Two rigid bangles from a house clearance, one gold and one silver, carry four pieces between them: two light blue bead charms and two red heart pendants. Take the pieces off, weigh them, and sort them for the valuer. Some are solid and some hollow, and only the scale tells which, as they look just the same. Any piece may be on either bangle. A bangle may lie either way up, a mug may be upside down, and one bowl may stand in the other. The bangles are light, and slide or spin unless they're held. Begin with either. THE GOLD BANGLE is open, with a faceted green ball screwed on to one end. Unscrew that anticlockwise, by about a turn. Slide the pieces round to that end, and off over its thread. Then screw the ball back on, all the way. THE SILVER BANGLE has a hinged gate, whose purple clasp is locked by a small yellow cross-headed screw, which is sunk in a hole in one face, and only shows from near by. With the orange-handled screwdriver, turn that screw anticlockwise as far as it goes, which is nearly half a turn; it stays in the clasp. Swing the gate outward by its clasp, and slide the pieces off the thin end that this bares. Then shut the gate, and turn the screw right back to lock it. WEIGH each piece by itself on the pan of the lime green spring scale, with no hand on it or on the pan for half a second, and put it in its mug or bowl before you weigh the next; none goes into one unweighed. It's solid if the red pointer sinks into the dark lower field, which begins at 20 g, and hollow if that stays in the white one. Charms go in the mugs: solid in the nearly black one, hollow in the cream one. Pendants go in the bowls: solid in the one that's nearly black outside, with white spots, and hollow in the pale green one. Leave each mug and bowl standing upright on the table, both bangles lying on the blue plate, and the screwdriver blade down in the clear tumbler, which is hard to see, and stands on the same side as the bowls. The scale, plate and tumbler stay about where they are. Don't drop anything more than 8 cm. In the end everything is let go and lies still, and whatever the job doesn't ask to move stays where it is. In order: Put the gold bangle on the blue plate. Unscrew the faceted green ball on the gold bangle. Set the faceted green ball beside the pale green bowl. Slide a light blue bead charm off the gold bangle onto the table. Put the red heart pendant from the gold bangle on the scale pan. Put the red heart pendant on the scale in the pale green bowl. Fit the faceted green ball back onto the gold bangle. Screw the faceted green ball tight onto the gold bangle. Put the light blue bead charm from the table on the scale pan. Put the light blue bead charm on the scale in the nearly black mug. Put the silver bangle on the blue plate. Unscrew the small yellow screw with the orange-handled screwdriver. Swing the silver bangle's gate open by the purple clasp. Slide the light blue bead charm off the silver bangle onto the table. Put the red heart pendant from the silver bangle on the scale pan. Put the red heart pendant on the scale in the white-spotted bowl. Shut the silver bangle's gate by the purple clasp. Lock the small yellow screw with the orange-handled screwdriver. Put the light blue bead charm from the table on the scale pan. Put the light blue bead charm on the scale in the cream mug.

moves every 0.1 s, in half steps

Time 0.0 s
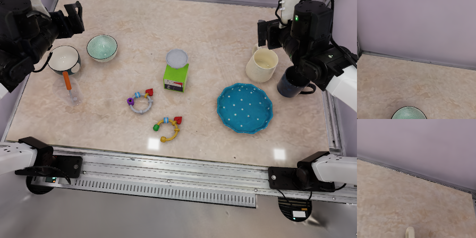C567 R565630380498540592596476512095 L420623379511530595598481495095

L504504495498504501460
L511508492499510503460
L525520480497522506465
L537530467495532512489
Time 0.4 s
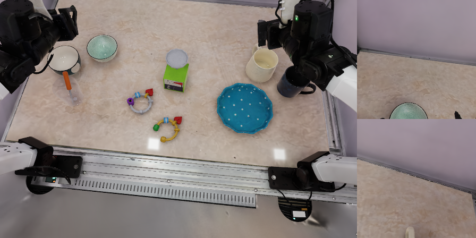C567 R565630380498540592596476512095 L422626378514533593598483492050

L550536453495542516493
L558538442496550518500
L560544438495554521500
L560548438494554523500
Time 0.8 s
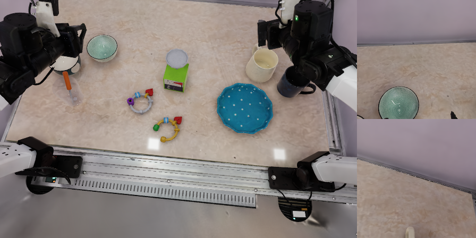C567 R565630380498540592596476512095 L428633371530538587595489472047

L560548438495554525500
L562550438495556525500
L559550437495554525500
L557548438496554522500
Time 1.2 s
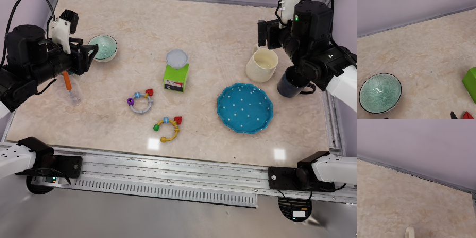C567 R565630380498540592596476512095 L436641363545546576586498450047

L557548438496554522500
L555548437496554522500
L555548437496554522500
L555550437496556522500
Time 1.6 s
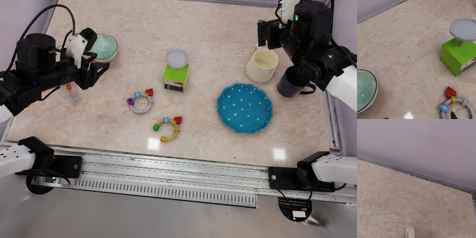C567 R565630380498540592596476512095 L443648354557554562571505430047

L555554437494556523500
L555558437494556523500
L555558437494554523500
L554558435493554522500
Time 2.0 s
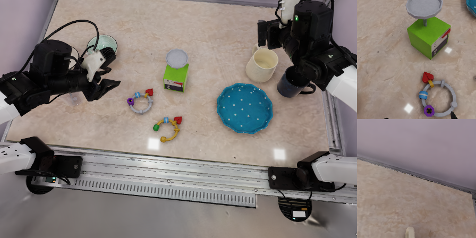C567 R565630380498540592596476512095 L451657346564563545551509414047

L552556436493554522500
L550556437493554522500
L550554437493554522500
L550550437495554521500
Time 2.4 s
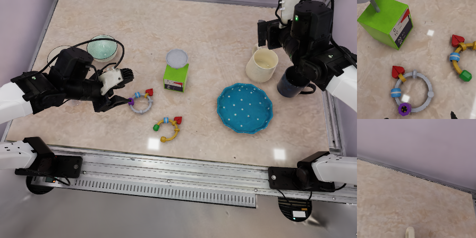C567 R565630380498540592596476512095 L458667337564573525527509404047

L551544439494554519500
L554536440495554516500
L556528443494554514500
L559522446496554514500
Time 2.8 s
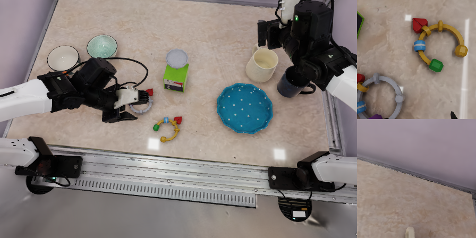C567 R565630380498540592596476512095 L465677328558581506502506400047

L544508463497540506500
L539506463498536505500
L534506466497534504500
L538506466497534506500
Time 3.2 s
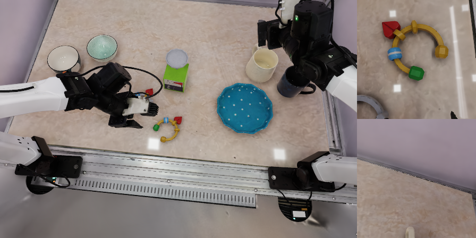C567 R565630380498540592596476512095 L469682323552585495485504401047

L532502471496528505500
L528498476496524502500
L525494480496520500500
L527494479496520500500
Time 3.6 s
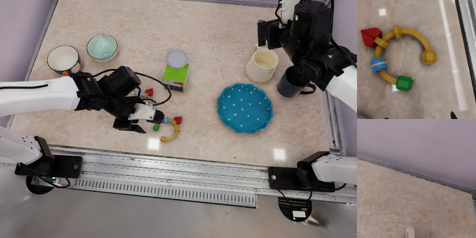C567 R565630380498540592596476512095 L472684320548587489475502403047

L525494480496518500500
L524494481496518500500
L521490484496514500500
L522490486496514497500
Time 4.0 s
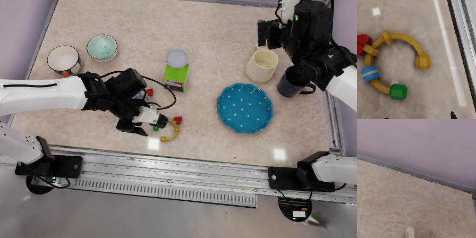C567 R565630380498540592596476512095 L474686319545588486469501405047

L524490485496514497500
L522490486496512497500
L518488488496510497500
L516484492495508496500
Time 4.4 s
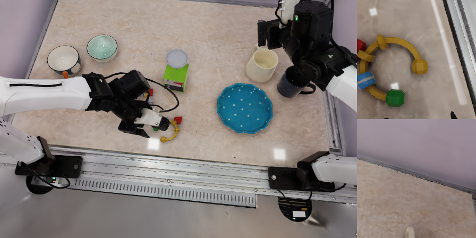C567 R565630380498540592596476512095 L475687318544589485466500406047

L514482492497506495500
L514482492495506496500
L514482492495506496500
L512484493496506497500
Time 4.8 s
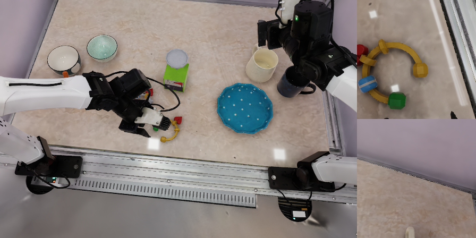C567 R565630380498540592596476512095 L476685318545588484465500406047

L506492494
L499500494
L498504496
hold
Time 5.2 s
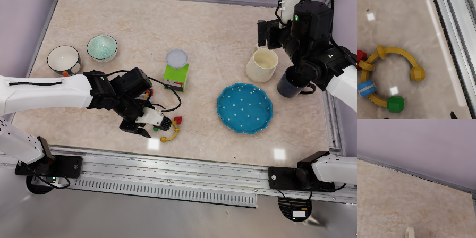C567 R565630380498540592596476512095 L477685317545588481463499407047

hold
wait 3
L507504501503498496500
L515510503504498495500
L529526503505496493500
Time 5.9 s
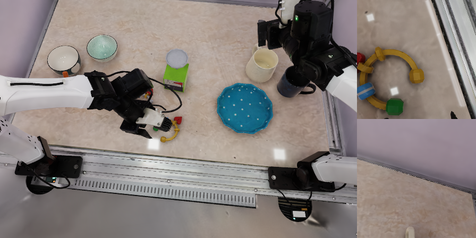C567 R565630380498540592596476512095 L478685316545587481462500407047

L540542503505494493500
L532540505505492493500
L524544503504490495500
L518542504504490498500
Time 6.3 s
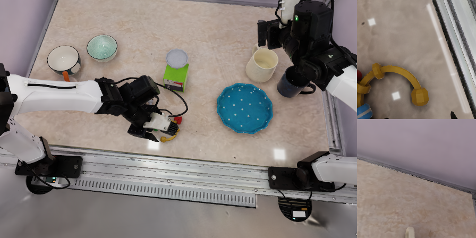C567 R565630380498540592596476512095 L483690315548586481462501407047

L518542504504490500500
L513542502503490501500
L506536503504490503500
L500532504503490501500
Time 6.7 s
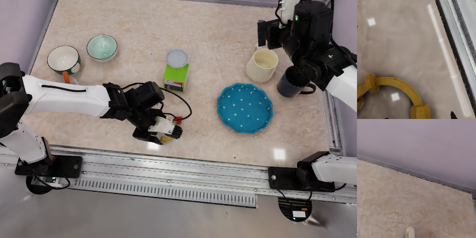C567 R565630380498540592596476512095 L486694314548586481463500407047

L498530505502492504500
L496532502502492504500
L495528503502492504500
L495526503502494504500
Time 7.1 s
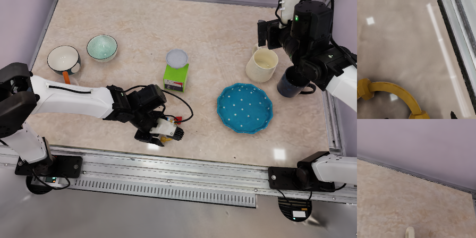C567 R565630380498540592596476512095 L486697313547586481463499407047

L492526502503494505500
L490524503503494505500
L491520505502494504500
L492514506504494503500
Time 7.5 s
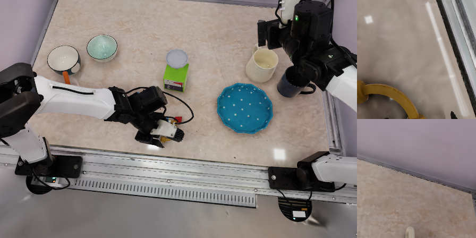C567 R565630380498540592596476512095 L486698313546587481463499407047

L490514507504492503500
L490514507504492503500
L490514507504492503500
L492512506504494503500
L496506505
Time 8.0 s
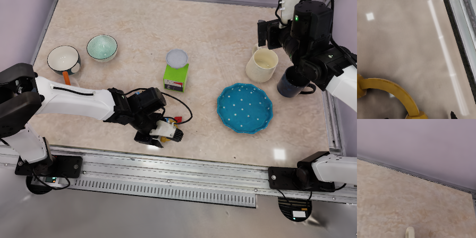C567 R565630380498540592596476512095 L485700313545587483466499406047

L500502504
hold
hold
L499500498500502500494
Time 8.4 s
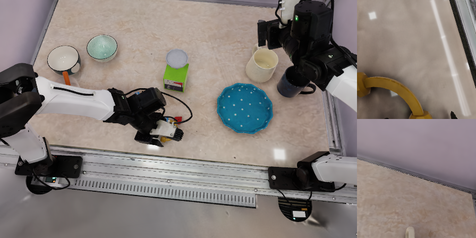C567 R565630380498540592596476512095 L485700314546588484467500406046

L499500498498502501494
L499500498498502501488
L499500498498502501488
L499500498498502501488
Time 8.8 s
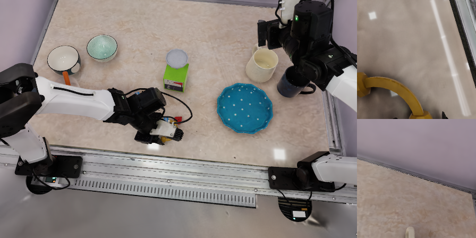C567 R565630380498540592596476512095 L485700314546588484467500406031

L499500498497500499488
L499500498497500499488
L499500498498500501488
L498500496498502501489
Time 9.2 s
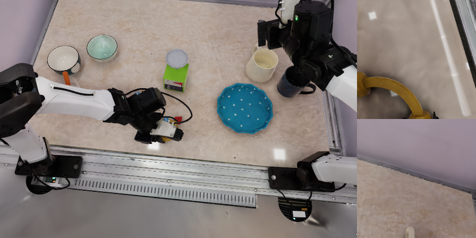C567 R565630380498540592596476512095 L485700314546588484467500406019

L498500496498502501490
L499500498498500501494
L499500498498500501494
L498500496500500500494
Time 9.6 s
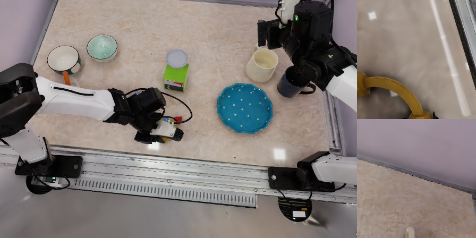C567 R565630380498540592596476512095 L485700314546588484467500406019

L499500498500500500504
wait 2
R495504496497498504460 L496494497498500501500
R490508490497498506460 L494490497
R477516474490494515471 L487474493497500506500
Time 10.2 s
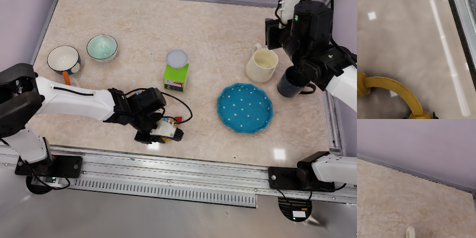C567 R565630380498540591596477513055 L485700314546587484466500406019

R466522462485492524500 L482456492496500509500
R449526443481488537500 L481426490496500509500
R439524433479486545500 L485402490497500506500
R456514447484490538500 L499408498
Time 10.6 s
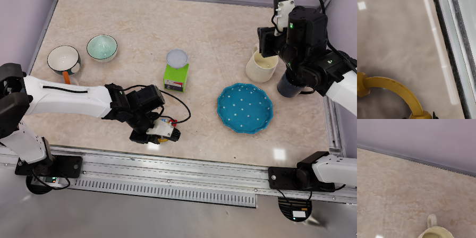C567 R559634374487546588598491519052 L481694312538590480467494406019

R458510452486492537500 L511398499502500495500
R459514454486494537500 L511396494
R457514453486494537500 L511398494
R455512449486492537500 L517384493505498493500
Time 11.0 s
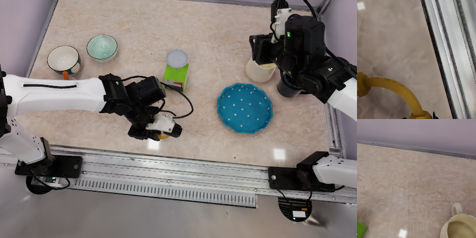C567 R553636368477549584597508522052 L482683311537590479466493406019

R458510452486492537500 L518380495504498491500
R459512449486492537500 L517378493505498493500
R453512446484492542500 L519376497506496490500
R447510442483490545500 L521376498508496489500
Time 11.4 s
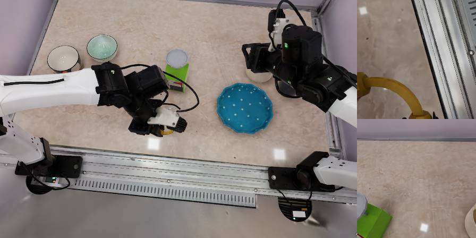C567 R547639361466551579594524524052 L485669310539590479465493406019

R455504454488492541500 L515398499508496489500
R450498452488492545500 L515414503509496486500
R444494450488492550500 L515428508509496486500
R435494442487490557500 L514440509509496486500
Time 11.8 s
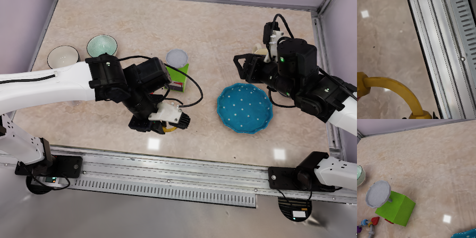C567 R540643353455550574587542525052 L487661309540589479466494406019

R431492439485490560500 L516444509510496485500
R431490439486490562500 L514456509510496488500
R430486442485490565500 L511460508508496489500
R430484442485490565500 L512460510510496488500
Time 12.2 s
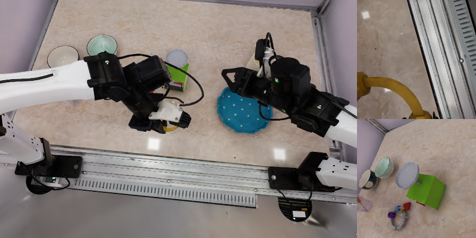C567 R531646344440545566574563524052 L487660309541589479466494406019

R433480443486490567500 L513460511510496488500
R432474441486490567500 L512462510510498488500
R432472441485490569500 L508470507508498489500
R434468440485490569500 L505482504505500493500
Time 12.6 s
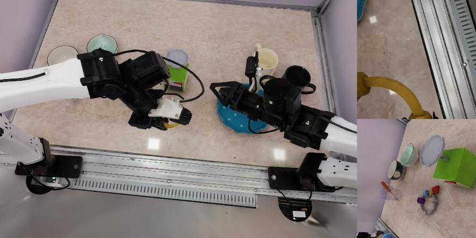C567 R522649334427534559554581521052 L488655310545588483467498406019

R438466443484492572500 L502496504
R445470439483492570500 L504504503
R454472439481496571500 L505506502
R466474432480498569500 L505506502
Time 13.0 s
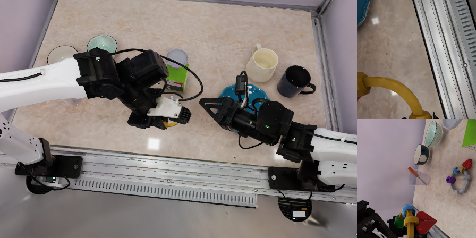C567 R513652322416520550531594514052 L488654310546587484467500406019

R475470432479498568500 L504506503
R486462453485502558500 L503506501
R493464465487504548500 L500506500
R498466474489504540500 L500508500
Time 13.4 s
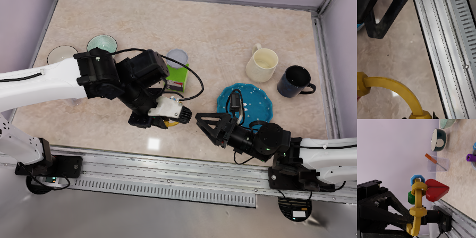C567 R509653313412507547511599507052 L489654310547587484467500406019

R498480471490502532500 L500508500
R499490473489500526500 L500508500
R500494482492500520500 L499508498
R501492488494502514500 L499508498
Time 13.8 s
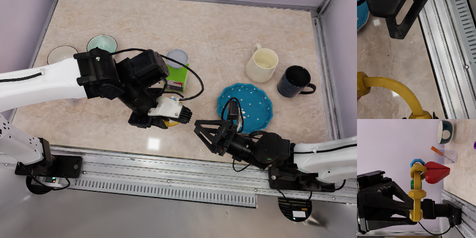C567 R509654308411502545504600503052 L489654310547587484467500406019

R500494491495502512500 L499508498
R499498489495500507500 L500506500
R499506489 L497506499
R502510490496498502500 L497504499
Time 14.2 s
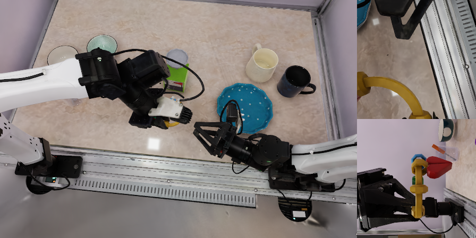C567 R508655307410501545502600501052 L489655310546587484467500406019

R501506493
R502500495
R500496496
R500496496
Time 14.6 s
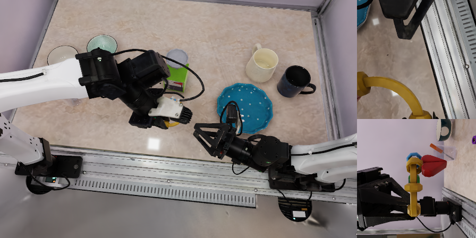C567 R508656307410502544503600501052 L489655310546587484467500406019

R500496496
R500496496
R501496497
hold
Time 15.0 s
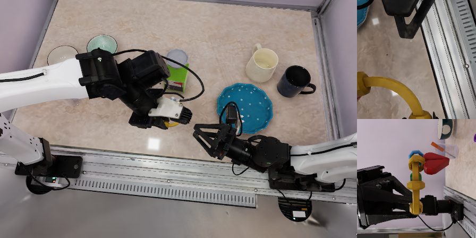C567 R508655306410501544501600501052 L489655310546587484467500406019

hold
hold
hold
hold
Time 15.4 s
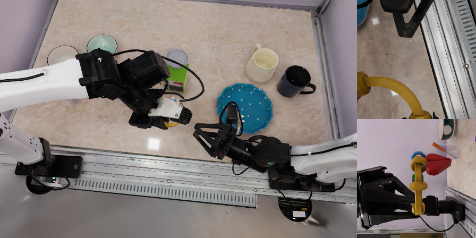C567 R508655306410500544501600500052 L489655310546587484467500406019

hold
R494500501 L499500503505500502500
R488498502 L497502506511500503500
R472498511501498502500 L495504512524504507500
R457492516 L495504516534506509500
R458482515501498506500 L496502514532506508500
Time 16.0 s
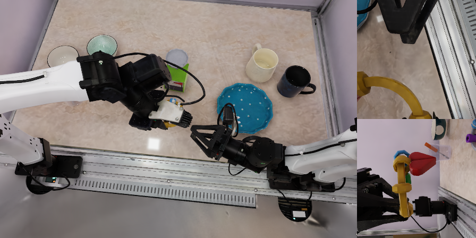C567 R505659307410505544505600500052 L489656310544589489464506407019

R458470518501498511500 L497500511523504506500
R463466520501498511500 L497496511516502505500
R460474523502498508500 L498496508513502502500
R463476520501498506500 L498494505511502503500
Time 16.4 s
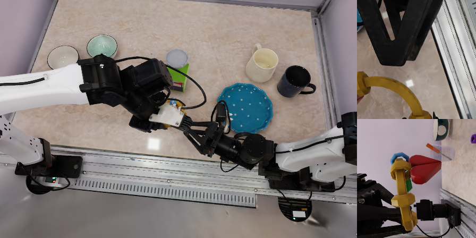C567 R501659309411504545504600500052 L489657311542590494461512408019

R468476517501498506500 L499494503508500502500
R472474515501498506500 L498494505507500501500
R473476517501498506500 L498494505505498502500
R474478516 L498494505505498502500
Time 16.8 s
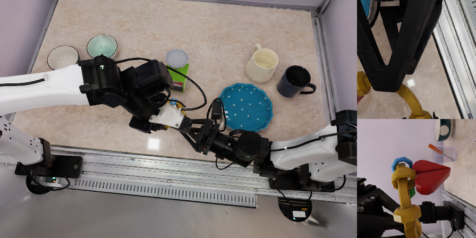C567 R498658310411503545503600500052 L489657310542591494461513409019

R476480515 L498494505505498502500
R478478514 L498494505
R482480512 L500492504
R485482510 L502492504
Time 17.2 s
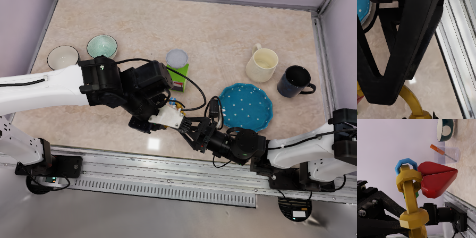C567 R496657311411502545502600500052 L488657311540591496461514409019

R489486508 L504490503
R489484508 L505490502
R489484508 L504494500
R489484508
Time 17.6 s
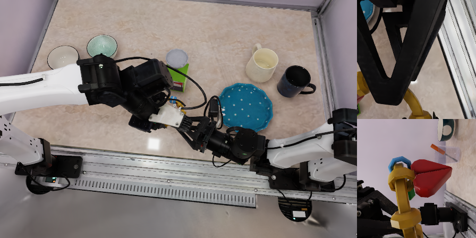C567 R496656312410501545502600500052 L488656311541591497461515409019

R490488507
R495496503
hold
R499506498
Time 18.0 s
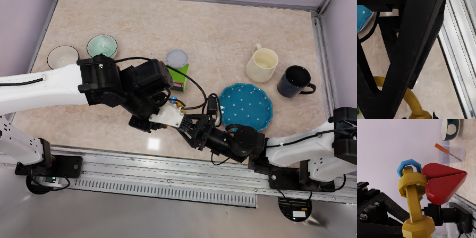C567 R495655312410500544500600500052 L488656311541591497461515409019

hold
hold
hold
R500498500500502500460
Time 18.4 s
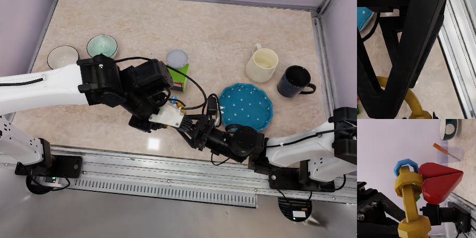C567 R495655312410501544501600500045 L488656311541591497461515409019

R500498500500502500460
R500498500500502500462
R500498500501502502486
R500494500501502502492
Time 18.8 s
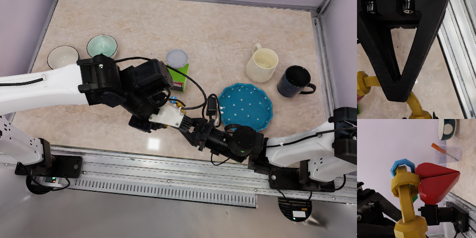C567 R495656312410502544502600500009 L488656311541591497461514409019

R501494502501502502492
R501494502499502503492
R502494504
R501494502
R502494504
R502494504
R502494504
R502494504
R501494502
R502494504
R502494504
R502496504
R501496502
R501496502
R502496504
R502496504
R501496502
R501496502
R501496502
R501496502
R500496500
R500496500
R500496500
R500496500
R500496500
R500496500
R500496500
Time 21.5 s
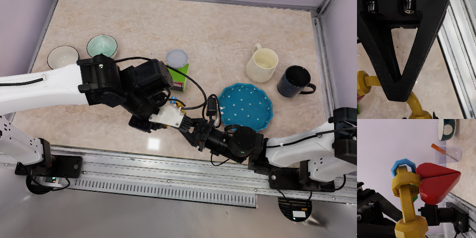C567 R495656312410502544502600500009 L488656311541591497461514409019

R499496498 L500500500500500500518
R500496500 L500500500500500500518
R499496498 L500502500500500500514
R495500491508494498492
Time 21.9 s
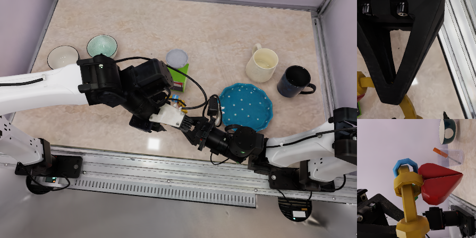C567 R495655314412501547499600496008 L489655311542591497461515409035

R494502489509492495492 L497502499
R494504489509492495492 L495502498
R495508491508492494492 L490498498
R496508493506494494492 L483492498498500505500
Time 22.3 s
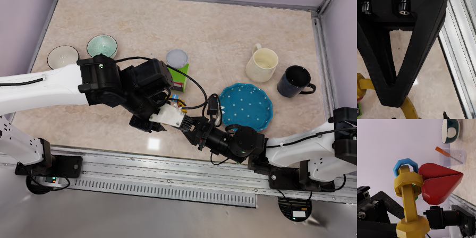C567 R495654313411500546499600499008 L489655311542591497461515409035

R497508495504496495492 L470476500497500506500
R499508498 L459458504496500509500
R500508500 L461436512497500506500
R500508500 L461424521499500503500
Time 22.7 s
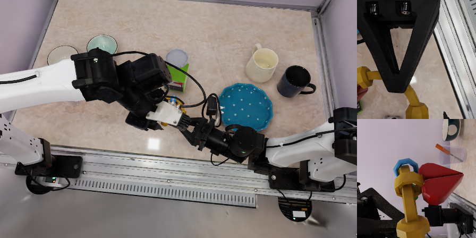C567 R495654312410500544500600501008 L487650311541591496460514410035

R501508502 L469436528500498500500
R501508502 L475456525500498500500
R503506501 L478478514
L481488508
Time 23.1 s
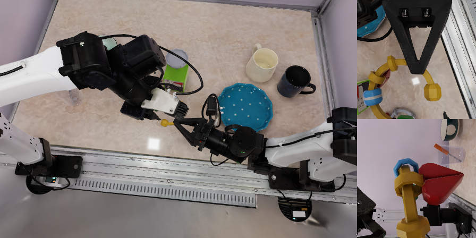C567 R495655312410500544501600501008 L486644314543590497460516410035

L482492505
L485492506
L488490507
L488490507
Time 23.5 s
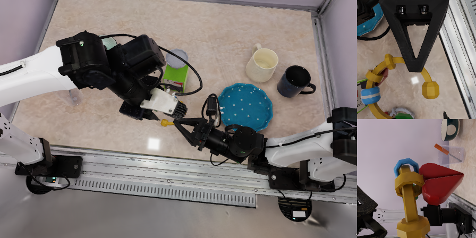C567 R495655312410500544501600501008 L485643314542591496460515410035

L489492506
L492494502
L494498501
L497496499
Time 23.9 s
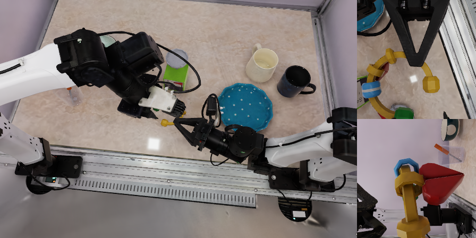C567 R495655312410500544501600501008 L484643315541591496460514409035

L500496500
L500496500
L500496500
L500496500
L500496500
L500496500
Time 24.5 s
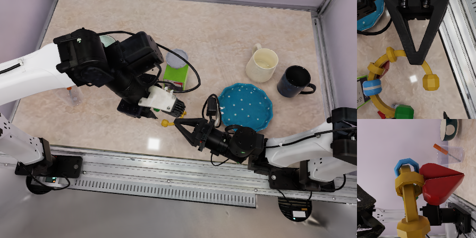C567 R495655312410501544501600500008 L484643315541591496460514409035

hold
hold
hold
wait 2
R500498500500500500508
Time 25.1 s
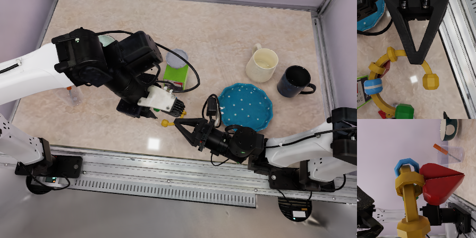C567 R495655312410501544501600500008 L483643315541591496461514409035

hold
hold
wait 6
R500498500500500500509
R500500500
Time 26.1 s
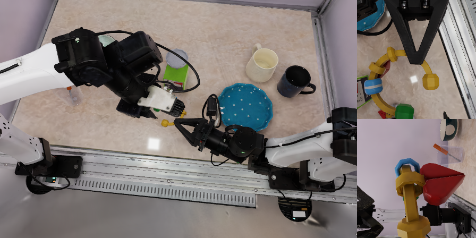C567 R495655312410501544501600500008 L483643315541591496461514409035

hold
hold
hold
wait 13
R500500504 L505500504505498497511
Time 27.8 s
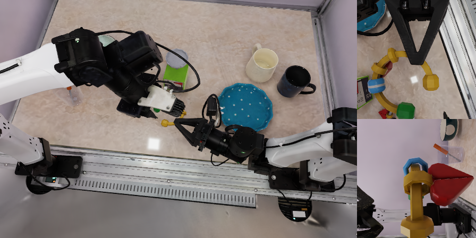C567 R495655312410501544501600500008 L484642315542591496461514409037

R503500510 L507498510510496493511
R511496526499502498500 L516494521521490484507
R518494538498504496500 L519494531531484477500
R528490553498506496500 L517492536539478470500
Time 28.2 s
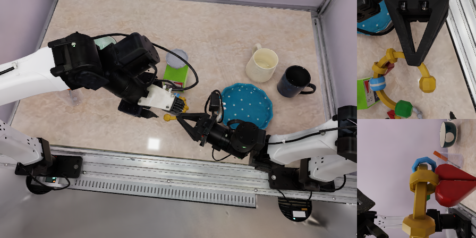C567 R497654317412501547501600500008 L485643318548588505465524410045

R532490560499508498500 L517490536543474466500
R531494558498508496500 L520488537546472462500
R527498551500506496500 L521484539546470459500
R519500535498504496500 L523482542545468458500
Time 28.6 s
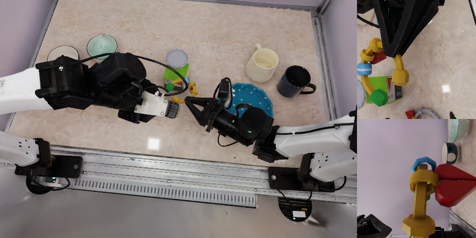C567 R503651328416501554501600500008 L485644320559577525477545414045

R512498523499502498500 L524478544544466456500
R503500510 L521474543546466455500
L520470542545466453500
R496500497 L516468539544466451500
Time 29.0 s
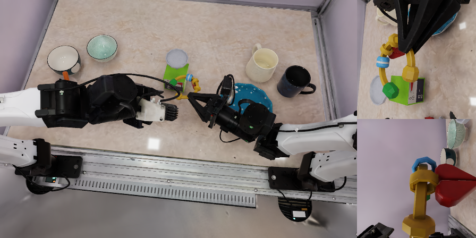C567 R504651330417502555502600499008 L486646324566561545494563423045

R496498497 L514464538543466450500
R496498497 L511460537544466447500
R497496499 L507456535544468447500
R497496499 L503452535543468445500
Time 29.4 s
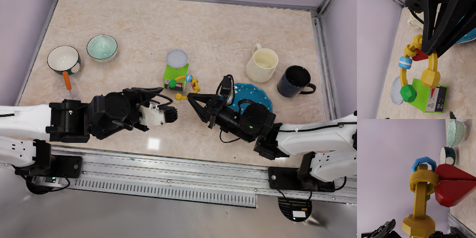C567 R504651330416502554502600499008 L487647327569538561514576436045

L499448532543468445500
L497458529542468448500
L495472525542468451500
L492486520536472461500
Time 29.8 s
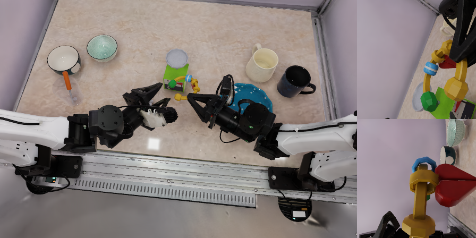C567 R504651330416502554502600499008 L488647331567513573534582455045

L491486516530476468500
L488480511524482473500
R498496501 L489482506517486482500
L489494501510490490500
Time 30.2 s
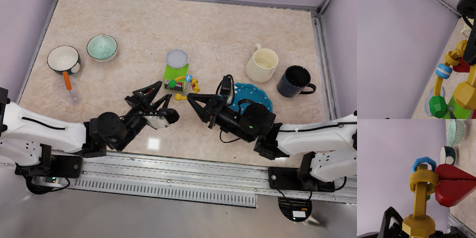C567 R504651330416502554502600499008 L488646333562498578544584467045

L491506500505492497500
L492518498504494503500
L496528497502496508500
L496530497502496508500
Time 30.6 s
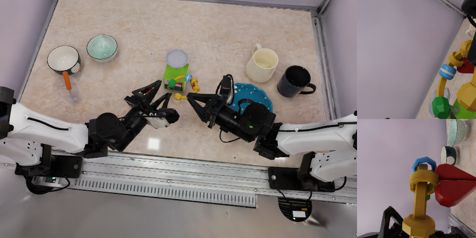C567 R504651330416502554501600499008 L488646333561496579545584470045

L496526497501496506500
L494522497
L494518497
L494516497
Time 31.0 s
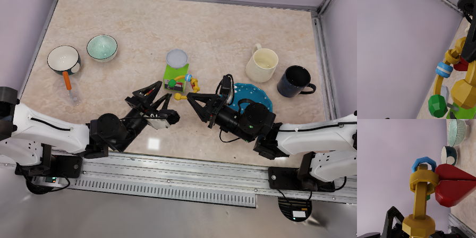C567 R504651330416502554501600499008 L488647333561496579543585471045

L495516496
L495516496
L496516497
L496510497
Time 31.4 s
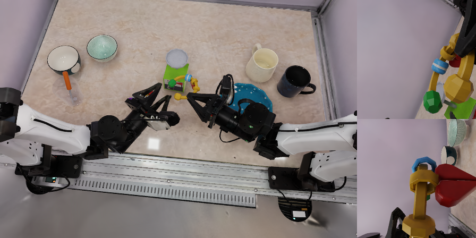C567 R504651330416502554501600499008 L488649333561497579543586471045

L497504499
hold
hold
hold
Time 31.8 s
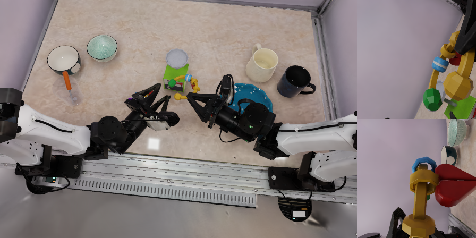C567 R504651330416502554501600499008 L487649333560497580543585471045

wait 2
L504508503495502503500
L507516505492502506500
L513524511486502508500
L516528517479502507500
L524516524477504499500
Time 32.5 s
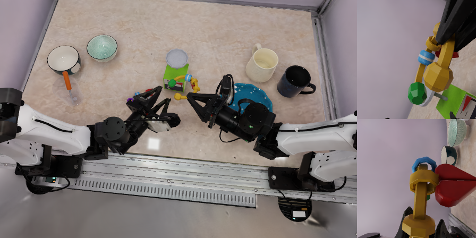C567 R504651330416502554501600499008 L488654333560504580539586466045

L528498531477502492500
L526484527482502487500
L523484522487502489500
L522486520492502493500
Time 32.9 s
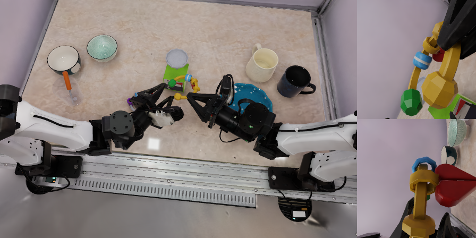C567 R504651330416502554501600499008 L490654336560508579541582460045

L521486523494500494500
L518486522497500495500
L518488522
L517488523
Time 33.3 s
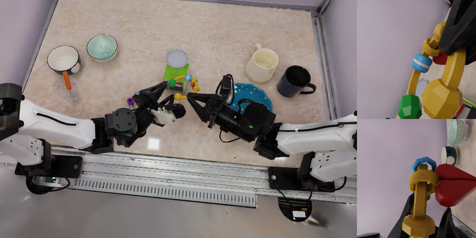C567 R504651330416502554501600499008 L491655338560509579541582460045

L518484520497500495500
L517482518497500495500
L515482515497500495500
L512486514
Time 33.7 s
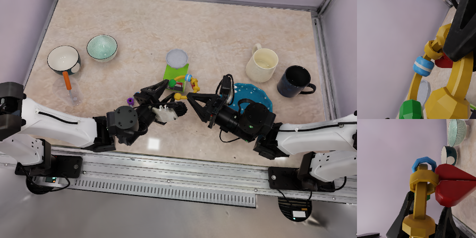C567 R504651330416501554501600499008 L492654339560508579542581460045

L510488515
L510488515
L511486512
L511486512
L509486509
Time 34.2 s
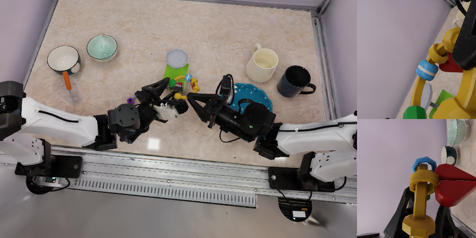C567 R504651330416502554501600499008 L493653340560508580543580459045

L506494506
hold
hold
hold
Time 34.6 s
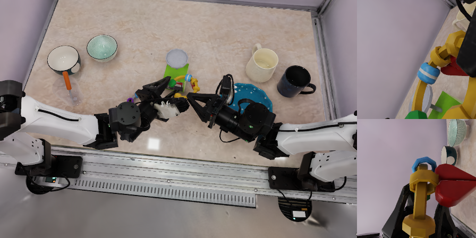C567 R504651330416501554501600499008 L493653341560509579543580458045

L500498500502500499495
L500498500502500499495
L500498500502500499494
L500496500501500497494
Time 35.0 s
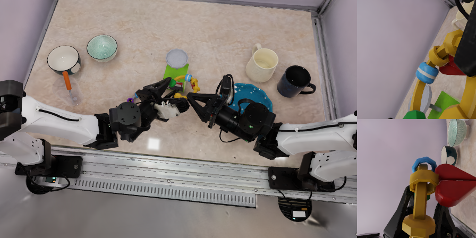C567 R504651330416501554501600499008 L493653341560509579543580458040

L498494501501500497495
L500494500501500497494
L500494500501500497494
L500494500501500497494
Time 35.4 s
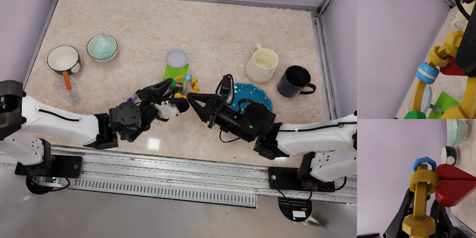C567 R504651330416501554501600499008 L493653341560509579543580458032

L500496500502500499494
L500498500502500499494
L498500501500500500494
L499502498501500502494
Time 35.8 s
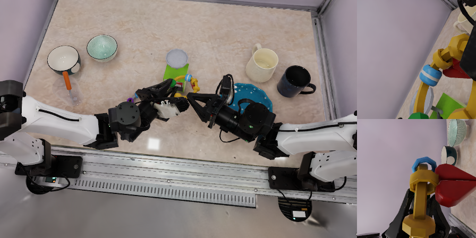C567 R504651330416501554501600499008 L494652341561508579544580459024

L499502498501500502494
L499502498501500502494
L499504498499500503494
L499504498499500503494
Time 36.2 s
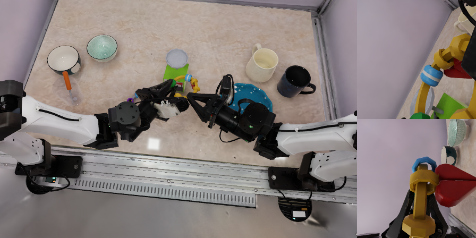C567 R504651330416502554501600499008 L493652341560507579544580459020

L499504498498500501495
L499504498499500503495
L499504498499500503507
L499504498
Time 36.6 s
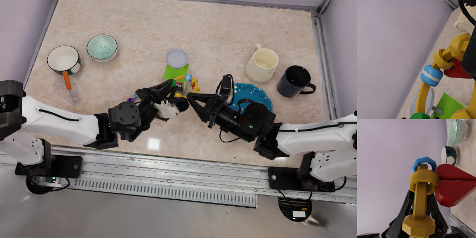C567 R504651330416502554501600499008 L493652341560507579544580459020

hold
hold
hold
L500498500503500501500
L500492500507500501500
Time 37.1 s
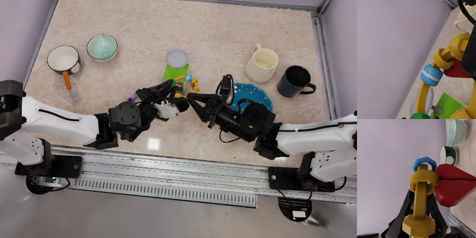C567 R504651330416502554502600499008 L493653341560508579543580459020

L498486501514500506500
L498478501523500508500
L498480501523500508500
L498484501520500508500
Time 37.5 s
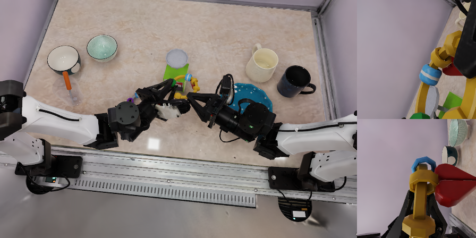C567 R504651330416501554501600499008 L494652341560506580538586465020

L497488499515500503500
R501504502 L497492499509500500500
R500504500 L497494499505500497500
R500504500 L497496499504500495500
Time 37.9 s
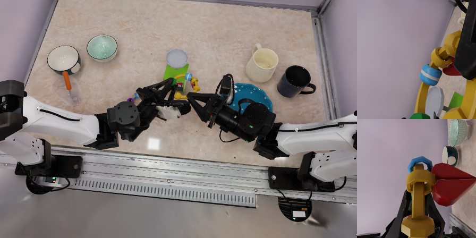C567 R504651330416501554501600499008 L494651341560505580535588468020

L497496499504500495500
L497496499
L497498499
hold
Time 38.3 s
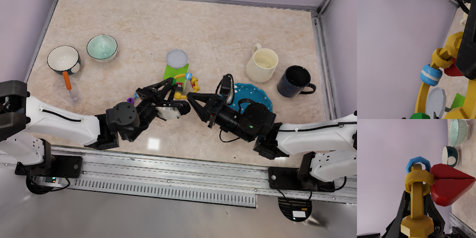C567 R504650330416501554501600499008 L493650341560502580537588470020

hold
hold
hold
hold
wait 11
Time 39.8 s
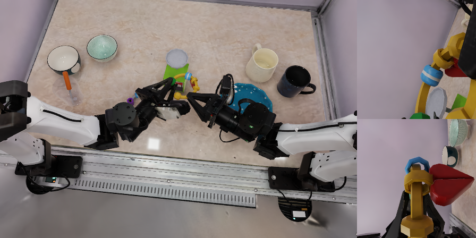C567 R504650330416501554501600499008 L493650341560502580537588470020

R500502500500500500490
hold
R500502500500500500493
R500502500500500500493
R500502500500500500493
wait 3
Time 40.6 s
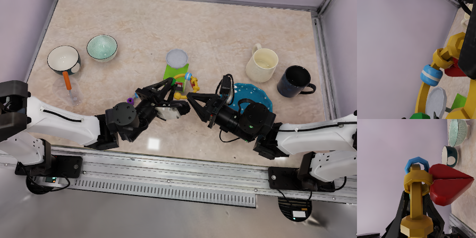C567 R503651330416501554501600499007 L493650341560502580537588470020

hold
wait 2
L500498500474500464500
L500498500447500431500
L500498500427500401500
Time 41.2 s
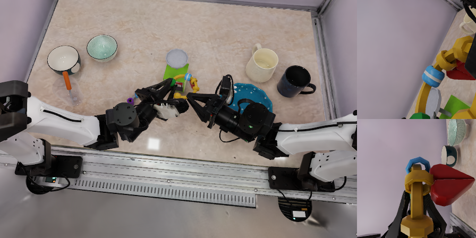C567 R503651330416502554500600497008 L493652341560503580546580461020

L500494500411500380500
R502494499506500499493 L503486501402500364500
R501494497 L504484503400500359500
R501492497 L504484500401500360500
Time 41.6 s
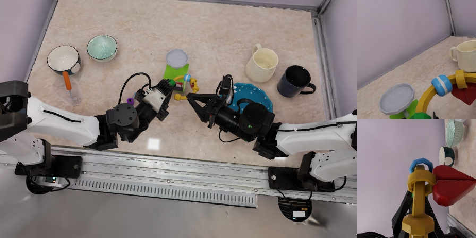C567 R504652330416503554502600499008 L492652341560504580578521441019

R501492497 L506484499401502362500
R502492499 L508484498404502363500
R502492499 L508484498404504363500
R502492499 L511484494405504365500
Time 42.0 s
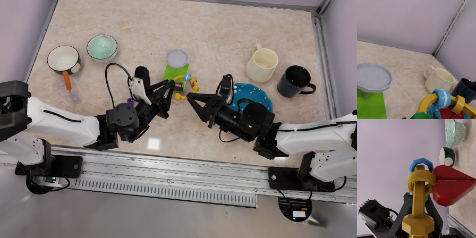C567 R504652330416502555502600499008 L492652342559503581570447451019

R502494499 L512484496405506365500
R502494499 L512486493405506365500
R502496499 L512486496405506365500
L514486492407506364500
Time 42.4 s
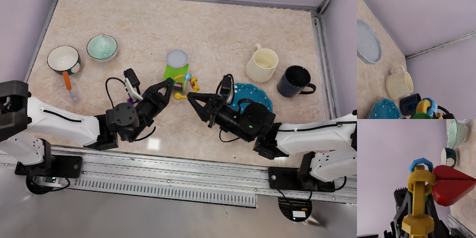C567 R504651330416501555501600500008 L492652342558502581521403487019

L513486495408506366500
L513486495433508400500
L513486495457508437500
L513486495479508466500
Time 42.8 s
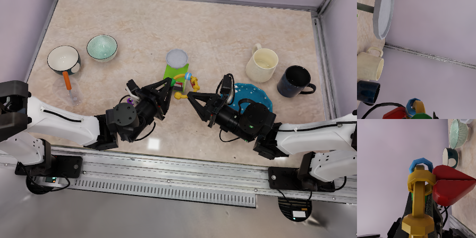C567 R504651330417500555500600500008 L492652342558501582477404518019

L514486492491508482500
L514486492497508490519
R500504500 L514486492499508494519
L512486493500506496514
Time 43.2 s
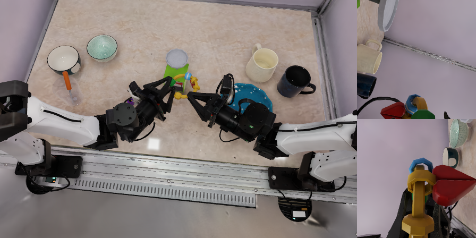C567 R504651330416500555500600500008 L493652341560501580472406522037

R500504500 L506488499
R499504498 L503488501
L500488504
L488492490
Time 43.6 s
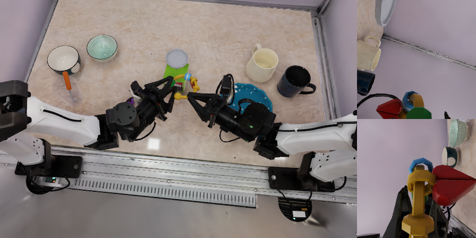C567 R504651330416501554501600500008 L494651341561500579471407523037

L476496476
L467498463
L456504456
L461510469500496504500
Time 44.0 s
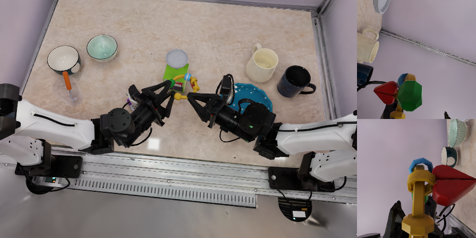C567 R504651330416501554501600499008 L492648335563499577470407523037

L467514488529492541500
L476516502558492578500
L479520502582492611500
L480520501593492627500
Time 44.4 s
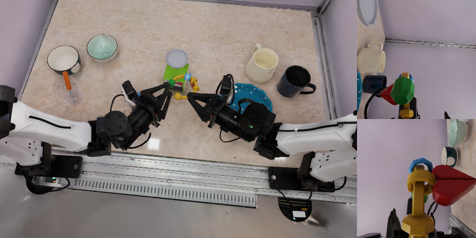C567 R504651330416501554501600499008 L491648334563498578498400500037

L480520501599492635500
L480520501601492639500
L482520500605494641500
L482520500606494643500
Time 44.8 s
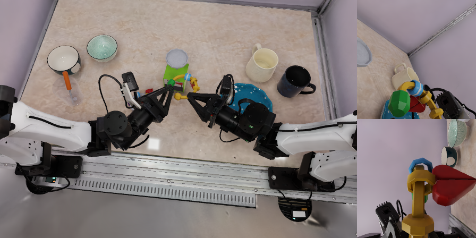C567 R504651330416501554501600499008 L491648334563499578552426457037

L482520500606494643500
L482520500606494643500
L482520500606494643500
L482520500606494643500
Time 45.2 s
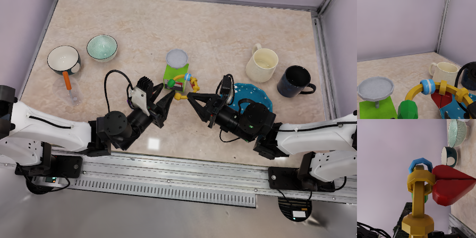C567 R504651330416501554501600499008 L490648334562500578578496438037

L484520500606494643500
L484520500604494644500
L484520500604494644500
L484520500604494644500
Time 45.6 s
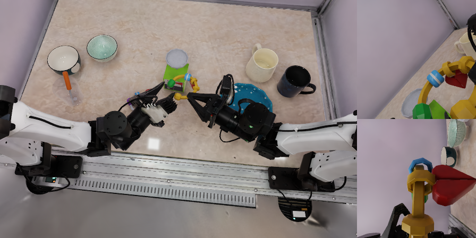C567 R504651330416501554501600499008 L490648334562500579557568455037

L484520500604494644500
L484520500604494644500
L486520503577494606517
L489520506549496571517
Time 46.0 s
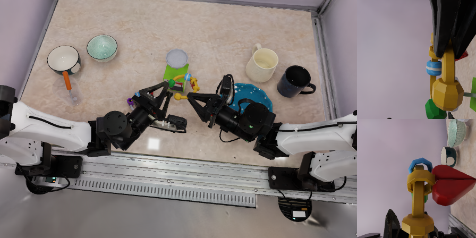C567 R504651330416501554501600499008 L490648334561500579508599494048

L499520514525498539511
L504520520512498523500
L507518521506498515500
L510516524503498510500
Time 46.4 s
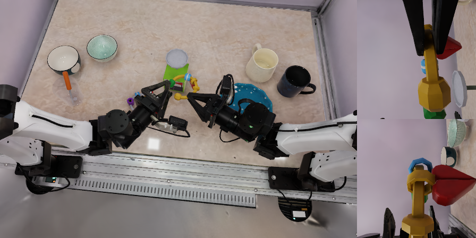C567 R504651330416501554501600499008 L491649336561501579497600501053

L511512521501498506500
L511514521501498506500
L510516524501498506500
L506514520501498506500
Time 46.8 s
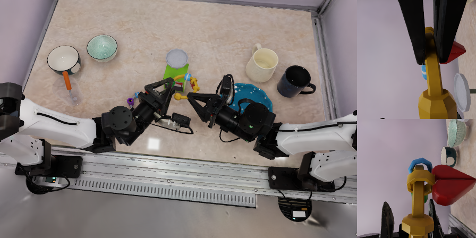C567 R504651330416501554501600499008 L493649338561501579496600502053

L505512518
L502510517
L502510517
L501512515
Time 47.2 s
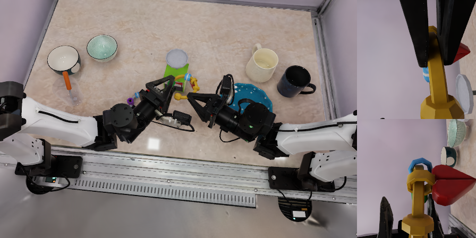C567 R504651330416501554501600499008 L493648340561500579496600502053

L501514511
L500514509
L499514507500496504500
L499514507500496504500
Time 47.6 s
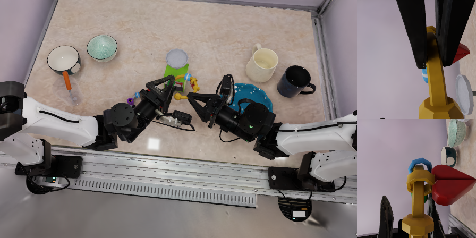C567 R504651330416501554501600499008 L493649340561501579496600502053

L499512507
L497506506
L497500506
L497498504
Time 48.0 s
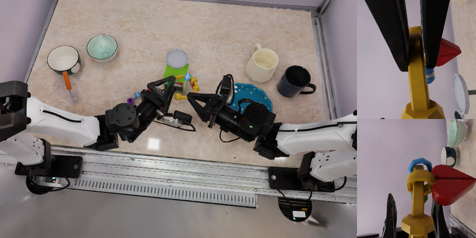C567 R504651330416501554501600499008 L494650340560502580494600502053

hold
L498498501499498498495
L498498501499498498495
L498498501500500500494
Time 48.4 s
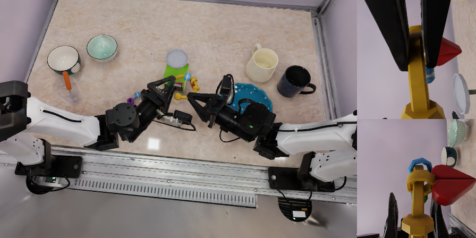C567 R504651330416501554501600499008 L493650341560502580494600502049

L500500500500500500494
L499500498500500500494
L499500498500500500494
L500500500500500500494
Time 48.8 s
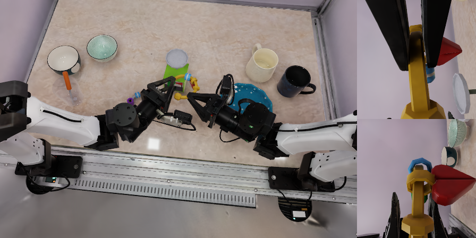C567 R504651330416501554501600499007 L493650341560502580494600502041

L499500498500500500494
L499500498500500500494
L500500500500500500494
L500500500500500500494
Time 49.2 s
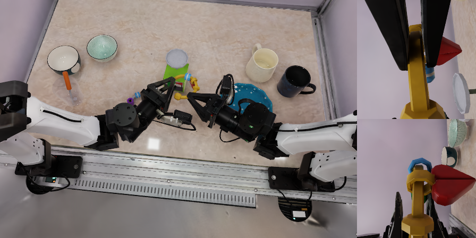C567 R504651330416501554501600499007 L493650341560502580494600502034

L500500500500500500494
L499500498500500500494
L499500498500500500494
R500504500 L500500500500500500494
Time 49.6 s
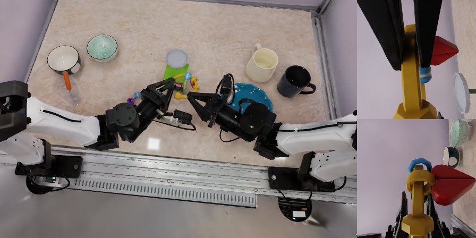C567 R504650330416500554500600500007 L493650341560502580494600502026

R500506500 L500500500500502500494
R500506500 L501500497500502500494
R500508500 L501500497500502500494
R500508500 L500500500500500500494
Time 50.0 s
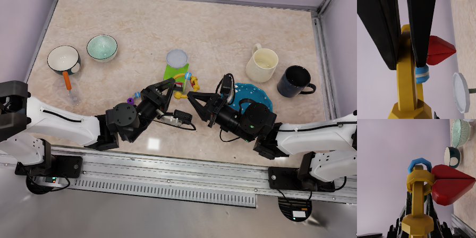C567 R504650330416499555499600500007 L493650341559502580494600502020

R500508500 L500500500500500500494
R500508500 L500500500500500500495
R500508500 L500500500500500500495
R500508500 L500500500500500500507
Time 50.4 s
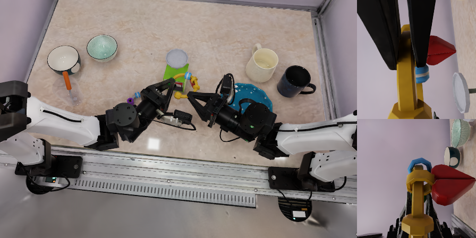C567 R504650330416499555499600500007 L493650341559502580494600502020

R500508500
R500508500
R500508500
R500506500
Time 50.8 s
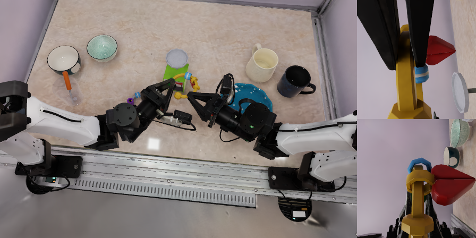C567 R504650330416500555500600500007 L493651341559502580493600502020

R500506500
R500506500
R500506500
R500504500
R500504500
R500504500
R500504500
R500504500
hold
R500504500
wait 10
L500498500474500464500
L500496500449502430500
L500498500426502399500
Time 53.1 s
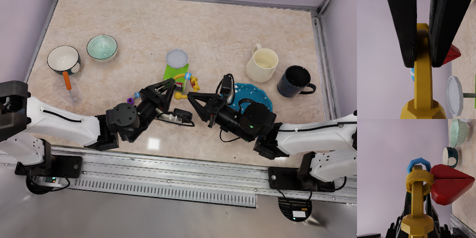C567 R504651330416501555500600500007 L493651341560503580508599491020

L500496500413502383500
L500496500408502375500
L500498500404502372500
L500496500403502370500
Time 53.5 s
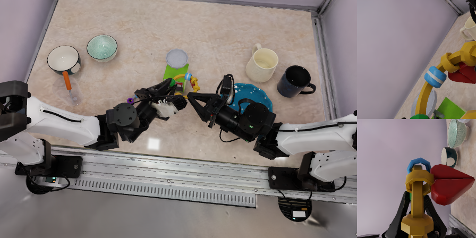C567 R504651330416501555501600499007 L493651341560503580557569455020

L501496497403502368500
L501498497402502367500
R500496500 L503498496402504367500
R500494500 L503498496402504367500
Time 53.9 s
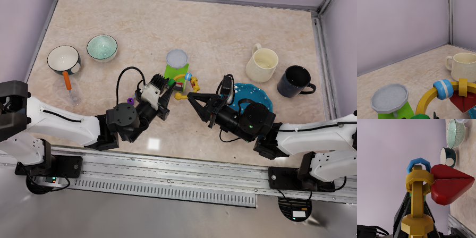C567 R504651330416502555502600499007 L493651341559502581581501441020

R499494498 L504498495404506367500
R499494498 L506498494404506367500
R499496498 L508498494404508367500
R499496498 L509498491404508367500
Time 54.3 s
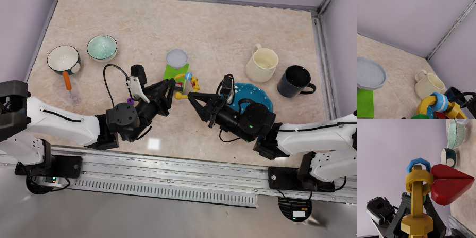C567 R504651331417501555501600499007 L492651342558501581561433457020

R498496496 L509498491404508367500
R498498496 L510498488427508398500
L509498486449510430500
L508498485465510451500
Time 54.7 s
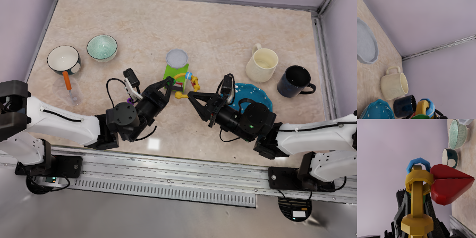C567 R504651331417501556501600499007 L492651342558501582521403486020

L504498482471508459500
L500498479470508457500
L497498477467508454500
L495498473465508451500
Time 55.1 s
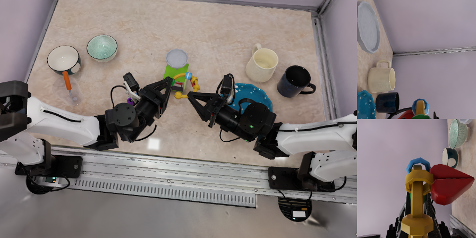C567 R504651330416501555500600500007 L492651341558500582501400499020

L493498470464508449500
L493496470466508453500
R502502504 L493496470468508456500
R504502507 L495496473475508466500
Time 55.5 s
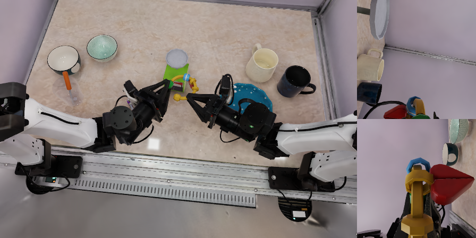C567 R503651329415501552501600500007 L490651340558500582480403514020

R504500507 L498494476481508474500
R505500509 L499494478490508485500
R505500509 L500494479494508492500
R505502509 L500494479495508496500
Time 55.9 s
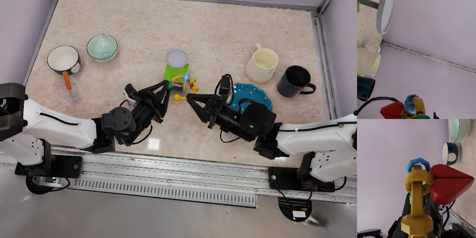C567 R503651329415501552500600500007 L490651339558500582472406520020

R504500507 L501494481498508496500
R503502505 L501494481499508498500
R503502505 L502496483500506500500
L502500490
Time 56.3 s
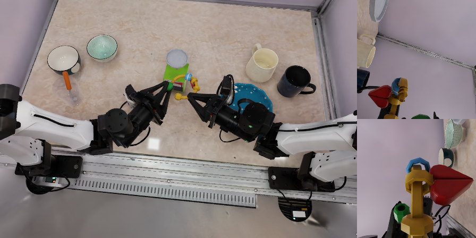C567 R504653331417504555503600498007 L491647336560497580467408521020

R499490498 L498518501499500507500
R495482496504496507493 L498528505498498513500
R495480496504494507493 L498528505498498513500
R494480494504494507493 L498528505498498513500
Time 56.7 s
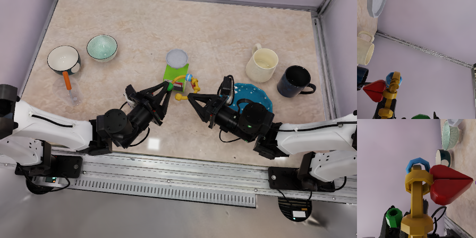C567 R504653331417505556504600498007 L491647336561497579468408521020

R497480495504496507493 L498524505498498510500
R496482493504496507493 L499520503499498507500
R497484495504496507493 L499514503
R498490496 L500510504
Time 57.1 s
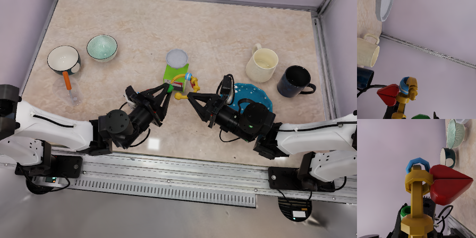C567 R504651330416501555501600499007 L491650336561499579471407522020

R499496498 L499504503
hold
R500506500
R500508500
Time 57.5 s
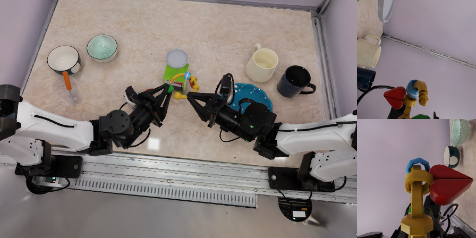C567 R504650330416500554500600500007 L491650336561500579471407522020

R500506500
R500506500
R501506502
R501504502
R501504502
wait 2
L496500497500500500500
L493502495499500503500
L479518495497500515500
L468534495494498528500
L454544504492500540500
L448544512490500546500
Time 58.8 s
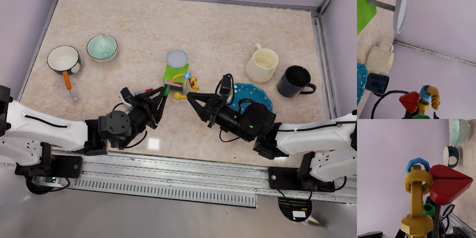C567 R504650330416500554500600500007 L487655336560509580483404523020

L442550524487500552500
L440560528484502559500
L440568528477502562500
L441568525474504562500
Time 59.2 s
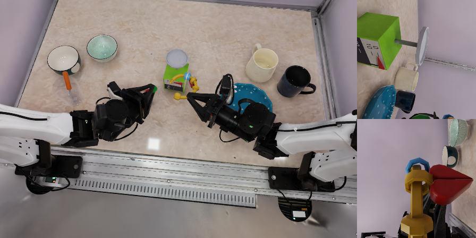C567 R504651330416501554501600500007 L477662342553529580507405530020

L444560523469504557500
L448550521466504552500
L448542521462504548500
L448538521460504544500
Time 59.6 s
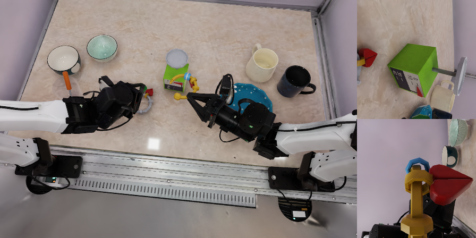C567 R504651330416501554501600500007 L468671347541553574529416545020

L447534519458502540500
L448536517457502539500
L449542516452500537500
L448546514449500536500
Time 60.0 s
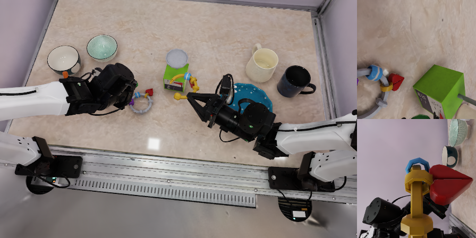C567 R504651330416501554501600500007 L460676353528573563540432562020

L448544514447498533500
L450540513447498528500
L449538511445496525500
L449534511445494520500
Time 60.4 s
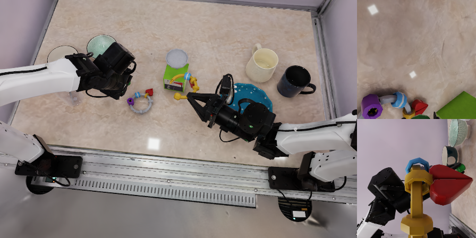C567 R504651330416501554501600500007 L453682359514589544544455578020

L450532508444492518500
L450530508442492515500
L453530509443490512500
L454528511444490510500
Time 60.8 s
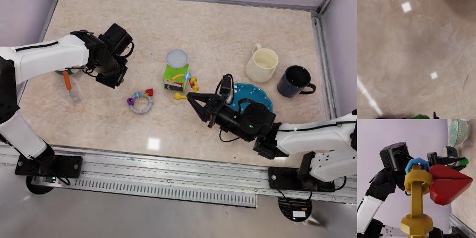C567 R504651330416501554501600500007 L445688365505598521539478589020

L462528514454490507500
L471526513463492504500
L483516502473496501500
L489514497482498500500
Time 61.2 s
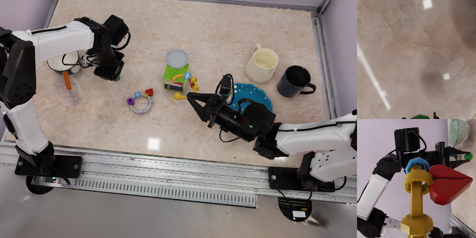C567 R504651330416501554501600500007 L441694369502600506535493594020

L495514496487500500500
L498514496491500500500
L499510498493500499500
L500506500
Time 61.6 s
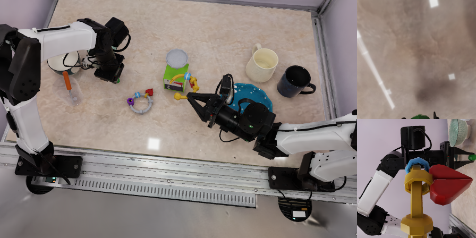C567 R504651330416501554501600500007 L440697369501600502535497594020

L501506502
L502510499
L501514497
L498516492494500501500
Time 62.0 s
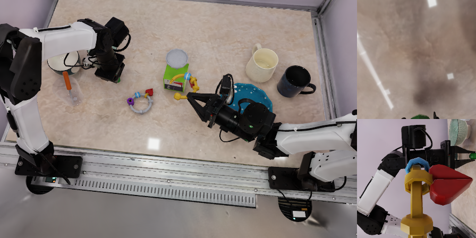C567 R504651330416501554501600500007 L441698370502600504535496594020

L494518485492500502500
L493516483492500502500
L493510483492498502500
L494506485494498501500
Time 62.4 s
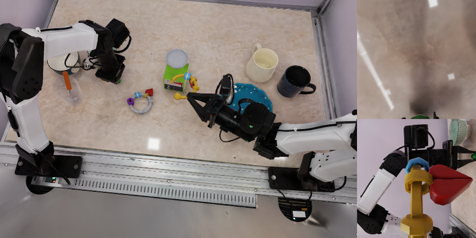C567 R504651330416501554501600500007 L441699370502600503535497594020

L495506487494498501500
L495506487494498501500
L494506485494498501500
L495506487494498501500
L494504489
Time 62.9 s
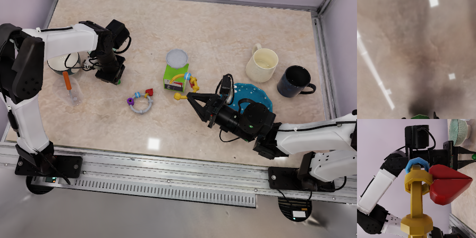C567 R504651330416501554501600500007 L441700369502600502535497594020

L496500493
L497500495
L495500496
L495500496
L495500496
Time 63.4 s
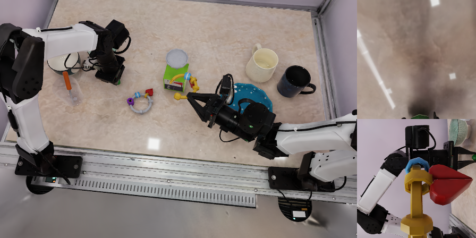C567 R504651330416501554501600500007 L440700369502600501535498594020

L498500496
hold
hold
hold
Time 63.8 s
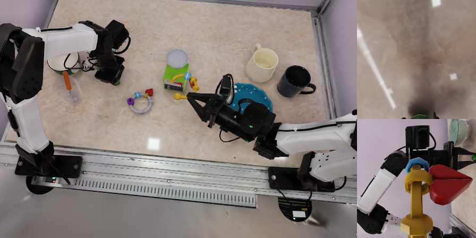C567 R504651330416501554501600500007 L440700369501600501535499594020

hold
R494500494500494500493 L500500500500502500527
R490500490500490500493 L500500500500502500527
R474502477501474502493 L499494498498502501519
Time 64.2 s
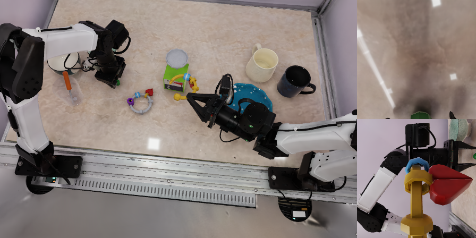C567 R503651329415501552501600500007 L440700368501600501535499594045

R462502468503462501493 L498490496
R451506463503452501493 L496474493496502502500
R441508461504446503493 L496456493
R439498467503450505493 L504436500503506501495
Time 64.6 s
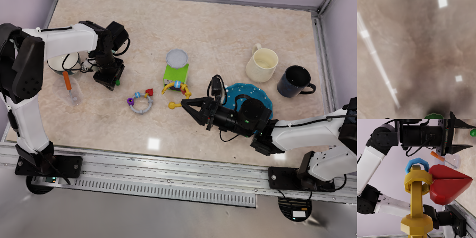C567 R498655326406504535504600498007 L438700365499600496534505594045

R445492473504456507493 L515414510510512497495
R458484481505470509493 L526406515519524492500
R468482492505480509493 L533404512522536490500
R478484498504488507493 L538414503525548491500
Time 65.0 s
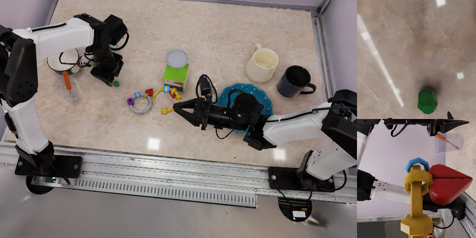C567 R494656323402504521503600498007 L439692365500600498541502591042

R484484500504494507493 L542426498526558493500
R487482500504496507493 L544432497526562493500
R488484502504498507493 L538436495527562495500
R488486502503498505493 L535442493527562495500
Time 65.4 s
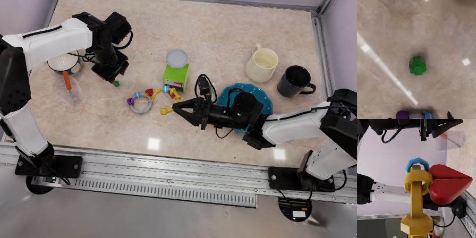C567 R493656323402503520503600498007 L445685363504600505563494577042

R488486502503498505493 L534446491525564496500
R489486501 L534446491527564495500
R493490499 L536446492527564495500
R497494499 L536446492528564494500
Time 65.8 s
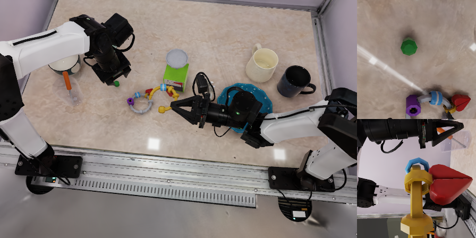C567 R492654324402501520501600499007 L448680359507599508582490557042

L540444494528564494500
L540444494530564493500
L541444496530564493500
L542444494529564491500
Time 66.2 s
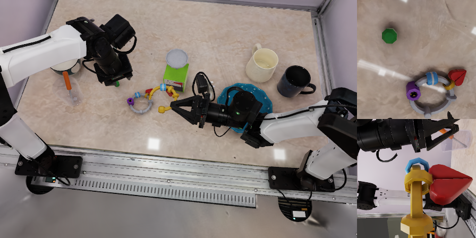C567 R492654324402500520500600500007 L452676356511599512594485531042

L543442495529564491500
L544444493528564489500
L547444491528566489500
L548442488527566488500
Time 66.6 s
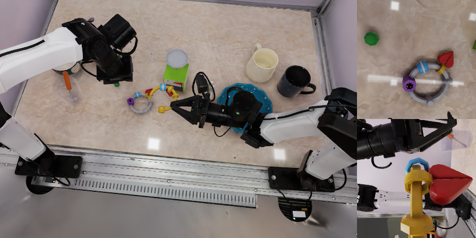C567 R492654324402500519500600500007 L455671353516598515599483503042

L550442487527566488500
L550440487526566486500
L551438489528566485500
L552434488527566483500
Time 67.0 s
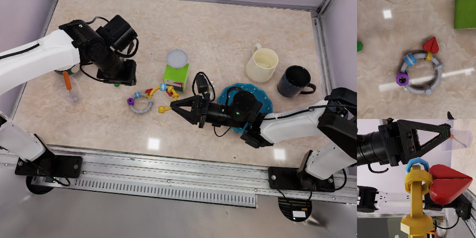C567 R492654324402500519500600500007 L458668350521597515595483475042

L554432487527566483500
L557428488528566480500
L559424487528566480500
L560418489530566480500
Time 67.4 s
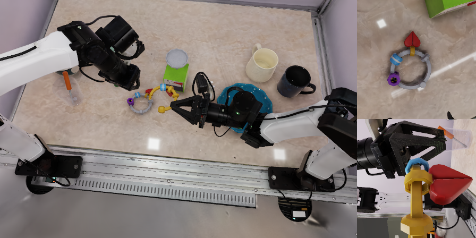C567 R492654324402500519500600500007 L462665347527596512584483449042

L559414487530568480500
L555416484528568480500
L551418482526568481500
L550420478526568481500
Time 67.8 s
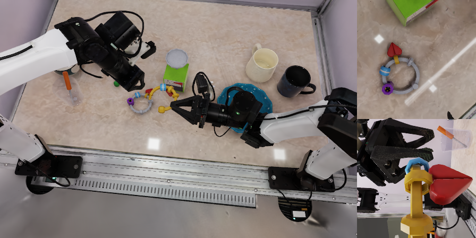C567 R492654324402500519500600500007 L467660345533594510566485427042

L550420475525568482500
L550424475525568482500
L552424474525568482500
L549432476523564483500
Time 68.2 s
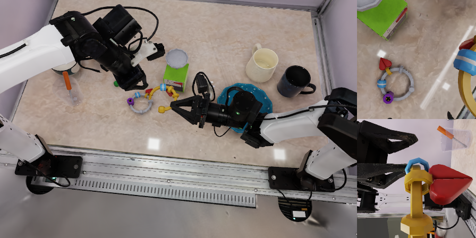C567 R492654324402500519500600500007 L471653342539592507543489410042

L546442476519560485500
L542450480518552486500
L539456484516544487500
L538458486514540488500
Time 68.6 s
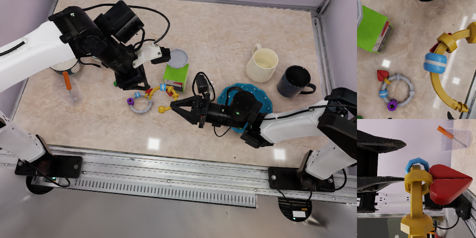C567 R492654324402500519500600500007 L474649339541591503523493403042

L539456488513536486500
L537456489513532486500
L534458491513528486500
L535458493513526486500
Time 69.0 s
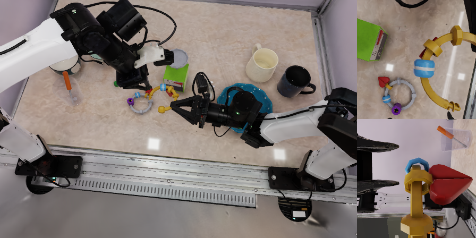C567 R492654324402501519500600500007 L476648339541591501512496401042

L532462496512520484500
L530466497510516485500
L528468497508512485500
L528470497508510485500
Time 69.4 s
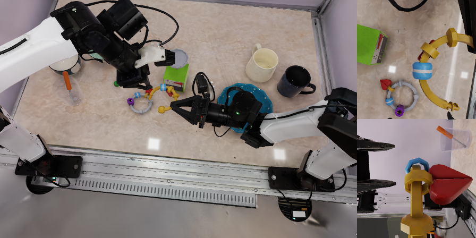C567 R492654324402501519501600499007 L476647339542591501508497400042

L528468497506510486500
L528470497506510486500
L524470498507508487500
L521476500505506488500
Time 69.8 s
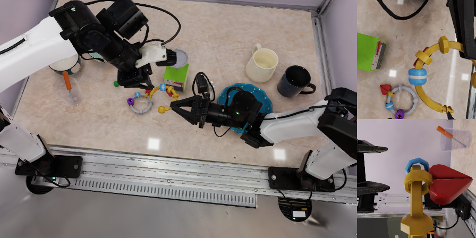C567 R492654324402501519501600499007 L478645338545589500505498400042

L514484504505502493500
L507490505503500494500
L505494504
L501496502
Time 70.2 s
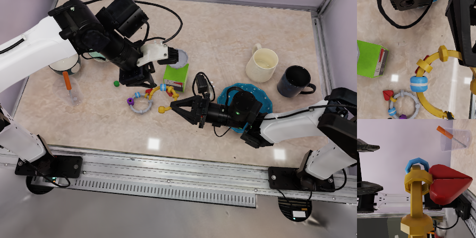C567 R492654324402501519501600499007 L480643338548588501504499400042

hold
hold
L496500500
L497500499
L497500499
hold
L497500499
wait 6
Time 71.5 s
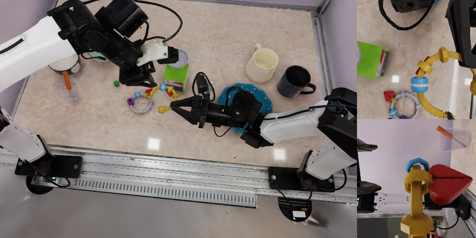C567 R492654324402501519501600499007 L480643338548588502504500400042

hold
L497504499
L497504499
L503508501
L506512503500502500500
L517526507502502499500
L527538508504504498500
L524534507
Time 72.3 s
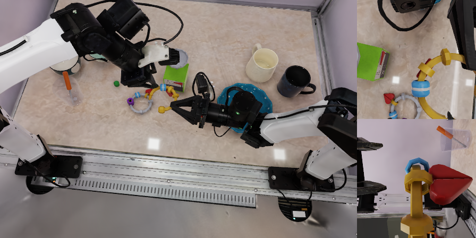C567 R492654324402501519501600499007 L481645339549587502503500400042

L526534506
L525536509
L524542507501504502500
L522544507
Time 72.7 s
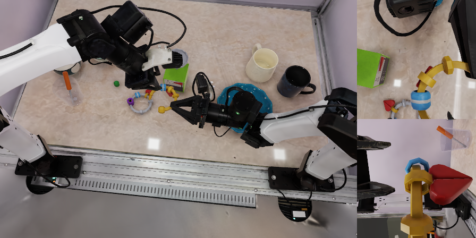C567 R492654324402501519501600499007 L483648339551586502502501400042

L518536508
L514538506
L514540504497502506500
L513544502497502506500
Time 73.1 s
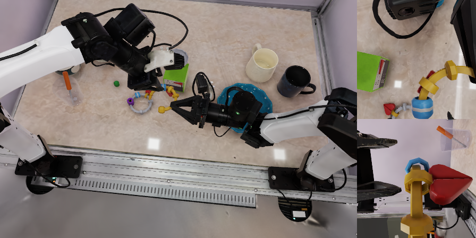C567 R492654324402501519501600499007 L485649339551586502502502400042

L513542502497502506500
L510540502497502506500
L509538500495502507500
L507534501497502506500
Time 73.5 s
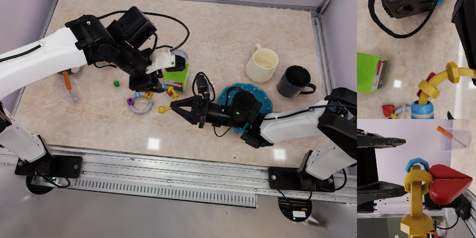C567 R492654324402501519501600499007 L485651339550586502501501400042

L507532501497502506500
L507530501497502506500
L507528501497502506500
L507528501497502506500
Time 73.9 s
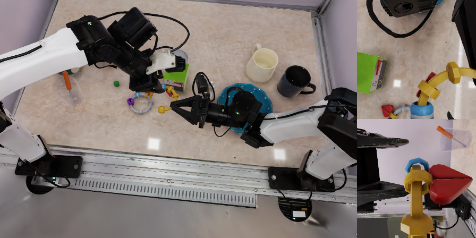C567 R492654324402501519501600499007 L485652339550587502501501400041

L507528501497502506500
L505524502498502505500
L503512501
hold
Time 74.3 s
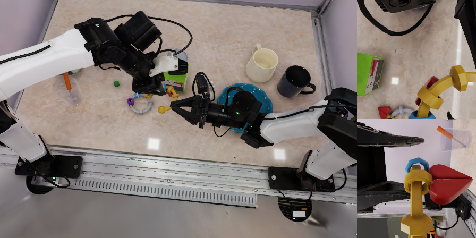C567 R492654324402501519501600499007 L486655339548588500501499400041

hold
L500500500500500500495
L498500501500500500495
L498500501500500500495
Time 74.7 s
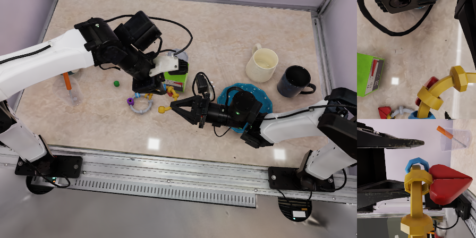C567 R492654324402501519501600499007 L486655339548588500501499400037

L498500501500500500495
L500500500500500500495
L500500500500500500495
L500500500500500500495
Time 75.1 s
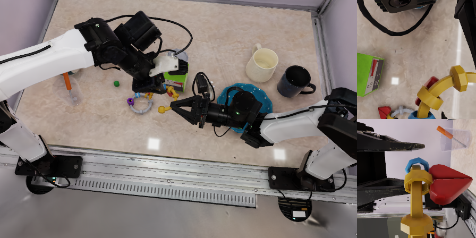C567 R492654324402501519501600499007 L486655339548588500501499400031

L500500500500500500495
L500500500500500500495
L500500500500500500495
L500500500500500500495
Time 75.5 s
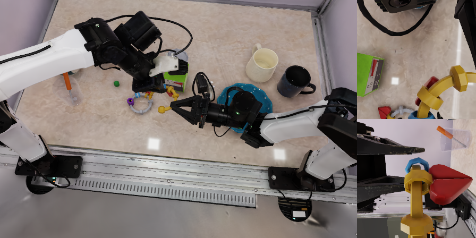C567 R492654324402501519501600499007 L486655339548588500501499400025

L500500500500500500495
L500500500500500500495
L500500500500500500495
L498500501500500500495
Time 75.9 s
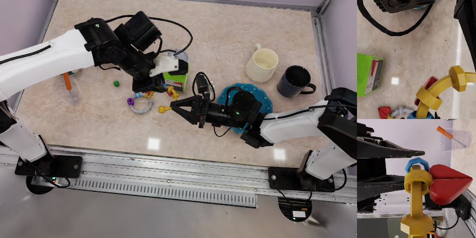C567 R492654324402501520501600499007 L486655339548588500501499400022

L498500501500500500495
L498500501500500500495
L498500501500500500508
hold
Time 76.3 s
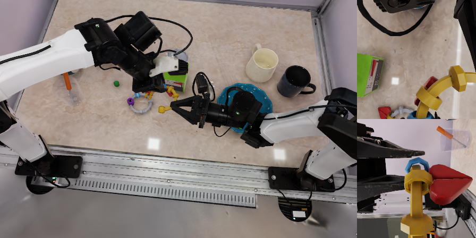C567 R492654324402501520501600499007 L486655339548588500500499400022

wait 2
L497498499
L496498497
L489498497
L482498496
L474494494
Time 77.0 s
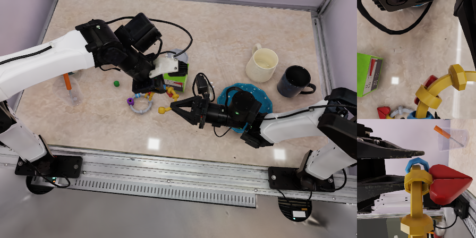C567 R492655324402502519502600498007 L486657339547588500500500400022

R500494500 L468488495500498500500
R500492500 L462486497502488499500
R501492502 L461486503503478501500
R501494502 L456488503504464503500
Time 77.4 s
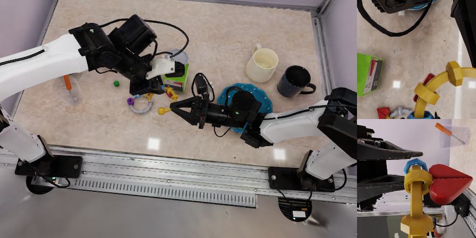C567 R492654323402501518501600499007 L485655338551586502502501400022

R502496504 L454490504503450505500
R502502504 L450498500501440511500
R503504505 L448502496499432512500
R505504509 L448504496498428513500
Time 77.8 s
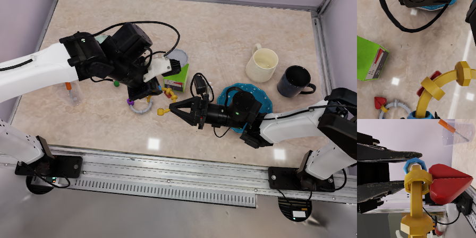C567 R491654322401500516500600499007 L483654336551585513523501403022

R503506510499506498493 L449504493497428511500
R504506512499506498493 L449504493497426511500
R504506512499506498493 L449506489497428511500
R503506510 L450506483497428511500
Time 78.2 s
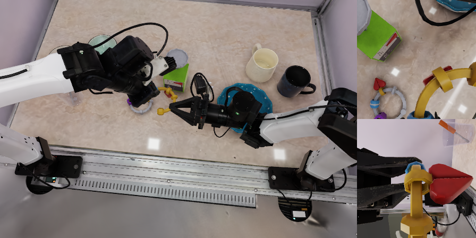C567 R491654322401500517500600500007 L480654335544586528550502414022

R504506507 L451506481496430509500
R504506507 L454506477494430510500
R503506505 L457506475493432508500
R503504505 L461504473493434508500
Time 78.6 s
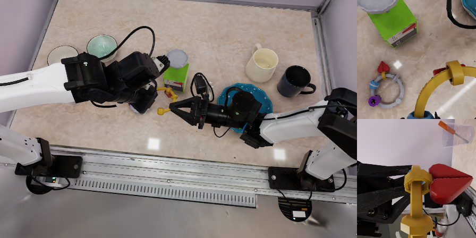C567 R491654322401500517500600499007 L478654333534585540574502433022

R503506505 L464504471493434508500
R503504505 L470502469493438508500
R503504505 L474502468493444508500
R502504504 L476500472492458506500
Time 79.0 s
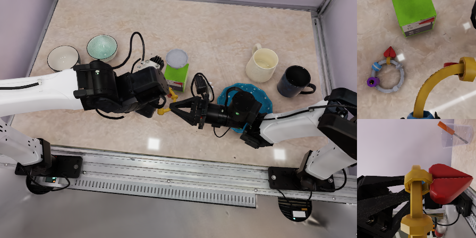C567 R491654323402501517500600499007 L477655330522586546589501455022

R502502504 L482500471491468505500
L485498472492476502500
L492496472494480501500
R494500480500490500493 L496490484497484499500
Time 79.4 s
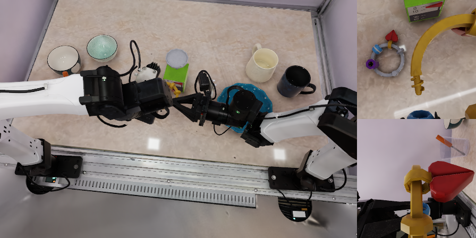C567 R493654327403501524501600499007 L476657325517588544593501463022

R491500475500488500493 L498484492501488497500
R491500475500488500493 L498482496501490497500
R494500480500490500493 L500482500502492499500
R496500484500490500493 L498482501502494499500
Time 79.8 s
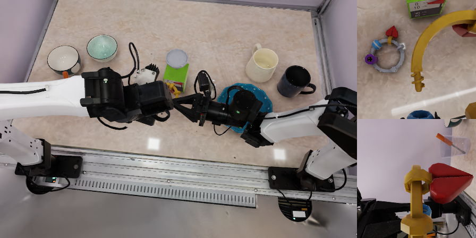C567 R493654326403501523501600499007 L476657324516589544594500466022

R495500487500492500493 L501482502
R497500490 L499484503
R497500495 L499486503
L499492503
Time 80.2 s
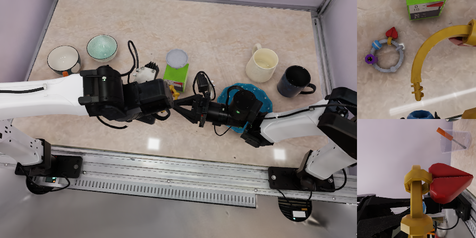C567 R492654325402501520501600499007 L476655324516588544594499467022

L496496502
L497500504
L497498504
L500498504
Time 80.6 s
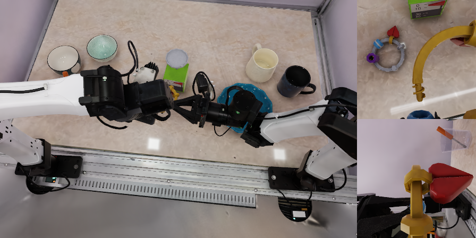C567 R492654324402501520501600499007 L475655324515589544595500468022

L500498504
hold
hold
hold
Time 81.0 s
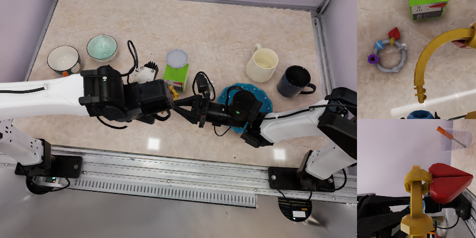C567 R492654324402501520501600499007 L475655325515588545595500468022

hold
L492500502
L483502502
L471516504502502495500
L458532506501502493500
R504500500 L456556507502504490500
R509500500 L469568514501504488500
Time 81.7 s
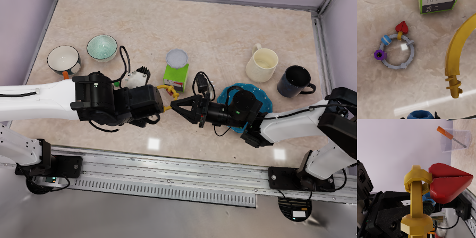C567 R492654324402501520500600499007 L469661324515588545594501467022

R511500499 L485566515501504488500
R523502497 L504574507499504489500
R536502495500498500493 L518576500499506489500
R545502494 L520580496497506490500
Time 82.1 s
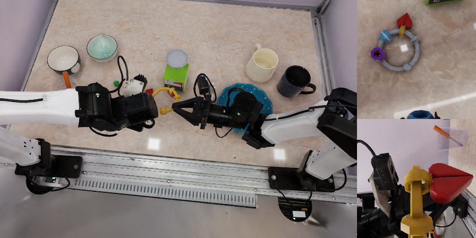C567 R494656323402503519502600498007 L467672326516587546594500466022

R554492491 L526588489494506494500
R563480496505498504493 L534594482494506497500
R566480496505496504493 L534594479495506498500
R565484495 L529588478495506498500
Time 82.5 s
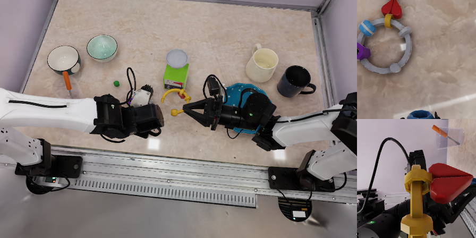C567 R502655323402501518501600499007 L470685325515588545593502465022

R562492494503496501493 L519576481494504497500
R557500492 L513564486494502497500
R546500493 L509550486494500497500
R540502494 L502544487494500497500
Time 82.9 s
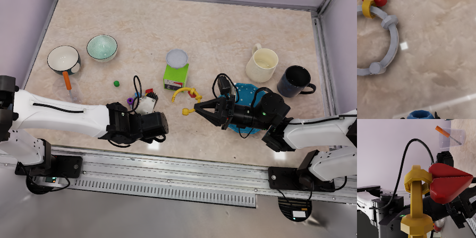C567 R509654322402500518500600500007 L472692324515588545593502464022

R537506496498500496493 L497540486495500498500
R535508497 L491538487493500499500
R533508498 L489538488494500501500
R531514499497500495493 L489536488494500501500
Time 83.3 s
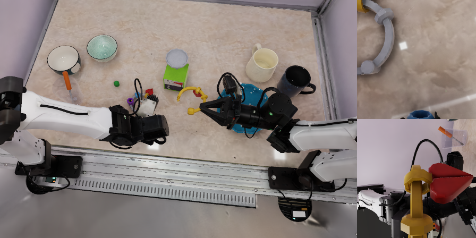C567 R512652322402498518498600501007 L472695323515588545593502464022

R530516502494502494493 L487534489493500504500
R529514503495502496493 L484534488493500504500
R524514503497502495493 L484530488493502504500
R519514501495502496493 L484526488494502501500
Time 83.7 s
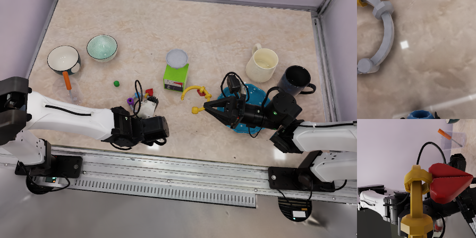C567 R515652323402498519498600501007 L472697323514589544593503464022

R515514499495502496493 L487522489494502501500
R512514498495502496493 L489520488494502501500
R512514498495502496493 L490518490494502501500
R512512501495502496493 L490518490494502501500
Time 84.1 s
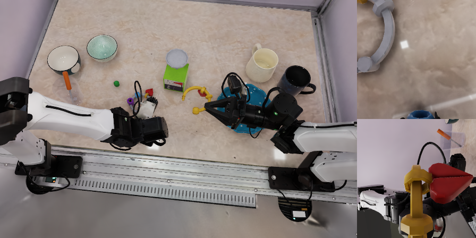C567 R516653322402499519499600501007 L471698323514589544593503464022

R510512502 L490516490494500501500
R505510502 L495510491
R503508501 L500504496
R502506499
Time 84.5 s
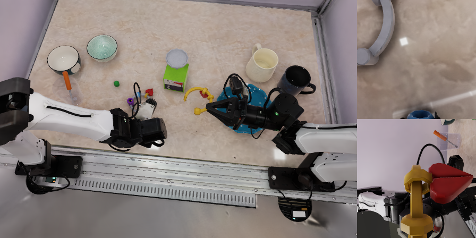C567 R517654323402500520500600499007 L470700322514590542593503463022

hold
hold
hold
hold
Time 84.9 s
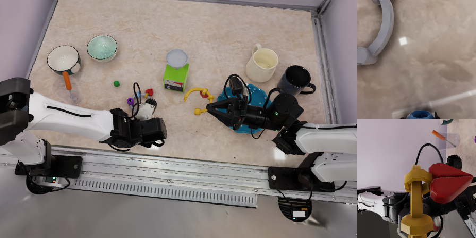C567 R517655323402501520501600499007 L470700322514590541593502464022

hold
hold
L498500501501500502514
L498500501501500502513
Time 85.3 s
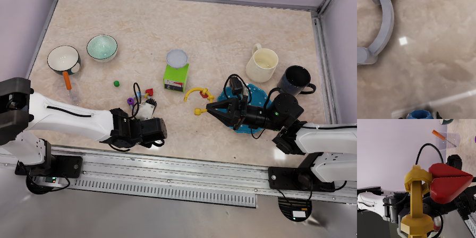C567 R517654323402501520501600499007 L470700322514590541593502464029

L498500501501500502510
hold
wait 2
L495492498
L492486498500502504500
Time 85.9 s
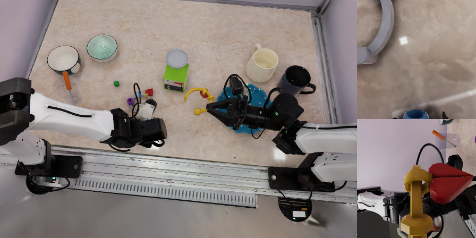C567 R517654323402501520501600499007 L470700322513590541593503464034

L485466492499502507500
L479446491500502509500
L490414490499508503506
L504388491500514496506
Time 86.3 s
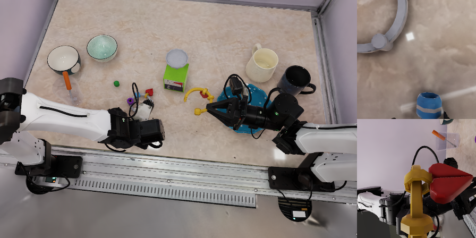C567 R517654323402501520501600499007 L467696320509591540592507462037

L509402495499514494505
R495498498 L505406493496524497500
R490496498 L502412490494534501500
R490496498503502501493 L504418491494534501500
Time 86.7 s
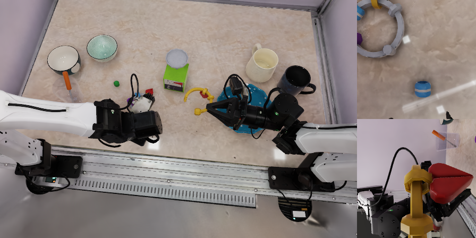C567 R517654323402501520501600499007 L468684319514591539588506454040

R478496498 L510404493494540497500
R467496493504504503493 L508398498495544496500
R465496494 L503408501496540497500
R453498493 L504402500495544496500
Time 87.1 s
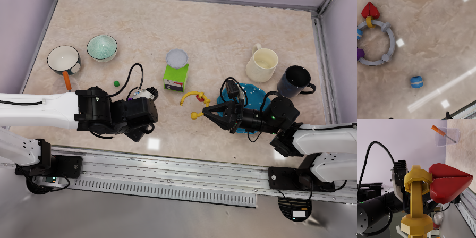C567 R514656320402501518501600499007 L469672319522591534579504439040

R444494493502504504493 L506398499495546496500
R442488493505504504493 L506408499495542496500
R433490488503502505493 L512404501498548492500
R429492486503502505493 L515406499499554489500
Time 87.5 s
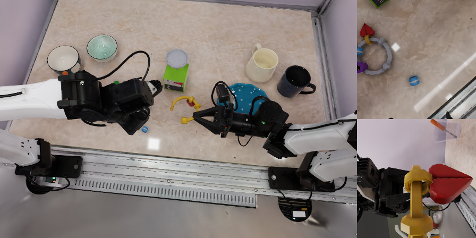C567 R506657316401502517502600498007 L471661319529592528566502425040

R418494478 L515418499499560489500
R413496474502500504493 L515428499500564487500
R415494473 L509446495499566489500
R421496479502502504493 L510458493499564489500
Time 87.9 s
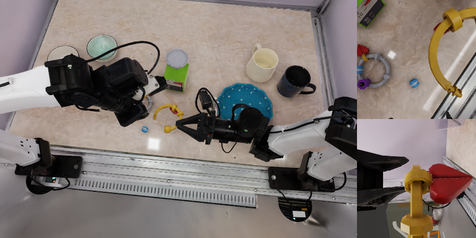C567 R494658310401502513502600499007 L472655321536592518545500411040

R441498486 L511460492501552488500
R449498489502504504493 L511462492500550487500
R453496489502502504493 L512462493500548487500
R455494488 L510462497500544487500
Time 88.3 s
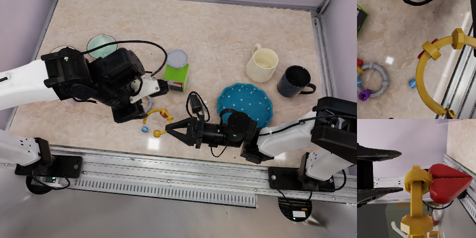C567 R488659308401502512502600499007 L472653320539592509526499403040

R459494488 L512462496500548487500
R467496488502500504493 L512466493499554489500
R474498494 L512470493497560490500
R479496495 L512472496497564490500
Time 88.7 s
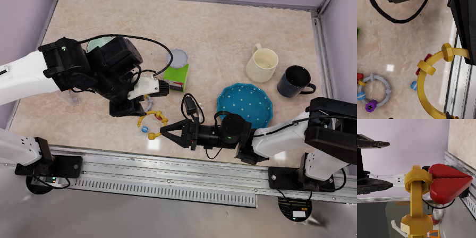C567 R485659306401502511502600499007 L473651321541591500505498400040

R483494498 L510474493495566491500
R483492498 L509472491494566489500
R483492498 L510472488496566488500
R483492498 L508472489496566488500
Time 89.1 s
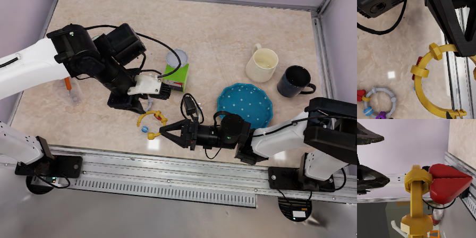C567 R484659306401502511501600499007 L474651322539591488478497403040

R486494499 L507472492496562488500
R493498499 L509472495498558488500
L509474495498546488500
L509476495500536487500
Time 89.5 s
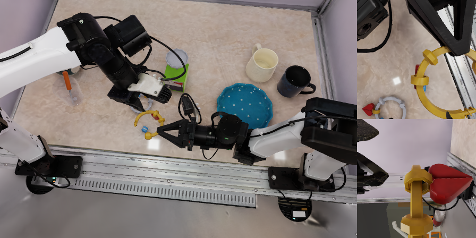C567 R483658306401500512500600499007 L475650323536591480455498411040

L506476494498524488500
L504476495496514488500
L504476495494508489500
L504478495494506489500
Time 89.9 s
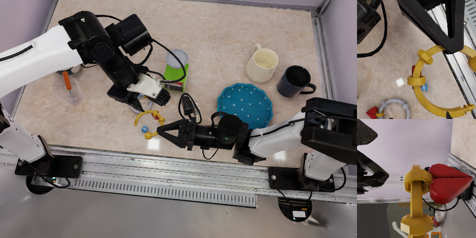C567 R483658306401500512500600499007 L475650323535591479450499414040

L507478496494504489500
L507478496494504489500
L507480496494504489500
L504486495496502493500
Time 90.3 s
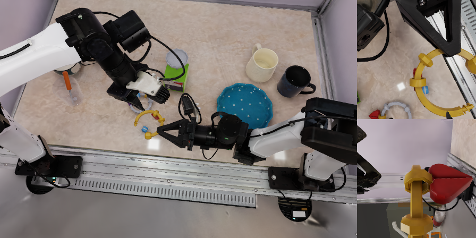C567 R483658306401500512500600500007 L476648323538589477449500414040

L502492495
L501496497
hold
hold
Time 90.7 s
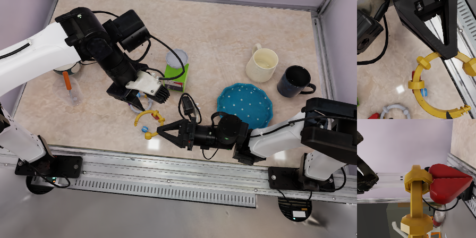C567 R483658306401500512500600500007 L476647322539589475448499415040

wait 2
L504504503
L508508502503498496500
L520522503503498496500
L531534504503496494500
L526536502502496495500
L523542497
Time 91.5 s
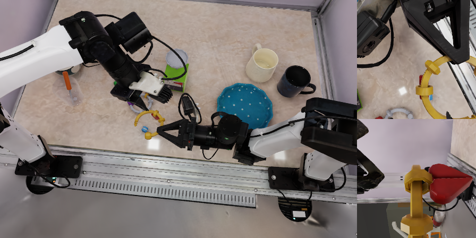C567 R483658306401500512500600500007 L478650323542588477449501414040

L523540492
L522540490500496500500
L519538490
L516534492
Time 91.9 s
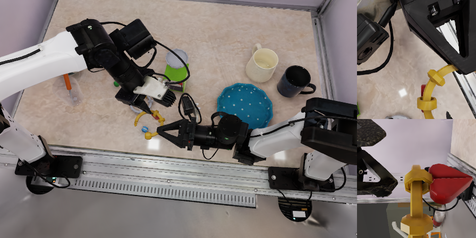C567 R483658306401500512500600500007 L481653322543587477450502413040

L511536492499496503500
L507538492
L504534491498498505500
L504532491498498505500
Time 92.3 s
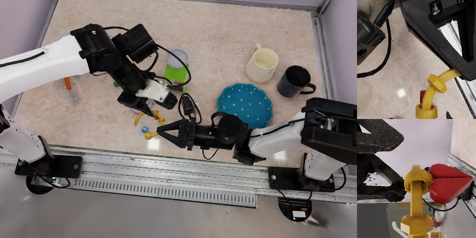C567 R483658306401500512500600500007 L481655322543587476451501413040

L504530491
L502528492
L501528493
L502524495
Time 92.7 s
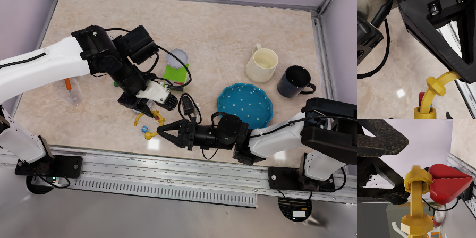C567 R483658306401500512500600500007 L481656321542587476451500413040

L502524495
L502524495
L500520496
L502512499
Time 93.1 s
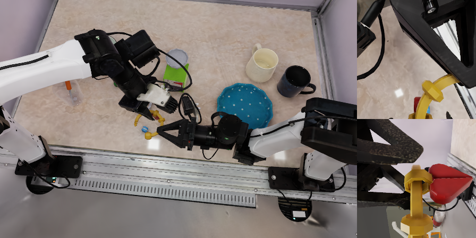C567 R483658306401500512500600500007 L481658320541588475451499413040

L502506504
L500504504
L499504503
L498504501
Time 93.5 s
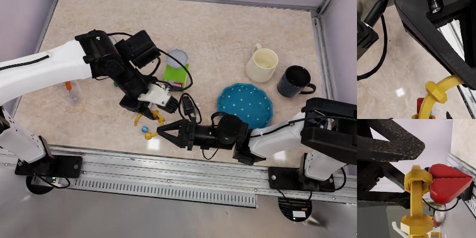C567 R483658306401500512500600500007 L482658320542588477451500413040

L497504499
hold
hold
hold
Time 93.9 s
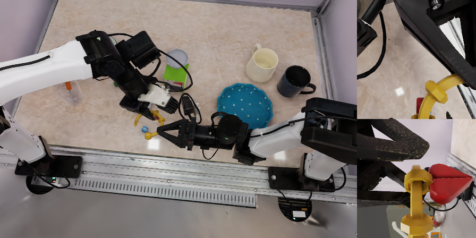C567 R483658306401500512500600500007 L482659320541588477451499413040

L500498500500500500495
L500498500500500500495
L500498500500500500495
L500498500500500500495
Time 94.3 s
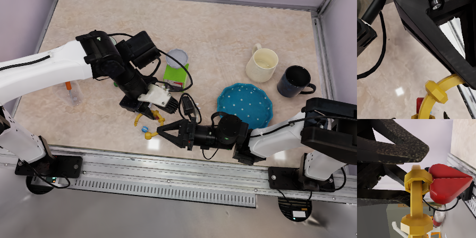C567 R483658306401500512500600500007 L482659320541588477451499413035

L500498500500500500495
L500498500500500500495
L500498500500500500495
L500498500500500500495
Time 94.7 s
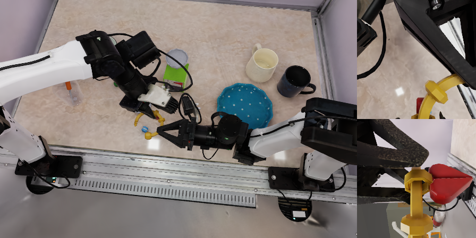C567 R483658306401500512500600500007 L482659320541588477451499413028

L500500500500500500495
L500498500500500500495
L500498500500500500495
L500498500500500500495
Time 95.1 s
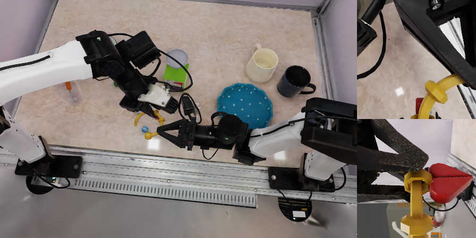C567 R483658306401500512500600500007 L481659320541588476451499413022

L500498500500500500495
L500498500500500500495
L500498500500500500495
L500498500500500500495
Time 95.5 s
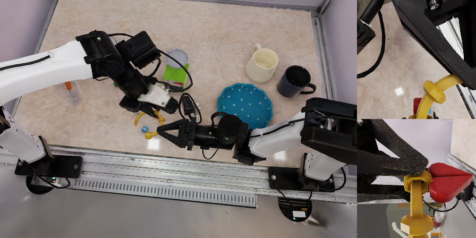C567 R483658307401500512500600500007 L481659320541588476451499413019

L501498502500500500495
L501498502500500500508
hold
hold
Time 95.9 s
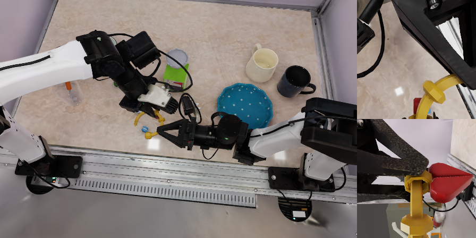C567 R483658307401500512500600500007 L481659320540588476451499413019

hold
L500498500
L498498501
L493498504
L487498505
L481496508
L475496509
L470494512502492499500
L467494515502484499500
L464496517504470500500
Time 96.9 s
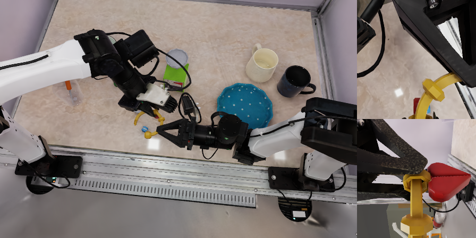C567 R483658307401500513500600500007 L481658321542588476452499412019

R501504497 L463498520506458499500
R501504497 L462500518505446502500
R502506499 L460502514505440504500
R504508498 L459504513504436507500
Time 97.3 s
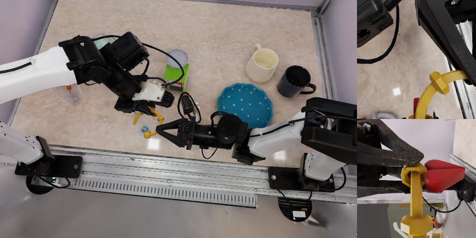C567 R483657307401499512499600500007 L479657321548586486471500404019

R504508498 L457506509504434507500
R504510500 L455508508502432508500
R504510503 L454510507502430508500
R505512504 L453512505502430508500
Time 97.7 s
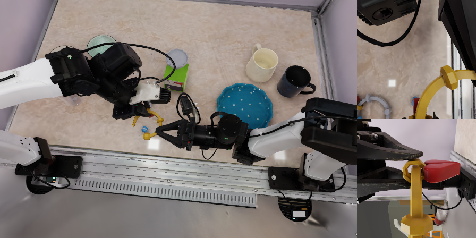C567 R482657305401499510499600500007 L476657320550587499498500400019

R505512504 L453514505502430508500
R506512506 L453512505502430508500
R506512506 L454512504502430508500
R506512506498504496493 L455514501500430509500
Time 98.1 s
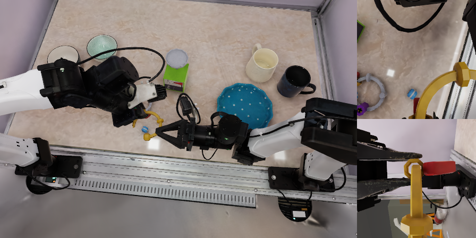C567 R482657305400499510499600500007 L473657319547588513526500403019

R504510507 L455514497501432506500
R504508507 L456512494500432504500
R502506508 L455510492500434504500
R502506508 L457508491500434504500
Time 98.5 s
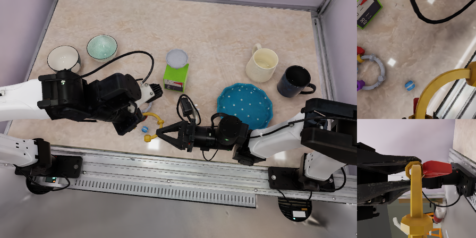C567 R483657304400499509499600500007 L471658317540588525552501415019

R501504506 L459508490500434504500
R501504506 L460506489500434504500
R500504509 L464506488498436505500
R500502509 L467504488498436505500
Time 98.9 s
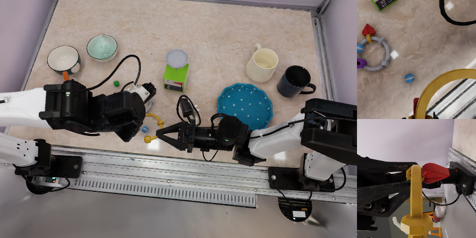C567 R483658304400500509500600500007 L469658314532588535574500433019

R500502509 L469502485498436505500
R499500507 L474500485500436504500
R499500507 L477500483499438503500
R500498504 L481498481500444500500
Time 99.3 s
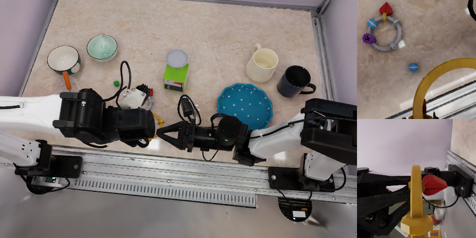C567 R483659306401501512501600500007 L468659311518590540589502455019

L483496482501452497500
R498494488501494502493 L487492493504462495500
R497490481502490504493 L490492498507472496500
R497490481502490504493 L491492500507478496500
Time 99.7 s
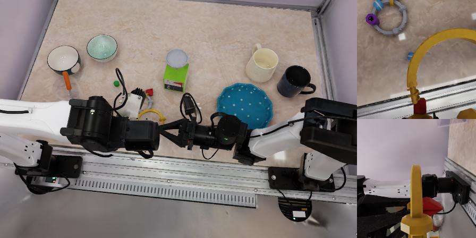C567 R483659308401502515502600500007 L468659307514591540595499470019

R495490482502492504493 L495492498508484498500
R496490484502492504493 L496492500508490498500
R496490488502494504493 L496492502508492498500
R499492494 L494492506509494500500
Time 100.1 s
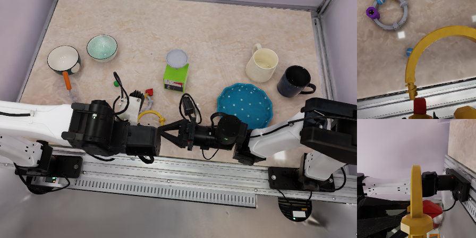C567 R483659307401502513502600500007 L468659305513591540597498474019

R498490496 L493492508509496500500
R499492498 L494492510509498500500
R500492500 L493494513510498502500
R498492501 L493494513510498502500
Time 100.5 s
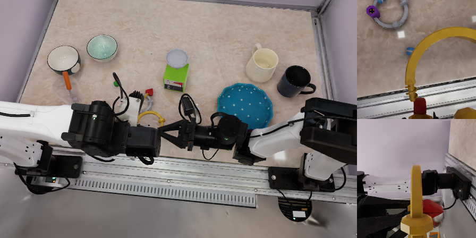C567 R483659306401501512501600500007 L468659305513591540597498475019

R498494501 L493494513510498502500
R498494501 L494494510509498500500
R498496501 L495496507507500501500
L497498504
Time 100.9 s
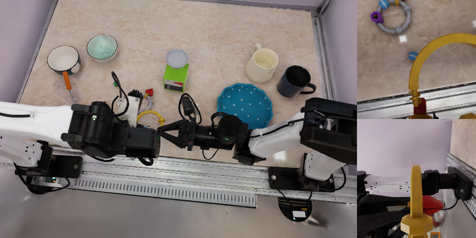C567 R483658306401501512501600500007 L468658306512589543597499475019

L497498504
hold
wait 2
L488502499
L478502501497500499500
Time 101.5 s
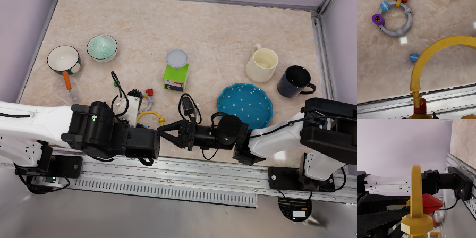C567 R483658306401501512501600500007 L467658306512589544597499475019

L457500514496496493500
L441500525494492485500
L441496547490484473500
L452494567486478465500
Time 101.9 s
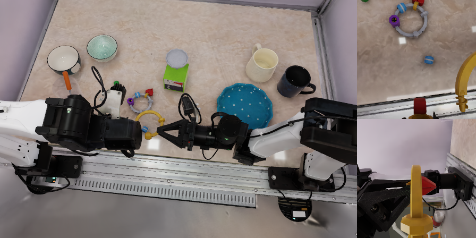C567 R483658306401500512500600500007 L457657311515588545598493481019

L477498551486484469500
L500502552485486467500
L520502555485486463500
L539502570485480458500
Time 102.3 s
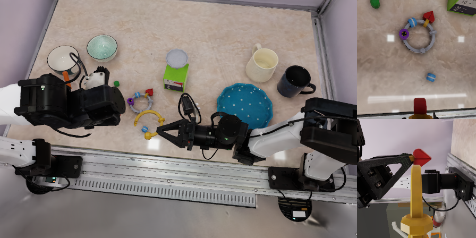C567 R483658306401500512500600500007 L453656322521588543598478496019

L556494575486476453500
L578490569487478450500
L589492568486478448500
L591490574485476447500
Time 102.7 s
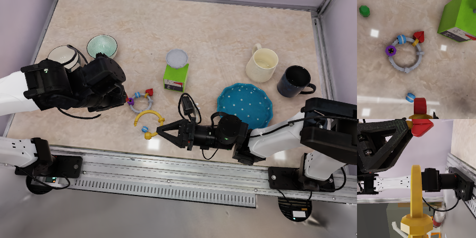C567 R483658306401500512500600500007 L458656333529586543592463513019

L595480576486472444500
L597470580489470440500
L601462582489470438500
L600460585489470438500
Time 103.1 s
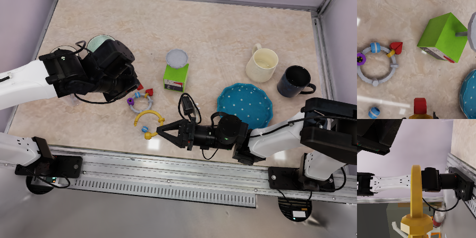C567 R483658306401500512500600500007 L467657344537582543580448530019

L596458587489468438500
L595456588491468437500
L593456589491468437500
L590456588492468438500
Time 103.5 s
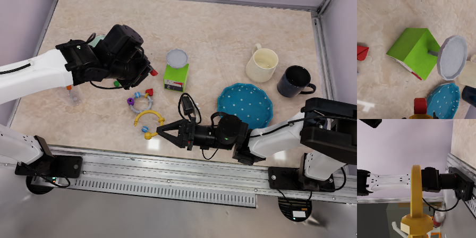C567 R483658306401500512500600500007 L477656355545576546561436547019

L591452590494466438500
L588454589494468438500
L586454588494468438500
L575470578495474444500
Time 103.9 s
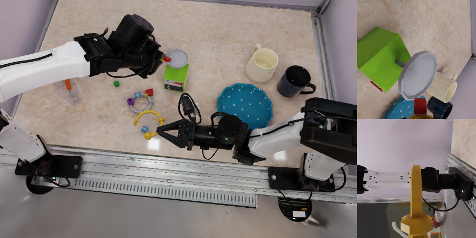C567 R483658306401500512500600500007 L486656366550569552538429559019

L565486567498480449500
L550504546500488462500
L538514532502494470500
L525524521502498478500
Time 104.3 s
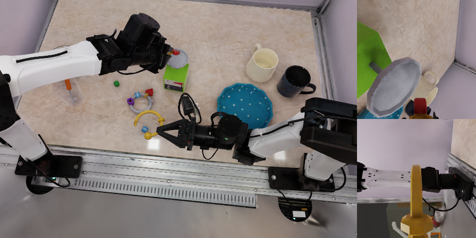C567 R483658306401500512500600500007 L491658371554564555524426562019

L519522515502502483500
L516520512501502486500
L514516513502504487500
L512518510501504488500
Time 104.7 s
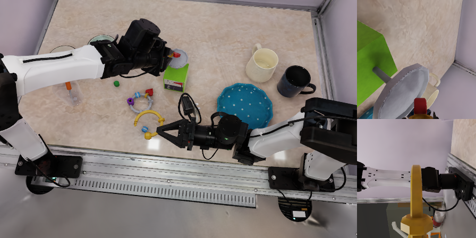C567 R483658306401500512500600500007 L492661372554563556522425563019

L511522508500504491500
L511522508500504491500
L511520508500504491500
L508520507500504491500
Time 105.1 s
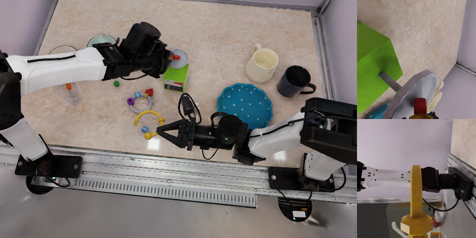C567 R483658306401500512500600500007 L491664372554563555522426563019

L508516507498504492500
L508512507500504491500
L508508507500504491500
L508506507500504491500
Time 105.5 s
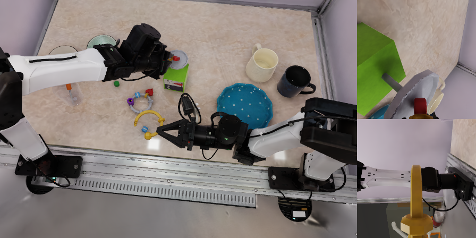C567 R483658306401500512500600500007 L491665372554564555522426563019

L508506507500504491500
L508504507500504491500
L508504507501504493500
L509502504502504495500
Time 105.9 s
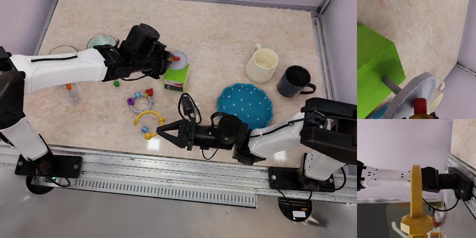C567 R483658306401500512500600500007 L492666373555563555521426564019

L508498502
L504496500
L502496499
hold
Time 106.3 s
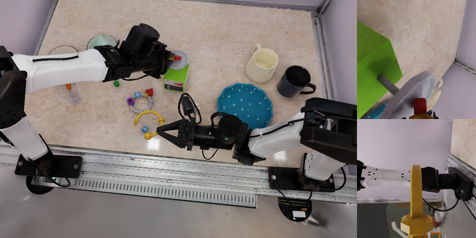C567 R483658306401500512500600500007 L493666373557561555520425563019

hold
hold
L497500499498500501514
L497500499498500501513
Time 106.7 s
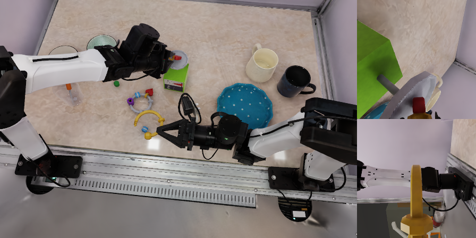C567 R483658306401500512500600500007 L493666373557561555520425563027

L499500498498500501510
hold
hold
hold
L494496497
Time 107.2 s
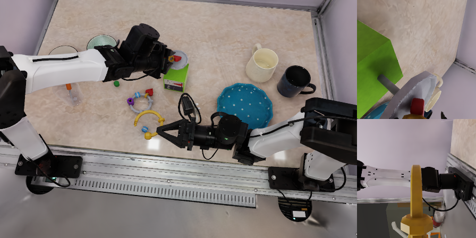C567 R483658306401500512500600500007 L492666373557561554520425563031

L492492493499500503500
L487478489500502504500
L484464483502504504500
L486450482509514504519
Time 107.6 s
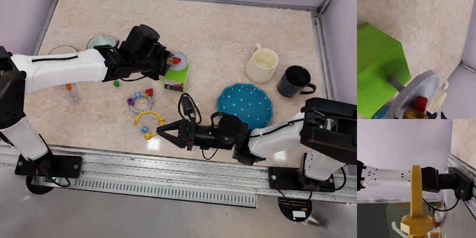C567 R483658306401500512500600500007 L491667371555565553523427565034

L492436484515524503519
L496442488523534508512
L498458492527542513500
L500470496529546516500
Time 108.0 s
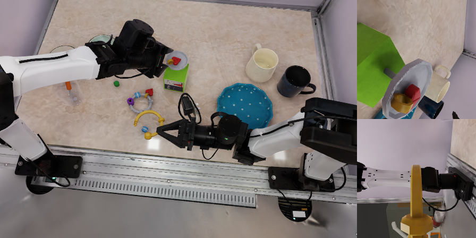C567 R483658306401500512500600500007 L490663370560563549535424555049

L500472496530548518500
L499474494533550519500
L501472493533550519500
L502470492533552519500
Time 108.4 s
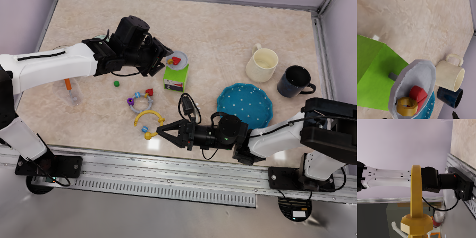C567 R483658306401500512500600500007 L489664370563565543553424538049

L503470494533552519500
L504468495534552518500
L506464499534552518500
L506466499534552518500
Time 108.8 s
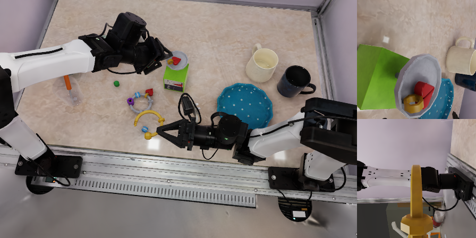C567 R483658306401500512500600500007 L487663369565567536567427515049

L506470499534552518500
L506476499533552519500
L505484497531552520500
L506486499529552521500
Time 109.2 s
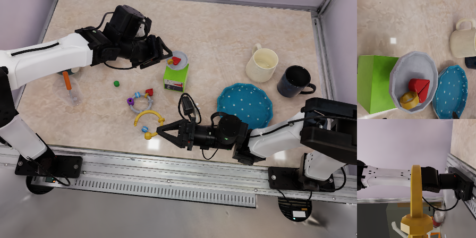C567 R483658306401500512500600500007 L487661369566568531573433490049

L506490499529552521500
L504492498529552521500
L503492496529552521500
L503492496529552521500
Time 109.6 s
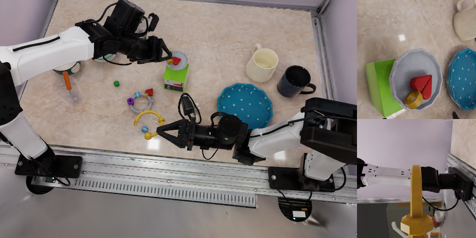C567 R483658306401500512500600500007 L486662370565572524575444465049

L504490498529552521500
L504490498529552521500
L502490499527550522500
L501492497527550522500
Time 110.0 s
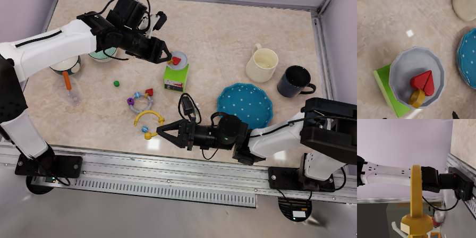C567 R483658306401500512500600500007 L486661370562576519570457443049

L501492497526552520500
L498494496526552520500
L498494496527552522500
L498494496527552522500
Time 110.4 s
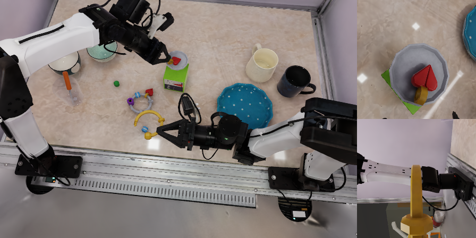C567 R483658306401500512500600500007 L485661370558580515558472424049

L499492498527552522500
L499492498527550522500
L497494499527550522500
L500494500526546520500
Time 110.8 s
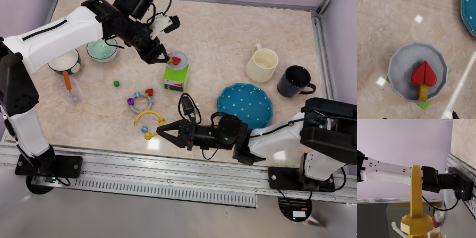C567 R483658306401500512500600500007 L485660371554583512541486410049

L502494499526542518500
L504494500521534514500
L506492499516526509500
L509492500512518505500
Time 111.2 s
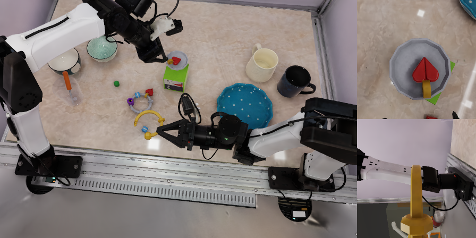C567 R483658306401500512500600500007 L485660371551585512528497404049

L509492500508512502500
L510492497505508502500
L510492497504506503500
L511492499
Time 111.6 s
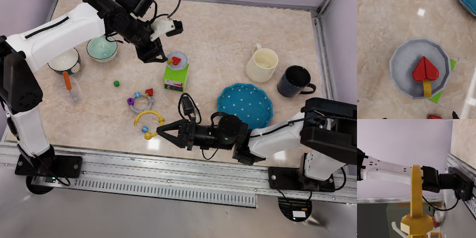C567 R483658306401500512500600500007 L484660372550586512525499403049

L509492500
L508494498
L504498495
L504500495
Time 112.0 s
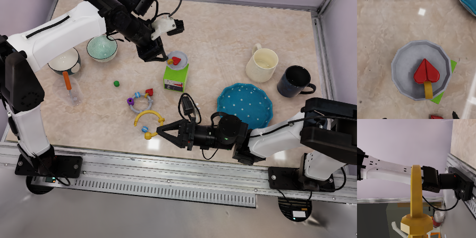C567 R483658306401500512500600500007 L485659372550586512524500403049

L504498498
hold
hold
hold
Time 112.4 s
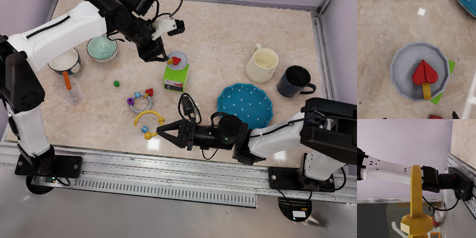C567 R483658306401500512500600500007 L485659372550586512524500403049

hold
L508504502502498499500
L516506505504494498500
L534514509504490498500
L549520515504486495500
L543518518503486494500
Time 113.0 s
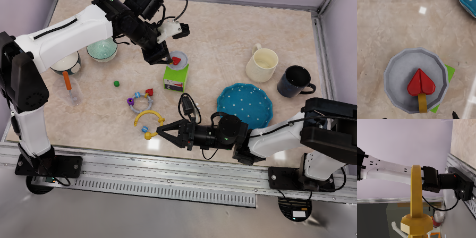C567 R483658306401500512500600500007 L489663371548587513525500403049

L536518517503488494500
L530514518504488491500
L527514517504490491500
L522512511502492492500
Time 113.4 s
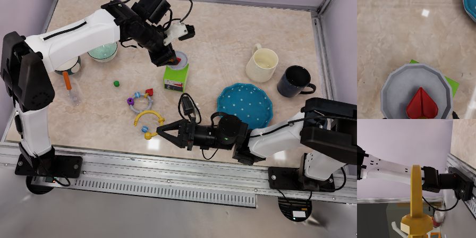C567 R483658306401500512500600500007 L493665372549585516528501404049

L513520507500494496500
L505524504498494496500
L501530502
L498536501
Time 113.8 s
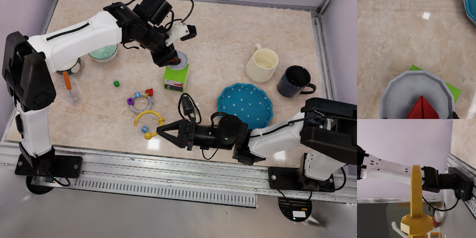C567 R483658306401500512500600500007 L494666373550585516529501404049

L497532499
L497528499498496501500
L496528497
L497524499
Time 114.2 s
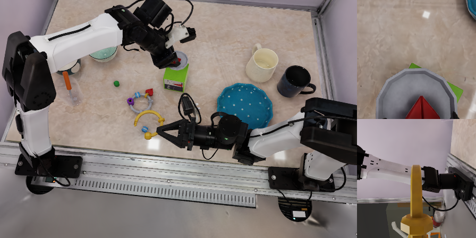C567 R483658306401500512500600500007 L494668373550585516529501404049

L496524497
L497516499
L499516498
L497516499
L497516499
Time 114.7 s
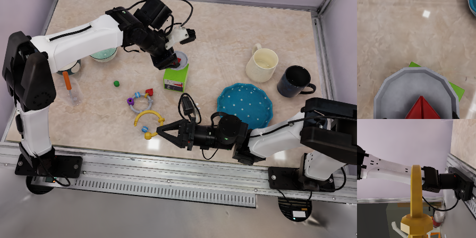C567 R483658306401500512500600500007 L494670372550585516530501405049

L497514499
L500506500
hold
hold
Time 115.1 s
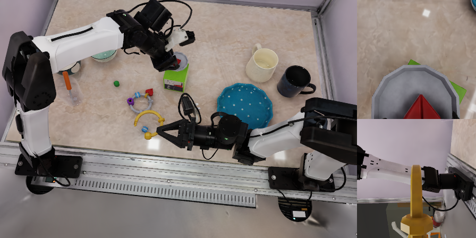C567 R483658306401500512500600500007 L494671372549585516531500405050

hold
hold
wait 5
L499498498498500501495
L499498498498500501495
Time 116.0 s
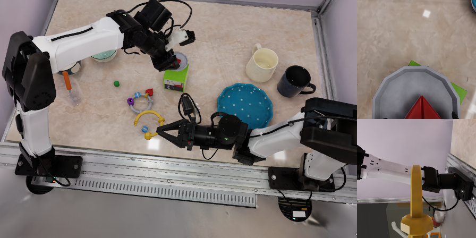C567 R483658306401500512500600500007 L494671373550585517531500405047

L499498498498500501494
L499498498498500501494
L499498498498500501494
L499498498498500501494
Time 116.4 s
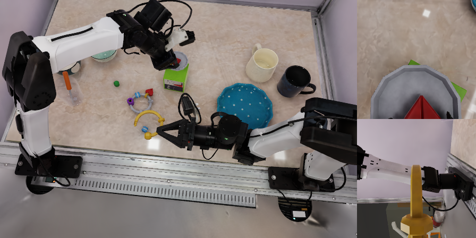C567 R483658306401500512500600500007 L494671372549585516531500405040

L500496500500500500494
L501496502500500500494
L503494501502500499494
L504494503502500499494
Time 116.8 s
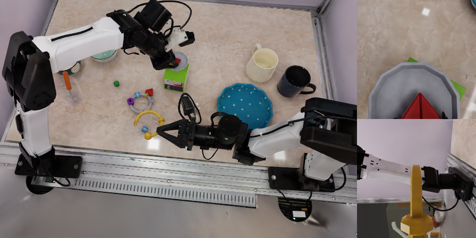C567 R483658306401500512500600500007 L493672372549586516531500405032

L504494503501500497494
L502494504501500497494
L502494504501500497495
L502496504502500499495
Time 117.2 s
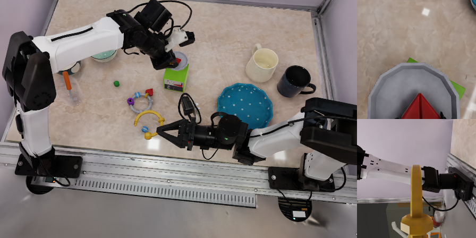C567 R483658306401500512500600500007 L493671372549586516531500405030

L502496504502500499507
L502496504
hold
hold
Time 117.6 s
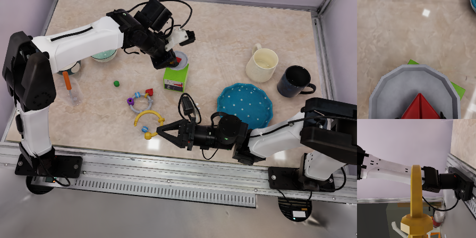C567 R483658306401500512500600500007 L494671372549586516531500405030

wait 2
L497496499
L496490497498500501500
L492472493496500505500
L486456487494500506500
L473442492493500508500
L459444495492500511500
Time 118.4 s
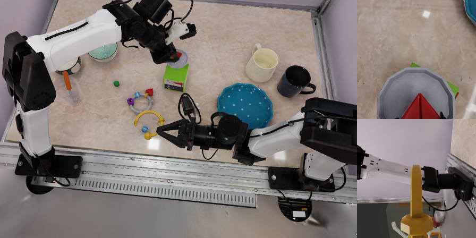C567 R483658306401500512500600500007 L494663372549586516531500405030

L434454508494502514500
L416466522495502516500
L417486524495502516500
L412500527496502518500
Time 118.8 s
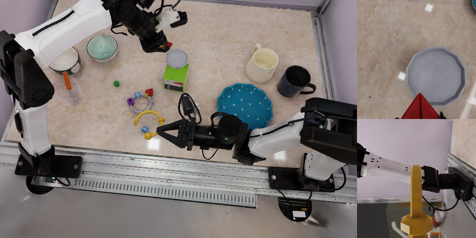C567 R483658306401500512500600500007 L485656377545588516532501405030

L414508526498504517500
L414512526500506518500
L406516532501506520500
L404522533504506520500
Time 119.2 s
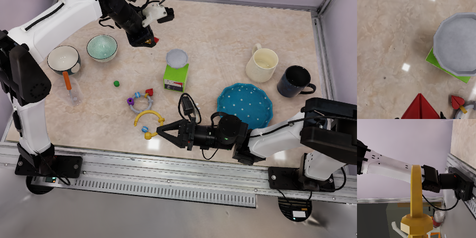C567 R483658306401500512500600500007 L474657382539591516532504405030

L405526530503506523500
L404532529504506525500
L400540524501506527500
L400546521499504528500
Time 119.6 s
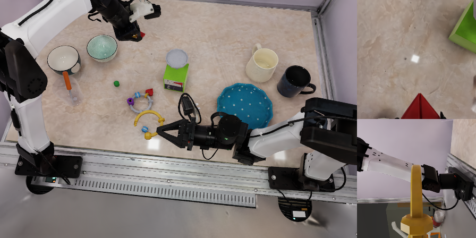C567 R483658306401500512500600500007 L462659389531593520530510405030

L395550520497504529500
L395552520497504529500
L398554516494506528500
L396556517494506528500
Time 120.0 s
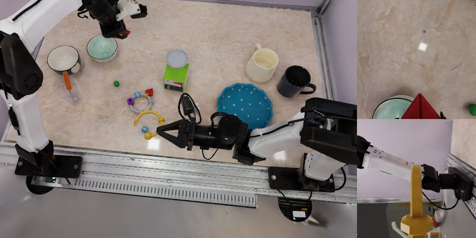C567 R483658306401500512500600500007 L449663394522595522529516406030

L402556516494506528500
L409560512492506527500
L427556507492504523500
L438554503490504519500
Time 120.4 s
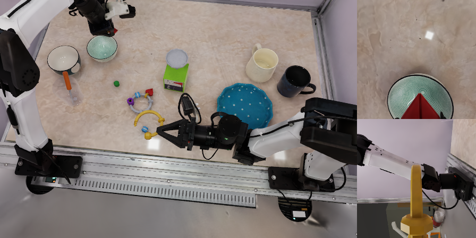C567 R483658306401500512500600500007 L438666398514596524527519406030

L445552500489504517500
L450548500490504515500
L452546499490504515500
L458542498490502512500
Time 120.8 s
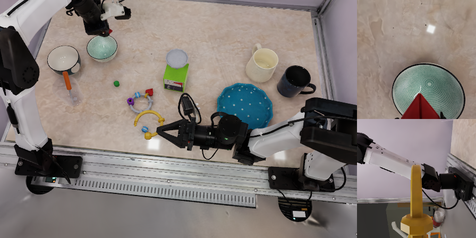C567 R483658306401500512500600500007 L433668400510597523525520405030

L461542496490502512500
L467540493490502510500
L468542492490502510500
L467542493489502508500
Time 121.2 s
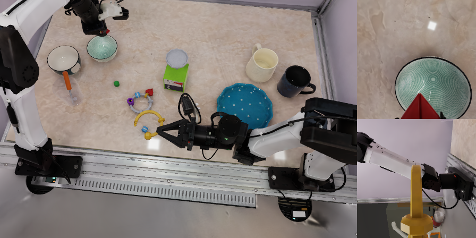C567 R483658306401500512500600500007 L431669401508597523524521405030

L467542493489500508500
L470540491490500507500
L476538490489500506500
L480536488489502506500
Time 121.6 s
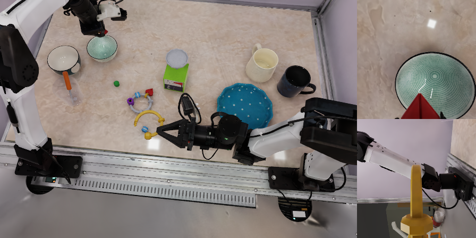C567 R483658306401500512500600500007 L429670401507597522523520405030

L481532490491500505500
L483532489491500505500
L483532489491500505500
L484528491491500505500
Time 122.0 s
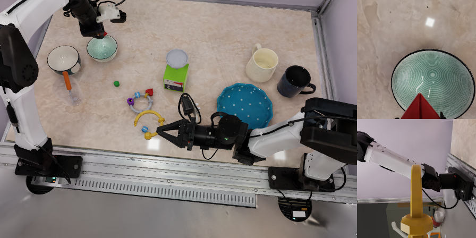C567 R483658306401500512500600500007 L428672400506598520523518404030

L488520495495500503500
L495510498
hold
hold
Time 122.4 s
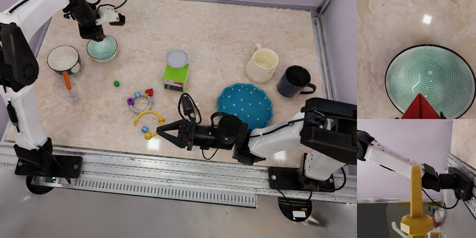C567 R483658306401500512500600500007 L427674400505598518523517404030

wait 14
L502504504
L502510508504500500500
L502530512506500499500
L501552515508500498500
L499566507
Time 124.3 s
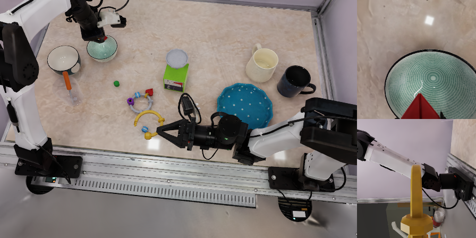C567 R483658306401500512500600500007 L427679401505598520523518404030

L498564508
L498552510
L498536513
L497532506502500499500
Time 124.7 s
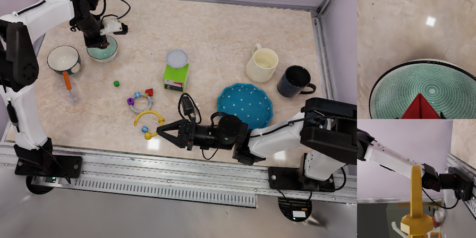C567 R483658306401500512500600500007 L427686401506597522523520405030

L495532503
L493536495495500503500
L491540491492500502500
L491538491492500502500
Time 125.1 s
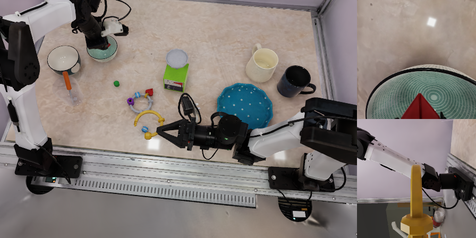C567 R483658306401500512500600500007 L427688401506597522523520405030

L491530491
L490530490494500501500
L491530487494500501500
L491528487494500501500
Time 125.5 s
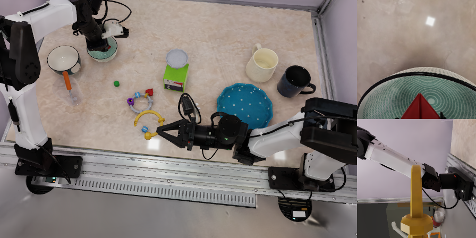C567 R483658306401500512500600500007 L427691401506598521523519405030

L490524490494500501500
L492518493
L492516493
L492516493
L492516493
L494516492
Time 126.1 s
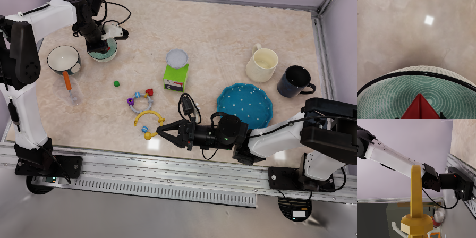C567 R483658306401500512500600500007 L426692400505598520523518404030

L496512493
L500506496
hold
hold
hold
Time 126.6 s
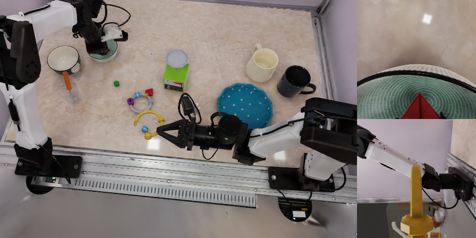C567 R483658306401500512500600500007 L426694400505598518523517404030

R506500506500504500493 L503498501500500500514
R508500511499508498493 L503498501500500500506
R521496527499516498493 L501492497
R534494543499526498493 L501484493498500501500
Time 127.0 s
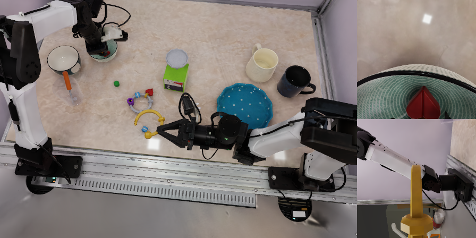C567 R483658307401501514501600500007 L426694400505598518523517404037

R552490559498534496493 L498462488494500501500
R563488571498542496493 L497440481492500502500
R569490579498546496493 L499410485
R572492584497548495493 L502388495500498500500
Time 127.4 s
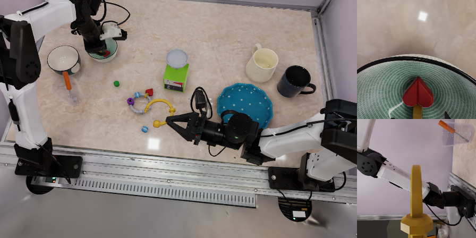C567 R490654314404499529499600501007 L425689398504599515523513404037

R572498584497548495493 L507390496505490497507
R573498581496546493493 L511398494507480496507
R565498572497540495493 L512422480507466496506
R559500564497536495493 L515436474506456494500
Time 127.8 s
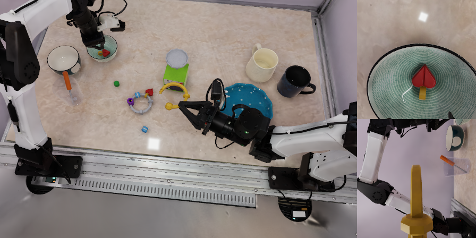C567 R498650324411498546499600501007 L426681398504599515531514406043

R546504548497528495493 L520450465506448494500
R537510535497520495493 L520464457504444495500
R526516523497514495493 L518476454500442496500
R521518518497510495493 L519480458502438495500
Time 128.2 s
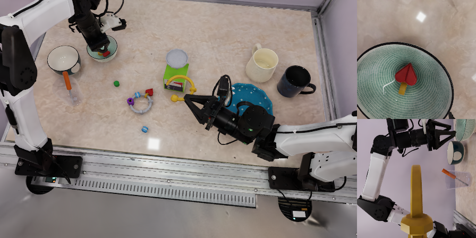C567 R502648327415498553498600501007 L429680393503599514552511416043

R517518516497508495493 L516480462503438496500
R516516514497506495493 L515478460504436495500
R516516512497506495493 L517474464506436494500
R516516512497506495493 L517474464506436494500
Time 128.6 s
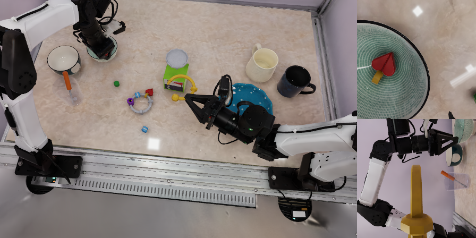C567 R502649328416499554499600501007 L431682386500599511574507433043

R514514509498506496493 L516474471507436496500
R510508506 L515476474507436496500
R505502504 L513480477507438496500
L508480477504438495500
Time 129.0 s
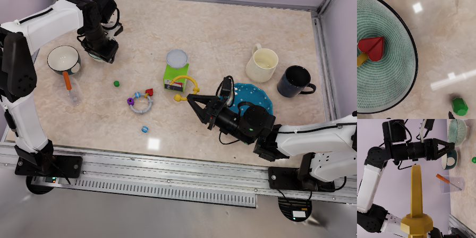C567 R504651329417501555501600500007 L434683382499600510589505455043

R500496500 L508480480505438497500
R500496500 L507478483505436497500
R499496498 L508480480505438497500
R499496498 L505484479504438498500
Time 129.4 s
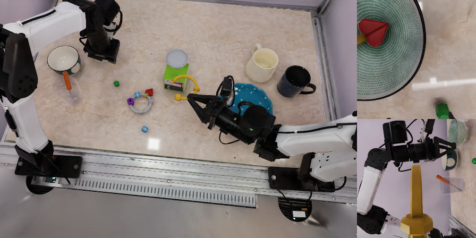C567 R504651329417501556501600500007 L435684380499600509598503482043

R499496498 L503486476501438497500
R499496498 L504484478501438497500
L503486476499438498500
L506488474499438498500
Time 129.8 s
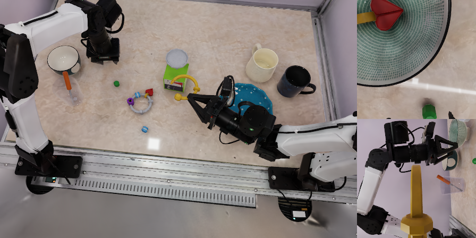C567 R504651329417501556501600500007 L436685379499600508600500510043

L506492472499438498500
L507494471496440497500
L506496469496440497500
L508494473496440497500
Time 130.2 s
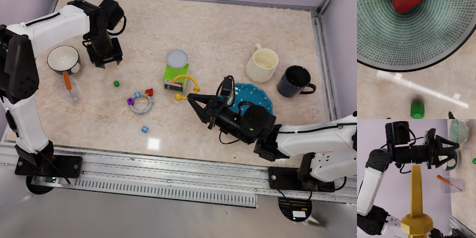C567 R504651329417501556501600500007 L438686377499600507593499536043

L507496471495438496500
L509496470495438496500
L508500468494440497500
L509498470494440497500
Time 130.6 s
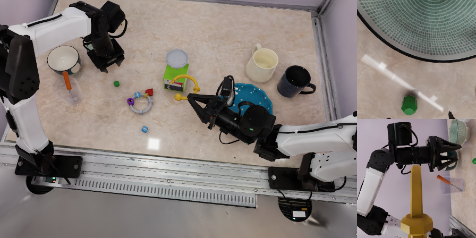C567 R504651329417501556501600500007 L439687375500600504579497561043

L510498472496440497500
L510498472496440497500
L510500472496440497500
L512496476498440496500
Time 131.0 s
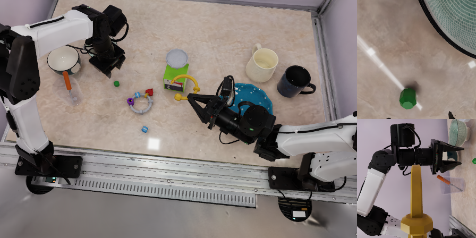C567 R504651329417501556501600500007 L440689371501600501560499580043

L509494479498444496500
L510492481498448496500
L508490485501460497500
L507488487502470499500
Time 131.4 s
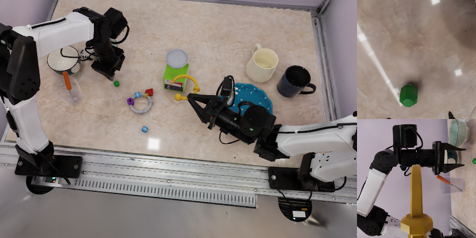C567 R504651329417501556501600500007 L440690370502600500541500591043

L505486488503480501500
L504482491503488501500
L505480493503494501500
L502480492
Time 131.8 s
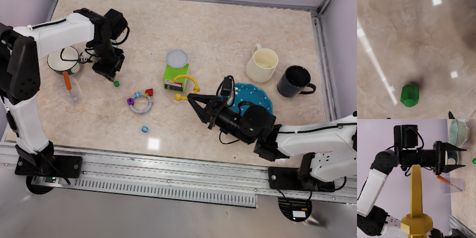C567 R504651329417501556501600500007 L441691370502600499535500594043

L502480492
L502482492
L501484493
L497488495
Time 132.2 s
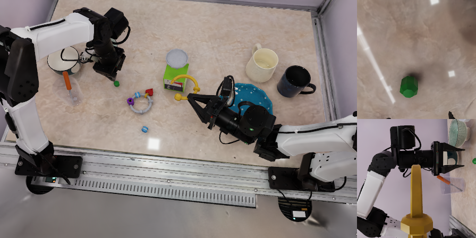C567 R504651329417501556501600500007 L442689369503600501535498594043

L494496494
L494502497
L497502499
hold
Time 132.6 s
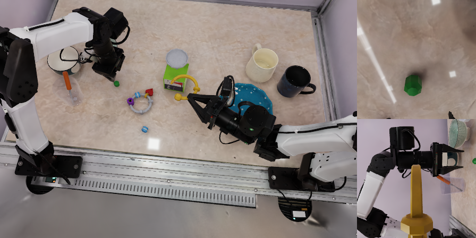C567 R504651329417501556501600500007 L441688368502600500535499594043

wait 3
L500508504
L500512504504500498500
L503526505
L505542504505500497500
L505546504505500497500
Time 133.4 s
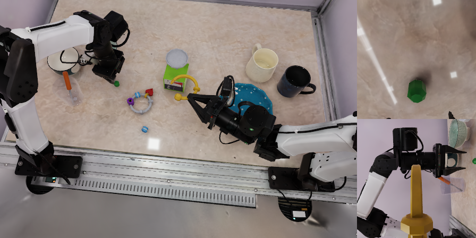C567 R504651329417501556501600500007 L441691367502600500535500594043

L506544506505500497500
L506540508
L506534508
L506534506
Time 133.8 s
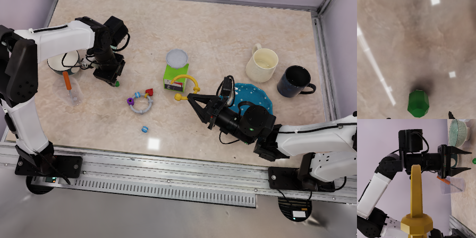C567 R504651329417501556501600500007 L441695367503600501534498594043

L504534503
L504536503500500500500
L503532501
L503530501498500501500
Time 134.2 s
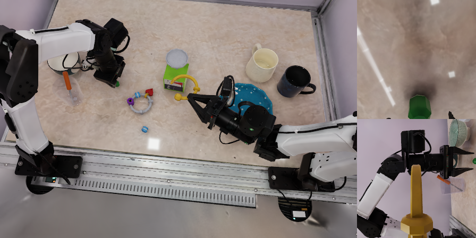C567 R504651329417500556501600500007 L441696367503600502535497594043

L501532497
L500532496
L501530497
L502528499
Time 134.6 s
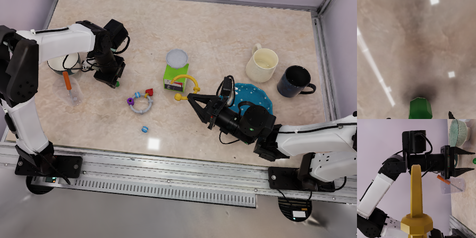C567 R504651329417500556501600500007 L441697367503600502535497594043

L502526499
L502526499
L500522500
L500514500
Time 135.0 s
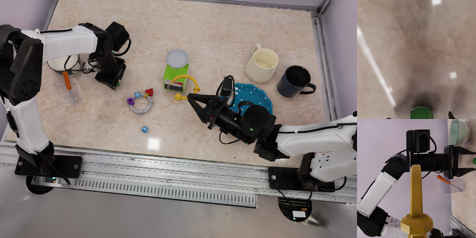C567 R504651329417500556501600500007 L441700367502600501535499594043

L501504502
hold
hold
L500498500499500503495
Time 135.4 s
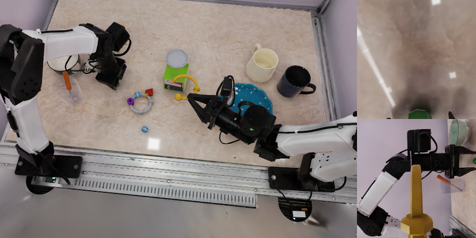C567 R504651329417500556501600500007 L441701367503600501535498594043

L499498498499500503495
L500498500498500501494
L500498500498500501494
L498498501498500501494
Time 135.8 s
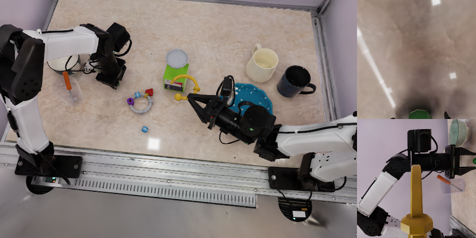C567 R504651329417500556501600500007 L441701367502600501535498594036

L498498501498500501494
L498496501500500500494
L501494502500500500494
L502494504502500499494
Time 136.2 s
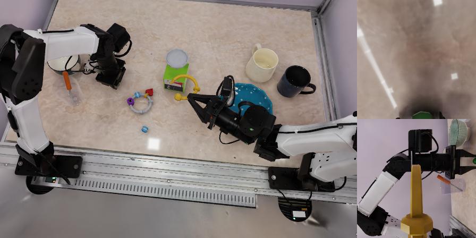C567 R504651329417500556501600500007 L441701366501600500535500594028

L500494504502500499494
L501496506502500499494
L502496504502500499494
L502496504502500499494
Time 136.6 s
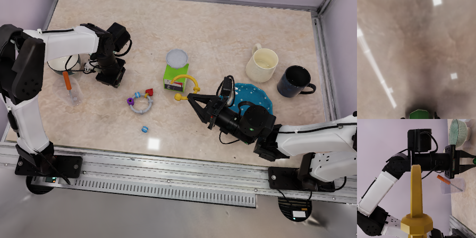C567 R504651329417500556501600500007 L441701367502600500535499594021

L501498502500500500494
L500498500500500500494
L500498500500500500495
L500500500500500500495
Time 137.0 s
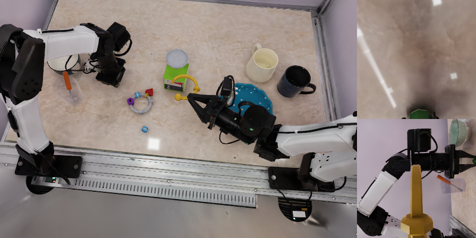C567 R504651329417500556501600500007 L441700367502600500535499594020

L500500500500500500507
hold
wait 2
L498490496
L496478493498500501500
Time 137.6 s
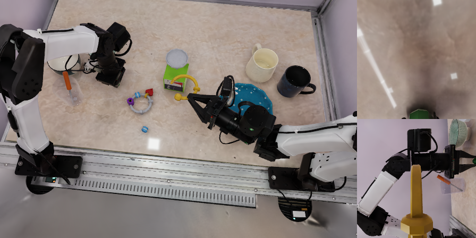C567 R504651329417500556501600500007 L441700367501600500535500594020

L500458496505504502500
L506436499514508504500
L518424500530514505500
L530416497541522505500
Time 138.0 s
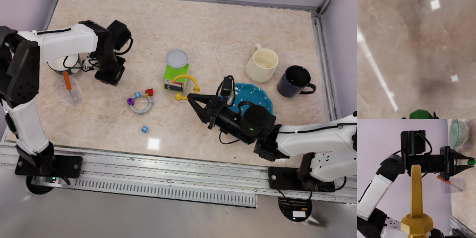C567 R504651329417500556501600500007 L442694366499600505538496592020

L538424491549526503500
L534442484550528505500
L530460480549528508500
L533462485552528508500
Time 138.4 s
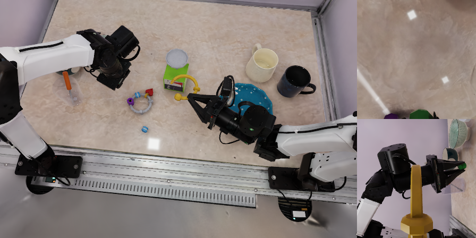C567 R504651329417500556501600500007 L448685361498597526552479583020

L536458487554530508500
L538454491555530505500
L536450492556528504500
L536450492556528504500
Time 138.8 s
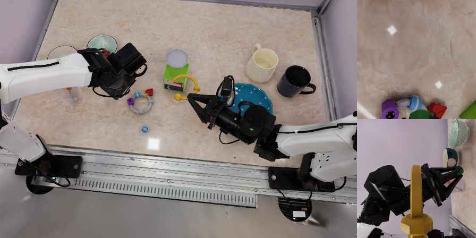C567 R504651329417500556501600500007 L454680356501589546566465567020

L537450489556528504500
L540448490556528504500
L540446490558528503500
L542444489557528501500
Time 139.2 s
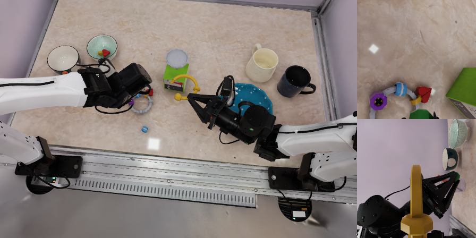C567 R504651329417500556501600500007 L460675351508577564577454545020

L541442487557528501500
L543440486558526498500
L542438485558526498500
L543436484557526497500
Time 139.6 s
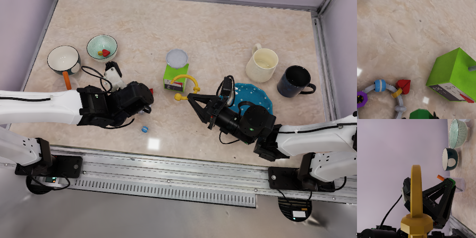C567 R504651329417500556501600500007 L467670346519561577584449520020

L543432484556526495500
L544428481557526492500
L543426479557526492500
L543424475556526490500
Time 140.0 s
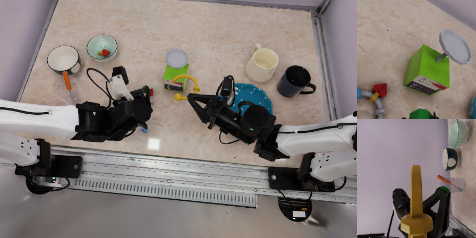C567 R504651329417500556501600500007 L473664341532543584586448494020

L540422474556528490500
L540420472556528490500
L537420471556528490500
L538416469556528490500
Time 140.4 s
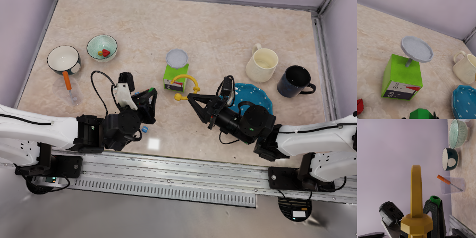C567 R504651329417500556501600500007 L479658337546524586583454469020

L537426467554530496500
L536440465553530501500
L524456473541524501500
L527468483534522504500
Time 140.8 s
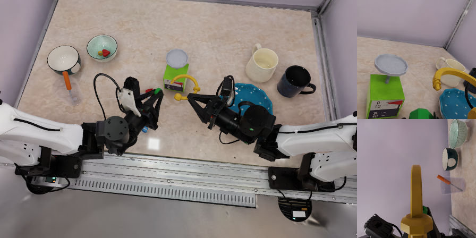C567 R504651329417500556501600500007 L484652333555508583580466451020

L528478489528522506500
L523486492522518507500
L520490499515514503500
L515486508511510499500
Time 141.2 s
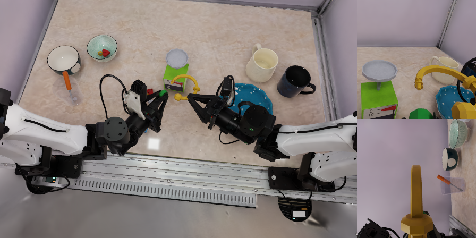C567 R504651329417500556501600500007 L487652332560505580578475443020

L512486514509506495500
L514484518508504494500
L513478511506504490500
L513472511505504488500
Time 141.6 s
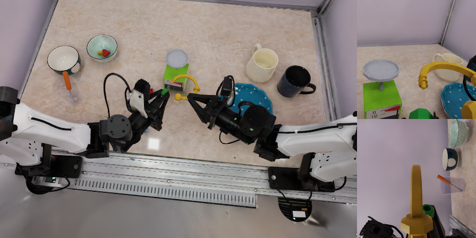C567 R504651329417500556501600500007 L488654334560506580579479442020

L514468513504504486500
L511470512504502486500
L509472509504502486500
L508476502505504488500
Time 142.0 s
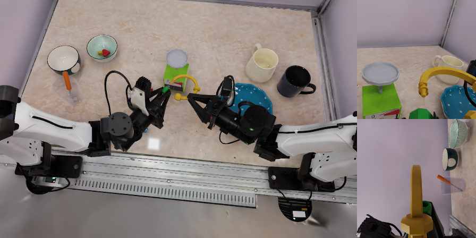C567 R504651329417500556501600500007 L489654336560506580579479443020

L506476503505504488500
L506474503504504486500
L505474502504504486500
L505476502503504489500
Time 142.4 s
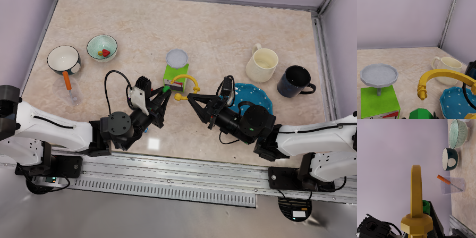C567 R504651329417500556501600500007 L489653336560504580578478442020

L504480500503502489500
L503486501501502493500
L500490500
L500494500
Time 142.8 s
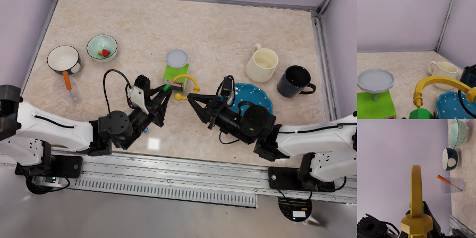C567 R504651329417500556501600500007 L490651336561502579577476441020

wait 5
R499500498
hold
R497500495500498500493
R495500491
R493500488500496500493
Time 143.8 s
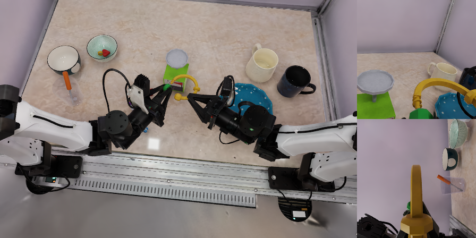C567 R504651329417500556500600500007 L490650336561501579577475441020

R491500482500494500493
R492502484
R491502482499494498493
R491502482499494498493
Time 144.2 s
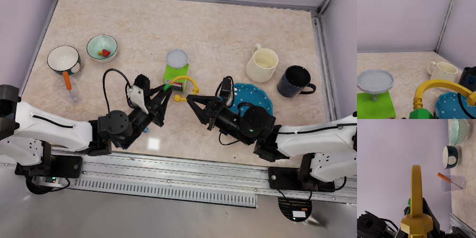C567 R503650328416500555500600500007 L490651336561502579577476441020

R491502482
R492502484
R496504488
R497504490
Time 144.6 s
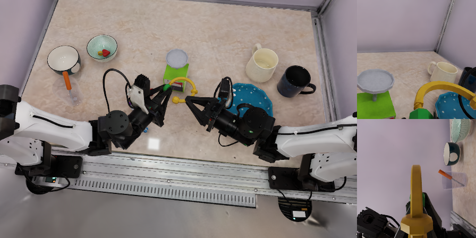C567 R502650327415500553500600500007 L490651336561502579577476441020

R498506492
R498506492
R498506492 L500500500479500468500
R497506495 L500502500454500439500
R498506496 L500500500434500410500
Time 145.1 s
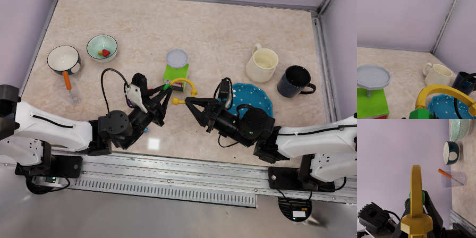C567 R502650326415500553500600500007 L490651336562501579572459444020

R499506498 L500500500422500397500
R500504500 L500500500418500389500
R500504500 L500500500416502386500
R500504500 L500500500414502385500
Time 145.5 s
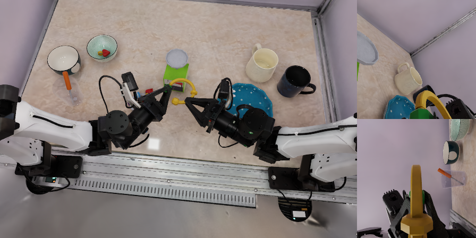C567 R502650326415500553501600500007 L490651336562501579540413469020

R500504500 L500500500413502383500
L500500500413500383500
L498500501413500383500
L498500501436500414500
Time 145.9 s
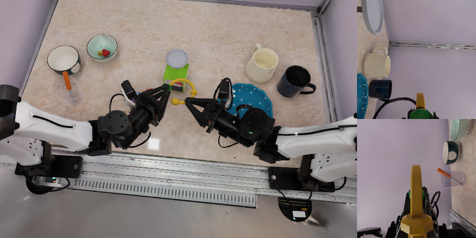C567 R502650326415501553501600500007 L490650335561500579489401509020

L500500500459500445500
L500500500480500470500
L500500500490500485500
L500500500496500493500
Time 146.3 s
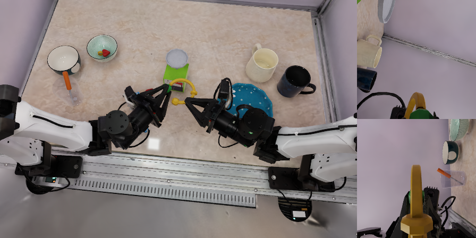C567 R502650326415501553501600500007 L490650335561500579472406521020

hold
hold
hold
L500500500528498535500
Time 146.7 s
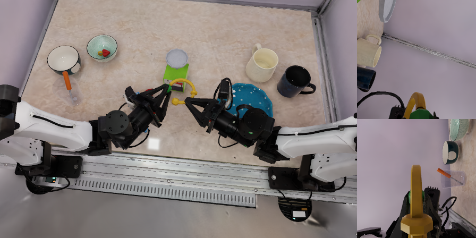C567 R502650326415501553501600500007 L490650335561500579472406521020

L500500500554498571500
L500500500578498603500
L500500500592498621500
L500500500598498629500
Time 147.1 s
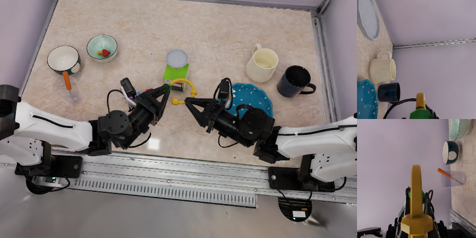C567 R502650326415501553501600500007 L490650335562500579513401490020

L500500500601498634500
L500500500604498635500
L500500500605498637500
L500500500606498639500
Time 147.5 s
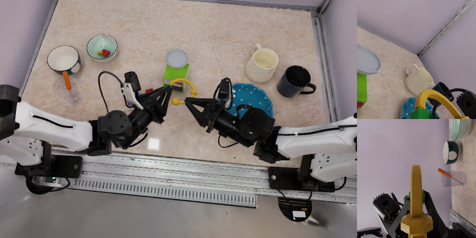C567 R502650326415500553501600500007 L490651336562501579563440451020

L500500500606498639500
L500500500606498639500
L500500500605498637500
L500500500603498638500
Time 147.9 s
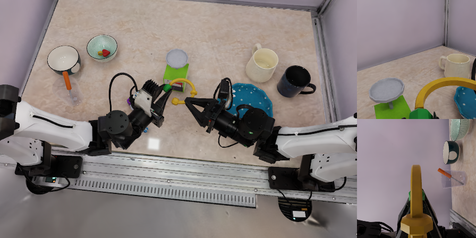C567 R502650326415500553501600500007 L490651336561502579578515439020

L500500500603498638500
L502500499603498638500
L502500499603500638500
L502500499603500638500
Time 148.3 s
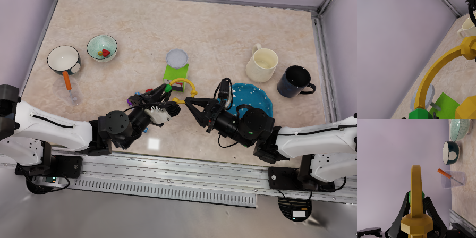C567 R502650326415500553501600500007 L489650336560502580547580462020

L502500499603500638500
L502500499603500638500
L502500499605498637500
L498500496577500602500
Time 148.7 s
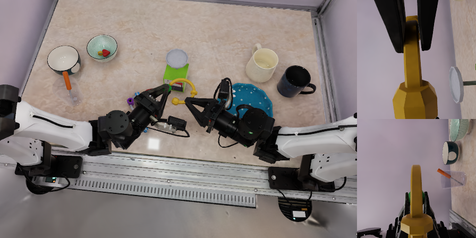C567 R502650326415501553501600500007 L489650336559502580488599506020

L496500493550500564500
L494502489527500533500
L491502487514500518500
L491502487507500510500
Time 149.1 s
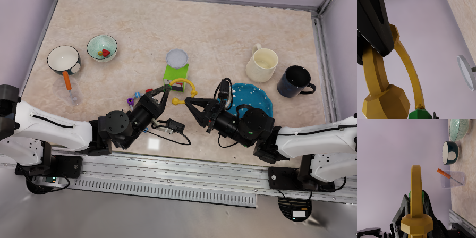C567 R502650326415501553501600500007 L489650336559502581469593521020

L492502489505500504500
L492502489
L493502490
L493502490
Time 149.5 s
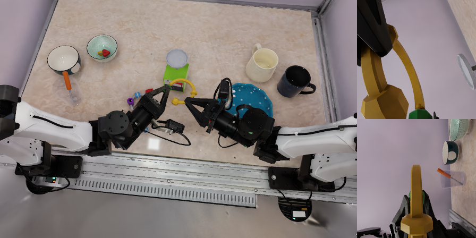C567 R502650326415501553501600500007 L489650336559501581468592522020

L493500490
L494502492
L494500494
L496500497
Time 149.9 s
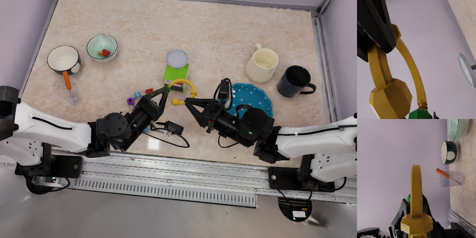C567 R502651326415502553502600500007 L489650335559501581468592523020

hold
hold
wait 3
R498498496501498502493 L498502501472500465500
R495496496 L498502501446502429500
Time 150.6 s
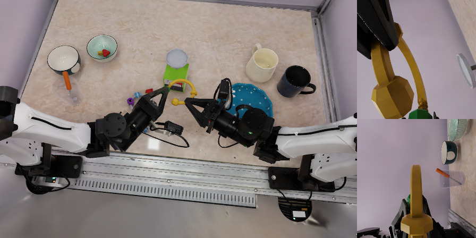C567 R502651326415501553501600500007 L488650335559501581474595519020

R494496494 L498502501422502397500
R494496492501496502493 L501502502409502381500
R494496492 L501502502402502371500
R494496492 L503502501400502368500
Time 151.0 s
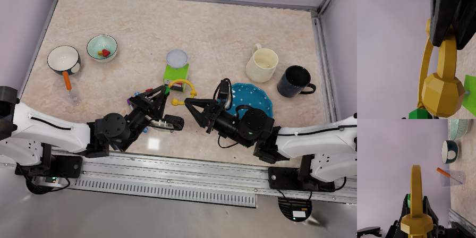C567 R502651325415501553501600500007 L488650335560501580524595480020

R493496490 L503502501398502364500
R493498490 L503502501398502364500
R493498490 L501502502395502363500
R493498490501496502493 L501502502395502363500
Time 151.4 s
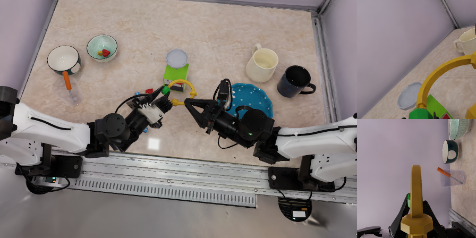C567 R502650325415501553501600500007 L488650334561501579570546446020

R493498490 L502502504395502363500
R493498490500494500493 L502502504395502363500
R492500489500494500493 L502504504396502365500
R492502489500494500493 L502504504396502365500
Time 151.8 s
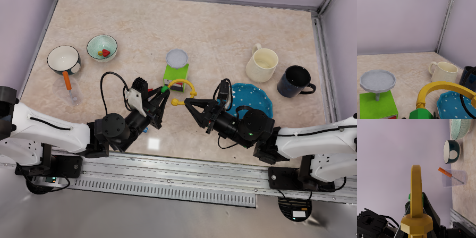C567 R502650325415500553500600500007 L488650334561500579575469442020

R492502489500494500493 L502504504396502365500
R493502490 L502504504396502365500
R494502492 L502504504396502365500
R494502492 L502504504397502367500
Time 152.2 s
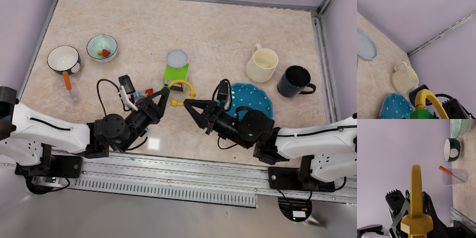C567 R501650324414500552500600500007 L489650333562499578535411472020

R494502494 L500504504397502367500
L500504504397502367500
L500504504425500402500
L500504504451500438500
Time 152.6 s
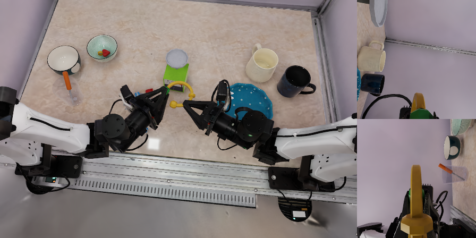C567 R501650324414500551500600500007 L489650333562499579481403513020

L500504504474500468500
L501504506487500484500
L501504506492500493500
L501504506
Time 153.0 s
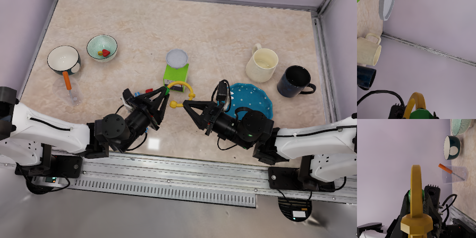C567 R501650324414500551500600500007 L489650333561499579471407521020

L500504504
L500504504
L500504504
L500502504
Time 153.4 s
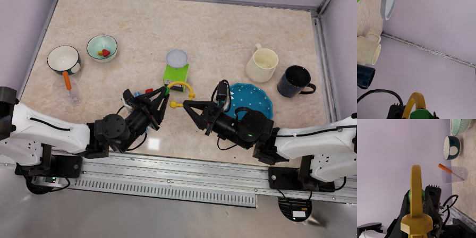C567 R501650324414500551500600500007 L489650333561499579470407522020

L500502504
L500500504
L500500504
R500496500 L500498504
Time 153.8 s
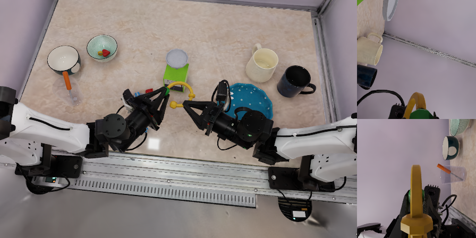C567 R501651324414501551501600500007 L489651333562500579471407522020

R500496500 L500498504
R499496498
R499496498
R499496498
R499496498
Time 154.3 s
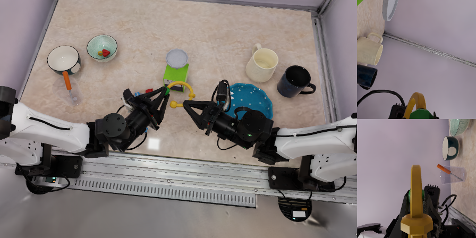C567 R501651324414501551501600500007 L489651333562500578472407522020

R499496498
R499496498
R499496498
R499496498
R499496498
R499496498
R499496498 L500498500528498535500
R499496498 L500498500556498570500
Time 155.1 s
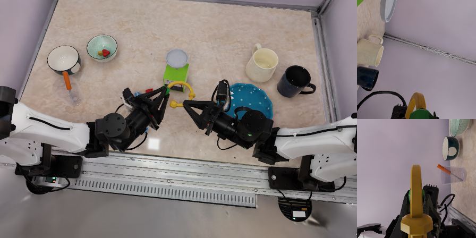C567 R501651324414501551501600500007 L489651334562500579478404517020

L500498500579498601500
L500498500590498617500
L500498500595498624500
L500500500598498629500
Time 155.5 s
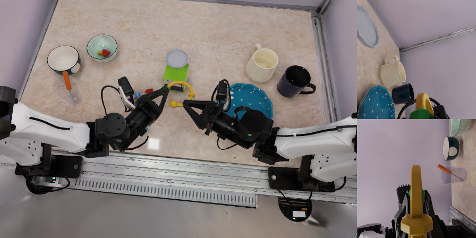C567 R501650324414500551501600500007 L489651334562500578529407478020

L502500499599498631500
L501500497600498632500
L501500497604498635500
L501500497602498636500
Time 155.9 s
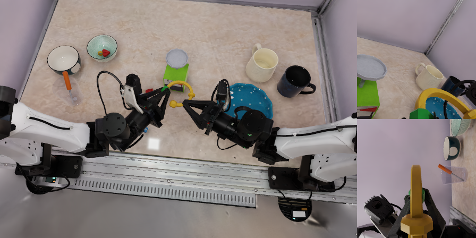C567 R501650324414500551500600500007 L489651334562501578572458444020

L501500497602498636500
L501500497602498636500
L501500497601498634500
L503500496602500636500
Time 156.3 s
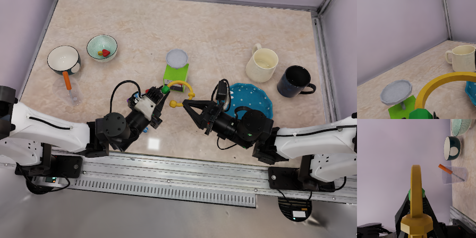C567 R501650324414500551500600501007 L488650334561502579574534442020

L503502496602500636500
L503502496602500636500
L503502496602500636500
L502502495601500634500
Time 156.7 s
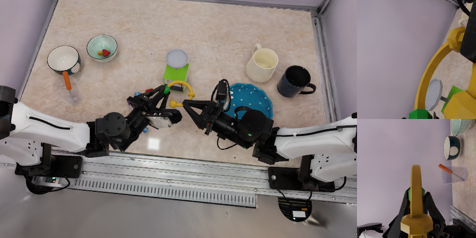C567 R501650324414500551500600500007 L488650335560502580532591474020

L502502495601500634500
L502502495600500632500
L499502489572500597500
L494502485546500561500
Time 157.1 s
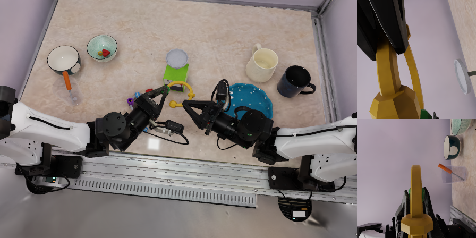C567 R501650324414500551500600500007 L488650335560501580477596516020

L494502485523500531500
L494504485510500515500
L494504485505502504500
L494504485
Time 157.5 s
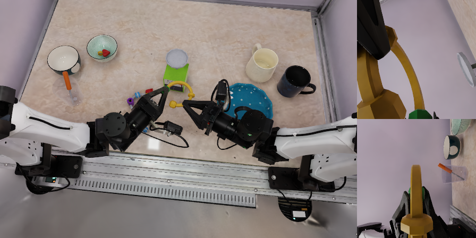C567 R500650324414500551500600500007 L488650335559501580467592523020

L494504485
L494504485
L493504488
R504502503 L494504489
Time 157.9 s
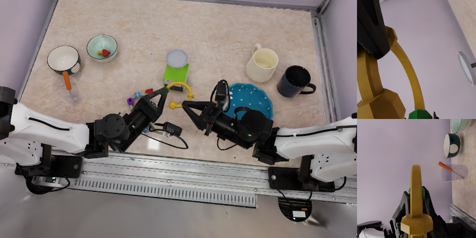C567 R500650323413500549500600500007 L488650334559501580467592523020

R505502504 L497504495
R506502506 L498502496
R506502508
R506502508
R505500509
R505500509
R505500509
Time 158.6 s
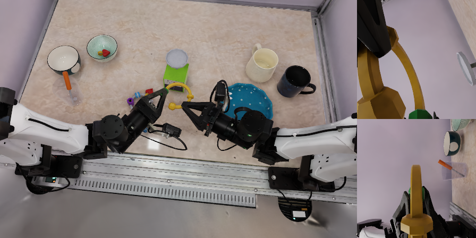C567 R500650322413500549500600500007 L487650333560500580468592523020

R505500509
R505500509
R504500507
R504500507
R504500507
R504502507
R503500505
R504500503
hold
R502500504
R503500505
R502500504 L500502500499500503519
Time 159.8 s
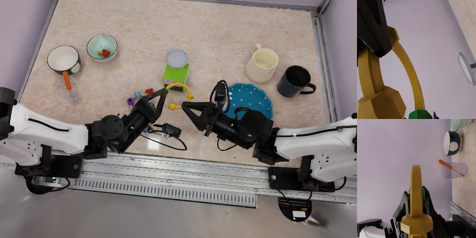C567 R500650322413500549500600500007 L487650333560501580469592523022

L500502500499500503519
L500502500501500502514
R496496497 L504504500
R495496496 L504506500
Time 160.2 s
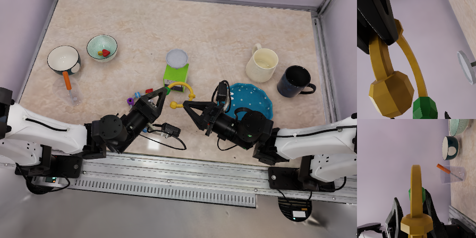C567 R501651323414501551501600500007 L487649333560501580469592523037

R495496496 L504506500
R495496496 L496504488500496500500
R495496496 L489504474500492500500
R495496496 L479504466500488500500
R495496496 L475502461499486498500
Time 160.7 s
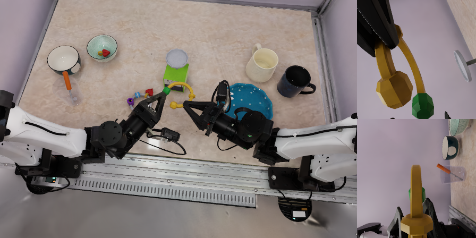C567 R501651323414501551501600500007 L486650329558501581467592522037

R496496497 L477496478474486460500
R496496497 L481492494449488421500
R497496499 L486490503428492386500
R497496499 L491490505419496369500
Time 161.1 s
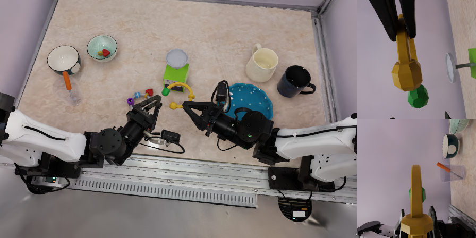C567 R501651323414501550501600500007 L484651327554502584495600501037

R498496501 L496490500413500358500
R498496501 L497490499410500353500
R498496501 L497492499407502352500
R498496501 L497494499407502352500
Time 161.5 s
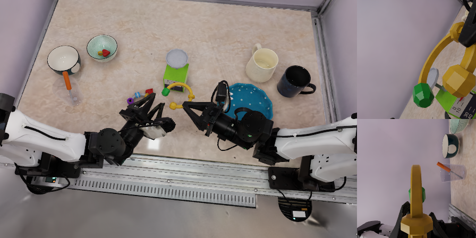C567 R501651323413501550501600500007 L483651327554502584555575463037

R499496503 L499494498407502352500
R499496503 L499494498407502352500
R498496501 L499494498407502352500
R497496499 L499494498407502352500
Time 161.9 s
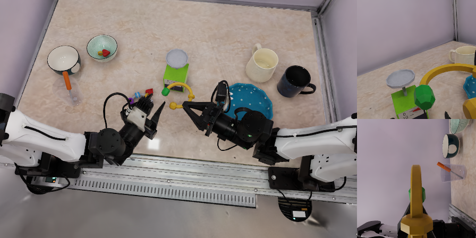C567 R500651323413501550501600500007 L483651327555501584583506445037

L499494498407502352500
L499494498407502352500
L499494498407502352500
L499494498407502352500
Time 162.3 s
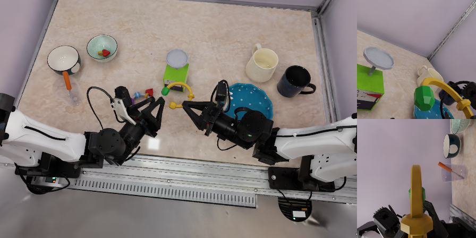C567 R500650323413500550500600500007 L484651327555500583562433459037

L499494498408502354500
L499494498408502354500
L499494498408502354500
L499494498408502354500
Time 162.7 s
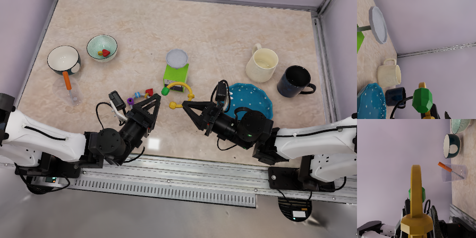C567 R500650323413500550500600500007 L484651327555499584503400497037

L503494501434502393517
L506494503459504431517
L514494513478504464511
L521494518490504481500
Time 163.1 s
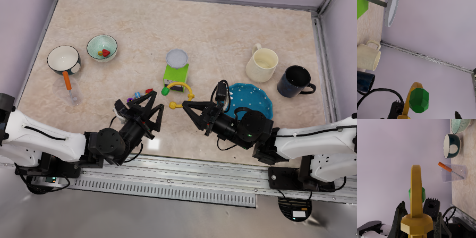C567 R500650323413500550500600500007 L484650327554499584468407519053

L522496520495504491500
L524494519497504495500
L527488517500504496500
L527486517
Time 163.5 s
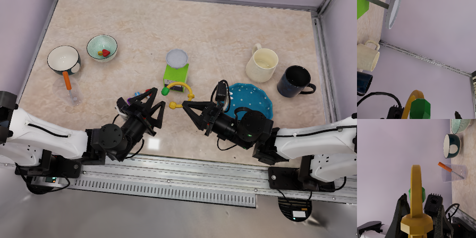C567 R500650323413500550500600500007 L485651330554499584466408521053

L528490519
L524490519
L523488517501502497500
L520488512
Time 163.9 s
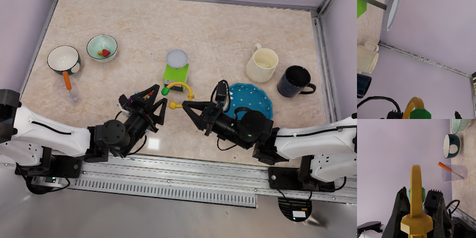C567 R500650323413500550500600500007 L486651333554499584466408521053

L518490508
L517492507
L516490505
L516490505
L516490505
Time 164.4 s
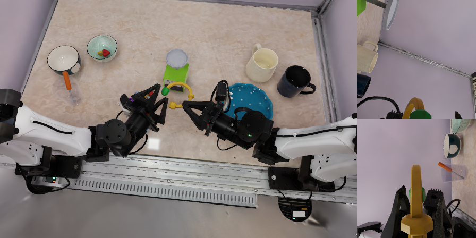C567 R500650323413500550500600500007 L487651333554499584466408521053

L514492504
L508496502
hold
hold
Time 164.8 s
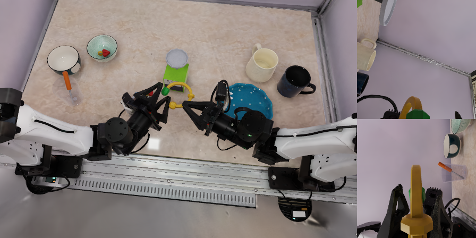C567 R500650323413500550500600500007 L488650333555498584465409521053

L500502500501500502495
L498502501501498502495
L498502501501498502494
L498500501501498502494
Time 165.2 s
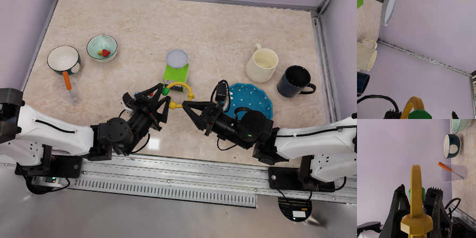C567 R500650323413500550500600500007 L488650333555498584465409521048

L498498501500498500494
L498498501500498500494
L498498501500498500494
L498500501500500500494
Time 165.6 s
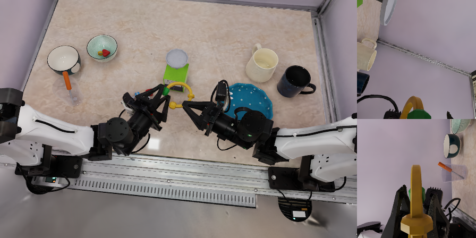C567 R500650323413500550500600500007 L488650333555498584465409521040

L498500501500500500494
L500500500500500500494
L498500501500500500494
L498500501500500500494
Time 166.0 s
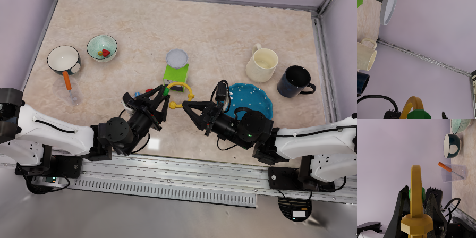C567 R500650323413500550500600500007 L488650333555498584465409521032

L498500501500500500494
L498500501500500500494
L498500501500500500494
L498500501500500500494
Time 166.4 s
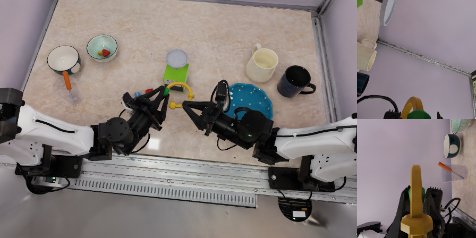C567 R500650323413500550500600500007 L488650333555498584465409521025

L500500500500500500494
L498500501500500500494
L498500501500500500494
L498500501500500500494
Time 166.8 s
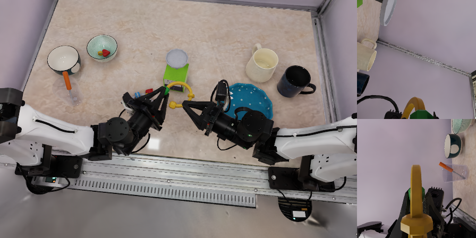C567 R500650323413500550500600500007 L488650333555498584465409521019

L498500501500500500495
L498500501500500500495
L497500499500500500507
hold
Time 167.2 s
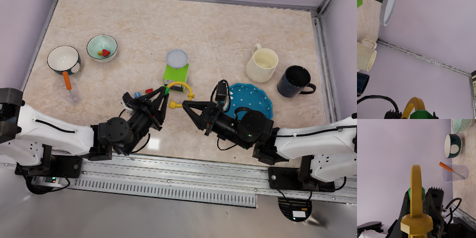C567 R500650323413500550500600500007 L488650333555498584465409521019

hold
hold
L498500501525498539500
L498500501550498577500
L498500501571498612500
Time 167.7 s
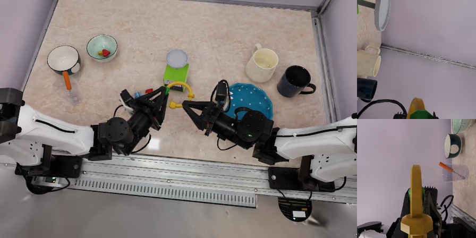C567 R500650323413500550500600500007 L488650333555498583482402510019

L499500498582496628500
L499500498587496637500
L499500498591496642500
L499500498593498645500
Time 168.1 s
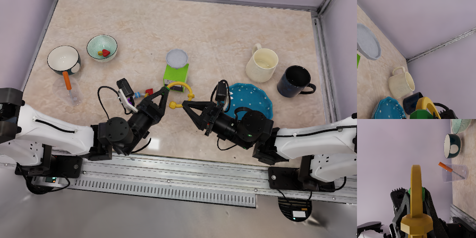C567 R500650323413500550500600500007 L488650333556499583542414471019

L499500498593498645500
L499500498593496645500
L499500498593496645500
L499500498594496647500
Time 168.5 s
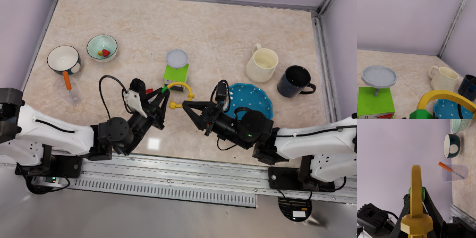C567 R500650323413500550500600500007 L488650334556500583581477446019

L499500498593496645500
L497500499593496645500
L497500499593496645500
L497500499593496645500
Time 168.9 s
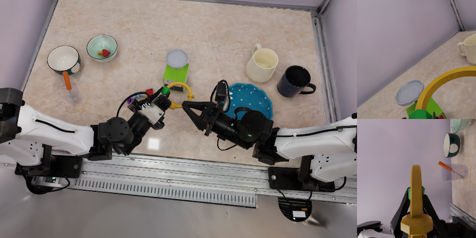C567 R500650323413500550500600500007 L488650334556501583570554453019

L497500499594496647500
L497500499569496608500
L496500500543496568500
L496500500524496537500
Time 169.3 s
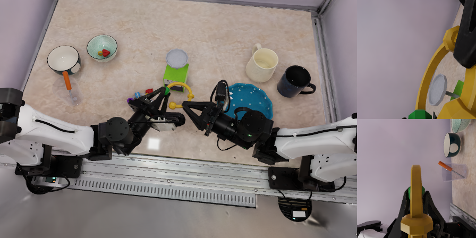C567 R500650323413500550500600500007 L488650333555501583533591477019

L496500500512496518500
L496500500506498511500
L496500500
L496500500
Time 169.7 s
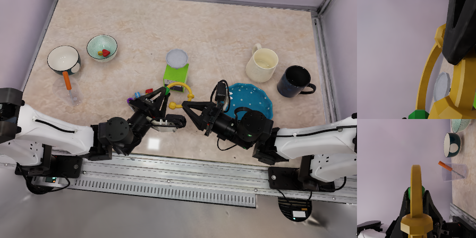C567 R500650323413500549500600500007 L488650333555501583527594481019

L496500502
L496500502
hold
hold
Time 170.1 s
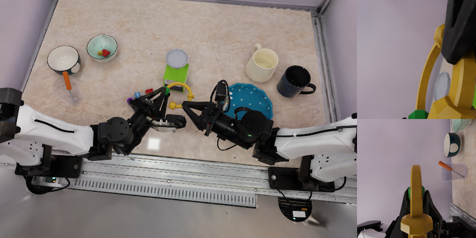C567 R500650323413500549500600500007 L488650333555501583526595481019

hold
hold
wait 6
L496500502516496521500
L496500502531496545500
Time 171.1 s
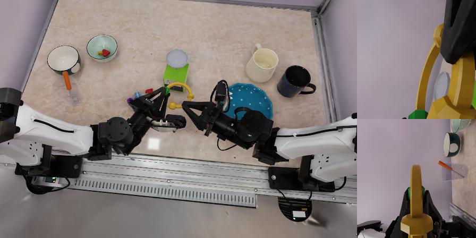C567 R500650323413500549500600500007 L488650333555501583524596483019

L496500502530496543500
L496500502521496532500
L498500501515498519500
L498500501509498513500
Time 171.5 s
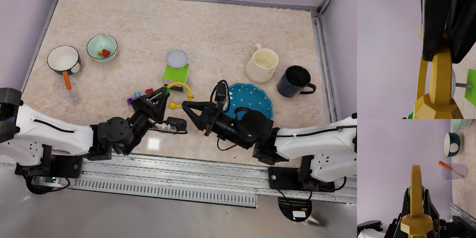C567 R500650323413500549500600500007 L488650333555501583512599491019

L496500502507498510500
L496500502506498508500
L498500501506498506500
L498500501505498504500
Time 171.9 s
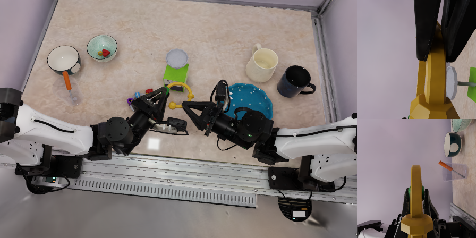C567 R500650323413500549500600500007 L488650333555501583509599493019

hold
hold
L498504501
R501504502 L498504501
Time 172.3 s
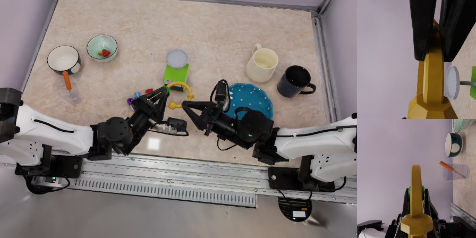C567 R500650323413499549500600501007 L488649333555500583508600495019

R503504501 L498504501
R503504501 L498504501497498499522
R502504499 L498504501497498499522
L502504499497502499516
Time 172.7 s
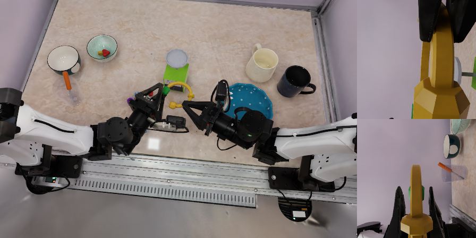C567 R500650323414500550501600500007 L486649335549500587507600496039

L515504490499512498500
R498498496 L518502488499514498500
R498498496 L519502490499514498500
R498498496 L512500484498512496500
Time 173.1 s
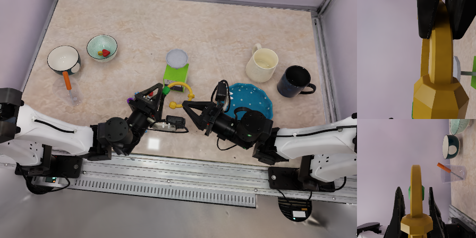C567 R500650323414501550501600500007 L486650335550501586507600495040

R498498496 L504500482498508496500
R498498496 L486502469497502499500
R500498496 L471500459497498499500
R506510499497498495493 L462506454493496499500
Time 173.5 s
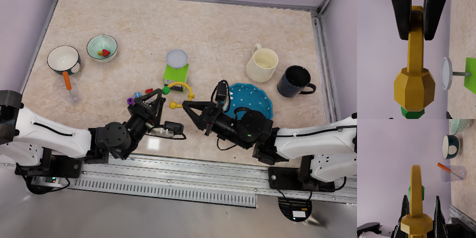C567 R500651323414501550501600500007 L485652331553502585505600494040

R513520500494498489493 L452508462486490499500
R533544503487496475493 L450518483478486498500
R552562504482496466493 L450530500472484499500
R552558504482496466493 L459534508476486502500
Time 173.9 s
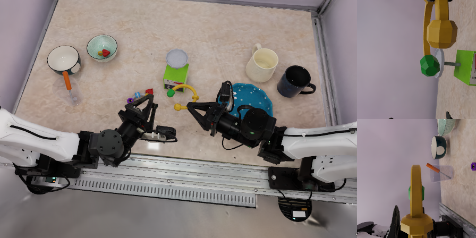C567 R505654324414510550509600496007 L479653327549508586509598485040

R560564502478496464493 L459536513473484501500
R565574499475494461493 L461532516471482497500
R571576501475496461493 L460522519471480493500
R577576500472496460493 L463510524469478485500
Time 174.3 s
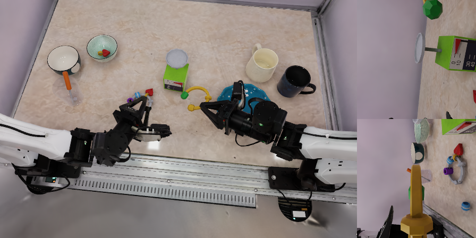C567 R515660326417525549522597487007 L474659329544520587510596473040

R580580496468494458493 L466502525469478480500
R576578493469494460493 L471498522471480479500
R580574496472494460493 L472500520467482477500
R580568496472494460493 L474500519464482476500
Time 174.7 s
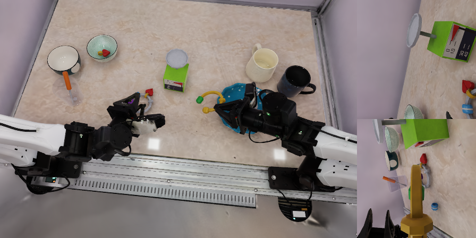C567 R526668328423544546535590474007 L469661332538529588521590461040

R568554496478494467493 L477498517468484478500
R568540504483494468493 L475498518464482476500
R564524514489494472493 L472502520461480473500
R561524524493496474493 L469504523455478472500
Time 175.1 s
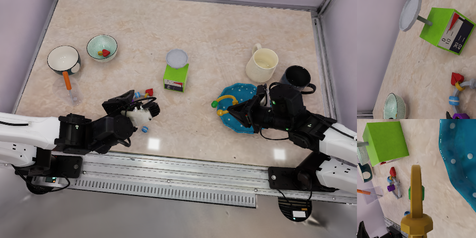C567 R538675332432559544547581465007 L465663336533541585534579449040

R553528524497496477493 L468502524454476470500
R529534512500492484493 L468504521454478468500
R509538509502492492493 L467506520452478469500
R499538503503492496493 L466506518453478471500
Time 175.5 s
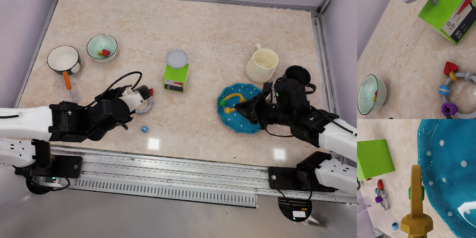C567 R544680334437564543553577464007 L459666340528555579551561439040

R499542498502492499493 L471504518453480471500
R501534497501494497493 L473502517454480470500
R501526497499496498493 L473502517454482470500
R499512498 L474500516454482470500
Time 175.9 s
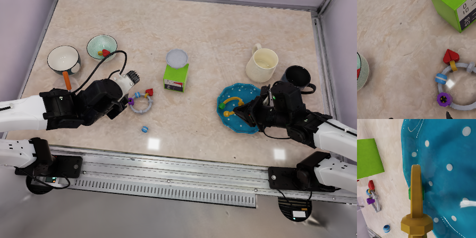C567 R544685334437565542554576464007 L453670345526568569566540436040

R500512496 L476498515454482470500
R501512493499496498514 L478496514454482470500
R501512493499496498507 L478496514455484472500
R502514492499496498505 L479498516457484471500
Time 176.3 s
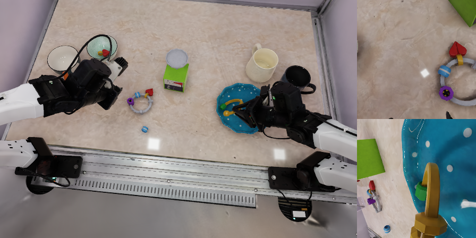C567 R544685334437565543554576464016 L447672349527578557578517440040

R503514494 L478500518458484472500
R505518493500496500500 L480502518463486477500
R506522494 L483500518466486479500
R510530493503496501500 L490492515476490485500
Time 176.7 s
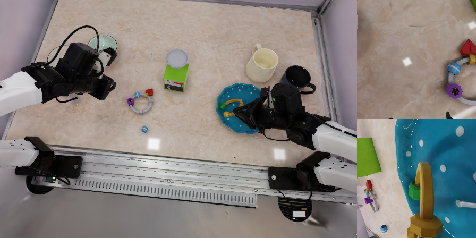C567 R545688334436565542554576465014 L441675353529584546585499448040

R512534493 L495486512485494490500
R509524495 L501484506492498493500
R505518497 L504482503
R502512499 L505482504
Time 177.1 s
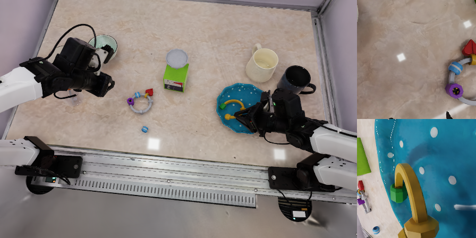C567 R546692332436565542554576465014 L440675354530586542587494450040

R504514498 L505482504
R504516495 L506480506
R506516494500498500500 L505482504
R507516492497500499500 L505484504
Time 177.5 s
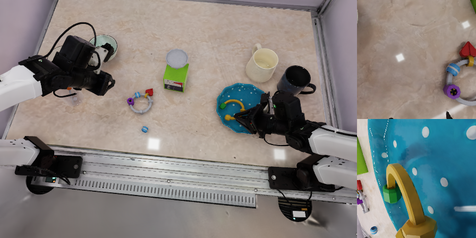C567 R547694332436564542554577466014 L441673354531585542586493450040

R508516494 L501492502
R506514494
R504512495
R504508495496500497505
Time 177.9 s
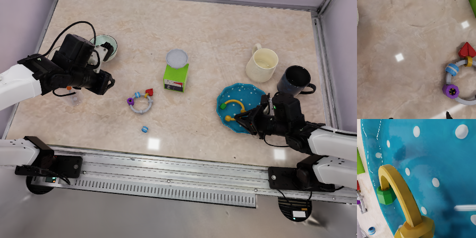C567 R547695332436564542554577465014 L441673354531586541586493450040

R503506496496500497505
R503506496
R503506496
R503506496
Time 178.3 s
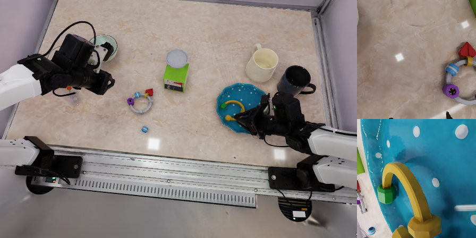C567 R547695332436564542554576465018 L441673354531586541586493450040

R503506496
R504506498
R504504498
hold
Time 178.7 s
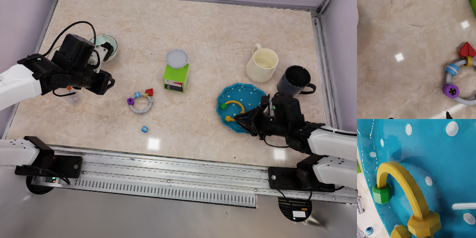C567 R548696331437566541555575464018 L441673354531586541586493450040

hold
R499496503
R497496504
R497494504
R497494504
R497494504
R497496504
R497496504
R497494504
R497494504
R497496504
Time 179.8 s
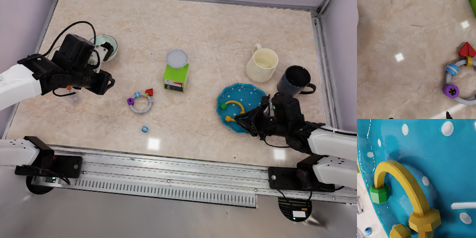C567 R548696331437566540555575463018 L441673354531586541586493450040

R499496503
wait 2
R503498496
R505498493497498499500
R513494482492498498500
R522490473487498493500
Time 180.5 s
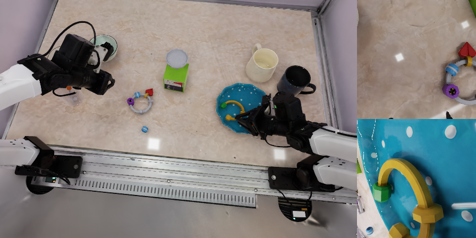C567 R549695331437566541555575464018 L441673354531586541586493450040

R519466472487498493500
R518448470490498494500
R497440481497494490524
R480444492504492486524
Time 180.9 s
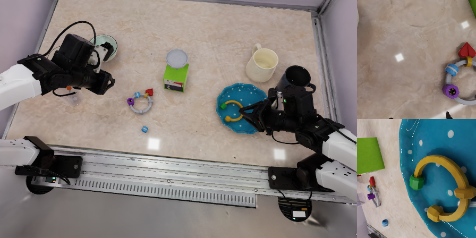C567 R549682331436563544554578468034 L441673354531585542586493450040

R452476496504486478515
R434500495506482472500
R440518498506484472500
R439524501508484473500
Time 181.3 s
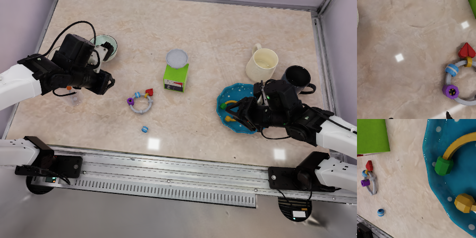C567 R538680330438570536566571476041 L441673354531585542586493450040

R435518505513482473500
R430514505515482476500
R422514503515478476500
R422516503516476475500
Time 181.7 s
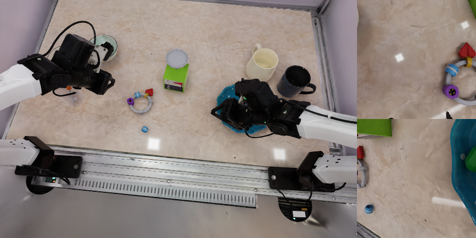C567 R527682329442575531576564488041 L441673354531585542586493450040

R433514502515478476500
R434518495515474474500
R437524488516472466500
R433532481515466460500
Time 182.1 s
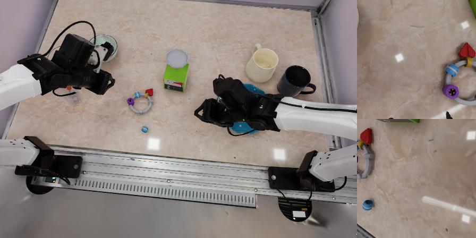C567 R513683329445579527582556504041 L441673354531585542586493450040

R435538476515464456500
R443540474517464455500
R447540474518464454500
R449540473518462452500
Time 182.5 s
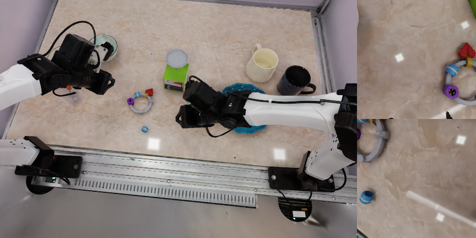C567 R499685326452585523587542525041 L441673354531585542586493450040

R450540474519462451500
R455540474518462449500
R456542473518460449500
R461542473518462449500
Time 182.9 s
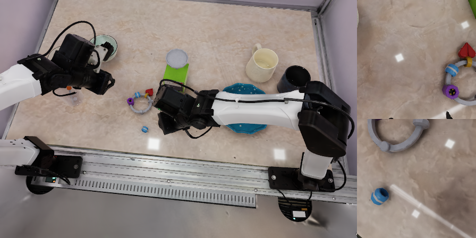C567 R486687323461590522585526545041 L441673354531585542586493450040

R466540475518464452500
R486536478516472458500
R495532482512476464500
R503530485512482467500
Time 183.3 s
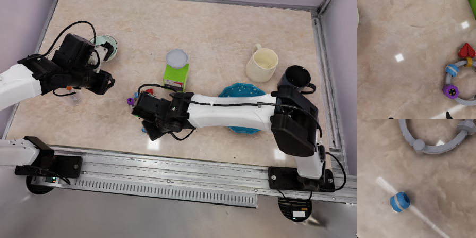C567 R478689321469593522580513559041 L441673354531585542586493450040

R501526488510484472500
R500526487509488475500
R509526486508490477500
R510524488508492480500
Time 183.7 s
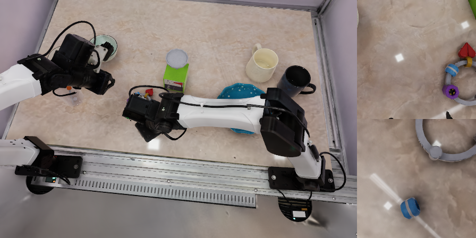C567 R474690320472593523577507564041 L441673354531585542586493450040

R508522489507494483500
R504520491506494486500
R500520491507494487500
R506522490505496488500
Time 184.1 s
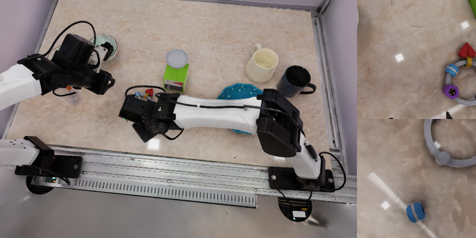C567 R472690320472593523575506566041 L441673354531585542586493450040

R510522490504498486500
R515522490504498486500
R515522490504500486500
R518522491504500486500
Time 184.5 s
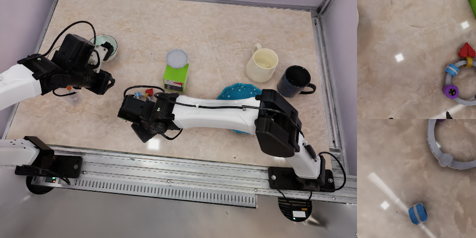C567 R471690320473593523574505567041 L441673354531585542586493450040

R518522491504500486500
R514520492503500489500
R512514496502500492500
R507506501
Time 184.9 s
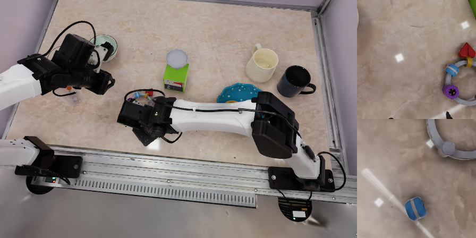C567 R473693319477594524574501567041 L441673354531585542586493450040

R504500503
hold
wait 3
R493500504
R490502507
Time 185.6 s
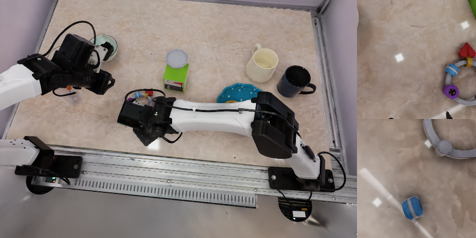C567 R473692319478594525574500567041 L441673354531585542586493450040

R482506512
R478514518
R479522520499500503500
R484526517
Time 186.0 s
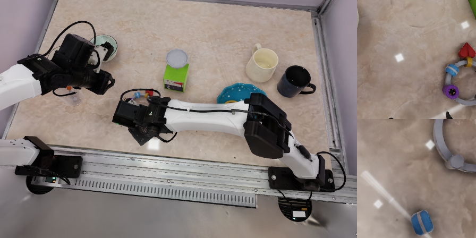C567 R470694320477594525574500568041 L441673354531585542586493450040

R489524513
R487520514
R487518514501500506500
R487514514501502506500
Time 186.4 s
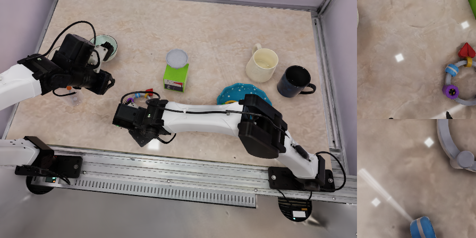C567 R469698320479595525573499568041 L441673354531585542586493450040

R489512513499502507500
R497516511
R500518509499502503500
R503516510
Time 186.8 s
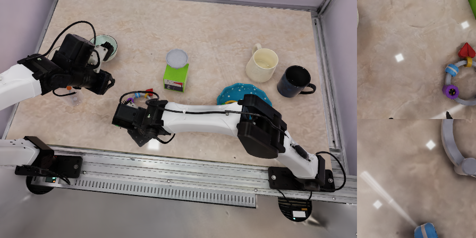C567 R468698320477594525573500568041 L441673354531585542586493450040

R505516509
R505518509
R505518509
R505516509
R506516508
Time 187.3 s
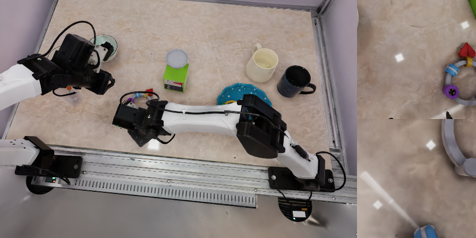C567 R468700321477594525573500568041 L441673354531585542586493450040

R504510507
R502504504
hold
R498498496
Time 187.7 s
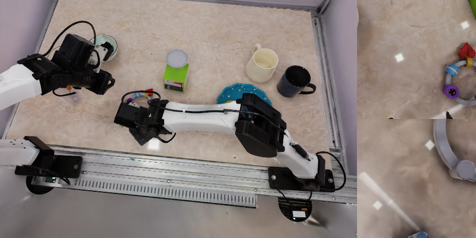C567 R469701322477594525574500567041 L441673354531585542586493450040

R500498496
R500498496
R500498496
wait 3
R501498497500498500495
R499498498500498500495
R502498499500498500494
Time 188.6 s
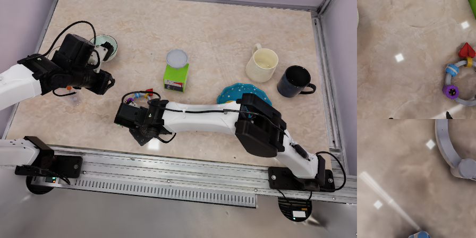C567 R469701321477594525574500567037 L441673354531585542586493450040

R500496500500500500494
R500498500500500500494
R498496501500500500494
R498496501500500500494
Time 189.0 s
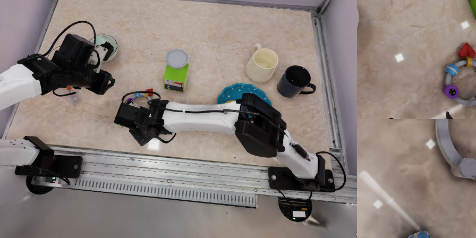C567 R469701321477594524574500567029 L441673354531585542586493450040

R498496501500500500494
R498496501500500500494
R498496501500500500494
R498496501500500500494
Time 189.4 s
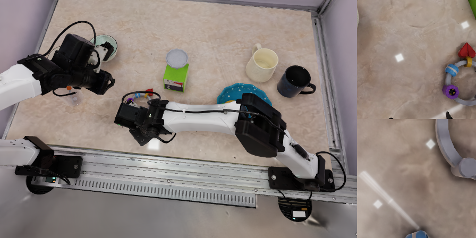C567 R469701321477594524574500567022 L441673354531585542586493450040

R498496501500500500494
R498496501500500500494
R497496499501500502495
R496496502501500502507
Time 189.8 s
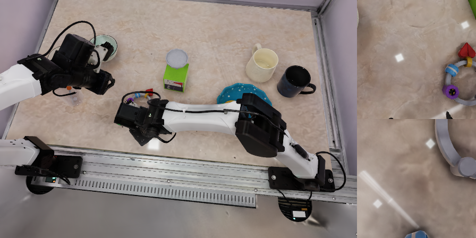C567 R469701321478594524574500567021 L441673354531585542586493450040

R498498501
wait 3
R500492500
R504486498499500498500
R508466498
R514444497499500494500
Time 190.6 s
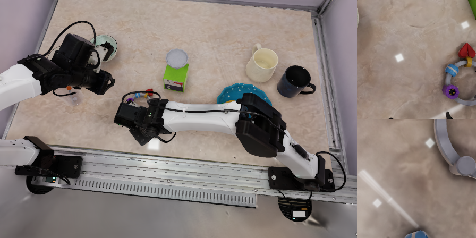C567 R470700321479595524574500567021 L441673354531585542586493450040

R517418507499500498500
R517396516
R528384540503500505500
R536370563503502510500
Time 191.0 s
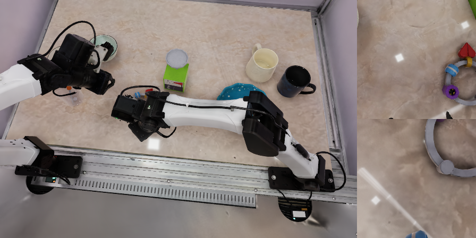C567 R471691323480595524573499568021 L441673354531585542586493450040

R548366586504502512500
R554366596505502513500
R556374597504500512500
R560382591505498509500
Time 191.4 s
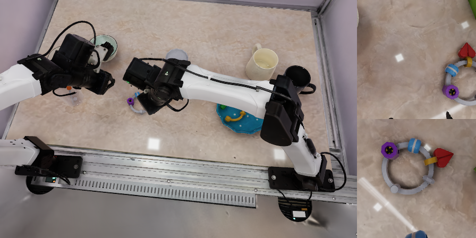C567 R478676340476593526576501565021 L441673354531585542586493450040

R558386587503496510500
R558388587504496512500
R554400580505496513500
R549410576507496512500
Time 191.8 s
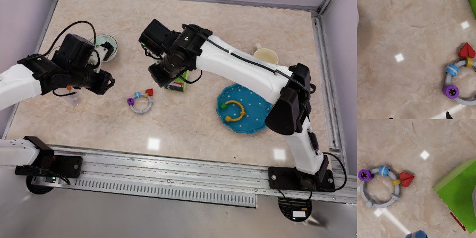C567 R486665356473592528577503564021 L441673354531585542586493450040

R542422566507496512500
R535434565509496513500
R535448570509496513500
R531464558508496511500
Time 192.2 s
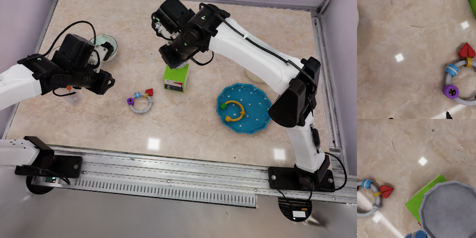C567 R492659367470590530577504564021 L441673354531585542586493450040

R519478558509498513500
R507488555513498516500
R496508536512496514500
R495522521508496511500
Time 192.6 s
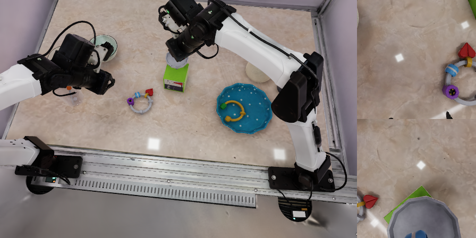C567 R495664374469590532577504564021 L441673354531585542586493450040

R494514510508498511500
R489486508509498513500
R491472509510498515500
R492468506509498513500
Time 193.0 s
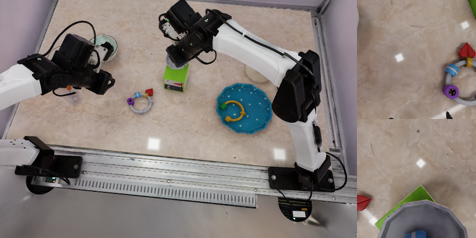C567 R495669374469590531576504565021 L441673354531585542586493450040

R497476504508500511500
R501480502505500509500
R500482500505500509500
R502480499505500509500
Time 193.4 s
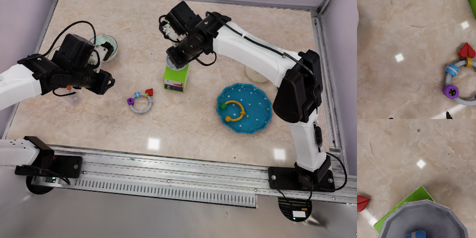C567 R495671374469590531576504565021 L441673354531585542586493450040

R504484498504500507500
R504478498504500507500
R500472500505500509500
R499468503505500509500
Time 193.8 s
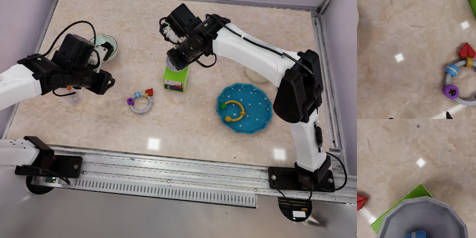C567 R495673373469590531576504565021 L441673354531585542586493450040

R499470503505500509500
R499468503505500509500
R499468503505500509500
R501470502505500509500
R501478502504500507500
R499490503
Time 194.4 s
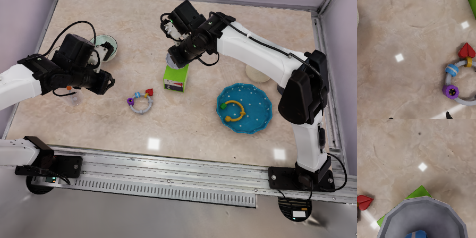C567 R495668373466588533576505565021 L441673354531585542586493450040

hold
R498510501
R500510500
R500510500
R500510500
R500510500
R502510499
R500510500
R500510500
R500508500
R500508500
R500508500
R500508500
R500508500
R500508500
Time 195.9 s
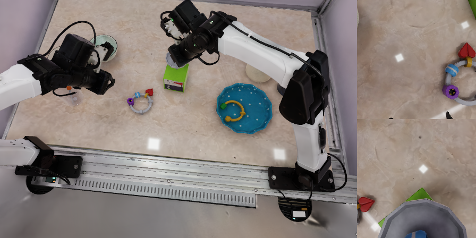C567 R495668374465588533576506565021 L441673354531585542586493450040

R500508500
R502506499
hold
hold
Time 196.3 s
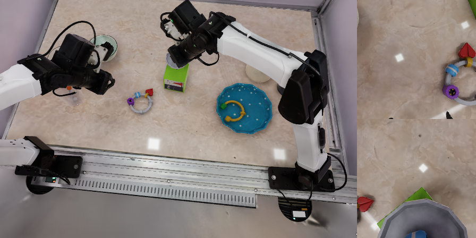C567 R495669374465588533576506565021 L441673354531585542586493450040

hold
R502500499500500500514
R500500500500500500513
R502500499500500500510
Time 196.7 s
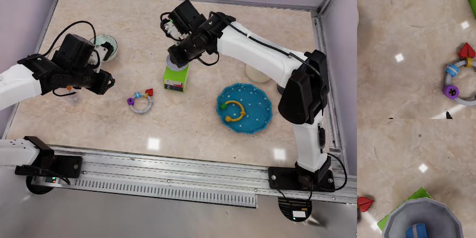C567 R495669374465588533576506565033 L441673354531585542586493450040

hold
R500500500
hold
R503496496
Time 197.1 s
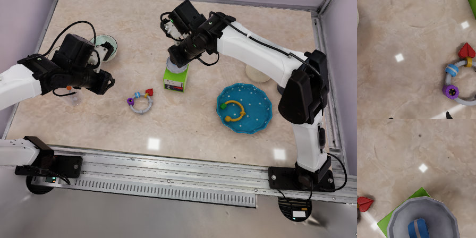C567 R495669374465588533576506565033 L441673354531585542586493450040

R504492495499500498500
R509480491
R513468486498498496500
R517456482500494496509
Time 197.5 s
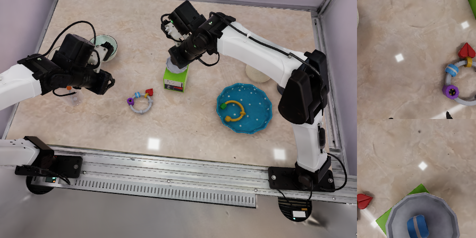C567 R496669373467589531576505565034 L441673354531585542586493450040

R517440482504488495509
R515434485508484498506
R513428486512482501500
R512428489513484502500
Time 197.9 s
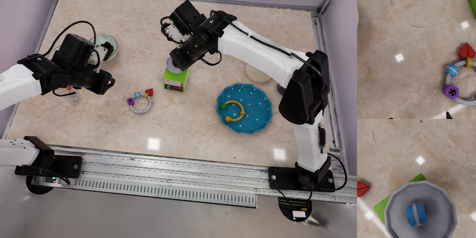C567 R498669371469591529571502570041 L441673354531585542586493450040

R510432490511486503500
R509440491509490504500
R507452492505494504500
R507456492505498504500
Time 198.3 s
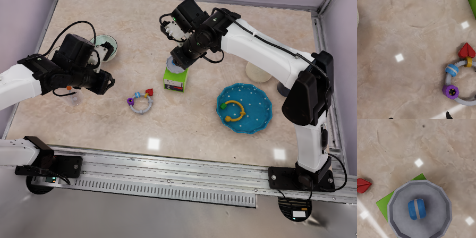C567 R499666371468590530568500573041 L441673354531585542586493450040

R506456494503498505500
R506456494503500505500
R504458495503500505500
R502464499506500506500
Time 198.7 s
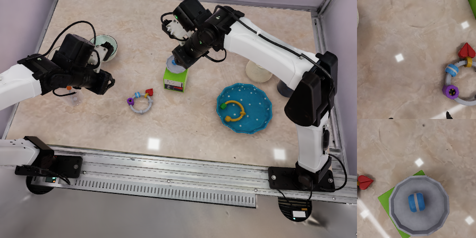C567 R500663370468590530568500573041 L441673354531585542586493450040

R498476501505500504500
R496490502
R496504502
R496510502
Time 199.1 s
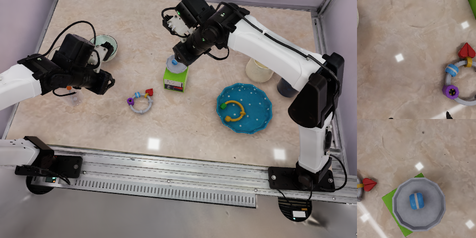C567 R500659370466588532568500574041 L441673354531585542586493450040

R496510502
R496510502
R496510502
R496510502
R496508502
R496508502
R496508502
R496508502
R496508502
R496508502
R497508504
R499506503
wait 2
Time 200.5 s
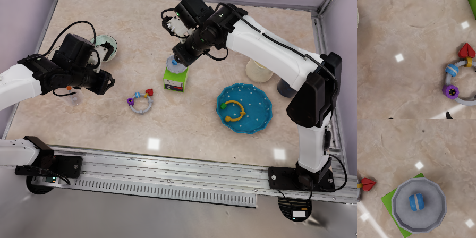C567 R499660370466589531568500574041 L441673354531585542586493450040

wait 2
R495502503
R492506506
R482520514501500502500
R477532521
R474546523501500502500
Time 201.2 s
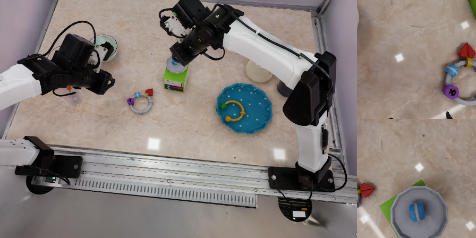C567 R497663372466588532568500574041 L441673354531585542586493450040

R475548525
R480534518
R486530512
R492528506
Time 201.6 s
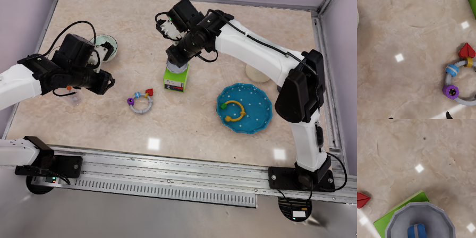C567 R494668375465588533568500574041 L441673354531585542586493450040

R496528505
R500530500
R504536495
R508538494495500496500
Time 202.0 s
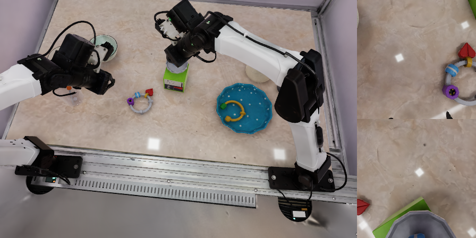C567 R493669376463587534568500574041 L441673354531585542586493450040

R510542493495500496500
R509540491494500494500
R509538491494500494500
R509532491494500494500
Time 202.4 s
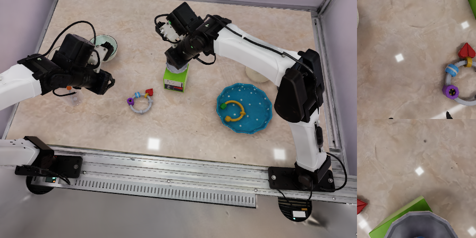C567 R493672376464587534568500574041 L441673354531585542586493450040

R510530490495500496500
R510528490494500494500
R510528490494500494500
R509520491495500496500
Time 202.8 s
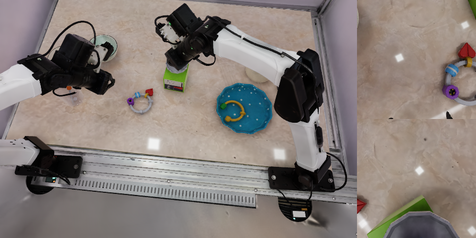C567 R493673376464587533568500574041 L441673354531585542586493450040

R510520493495500496500
R510520493495500496500
R509518491
R507514492
R504508495
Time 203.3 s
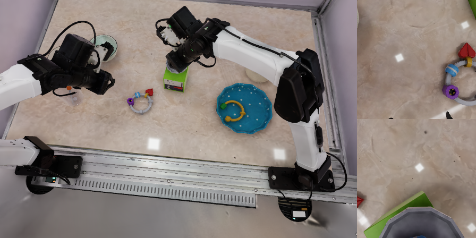C567 R494675375466588532568500574041 L441673354531585542586493450040

hold
hold
R500500500500500500495
R499500498500500500495
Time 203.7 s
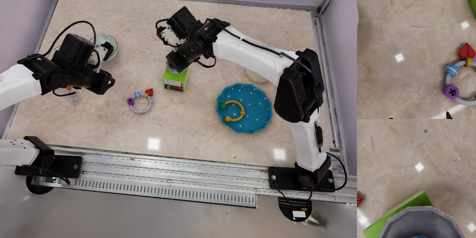C567 R494676375466589532568500574039 L441673354531585542586493450040

R500500500500500500494
R500500500500500500494
R500500500500500500494
R500498500500500500494
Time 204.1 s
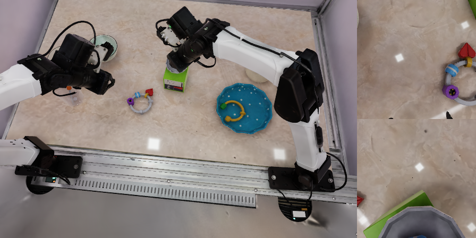C567 R494676375466589532568500574031 L441673354531585542586493450040

R500500500500500500494
R500500500500500500494
R500500500500500500494
R500500500500500500494
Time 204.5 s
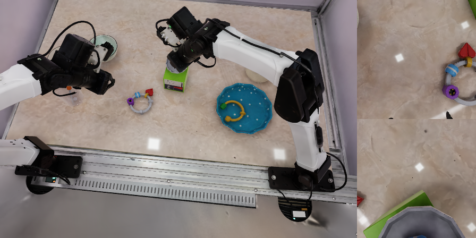C567 R494676375466589532568500574023 L441673354531585542586493450040

R500498500500500500494
R500500500500500500494
R500500500500500500494
R500500500500500500494
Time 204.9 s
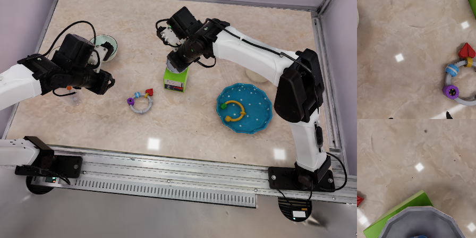C567 R494676375466589532568500574019 L441673354531585542586493450040

R500500500500500500495
R500500500500500500507
hold
hold
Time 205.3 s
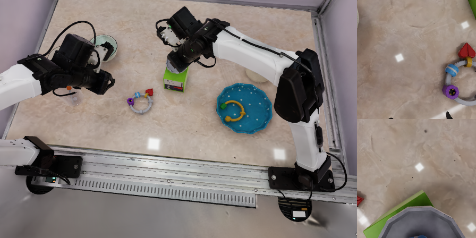C567 R494676375466589532568500574019 L441673354531585542586493450040

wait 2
R503494496 L503504496499496503506
R504488495496500497500 L503508494497494506506
R510468490495500496500 L512522480489486513505
R517448484494500492500 L520532469481480519500
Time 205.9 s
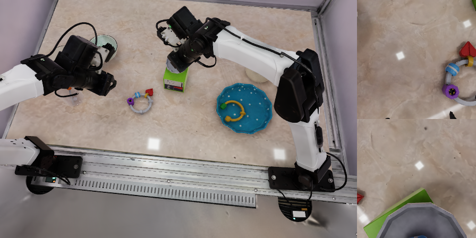C567 R495675374467589531568500574019 L442675353528587540588494452045

R516422487494500494500 L534540457471472522500
R518406491 L539540454468464524500
R538418491495498496500 L538538457468460521500
R557438488493496495500 L535534459472460520500
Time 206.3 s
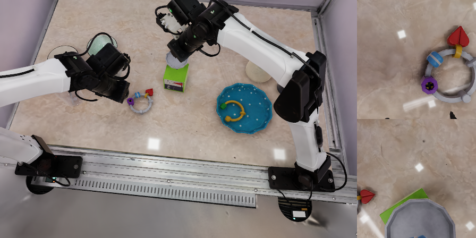C567 R496662374467589531567500574019 L451681347516594529593496463046

R586472483487494489500 L518522470481466515500
R604470483490494490500 L508512482488474511500
R606464477494494492500 L501506488493480508500
R601454473494492494500 L496502493497488506500
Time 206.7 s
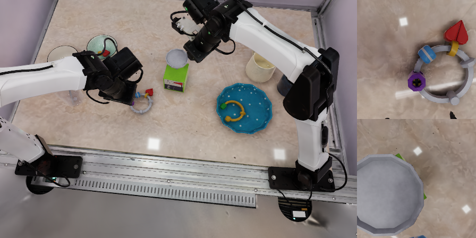C567 R510664373474594523567500574019 L455683345510597524596497474046

R595452474498492496500 L494500492497492506500
R595460474495490496500 L492500493499496507500
R574470477495492496500 L492500493499498507500
R574470477495492496500 L493498495499498507500
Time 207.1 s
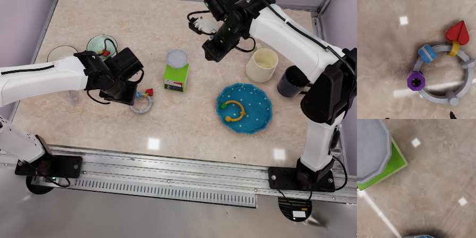C567 R523662372477595520566500576019 L455683345509597524597497476046

R577472475495492496500 L493498495499500507500
R592476469494492492500 L493500495498500505500
R575470476495494496500 L494500497
R576470480497494495500 L496502497
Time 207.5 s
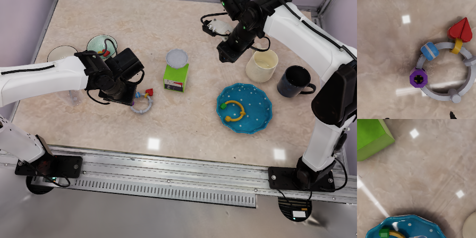C567 R534663370481597517564500576019 L454683344507597523597499476046

R576476477497492495500
R591484474494490494500
R603486477494492492500
R603486481494492494500
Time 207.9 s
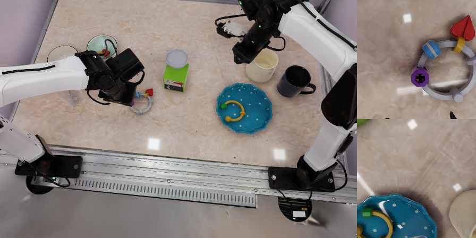C567 R547664369485598513563499577019 L454683344506597523597499476046

R597490478494490494500
R594494477494488492500
R594494477494488492500
R594494477494490492500
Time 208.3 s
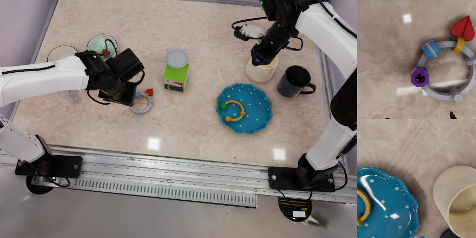C567 R562666369489599509561499579019 L454683344506597523597499476046

R567490478495492496500
R567490478496492493500
R572490478496490493500
R590496477495490491500
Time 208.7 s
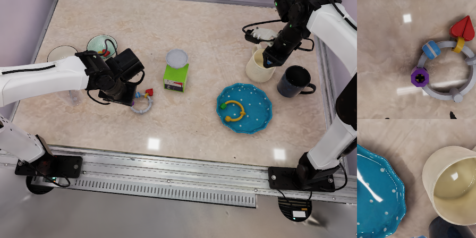C567 R572669369491599506559500580019 L454683344506597523597499476046

R576490480495494491500
R576490480495492491500
R573492479494490489500
R581496477494490489500
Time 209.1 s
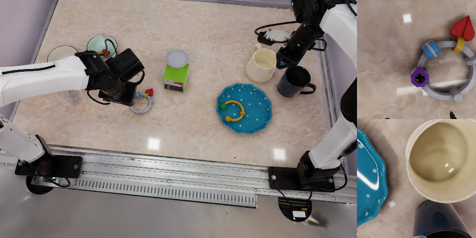C567 R583670369494600505558500582019 L454683344506597523597499476046

R574496477493494490500
R565498477493494490500
R550494478494494492500
R544496476493494495500
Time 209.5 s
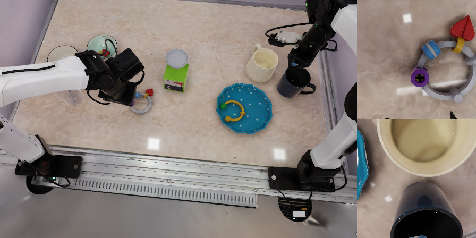C567 R592671369497600504557499582019 L454683344506597523597499476046

R541498476493496495500
R535498477491496496500
R529498478491496496500
R521498480493496495500
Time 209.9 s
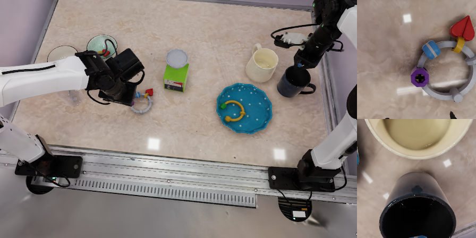C567 R597671368498600503556498583019 L454683344506597523597499476046

R521498480491498496500
R523500479492498498500
R525502480492498498500
R523502479492500498500
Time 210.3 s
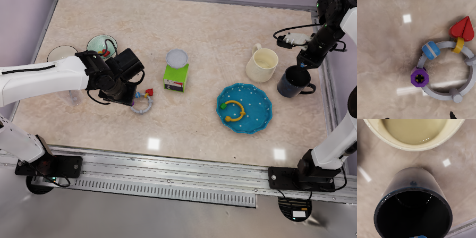C567 R599671368499600503555498583019 L454683344507597523597499476046

R514502479490500498500
R508502480490500498500
R508500480492500498500
R506500481492500498500
R506500481492500498500
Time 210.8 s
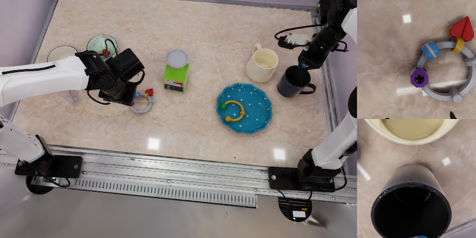C567 R600671368499600502555498584019 L454683344507597523597499476046

R506500481493500499500
R504500486493500499500
R504500491
R502500495
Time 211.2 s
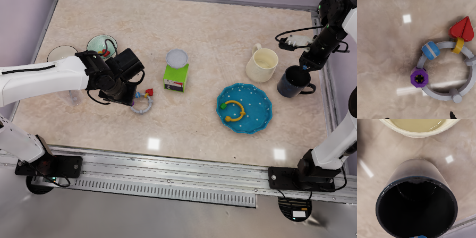C567 R601671366500600499555501584019 L454683344507597523597499476046

hold
hold
R500500504
R500500504
R500500504
R500500504
hold
R499498503
R499498503
R499496503
R499496503
hold
R499498503
R499498503
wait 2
R500504504503500501500
R500512509504500500500
R500532513507500501500
R501552520509500500500
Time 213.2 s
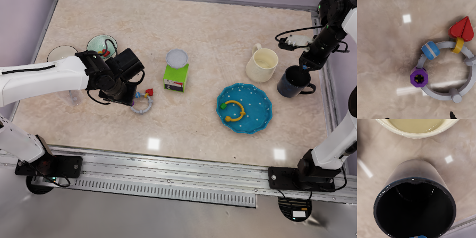C567 R601673367500600500555500584019 L454683344507597523597499476046

R500570513506500499500
R500572509
R500564509
R500550509
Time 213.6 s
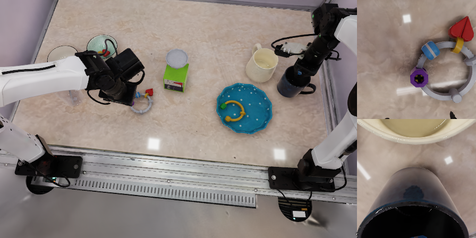C567 R601681367500600501555499584019 L454683344507597523597499476046

R499540507
R498536501500500500500
R498536496
R498536492
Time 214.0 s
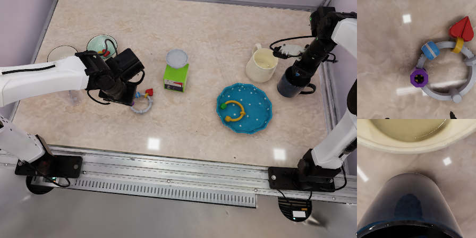C567 R601685368500600502555498584019 L454683344507597523597499476046

R497536490
R498532488496500500500
R498530488
R497526490
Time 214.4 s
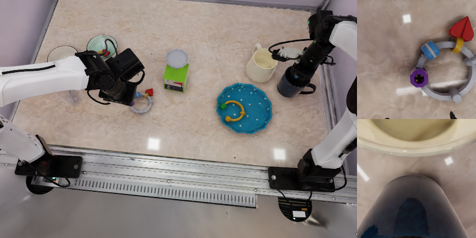C567 R601687367500600501555499584019 L454683344507597523597499476046

R497522490
R498518492
R498518492
R498518492
R497516490
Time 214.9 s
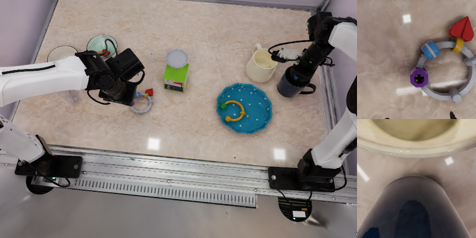C567 R601688367500600500555500584019 L454683344507597523597499476046

R498514492
R498508496
hold
hold
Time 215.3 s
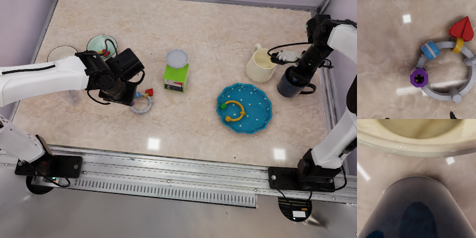C567 R601690366500600500555500584019 L454683344507597523597499476046

hold
hold
hold
R499500498498500501514 L502506504502500499500
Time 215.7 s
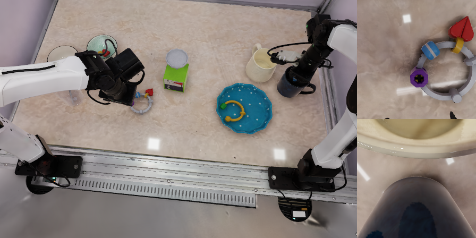C567 R601690366500600500555500584020 L454683344507597523597499476046

R499500498498500501506 L506512508
R500494496 L511534517504500495500
R499486494496500500495 L514554522504498495500
R498468488494500501500 L508576523
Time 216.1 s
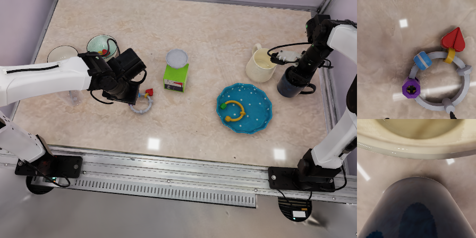C567 R601690366500600499555501584025 L457686346510596526597496476046

R498450483491500500500 L498592517
R501432488 L490582512497500504500
R501422493 L487564509
R501424493 L488546507497500504500
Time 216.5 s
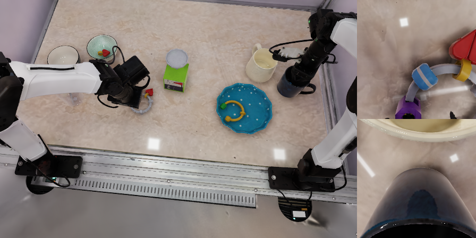C567 R601684365500600496555504584025 L458695348509596525597497476046

R499438489 L486534503
R499440494 L481532499497500506500
R498442496504500500500 L478530496497500506500
R499440503509500500500 L477528494495500507500
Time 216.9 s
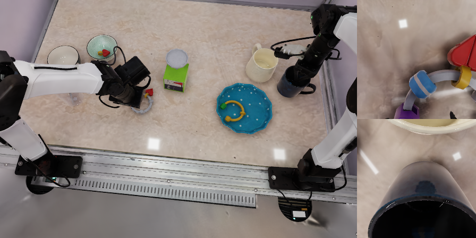C567 R601680364500600494555506583025 L458697349510596526597496476046

R500444504509500500500 L476530493495498507500
R501444502509500500500 L474530494495498507500
R499442507512500501500 L476526493495498507500
R501444511513500500500 L476526493495498507500
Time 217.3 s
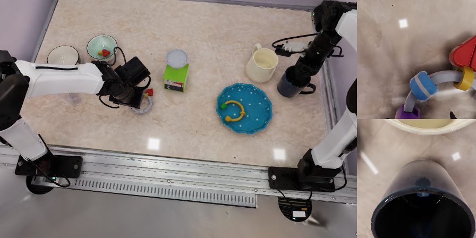C567 R601678365500600494555505583025 L458697349510596525597497476046

R500446509513500500500 L476524493495498507500
R499450507513500500500 L476524493495498507500
R500454504511500499500 L478522493497500506500
R500456504511500499500 L486514496
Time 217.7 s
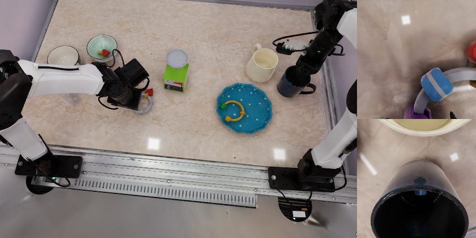C567 R601676366500600495555504584025 L455700348507597523597499477046

R500458504511500499500 L495504498
R500460504511500499500
R500460504509500500500
R500464504509500500500
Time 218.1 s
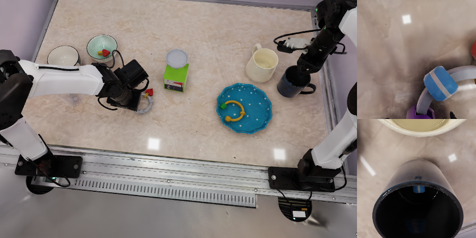C567 R601673366500600498555502584025 L455700348507597523597499476046

R501476502507500501500
R501492497
R500504496
R499508498
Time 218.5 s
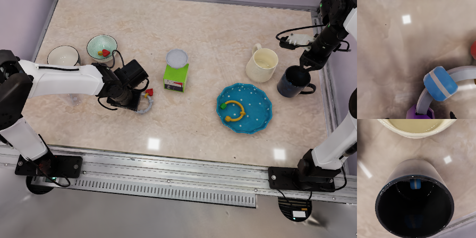C567 R601670366500600501555499584025 L455700348507597523597499476046

R499510498
R499510498
R501508497
R500508496
R500508496
R500508496
R501508497
R500506500
R500504500
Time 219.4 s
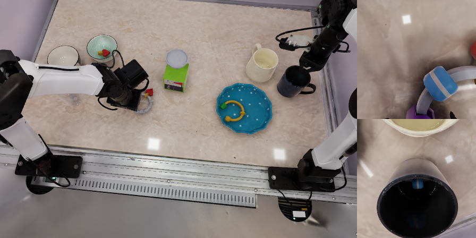C567 R601671366500600500555500584025 L455700348507597523597499476046

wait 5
L500500500500498500494
L500500500500500500494
L500500500500500500488
L500500500500500500488
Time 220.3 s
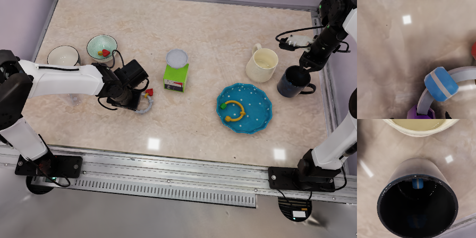C567 R601671366500600500555500584025 L455700348507597524597499476035

L500500500500498500488
L500500500500500500488
L500500500500500500488
L500500500500500500488
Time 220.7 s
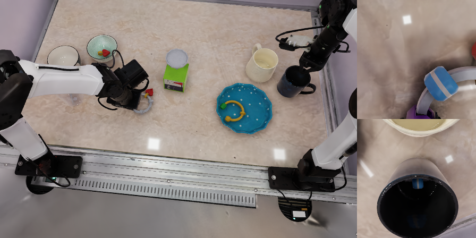C567 R601671366500600500555500584025 L455700348506597524597499476022

L500500500500500500488
L500500500500500500494
L500500500500500500494
L500500500500500500494
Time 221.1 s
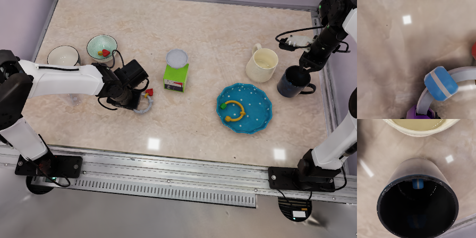C567 R601671366500600500555500584025 L455700348506597524597499476022

L500500500500500500504
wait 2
R491500505504498500527 L499494498498500501500
R483498507512496501527 L495488496
R457496509523490501518 L491468491496500505500
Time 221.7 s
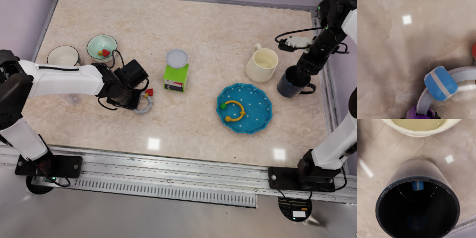C567 R600673365500600500555500584051 L455700348506597523597500476022

R435486514538484503500 L486448487492500506500
R411468511549480503500 L486424491494502506500
R401452514557480506500 L495406503496506502500
R416450517553484506500 L499412507497508499500
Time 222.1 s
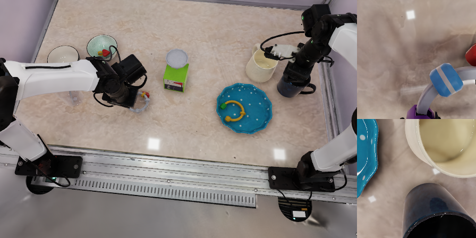C567 R588674363499599514544488589051 L453692347503598521597502475022

R421458517549486508500 L497410515496514497500
R422464515547488507500 L494410519495520498500
R423468509544488506500 L498408522494524497500
R415462507547488507500 L502402526497528495500
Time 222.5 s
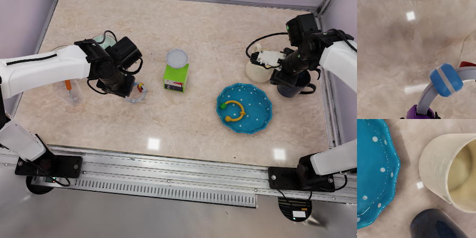C567 R576673361494596529535475590051 L451681351504598520595502469022

R413456510552488508500 L503402528499532494500
R425458513548490509500 L503416523499530494500
R421454513549490510500 L505430522501524493500
R417452515551490511500 L509444518502520492500
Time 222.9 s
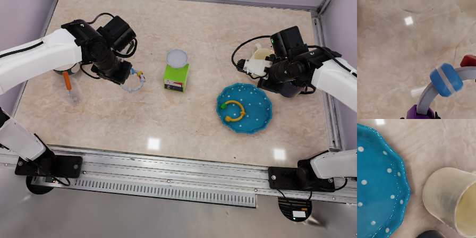C567 R565673359490590543526461588051 L451671356507598521592502460022

R421454513547492511500 L512456514502516492500
R416452509548490513500 L514464509502512492500
R416446513551492516500 L513470507502508492500
R420448511550494517500 L514474504502506492500
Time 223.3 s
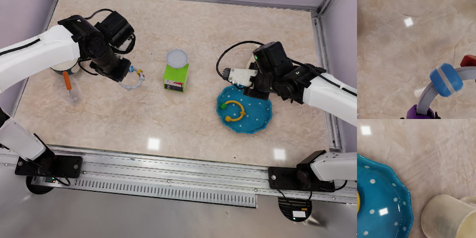C567 R552673356484582555517447583051 L450669357508597521590502456022

R414444509551492518500 L514474504502504492500
R411438511552492520500 L514474504502504492500
R417438510548492522500 L514474506502504492500
R412438506548492522500 L514478504502502492500
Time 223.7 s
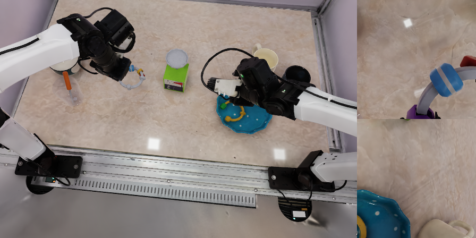C567 R540672354476572566511435575051 L451668357509597521589501455022

R410438505549492524500 L511484503501502493500
R414442505545492521500 L504492500
R411448502545490521500 L502496499
R411448502545488521500
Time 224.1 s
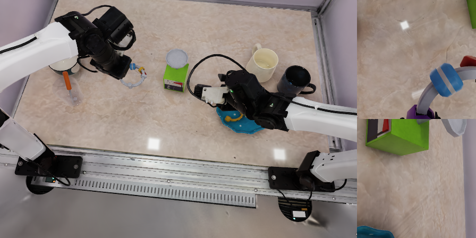C567 R528670351467559574508424564051 L452666357512597521589499454022

R417448501543488520500
R411444495545486521500
R407440495546486523500
R415442493544488522500
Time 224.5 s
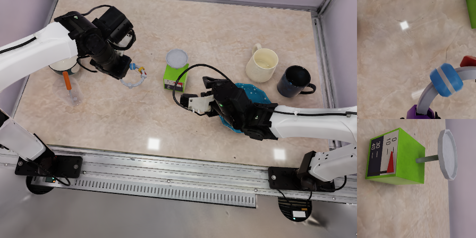C567 R516669349458546578504415553051 L452666357512597521589499454022

R413442490544486522500
R412440488545484521500
R419440489542486523500
R415440484544484522500
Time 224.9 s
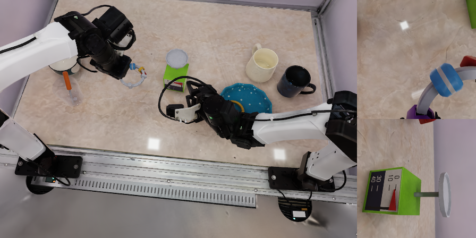C567 R504670346449534579499408539051 L452666357512597521589499454022

R410434485546484523500
R421430488542486523500
R413428485542484523500
R414418487541484526500
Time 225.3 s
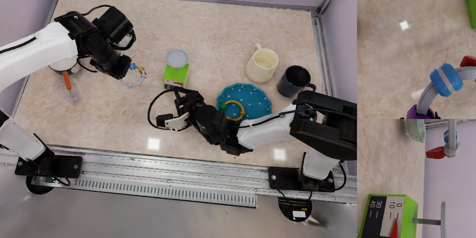C567 R494672343442523578495403525051 L452666357512597521589499454022

R411418486539484527500
R433426486531486524500
R442432485526488523500
R448434487523488522500
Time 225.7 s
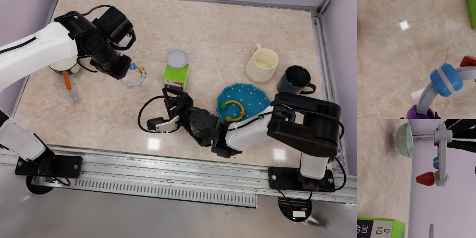C567 R486671342438514577495401513051 L452666357512597521589499454022

R445440486522488520500
R449448484520488516500
R456450485517488516500
R458446486514490518500
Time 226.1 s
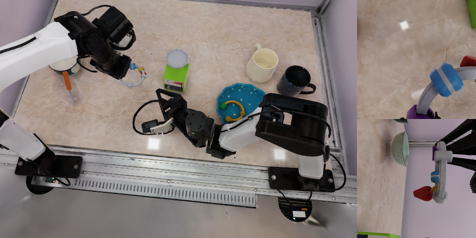C567 R482671341435510575493400507051 L452666357512597521589499454022

R462448488514490518500
R462452488513490516500
R462458488512490514500
R467458488510492515500
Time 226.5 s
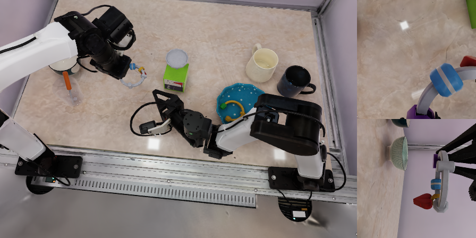C567 R479672341434509574491400504051 L452666357512597521589499454022

R471452488509494518500
R476448488508494519500
R477446492506494520500
R478446493506494520500
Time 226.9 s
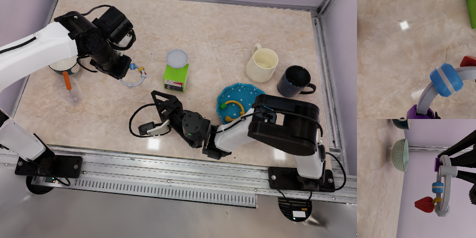C567 R478672341433508574491400503051 L452666357512597521589499454022

R478448493506496520500
R482452492505496518500
R489466492503496514500
R495484496501498506500
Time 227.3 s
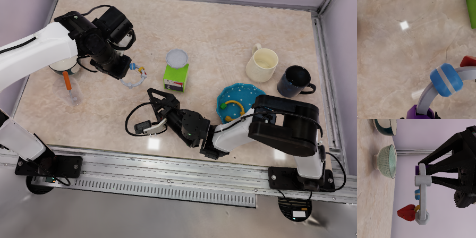C567 R476667340431501573498400500051 L452666357512597521589499454022

R500494500
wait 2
R497500506
R491500509
R477502521498498496500
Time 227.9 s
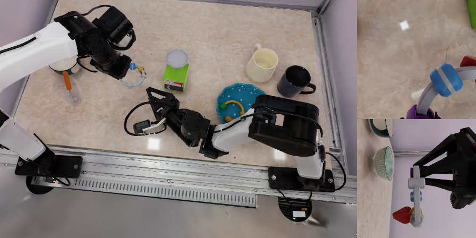C567 R475665340431499572500400499051 L452666357512597521589499454022

R468510533497498495500
R465520541497500490500
R471534543496500488500
R480542543494502485500
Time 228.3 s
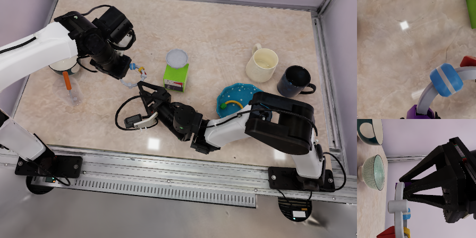C567 R468661343430497571503400498051 L452666357512597521589499454022

R487540534495502487500
R488534529495502487500
R492530527496502488500
R493530529497504490500
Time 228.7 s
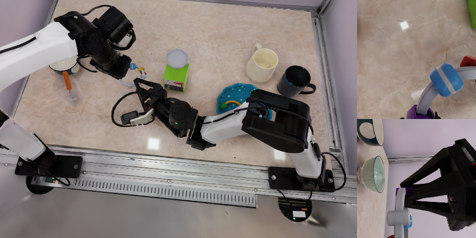C567 R466661345429497571503400499051 L452666357512597521589499454022

R495530530495504491500
R497530529495504491500
R498528526495504491500
R501528522495504491500
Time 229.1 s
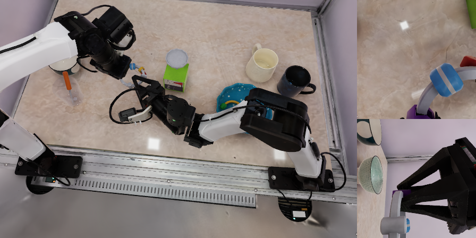C567 R464661347430497571503400498051 L452666357512597521589499454022

R501530520495504491500
R505534518494504489500
R505536518494504489500
R505534518495504491500
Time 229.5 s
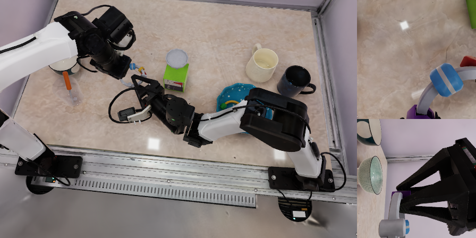C567 R464661348430497571503400499051 L452666357512597521589499454022

R507532517495504491500
R506528515496502493500
R506520511497502495500
R502510504
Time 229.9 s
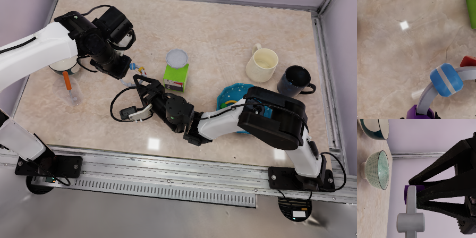C567 R465664350431500572499400500051 L452666357512597521589499454022

hold
hold
hold
hold
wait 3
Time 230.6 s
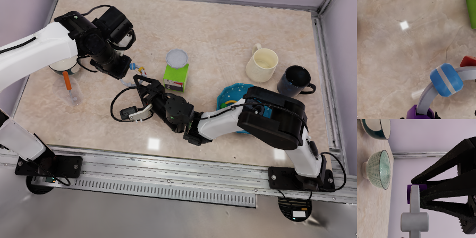C567 R465665350431501572499400500051 L452666357512597521589499454022

R499498498500500500460
R499498498500500500460
R500498500500500500462
R500498500500500500487
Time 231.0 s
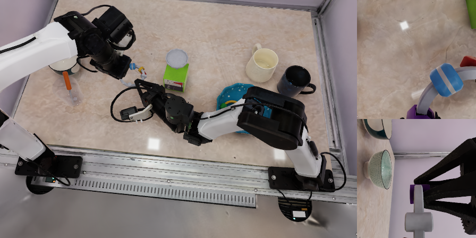C567 R465665350431502572498400501007 L452666357512597521589499454022

R503494501501500502493
R502494499501500502493
R502494499501500502493
R500494500
R500494500
R500494500
R500494500
R502494499
R500496500
R500494500
R500496500
R500496500
R500496500
R500496500
R500496500
R500496500
R500496500
R500496500
R500496500
R500496500
R500496500
R500496500
R500496500
R500496500
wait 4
L500500500500500500515
L500500500500500500515
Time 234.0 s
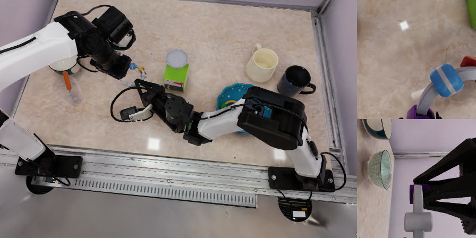C567 R465665350431501572499400500007 L452666357512597521589499454030

L500500500500500500512
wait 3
L496494497
L494488492497500504500
L492468481
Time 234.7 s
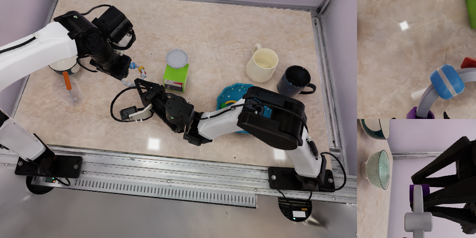C567 R465665350431501572499400500007 L452665357512597521589499454036

L488450470495500507500
L495438462494500506500
L501432459494500506500
L507446462497500504500
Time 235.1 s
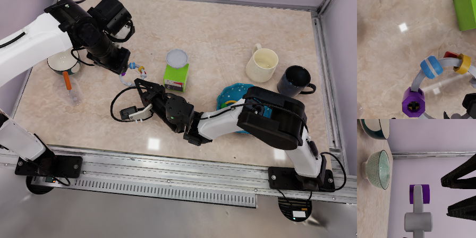C567 R465665350431501572499400500007 L454655356514596522589498454036

L506462469497500504500
L498486476497498506500
L493496483497498506500
L492502486497498506500
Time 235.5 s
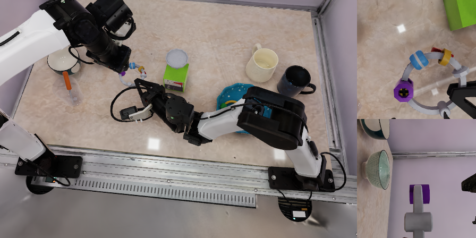C567 R465665350431501572499400500007 L455651354515596522589497454036

L492504489497498506500
L492504489497500506500
L494504489497500506500
L495502491498500505500
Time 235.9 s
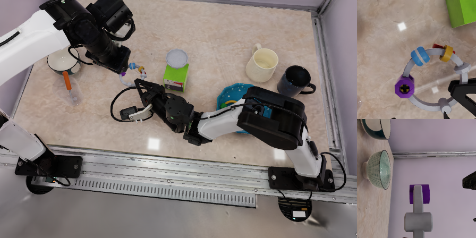C567 R465665350431501572499400500007 L455651353514597521589498454036

L497502495
hold
hold
hold
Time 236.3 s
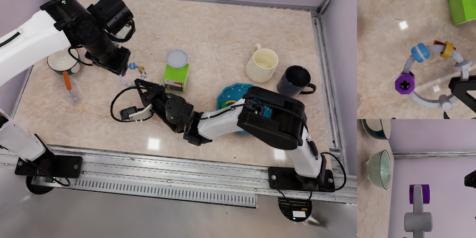C567 R465665350431501572499400501007 L454651352512597521589499454036

hold
hold
L489504501496498502494
L479508500495496503494
L449514502489490508493
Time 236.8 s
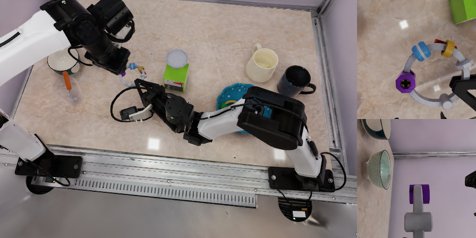C567 R465665350431501572499400501007 L454652352511597521589499455030

L425520504482484512500
L429520504482484509500
L422524499478484510500
L420528495475486509500
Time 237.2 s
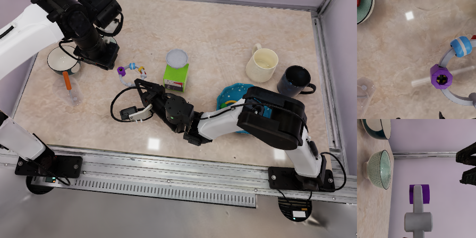C567 R465665350431501572499400501007 L444652355505598517593501464028

L410532496473484510500
L401536496471482509500
L404538495468484508500
L408538493467486506500
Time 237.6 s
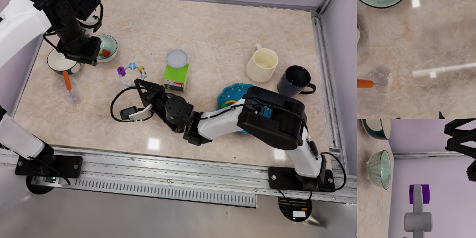C567 R465665350431501572499400501007 L430654358500600509597502476028

L410540493466484504500
L412544493465486503500
L419544493466486500500
L442538490471492497500
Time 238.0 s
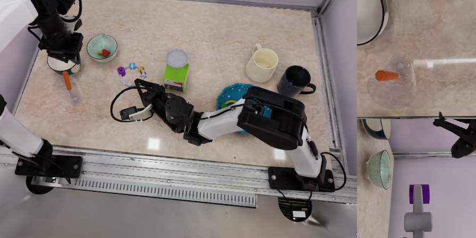C567 R465665350431501572499400501007 L416658361498600499599502488028

L455532488474494498500
L465528489478496496500
L464526492479496495500
L466524496481494494500
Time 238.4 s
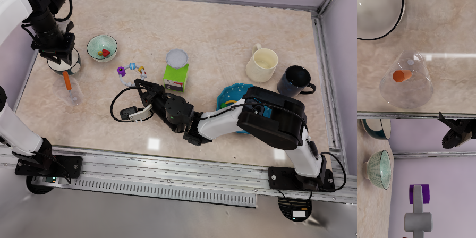C567 R465665350431501572499400501007 L409660361497600492600502492028

L473520496484496495500
L481516494486498494500
L490510494488500495500
L490508494490498494500
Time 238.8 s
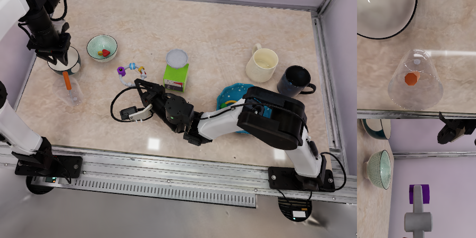C567 R465665350431501572499400501007 L406662362498599490600502494028

L488510495488498495500
L484512495487496493500
L484512495487498493500
L491512491488498495500
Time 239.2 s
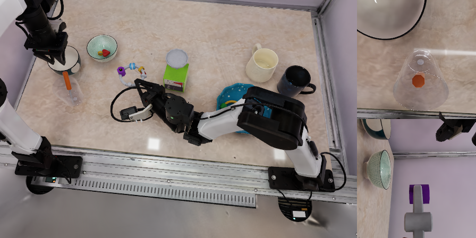C567 R465665350431501572499400501007 L404662363498599488600502496028

L497508490490500494500
L502508490490502494500
L502508490490502494500
L502508490490500494500
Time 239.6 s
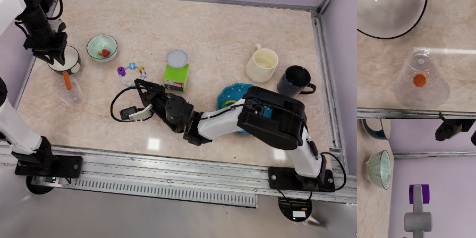C567 R465665350431501572499400501007 L404662362499599487600501496028

L500506491493500495500
L499504494495500496500
L500502496
hold
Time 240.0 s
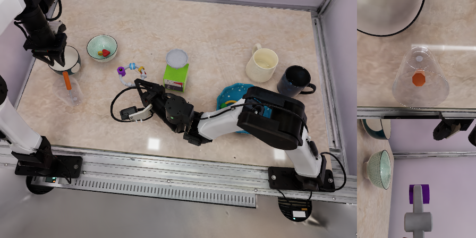C567 R465665350431501572499400501007 L404663362501599484600499496028

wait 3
L499506498498498501500
L500510496496498500500
L501526493489496501500
L501540488485496501500
L499554485480494501500
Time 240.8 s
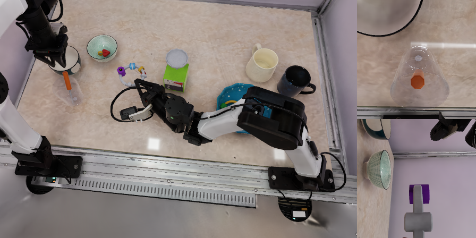C567 R465665350431501572499400501007 L404665361501598480600498496028

L498556483478494501500
L499548489482492500500
L499540494487494500500
L500536496489494501500
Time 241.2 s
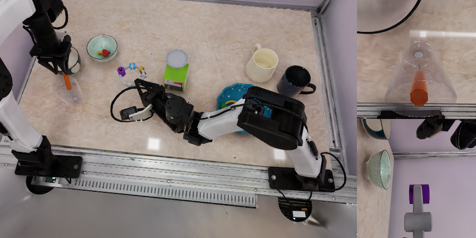C567 R465665350431501572499400501007 L404671359501596471600498497028

L500532496491494500500
L501530497494494501500
L499530498492494502500
L499530498492496502500
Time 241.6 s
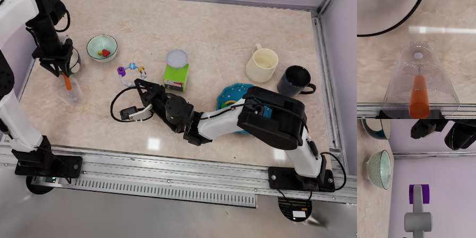C567 R465665350431501572499400501007 L404674359501594467600498498028

L499526498494496501500
L499522498496496502500
L499516498496496502500
L499514498
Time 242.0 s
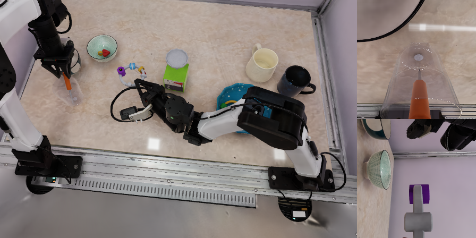C567 R465665350431501572499400501007 L404676359501594465600498498028

L499514498
L499512498
L499510498
L499510498
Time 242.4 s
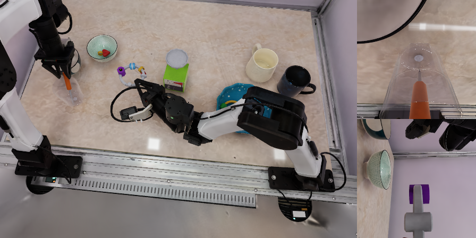C567 R465665350431501572499400501007 L404676358501594465600498498028

L499508498
L500506500
hold
hold
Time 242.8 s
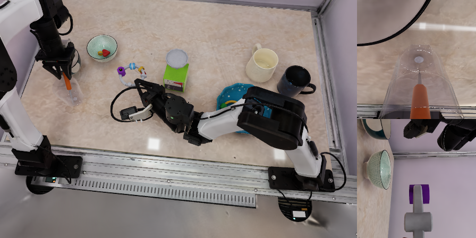C567 R465665350431501572499400501007 L404677358501593464600499500028

hold
hold
L500498500500500500472
L500498500500500500472
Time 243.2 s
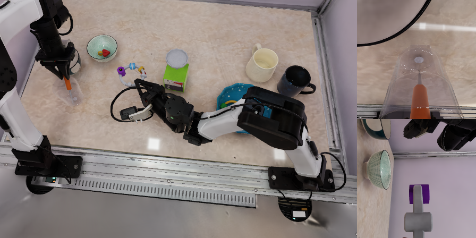C567 R465665350431501572499400501007 L404677358501593464600499500015

L500500500500500500485
L500500500500500500487
L500500500500500500487
L500500500500500500487
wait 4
R501504497502498499493 L500496500503500501490
R499508494 L500492500506500499490
R499522485503494494493 L499480498513500500490
R498536479504490491493 L500468496522500499490
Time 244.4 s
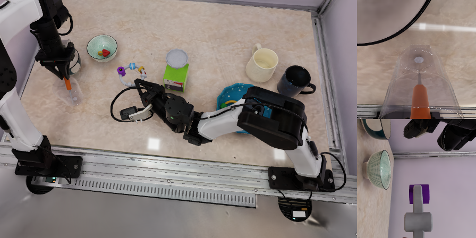C567 R465665350431501572499400500007 L404677358501594465600499500014

R497560470507488483493 L500446491532500501490
R499584460508484477493 L500428491539502502490
R499598455506484474493 L499408489547502502490
R498608454506484472493 L500402487549502503490
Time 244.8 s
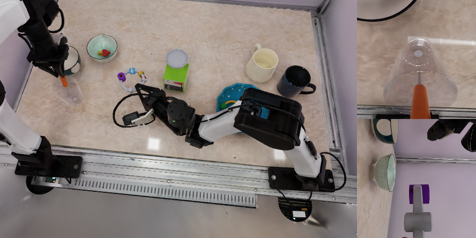C567 R465670347428503569493400497007 L403668356503598481600497501014

R497592461505488475493 L500400484549502503490
R499572469503490480493 L501400481548502504490
R501552477503492485493 L502428487534502504490
R504544482502494490493 L505436488530506502490
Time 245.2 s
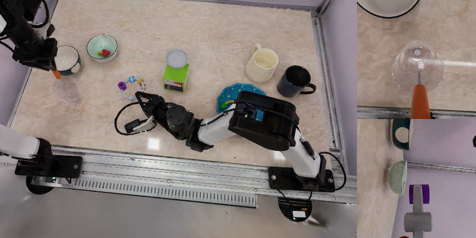C567 R464676345426507567487401496007 L403655353503600502600497500014

R504542482502494490493 L508436489529510503490
R505542484500496491493 L519440490530522500490
R503544485500496491493 L527440490530534497490
R503544485500496491493 L534454496526546498490
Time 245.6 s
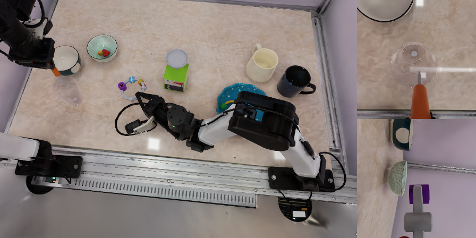C567 R465677344426507566487401495007 L405650351504599512600497492014

R503540485500496491493 L540468499520554496490
R502528487501496493493 L547478502518560495490
R499508494 L549480503520562494490
R498494501 L549480503521564493490
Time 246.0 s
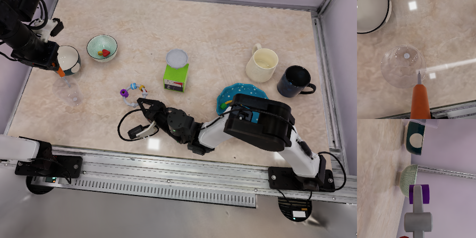C567 R465682342425510565482402495007 L410648350508599513595496469014

R499492503 L550482505521564493490
R499494503 L552482504520564491490
R499496503 L553484506520566491490
R499498503 L555484505520566491490
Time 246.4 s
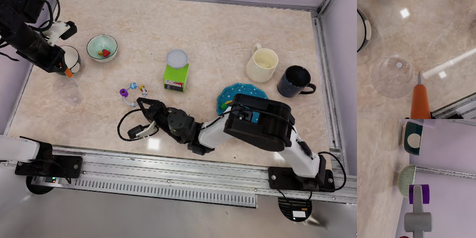C567 R465681342424509565483402494007 L416648349514598513583495444014

R499498503 L555484505520566491490
L555484505519566490490
R499498503 L554484503519566490490
L556486504519566490490
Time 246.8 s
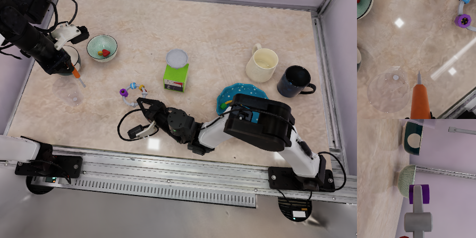C567 R465681342424509565483402494007 L421648348520597512565496424014

L558486503518566491490
L559488505518566491490
L557488506517566489490
L558486507518566488490
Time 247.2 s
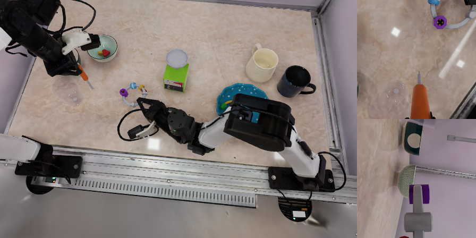C567 R465681342424509565483402494007 L426649347525597508541497409014

L558482507518566488490
L560478506520566487490
L561474508519566485490
L561472508521566484490
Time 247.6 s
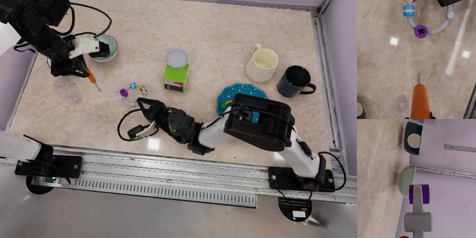C567 R465681342424509565483402494007 L432650346528596502515498401014

L561470508521566484490
L561472504519566485490
L561472504519566485490
L557480506519560485490
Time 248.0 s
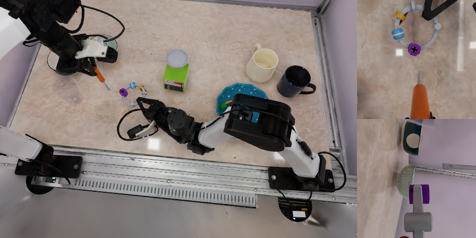C567 R465681342424509565483402494007 L438650347531595498487502401014

L552486504518552486490
L542486502516540487490
L538488507514530488490
L534490509513522486490
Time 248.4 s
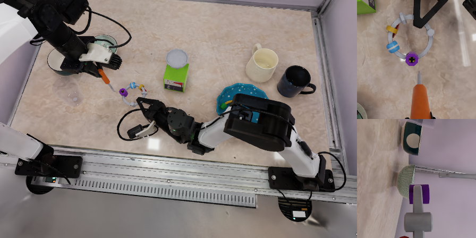C567 R465681342424509565483402494007 L441651347532595495472505404014

L532494510511518487490
L530496509510514488490
L526502502506512490490
L523508497502510492490
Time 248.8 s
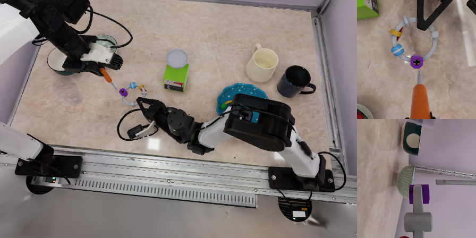C567 R465681342424509565483402494007 L442652348533594496469507405014

L522504495502510492490
L521498498504510491490
L522494499504510491490
L522492499504508491490
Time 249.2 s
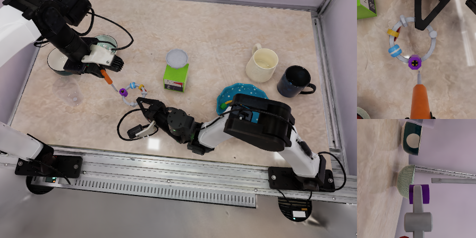C567 R465681342424509565483402494007 L442653348533594496469506405014

L522492499504508491490
L521492498504508491490
L518494500505508493490
L512494501503506494490
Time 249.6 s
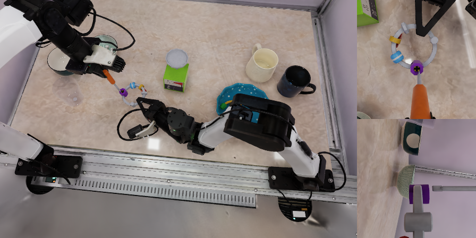C567 R465681342424509565483402494007 L444652347535594496466508406014

L504496500
hold
hold
hold
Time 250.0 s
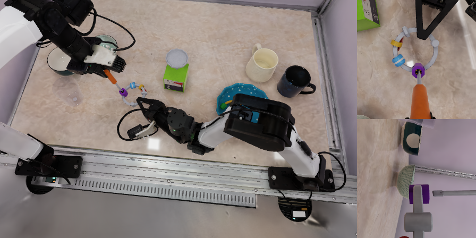C567 R465681342424509565483402494007 L445652347536593496465509407014

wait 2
R501500497
L500498500
L500500500
L501504502
L502510504
L503512505
L503514505
L502510504
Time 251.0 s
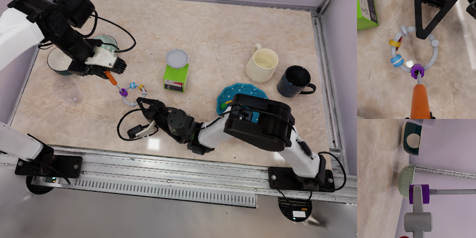C567 R465681342424509565483402494007 L445654347536593495465509407014

L503508501
L501504502
R499496498
R499494498
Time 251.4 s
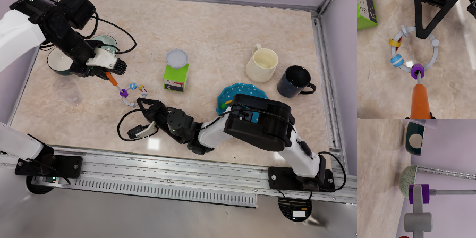C567 R465682342424510565482402495007 L445655348536593495465509407014

R499494498
R499494498
R499494498
R499494498
R499494498
R499496498
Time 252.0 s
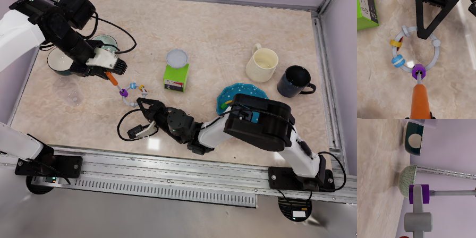C567 R465681342424510565483402495007 L445655348537593496465510407014

hold
hold
hold
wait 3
L500500500501494502490
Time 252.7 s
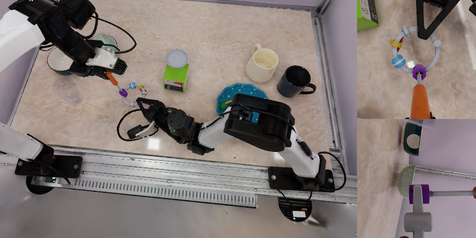C567 R465681342424509565483402494007 L446655348537593496465510407014

L501500502500490500490
L502502504500480500490
L502502508499470498490
L502504508496460497490
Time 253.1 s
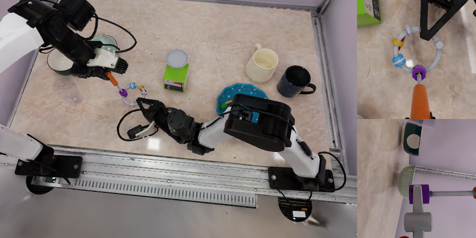C567 R465681342424509565483402494007 L446655347537593498474509404014

L500504509494450497490
L499504507494446497490
L499504507492442498490
L499502507492440498490
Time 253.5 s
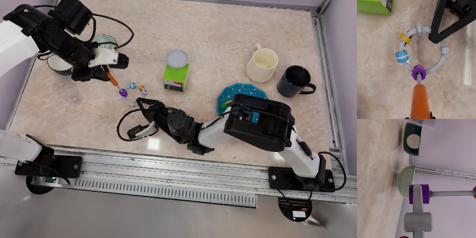C567 R465681342424509565483402494007 L445655347538592505497506400015

L500504509490438498490
L500504509490438498490
L498504510490438498490
L498504508492438498490
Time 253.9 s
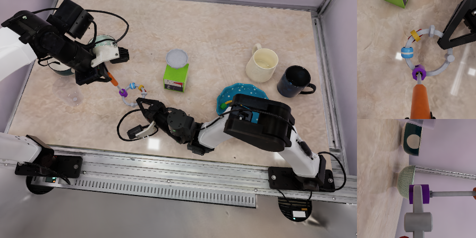C567 R465681342424509565483402494007 L446655346537592511524501403015

L498504508491438496490
L498504508492436498490
L498504508490436498490
L498504508490436498490
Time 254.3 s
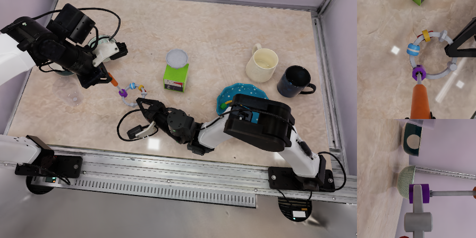C567 R465681342424509565483402494007 L446655345534592516550497414015

L496504509490436498490
L495504507491436496490
L495504507492436498490
L495504507492436498490
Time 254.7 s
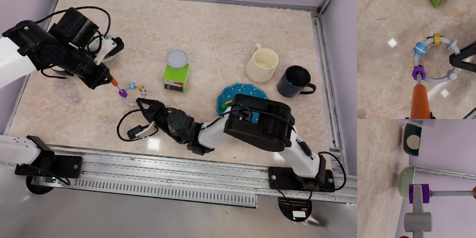C567 R465681342424509564483402494007 L446655345531593521572492431015

L497504506490436498490
L495506507490436498490
L495504507490438498490
L497504506490438498490
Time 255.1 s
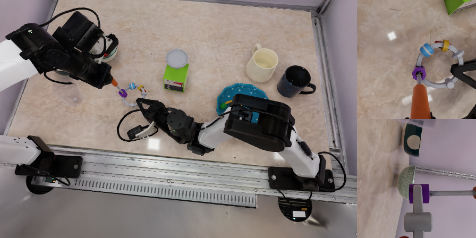C567 R465681342424509564483402494007 L446656344526593525588488454015

L497504506489438501490
L497504506489436501490
L497504506488436502490
L497502506488436502490
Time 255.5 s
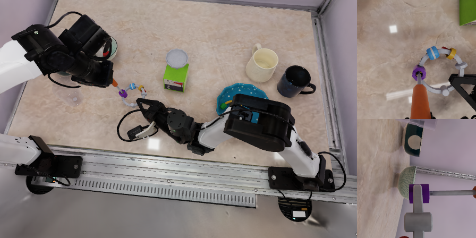C567 R465681342424510564483402495007 L447656344521594528597484480015

L497502506488438502490
L496502505488438502490
L496502505489438501490
L497502504488438502490
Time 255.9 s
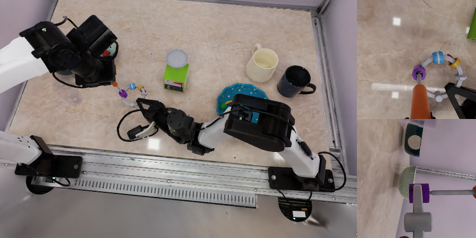C567 R465681342424510564483402495007 L447656344515595528598482509015

L497502504488438502490
L497502504488438502490
L496502502488438502490
L498502501488440502490
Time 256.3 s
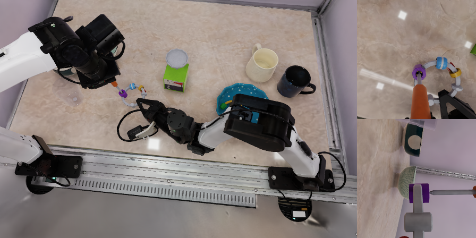C567 R465681342424510564483402495007 L448656344508596526591482537015

L498502501488440502490
L496502502488440502490
L496502502488440502490
L498502501488440502490
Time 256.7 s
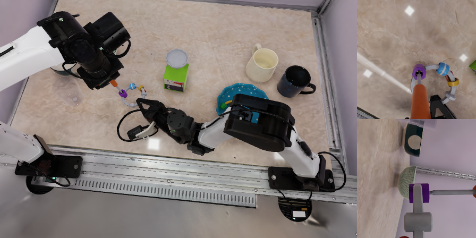C567 R465681342424510564483402495007 L448656344503597523577483561015

L499502503488440502490
L500500504489444501490
L500500504491448500490
L501500506494460501490
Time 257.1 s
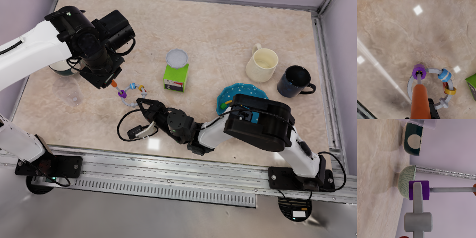C567 R465681342424510565483402495007 L448655344498598519559486579015

L503500510496468500490
L506500511498480501490
L507500512500486500490
L507500512500492500490
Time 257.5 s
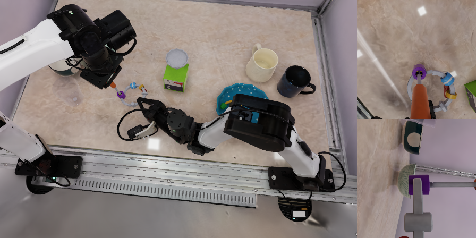C567 R465681342425509565483402495007 L448655344497598517552487585015

L508500514
L508500514
L509500513
L508500511
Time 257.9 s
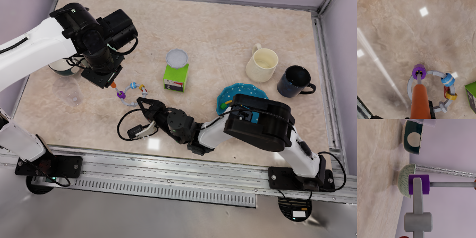C567 R465681342425509566483402495007 L448655344495599516551489585014

L507500510
L506500508
L506500506
L506500506
L506500506
L506500506
L506500506
L506500506
L506500506
L506500506
L506500506
L505500504
L503500505
L503500505
R498500496 L503500505
R498500496 L502500504
R498498496 L504500503
R497498495
R498498496 L502500504502504499490
R498500496 L502500504504508498490
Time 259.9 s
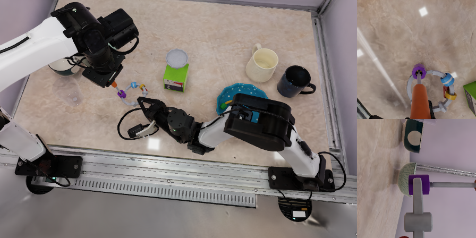C567 R465681343425510566483402495007 L448656345496599516551488585014

R498500496 L502500504506518499490
R498500496 L501500502507526501490
R498498496 L499500498509532500490
R498496496 L494498494509536500490
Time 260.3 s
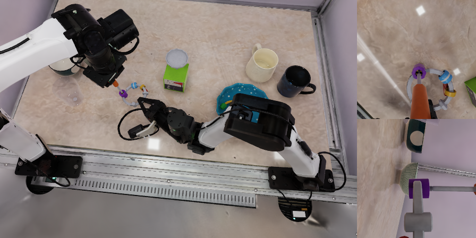C567 R466682343425511566482402495007 L449656346498598518559487580014

R498492496 L491496491508532502490
R498492496 L489494488505528504490
R498494496 L485490485501520506490
R498494496 L481486481499514507490
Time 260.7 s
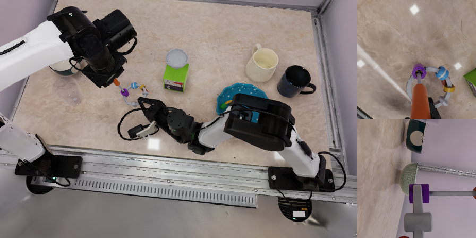C567 R466682343425511566482402495007 L450656346501598521567484573014

R498494496 L475472479499508507490
R498494496 L472460477498506508490
R499496498 L475454479498506505490
L477454483500504504490
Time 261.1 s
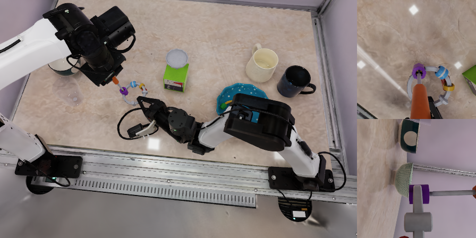C567 R465680343425507566485401494007 L449653346501598521568484572014

R499508498 L479466482500504504490
R499516498496500493493 L480474484498504505490
R499518498497500490493 L480478484498504505490
R499518498497500490493 L480478484498504505490
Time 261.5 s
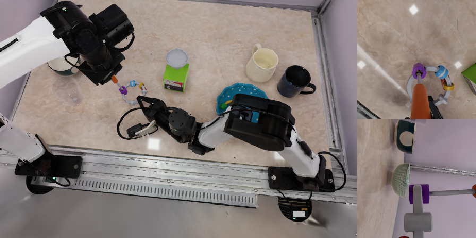C567 R465679343425506565487401493007 L449652346501598521568484571014

R500518500497500490493 L480480484500504504490
R500518500497500490493 L481478485
R501518502497502490493 L481480485
R504518503497502490493 L484480488
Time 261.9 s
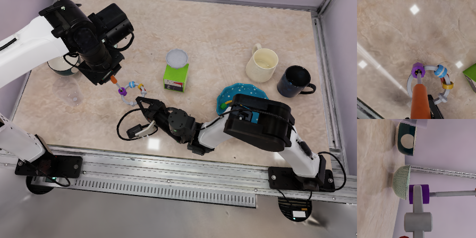C567 R464680341423508564484401494007 L449650346502598522568483571014

R505516504498502492493 L485484490
R509494518501508502493 L480502484496502509490
R515480528502512508493 L477518483491502514490
R515476528503512510493 L479524486490502515490
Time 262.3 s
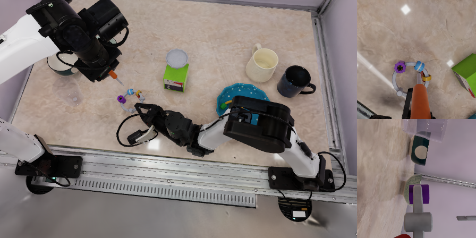C567 R463684338422514561479402495007 L449647346505597525568478570015

R511478521503510510493 L482522487491500514490
R510478519503510510493 L485520490492500511490
R509480518503508510493 L492520493493500508490
R507484512502506508493 L496516497494500506490
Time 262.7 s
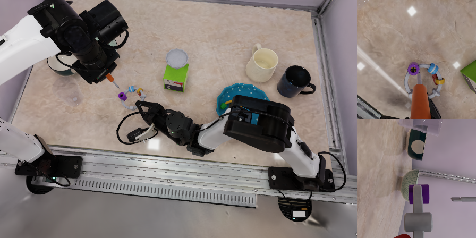C567 R464682340423511563482402495007 L447648344501597522569483570015

R504488507 L500512500
R500496500 L503506501
hold
R498502496
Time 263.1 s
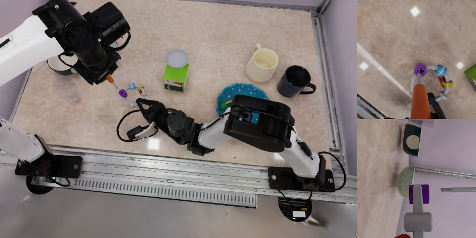C567 R465681341424509565484401495007 L447649344500598521569485571015

R498502496
R498504496
R498504496
R498504496
R498502496
R498502496 L496498500500504500490
R499502498 L489498501500508500490
L471498504498518501490
L451496506499526503490
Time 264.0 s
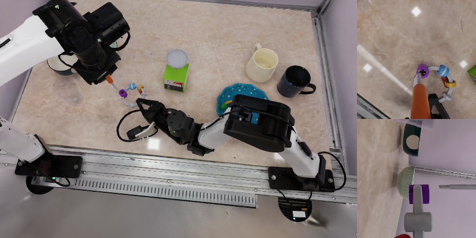C567 R465681341424509565484401495007 L445650345499598520573488567015

R498502496 L426490510499538503490
L414480509501548502490
L410478510501556502490
L412480509499560503490
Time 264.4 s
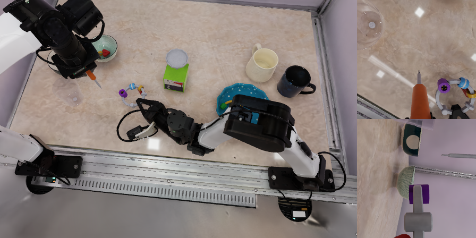C567 R465681341424509565484401495007 L432649347500598519584490554015

L412486506498564505490
L412488506497566506490
L418490503499564507490
L428488502498558505490
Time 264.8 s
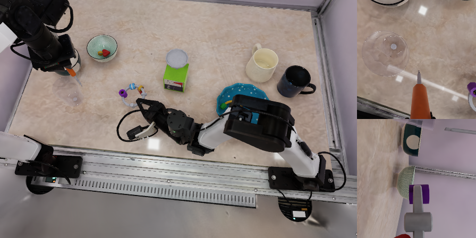C567 R465681341424509565484401495007 L417648350500599516595495531015

L443490499500552504490
L467490497501540502490
L474490498503534501490
L478490496502528499490
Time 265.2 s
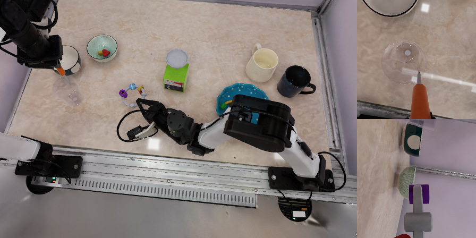C567 R465681341424510565483402495007 L410648350499599514599499513015

L474490498504522498490
L476490497504518498490
L481488499504516498490
L487488498504512498490
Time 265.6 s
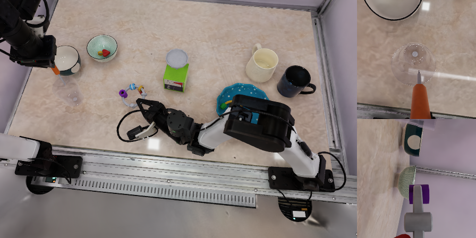C567 R465681341424510565483402495007 L406648351499599514600500505015

L487488498504512498490
L487488500505510497490
L485488501505508497490
L492488502507506496490
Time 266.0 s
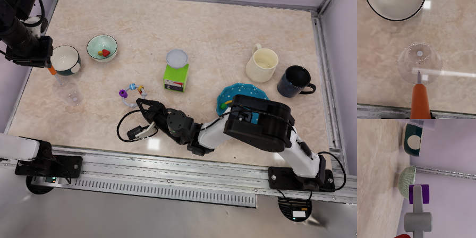C567 R465681341424510565483402495007 L404648351499599513600501500015

L498488501506504494490
L502488499506502494490
L502488499506500494490
L502488499506500494490
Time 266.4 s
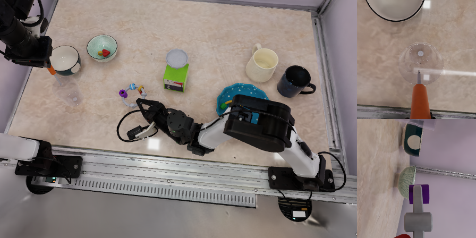C567 R465681341424510565483402495007 L404648351499599513600501498015

L502488499506498494490
L500488500507498496490
L501490502505498497490
L502494504
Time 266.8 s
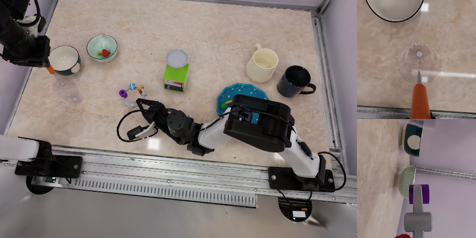C567 R465681341424510565483402495007 L404646350501599515600500499015

L502498504
L500498504
L500498504
L500500504
L500498504
L500498504
L500498504
L500500504
L500498504
L500498504
L500498504
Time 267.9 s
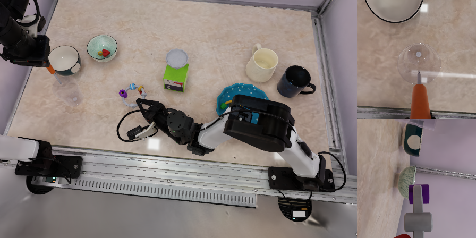C567 R465681341424510565483402495007 L404646350501599516600499499015

hold
hold
hold
hold
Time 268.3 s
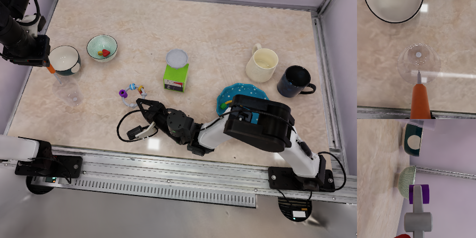C567 R465681341424510565483402495007 L404646351501599515600499499015

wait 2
L499508503497500499490
L501514506495500498490
L501536511486502499490
L503554514478502498490
L504574516470502498490
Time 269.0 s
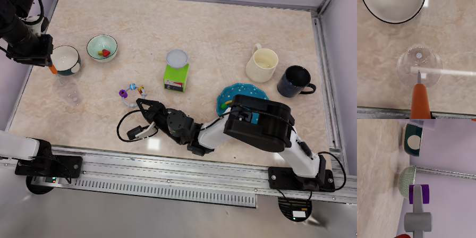C567 R465681341424510565483402495007 L403651353501600509600499501015

L504588512462504497490
L504594507458504498490
L503592501458504498490
L502566492467504497490
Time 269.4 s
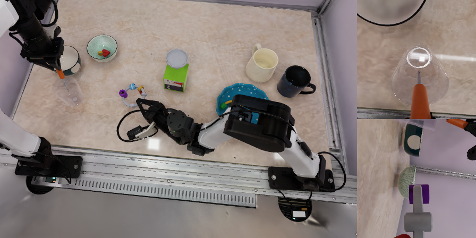C567 R465681341424510565483402495007 L404663358501600492600500502015

L502554487471506497490
L500544484473506496490
L500540482474506498490
L500538484474504498490
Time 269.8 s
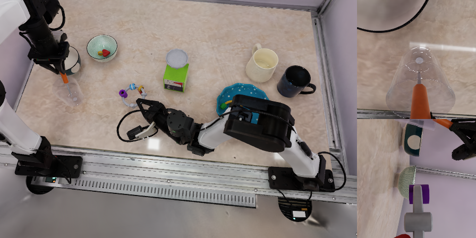C567 R465681341424510565483402495007 L403670359501598481600500501015

L501528486476504497490
L501522486478504498490
L501512486482504496490
L501510481482504496490
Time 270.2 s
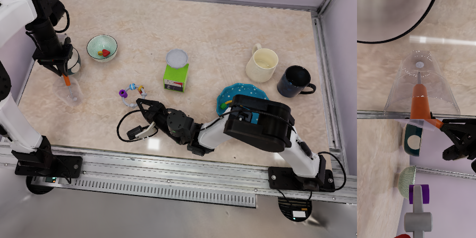C567 R465681341424510565483402495007 L403675360501597475600500501015

L501508481482504496490
L501510481480504497490
L501510481481504499490
L502508478483504498490
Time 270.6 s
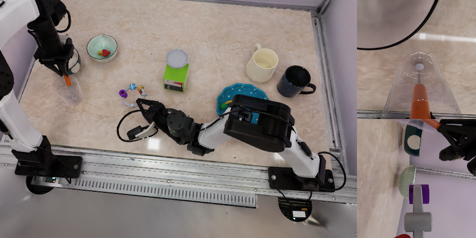C567 R465681341424510565483402495007 L403676361501596472600499501015

L500506479486504499490
L500506479486504499490
L500506479487504498490
L501506481487504498490
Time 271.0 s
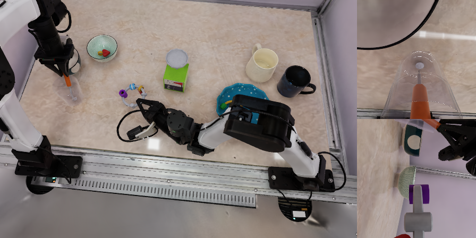C567 R465681341424510565483402495007 L403676361501595470600499501015

L500506479489504497490
L501504481490502498490
L500502484493502499490
L500502487493500499490
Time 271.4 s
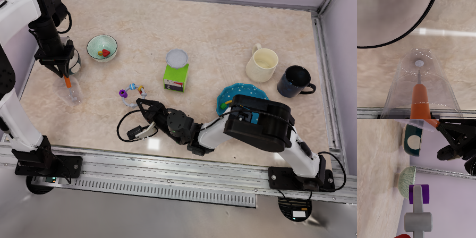C567 R465681341424510565483402495007 L403677360501595468600499500015

L501502488
L501502488
L500500491
L501498493
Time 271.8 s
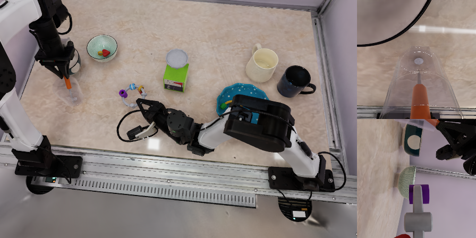C567 R465681341424510565483402495007 L404677359501594466600498500015

L499498494
L500498496
hold
hold
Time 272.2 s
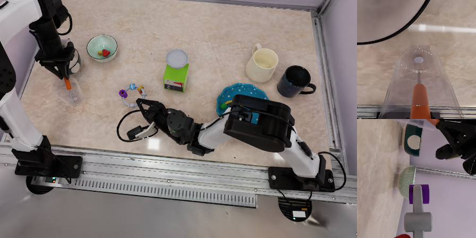C567 R465681341424510565483402495007 L404677358501594465600498500015

hold
R498496505499498503493 L500498500502500499514
R498492510500494504493 L500498500502500499514
R498482526497490511493 L500492500504500500512
R498472542494486519493 L500486500507500501500
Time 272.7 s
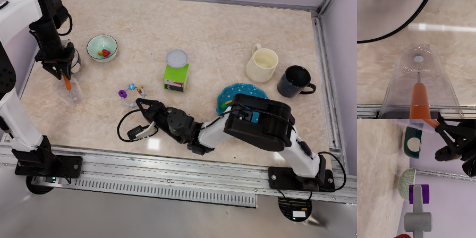C567 R464681342423510563484401496007 L404677358501594465600498500027

R501464561493486524493 L498468501514500501500
R502456567493488529493 L498452501523500501500
R499460553494490526493 L504430503534504500500
R496470536495494521493 L508418502541506501500
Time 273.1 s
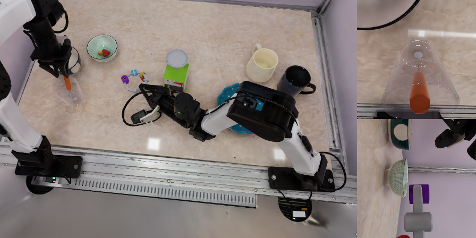C567 R466677353421504561494400499007 L404671357502596474600497499027

R493486513496494514493 L523428506540516499519
R490492503498494510493 L536442508538524498519
R490496498499494507493 L558466510529538496513
R493498499501496506493 L569482515525546496500
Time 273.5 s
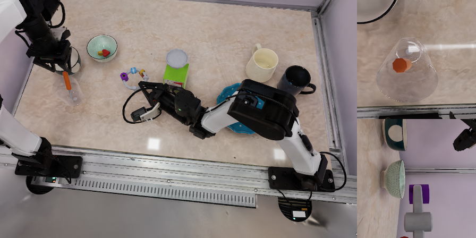C567 R466676354420503560496400500007 L409663356503599487599496489045

R494498501 L577490520524552494500
R495498503 L581490525526556493500
R496500502 L581488525527556490500
R499508503 L584486525528556489500
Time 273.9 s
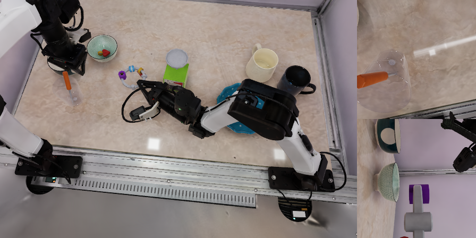C567 R465673354419499559500400499007 L420663356502600491593495463045

R501516502 L587484526527556488500
R502522504 L589482527529558487500
R502522504 L592480528528558485500
R501518502 L594478531528558485500
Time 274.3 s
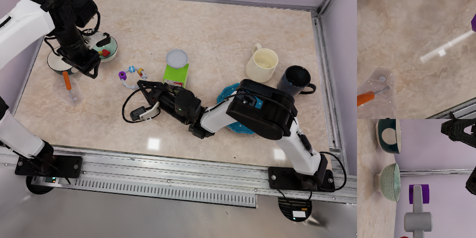C567 R465675354419500559500400500007 L430663354503600495580494440045

R501508502 L575478535524542485500
L573478536524540485500
L569482536522536486500
L570484533520536487500
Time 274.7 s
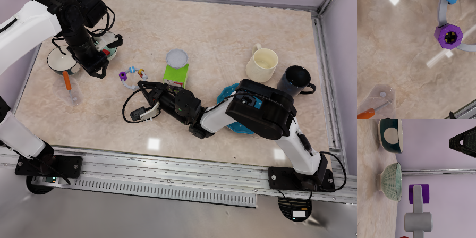C567 R465675354419500559499400500007 L437662355506600498567495426045

L564484531520530487500
L560482532520526487500
L554484533518522488500
L554482530518522488500
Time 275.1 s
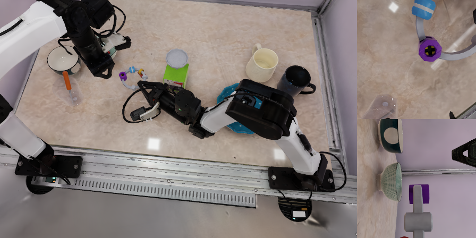C567 R465675354419500559499400500007 L441661355508600500559495419045

L555484532517522489500
L554484530517520489500
L552484529517520489500
L551484527516520487500
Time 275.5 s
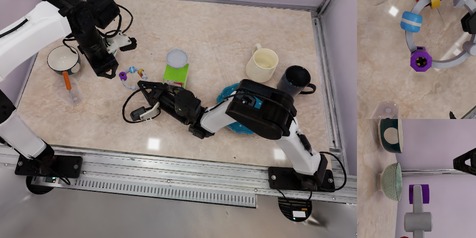C567 R465675354419500559499400500007 L444661355508600500553496415045

L544482527516516487500
L540482528514512488500
L537484528515508490500
L537484528515506490500
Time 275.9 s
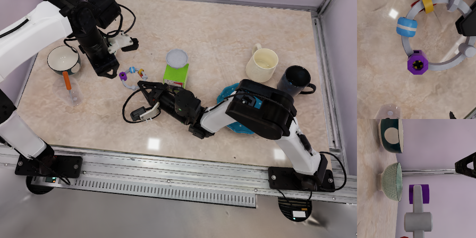C567 R465675354419501559499400500007 L445661355509600501550496413045

L535486527513506491500
L533486528513506491500
L529486525513504491500
L520490516510504493500
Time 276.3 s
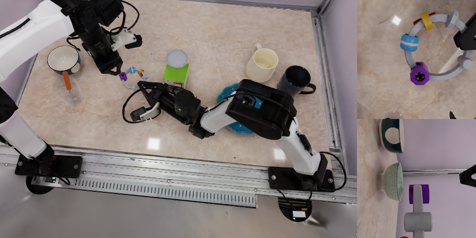C567 R465675354419501559499400500007 L448660358512599505548498412045

L511496508504502495500
L505496504
L500498500
hold
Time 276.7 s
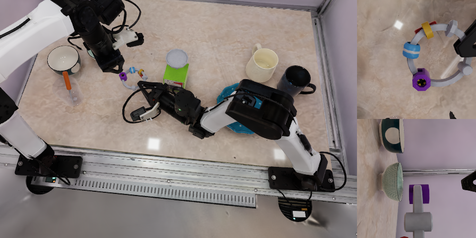C567 R465675354419501559499400500007 L450659359514599507547499412045

hold
hold
L496502497
L496502497
L496502497
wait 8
L500508500
L504512503502498499500
L508530507504498498500
L512544514507498496500
L513534516507498496500
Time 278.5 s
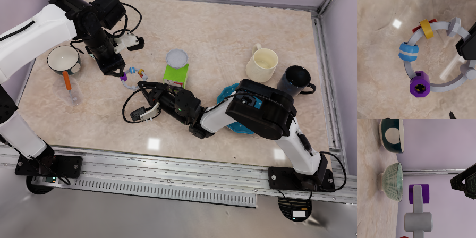C567 R465675354419501559499400500007 L449664358513599505547498412045

L515530515509496495500
L515524515509496495500
L510532510505496497500
L508526507506496499500
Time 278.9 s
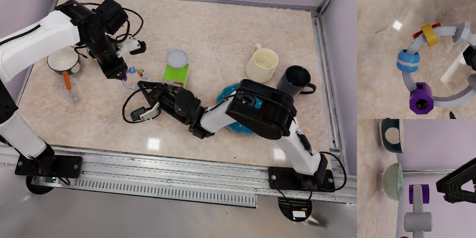C567 R465675354419501559499400500007 L450669359514599507547499412045

L509520509506496499500
L507520505504496500500
L505520504
L502518504503496501500
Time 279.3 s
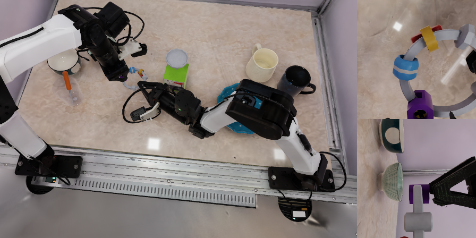C567 R465675354419501559499400500007 L451671359515599507547499412045

L500516504
L502512504501496502500
L502510504
L502510504
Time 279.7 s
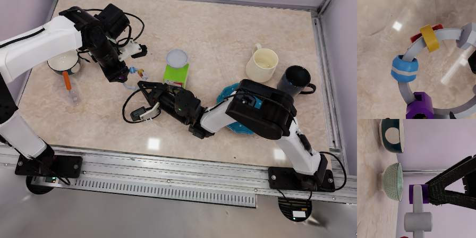C567 R465675354419501559499400500007 L451672359515599507548499412045

L502510504
L502510504
L502510504
L502510504
L499510503
L499508503
L497504504
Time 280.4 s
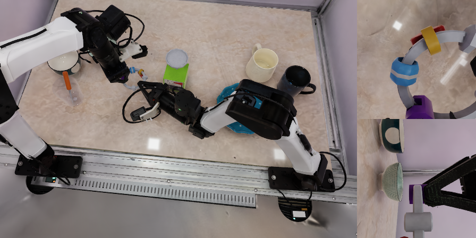C567 R465675354419501559499400500007 L451673359514599507549499413045

L499502503
hold
hold
L500498500500502500494
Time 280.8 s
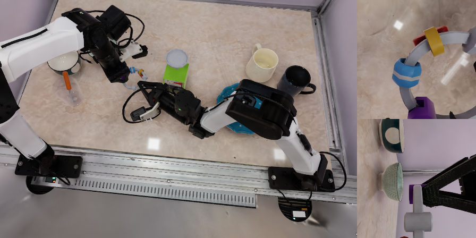C567 R465675354419501559499400500007 L451674359514599507549500413045

L499498498500502500494
L500498500500502500488
L499498498500502500488
L499498498500502500488
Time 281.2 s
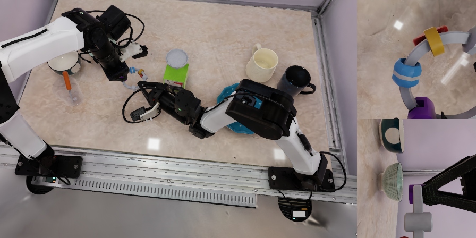C567 R465675354419501559499400500007 L451674359514599507549500413030

L500498500500500500488
L500498500500500500488
L499498498500500500488
L498498501500500500488
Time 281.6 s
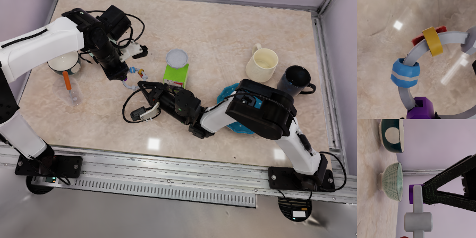C567 R465675354419501559499400500007 L451674359514599507549500413022

L498498501500500500494
L498498501500500500494
L498498501500500500494
L498498501500500500504
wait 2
L499498498500496500500
L496498497500492500500
L492498493501480502500
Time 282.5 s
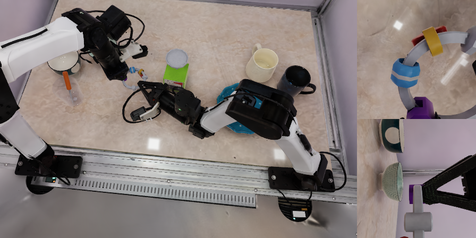C567 R465675354419501559499400500007 L451674359514599507549500413022

L488498490503468501500
L484500483502454499500
L481498476502444499500
L481498474502440499500
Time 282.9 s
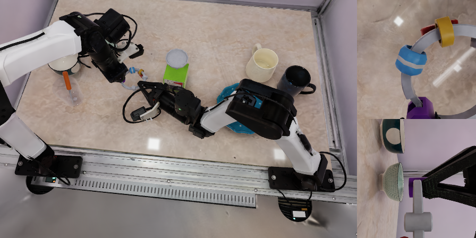C567 R465676354419501558499400500007 L449674357512599509565499424022

L482498475502438499500
L485498472502436499500
L485498472500436500500
L488498470500434500500
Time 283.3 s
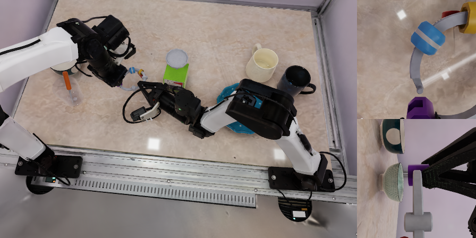C567 R465676354419501558499400500007 L448674353509599512583499444022

L490498469500434500500
L491498466500434500500
L491500466500434500500
L495500464500434500500
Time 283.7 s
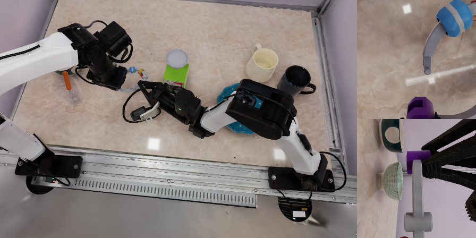C567 R465675355419501559499400500007 L447674349505599514596499471022

L496500463500434500500
L498500467500438500500
L499502469500444500500
L499502473500452500500
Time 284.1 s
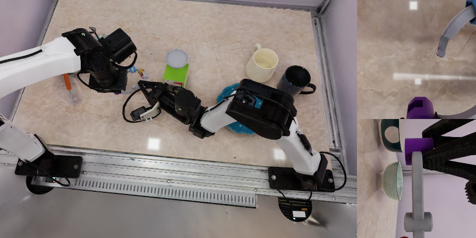C567 R465675355419501559499400500007 L448673346501599515600500498022

L500502475500456500500
L503502476500456500500
L503502480500464500500
L503502485499470498500
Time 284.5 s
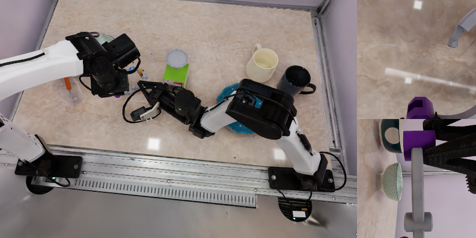C567 R465675354419501558499400499007 L448673343498599515599500515022

L503502489501476497500
L502502492501484497500
L502502495499488498500
L500502496500492500500
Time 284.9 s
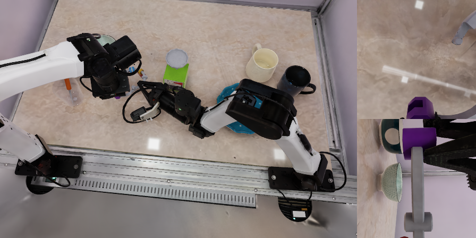C567 R465675354419501558499400499007 L449673342498599515598499520022

L501502497500492500500
L501502497500494500500
hold
hold
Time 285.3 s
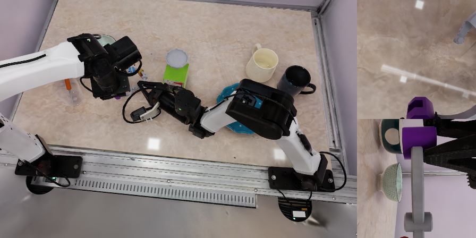C567 R465675354419501558499400499007 L449674342497599515597499523022

hold
hold
R503500496498506501493 L500500500500500500517
R505498493498512501493 L500500500500500500517
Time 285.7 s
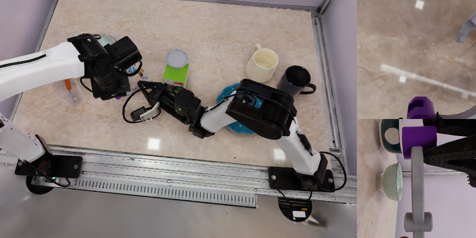C567 R466675355420501559499400500007 L449674342497599515597499524031

R510494481497524499493 L496494497498500501513
R512488462499532498493 L494488494
R507482433498534496493 L496470493499506503500
R508476414500536496493 L502454495499510503500
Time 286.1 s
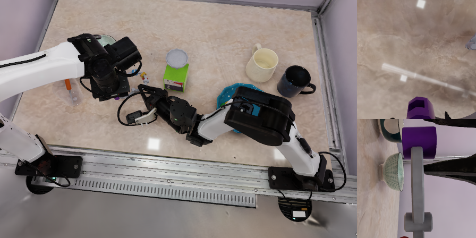C567 R466675349428501570499400501007 L448673341496599514597500524038

R506470413501532497493 L514438504502522499500
R508474426500528496493 L524432515504530495500
R507488449501518493493 L527446517505530493500
R497498456502506490493 L536452524506538490500
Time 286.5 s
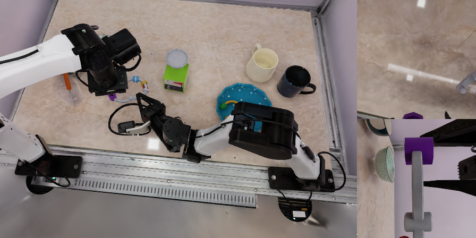C567 R467668339440498580504400501007 L449666341496599514599502515038

R488506461502498487493 L540458528508544489500
R487510466502494487493 L536464526506540490500
R487508475502494487493 L533470523506546490500
R489506483503494489493 L529474521507552492500
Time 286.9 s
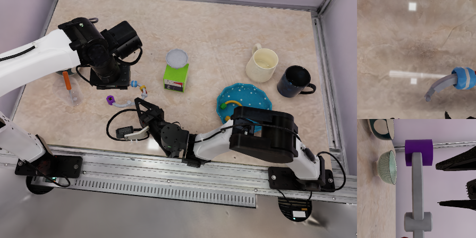C567 R466669336439499579503400502007 L452662343502599516600499497038

R493504490503496489493 L524480519505542493500
R493502490504496491493 L523478522506546490500
R493502490504496491493 L521478523508548489500
R494500492504496491493 L518478522508556489500
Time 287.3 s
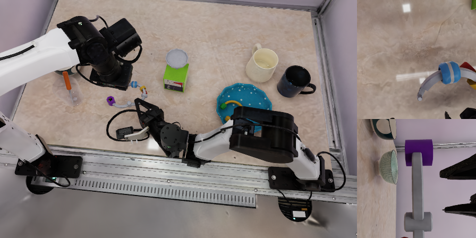C567 R465670336439500579501400501007 L454662344506599515597498477038

R494498492503496494493 L518478517510560488500
R494496494 L515478515510562488500
R497494495 L514478513510564488500
R498492496 L510478510510564488500
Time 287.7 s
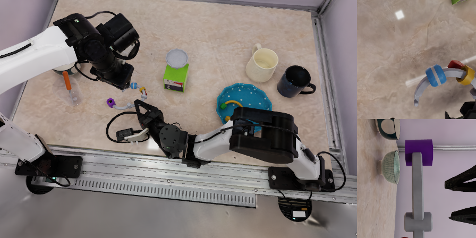C567 R465670335439502579497400500007 L455661345512598514588497452038

R499492498 L508480507510566488500
R499492498 L507482505508566489500
R500496500 L507482505508566489500
L508482507510566488500
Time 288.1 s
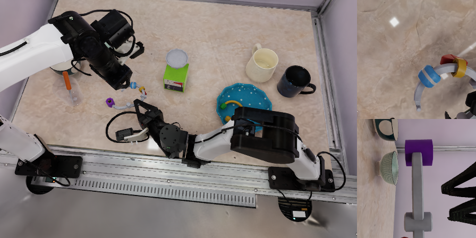C567 R465669335438501579498400500007 L455660346517598511571496430038

L510480506509566486500
L510480506509566486500
L509480504509566486500
L511478503509566486500
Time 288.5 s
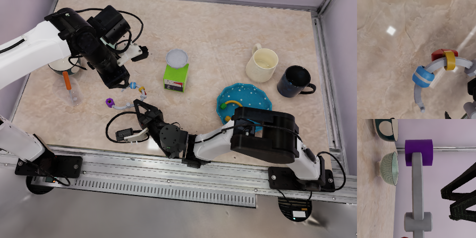C567 R465669335438501578498400500007 L455660346521598507549495413038

L511478503509566486500
L512478505509566486500
L510478506507566487500
L511478508508562489500
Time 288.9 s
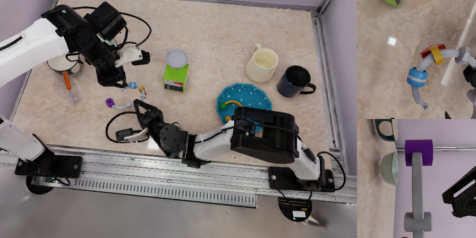C567 R465669335438501578498400500007 L456659347525597503523497403038

L511480508506556490500
L510482506506546490500
L508482507504534491500
L508484507502524492500
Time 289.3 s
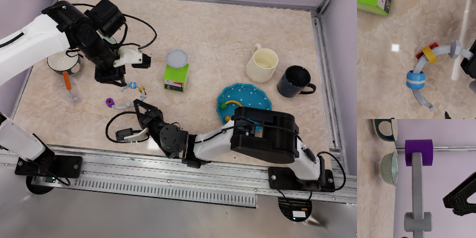C567 R465669335438501578498400500007 L456659347526597500504499400038

L508484507502516492500
L507484505501510493500
L507484505500506491500
L507484505500506491500
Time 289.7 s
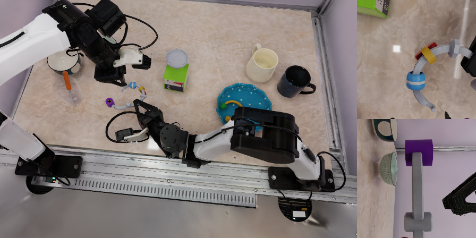C567 R465669335438501578499400500007 L456659347526596500500500400038

L507484505500504491500
L506486503499504494500
L505492502
L502496499
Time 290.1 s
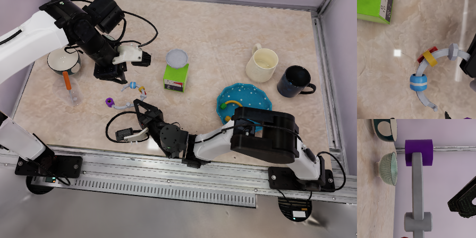C567 R465669335438501578499400500007 L457657348529596499498500400038

hold
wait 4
L504506503502500499500
L507512505
L516526509504502498500
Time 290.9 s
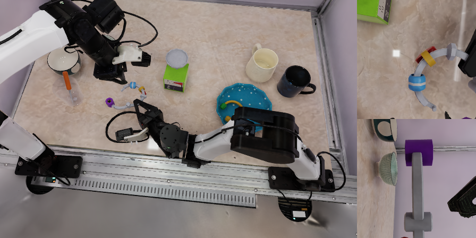C567 R465669335438501578499400500007 L457657348530596498498499400038

L524540512505504497500
L522538511505504497500
L521546505
L518542504
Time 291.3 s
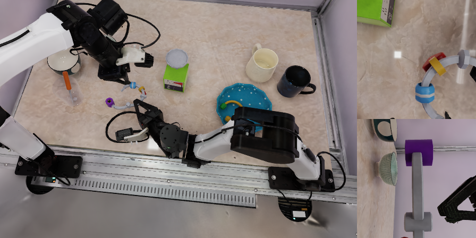C567 R465669335438501578499400500007 L459661350530595499498500400038

L519542501
L518540500503504501500
L517532498
L513530495
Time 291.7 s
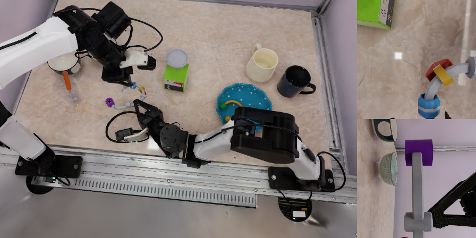C567 R465669335438501578499400500007 L460665351531595500497500400038

L510530493501504502500
L507532492
L507530492499502503500
L506530490
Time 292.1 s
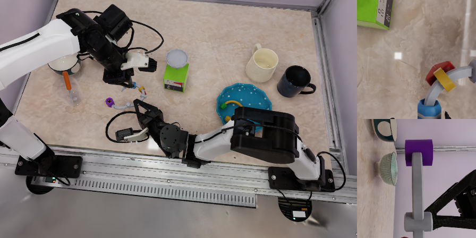C567 R465669335438501578499400500007 L461667350530595499497500400038

L505528488497502504500
L505524488
L506520490
L506518490
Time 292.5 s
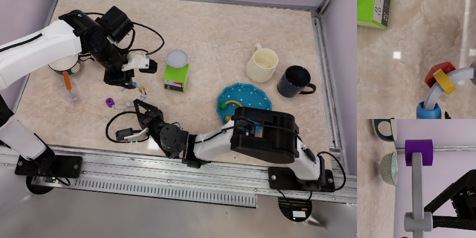C567 R465669335438501578499400500007 L461668350530595498497499400038

L506516490
L504516491
L502514492
L501510497
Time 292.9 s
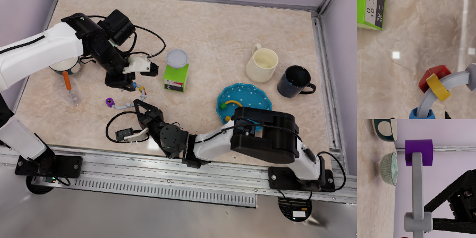C567 R465669335438501578499400500007 L461670349529596497495499400038

L501504502
hold
hold
L498502501501500502495
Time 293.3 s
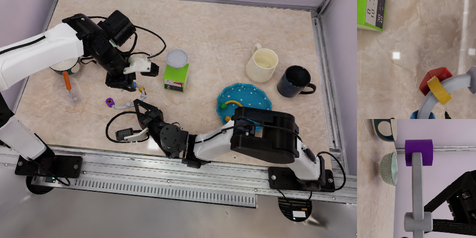C567 R465669335438501578499400500007 L462670349530595498495499400037

L497502499501500502495
L497502499501500502495
L497500499501500502495
L498500501500500500495
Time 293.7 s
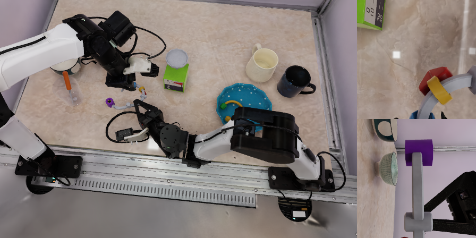C567 R465669335438501578499400500007 L461670349529596498495499400031

L498498501500500500495
L500498500500500500495
L500498500500500500495
L500498500500500500495
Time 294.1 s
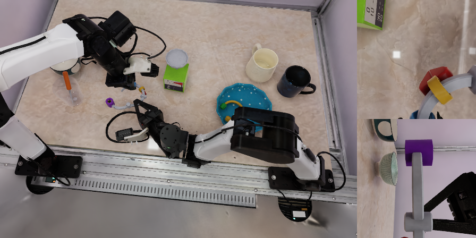C567 R465669335438501578499400500007 L461670349529596498495499400025

L500498500500500500495
L500498500500500500495
L498498501500500500495
L498498501500500500495
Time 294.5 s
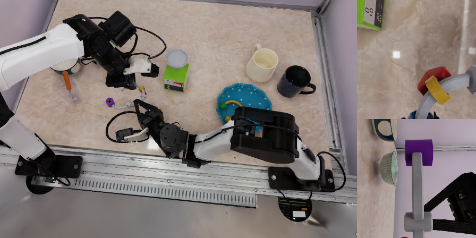C567 R465669335438501578499400500007 L462670349529596498495499400020

L498498501500500500495
L500498500500500500495
L500498500500500500508
hold
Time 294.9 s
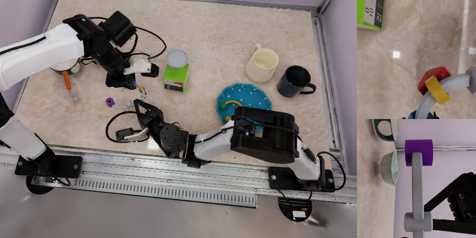C567 R465669335438501578499400500007 L462670349529596498495499400020

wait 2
L497498499
L496498500
L488498499
L483498498
L473496496
L464496496
L460496497502492499500
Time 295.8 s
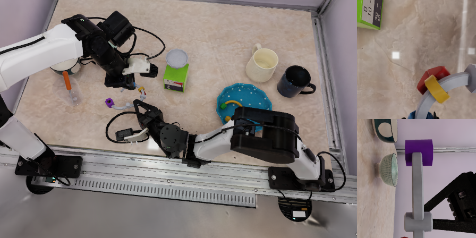C567 R465669335437501578499400500007 L460670348530595497495498400020

L456494498503484501500
L461496498505470502500
R504500503 L462494500505458502500
R505500504 L461496498505446504500
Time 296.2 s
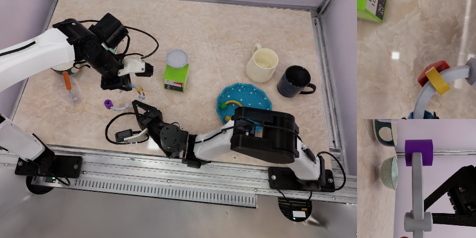C567 R464669334435500576499400500007 L458670347532595500505499400020

R506500506 L462496497505440504500
R506502508499506498493 L461498496504436507500
R506502508499506498493 L462498493504434507500
R506502508499506498493 L463498490502434508500
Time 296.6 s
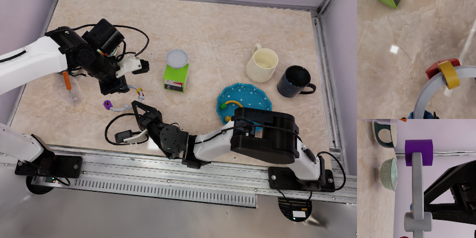C567 R464669333435500576500400500007 L456669345531595508531498405020

R506502506 L464500488502432508500
R506502506 L466500487502432508500
R504502507 L467500486503432505500
R502502504 L470500482503434505500
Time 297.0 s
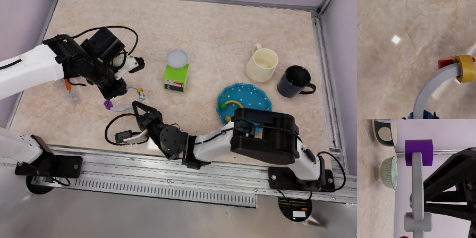C567 R464669333436500577499400500007 L453670343525595517557499418020

R502502504 L472500481502434504500
L475498479502436504500
R495500498 L478498480501438502500
R490496494501492502493 L482498487501450502500
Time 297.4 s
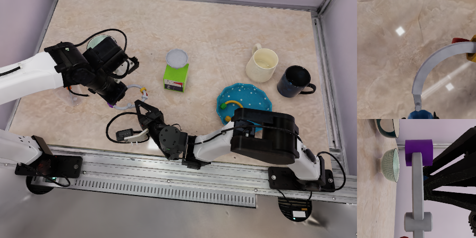C567 R466670334440502580497400500007 L452670340518596522577500436020

R487494493501492502493 L484498488502454499500
R487492493500490504493 L487498489502456499500
R490492494500492504493 L492498489501464497500
R490492494500492504493 L491496491501472497500
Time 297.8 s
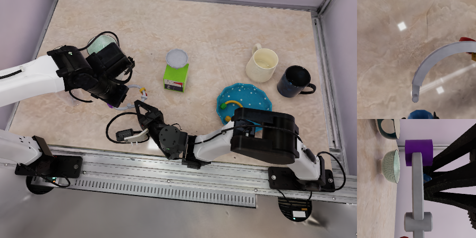C567 R465670334439502579497400501007 L452670338514596523587499450020

R493492495502494504493 L490496498504480498500
R495492496 L491496500504488500500
R497492499 L491496500504492500500
R500492500 L493496499504496500500
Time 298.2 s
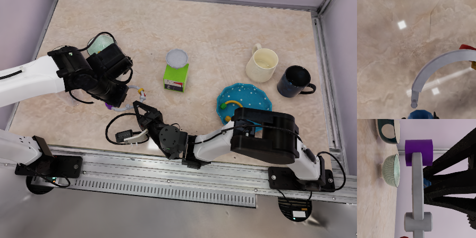C567 R464670334437502578498400500007 L452670338514596524590498456020

R501494502 L491496500
R501496502 L493496499
L495498498
hold
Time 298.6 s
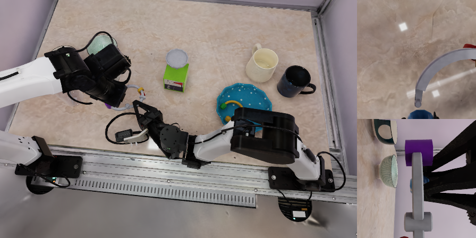C567 R464669334437500578500400500007 L451669338514596526590499456020

hold
hold
hold
hold
L490500503
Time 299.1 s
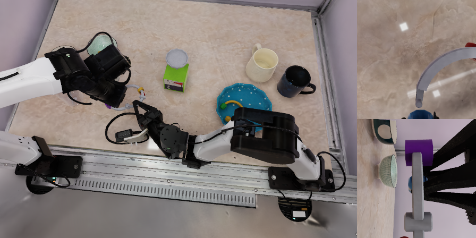C567 R464669334437500578499400500007 L451669338513596526590500456020

L482498505
L472482506497500504500
L465468507495500507500
L488440511495502507500
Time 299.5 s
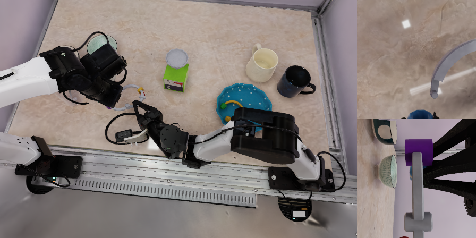C567 R464669334437500577499400500007 L447668337510596525590501457020

L519410515
L555412518
L572440516499504503500
L577470509498504505500
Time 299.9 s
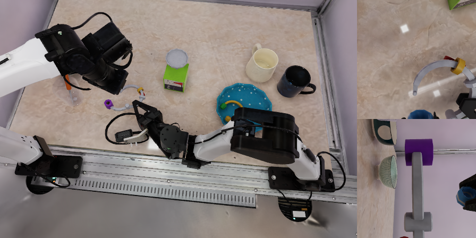C567 R464669334436500577499400500007 L455655341512596526589501455020

L581488507
L587492510
L592496512
L572500512
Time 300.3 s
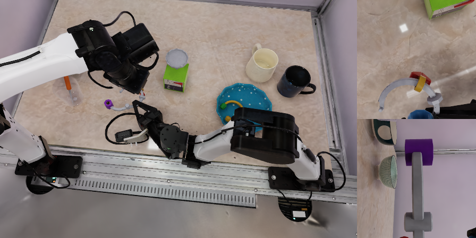C567 R464669334436500577499400500007 L468655341511596525589502454020

L572502512
L574502511502498499500
L592500515
L575504510
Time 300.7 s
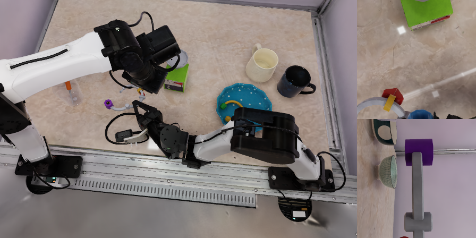C567 R464669334436500577499400500007 L480656342512596526588502453020

L572518507
L569526506
L579530508
L583544508501500497500
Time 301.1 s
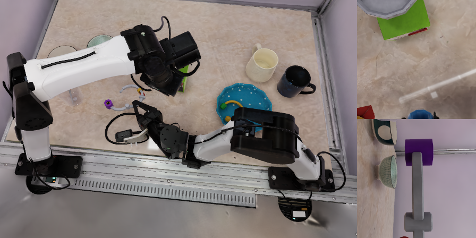C567 R464669334436500577499400500007 L490660342511596525588502453020

L581554507502500495500
L580558509502498492500
L573540513505498488500
L570546512506498486500
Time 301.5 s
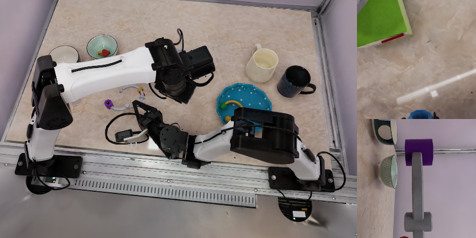C567 R464669334437500577499400500007 L498670341509597524588503453020

L566554510506498486500
L561560508507498487500
L548588501503500494500
L534604496
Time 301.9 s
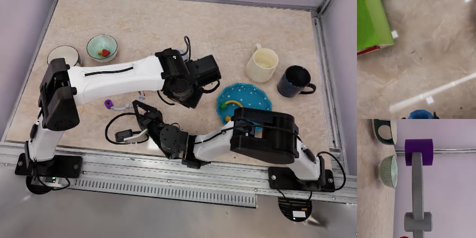C567 R464669334437500577499400500007 L504678341513596526588501453020

L526594498
L522582499
L524568503502498495500
L520562503
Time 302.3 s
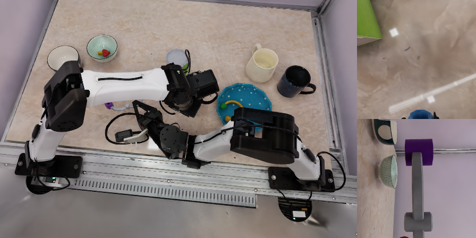C567 R464669334437500577499400500007 L504689339513596525588501453020

L520556503
L512552501
L510546502500500500500
L508540502
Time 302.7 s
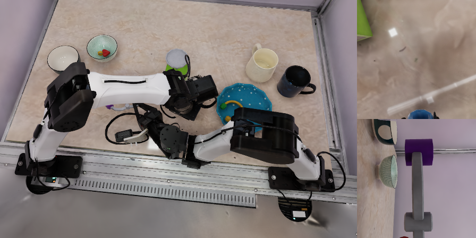C567 R464669334437500577499400500007 L504694339513596525588501453020

L508538502
L505538502
L502538499499500503500
L500538500
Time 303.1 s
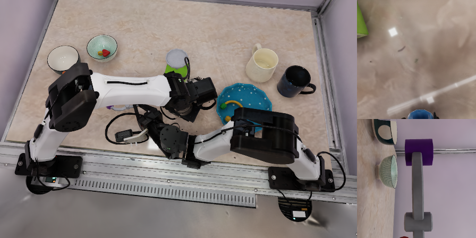C567 R464669334437500577499400500007 L504697339512596525588501453020

L503532501
L503528501
L505522502
L505522502
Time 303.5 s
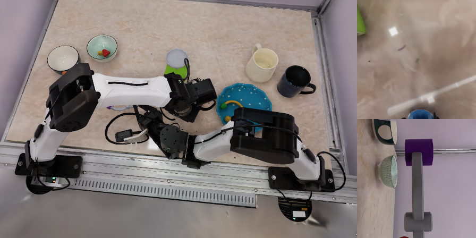C567 R464669334437500577499400500007 L504698338512596525588501453020

L505522502
L505520502
L505518502
L503512501
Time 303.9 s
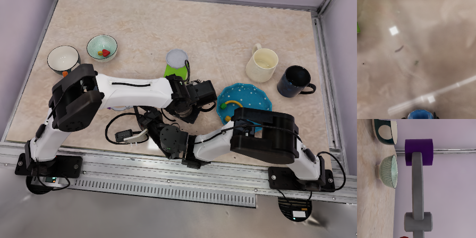C567 R464669334437500577499400500007 L504700338511596525588502453020

L503502501
L503502501
hold
hold
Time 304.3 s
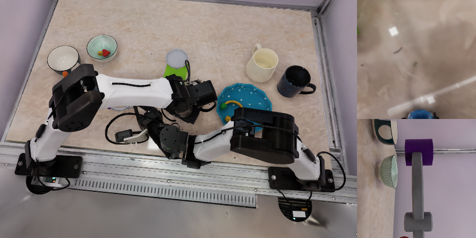C567 R464669334437500577499400500007 L504700339512596525588502453020

hold
R500502491 L500502500501500502514
R500504484499498503493 L500502500499500503513
R497512465499496503493 L496494497499500503509
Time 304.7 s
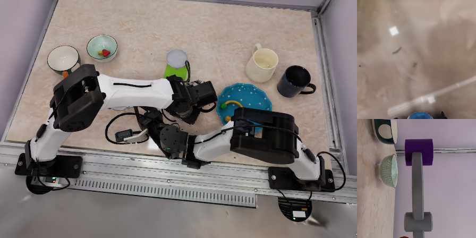C567 R464669334437501578499400500007 L504701339511596525588502453032

R497520447499492503493 L495480496
R497522443500490500493 L486456494498500505500
R496522441500488500493 L478432493496500509500
R502514458501492502493 L476404497496500509500
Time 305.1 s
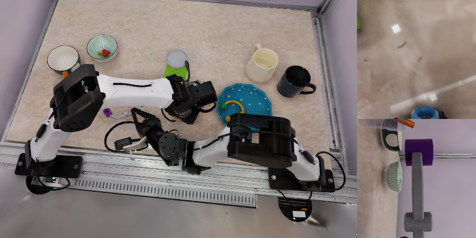C567 R463672328434501576498400500007 L503700338508597524588505453032

R507510476 L481378503
R509508484 L483370507
R508506485 L486362512500504496508
R508504485 L492356515502508490508
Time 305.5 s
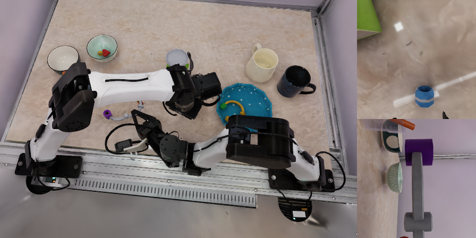C567 R463673327434501575499400500007 L503689338506597524588506453036

R506504486 L493370517503510489506
R503502489 L482386517500520491500
R501500493 L469402510497532495500
L463418506496544497500
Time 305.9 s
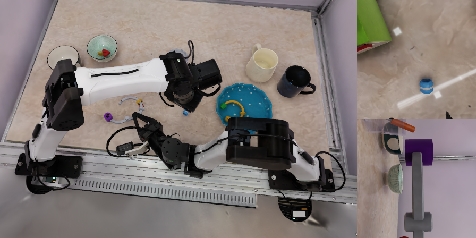C567 R464673325433500575500400500007 L503678340511597524584504445039

L460426501498554496500
L456440494497558499500
L455450492497562499500
L463454495498564496500
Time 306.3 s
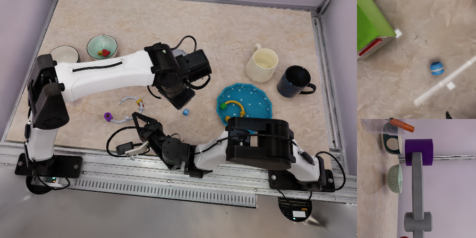C567 R464673325433500575500400500007 L497674340513597519568505427039

L461454496498564496500
L463452495497564495500
L466450496497564495500
L464452492497564495500
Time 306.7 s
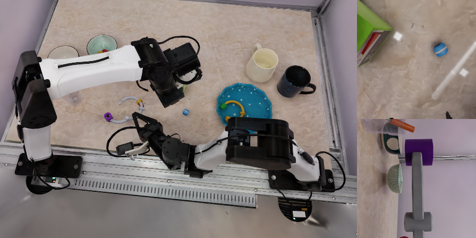C567 R464673325433500575500400500007 L491672340515598514545506411039

L461454491497566495500
L458458489496566497500
L457458487496566497500
L453458484495566498500
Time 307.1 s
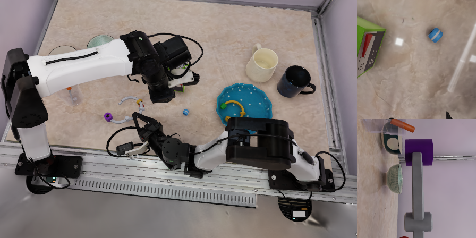C567 R464673325433500575500400500007 L487670340517598509518505402039

L449460482493566499500
L447460481493564499500
L446460479493564499500
L447462476494564501500
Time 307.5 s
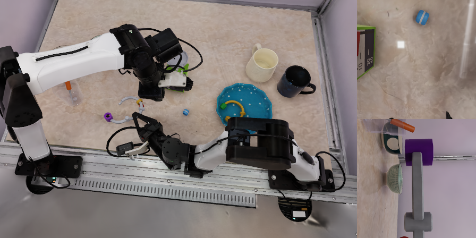C567 R464673325433500575500400500007 L482669340516599503491504401039

L447462476494566501500
L447462476492566502500
L444462476491566500500
L445460477491564500500
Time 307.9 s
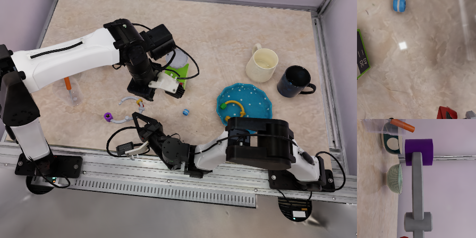C567 R464673325433500575500400500007 L476668340512599498463502407039

L448456475492562498500
L460458476491548496500
L463458477493544495500
L466458479493540495500
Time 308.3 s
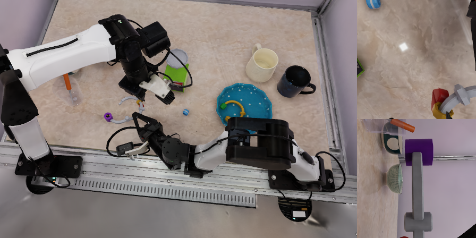C567 R464673325433500575500400500007 L472667339509599494443500418039

L467456481493538495500
L470456482493530495500
L473454483494532492500
L474452485495534491500
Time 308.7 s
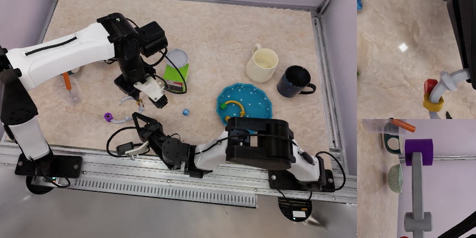C567 R464673325433500575499400500007 L469667339505599491431497427039

L477452487494530489500
L480450488494524489500
L485452490496520488500
L489452488496514488500
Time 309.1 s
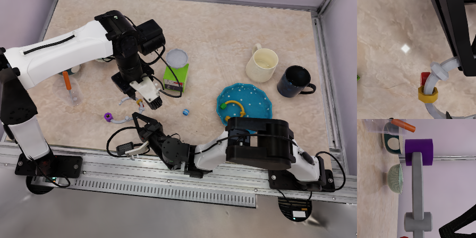C567 R464673325433500575499400500007 L467666339504599490424497436039

L491456487496510488500
L491456487494506489500
L491456487494504489500
L491456487494502489500
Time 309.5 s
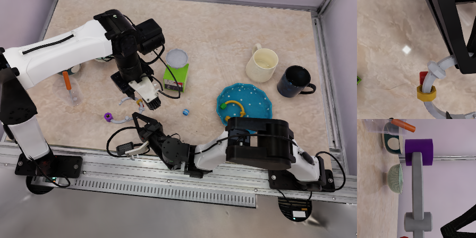C567 R464673325433500575499400500007 L467665339505599490422498438039

L492460489495500491500
L494474489497500495500
L498490492
L500504496
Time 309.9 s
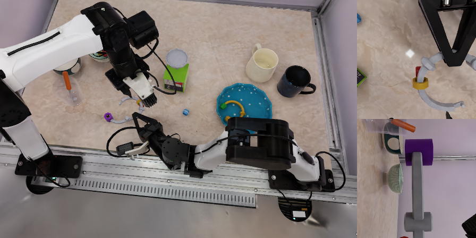C567 R464673325433500575499400500007 L466660337509599489422500438039

L500508500
L501508502
L503508501
L504508503
L502508504
L501508502
L501508502
L501508502
L501508502
L501508502
L501508502
L501506502
L500506500
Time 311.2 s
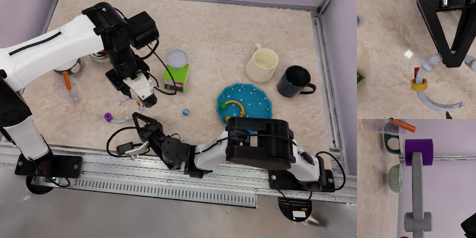C567 R464673325433500575499400500007 L466660337509599488422500438039

hold
hold
hold
hold
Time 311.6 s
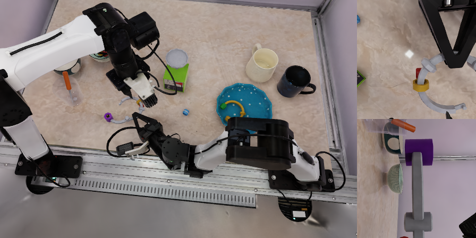C567 R464673325433500575499400500007 L466661338509599488422500438039

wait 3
L501504502
L505510504501498497500
L510526506502498495500
L515540508505496493500
L516530505505496493500
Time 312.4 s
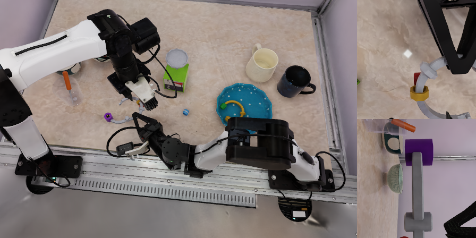C567 R464673325433500575499400500007 L466666338508599488422498438039

L516524505504496491500
L516514505506496490500
L513518502505498493500
L512514501503498494500
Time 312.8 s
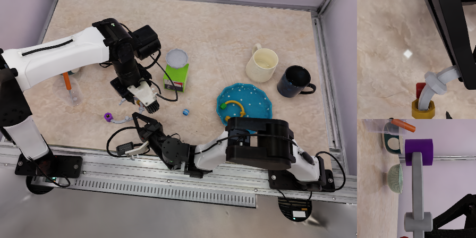C567 R464673325433500575499400500007 L466672338508599488423499436039

L511506499503498494500
L507504496503498494500
L503506494503498496500
L503502494
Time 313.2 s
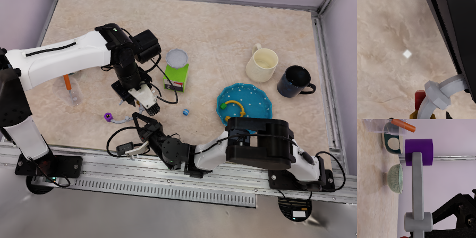C567 R464673325433500575499400500007 L466675337508599488424498436039

L506496494503500496500
L504492495
L505490497
L504490498
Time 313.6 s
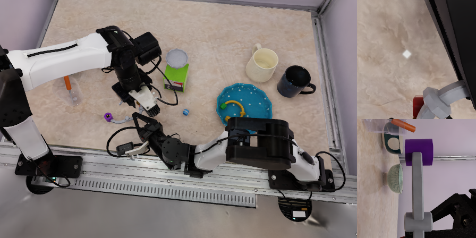C567 R464673325433500575499400500007 L466676337508599488424498436039

L504486498
L504486498
L504486498
L504486498
L504486498
L504488498
L502488499
L502494499
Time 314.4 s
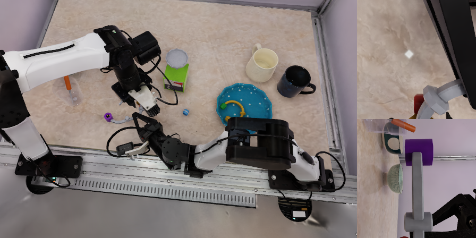C567 R464673325433500575499400500007 L467674337510599489423501436039

hold
hold
L500502500498500501495
L500502500498500501495
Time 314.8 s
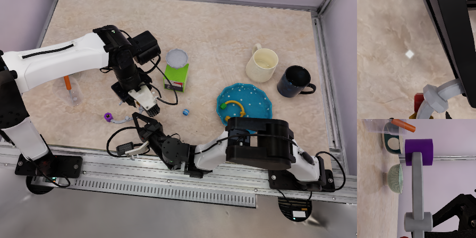C567 R464673325433500575499400500007 L467674337510599490424501436037

L500502500498500501495
L500502500498500501495
L500502500498500501495
L500502500498500501495
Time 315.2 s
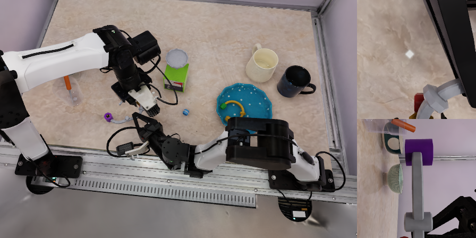C567 R464673325433500575499400500007 L467674337510599490424501436031

L500502500498500501495
L500502500498500501495
L500502500498500501495
L500502500498500501495
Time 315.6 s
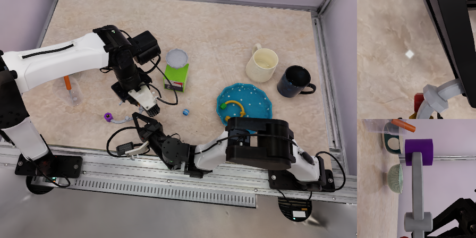C567 R464673325433500575499400500007 L467674337510599490424501436025

L500502500498500501495
L500502500498500501495
L500502500498500501495
L502500499498500501495
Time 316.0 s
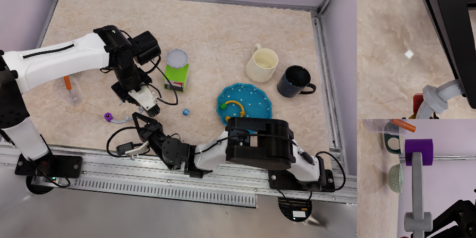C567 R464673325433500575499400500007 L467674337510599489424500436020

L502500499500500500495
L502498499500500500495
L501498502500500500495
L501498502500500500508
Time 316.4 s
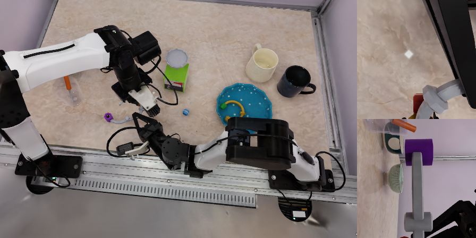C567 R464673325433501575499400500007 L467675337509599489424500436019

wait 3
L501498502
L499498503
L494498506
L490498510
L484496513
L478496518
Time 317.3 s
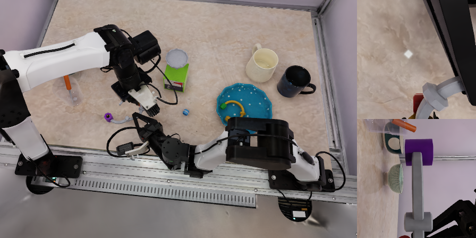C567 R464673325433501575499400500007 L466674337509599489423500436019

L477496521501490497500
L477496521501482497500
L475496520504468498500
L469496523506456499500
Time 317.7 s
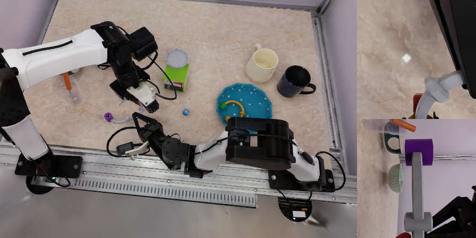C567 R464673326434500575499400500007 L466674338512598486428499431019

L464498522507446501500
L461498521508440502500
L465498519508436502500
L464498517508434502500
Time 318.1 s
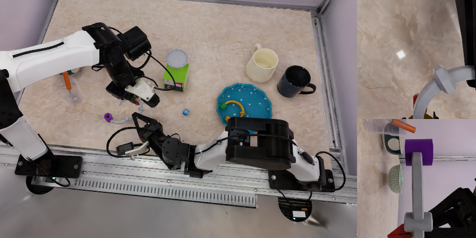C567 R464673325433500574499400500007 L463674339515598489447499415019

L463498515506432503500
L462498514506432503500
L462500509506432503500
L461500507506432503500
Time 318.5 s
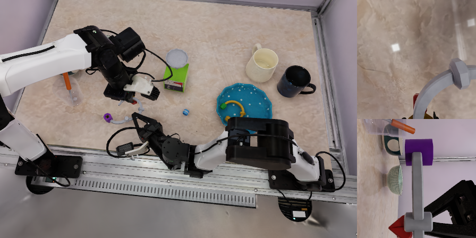C567 R464673325433500574499400500007 L460674339517598494473498404019

L462500505506432503500
R502500504 L461500503505432504500
R502502504 L462502500505432504500
R502502504 L462502497504432503500
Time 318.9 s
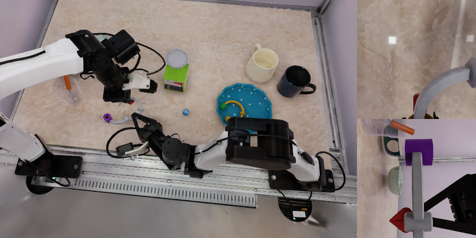C567 R463673325432500574500400499007 L457674338518598499502498400019

R502502504 L462502493505432504500
R503502505 L465504489503432505500
R503502505 L466504487503434505500
R503502505 L465504485503434505500
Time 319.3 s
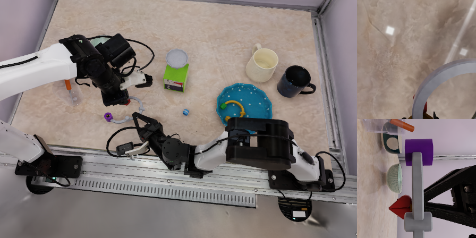C567 R464673325434500575500400500007 L454674337517599503531498405019

L469504485505434504500
L471504484503434505500
L473504483503434505500
R496502497 L474504482504434503500
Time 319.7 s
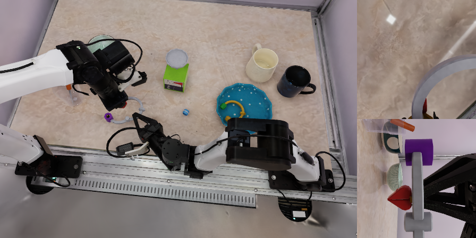C567 R464673325434500575500400500007 L452674334513599506557498418019

R495500496 L477502483504434503500
R495500496 L479502482504434500500
R495500496 L483500484504434500500
R495500496 L484502483504436500500
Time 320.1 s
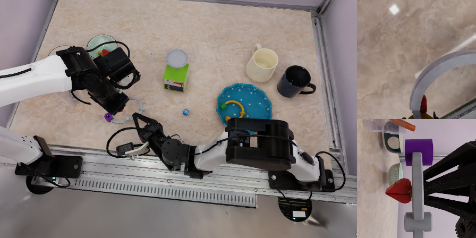C567 R464673325434500575499400500007 L451674331510599508578498437019

R496498497 L487502489504452500500
R496498497 L484504491505456502500
R497498499 L482504492505460502500
R497496499 L482504492507468501500
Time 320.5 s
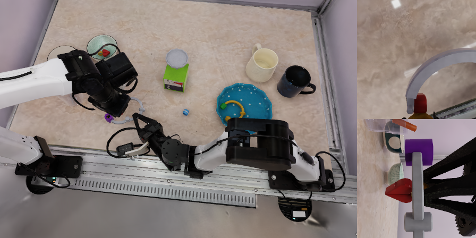C567 R464674325434501575499400500007 L452674328509599509588496453019

R497496499 L483502493507476501500
R497496499 L481502499508484502500
L483502502508490502500
L484504504508494502500
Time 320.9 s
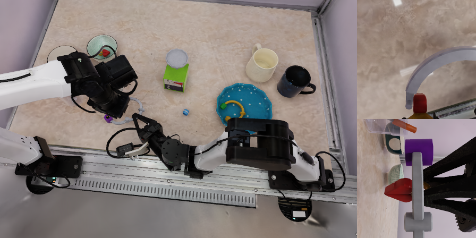C567 R464674325433501575499400500007 L451674327509599509591496460019

L484504504508496502500
L484504504508498502500
L488502504508498502500
L496500505507498501500
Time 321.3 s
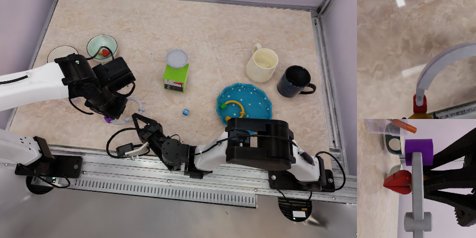C567 R464674325433501574499400500007 L449674327507599512592498461019

L500500504
L502502504
L504500503
L506498503
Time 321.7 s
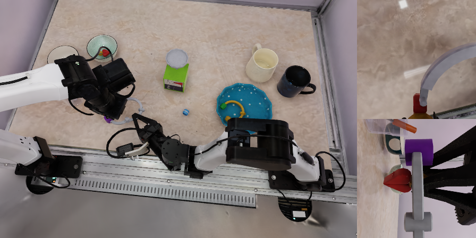C567 R464674325433501574499400500007 L449674327506599513592500461019

L505498502
hold
hold
hold
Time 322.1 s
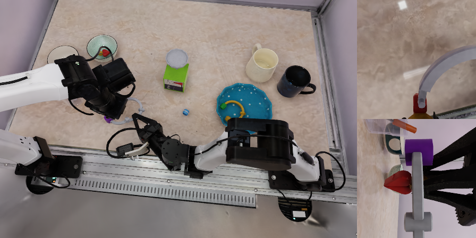C567 R464673325433501574499400500007 L449674328507599514592499461019

hold
L490498503
L480498506
L467486520497502495500
L458476532496502493500
L469452557497502486500
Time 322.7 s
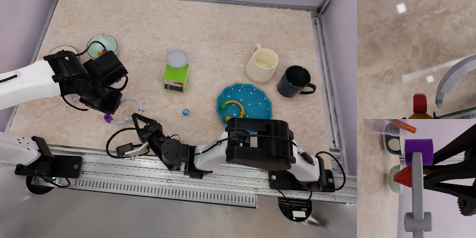C567 R464673325433501574499400500007 L445672332510598515593497464019

L486432571498504479500
L519426574501506472500
L545428571504508469500
L557448560503510471500
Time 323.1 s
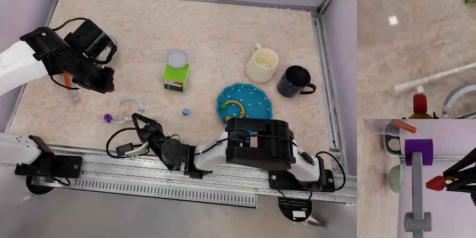C567 R464673325433501574499400500007 L446661343521596519593486465019

L548472543500510479500
L559472548505506475500
L571470553506504469500
L587464565510502463500
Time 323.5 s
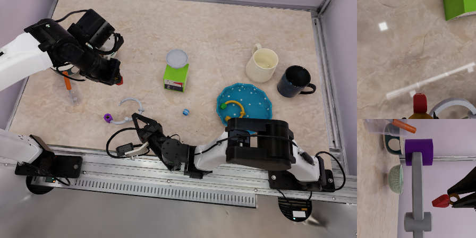C567 R464673325433501574499400500007 L453659348530594519590479463019

L577468559510500468500
L579466560511498465500
L587462560511498460500
L599458567510498456500
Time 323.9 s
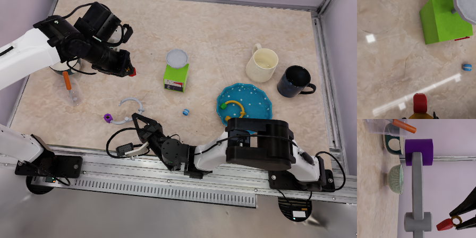C567 R464673325433501574499400500007 L462657354541588523588469463019

L587462558509498461500
L590458558511498460500
L594454557512498459500
L605448564512500455500
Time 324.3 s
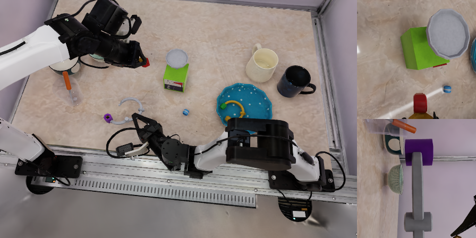C567 R464673325433501574499400500007 L471655361552581527584459465019

L590454554511500460500
L594454552512502459500
L595454551513502457500
L601454553513502457500
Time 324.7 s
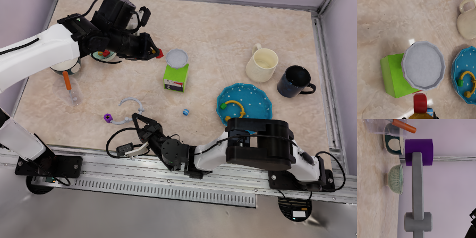C567 R464673325433501574499400500007 L481653368561572531578449465019

L596472553512502459500
L590486549512500462500
L567504537509502470500
L549518524507502478500
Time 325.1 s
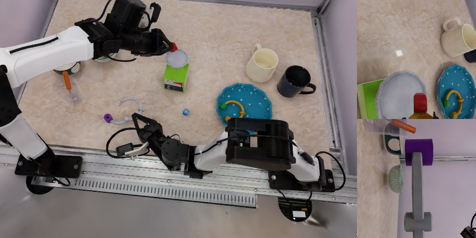C567 R464673325433500574499400500007 L491654374569563535572441465019

L532532513503504485500
L523528506502506490500
L521526505501506493500
L517522502501506493500
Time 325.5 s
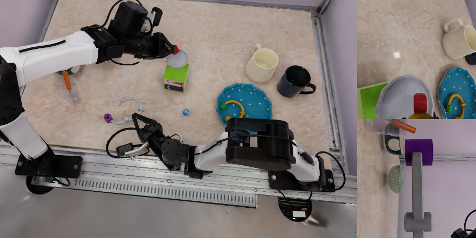C567 R464673325433500574499400500007 L492659374570562536572440465019

L516522500499506494500
L515526499499506494500
L513524500498506496500
L513524500498506496500
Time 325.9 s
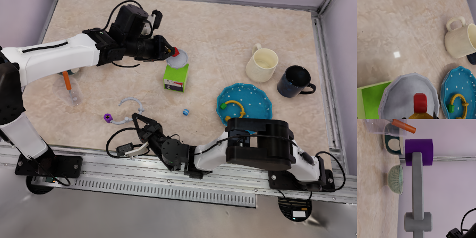C567 R464673325433500574499400500007 L492661374570562535572439466019

L512526498498506496500
L512524498498506496500
L512520498498506496500
L513512500500506496500
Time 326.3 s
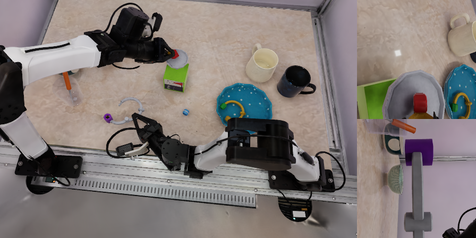C567 R464673325433500574499400500007 L491664374569563535572440466019

L514508501500506496500
L513508500500506496500
L513508500500506496500
L512508501500506496500
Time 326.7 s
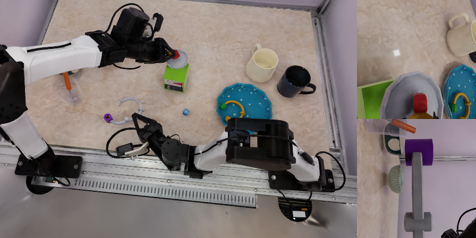C567 R464673325433500574499400500007 L492664374570563534571439465019

L509504500
L504502500
hold
hold
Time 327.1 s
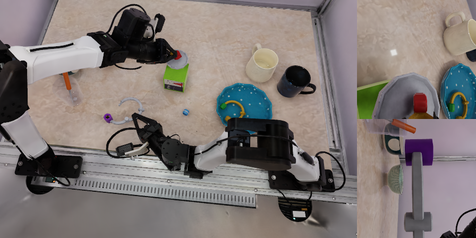C567 R464673325433500574499400500007 L493664374572561533570438464019

hold
hold
L498500501501500502514
L498500501500500500513
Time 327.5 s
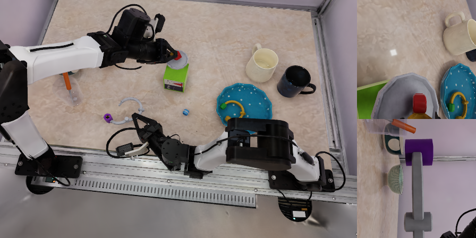C567 R464673325433500574499400500007 L493664374572561532569437464027

L497500499500500500510
hold
hold
hold
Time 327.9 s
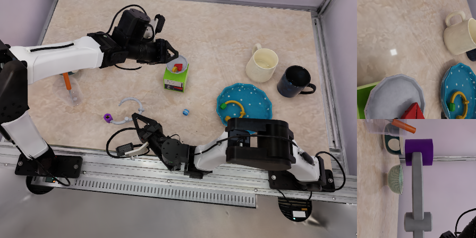C567 R464673325433500574499400500007 L493665373572562532569438464031

L496494497499500503500
L493490495
L485480490498502505500
L475470484499504507500
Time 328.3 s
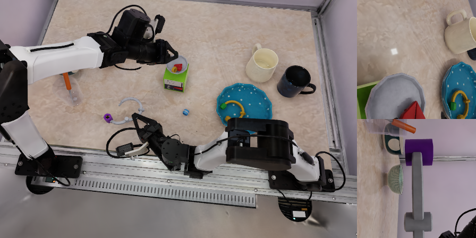C567 R464673325433500574499400500007 L493666373571563531570438464031

L474462480503514510519
L473448483510520510519
L476448490518528513512
L479450500525534516500
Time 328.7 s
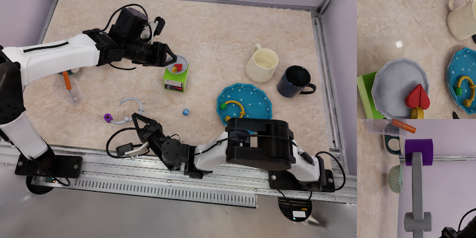C567 R464673325433500574499400500007 L490665370569567526570444456050

L483456502528538519500
L482464500529542521500
L482474500528542523500
L481484499527544524500
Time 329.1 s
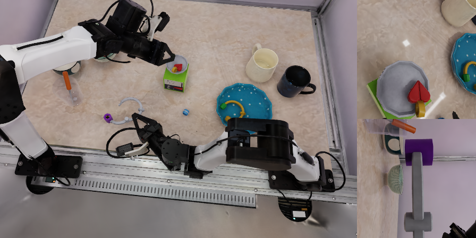C567 R464673325433500574499400500007 L489661370568570522564458435050

L482492500526544527500
L482498500524544528500
L481504499524544528500
L479504500524544528500
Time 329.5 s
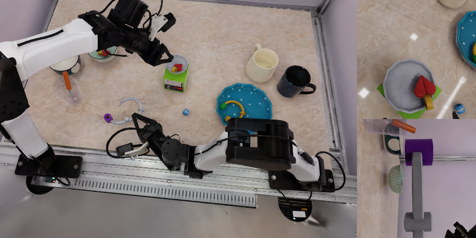C567 R464673325433500574499400500007 L488661370564574518552475418050

L479500500524542528500
L481498503526542527500
L482496505525538525500
L482496505524534524500
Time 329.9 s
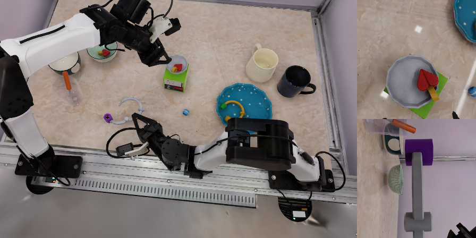C567 R464673325433500574499400500007 L487660370560578515535490407050

L486496508519526519500
L489494508515518515500
L490494507508510511500
L489494506504504507500
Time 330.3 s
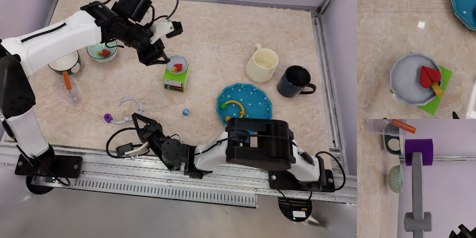C567 R464673325433500574499400500007 L487660371558580514526499403050

L489494506501500506500
L491494505
L491494505
L492494506
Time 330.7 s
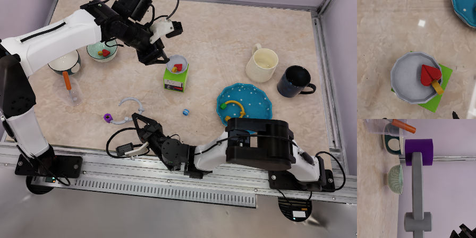C567 R464673325433500574499400500007 L486660371557581514525500403050

L494498506
L495502503
L495504503
hold
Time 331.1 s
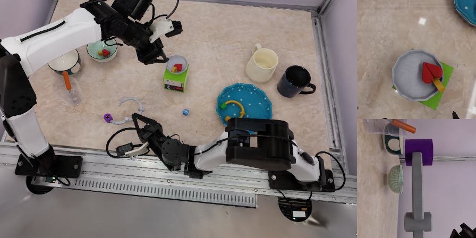C567 R464673325433500574499400500007 L485660371556582514525500403050

hold
hold
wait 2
L503502501501496502495
L503504501500492504495
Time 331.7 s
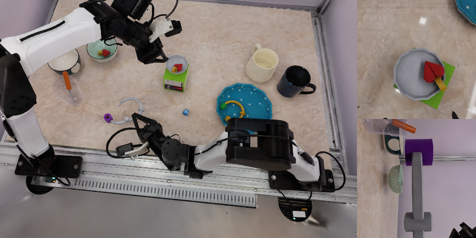C567 R464673325433500574499400500007 L485660371555582515526500404047

L506512499498480510495
L510516497496468514495
L517522489492458518495
L522524477488452520495
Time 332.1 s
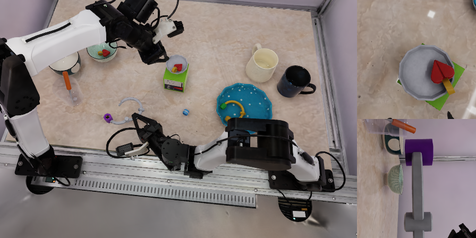C567 R464673325433500574499400500007 L486662372547586521539501408041

L521524475486448521495
L516526475484444522495
L519524481487444518495
L524522485487448514495
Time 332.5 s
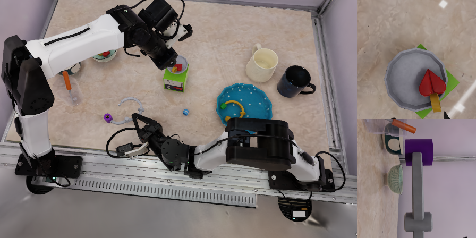C567 R464673325433500574499400500007 L491666369535591525558500419035

L514516488491462509495
L507520487492470506495
L500522487494478506500
L503520485496484505500
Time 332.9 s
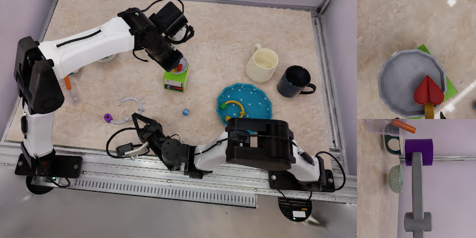C567 R464673325433500574499400500007 L493668369529592526569499428030

L506524486497490504500
L507524487499494503500
L506524490
L505524493
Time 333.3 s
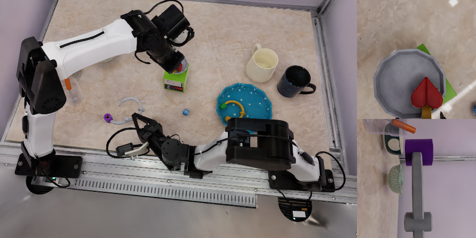C567 R464673325433500574499400500007 L493670368528592526571498430030

L502528490
L500532487498500505500
L500528487
L501520488
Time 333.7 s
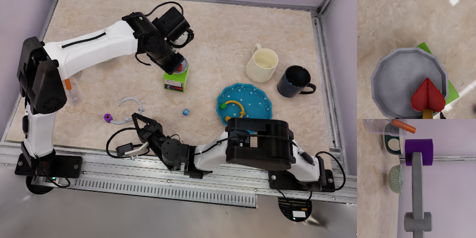C567 R464673325433500574499400500007 L493671368527593526572498430030

L501518488
L501516488
L502516487
L501516488
L502514490
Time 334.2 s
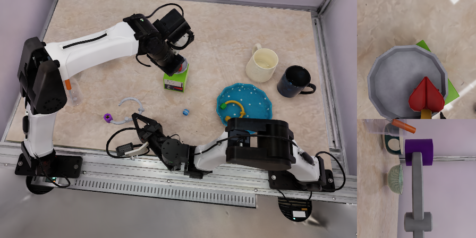C567 R464673325433500574499400500007 L493673367526593525571499430030

L502510495
hold
hold
hold
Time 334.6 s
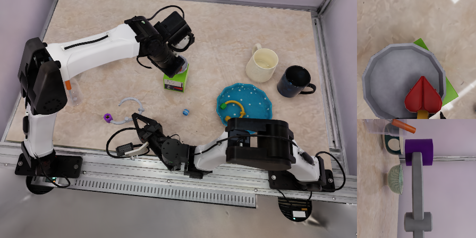C567 R464673325433500574499400500007 L493673367526593526572499430030

hold
hold
L499502498500500500495
L499502498500500500495
L499500498500500500494
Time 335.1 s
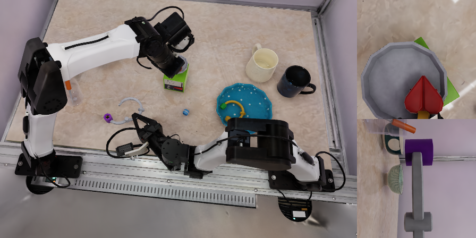C567 R464673325433500574499400500007 L493674367525593525572499430026

L500496500499500498494
L501496502499500498494
L503496501499500498494
L503494501499500498494
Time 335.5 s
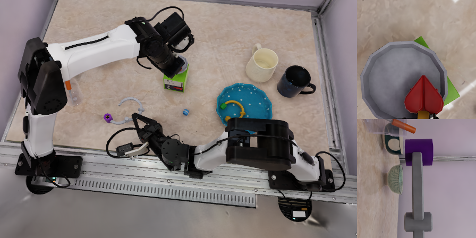C567 R464673325433500574499400500007 L493674366525593525572499430018

L503494501499500498494
L503496501499500498494
L502496499499500498494
L502496499500500500495
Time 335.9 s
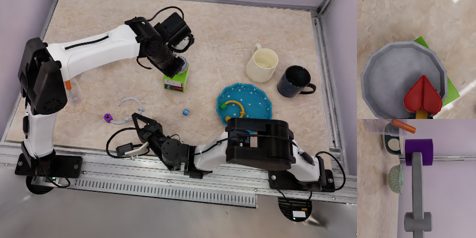C567 R464673325433500574499400500007 L493674366525593525572499430010

L503494501502500499495
L501496502502500499495
L501496502502500499495
L501496502500500500495
L501496502500500500507
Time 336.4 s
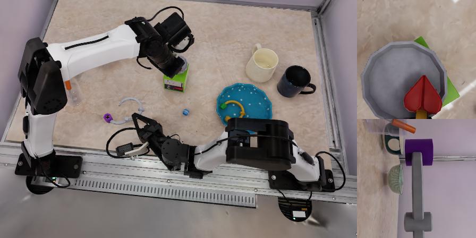C567 R464673325433500574499400500007 L493674367525593525572499430009

L501496502
hold
hold
hold
L495494496
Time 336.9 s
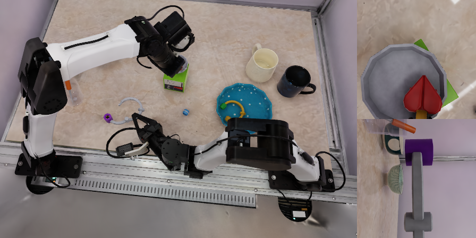C567 R464673325433500574499400500007 L494673367526593526572499430009

L492488493497500504500
L487466489495500507500
L481446485493500508500
L475428486493498508500
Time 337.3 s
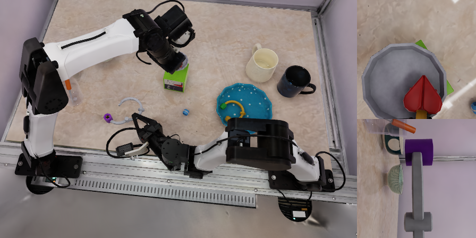C567 R464673325433500574499400500007 L493667367525593525572499430009

L466420484492496506500
L445432491489488506500
L430444496488482504500
L404474503485476506500
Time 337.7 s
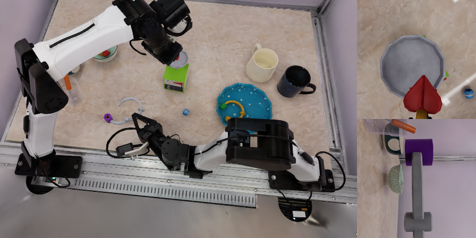C567 R464673325433500574499400500007 L489658366523595523575499433009

L388480507486472503500
L385478505489472501500
L387484501489474501500
L394492502491478500500
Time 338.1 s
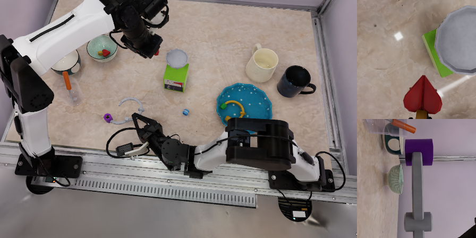C567 R464673325433500574499400500007 L474657369517596521583497445009

L398506505491478500500
L423506500493484499500
L428504505495486498500
L429500506495486496500
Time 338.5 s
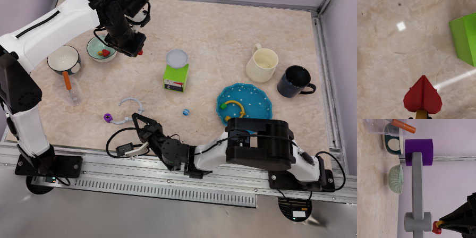C567 R464673325433500574499400500007 L461660371513598517588497453009

L412506506495484498500
L426500506496486497500
L426500506497488499500
L428502505496490497500
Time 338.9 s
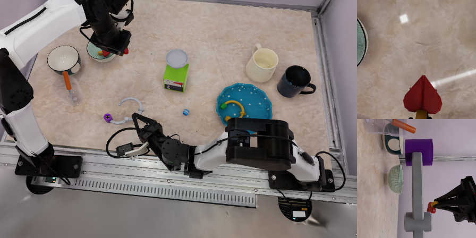C567 R464673325433500574499400500007 L450662373510599514592496462009

L412510504495488498500
L427504503497490499500
L427504503497490499500
L428504502497490499500
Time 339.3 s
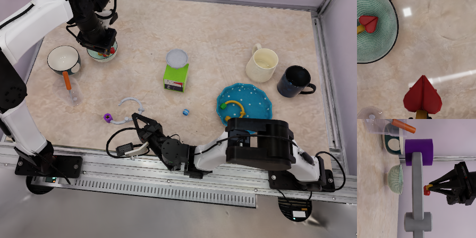C567 R464673325433500574499400500007 L439665375508599511595496470009

L413510503496488500500
L424506502496488502500
L426506501496490502500
L427508498496490500500
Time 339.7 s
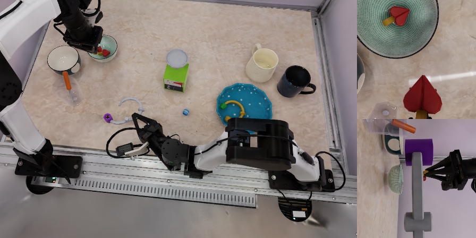C567 R464673325433500574499400500007 L427667378506599509598496478009

L412514497492488502500
L423512496492490502500
L425514495492490502500
L427518491490492503500
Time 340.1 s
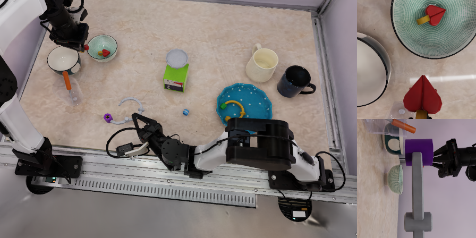C567 R464673325433500574499400500007 L416668380504600508599497486009

L418524491487490505500
L424526489487490505500
L434528487486492503500
L448526487486496503500
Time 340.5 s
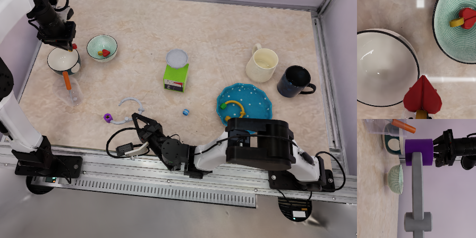C567 R464673325433500574499400500007 L406669382503600506600497494009

L452524487488496502500
L455520488488496504500
L462516488490496503500
L469510489490498503500
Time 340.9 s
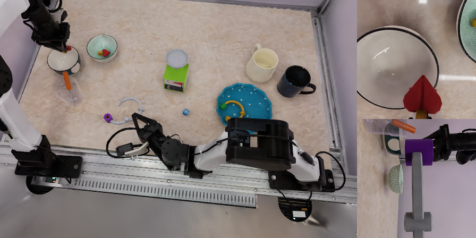C567 R464673325433500574499400500007 L400672382503600503600498497009

L476508490492500502500
L477506492494500501500
L476504493495500503500
L474504494495498503500
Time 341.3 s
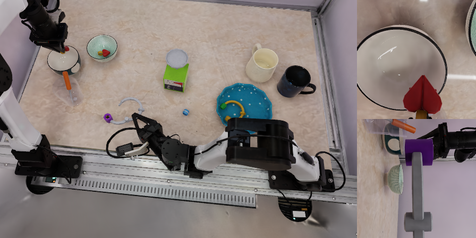C567 R464673325433500574499400500007 L398673382502600502600498499009

L472506494495498503500
L477504492
L482502492
L486500491
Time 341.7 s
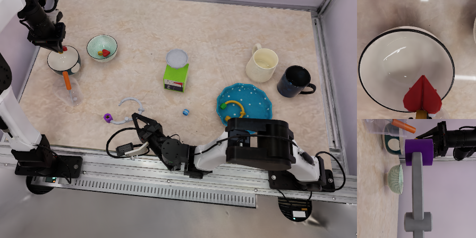C567 R464673325433500574499400500007 L396673383502600502600498500009

L488500490
L490502490
L489502488
L490502490
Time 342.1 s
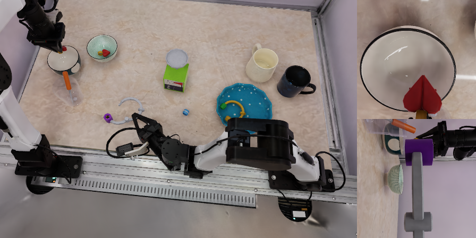C567 R464673325433500574499400500007 L396673383502600501600498499009

L491502491
L496502493
L500502496
hold
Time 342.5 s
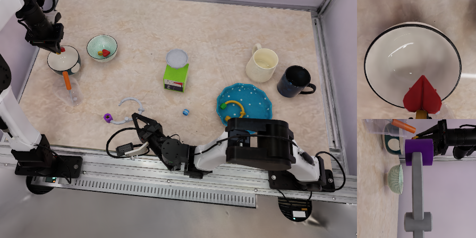C567 R464673325433500574499400500007 L395673382501600500600499499009

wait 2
L501508502
L499516507502500499500
L496538514504500500500
L493560517506500499500
L491574516
L491572516506500499500
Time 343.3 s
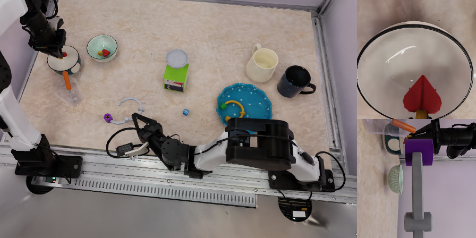C567 R464673325433500574499400500007 L394680381501600498600499499009

L492560520508500498500
L496542518508500498500
L497534515506500499500
L498532510
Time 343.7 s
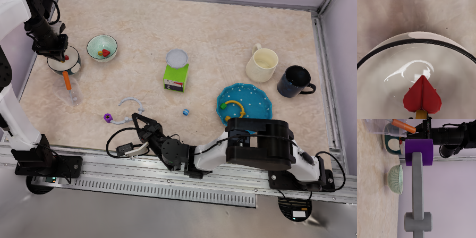C567 R464673325433500574499400500007 L393686382501600500600499499009

L500532504
L498532501500498500500
L499530503
L498528501499498498500
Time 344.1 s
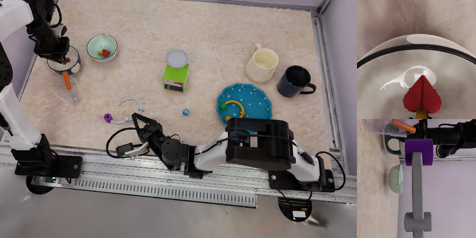C567 R464673325433500574499400500007 L393689382501600499600499499009

L498528496
L498522496
L499516498
L501512502
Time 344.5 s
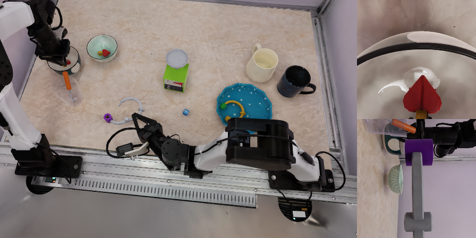C567 R464673325433500574499400500007 L393691381501600498600499499009

L502510504
L501510502
L501510502
L500510500
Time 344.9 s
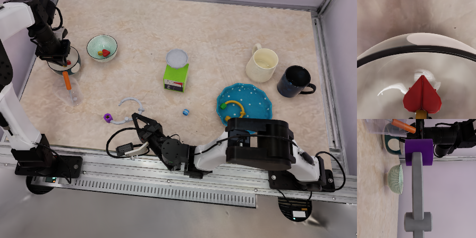C567 R464673325433500574499400500007 L393692381501600499600499499009

L501506502
hold
hold
hold
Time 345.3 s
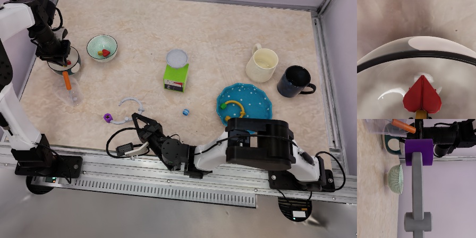C567 R464673325433500574499400500007 L393692382501600500600499499009

hold
hold
R500502504 L501500497498500501514
R500502509499502498493 L499500498498500501512
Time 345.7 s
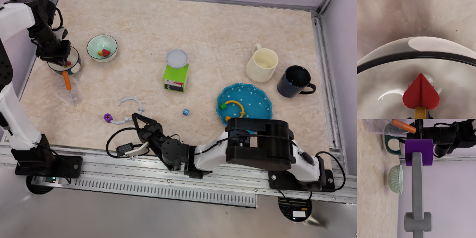C567 R464673325433500575499400500007 L393692382501600499600499499016

R500504525499506498493 L500492496497500499509
R499508537499508498493 L500484491496500500500
R498510556499512498493 L501460486493500499500
R496518565498514496493 L501438481491500500500
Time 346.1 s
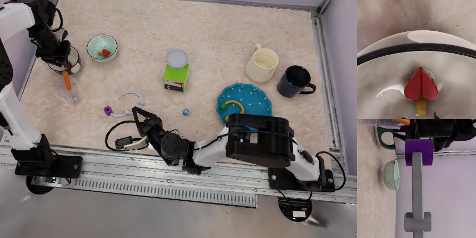C567 R464671331436498577502400499007 L393692380501600497600499499020

R495528564497514495493 L504408486
R495540555497512490493 L509388491
R497542533497508490493 L508406489
R497540520497504490493 L525406480504502500526
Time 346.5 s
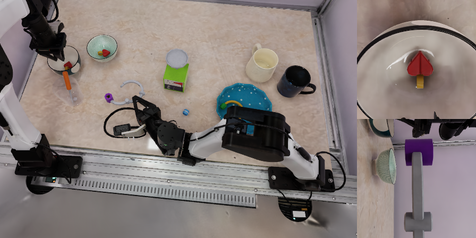C567 R463671339441498581502400499007 L393683380501600494600499500024

R496534514498502492493 L542404468509502500526
R497530511498502492493 L539412475511502499518
R496528509496502493493 L556416470513504500500
R498530505498502492493 L563426462513502500500
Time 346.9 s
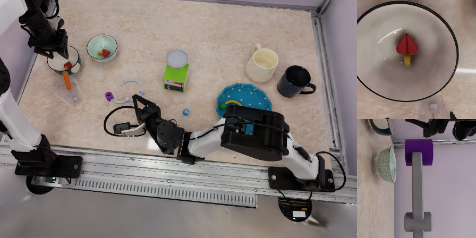C567 R463671340442498581502400499007 L398674377501600498600499499046

R497530504498500492493 L569436454512502501500
R496528502496500493493 L574446438511502499500
R496528502498500492493 L569454429509500500500
R497526504497502495493 L565462427507498501500
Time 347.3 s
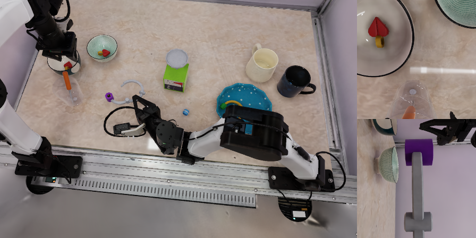C567 R463673340442499581501400499007 L409668369502600502600498496046

R499520503 L566464428509500500500
R501512502 L565468427509500500500
L561472424508498502500
R501494502 L560472425510498502500
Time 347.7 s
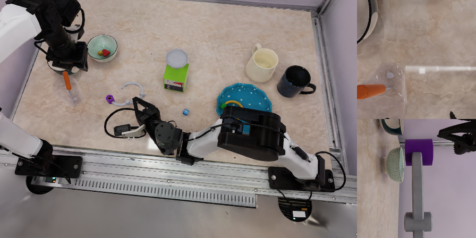C567 R463676340442501581499400500007 L420666359503600505600498493046

R501494502 L559474428510498502500
R501494502 L553474426510496502500
R501496502 L554474428511496503500
R503496501 L552476427511496503500
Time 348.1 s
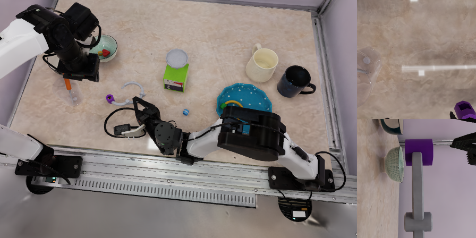C567 R463675340442501581499400500007 L431663348503600508599498490046

L546478430509496504500
L529482448508494502500
L520482457508492502500
L517484464508492502500
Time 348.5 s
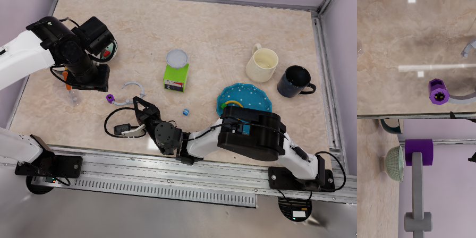C567 R463675340442501582499400500007 L438662340503599510599498489046

L515484465508494502500
L515484465505498502500
L508484473505496502500
L504484478505496502500
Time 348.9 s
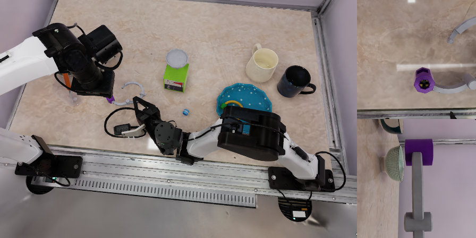C567 R463675340442501582499400500007 L442662336503599511599498490046

L503484480507498501500
L504482482507500501500
L505482484507500501500
L505482484506500499500
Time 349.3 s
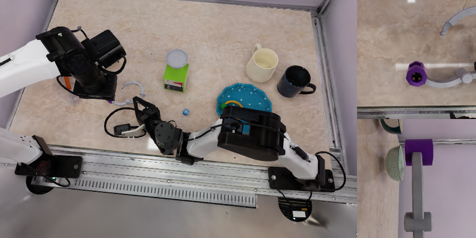C567 R463675340442501582499400500007 L444662334503599511600498490046

L501482488506500499500
L498482492506500499500
L495482496507500501500
L495482496507500501500
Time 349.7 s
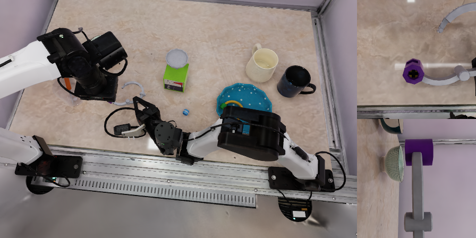C567 R463675340442501582499400500007 L445662333503599511600498491046

L495482496507500501500
L495482496506500499500
L494482497
L496486500
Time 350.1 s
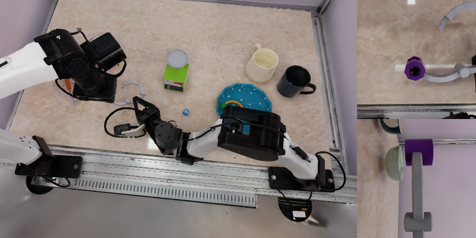C567 R463675340442501582499400500007 L444660332503599513600498491046

L498490501
L503496501
L504498503
L505498502
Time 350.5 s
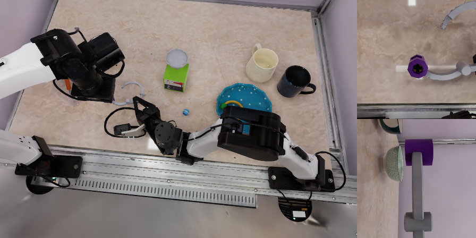C567 R463675340442501582499400500007 L443660332503599514600499491046

L505498504
L504498503
hold
hold
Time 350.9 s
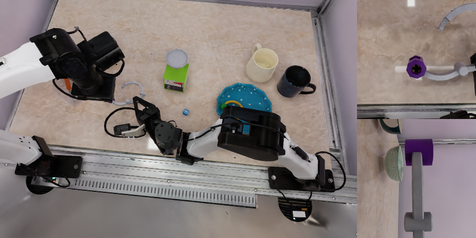C567 R463675340442501582499400500007 L444659332503599514600498491046

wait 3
L502506504500504500500
L504510507500508500500
L508520514502518499500
L511530521503528496500
L509546529502536499500
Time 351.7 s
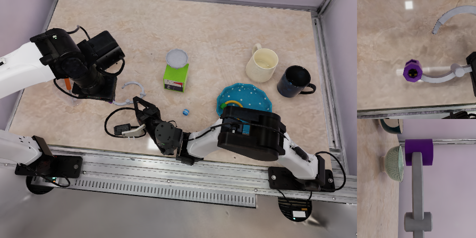C567 R463675340442501582499400500007 L445660334505599516599498484046

L504556529500540500500
L504550520498534501500
L504546516500532500500
L504542512499526498500
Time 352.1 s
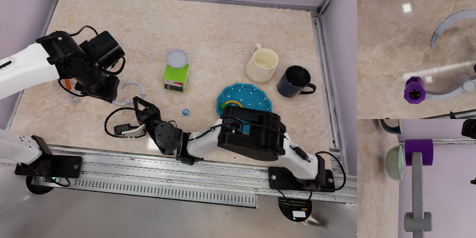C567 R463675340442501582499400500007 L444665337506599516595499469046

L501544511498522501500
L500538509497516499500
L501536506496512500500
L499536503496508500500
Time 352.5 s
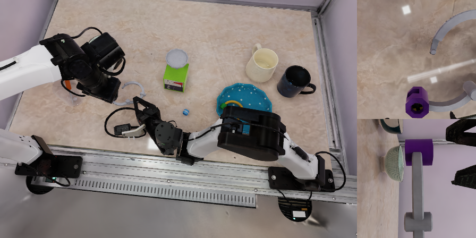C567 R463675340442501582499400500007 L444668339506599516593500463046

L497538499494506501500
L496534497496506500500
L495532496494504501500
L495530496494502501500
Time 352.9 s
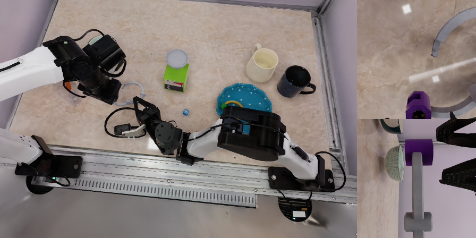C567 R463675340442501582499400500007 L444670339506599515592501461046

L495526496
L495526496
L495524496
L495522496
L495522496
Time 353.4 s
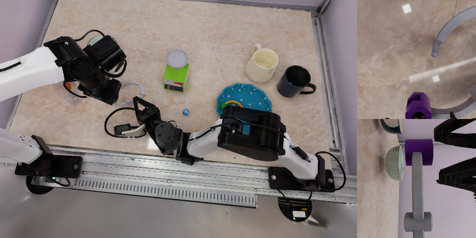C567 R463675340442501582499400500007 L444671339506599515592501461046

L495522496
L496518497
L499510498
hold
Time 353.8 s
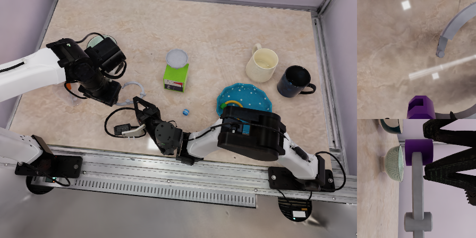C567 R463675340442501582499400500007 L443673338505599513592500461046

hold
hold
L500500500500500500494
L498500501500500500494
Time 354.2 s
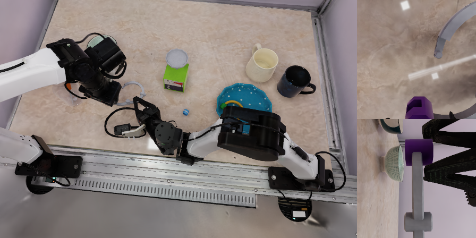C567 R463675340442501582499400500007 L444673338506599512592500461043

L497500499500500500488
L497500499501500502488
L500498500500500500488
L500498500502500499488
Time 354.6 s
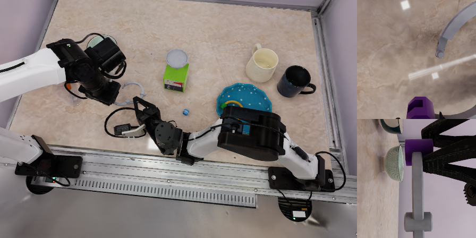C567 R463675340442501582499400500007 L443674338506599512592500461027

L502498499500500500488
L500498500500500500488
L500498500500500500488
L500498500500500500494
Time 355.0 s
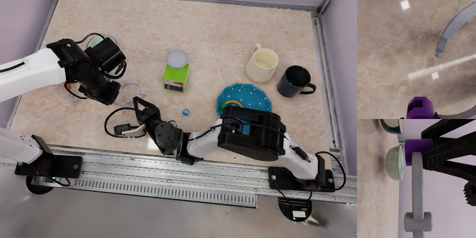C567 R463675340442501582499400500007 L443674338506599512592500461022

L500498500500500500494
L500498500500500500494
L500498500500500500504
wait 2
L501498502502504499500
L502498504502508499500
L504498507502518499500
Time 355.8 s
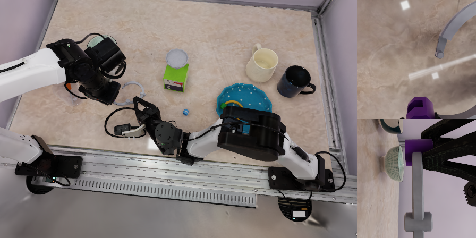C567 R463675340442501582499400500007 L443674338506599512592500460022

L507498512501528497500
L509498518501540497500
L511498521500550500500
L515498524500554500500
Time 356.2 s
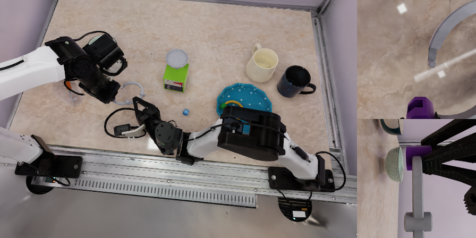C567 R463675340442501581499400500007 L444674340508599511584499445022

L516496526500558500500
L518498525500560500500
L519498524500560500500
L521498523499560498500
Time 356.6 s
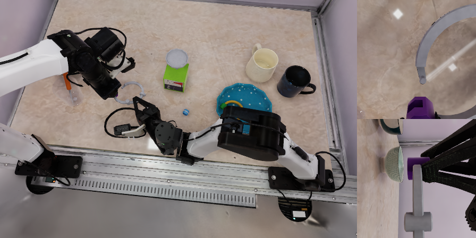C567 R463675340442501581499400501007 L445674344511599509567499426022

L522498520499560498500
L523498517499560498500
L524498515497560499500
L523498513498558501500
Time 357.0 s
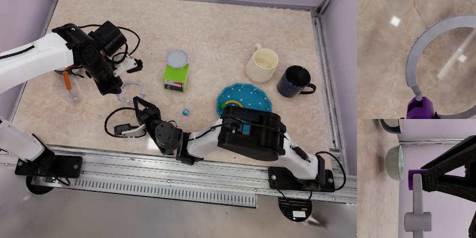C567 R463675340443501582499400501007 L448674347513599506545499411022

L522498511498556501500
L517498507498546501500
R496500497 L516498505498542501500
R496500497 L517498507500540500500
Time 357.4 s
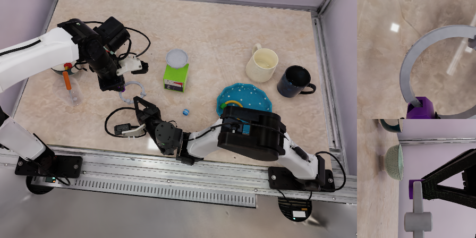C567 R464675340443501582499400500007 L451674349514599503525499403022

R496500497 L516498505500534500500
L514498504500528500500
L510498502500520500500
L507498501500514500500
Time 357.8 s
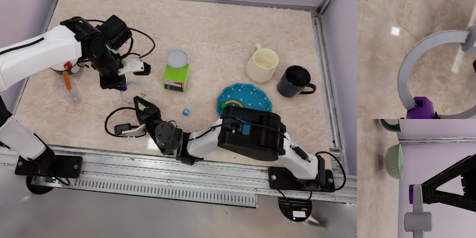C567 R464675341443501582499400500007 L452674350515599502516500401022

L504498500498512501500
L504498500498512501500
L504498500498512501500
R496500497 L504498498498510501500
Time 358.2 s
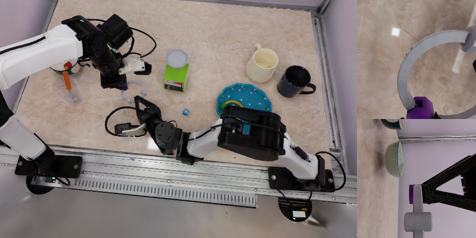C567 R464675341444501583499400500007 L453674351515599502515500401022

R494500497 L500498496498508501500
R493500495 L499498494498508501500
R493500495 L499500494498506501500
R493502495 L499500494
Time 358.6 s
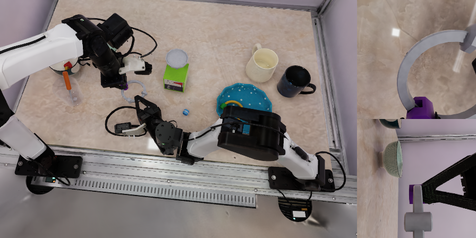C567 R464675341445500583500400500007 L453673351515599502513500401022

R493502495 L499500494
R494502497 L499502494
R494502497 L498502496
R494502497 L498502496
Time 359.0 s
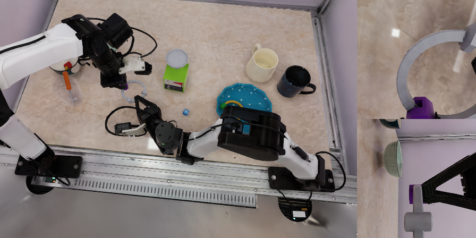C567 R464675341445500583500400500007 L453673351515599502512500401022

R494502497 L496502497
R494502497 L496502497
R495502498 L496502497
R495502498
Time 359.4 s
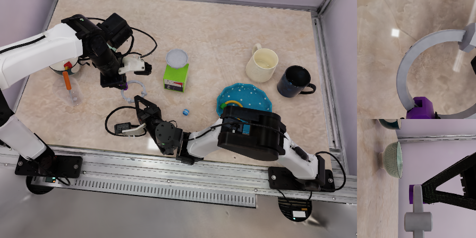C567 R464675341444500583500400501007 L452673351515599501512499401022

R495502498
R496502497
R496502497
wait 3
L502500499500500500515
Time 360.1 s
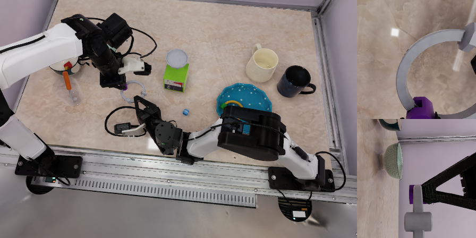C567 R463675341443501582500400501008 L452673350514599500511499401023

L500500500500500500515
L504500503502496499512
R517498511500512500493 L509500509503488496500
R522496516499516503493 L510500510503484496500
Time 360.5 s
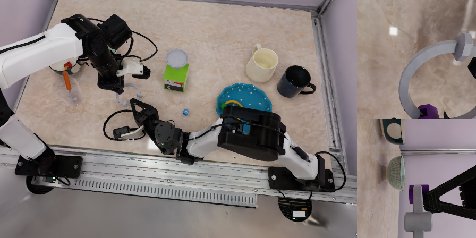C567 R461676339437502578498400500008 L451673349512599499505498400036

R522496516499516503493 L509500509503486496500
R519496515499514503493 L506494506501486497500
R518496513499514503493 L502486504501490497500
R515496510499512503493 L492474502500488500500
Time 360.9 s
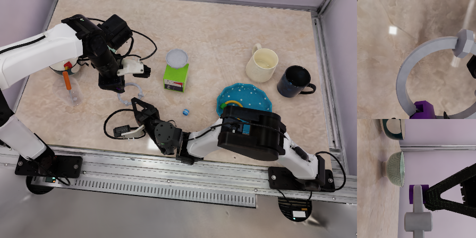C567 R462676340440502580498400500007 L451673349513599499509498400036

R511496508499508503493 L484462500498488501500
R506496503 L473454505499478503494
R503496501 L462452509497470504494
L446460513496458505493
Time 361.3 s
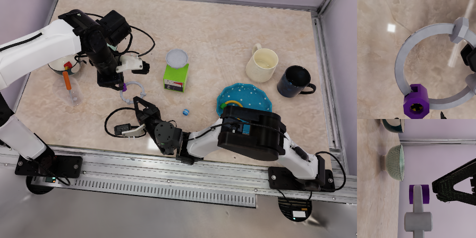C567 R463676341443502582498400500007 L450670349512599498516496401030

R499496498 L435466519497448506500
L430470517495444507500
L430470517498442508500
L429470515498442508500
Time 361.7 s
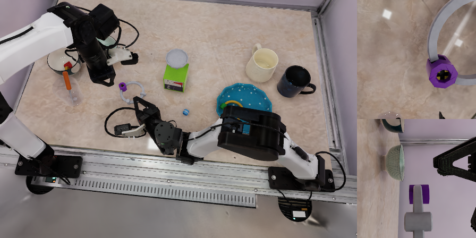C567 R463676341443502582498400500007 L441669352508600495540492409029

L430470517498442508500
L429470515498442508500
L431470514498442508500
L431470514498442508500
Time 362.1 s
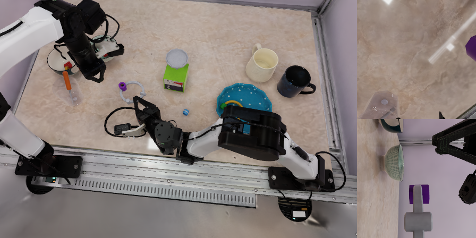C567 R463675341443501582499400501007 L433668354506600493562491422029

L430470513497442511500
L430472513497442511500
L430474513495442512500
L429478511495442512500
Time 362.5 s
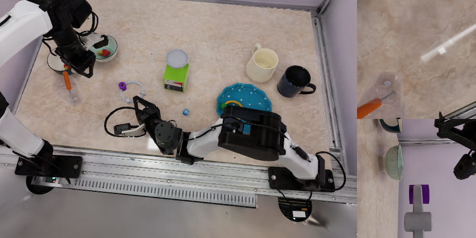C567 R463675341443501582499400500007 L424666357505600492581492441028

L429480511492442511500
L428486509490442512500
L430488508489442513500
L447492503490456512500
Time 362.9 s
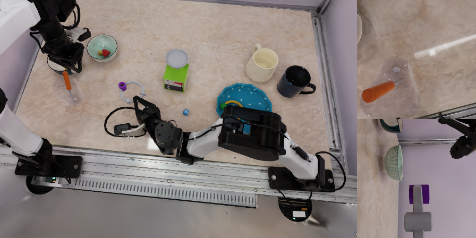C567 R463675341443501582499400500007 L415665359504599489593493465028

L452490503492460511500
L455490501494464510500
L453488505493464508500
L461490503495470507500
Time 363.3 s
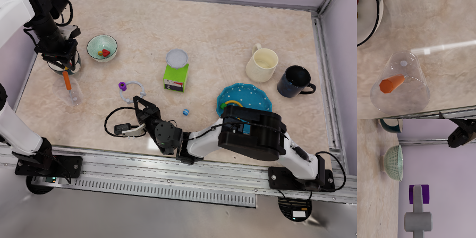C567 R463675341443501582499400500007 L411664360503599487598494480028

L464490501495474507500
L468492499495478507500
L466490500495478507500
L465492503495476507500
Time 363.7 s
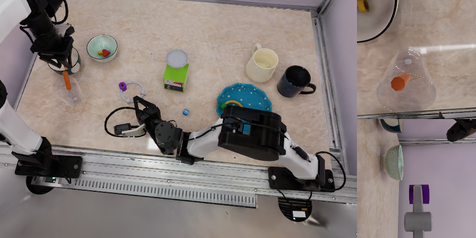C567 R463675340443501582499400500007 L408664361504599486599495489028

L470492500495482507500
L473492501497482506500
L473492501498484508500
L475490500498486505500
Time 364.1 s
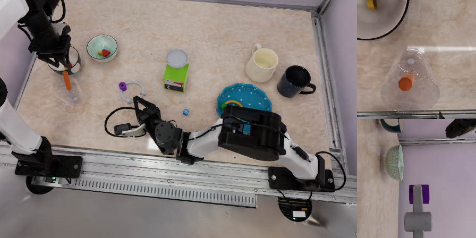C567 R463675340443501582499400500007 L407664362504599486600495495028

L477492499498490505500
L480492497498492505500
L483492498498494505500
L483492498498494505500
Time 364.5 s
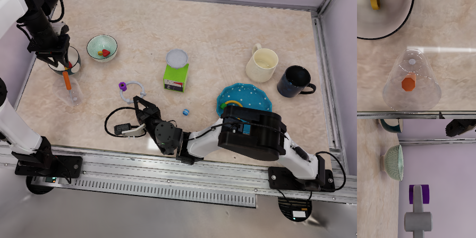C567 R463675340443501582499400500007 L406664362504599486600496497028

L483492498498494505500
L485494497498494505500
L489496497497496504500
L494498497
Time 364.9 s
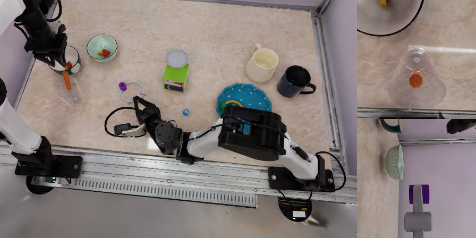C567 R463675340443501582499400500007 L404663362502599485600498499028

hold
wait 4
L502506499
L502510499497500499500
L502526495490500498500
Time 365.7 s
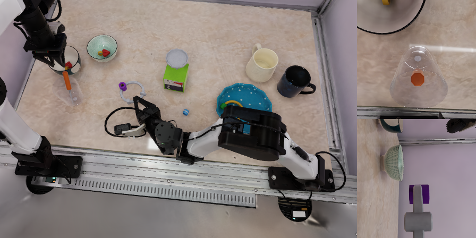C567 R463675340443501582499400500007 L404663361502599484600498499028

L502540490484500500500
L500552487479500500500
L500554482478500498500
L500548479480500497500
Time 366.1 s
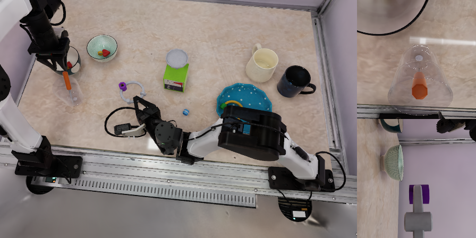C567 R463675340443501582499400500007 L403669361501597476600499500028

L500542484483502498500
L502538487486502499500
L503536489487502498500
L505532488489502497500
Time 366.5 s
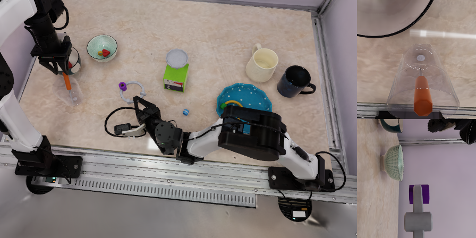C567 R463675340443501582499400500007 L403673360500595470600500501028

L505530488489502497500
L503530489489502497500
L503528489491502496500
L503524489492502498500
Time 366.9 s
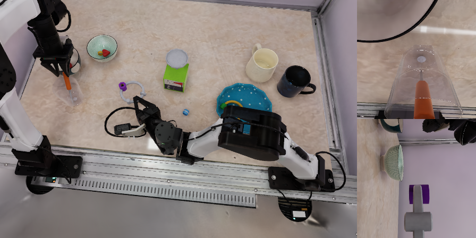C567 R463675340443501582499400500007 L403675360500594467600500501028

L504520491494502497500
L506518490495502496500
L506516490495502496500
L506514490495502496500
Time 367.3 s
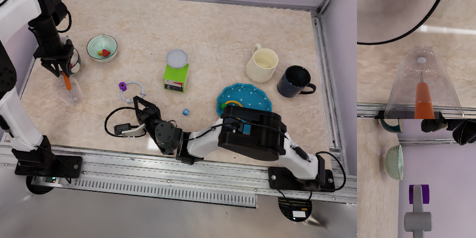C567 R463675340443501582499400500007 L403676360500594466600500501028

L506514490495502496500
L506514490495502496500
L504512491
L504508495
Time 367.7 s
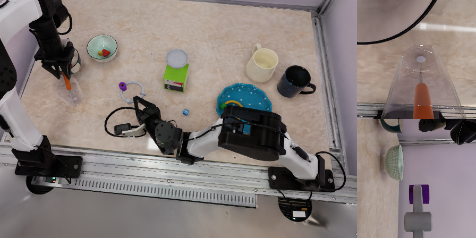C567 R463675340443501582499400500007 L403677358501593464600499500028

L504504498
hold
hold
L500500500500500500472
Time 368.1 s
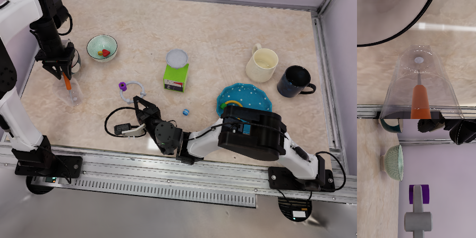C567 R463675340443501582499400500007 L403678358502593464600498500022

L500500500500500500472
L500498500500500500485
L499500498500500500487
L499500498500500500487
L499498498500500500487
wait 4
R500504496501500497493 L500496500503500501490
R500504491 L500492500505500502490
R500512479502498492493 L499478498514500501490
R503518471502498487493 L500466496523500501490
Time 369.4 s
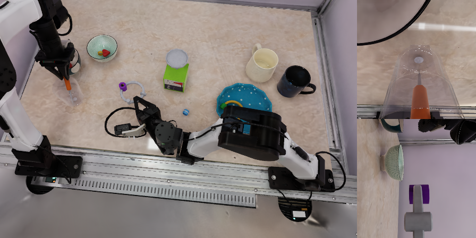C567 R464676340443502582498400500007 L403677358502594465600498500014

R501526452504496482493 L501444493533500503490
R497528436506492477493 L501426493540500503490
R496524434507492478493 L500410491548500504490
R498522442507494478493 L502404490549500503490
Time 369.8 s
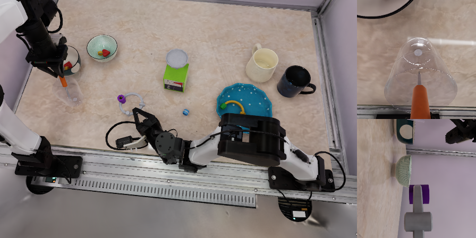C567 R463680331438505578489401498007 L403668355503598482600497500014

R503514462505498484493 L502402487548500504490
R504508478504502486493 L502402487546500505490
R506504490503504489493 L502430490532498505490
R506502494502504492493 L514436484530492505490
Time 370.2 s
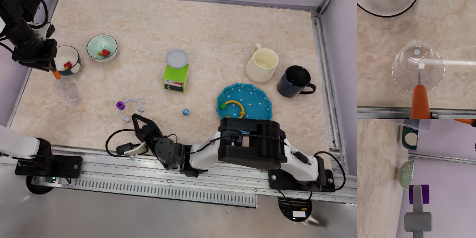C567 R462681328436506577486401496007 L404655352503600503600497499014

R506502494502504495493 L530436480530486502490
R506502494502504495493 L554444474528478501490
R504502495502504495493 L568452466526470498490
R504502495502504495493 L564468468519466497490
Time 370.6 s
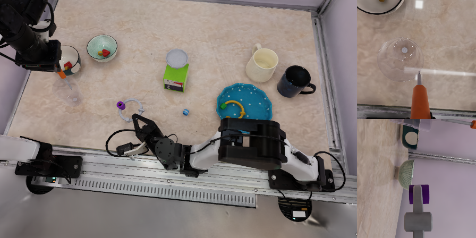C567 R463681328437506577485401496007 L413648347504599514600496503014

R504502495500504496493 L566482471513462495490
R504502498 L567490473511456494490
L574490474511454494490
L552490483511462494490
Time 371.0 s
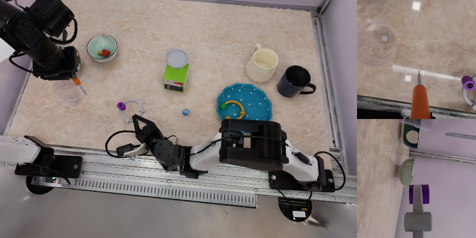C567 R463681327438507578483402496007 L425648341504599516599493515014

R501504502 L553490485512460493490
L560490484511458492490
L576490480513458491490
L564490488511466492490
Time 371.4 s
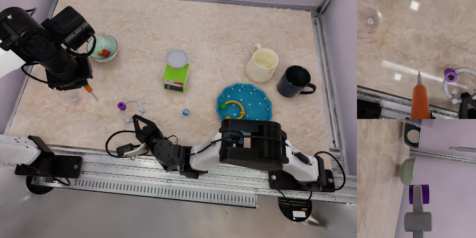C567 R463681327438508578483402496007 L434648335504598517596491527014

L558492498513464491490
L555490505515466490490
L559486505517470489490
L560486506516476487490
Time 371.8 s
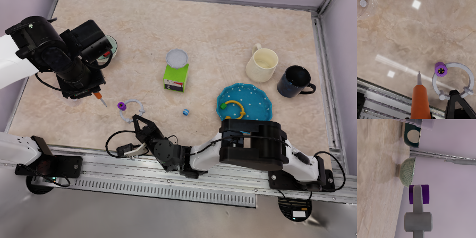C567 R463681327438508578483402496007 L440650331503598517592491538015

L548482513516478487490
L541484517516482487490
L536486517517486489490
L536490517515490490490
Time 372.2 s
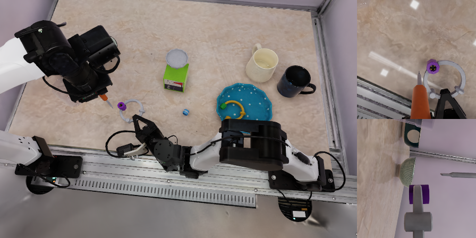C567 R463681327438508578483402496007 L444651331504598519589488544015

L534494516513490491490
L531496515512492493490
L523500513512494496490
L515506510510496497490
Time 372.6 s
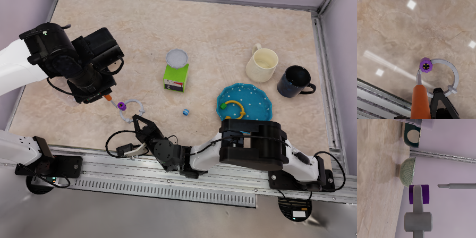C567 R463681327438508578483402496007 L446651331505598520587486546015

L511504512509496500490
L509500513509496500490
L512492514510498497490
L512492514510498497490
L512492514510498497490
L512492514510498497490
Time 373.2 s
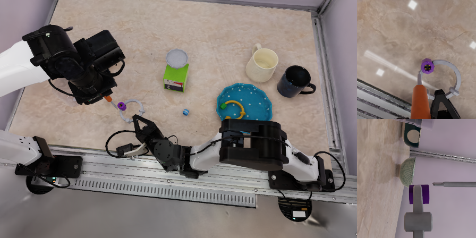C567 R463681327438508578483402496007 L446653331505598520587486547015

L511492512510498497490
L509494509508498498490
L507494505505500497490
L505496504
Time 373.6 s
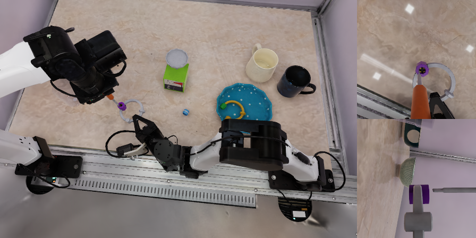C567 R463681327438508578483402496007 L447652332505597523587484547015

L502496504
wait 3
R499500498
hold
R496500497 L502498499
R495502496 L502500499
R495502496 L504502500
R495500496 L505506502
R495500496 L505512502
R495500496 L505516502
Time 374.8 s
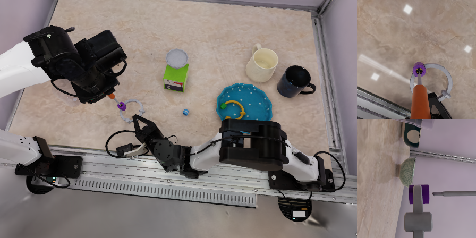C567 R463681327438508578483402496007 L448652332506597524587483547015

R495500496 L504520500
R495500496 L499524498
R496500497 L495526496
R496500497 L492526493497500506490
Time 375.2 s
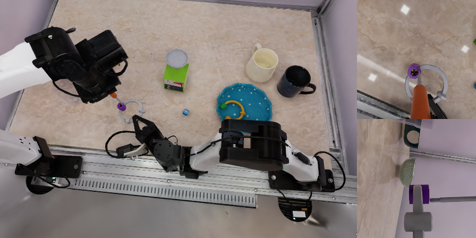C567 R463681327438508578483402496007 L449653333508597525586481547015

L492522493
L493520495
L493520495
L493520495
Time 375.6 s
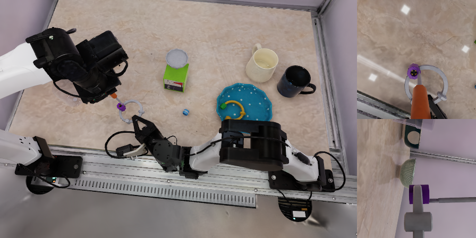C567 R463681327438508578482402496007 L449653333507597525586481547015

L493518495
L493512495
R498492501 L494508494
R498490501 L497504495
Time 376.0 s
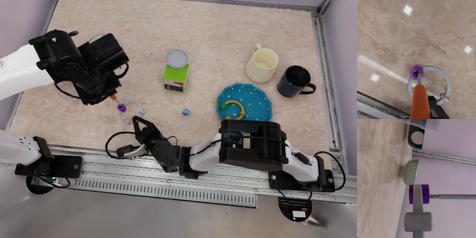C567 R463682327438509578481402496007 L448655333506597524587483547015

R498490501 L498502496
R500492500
R500494500
R500494500
R500494500
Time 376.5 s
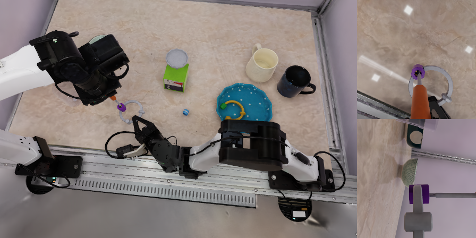C567 R463682327438509578481402496007 L448655333505597524587483547015

R500494500
R500494500
R500494500
R500494500
R500494500
R500494500
R500494500
R500494500
R500494500
R500494500
R500494500
R500494500
R500494500
R500494500 L502498499
R500496500 L499498498
L498500496
L495498496
L495498496
L493498495
L493496495
L493496495
L493496495
L494498494
L495500496
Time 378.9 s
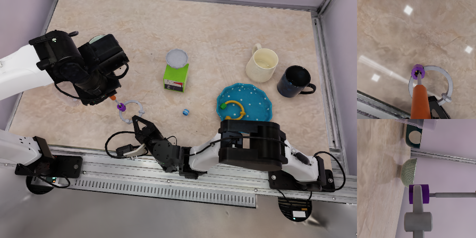C567 R463682327438508578482402496007 L448655333506597524587483547015

L498502496
L502504499
L502506499
L502504499
L502506499
L502506499
L502506499
L502506499
L500506500
L500504500
L500504500
L499506498
L499504498
L499504498
L497504499
L497504499
L499504498
L499504498
L499504498
hold
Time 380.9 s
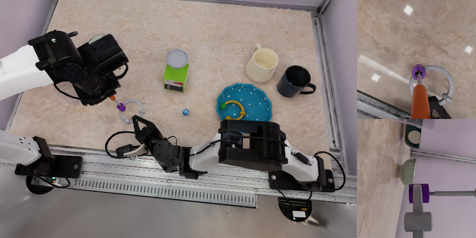C567 R463681327438508578483402496007 L448655332505597524587484547015

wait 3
L503498501
L504498503
L505498504
L507496505
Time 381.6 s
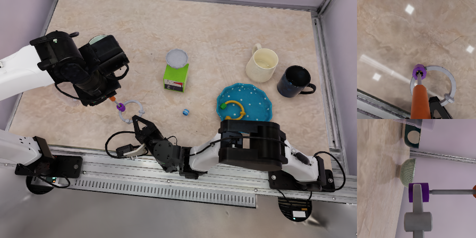C567 R463682327438508578483402496007 L448656332505597523587485547015

L507496505
L506494503
L506492503
R497496499 L506490503
L505490504
R498496501 L505490504
L506490503
L506490503
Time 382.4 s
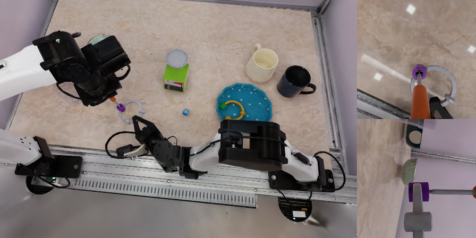C567 R463682327438508578482402496007 L448656332504597523587486547015

L505492504
L505492504
L505494504
L504494503
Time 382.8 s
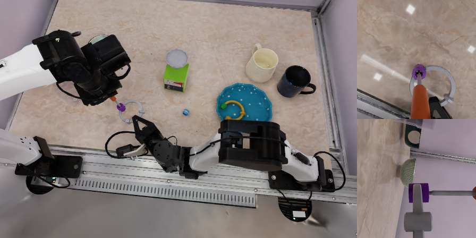C567 R463682327438508578483402496007 L448656332504597523587485547015

L504496503
L503498501
L501498502
hold
L503498501
L504498503
L505498504503502496490
L506498503503506496490
L509500504505518497490
L510500506507528496490
L510500506510542497490
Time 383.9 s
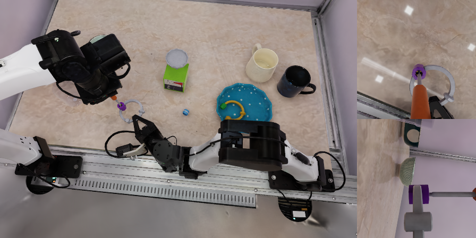C567 R463681327439507579483401496007 L449655333505597524590485541015

L508504502512550496490
R501504497 L508506502512556496490
R501504497 L508506502512560496490
R501504497 L509506504510562497490
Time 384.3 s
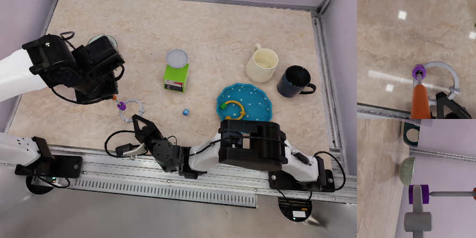C567 R463681327439507579483401496007 L448655332511596527597484517015

R501504497 L511504503510564497490
R501504497 L509504504510564497490
R501504497 L510504502510564497490
R501504497 L510506502509564495490
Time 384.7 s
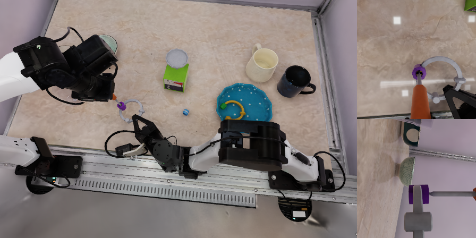C567 R463681327439507579483401496007 L447655333517595526598486488015

R501504497 L510506502509564495490
R501504497 L510506502509564495490
R501504497 L509506500509566495490
R501504497 L509506500510566497490
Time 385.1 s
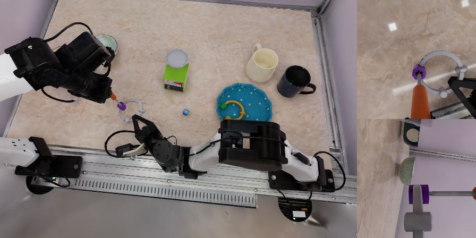C567 R463681327439507579483401496007 L447655333523594524591488461015

R501504497 L509504500509566495490
R501504497 L511504499510566497490
R501504497 L510506497509566495490
R502504499 L510506497511566494490
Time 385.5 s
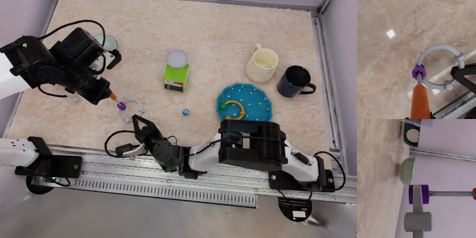C567 R463681327439507579483401496007 L446655333527594520577491437015

L508506498511566494490
L510504497509566495490
L511504499509566495490
L510504497509566495490
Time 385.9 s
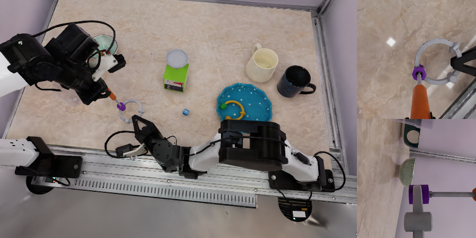C567 R463681327438507578483401496007 L446655334532593516556495417015

L508504498509566495490
L508506498507566496490
L508506498507566496490
L508504498508566498490
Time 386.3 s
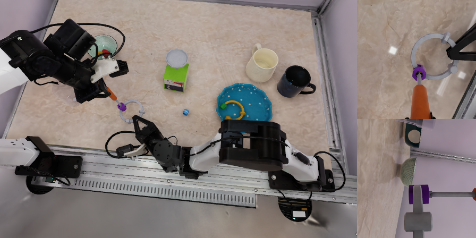C567 R463682327438508578482402496007 L446656334535593510531499405015

L505502497508566498490
L504498498508566498490
R498496501 L504498498506564499490
R498496501 L503498496506564499490
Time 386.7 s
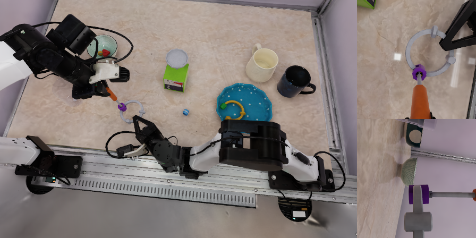C567 R463682327438508578482402496007 L446656335536593504502503400015

R498496501 L503498496506564499490
R498496501 L501498497508564498490
R498496501 L501498497506564499490
R498496501 L501498497506564499490
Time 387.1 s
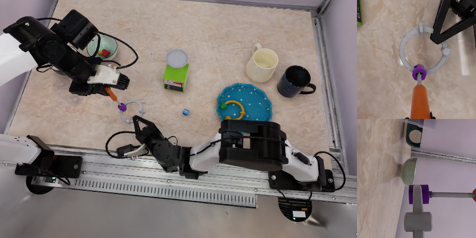C567 R463682327438508578482402496007 L446656335534594497474507404015

R498496501 L498500496506564499490
R498496501 L498500496506562499490
L498500496506562499490
L499498498506558499490
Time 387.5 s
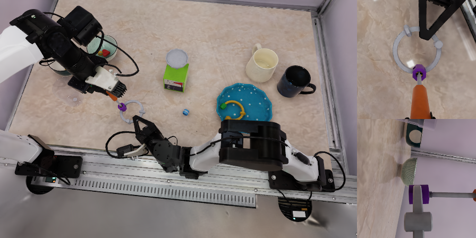C567 R463682327438508578482402496007 L447656335531595492447510416015

R498496501 L500498500505554497490
R498496501 L500498500504542495490
L501498502503532496490
L500498500500520496490
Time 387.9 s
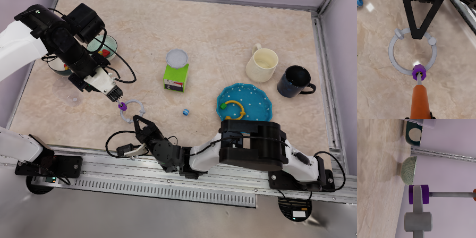C567 R463682327439508579482402496007 L447656336530595490433513427014

R496498497 L499500498498514496490
R496500497 L498502496498510496490
R495500496 L498502496496508497490
R496500497 L498502496496508497490
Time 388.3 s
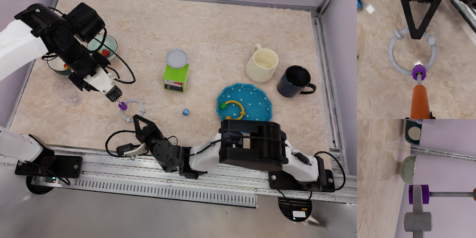C567 R464681327440508579482402496007 L447656336530595489431514429014

R496500497 L498502496496506497490
R496500497 L500502496497504499490
R496500497 L500502496
R496500497 L500502496
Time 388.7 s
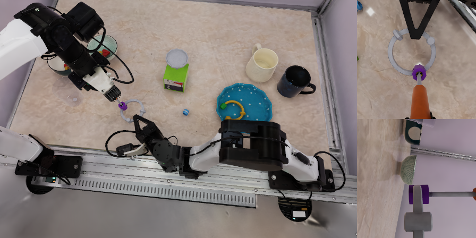C567 R464681327440508579482402496007 L447656336530595488430514430014

R496500497
R496500497
R496500497
R496500497
R496500497
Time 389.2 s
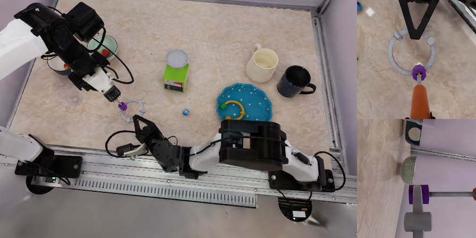C567 R463681327439508579482402496007 L447656336530595488430514430014

hold
L502500499499498498490
L503500501499494498490
L503500501496484497490
L503500501495474496490
L500500500494466497490
L499500498493460495490
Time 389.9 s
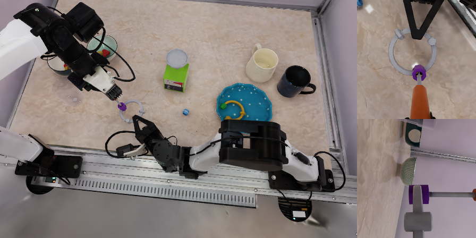C567 R463682327438508578482402496007 L446656336530595488435511425014

L501502497494464494490
L502502499497468495490
R505500504 L503496501497474495490
R506498506 L502490499496480497490
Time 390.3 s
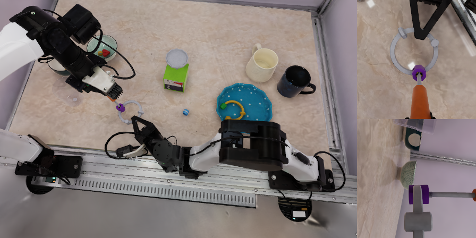C567 R462682326437508577482402496007 L446656335531594489442510419014

R506498506 L499476498496484497490
R506498506 L495462496498486496490
R507500505 L497456499500486496490
R508506507 L499458503502486495490
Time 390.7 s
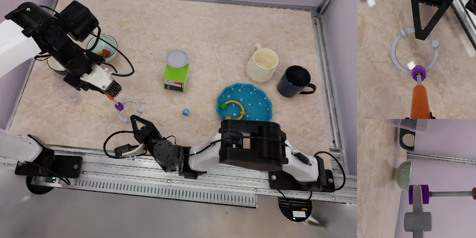C567 R462679326437505577487401496007 L445653335531594490443510418014

R510514506501504493493 L501470502500488496490
R509520504501504488493 L501478502500488496490
R508524502500502487493 L501482502500488496490
R508526502500502487493 L503484501500488496490
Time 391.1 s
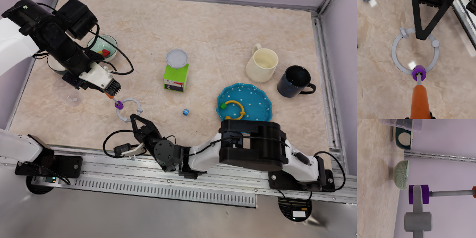C567 R462678326437504578488401495007 L445651335532594490443510418014

R508524502500502487493 L503484501500488496490
R507524501501502488493 L501484502498488496490
R505520502500502491493 L501486502500488496490
R505514502501500493493 L500488500500490496490
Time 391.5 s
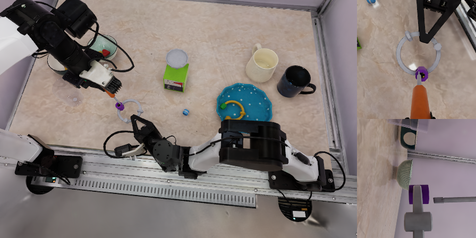C567 R462680326437506578485401496007 L446650335534594490446511417014

R505510502 L496496500500494500490
R505508502 L494496501
R505506502 L494500501
R505504502 L495500503
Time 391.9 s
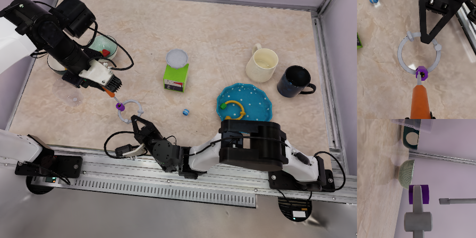C567 R462681326438507578483402495007 L446650335535593491448511415015

R503504501 L496500502
hold
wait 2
L495500503503496501490
L493500504503492501490
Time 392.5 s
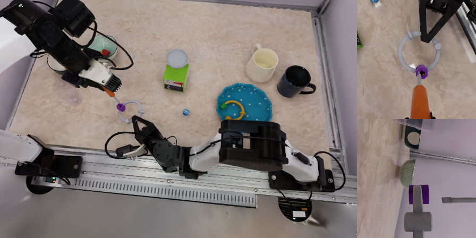C567 R462681326438508578482402495007 L446649335535593491448511415015

L484500508501480502490
L476504510497470504490
R511498503499502503493 L467508515494458506490
R521498505496504502493 L463512515490450507490
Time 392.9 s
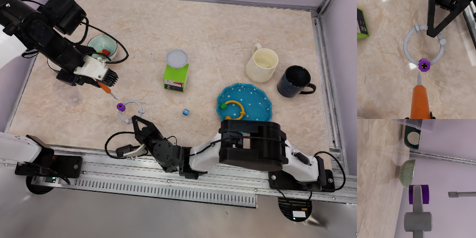C567 R463682326438508578482402495007 L443647337536593497460512409015

R550500512494508501493 L460516514489446508490
R573494518492514502493 L459520513489442508490
R561478517492512506493 L471522509490456507490
R563454521491516514493 L474520507490460507490
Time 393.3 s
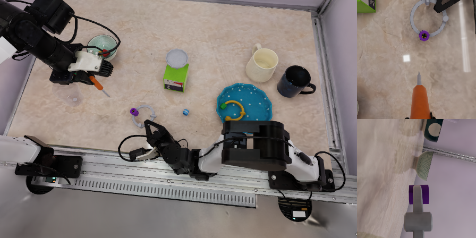C567 R472688326440515579474403499007 L438646338535594502483509402015

R568444525492518518493 L476518510492464506490
R586452529490520515493 L474520514492462506490
R594464531488522511493 L471520513492460506490
R596470531487524509493 L472520511492460506490
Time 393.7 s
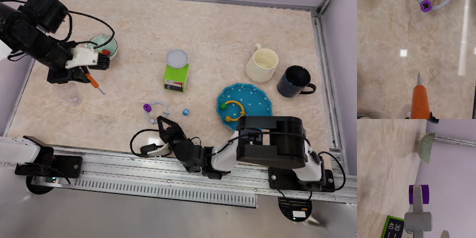C567 R484685328445517582476403504007 L434646340533594506500506400015

R595478529485524506493 L473520512492460506490
R598486527483526502493 L473518512492458506490
R603492527481526499493 L471518513491458505490
R604496526482526496493 L470520512491458505490
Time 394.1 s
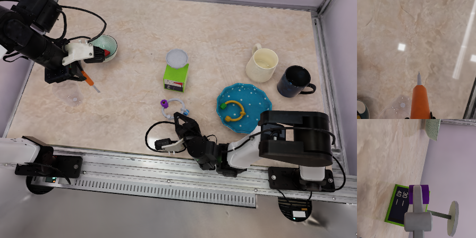C567 R498683331452523585477404513007 L431646341531595510518504402015

R606498525482526496493 L470520512491458505490
R608502524482528496493 L470520512490458507490
R607504522482528496493 L472518511490458507490
R611504520482528496493 L470518512490458507490
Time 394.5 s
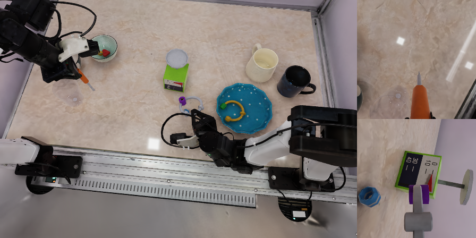C567 R512683333461531587478405523007 L427646343528595513536502407015

R613504521481528494493 L469518510492458506490
R612506519481528494493 L469516510492458506490
R612508519481528494493 L468516508492458506490
R612512515480526492493 L466516509490458507490
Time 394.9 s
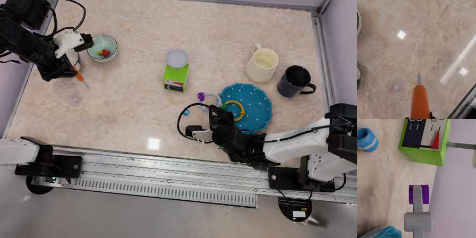C567 R526681336471537588482407533007 L423646344525596516553501415015

R610516511479524491493 L468516508490458507490
R609518510477522492493 L466516509490458507490
R608518508476520493493 L468514508492458506490
R607522504475520491493 L467512511492458506490
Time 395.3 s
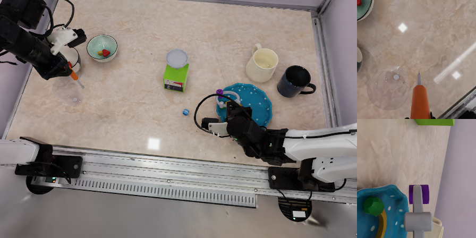C567 R541680339481544588486410542007 L419646345520596517568499427015

R608520503475522491493 L467512511492456506490
R607520502473524492493 L465510512492456506490
R598522500473522492493 L468508512492458506490
R592520498476522493493 L467506515492454506490
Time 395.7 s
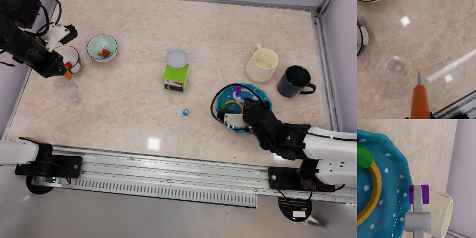C567 R555679342491551586493414550007 L415646346516597518581498441015

R580518498477520494493 L466506518492454506490
R563516496479518495493 L471508518494460506490
R546508498486514499493 L468510517492456506490
R530500502491512500493 L466508516492452506490
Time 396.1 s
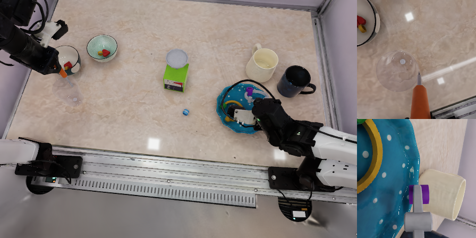C567 R563680342498556583497417556007 L412646347512598519591497458015

R520494503495510503493 L472508515492462506490
R513490502496508502493 L470508516492462506490
R505490502496506502493 L472508515492464506490
R503488501 L472508515492462506490
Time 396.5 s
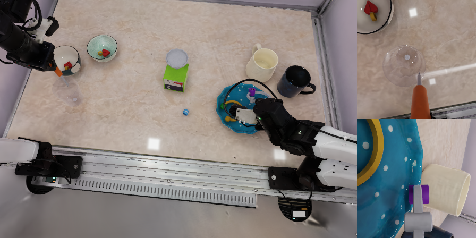C567 R565681342500558582498418558007 L409646348508598518597496475015

R502488504 L478508514495470507490
R504488503 L478508514495472507490
R504490503 L478508514494472506490
R503494501 L476508515494472506490
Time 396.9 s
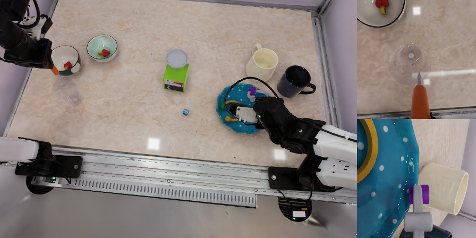C567 R565679343501558581500419558007 L406645349506598517599496487015

L478508514494474506490
L482508514494478506490
L486508512497484506490
L488508511497490506490
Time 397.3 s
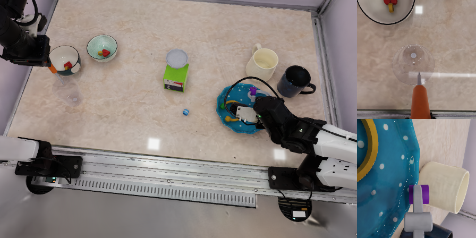C567 R566679343502559581500419559007 L405645350505598517600496496015

L490510507497494506490
L490510507497496506490
L490510507497496506490
L490510507497496506490
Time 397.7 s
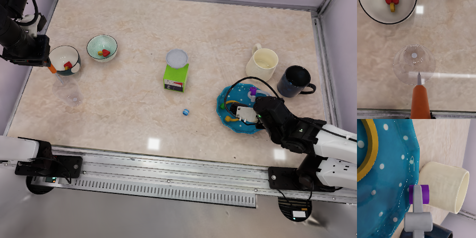C567 R566679343502559581500419559007 L405646350504599516600497497015

L492510506497496506490
L494506506
L497502504
hold
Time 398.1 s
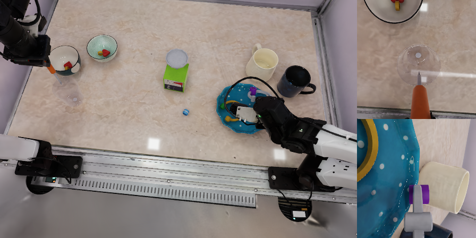C567 R566679343502559581500419559007 L404647351501599515600499499015

hold
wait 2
R498500501503498501493 L502506504499502498490
R497502504 L503514505495502498490
R496508505505498504493 L503536510487502498490
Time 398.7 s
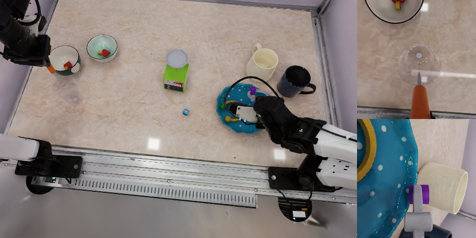C567 R565679343501558582501418558007 L404647351501599514600500499015

R496516505505500504493 L504556516478502498490
R498534501 L503576519469502496490
R504552498 L503592519464502496490
R508562494497500495493 L503594514460502494490
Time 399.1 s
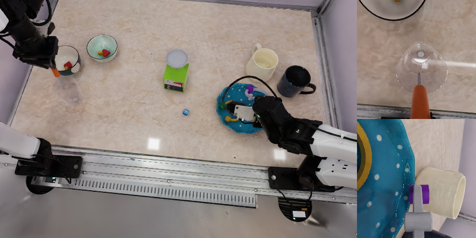C567 R564681344499556583503417556007 L403657355499600499600501501015

R510556493497500495493 L503592510460504494490
R511544492497500495493 L505582504462504493490
R513538491497500495493 L504574500463504495490
R513530491497500495493 L506560499469504494490
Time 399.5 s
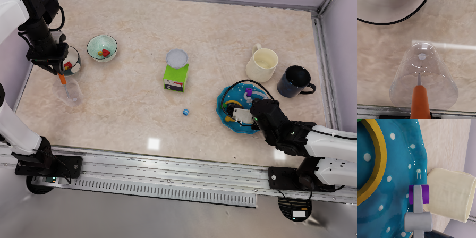C567 R564685344500556583502417556007 L403670357499598480600501500015

R513528491496500493493 L504546500474502494490
R513524491496500493514 L505532502478502493490
R513524491494500494507 L505524502480502492490
R515524490494500494505 L504516495483502493490
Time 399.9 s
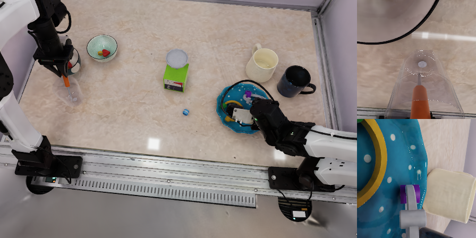C567 R564685344499556583503417556016 L403676360499596471600501500015

R515524490494500494500 L503512489486502494490
R514526488496500493500 L503504485490502494490
R509522491497500495500 L503504485490502494490
R503518494 L503504485492502493490
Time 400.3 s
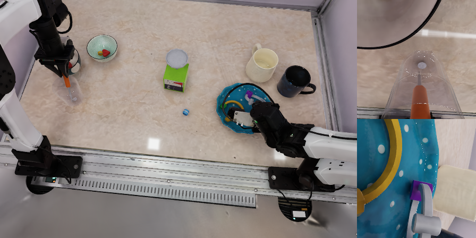C567 R565688343501558582501418558014 L403677360499595469600501500015

R497514495503500501500 L504502486492500493490
R498520492 L504502486493500495490
R500524491 L504502486493500495490
R497518490 L504502486493502495490
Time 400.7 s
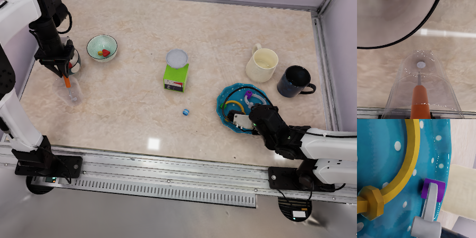C567 R566692342501558581500419558014 L403677360500595468600500500015

R496510493 L502502487494502497490
R497506495505502504500 L501502488495500498490
R499510494 L500500491
R501510493 L499502494
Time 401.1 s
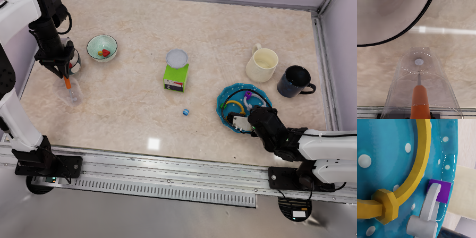C567 R566694341501558582500418558014 L403677359501594467600498500015

R501510493500502500500 L499502494
R502508492 L500502496
R501506493 L500502496
R502504495 L500502496
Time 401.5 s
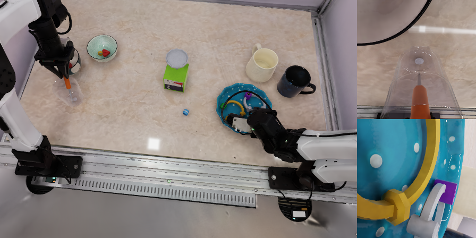C567 R566695340501558581501419558014 L403677359501594467600498500015

R502502495501502497505 L500502496
R503500496502502499505
R503500496
R503500496
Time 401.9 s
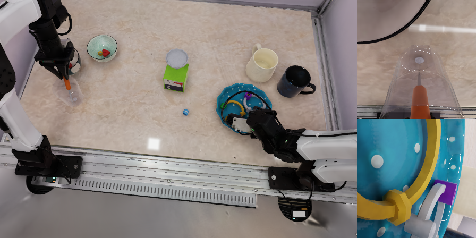C567 R566695340501558581501419558018 L403677358501594466600498500015

R503502496
R503502496
R504502498
hold
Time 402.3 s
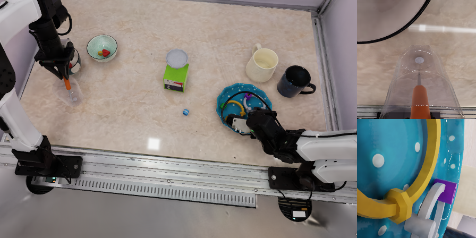C567 R566695340501558582501418558018 L403677358501594466600498500015

hold
hold
R504500495498500496500 L498500501500500500514
R509500491496500493500 L498500501500500500514
R516492480493500488500 L500496500502500499512
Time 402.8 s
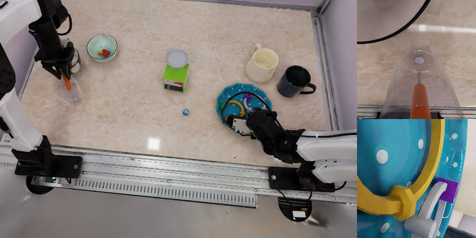C567 R566696339502558581499419558018 L403677358501594466600498500026

R522482473490500485500 L500492500
R516454471492500489500 L500480500509500500500
R508432473490502490500 L498468501513500500500
R484424479486506499524 L498448501523500501500
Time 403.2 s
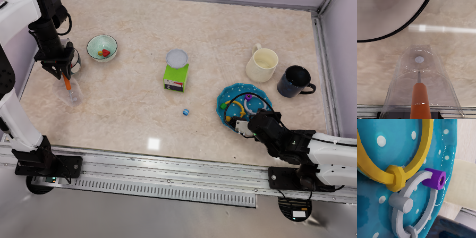C567 R566688336502559580498420559022 L403676358501594467600498500027

R470430482478508505524 L498430501532500501500
R453462484467514511515 L499426498535500502500
R439486483459516517500 L499432498534500500500
R447506481463512515500 L500454500523502501500
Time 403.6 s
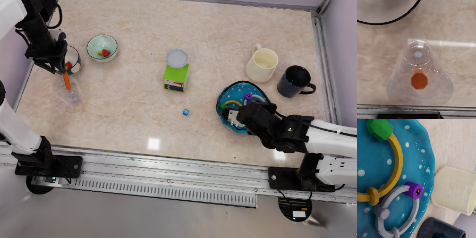C567 R558680336504567574506426567041 L403666358503598482600497500027

R439512478458514520500 L499468503517500502500
R429510477454516524500 L500476504513502502500
R409510478447518528500 L500482504513500502500
R401508476444518530500 L500482504513500502500
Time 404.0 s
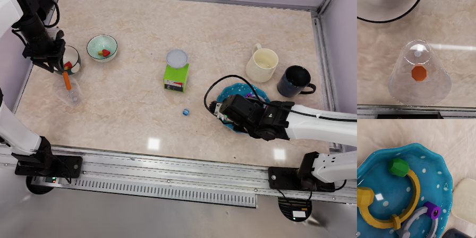C567 R547681336502579561519440578041 L403665357503599484600497500027

R404510472444520530500 L498482505511500503500
R405512471444520530500 L499486507511502503500
R434510474455516522500 L499488507508502502500
R437512479457514521500 L499488507508502502500
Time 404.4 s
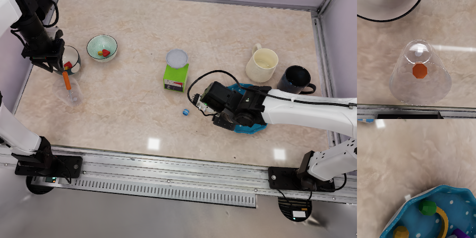C567 R533683334496590544533460585041 L403664357503599485600497500027

R432514484457514521500 L501488506508502502500
R431510489460512519500 L501490506508502502500
R424514498461514521500 L501492506507502501500
R427516498460514519500 L501498506
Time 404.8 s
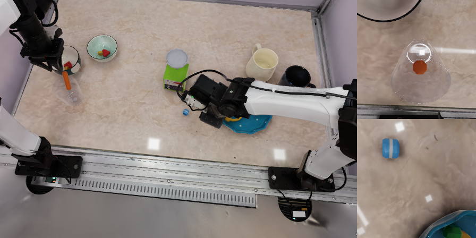C567 R522686334491595531541475588041 L403662357502599488600498499027

R428516500462514518500 L499500507
R447512499469510514500 L501502506
R458508498473508512500 L500502504
R465504498474508511500 L500502504
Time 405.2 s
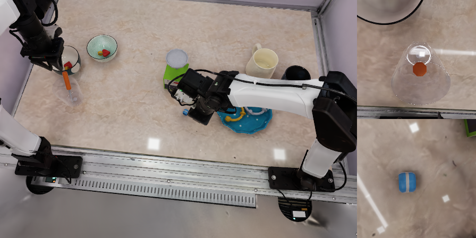C567 R514690335487597522547487587041 L403662358502599489600498499027

R461502503477508512500
R467502502478506510500
R475500500481506508500
R478498501483504507500
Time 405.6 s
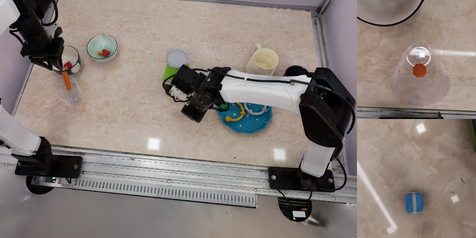C567 R509691336485597517550493586041 L403662358502599489600498499027

R481496503485504506500
R482496505485504506500
R483498507487504505500
R487496505487504505500
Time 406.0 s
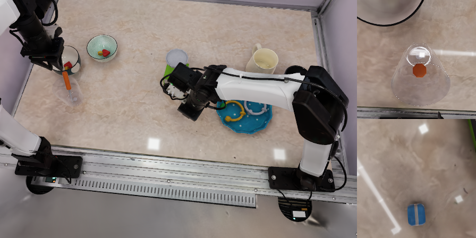C567 R507692338484598515552495585041 L403662358502599489600498499027

R491494500488502504500
R496492497488502504500
R498492496490500503500
R498492496490500503500
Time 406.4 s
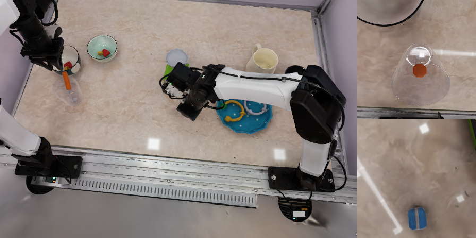C567 R506693338484598515553496585041 L403662358502599489600498499027

R499492498490500503500
R497492499491500505500
R499496498495500503500
R500500496
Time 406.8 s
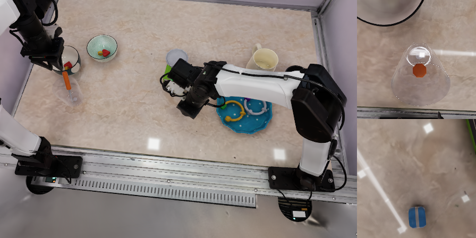C567 R506691338482598512553500585041 L403662358502599489600498499027

R500500496
hold
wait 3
R495506503
R492512506501498502500
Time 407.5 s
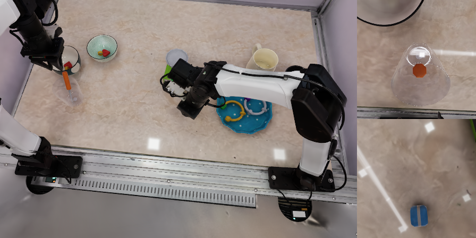C567 R506692338483598511553500585041 L403663358502599489600498499027

R490524510
R488532511504500503500
R485532515505500504500
R486522512506500506500
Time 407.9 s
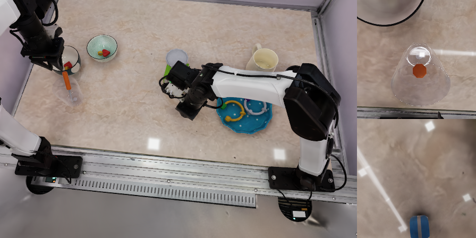C567 R505695338483598510553500585041 L403663358502599489600498499027

R493520508
R498524505503500501500
R502530504
R504532503
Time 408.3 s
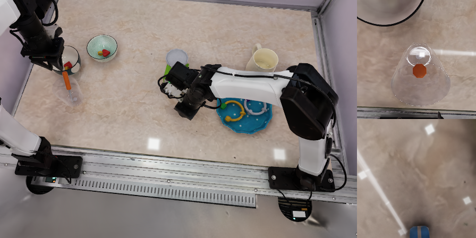C567 R504697339481598511553500585041 L403663358502599489600498499027

R505532502
R507528501499500498500
R507522501
R507518501
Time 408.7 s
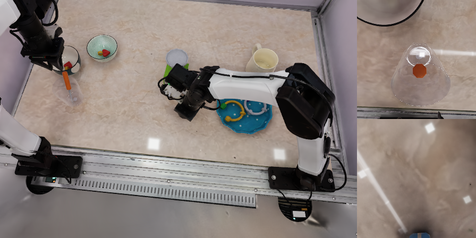C567 R504699339482598511553500585041 L403663358502599489600498499027

R505514502
R505512502
R505512502
R505512502
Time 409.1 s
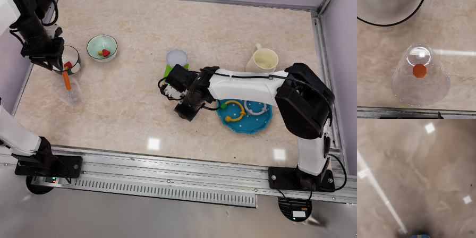C567 R504700339482598511553500585041 L403663358502599489600498499027

R507510501
R503506501
hold
hold
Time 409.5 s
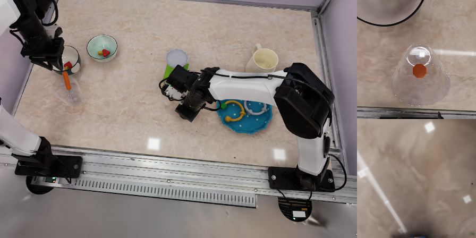C567 R505701339482598511553500585041 L403663358502599489600498499027

R500500500500500500495
R500500500500500500495
R500500500500500500494
R500500500500500500494
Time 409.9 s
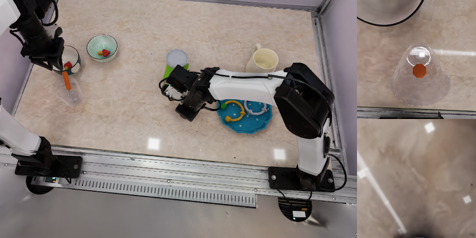C567 R504701339482598511553500585035 L403663358502599489600498499027

R500500500500500500494
R502500499500500500494
R500500500500500500494
R500500500500500500494
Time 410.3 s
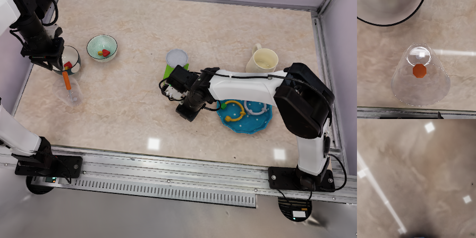C567 R505701339482598511553500585027 L403663358502599489600498499027

R500498500500500500494
R500498500500500500494
R499498498500500500494
R499498498500500500494
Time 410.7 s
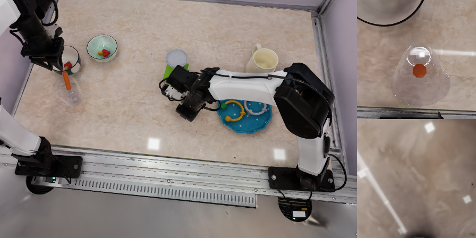C567 R505701339482598511553500585019 L403663358502599489600498499027

R500498500500500500494
R500498500500500500494
R500498500500500500494
R500498500500500500495
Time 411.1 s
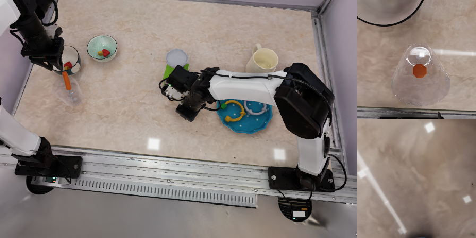C567 R505701339482598511553500585017 L403663358502599489600498499027

R500498500500500500507
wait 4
R504492498
R504486495499500498500
R510464493498500496500
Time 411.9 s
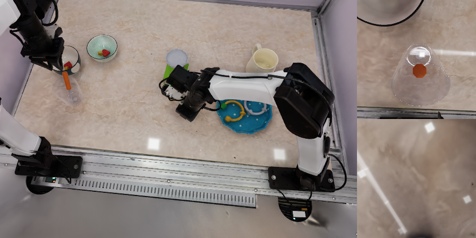C567 R505701339483598511553500585017 L403663358502599489600498499027

R512442489497500495500
R503408494499500498500
R487372500503500505500
R465344512508500516500
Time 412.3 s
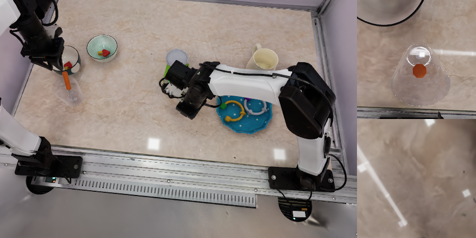C567 R505694339485599509553500585017 L403663358502599489600498499027

R456330515510500522500
R454336524510500524500
R458346532509500525500
R466358550511498528500
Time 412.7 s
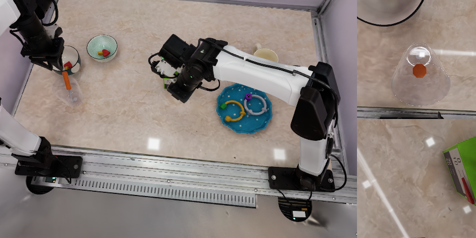C567 R495671344472595515553502585017 L403663358502599489600498499027

R470372568510498531500
R487408582510498527500
R496436586507498521500
R497466574506496515500
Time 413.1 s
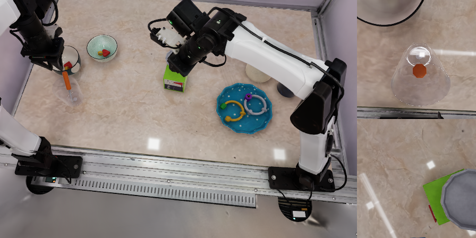C567 R493656358459589522554504584017 L403663358502599489600498499027

R497486574506494515500
R497490579508494516500
R494486574509494518500
R488494575515496519500
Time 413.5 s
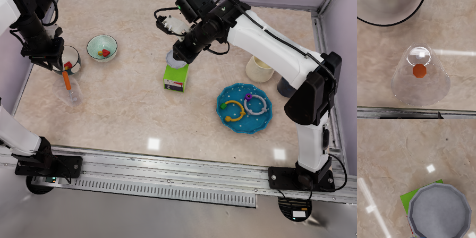C567 R496657369456587522554506584017 L403663358502599489600498499027

R483506566517496518500
R481506544515496515500
R482526526510496510500
R483532516506496508500
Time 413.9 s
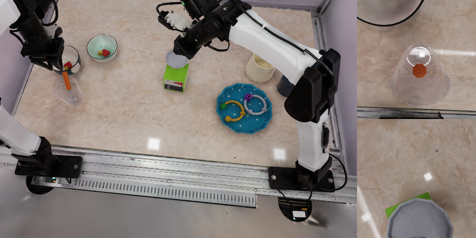C567 R496660374453585525553505585017 L403663358502599489600498499027

R485536510504496507500
R485518510505498509500
R485510510506498508500
R488508511506498508500
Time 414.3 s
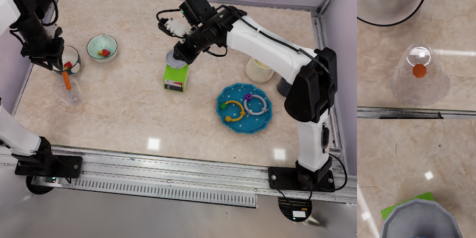C567 R496666374453585524553505585017 L403663358502599489600498499027

R490508507504498507500
R492508506504500507500
R492504506504500507500
R492504506503500505500
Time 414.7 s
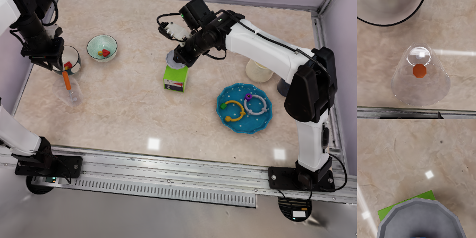C567 R496669374453585523552505585017 L403663358502599489600498499027

R494500506
R494496506503500505500
R494496506
R494494506503500505500
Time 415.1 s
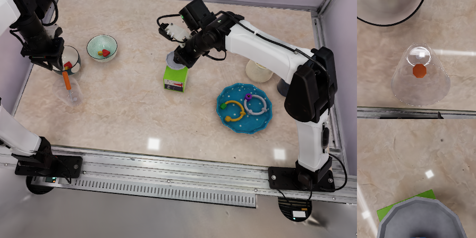C567 R496670374454585523552505585017 L403663358502599489600498499027

R492492506503500505500
R492492506503500505500
R494492506
R496494505
R497496504
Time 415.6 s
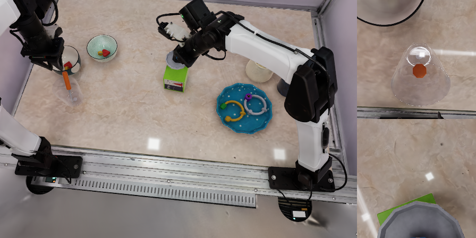C567 R495669374452584524552505585017 L403663358502599489600498499027

hold
hold
hold
hold
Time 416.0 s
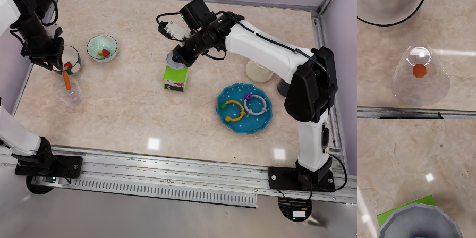C567 R495669374452584524552505585017 L403663358502599489600498499027

R502498499500500500514
R502498499500500500513
R501498497500500500510
hold
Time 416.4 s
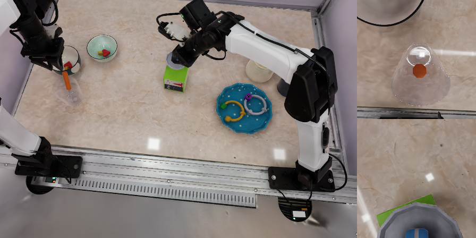C567 R495669374452584524552506585029 L403663358502599489600498499027

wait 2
R504490498
R506484494499500498500
R518472486497498495500
R529460478496496488500
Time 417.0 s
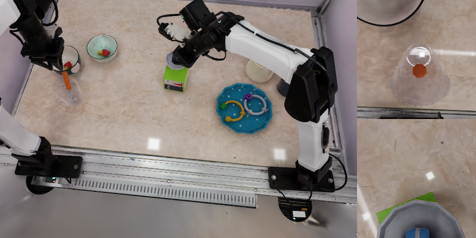C567 R496670373453585523552506585029 L403663358502599489600498499027

R533446478499494485513
R534430482502490483513
R525432491507490487508
R519446497510490488500
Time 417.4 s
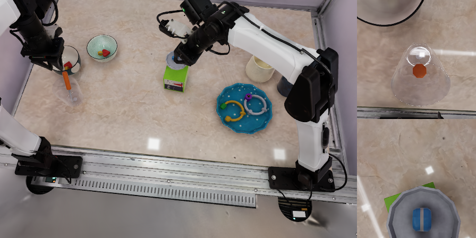C567 R498663372456587521548504587041 L403663358502599489600498499027

R517470498506494490500
R517480498504496491500
R513484500503500494500
R512484501504500495500
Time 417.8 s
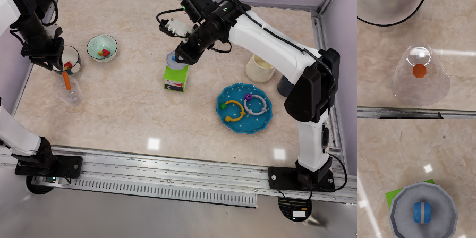C567 R499662371457588520546503589041 L403663358502599489600498499027

R509484504504502495500
R509484504504502495500
R508482502
R505488502
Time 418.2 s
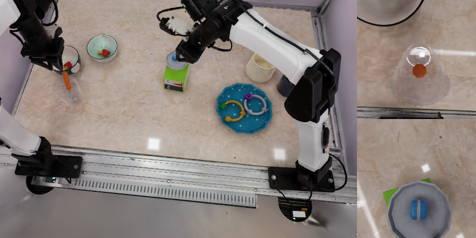C567 R500661372458588521547501588041 L403663358502599489600498499027

R504496500
R502496499
R500496500
R498494501
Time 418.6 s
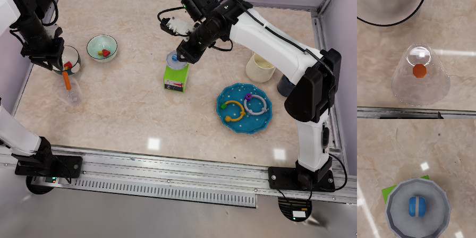C567 R500661372460589522547500588041 L403663358502599489600498499027

R498496501
R498496501
R497496499
R497496499
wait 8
R493500504
R486502508
R475512513
R468530517
R468558517496500497500
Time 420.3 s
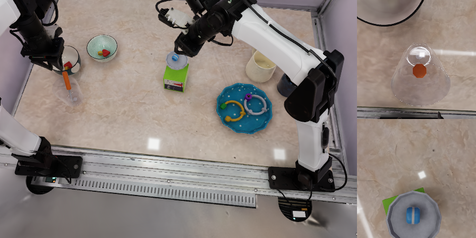C567 R498654375455585526547498588041 L403663358502599489600498499027

R473584517492500493500
R474596511491500491500
R479592507492500493500
R484584504492500493500
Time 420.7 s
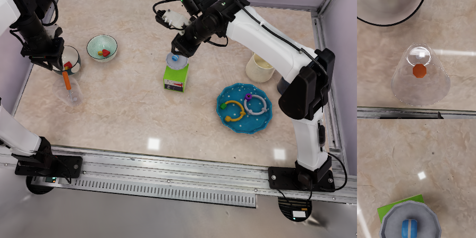C567 R496658377455585526547498588041 L403663358502599489600498499027

R488582499492500493500
R491580496491500491500
R492582493491500491500
R495580491490500490500
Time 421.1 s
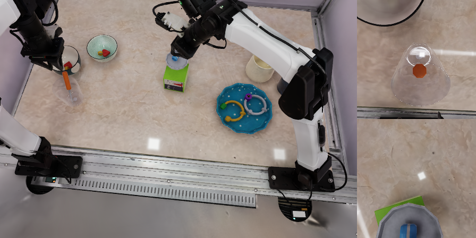C567 R495661377455586526547498588041 L403663358502599489600498499027

R495574491490500490500
R495566491491500491500
R494564492491500491500
R494564494491500491500
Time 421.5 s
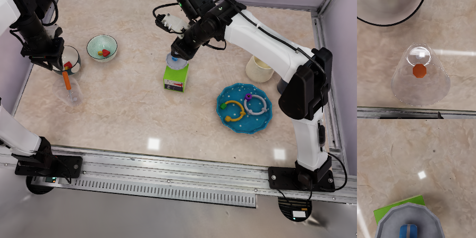C567 R496662377456586526547498588041 L403663358502599489600498499027

R494562492491500491500
R494562492491500491500
R496560493491500491500
R497552495492500493500
R501530497495500496500
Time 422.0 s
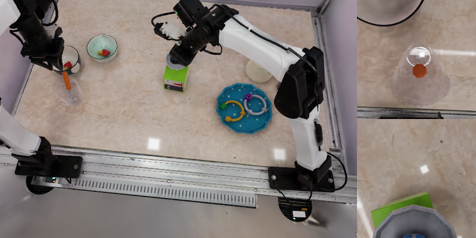C567 R495670375459589522546500589041 L403663358502599489600498499027

R501504502
R499488503
R499488503
R501488502
R501488502
R500488500
R500488500
R500490500
R501490502
R500490500
R500490500
R500490500
R500490500
R500490500
R500490500
R500490500
R501490502501500502495
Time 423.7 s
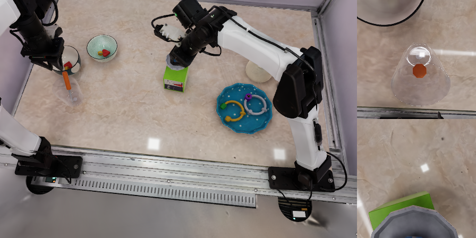C567 R495671375459589521547500588041 L403663358502599489600498499027

R500492500501500502495
R500492500501500502494
R501492502501500502494
R501494502501500502494
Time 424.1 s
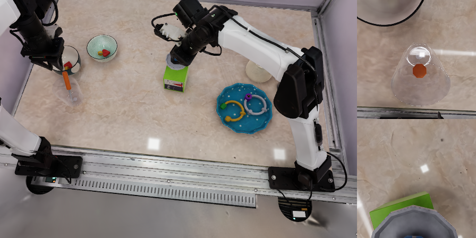C567 R495670375459588522547500588033 L403663358502599489600498499027

R500498500500500500494
R500502500500500500494
R500502500500500500494
R501502502500500500494
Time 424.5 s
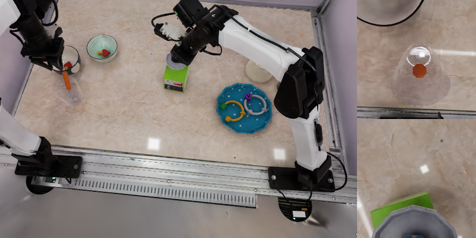C567 R495670375459588522547500588025 L403663358502599489600498499027

R500502500500500500494
R500502500500500500494
R500502500500500500494
R500502500500500500494
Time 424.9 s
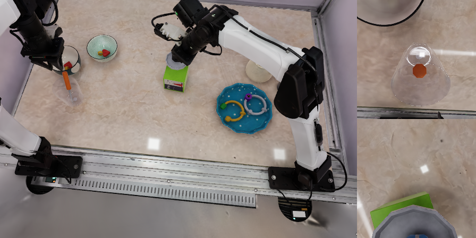C567 R495670376459588522547500588018 L403663358502599489600498499027

R500502500500500500494
R500502500500500500494
R500502500500500500495
R500502500500500500495
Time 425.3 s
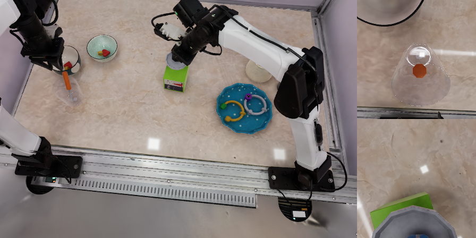C567 R495670376458588522547500588017 L403663358502599489600498499027

R500502500500500500507
hold
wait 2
R502504499
R502504499
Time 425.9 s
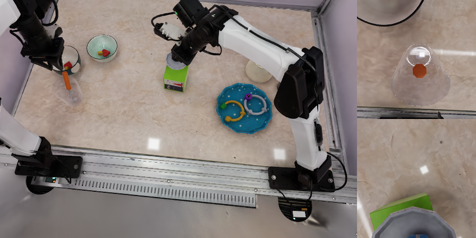C567 R495670376458588522547500588017 L403663358502599489600498499027

hold
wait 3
R503494496496500497500
R506488494
R512466489494502494500
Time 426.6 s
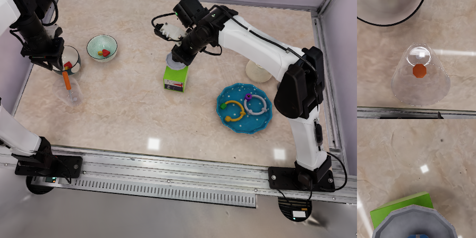C567 R495670375459589522547500588017 L403663358502599489600498499027

R518446486492502493500
R532432492492508493500
R546438498491516491500
R576476498484526486500
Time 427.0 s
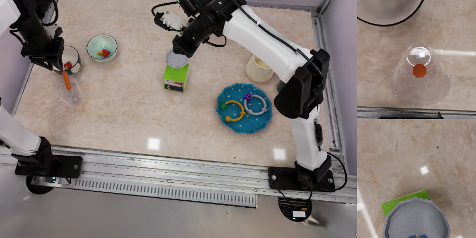C567 R496659374459588522548501588017 L403663358502599489600498499027

R598494502482534483500
R599500506484534486500
R605502505484536486500
R603508502483536484500
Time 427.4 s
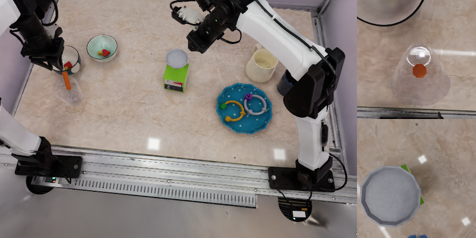C567 R509657376466591523561503579017 L403663358502599489600498499027

R597514498481534485500
R602520500480536484500
R607522502478536484500
R605520501481536485500
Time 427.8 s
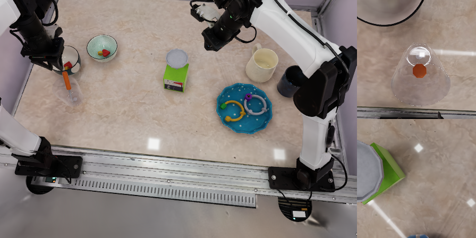C567 R523658377474594521573505568017 L403663358502599489600498499027

R606522503482534487500
R604526503482532487500
R604528503482532487500
R605532505481532485500
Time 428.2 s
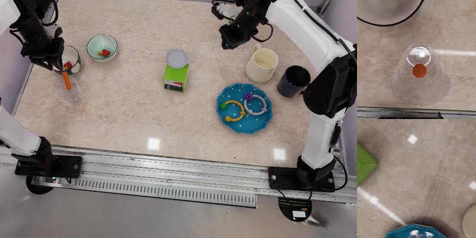C567 R537660379481596519583506555017 L403663358502599489600498499027

R604534503481530485500
R604534503481530485500
R580526498484522488500
R580526496484522488500
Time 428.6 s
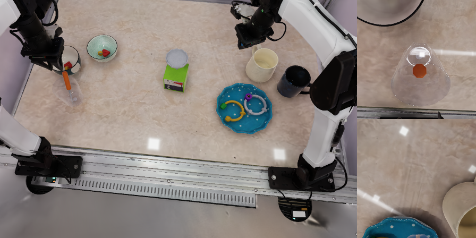C567 R550663382487598516590505543017 L403663358502599489600498499027

R584528496484522488500
R591530497482524487500
R584526496483522489500
R574524494483520489500
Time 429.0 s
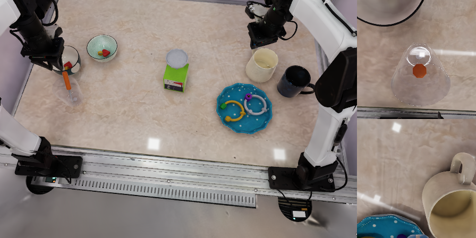C567 R561665384492599514594503533017 L403663358502599489600498499027

R559528491484516491500
R552530491484514491500
R549532490484514491500
R544532490482512492500
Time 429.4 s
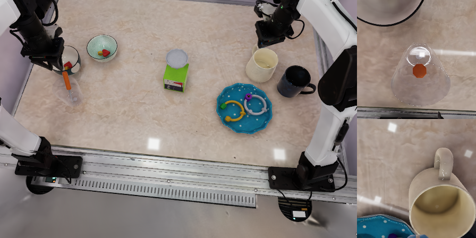C567 R567665385494599514596503527017 L403663358502599489600498499027

R539534488482510492500
R531532486482508492500
R530534488482508492500
R528536489483508493500
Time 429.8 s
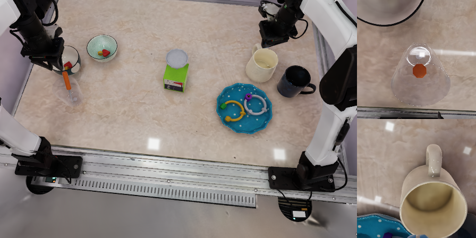C567 R570666385495599513597502525017 L403663358502599489600498499027

R532536492483510493500
R530538493483510493500
R525538491483508493500
R518538491483504493500
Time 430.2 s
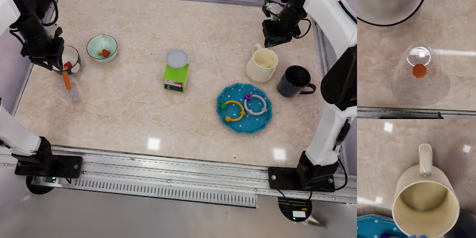C567 R572666386495599513598502522017 L403663358502599489600498499027

R515538490483504493500
R515538490483504493500
R515538490483504493500
R515538490483504493500
R513534491484502495500
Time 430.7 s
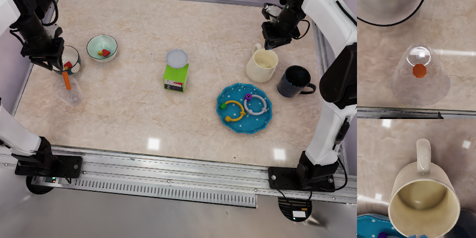C567 R573669385497600508598501521017 L403663358502599489600498499027

R509520495489502497500
R504502498
R499490503
R497490504
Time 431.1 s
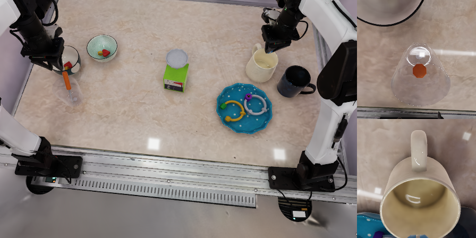C567 R574671384498600504598501520017 L403663358502599489600498499027

R498494501
R498496501
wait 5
R499502503
R498508505503500501500
R498524513505500502500
R496540518508500502500
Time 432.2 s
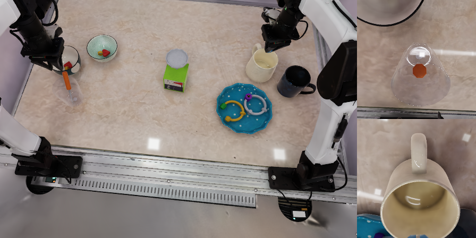C567 R574672385498600505598501520017 L403663358502599489600498499027

R498562517507500501500
R500568516507500501500
R500552516508500502500
R500546516508500502500
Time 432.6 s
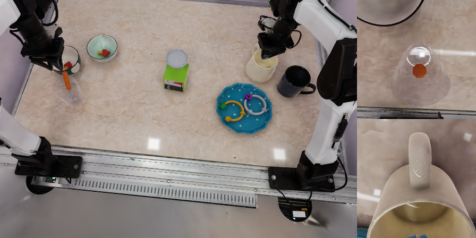C567 R574681385498600505598501520017 L403663358502599489600498499027

R500540513507500501500
R500540509
R503536505
R502532504500500500500
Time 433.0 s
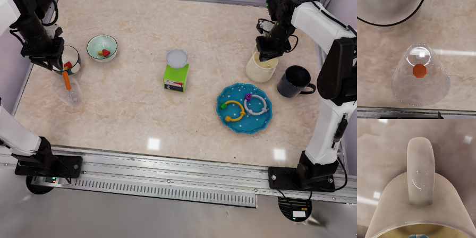C567 R574685385498600507598501520017 L403663358502599489600498499027

R504530503
R504532500
R504536495
R505538493495500498500
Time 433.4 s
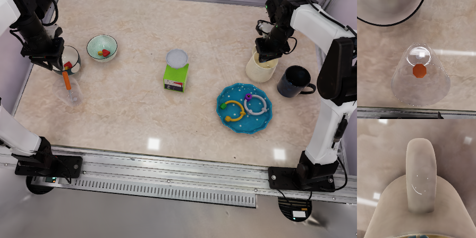C567 R574687385498600507598501520017 L403663358502599489600498499027

R505534493
R505528497
R505528497
R504526495
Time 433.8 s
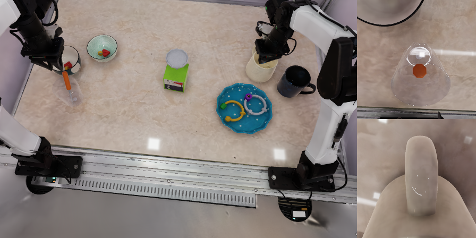C567 R574688385498600507598501520017 L403663358502599489600498499027

R504526495
R504524495
R504522495
R504516498
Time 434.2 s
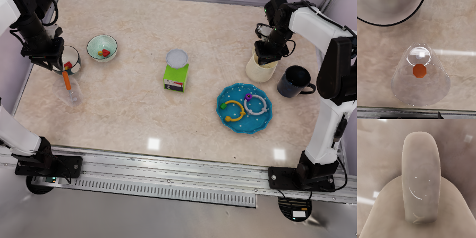C567 R575690385498600506598501520017 L403663358502599489600498499027

R502510499
hold
hold
R500498500500498500514
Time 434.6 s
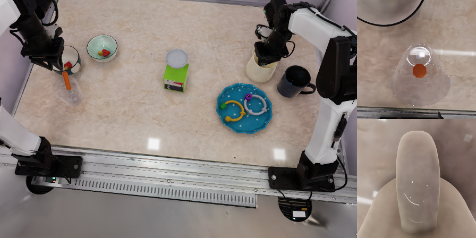C567 R575691385498600506598500520018 L403663358502599489600498499027

R500498500498498501507
hold
hold
hold
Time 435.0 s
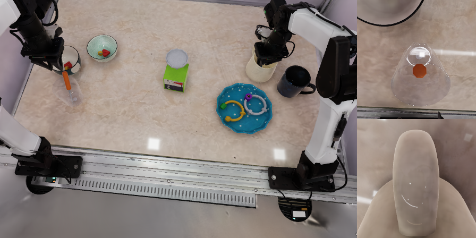C567 R575691385498600505598500520024 L403663358502599489600498499027

R498496501
R498494501
R498488496
R499480494498500501500
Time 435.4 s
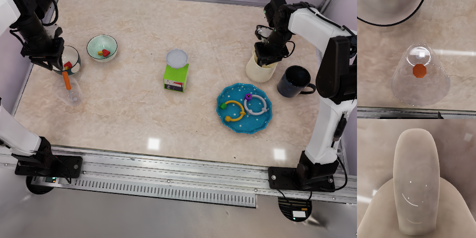C567 R575691384499600504598500520024 L403663358502599489600498499027

R501460488496500500500
R502438483493500499500
R501412486497502499500
R501396486
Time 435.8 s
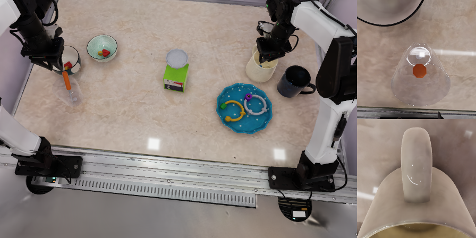C567 R575684384499600502598500521024 L403663358502599489600498499027

R508388482507504501521
R514378479515506503521
R528374460524512503514
R540362447534516504500
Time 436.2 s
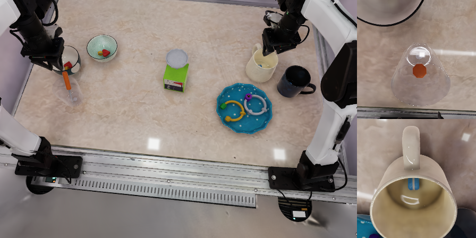C567 R577671382498600507598500519044 L403663358502599489600498499027

R549362431539520504500
R552372423539522504500
R547392434536522504500
R542410446531520504500
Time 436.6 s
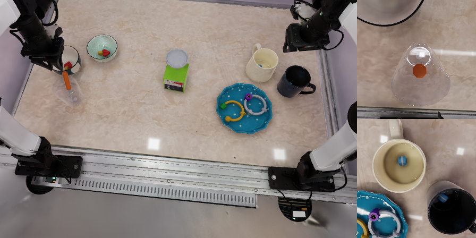C567 R585651371497597524599500510044 L403663358502599489600498499027

R530438463524516503500
R523458474519514501500
R512478484512510501500
R505488493507508501500
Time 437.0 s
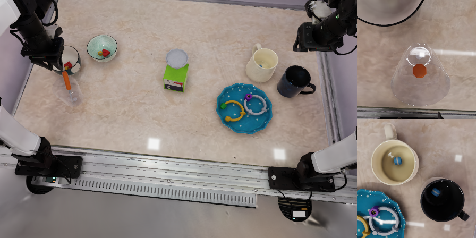C567 R588645367498595531600501506044 L403663358502599489600498499027

R504492498507506501500
R504492498507506501500
R504492498507506501500
R504492498507506501500
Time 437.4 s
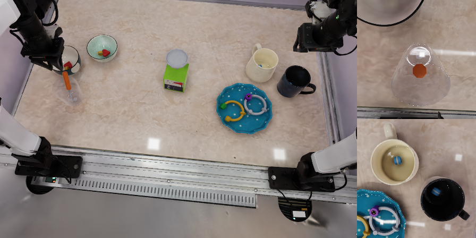C567 R588646366498595531600501505044 L403663358502599489600498499027

R504490498507504501500
R504488503507502501500
R502490504506502499500
R500496504
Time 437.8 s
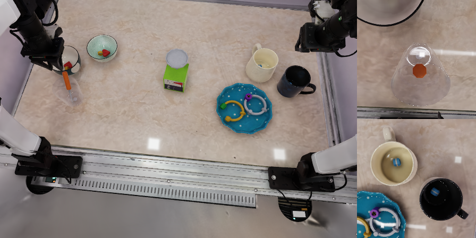C567 R588644366498594534600501503044 L403663358502599489600498499027

R499502503
R496502502
R496502502
R496502500
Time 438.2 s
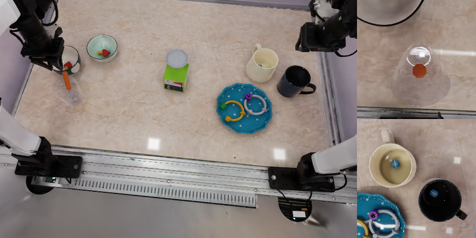C567 R589644367499594534600500502044 L403663358502599489600498499027

hold
hold
hold
hold
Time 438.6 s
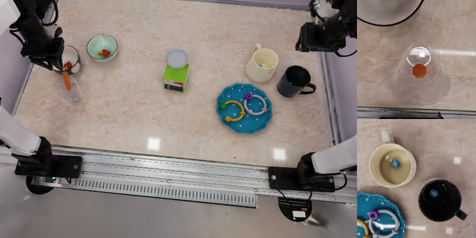C567 R589644367499594534600500502044 L403663358502599489600498499027

hold
hold
hold
hold
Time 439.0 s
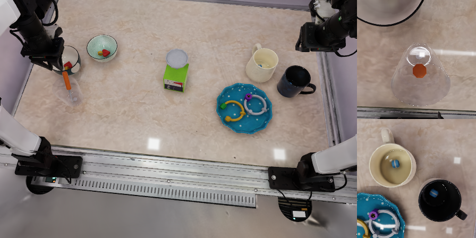C567 R589644367499594534600500502044 L403663358502599489600498499027

hold
hold
hold
hold
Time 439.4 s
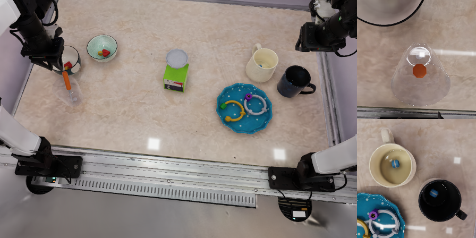C567 R589644367499594534600500502044 L403663358502599489600498499027

done
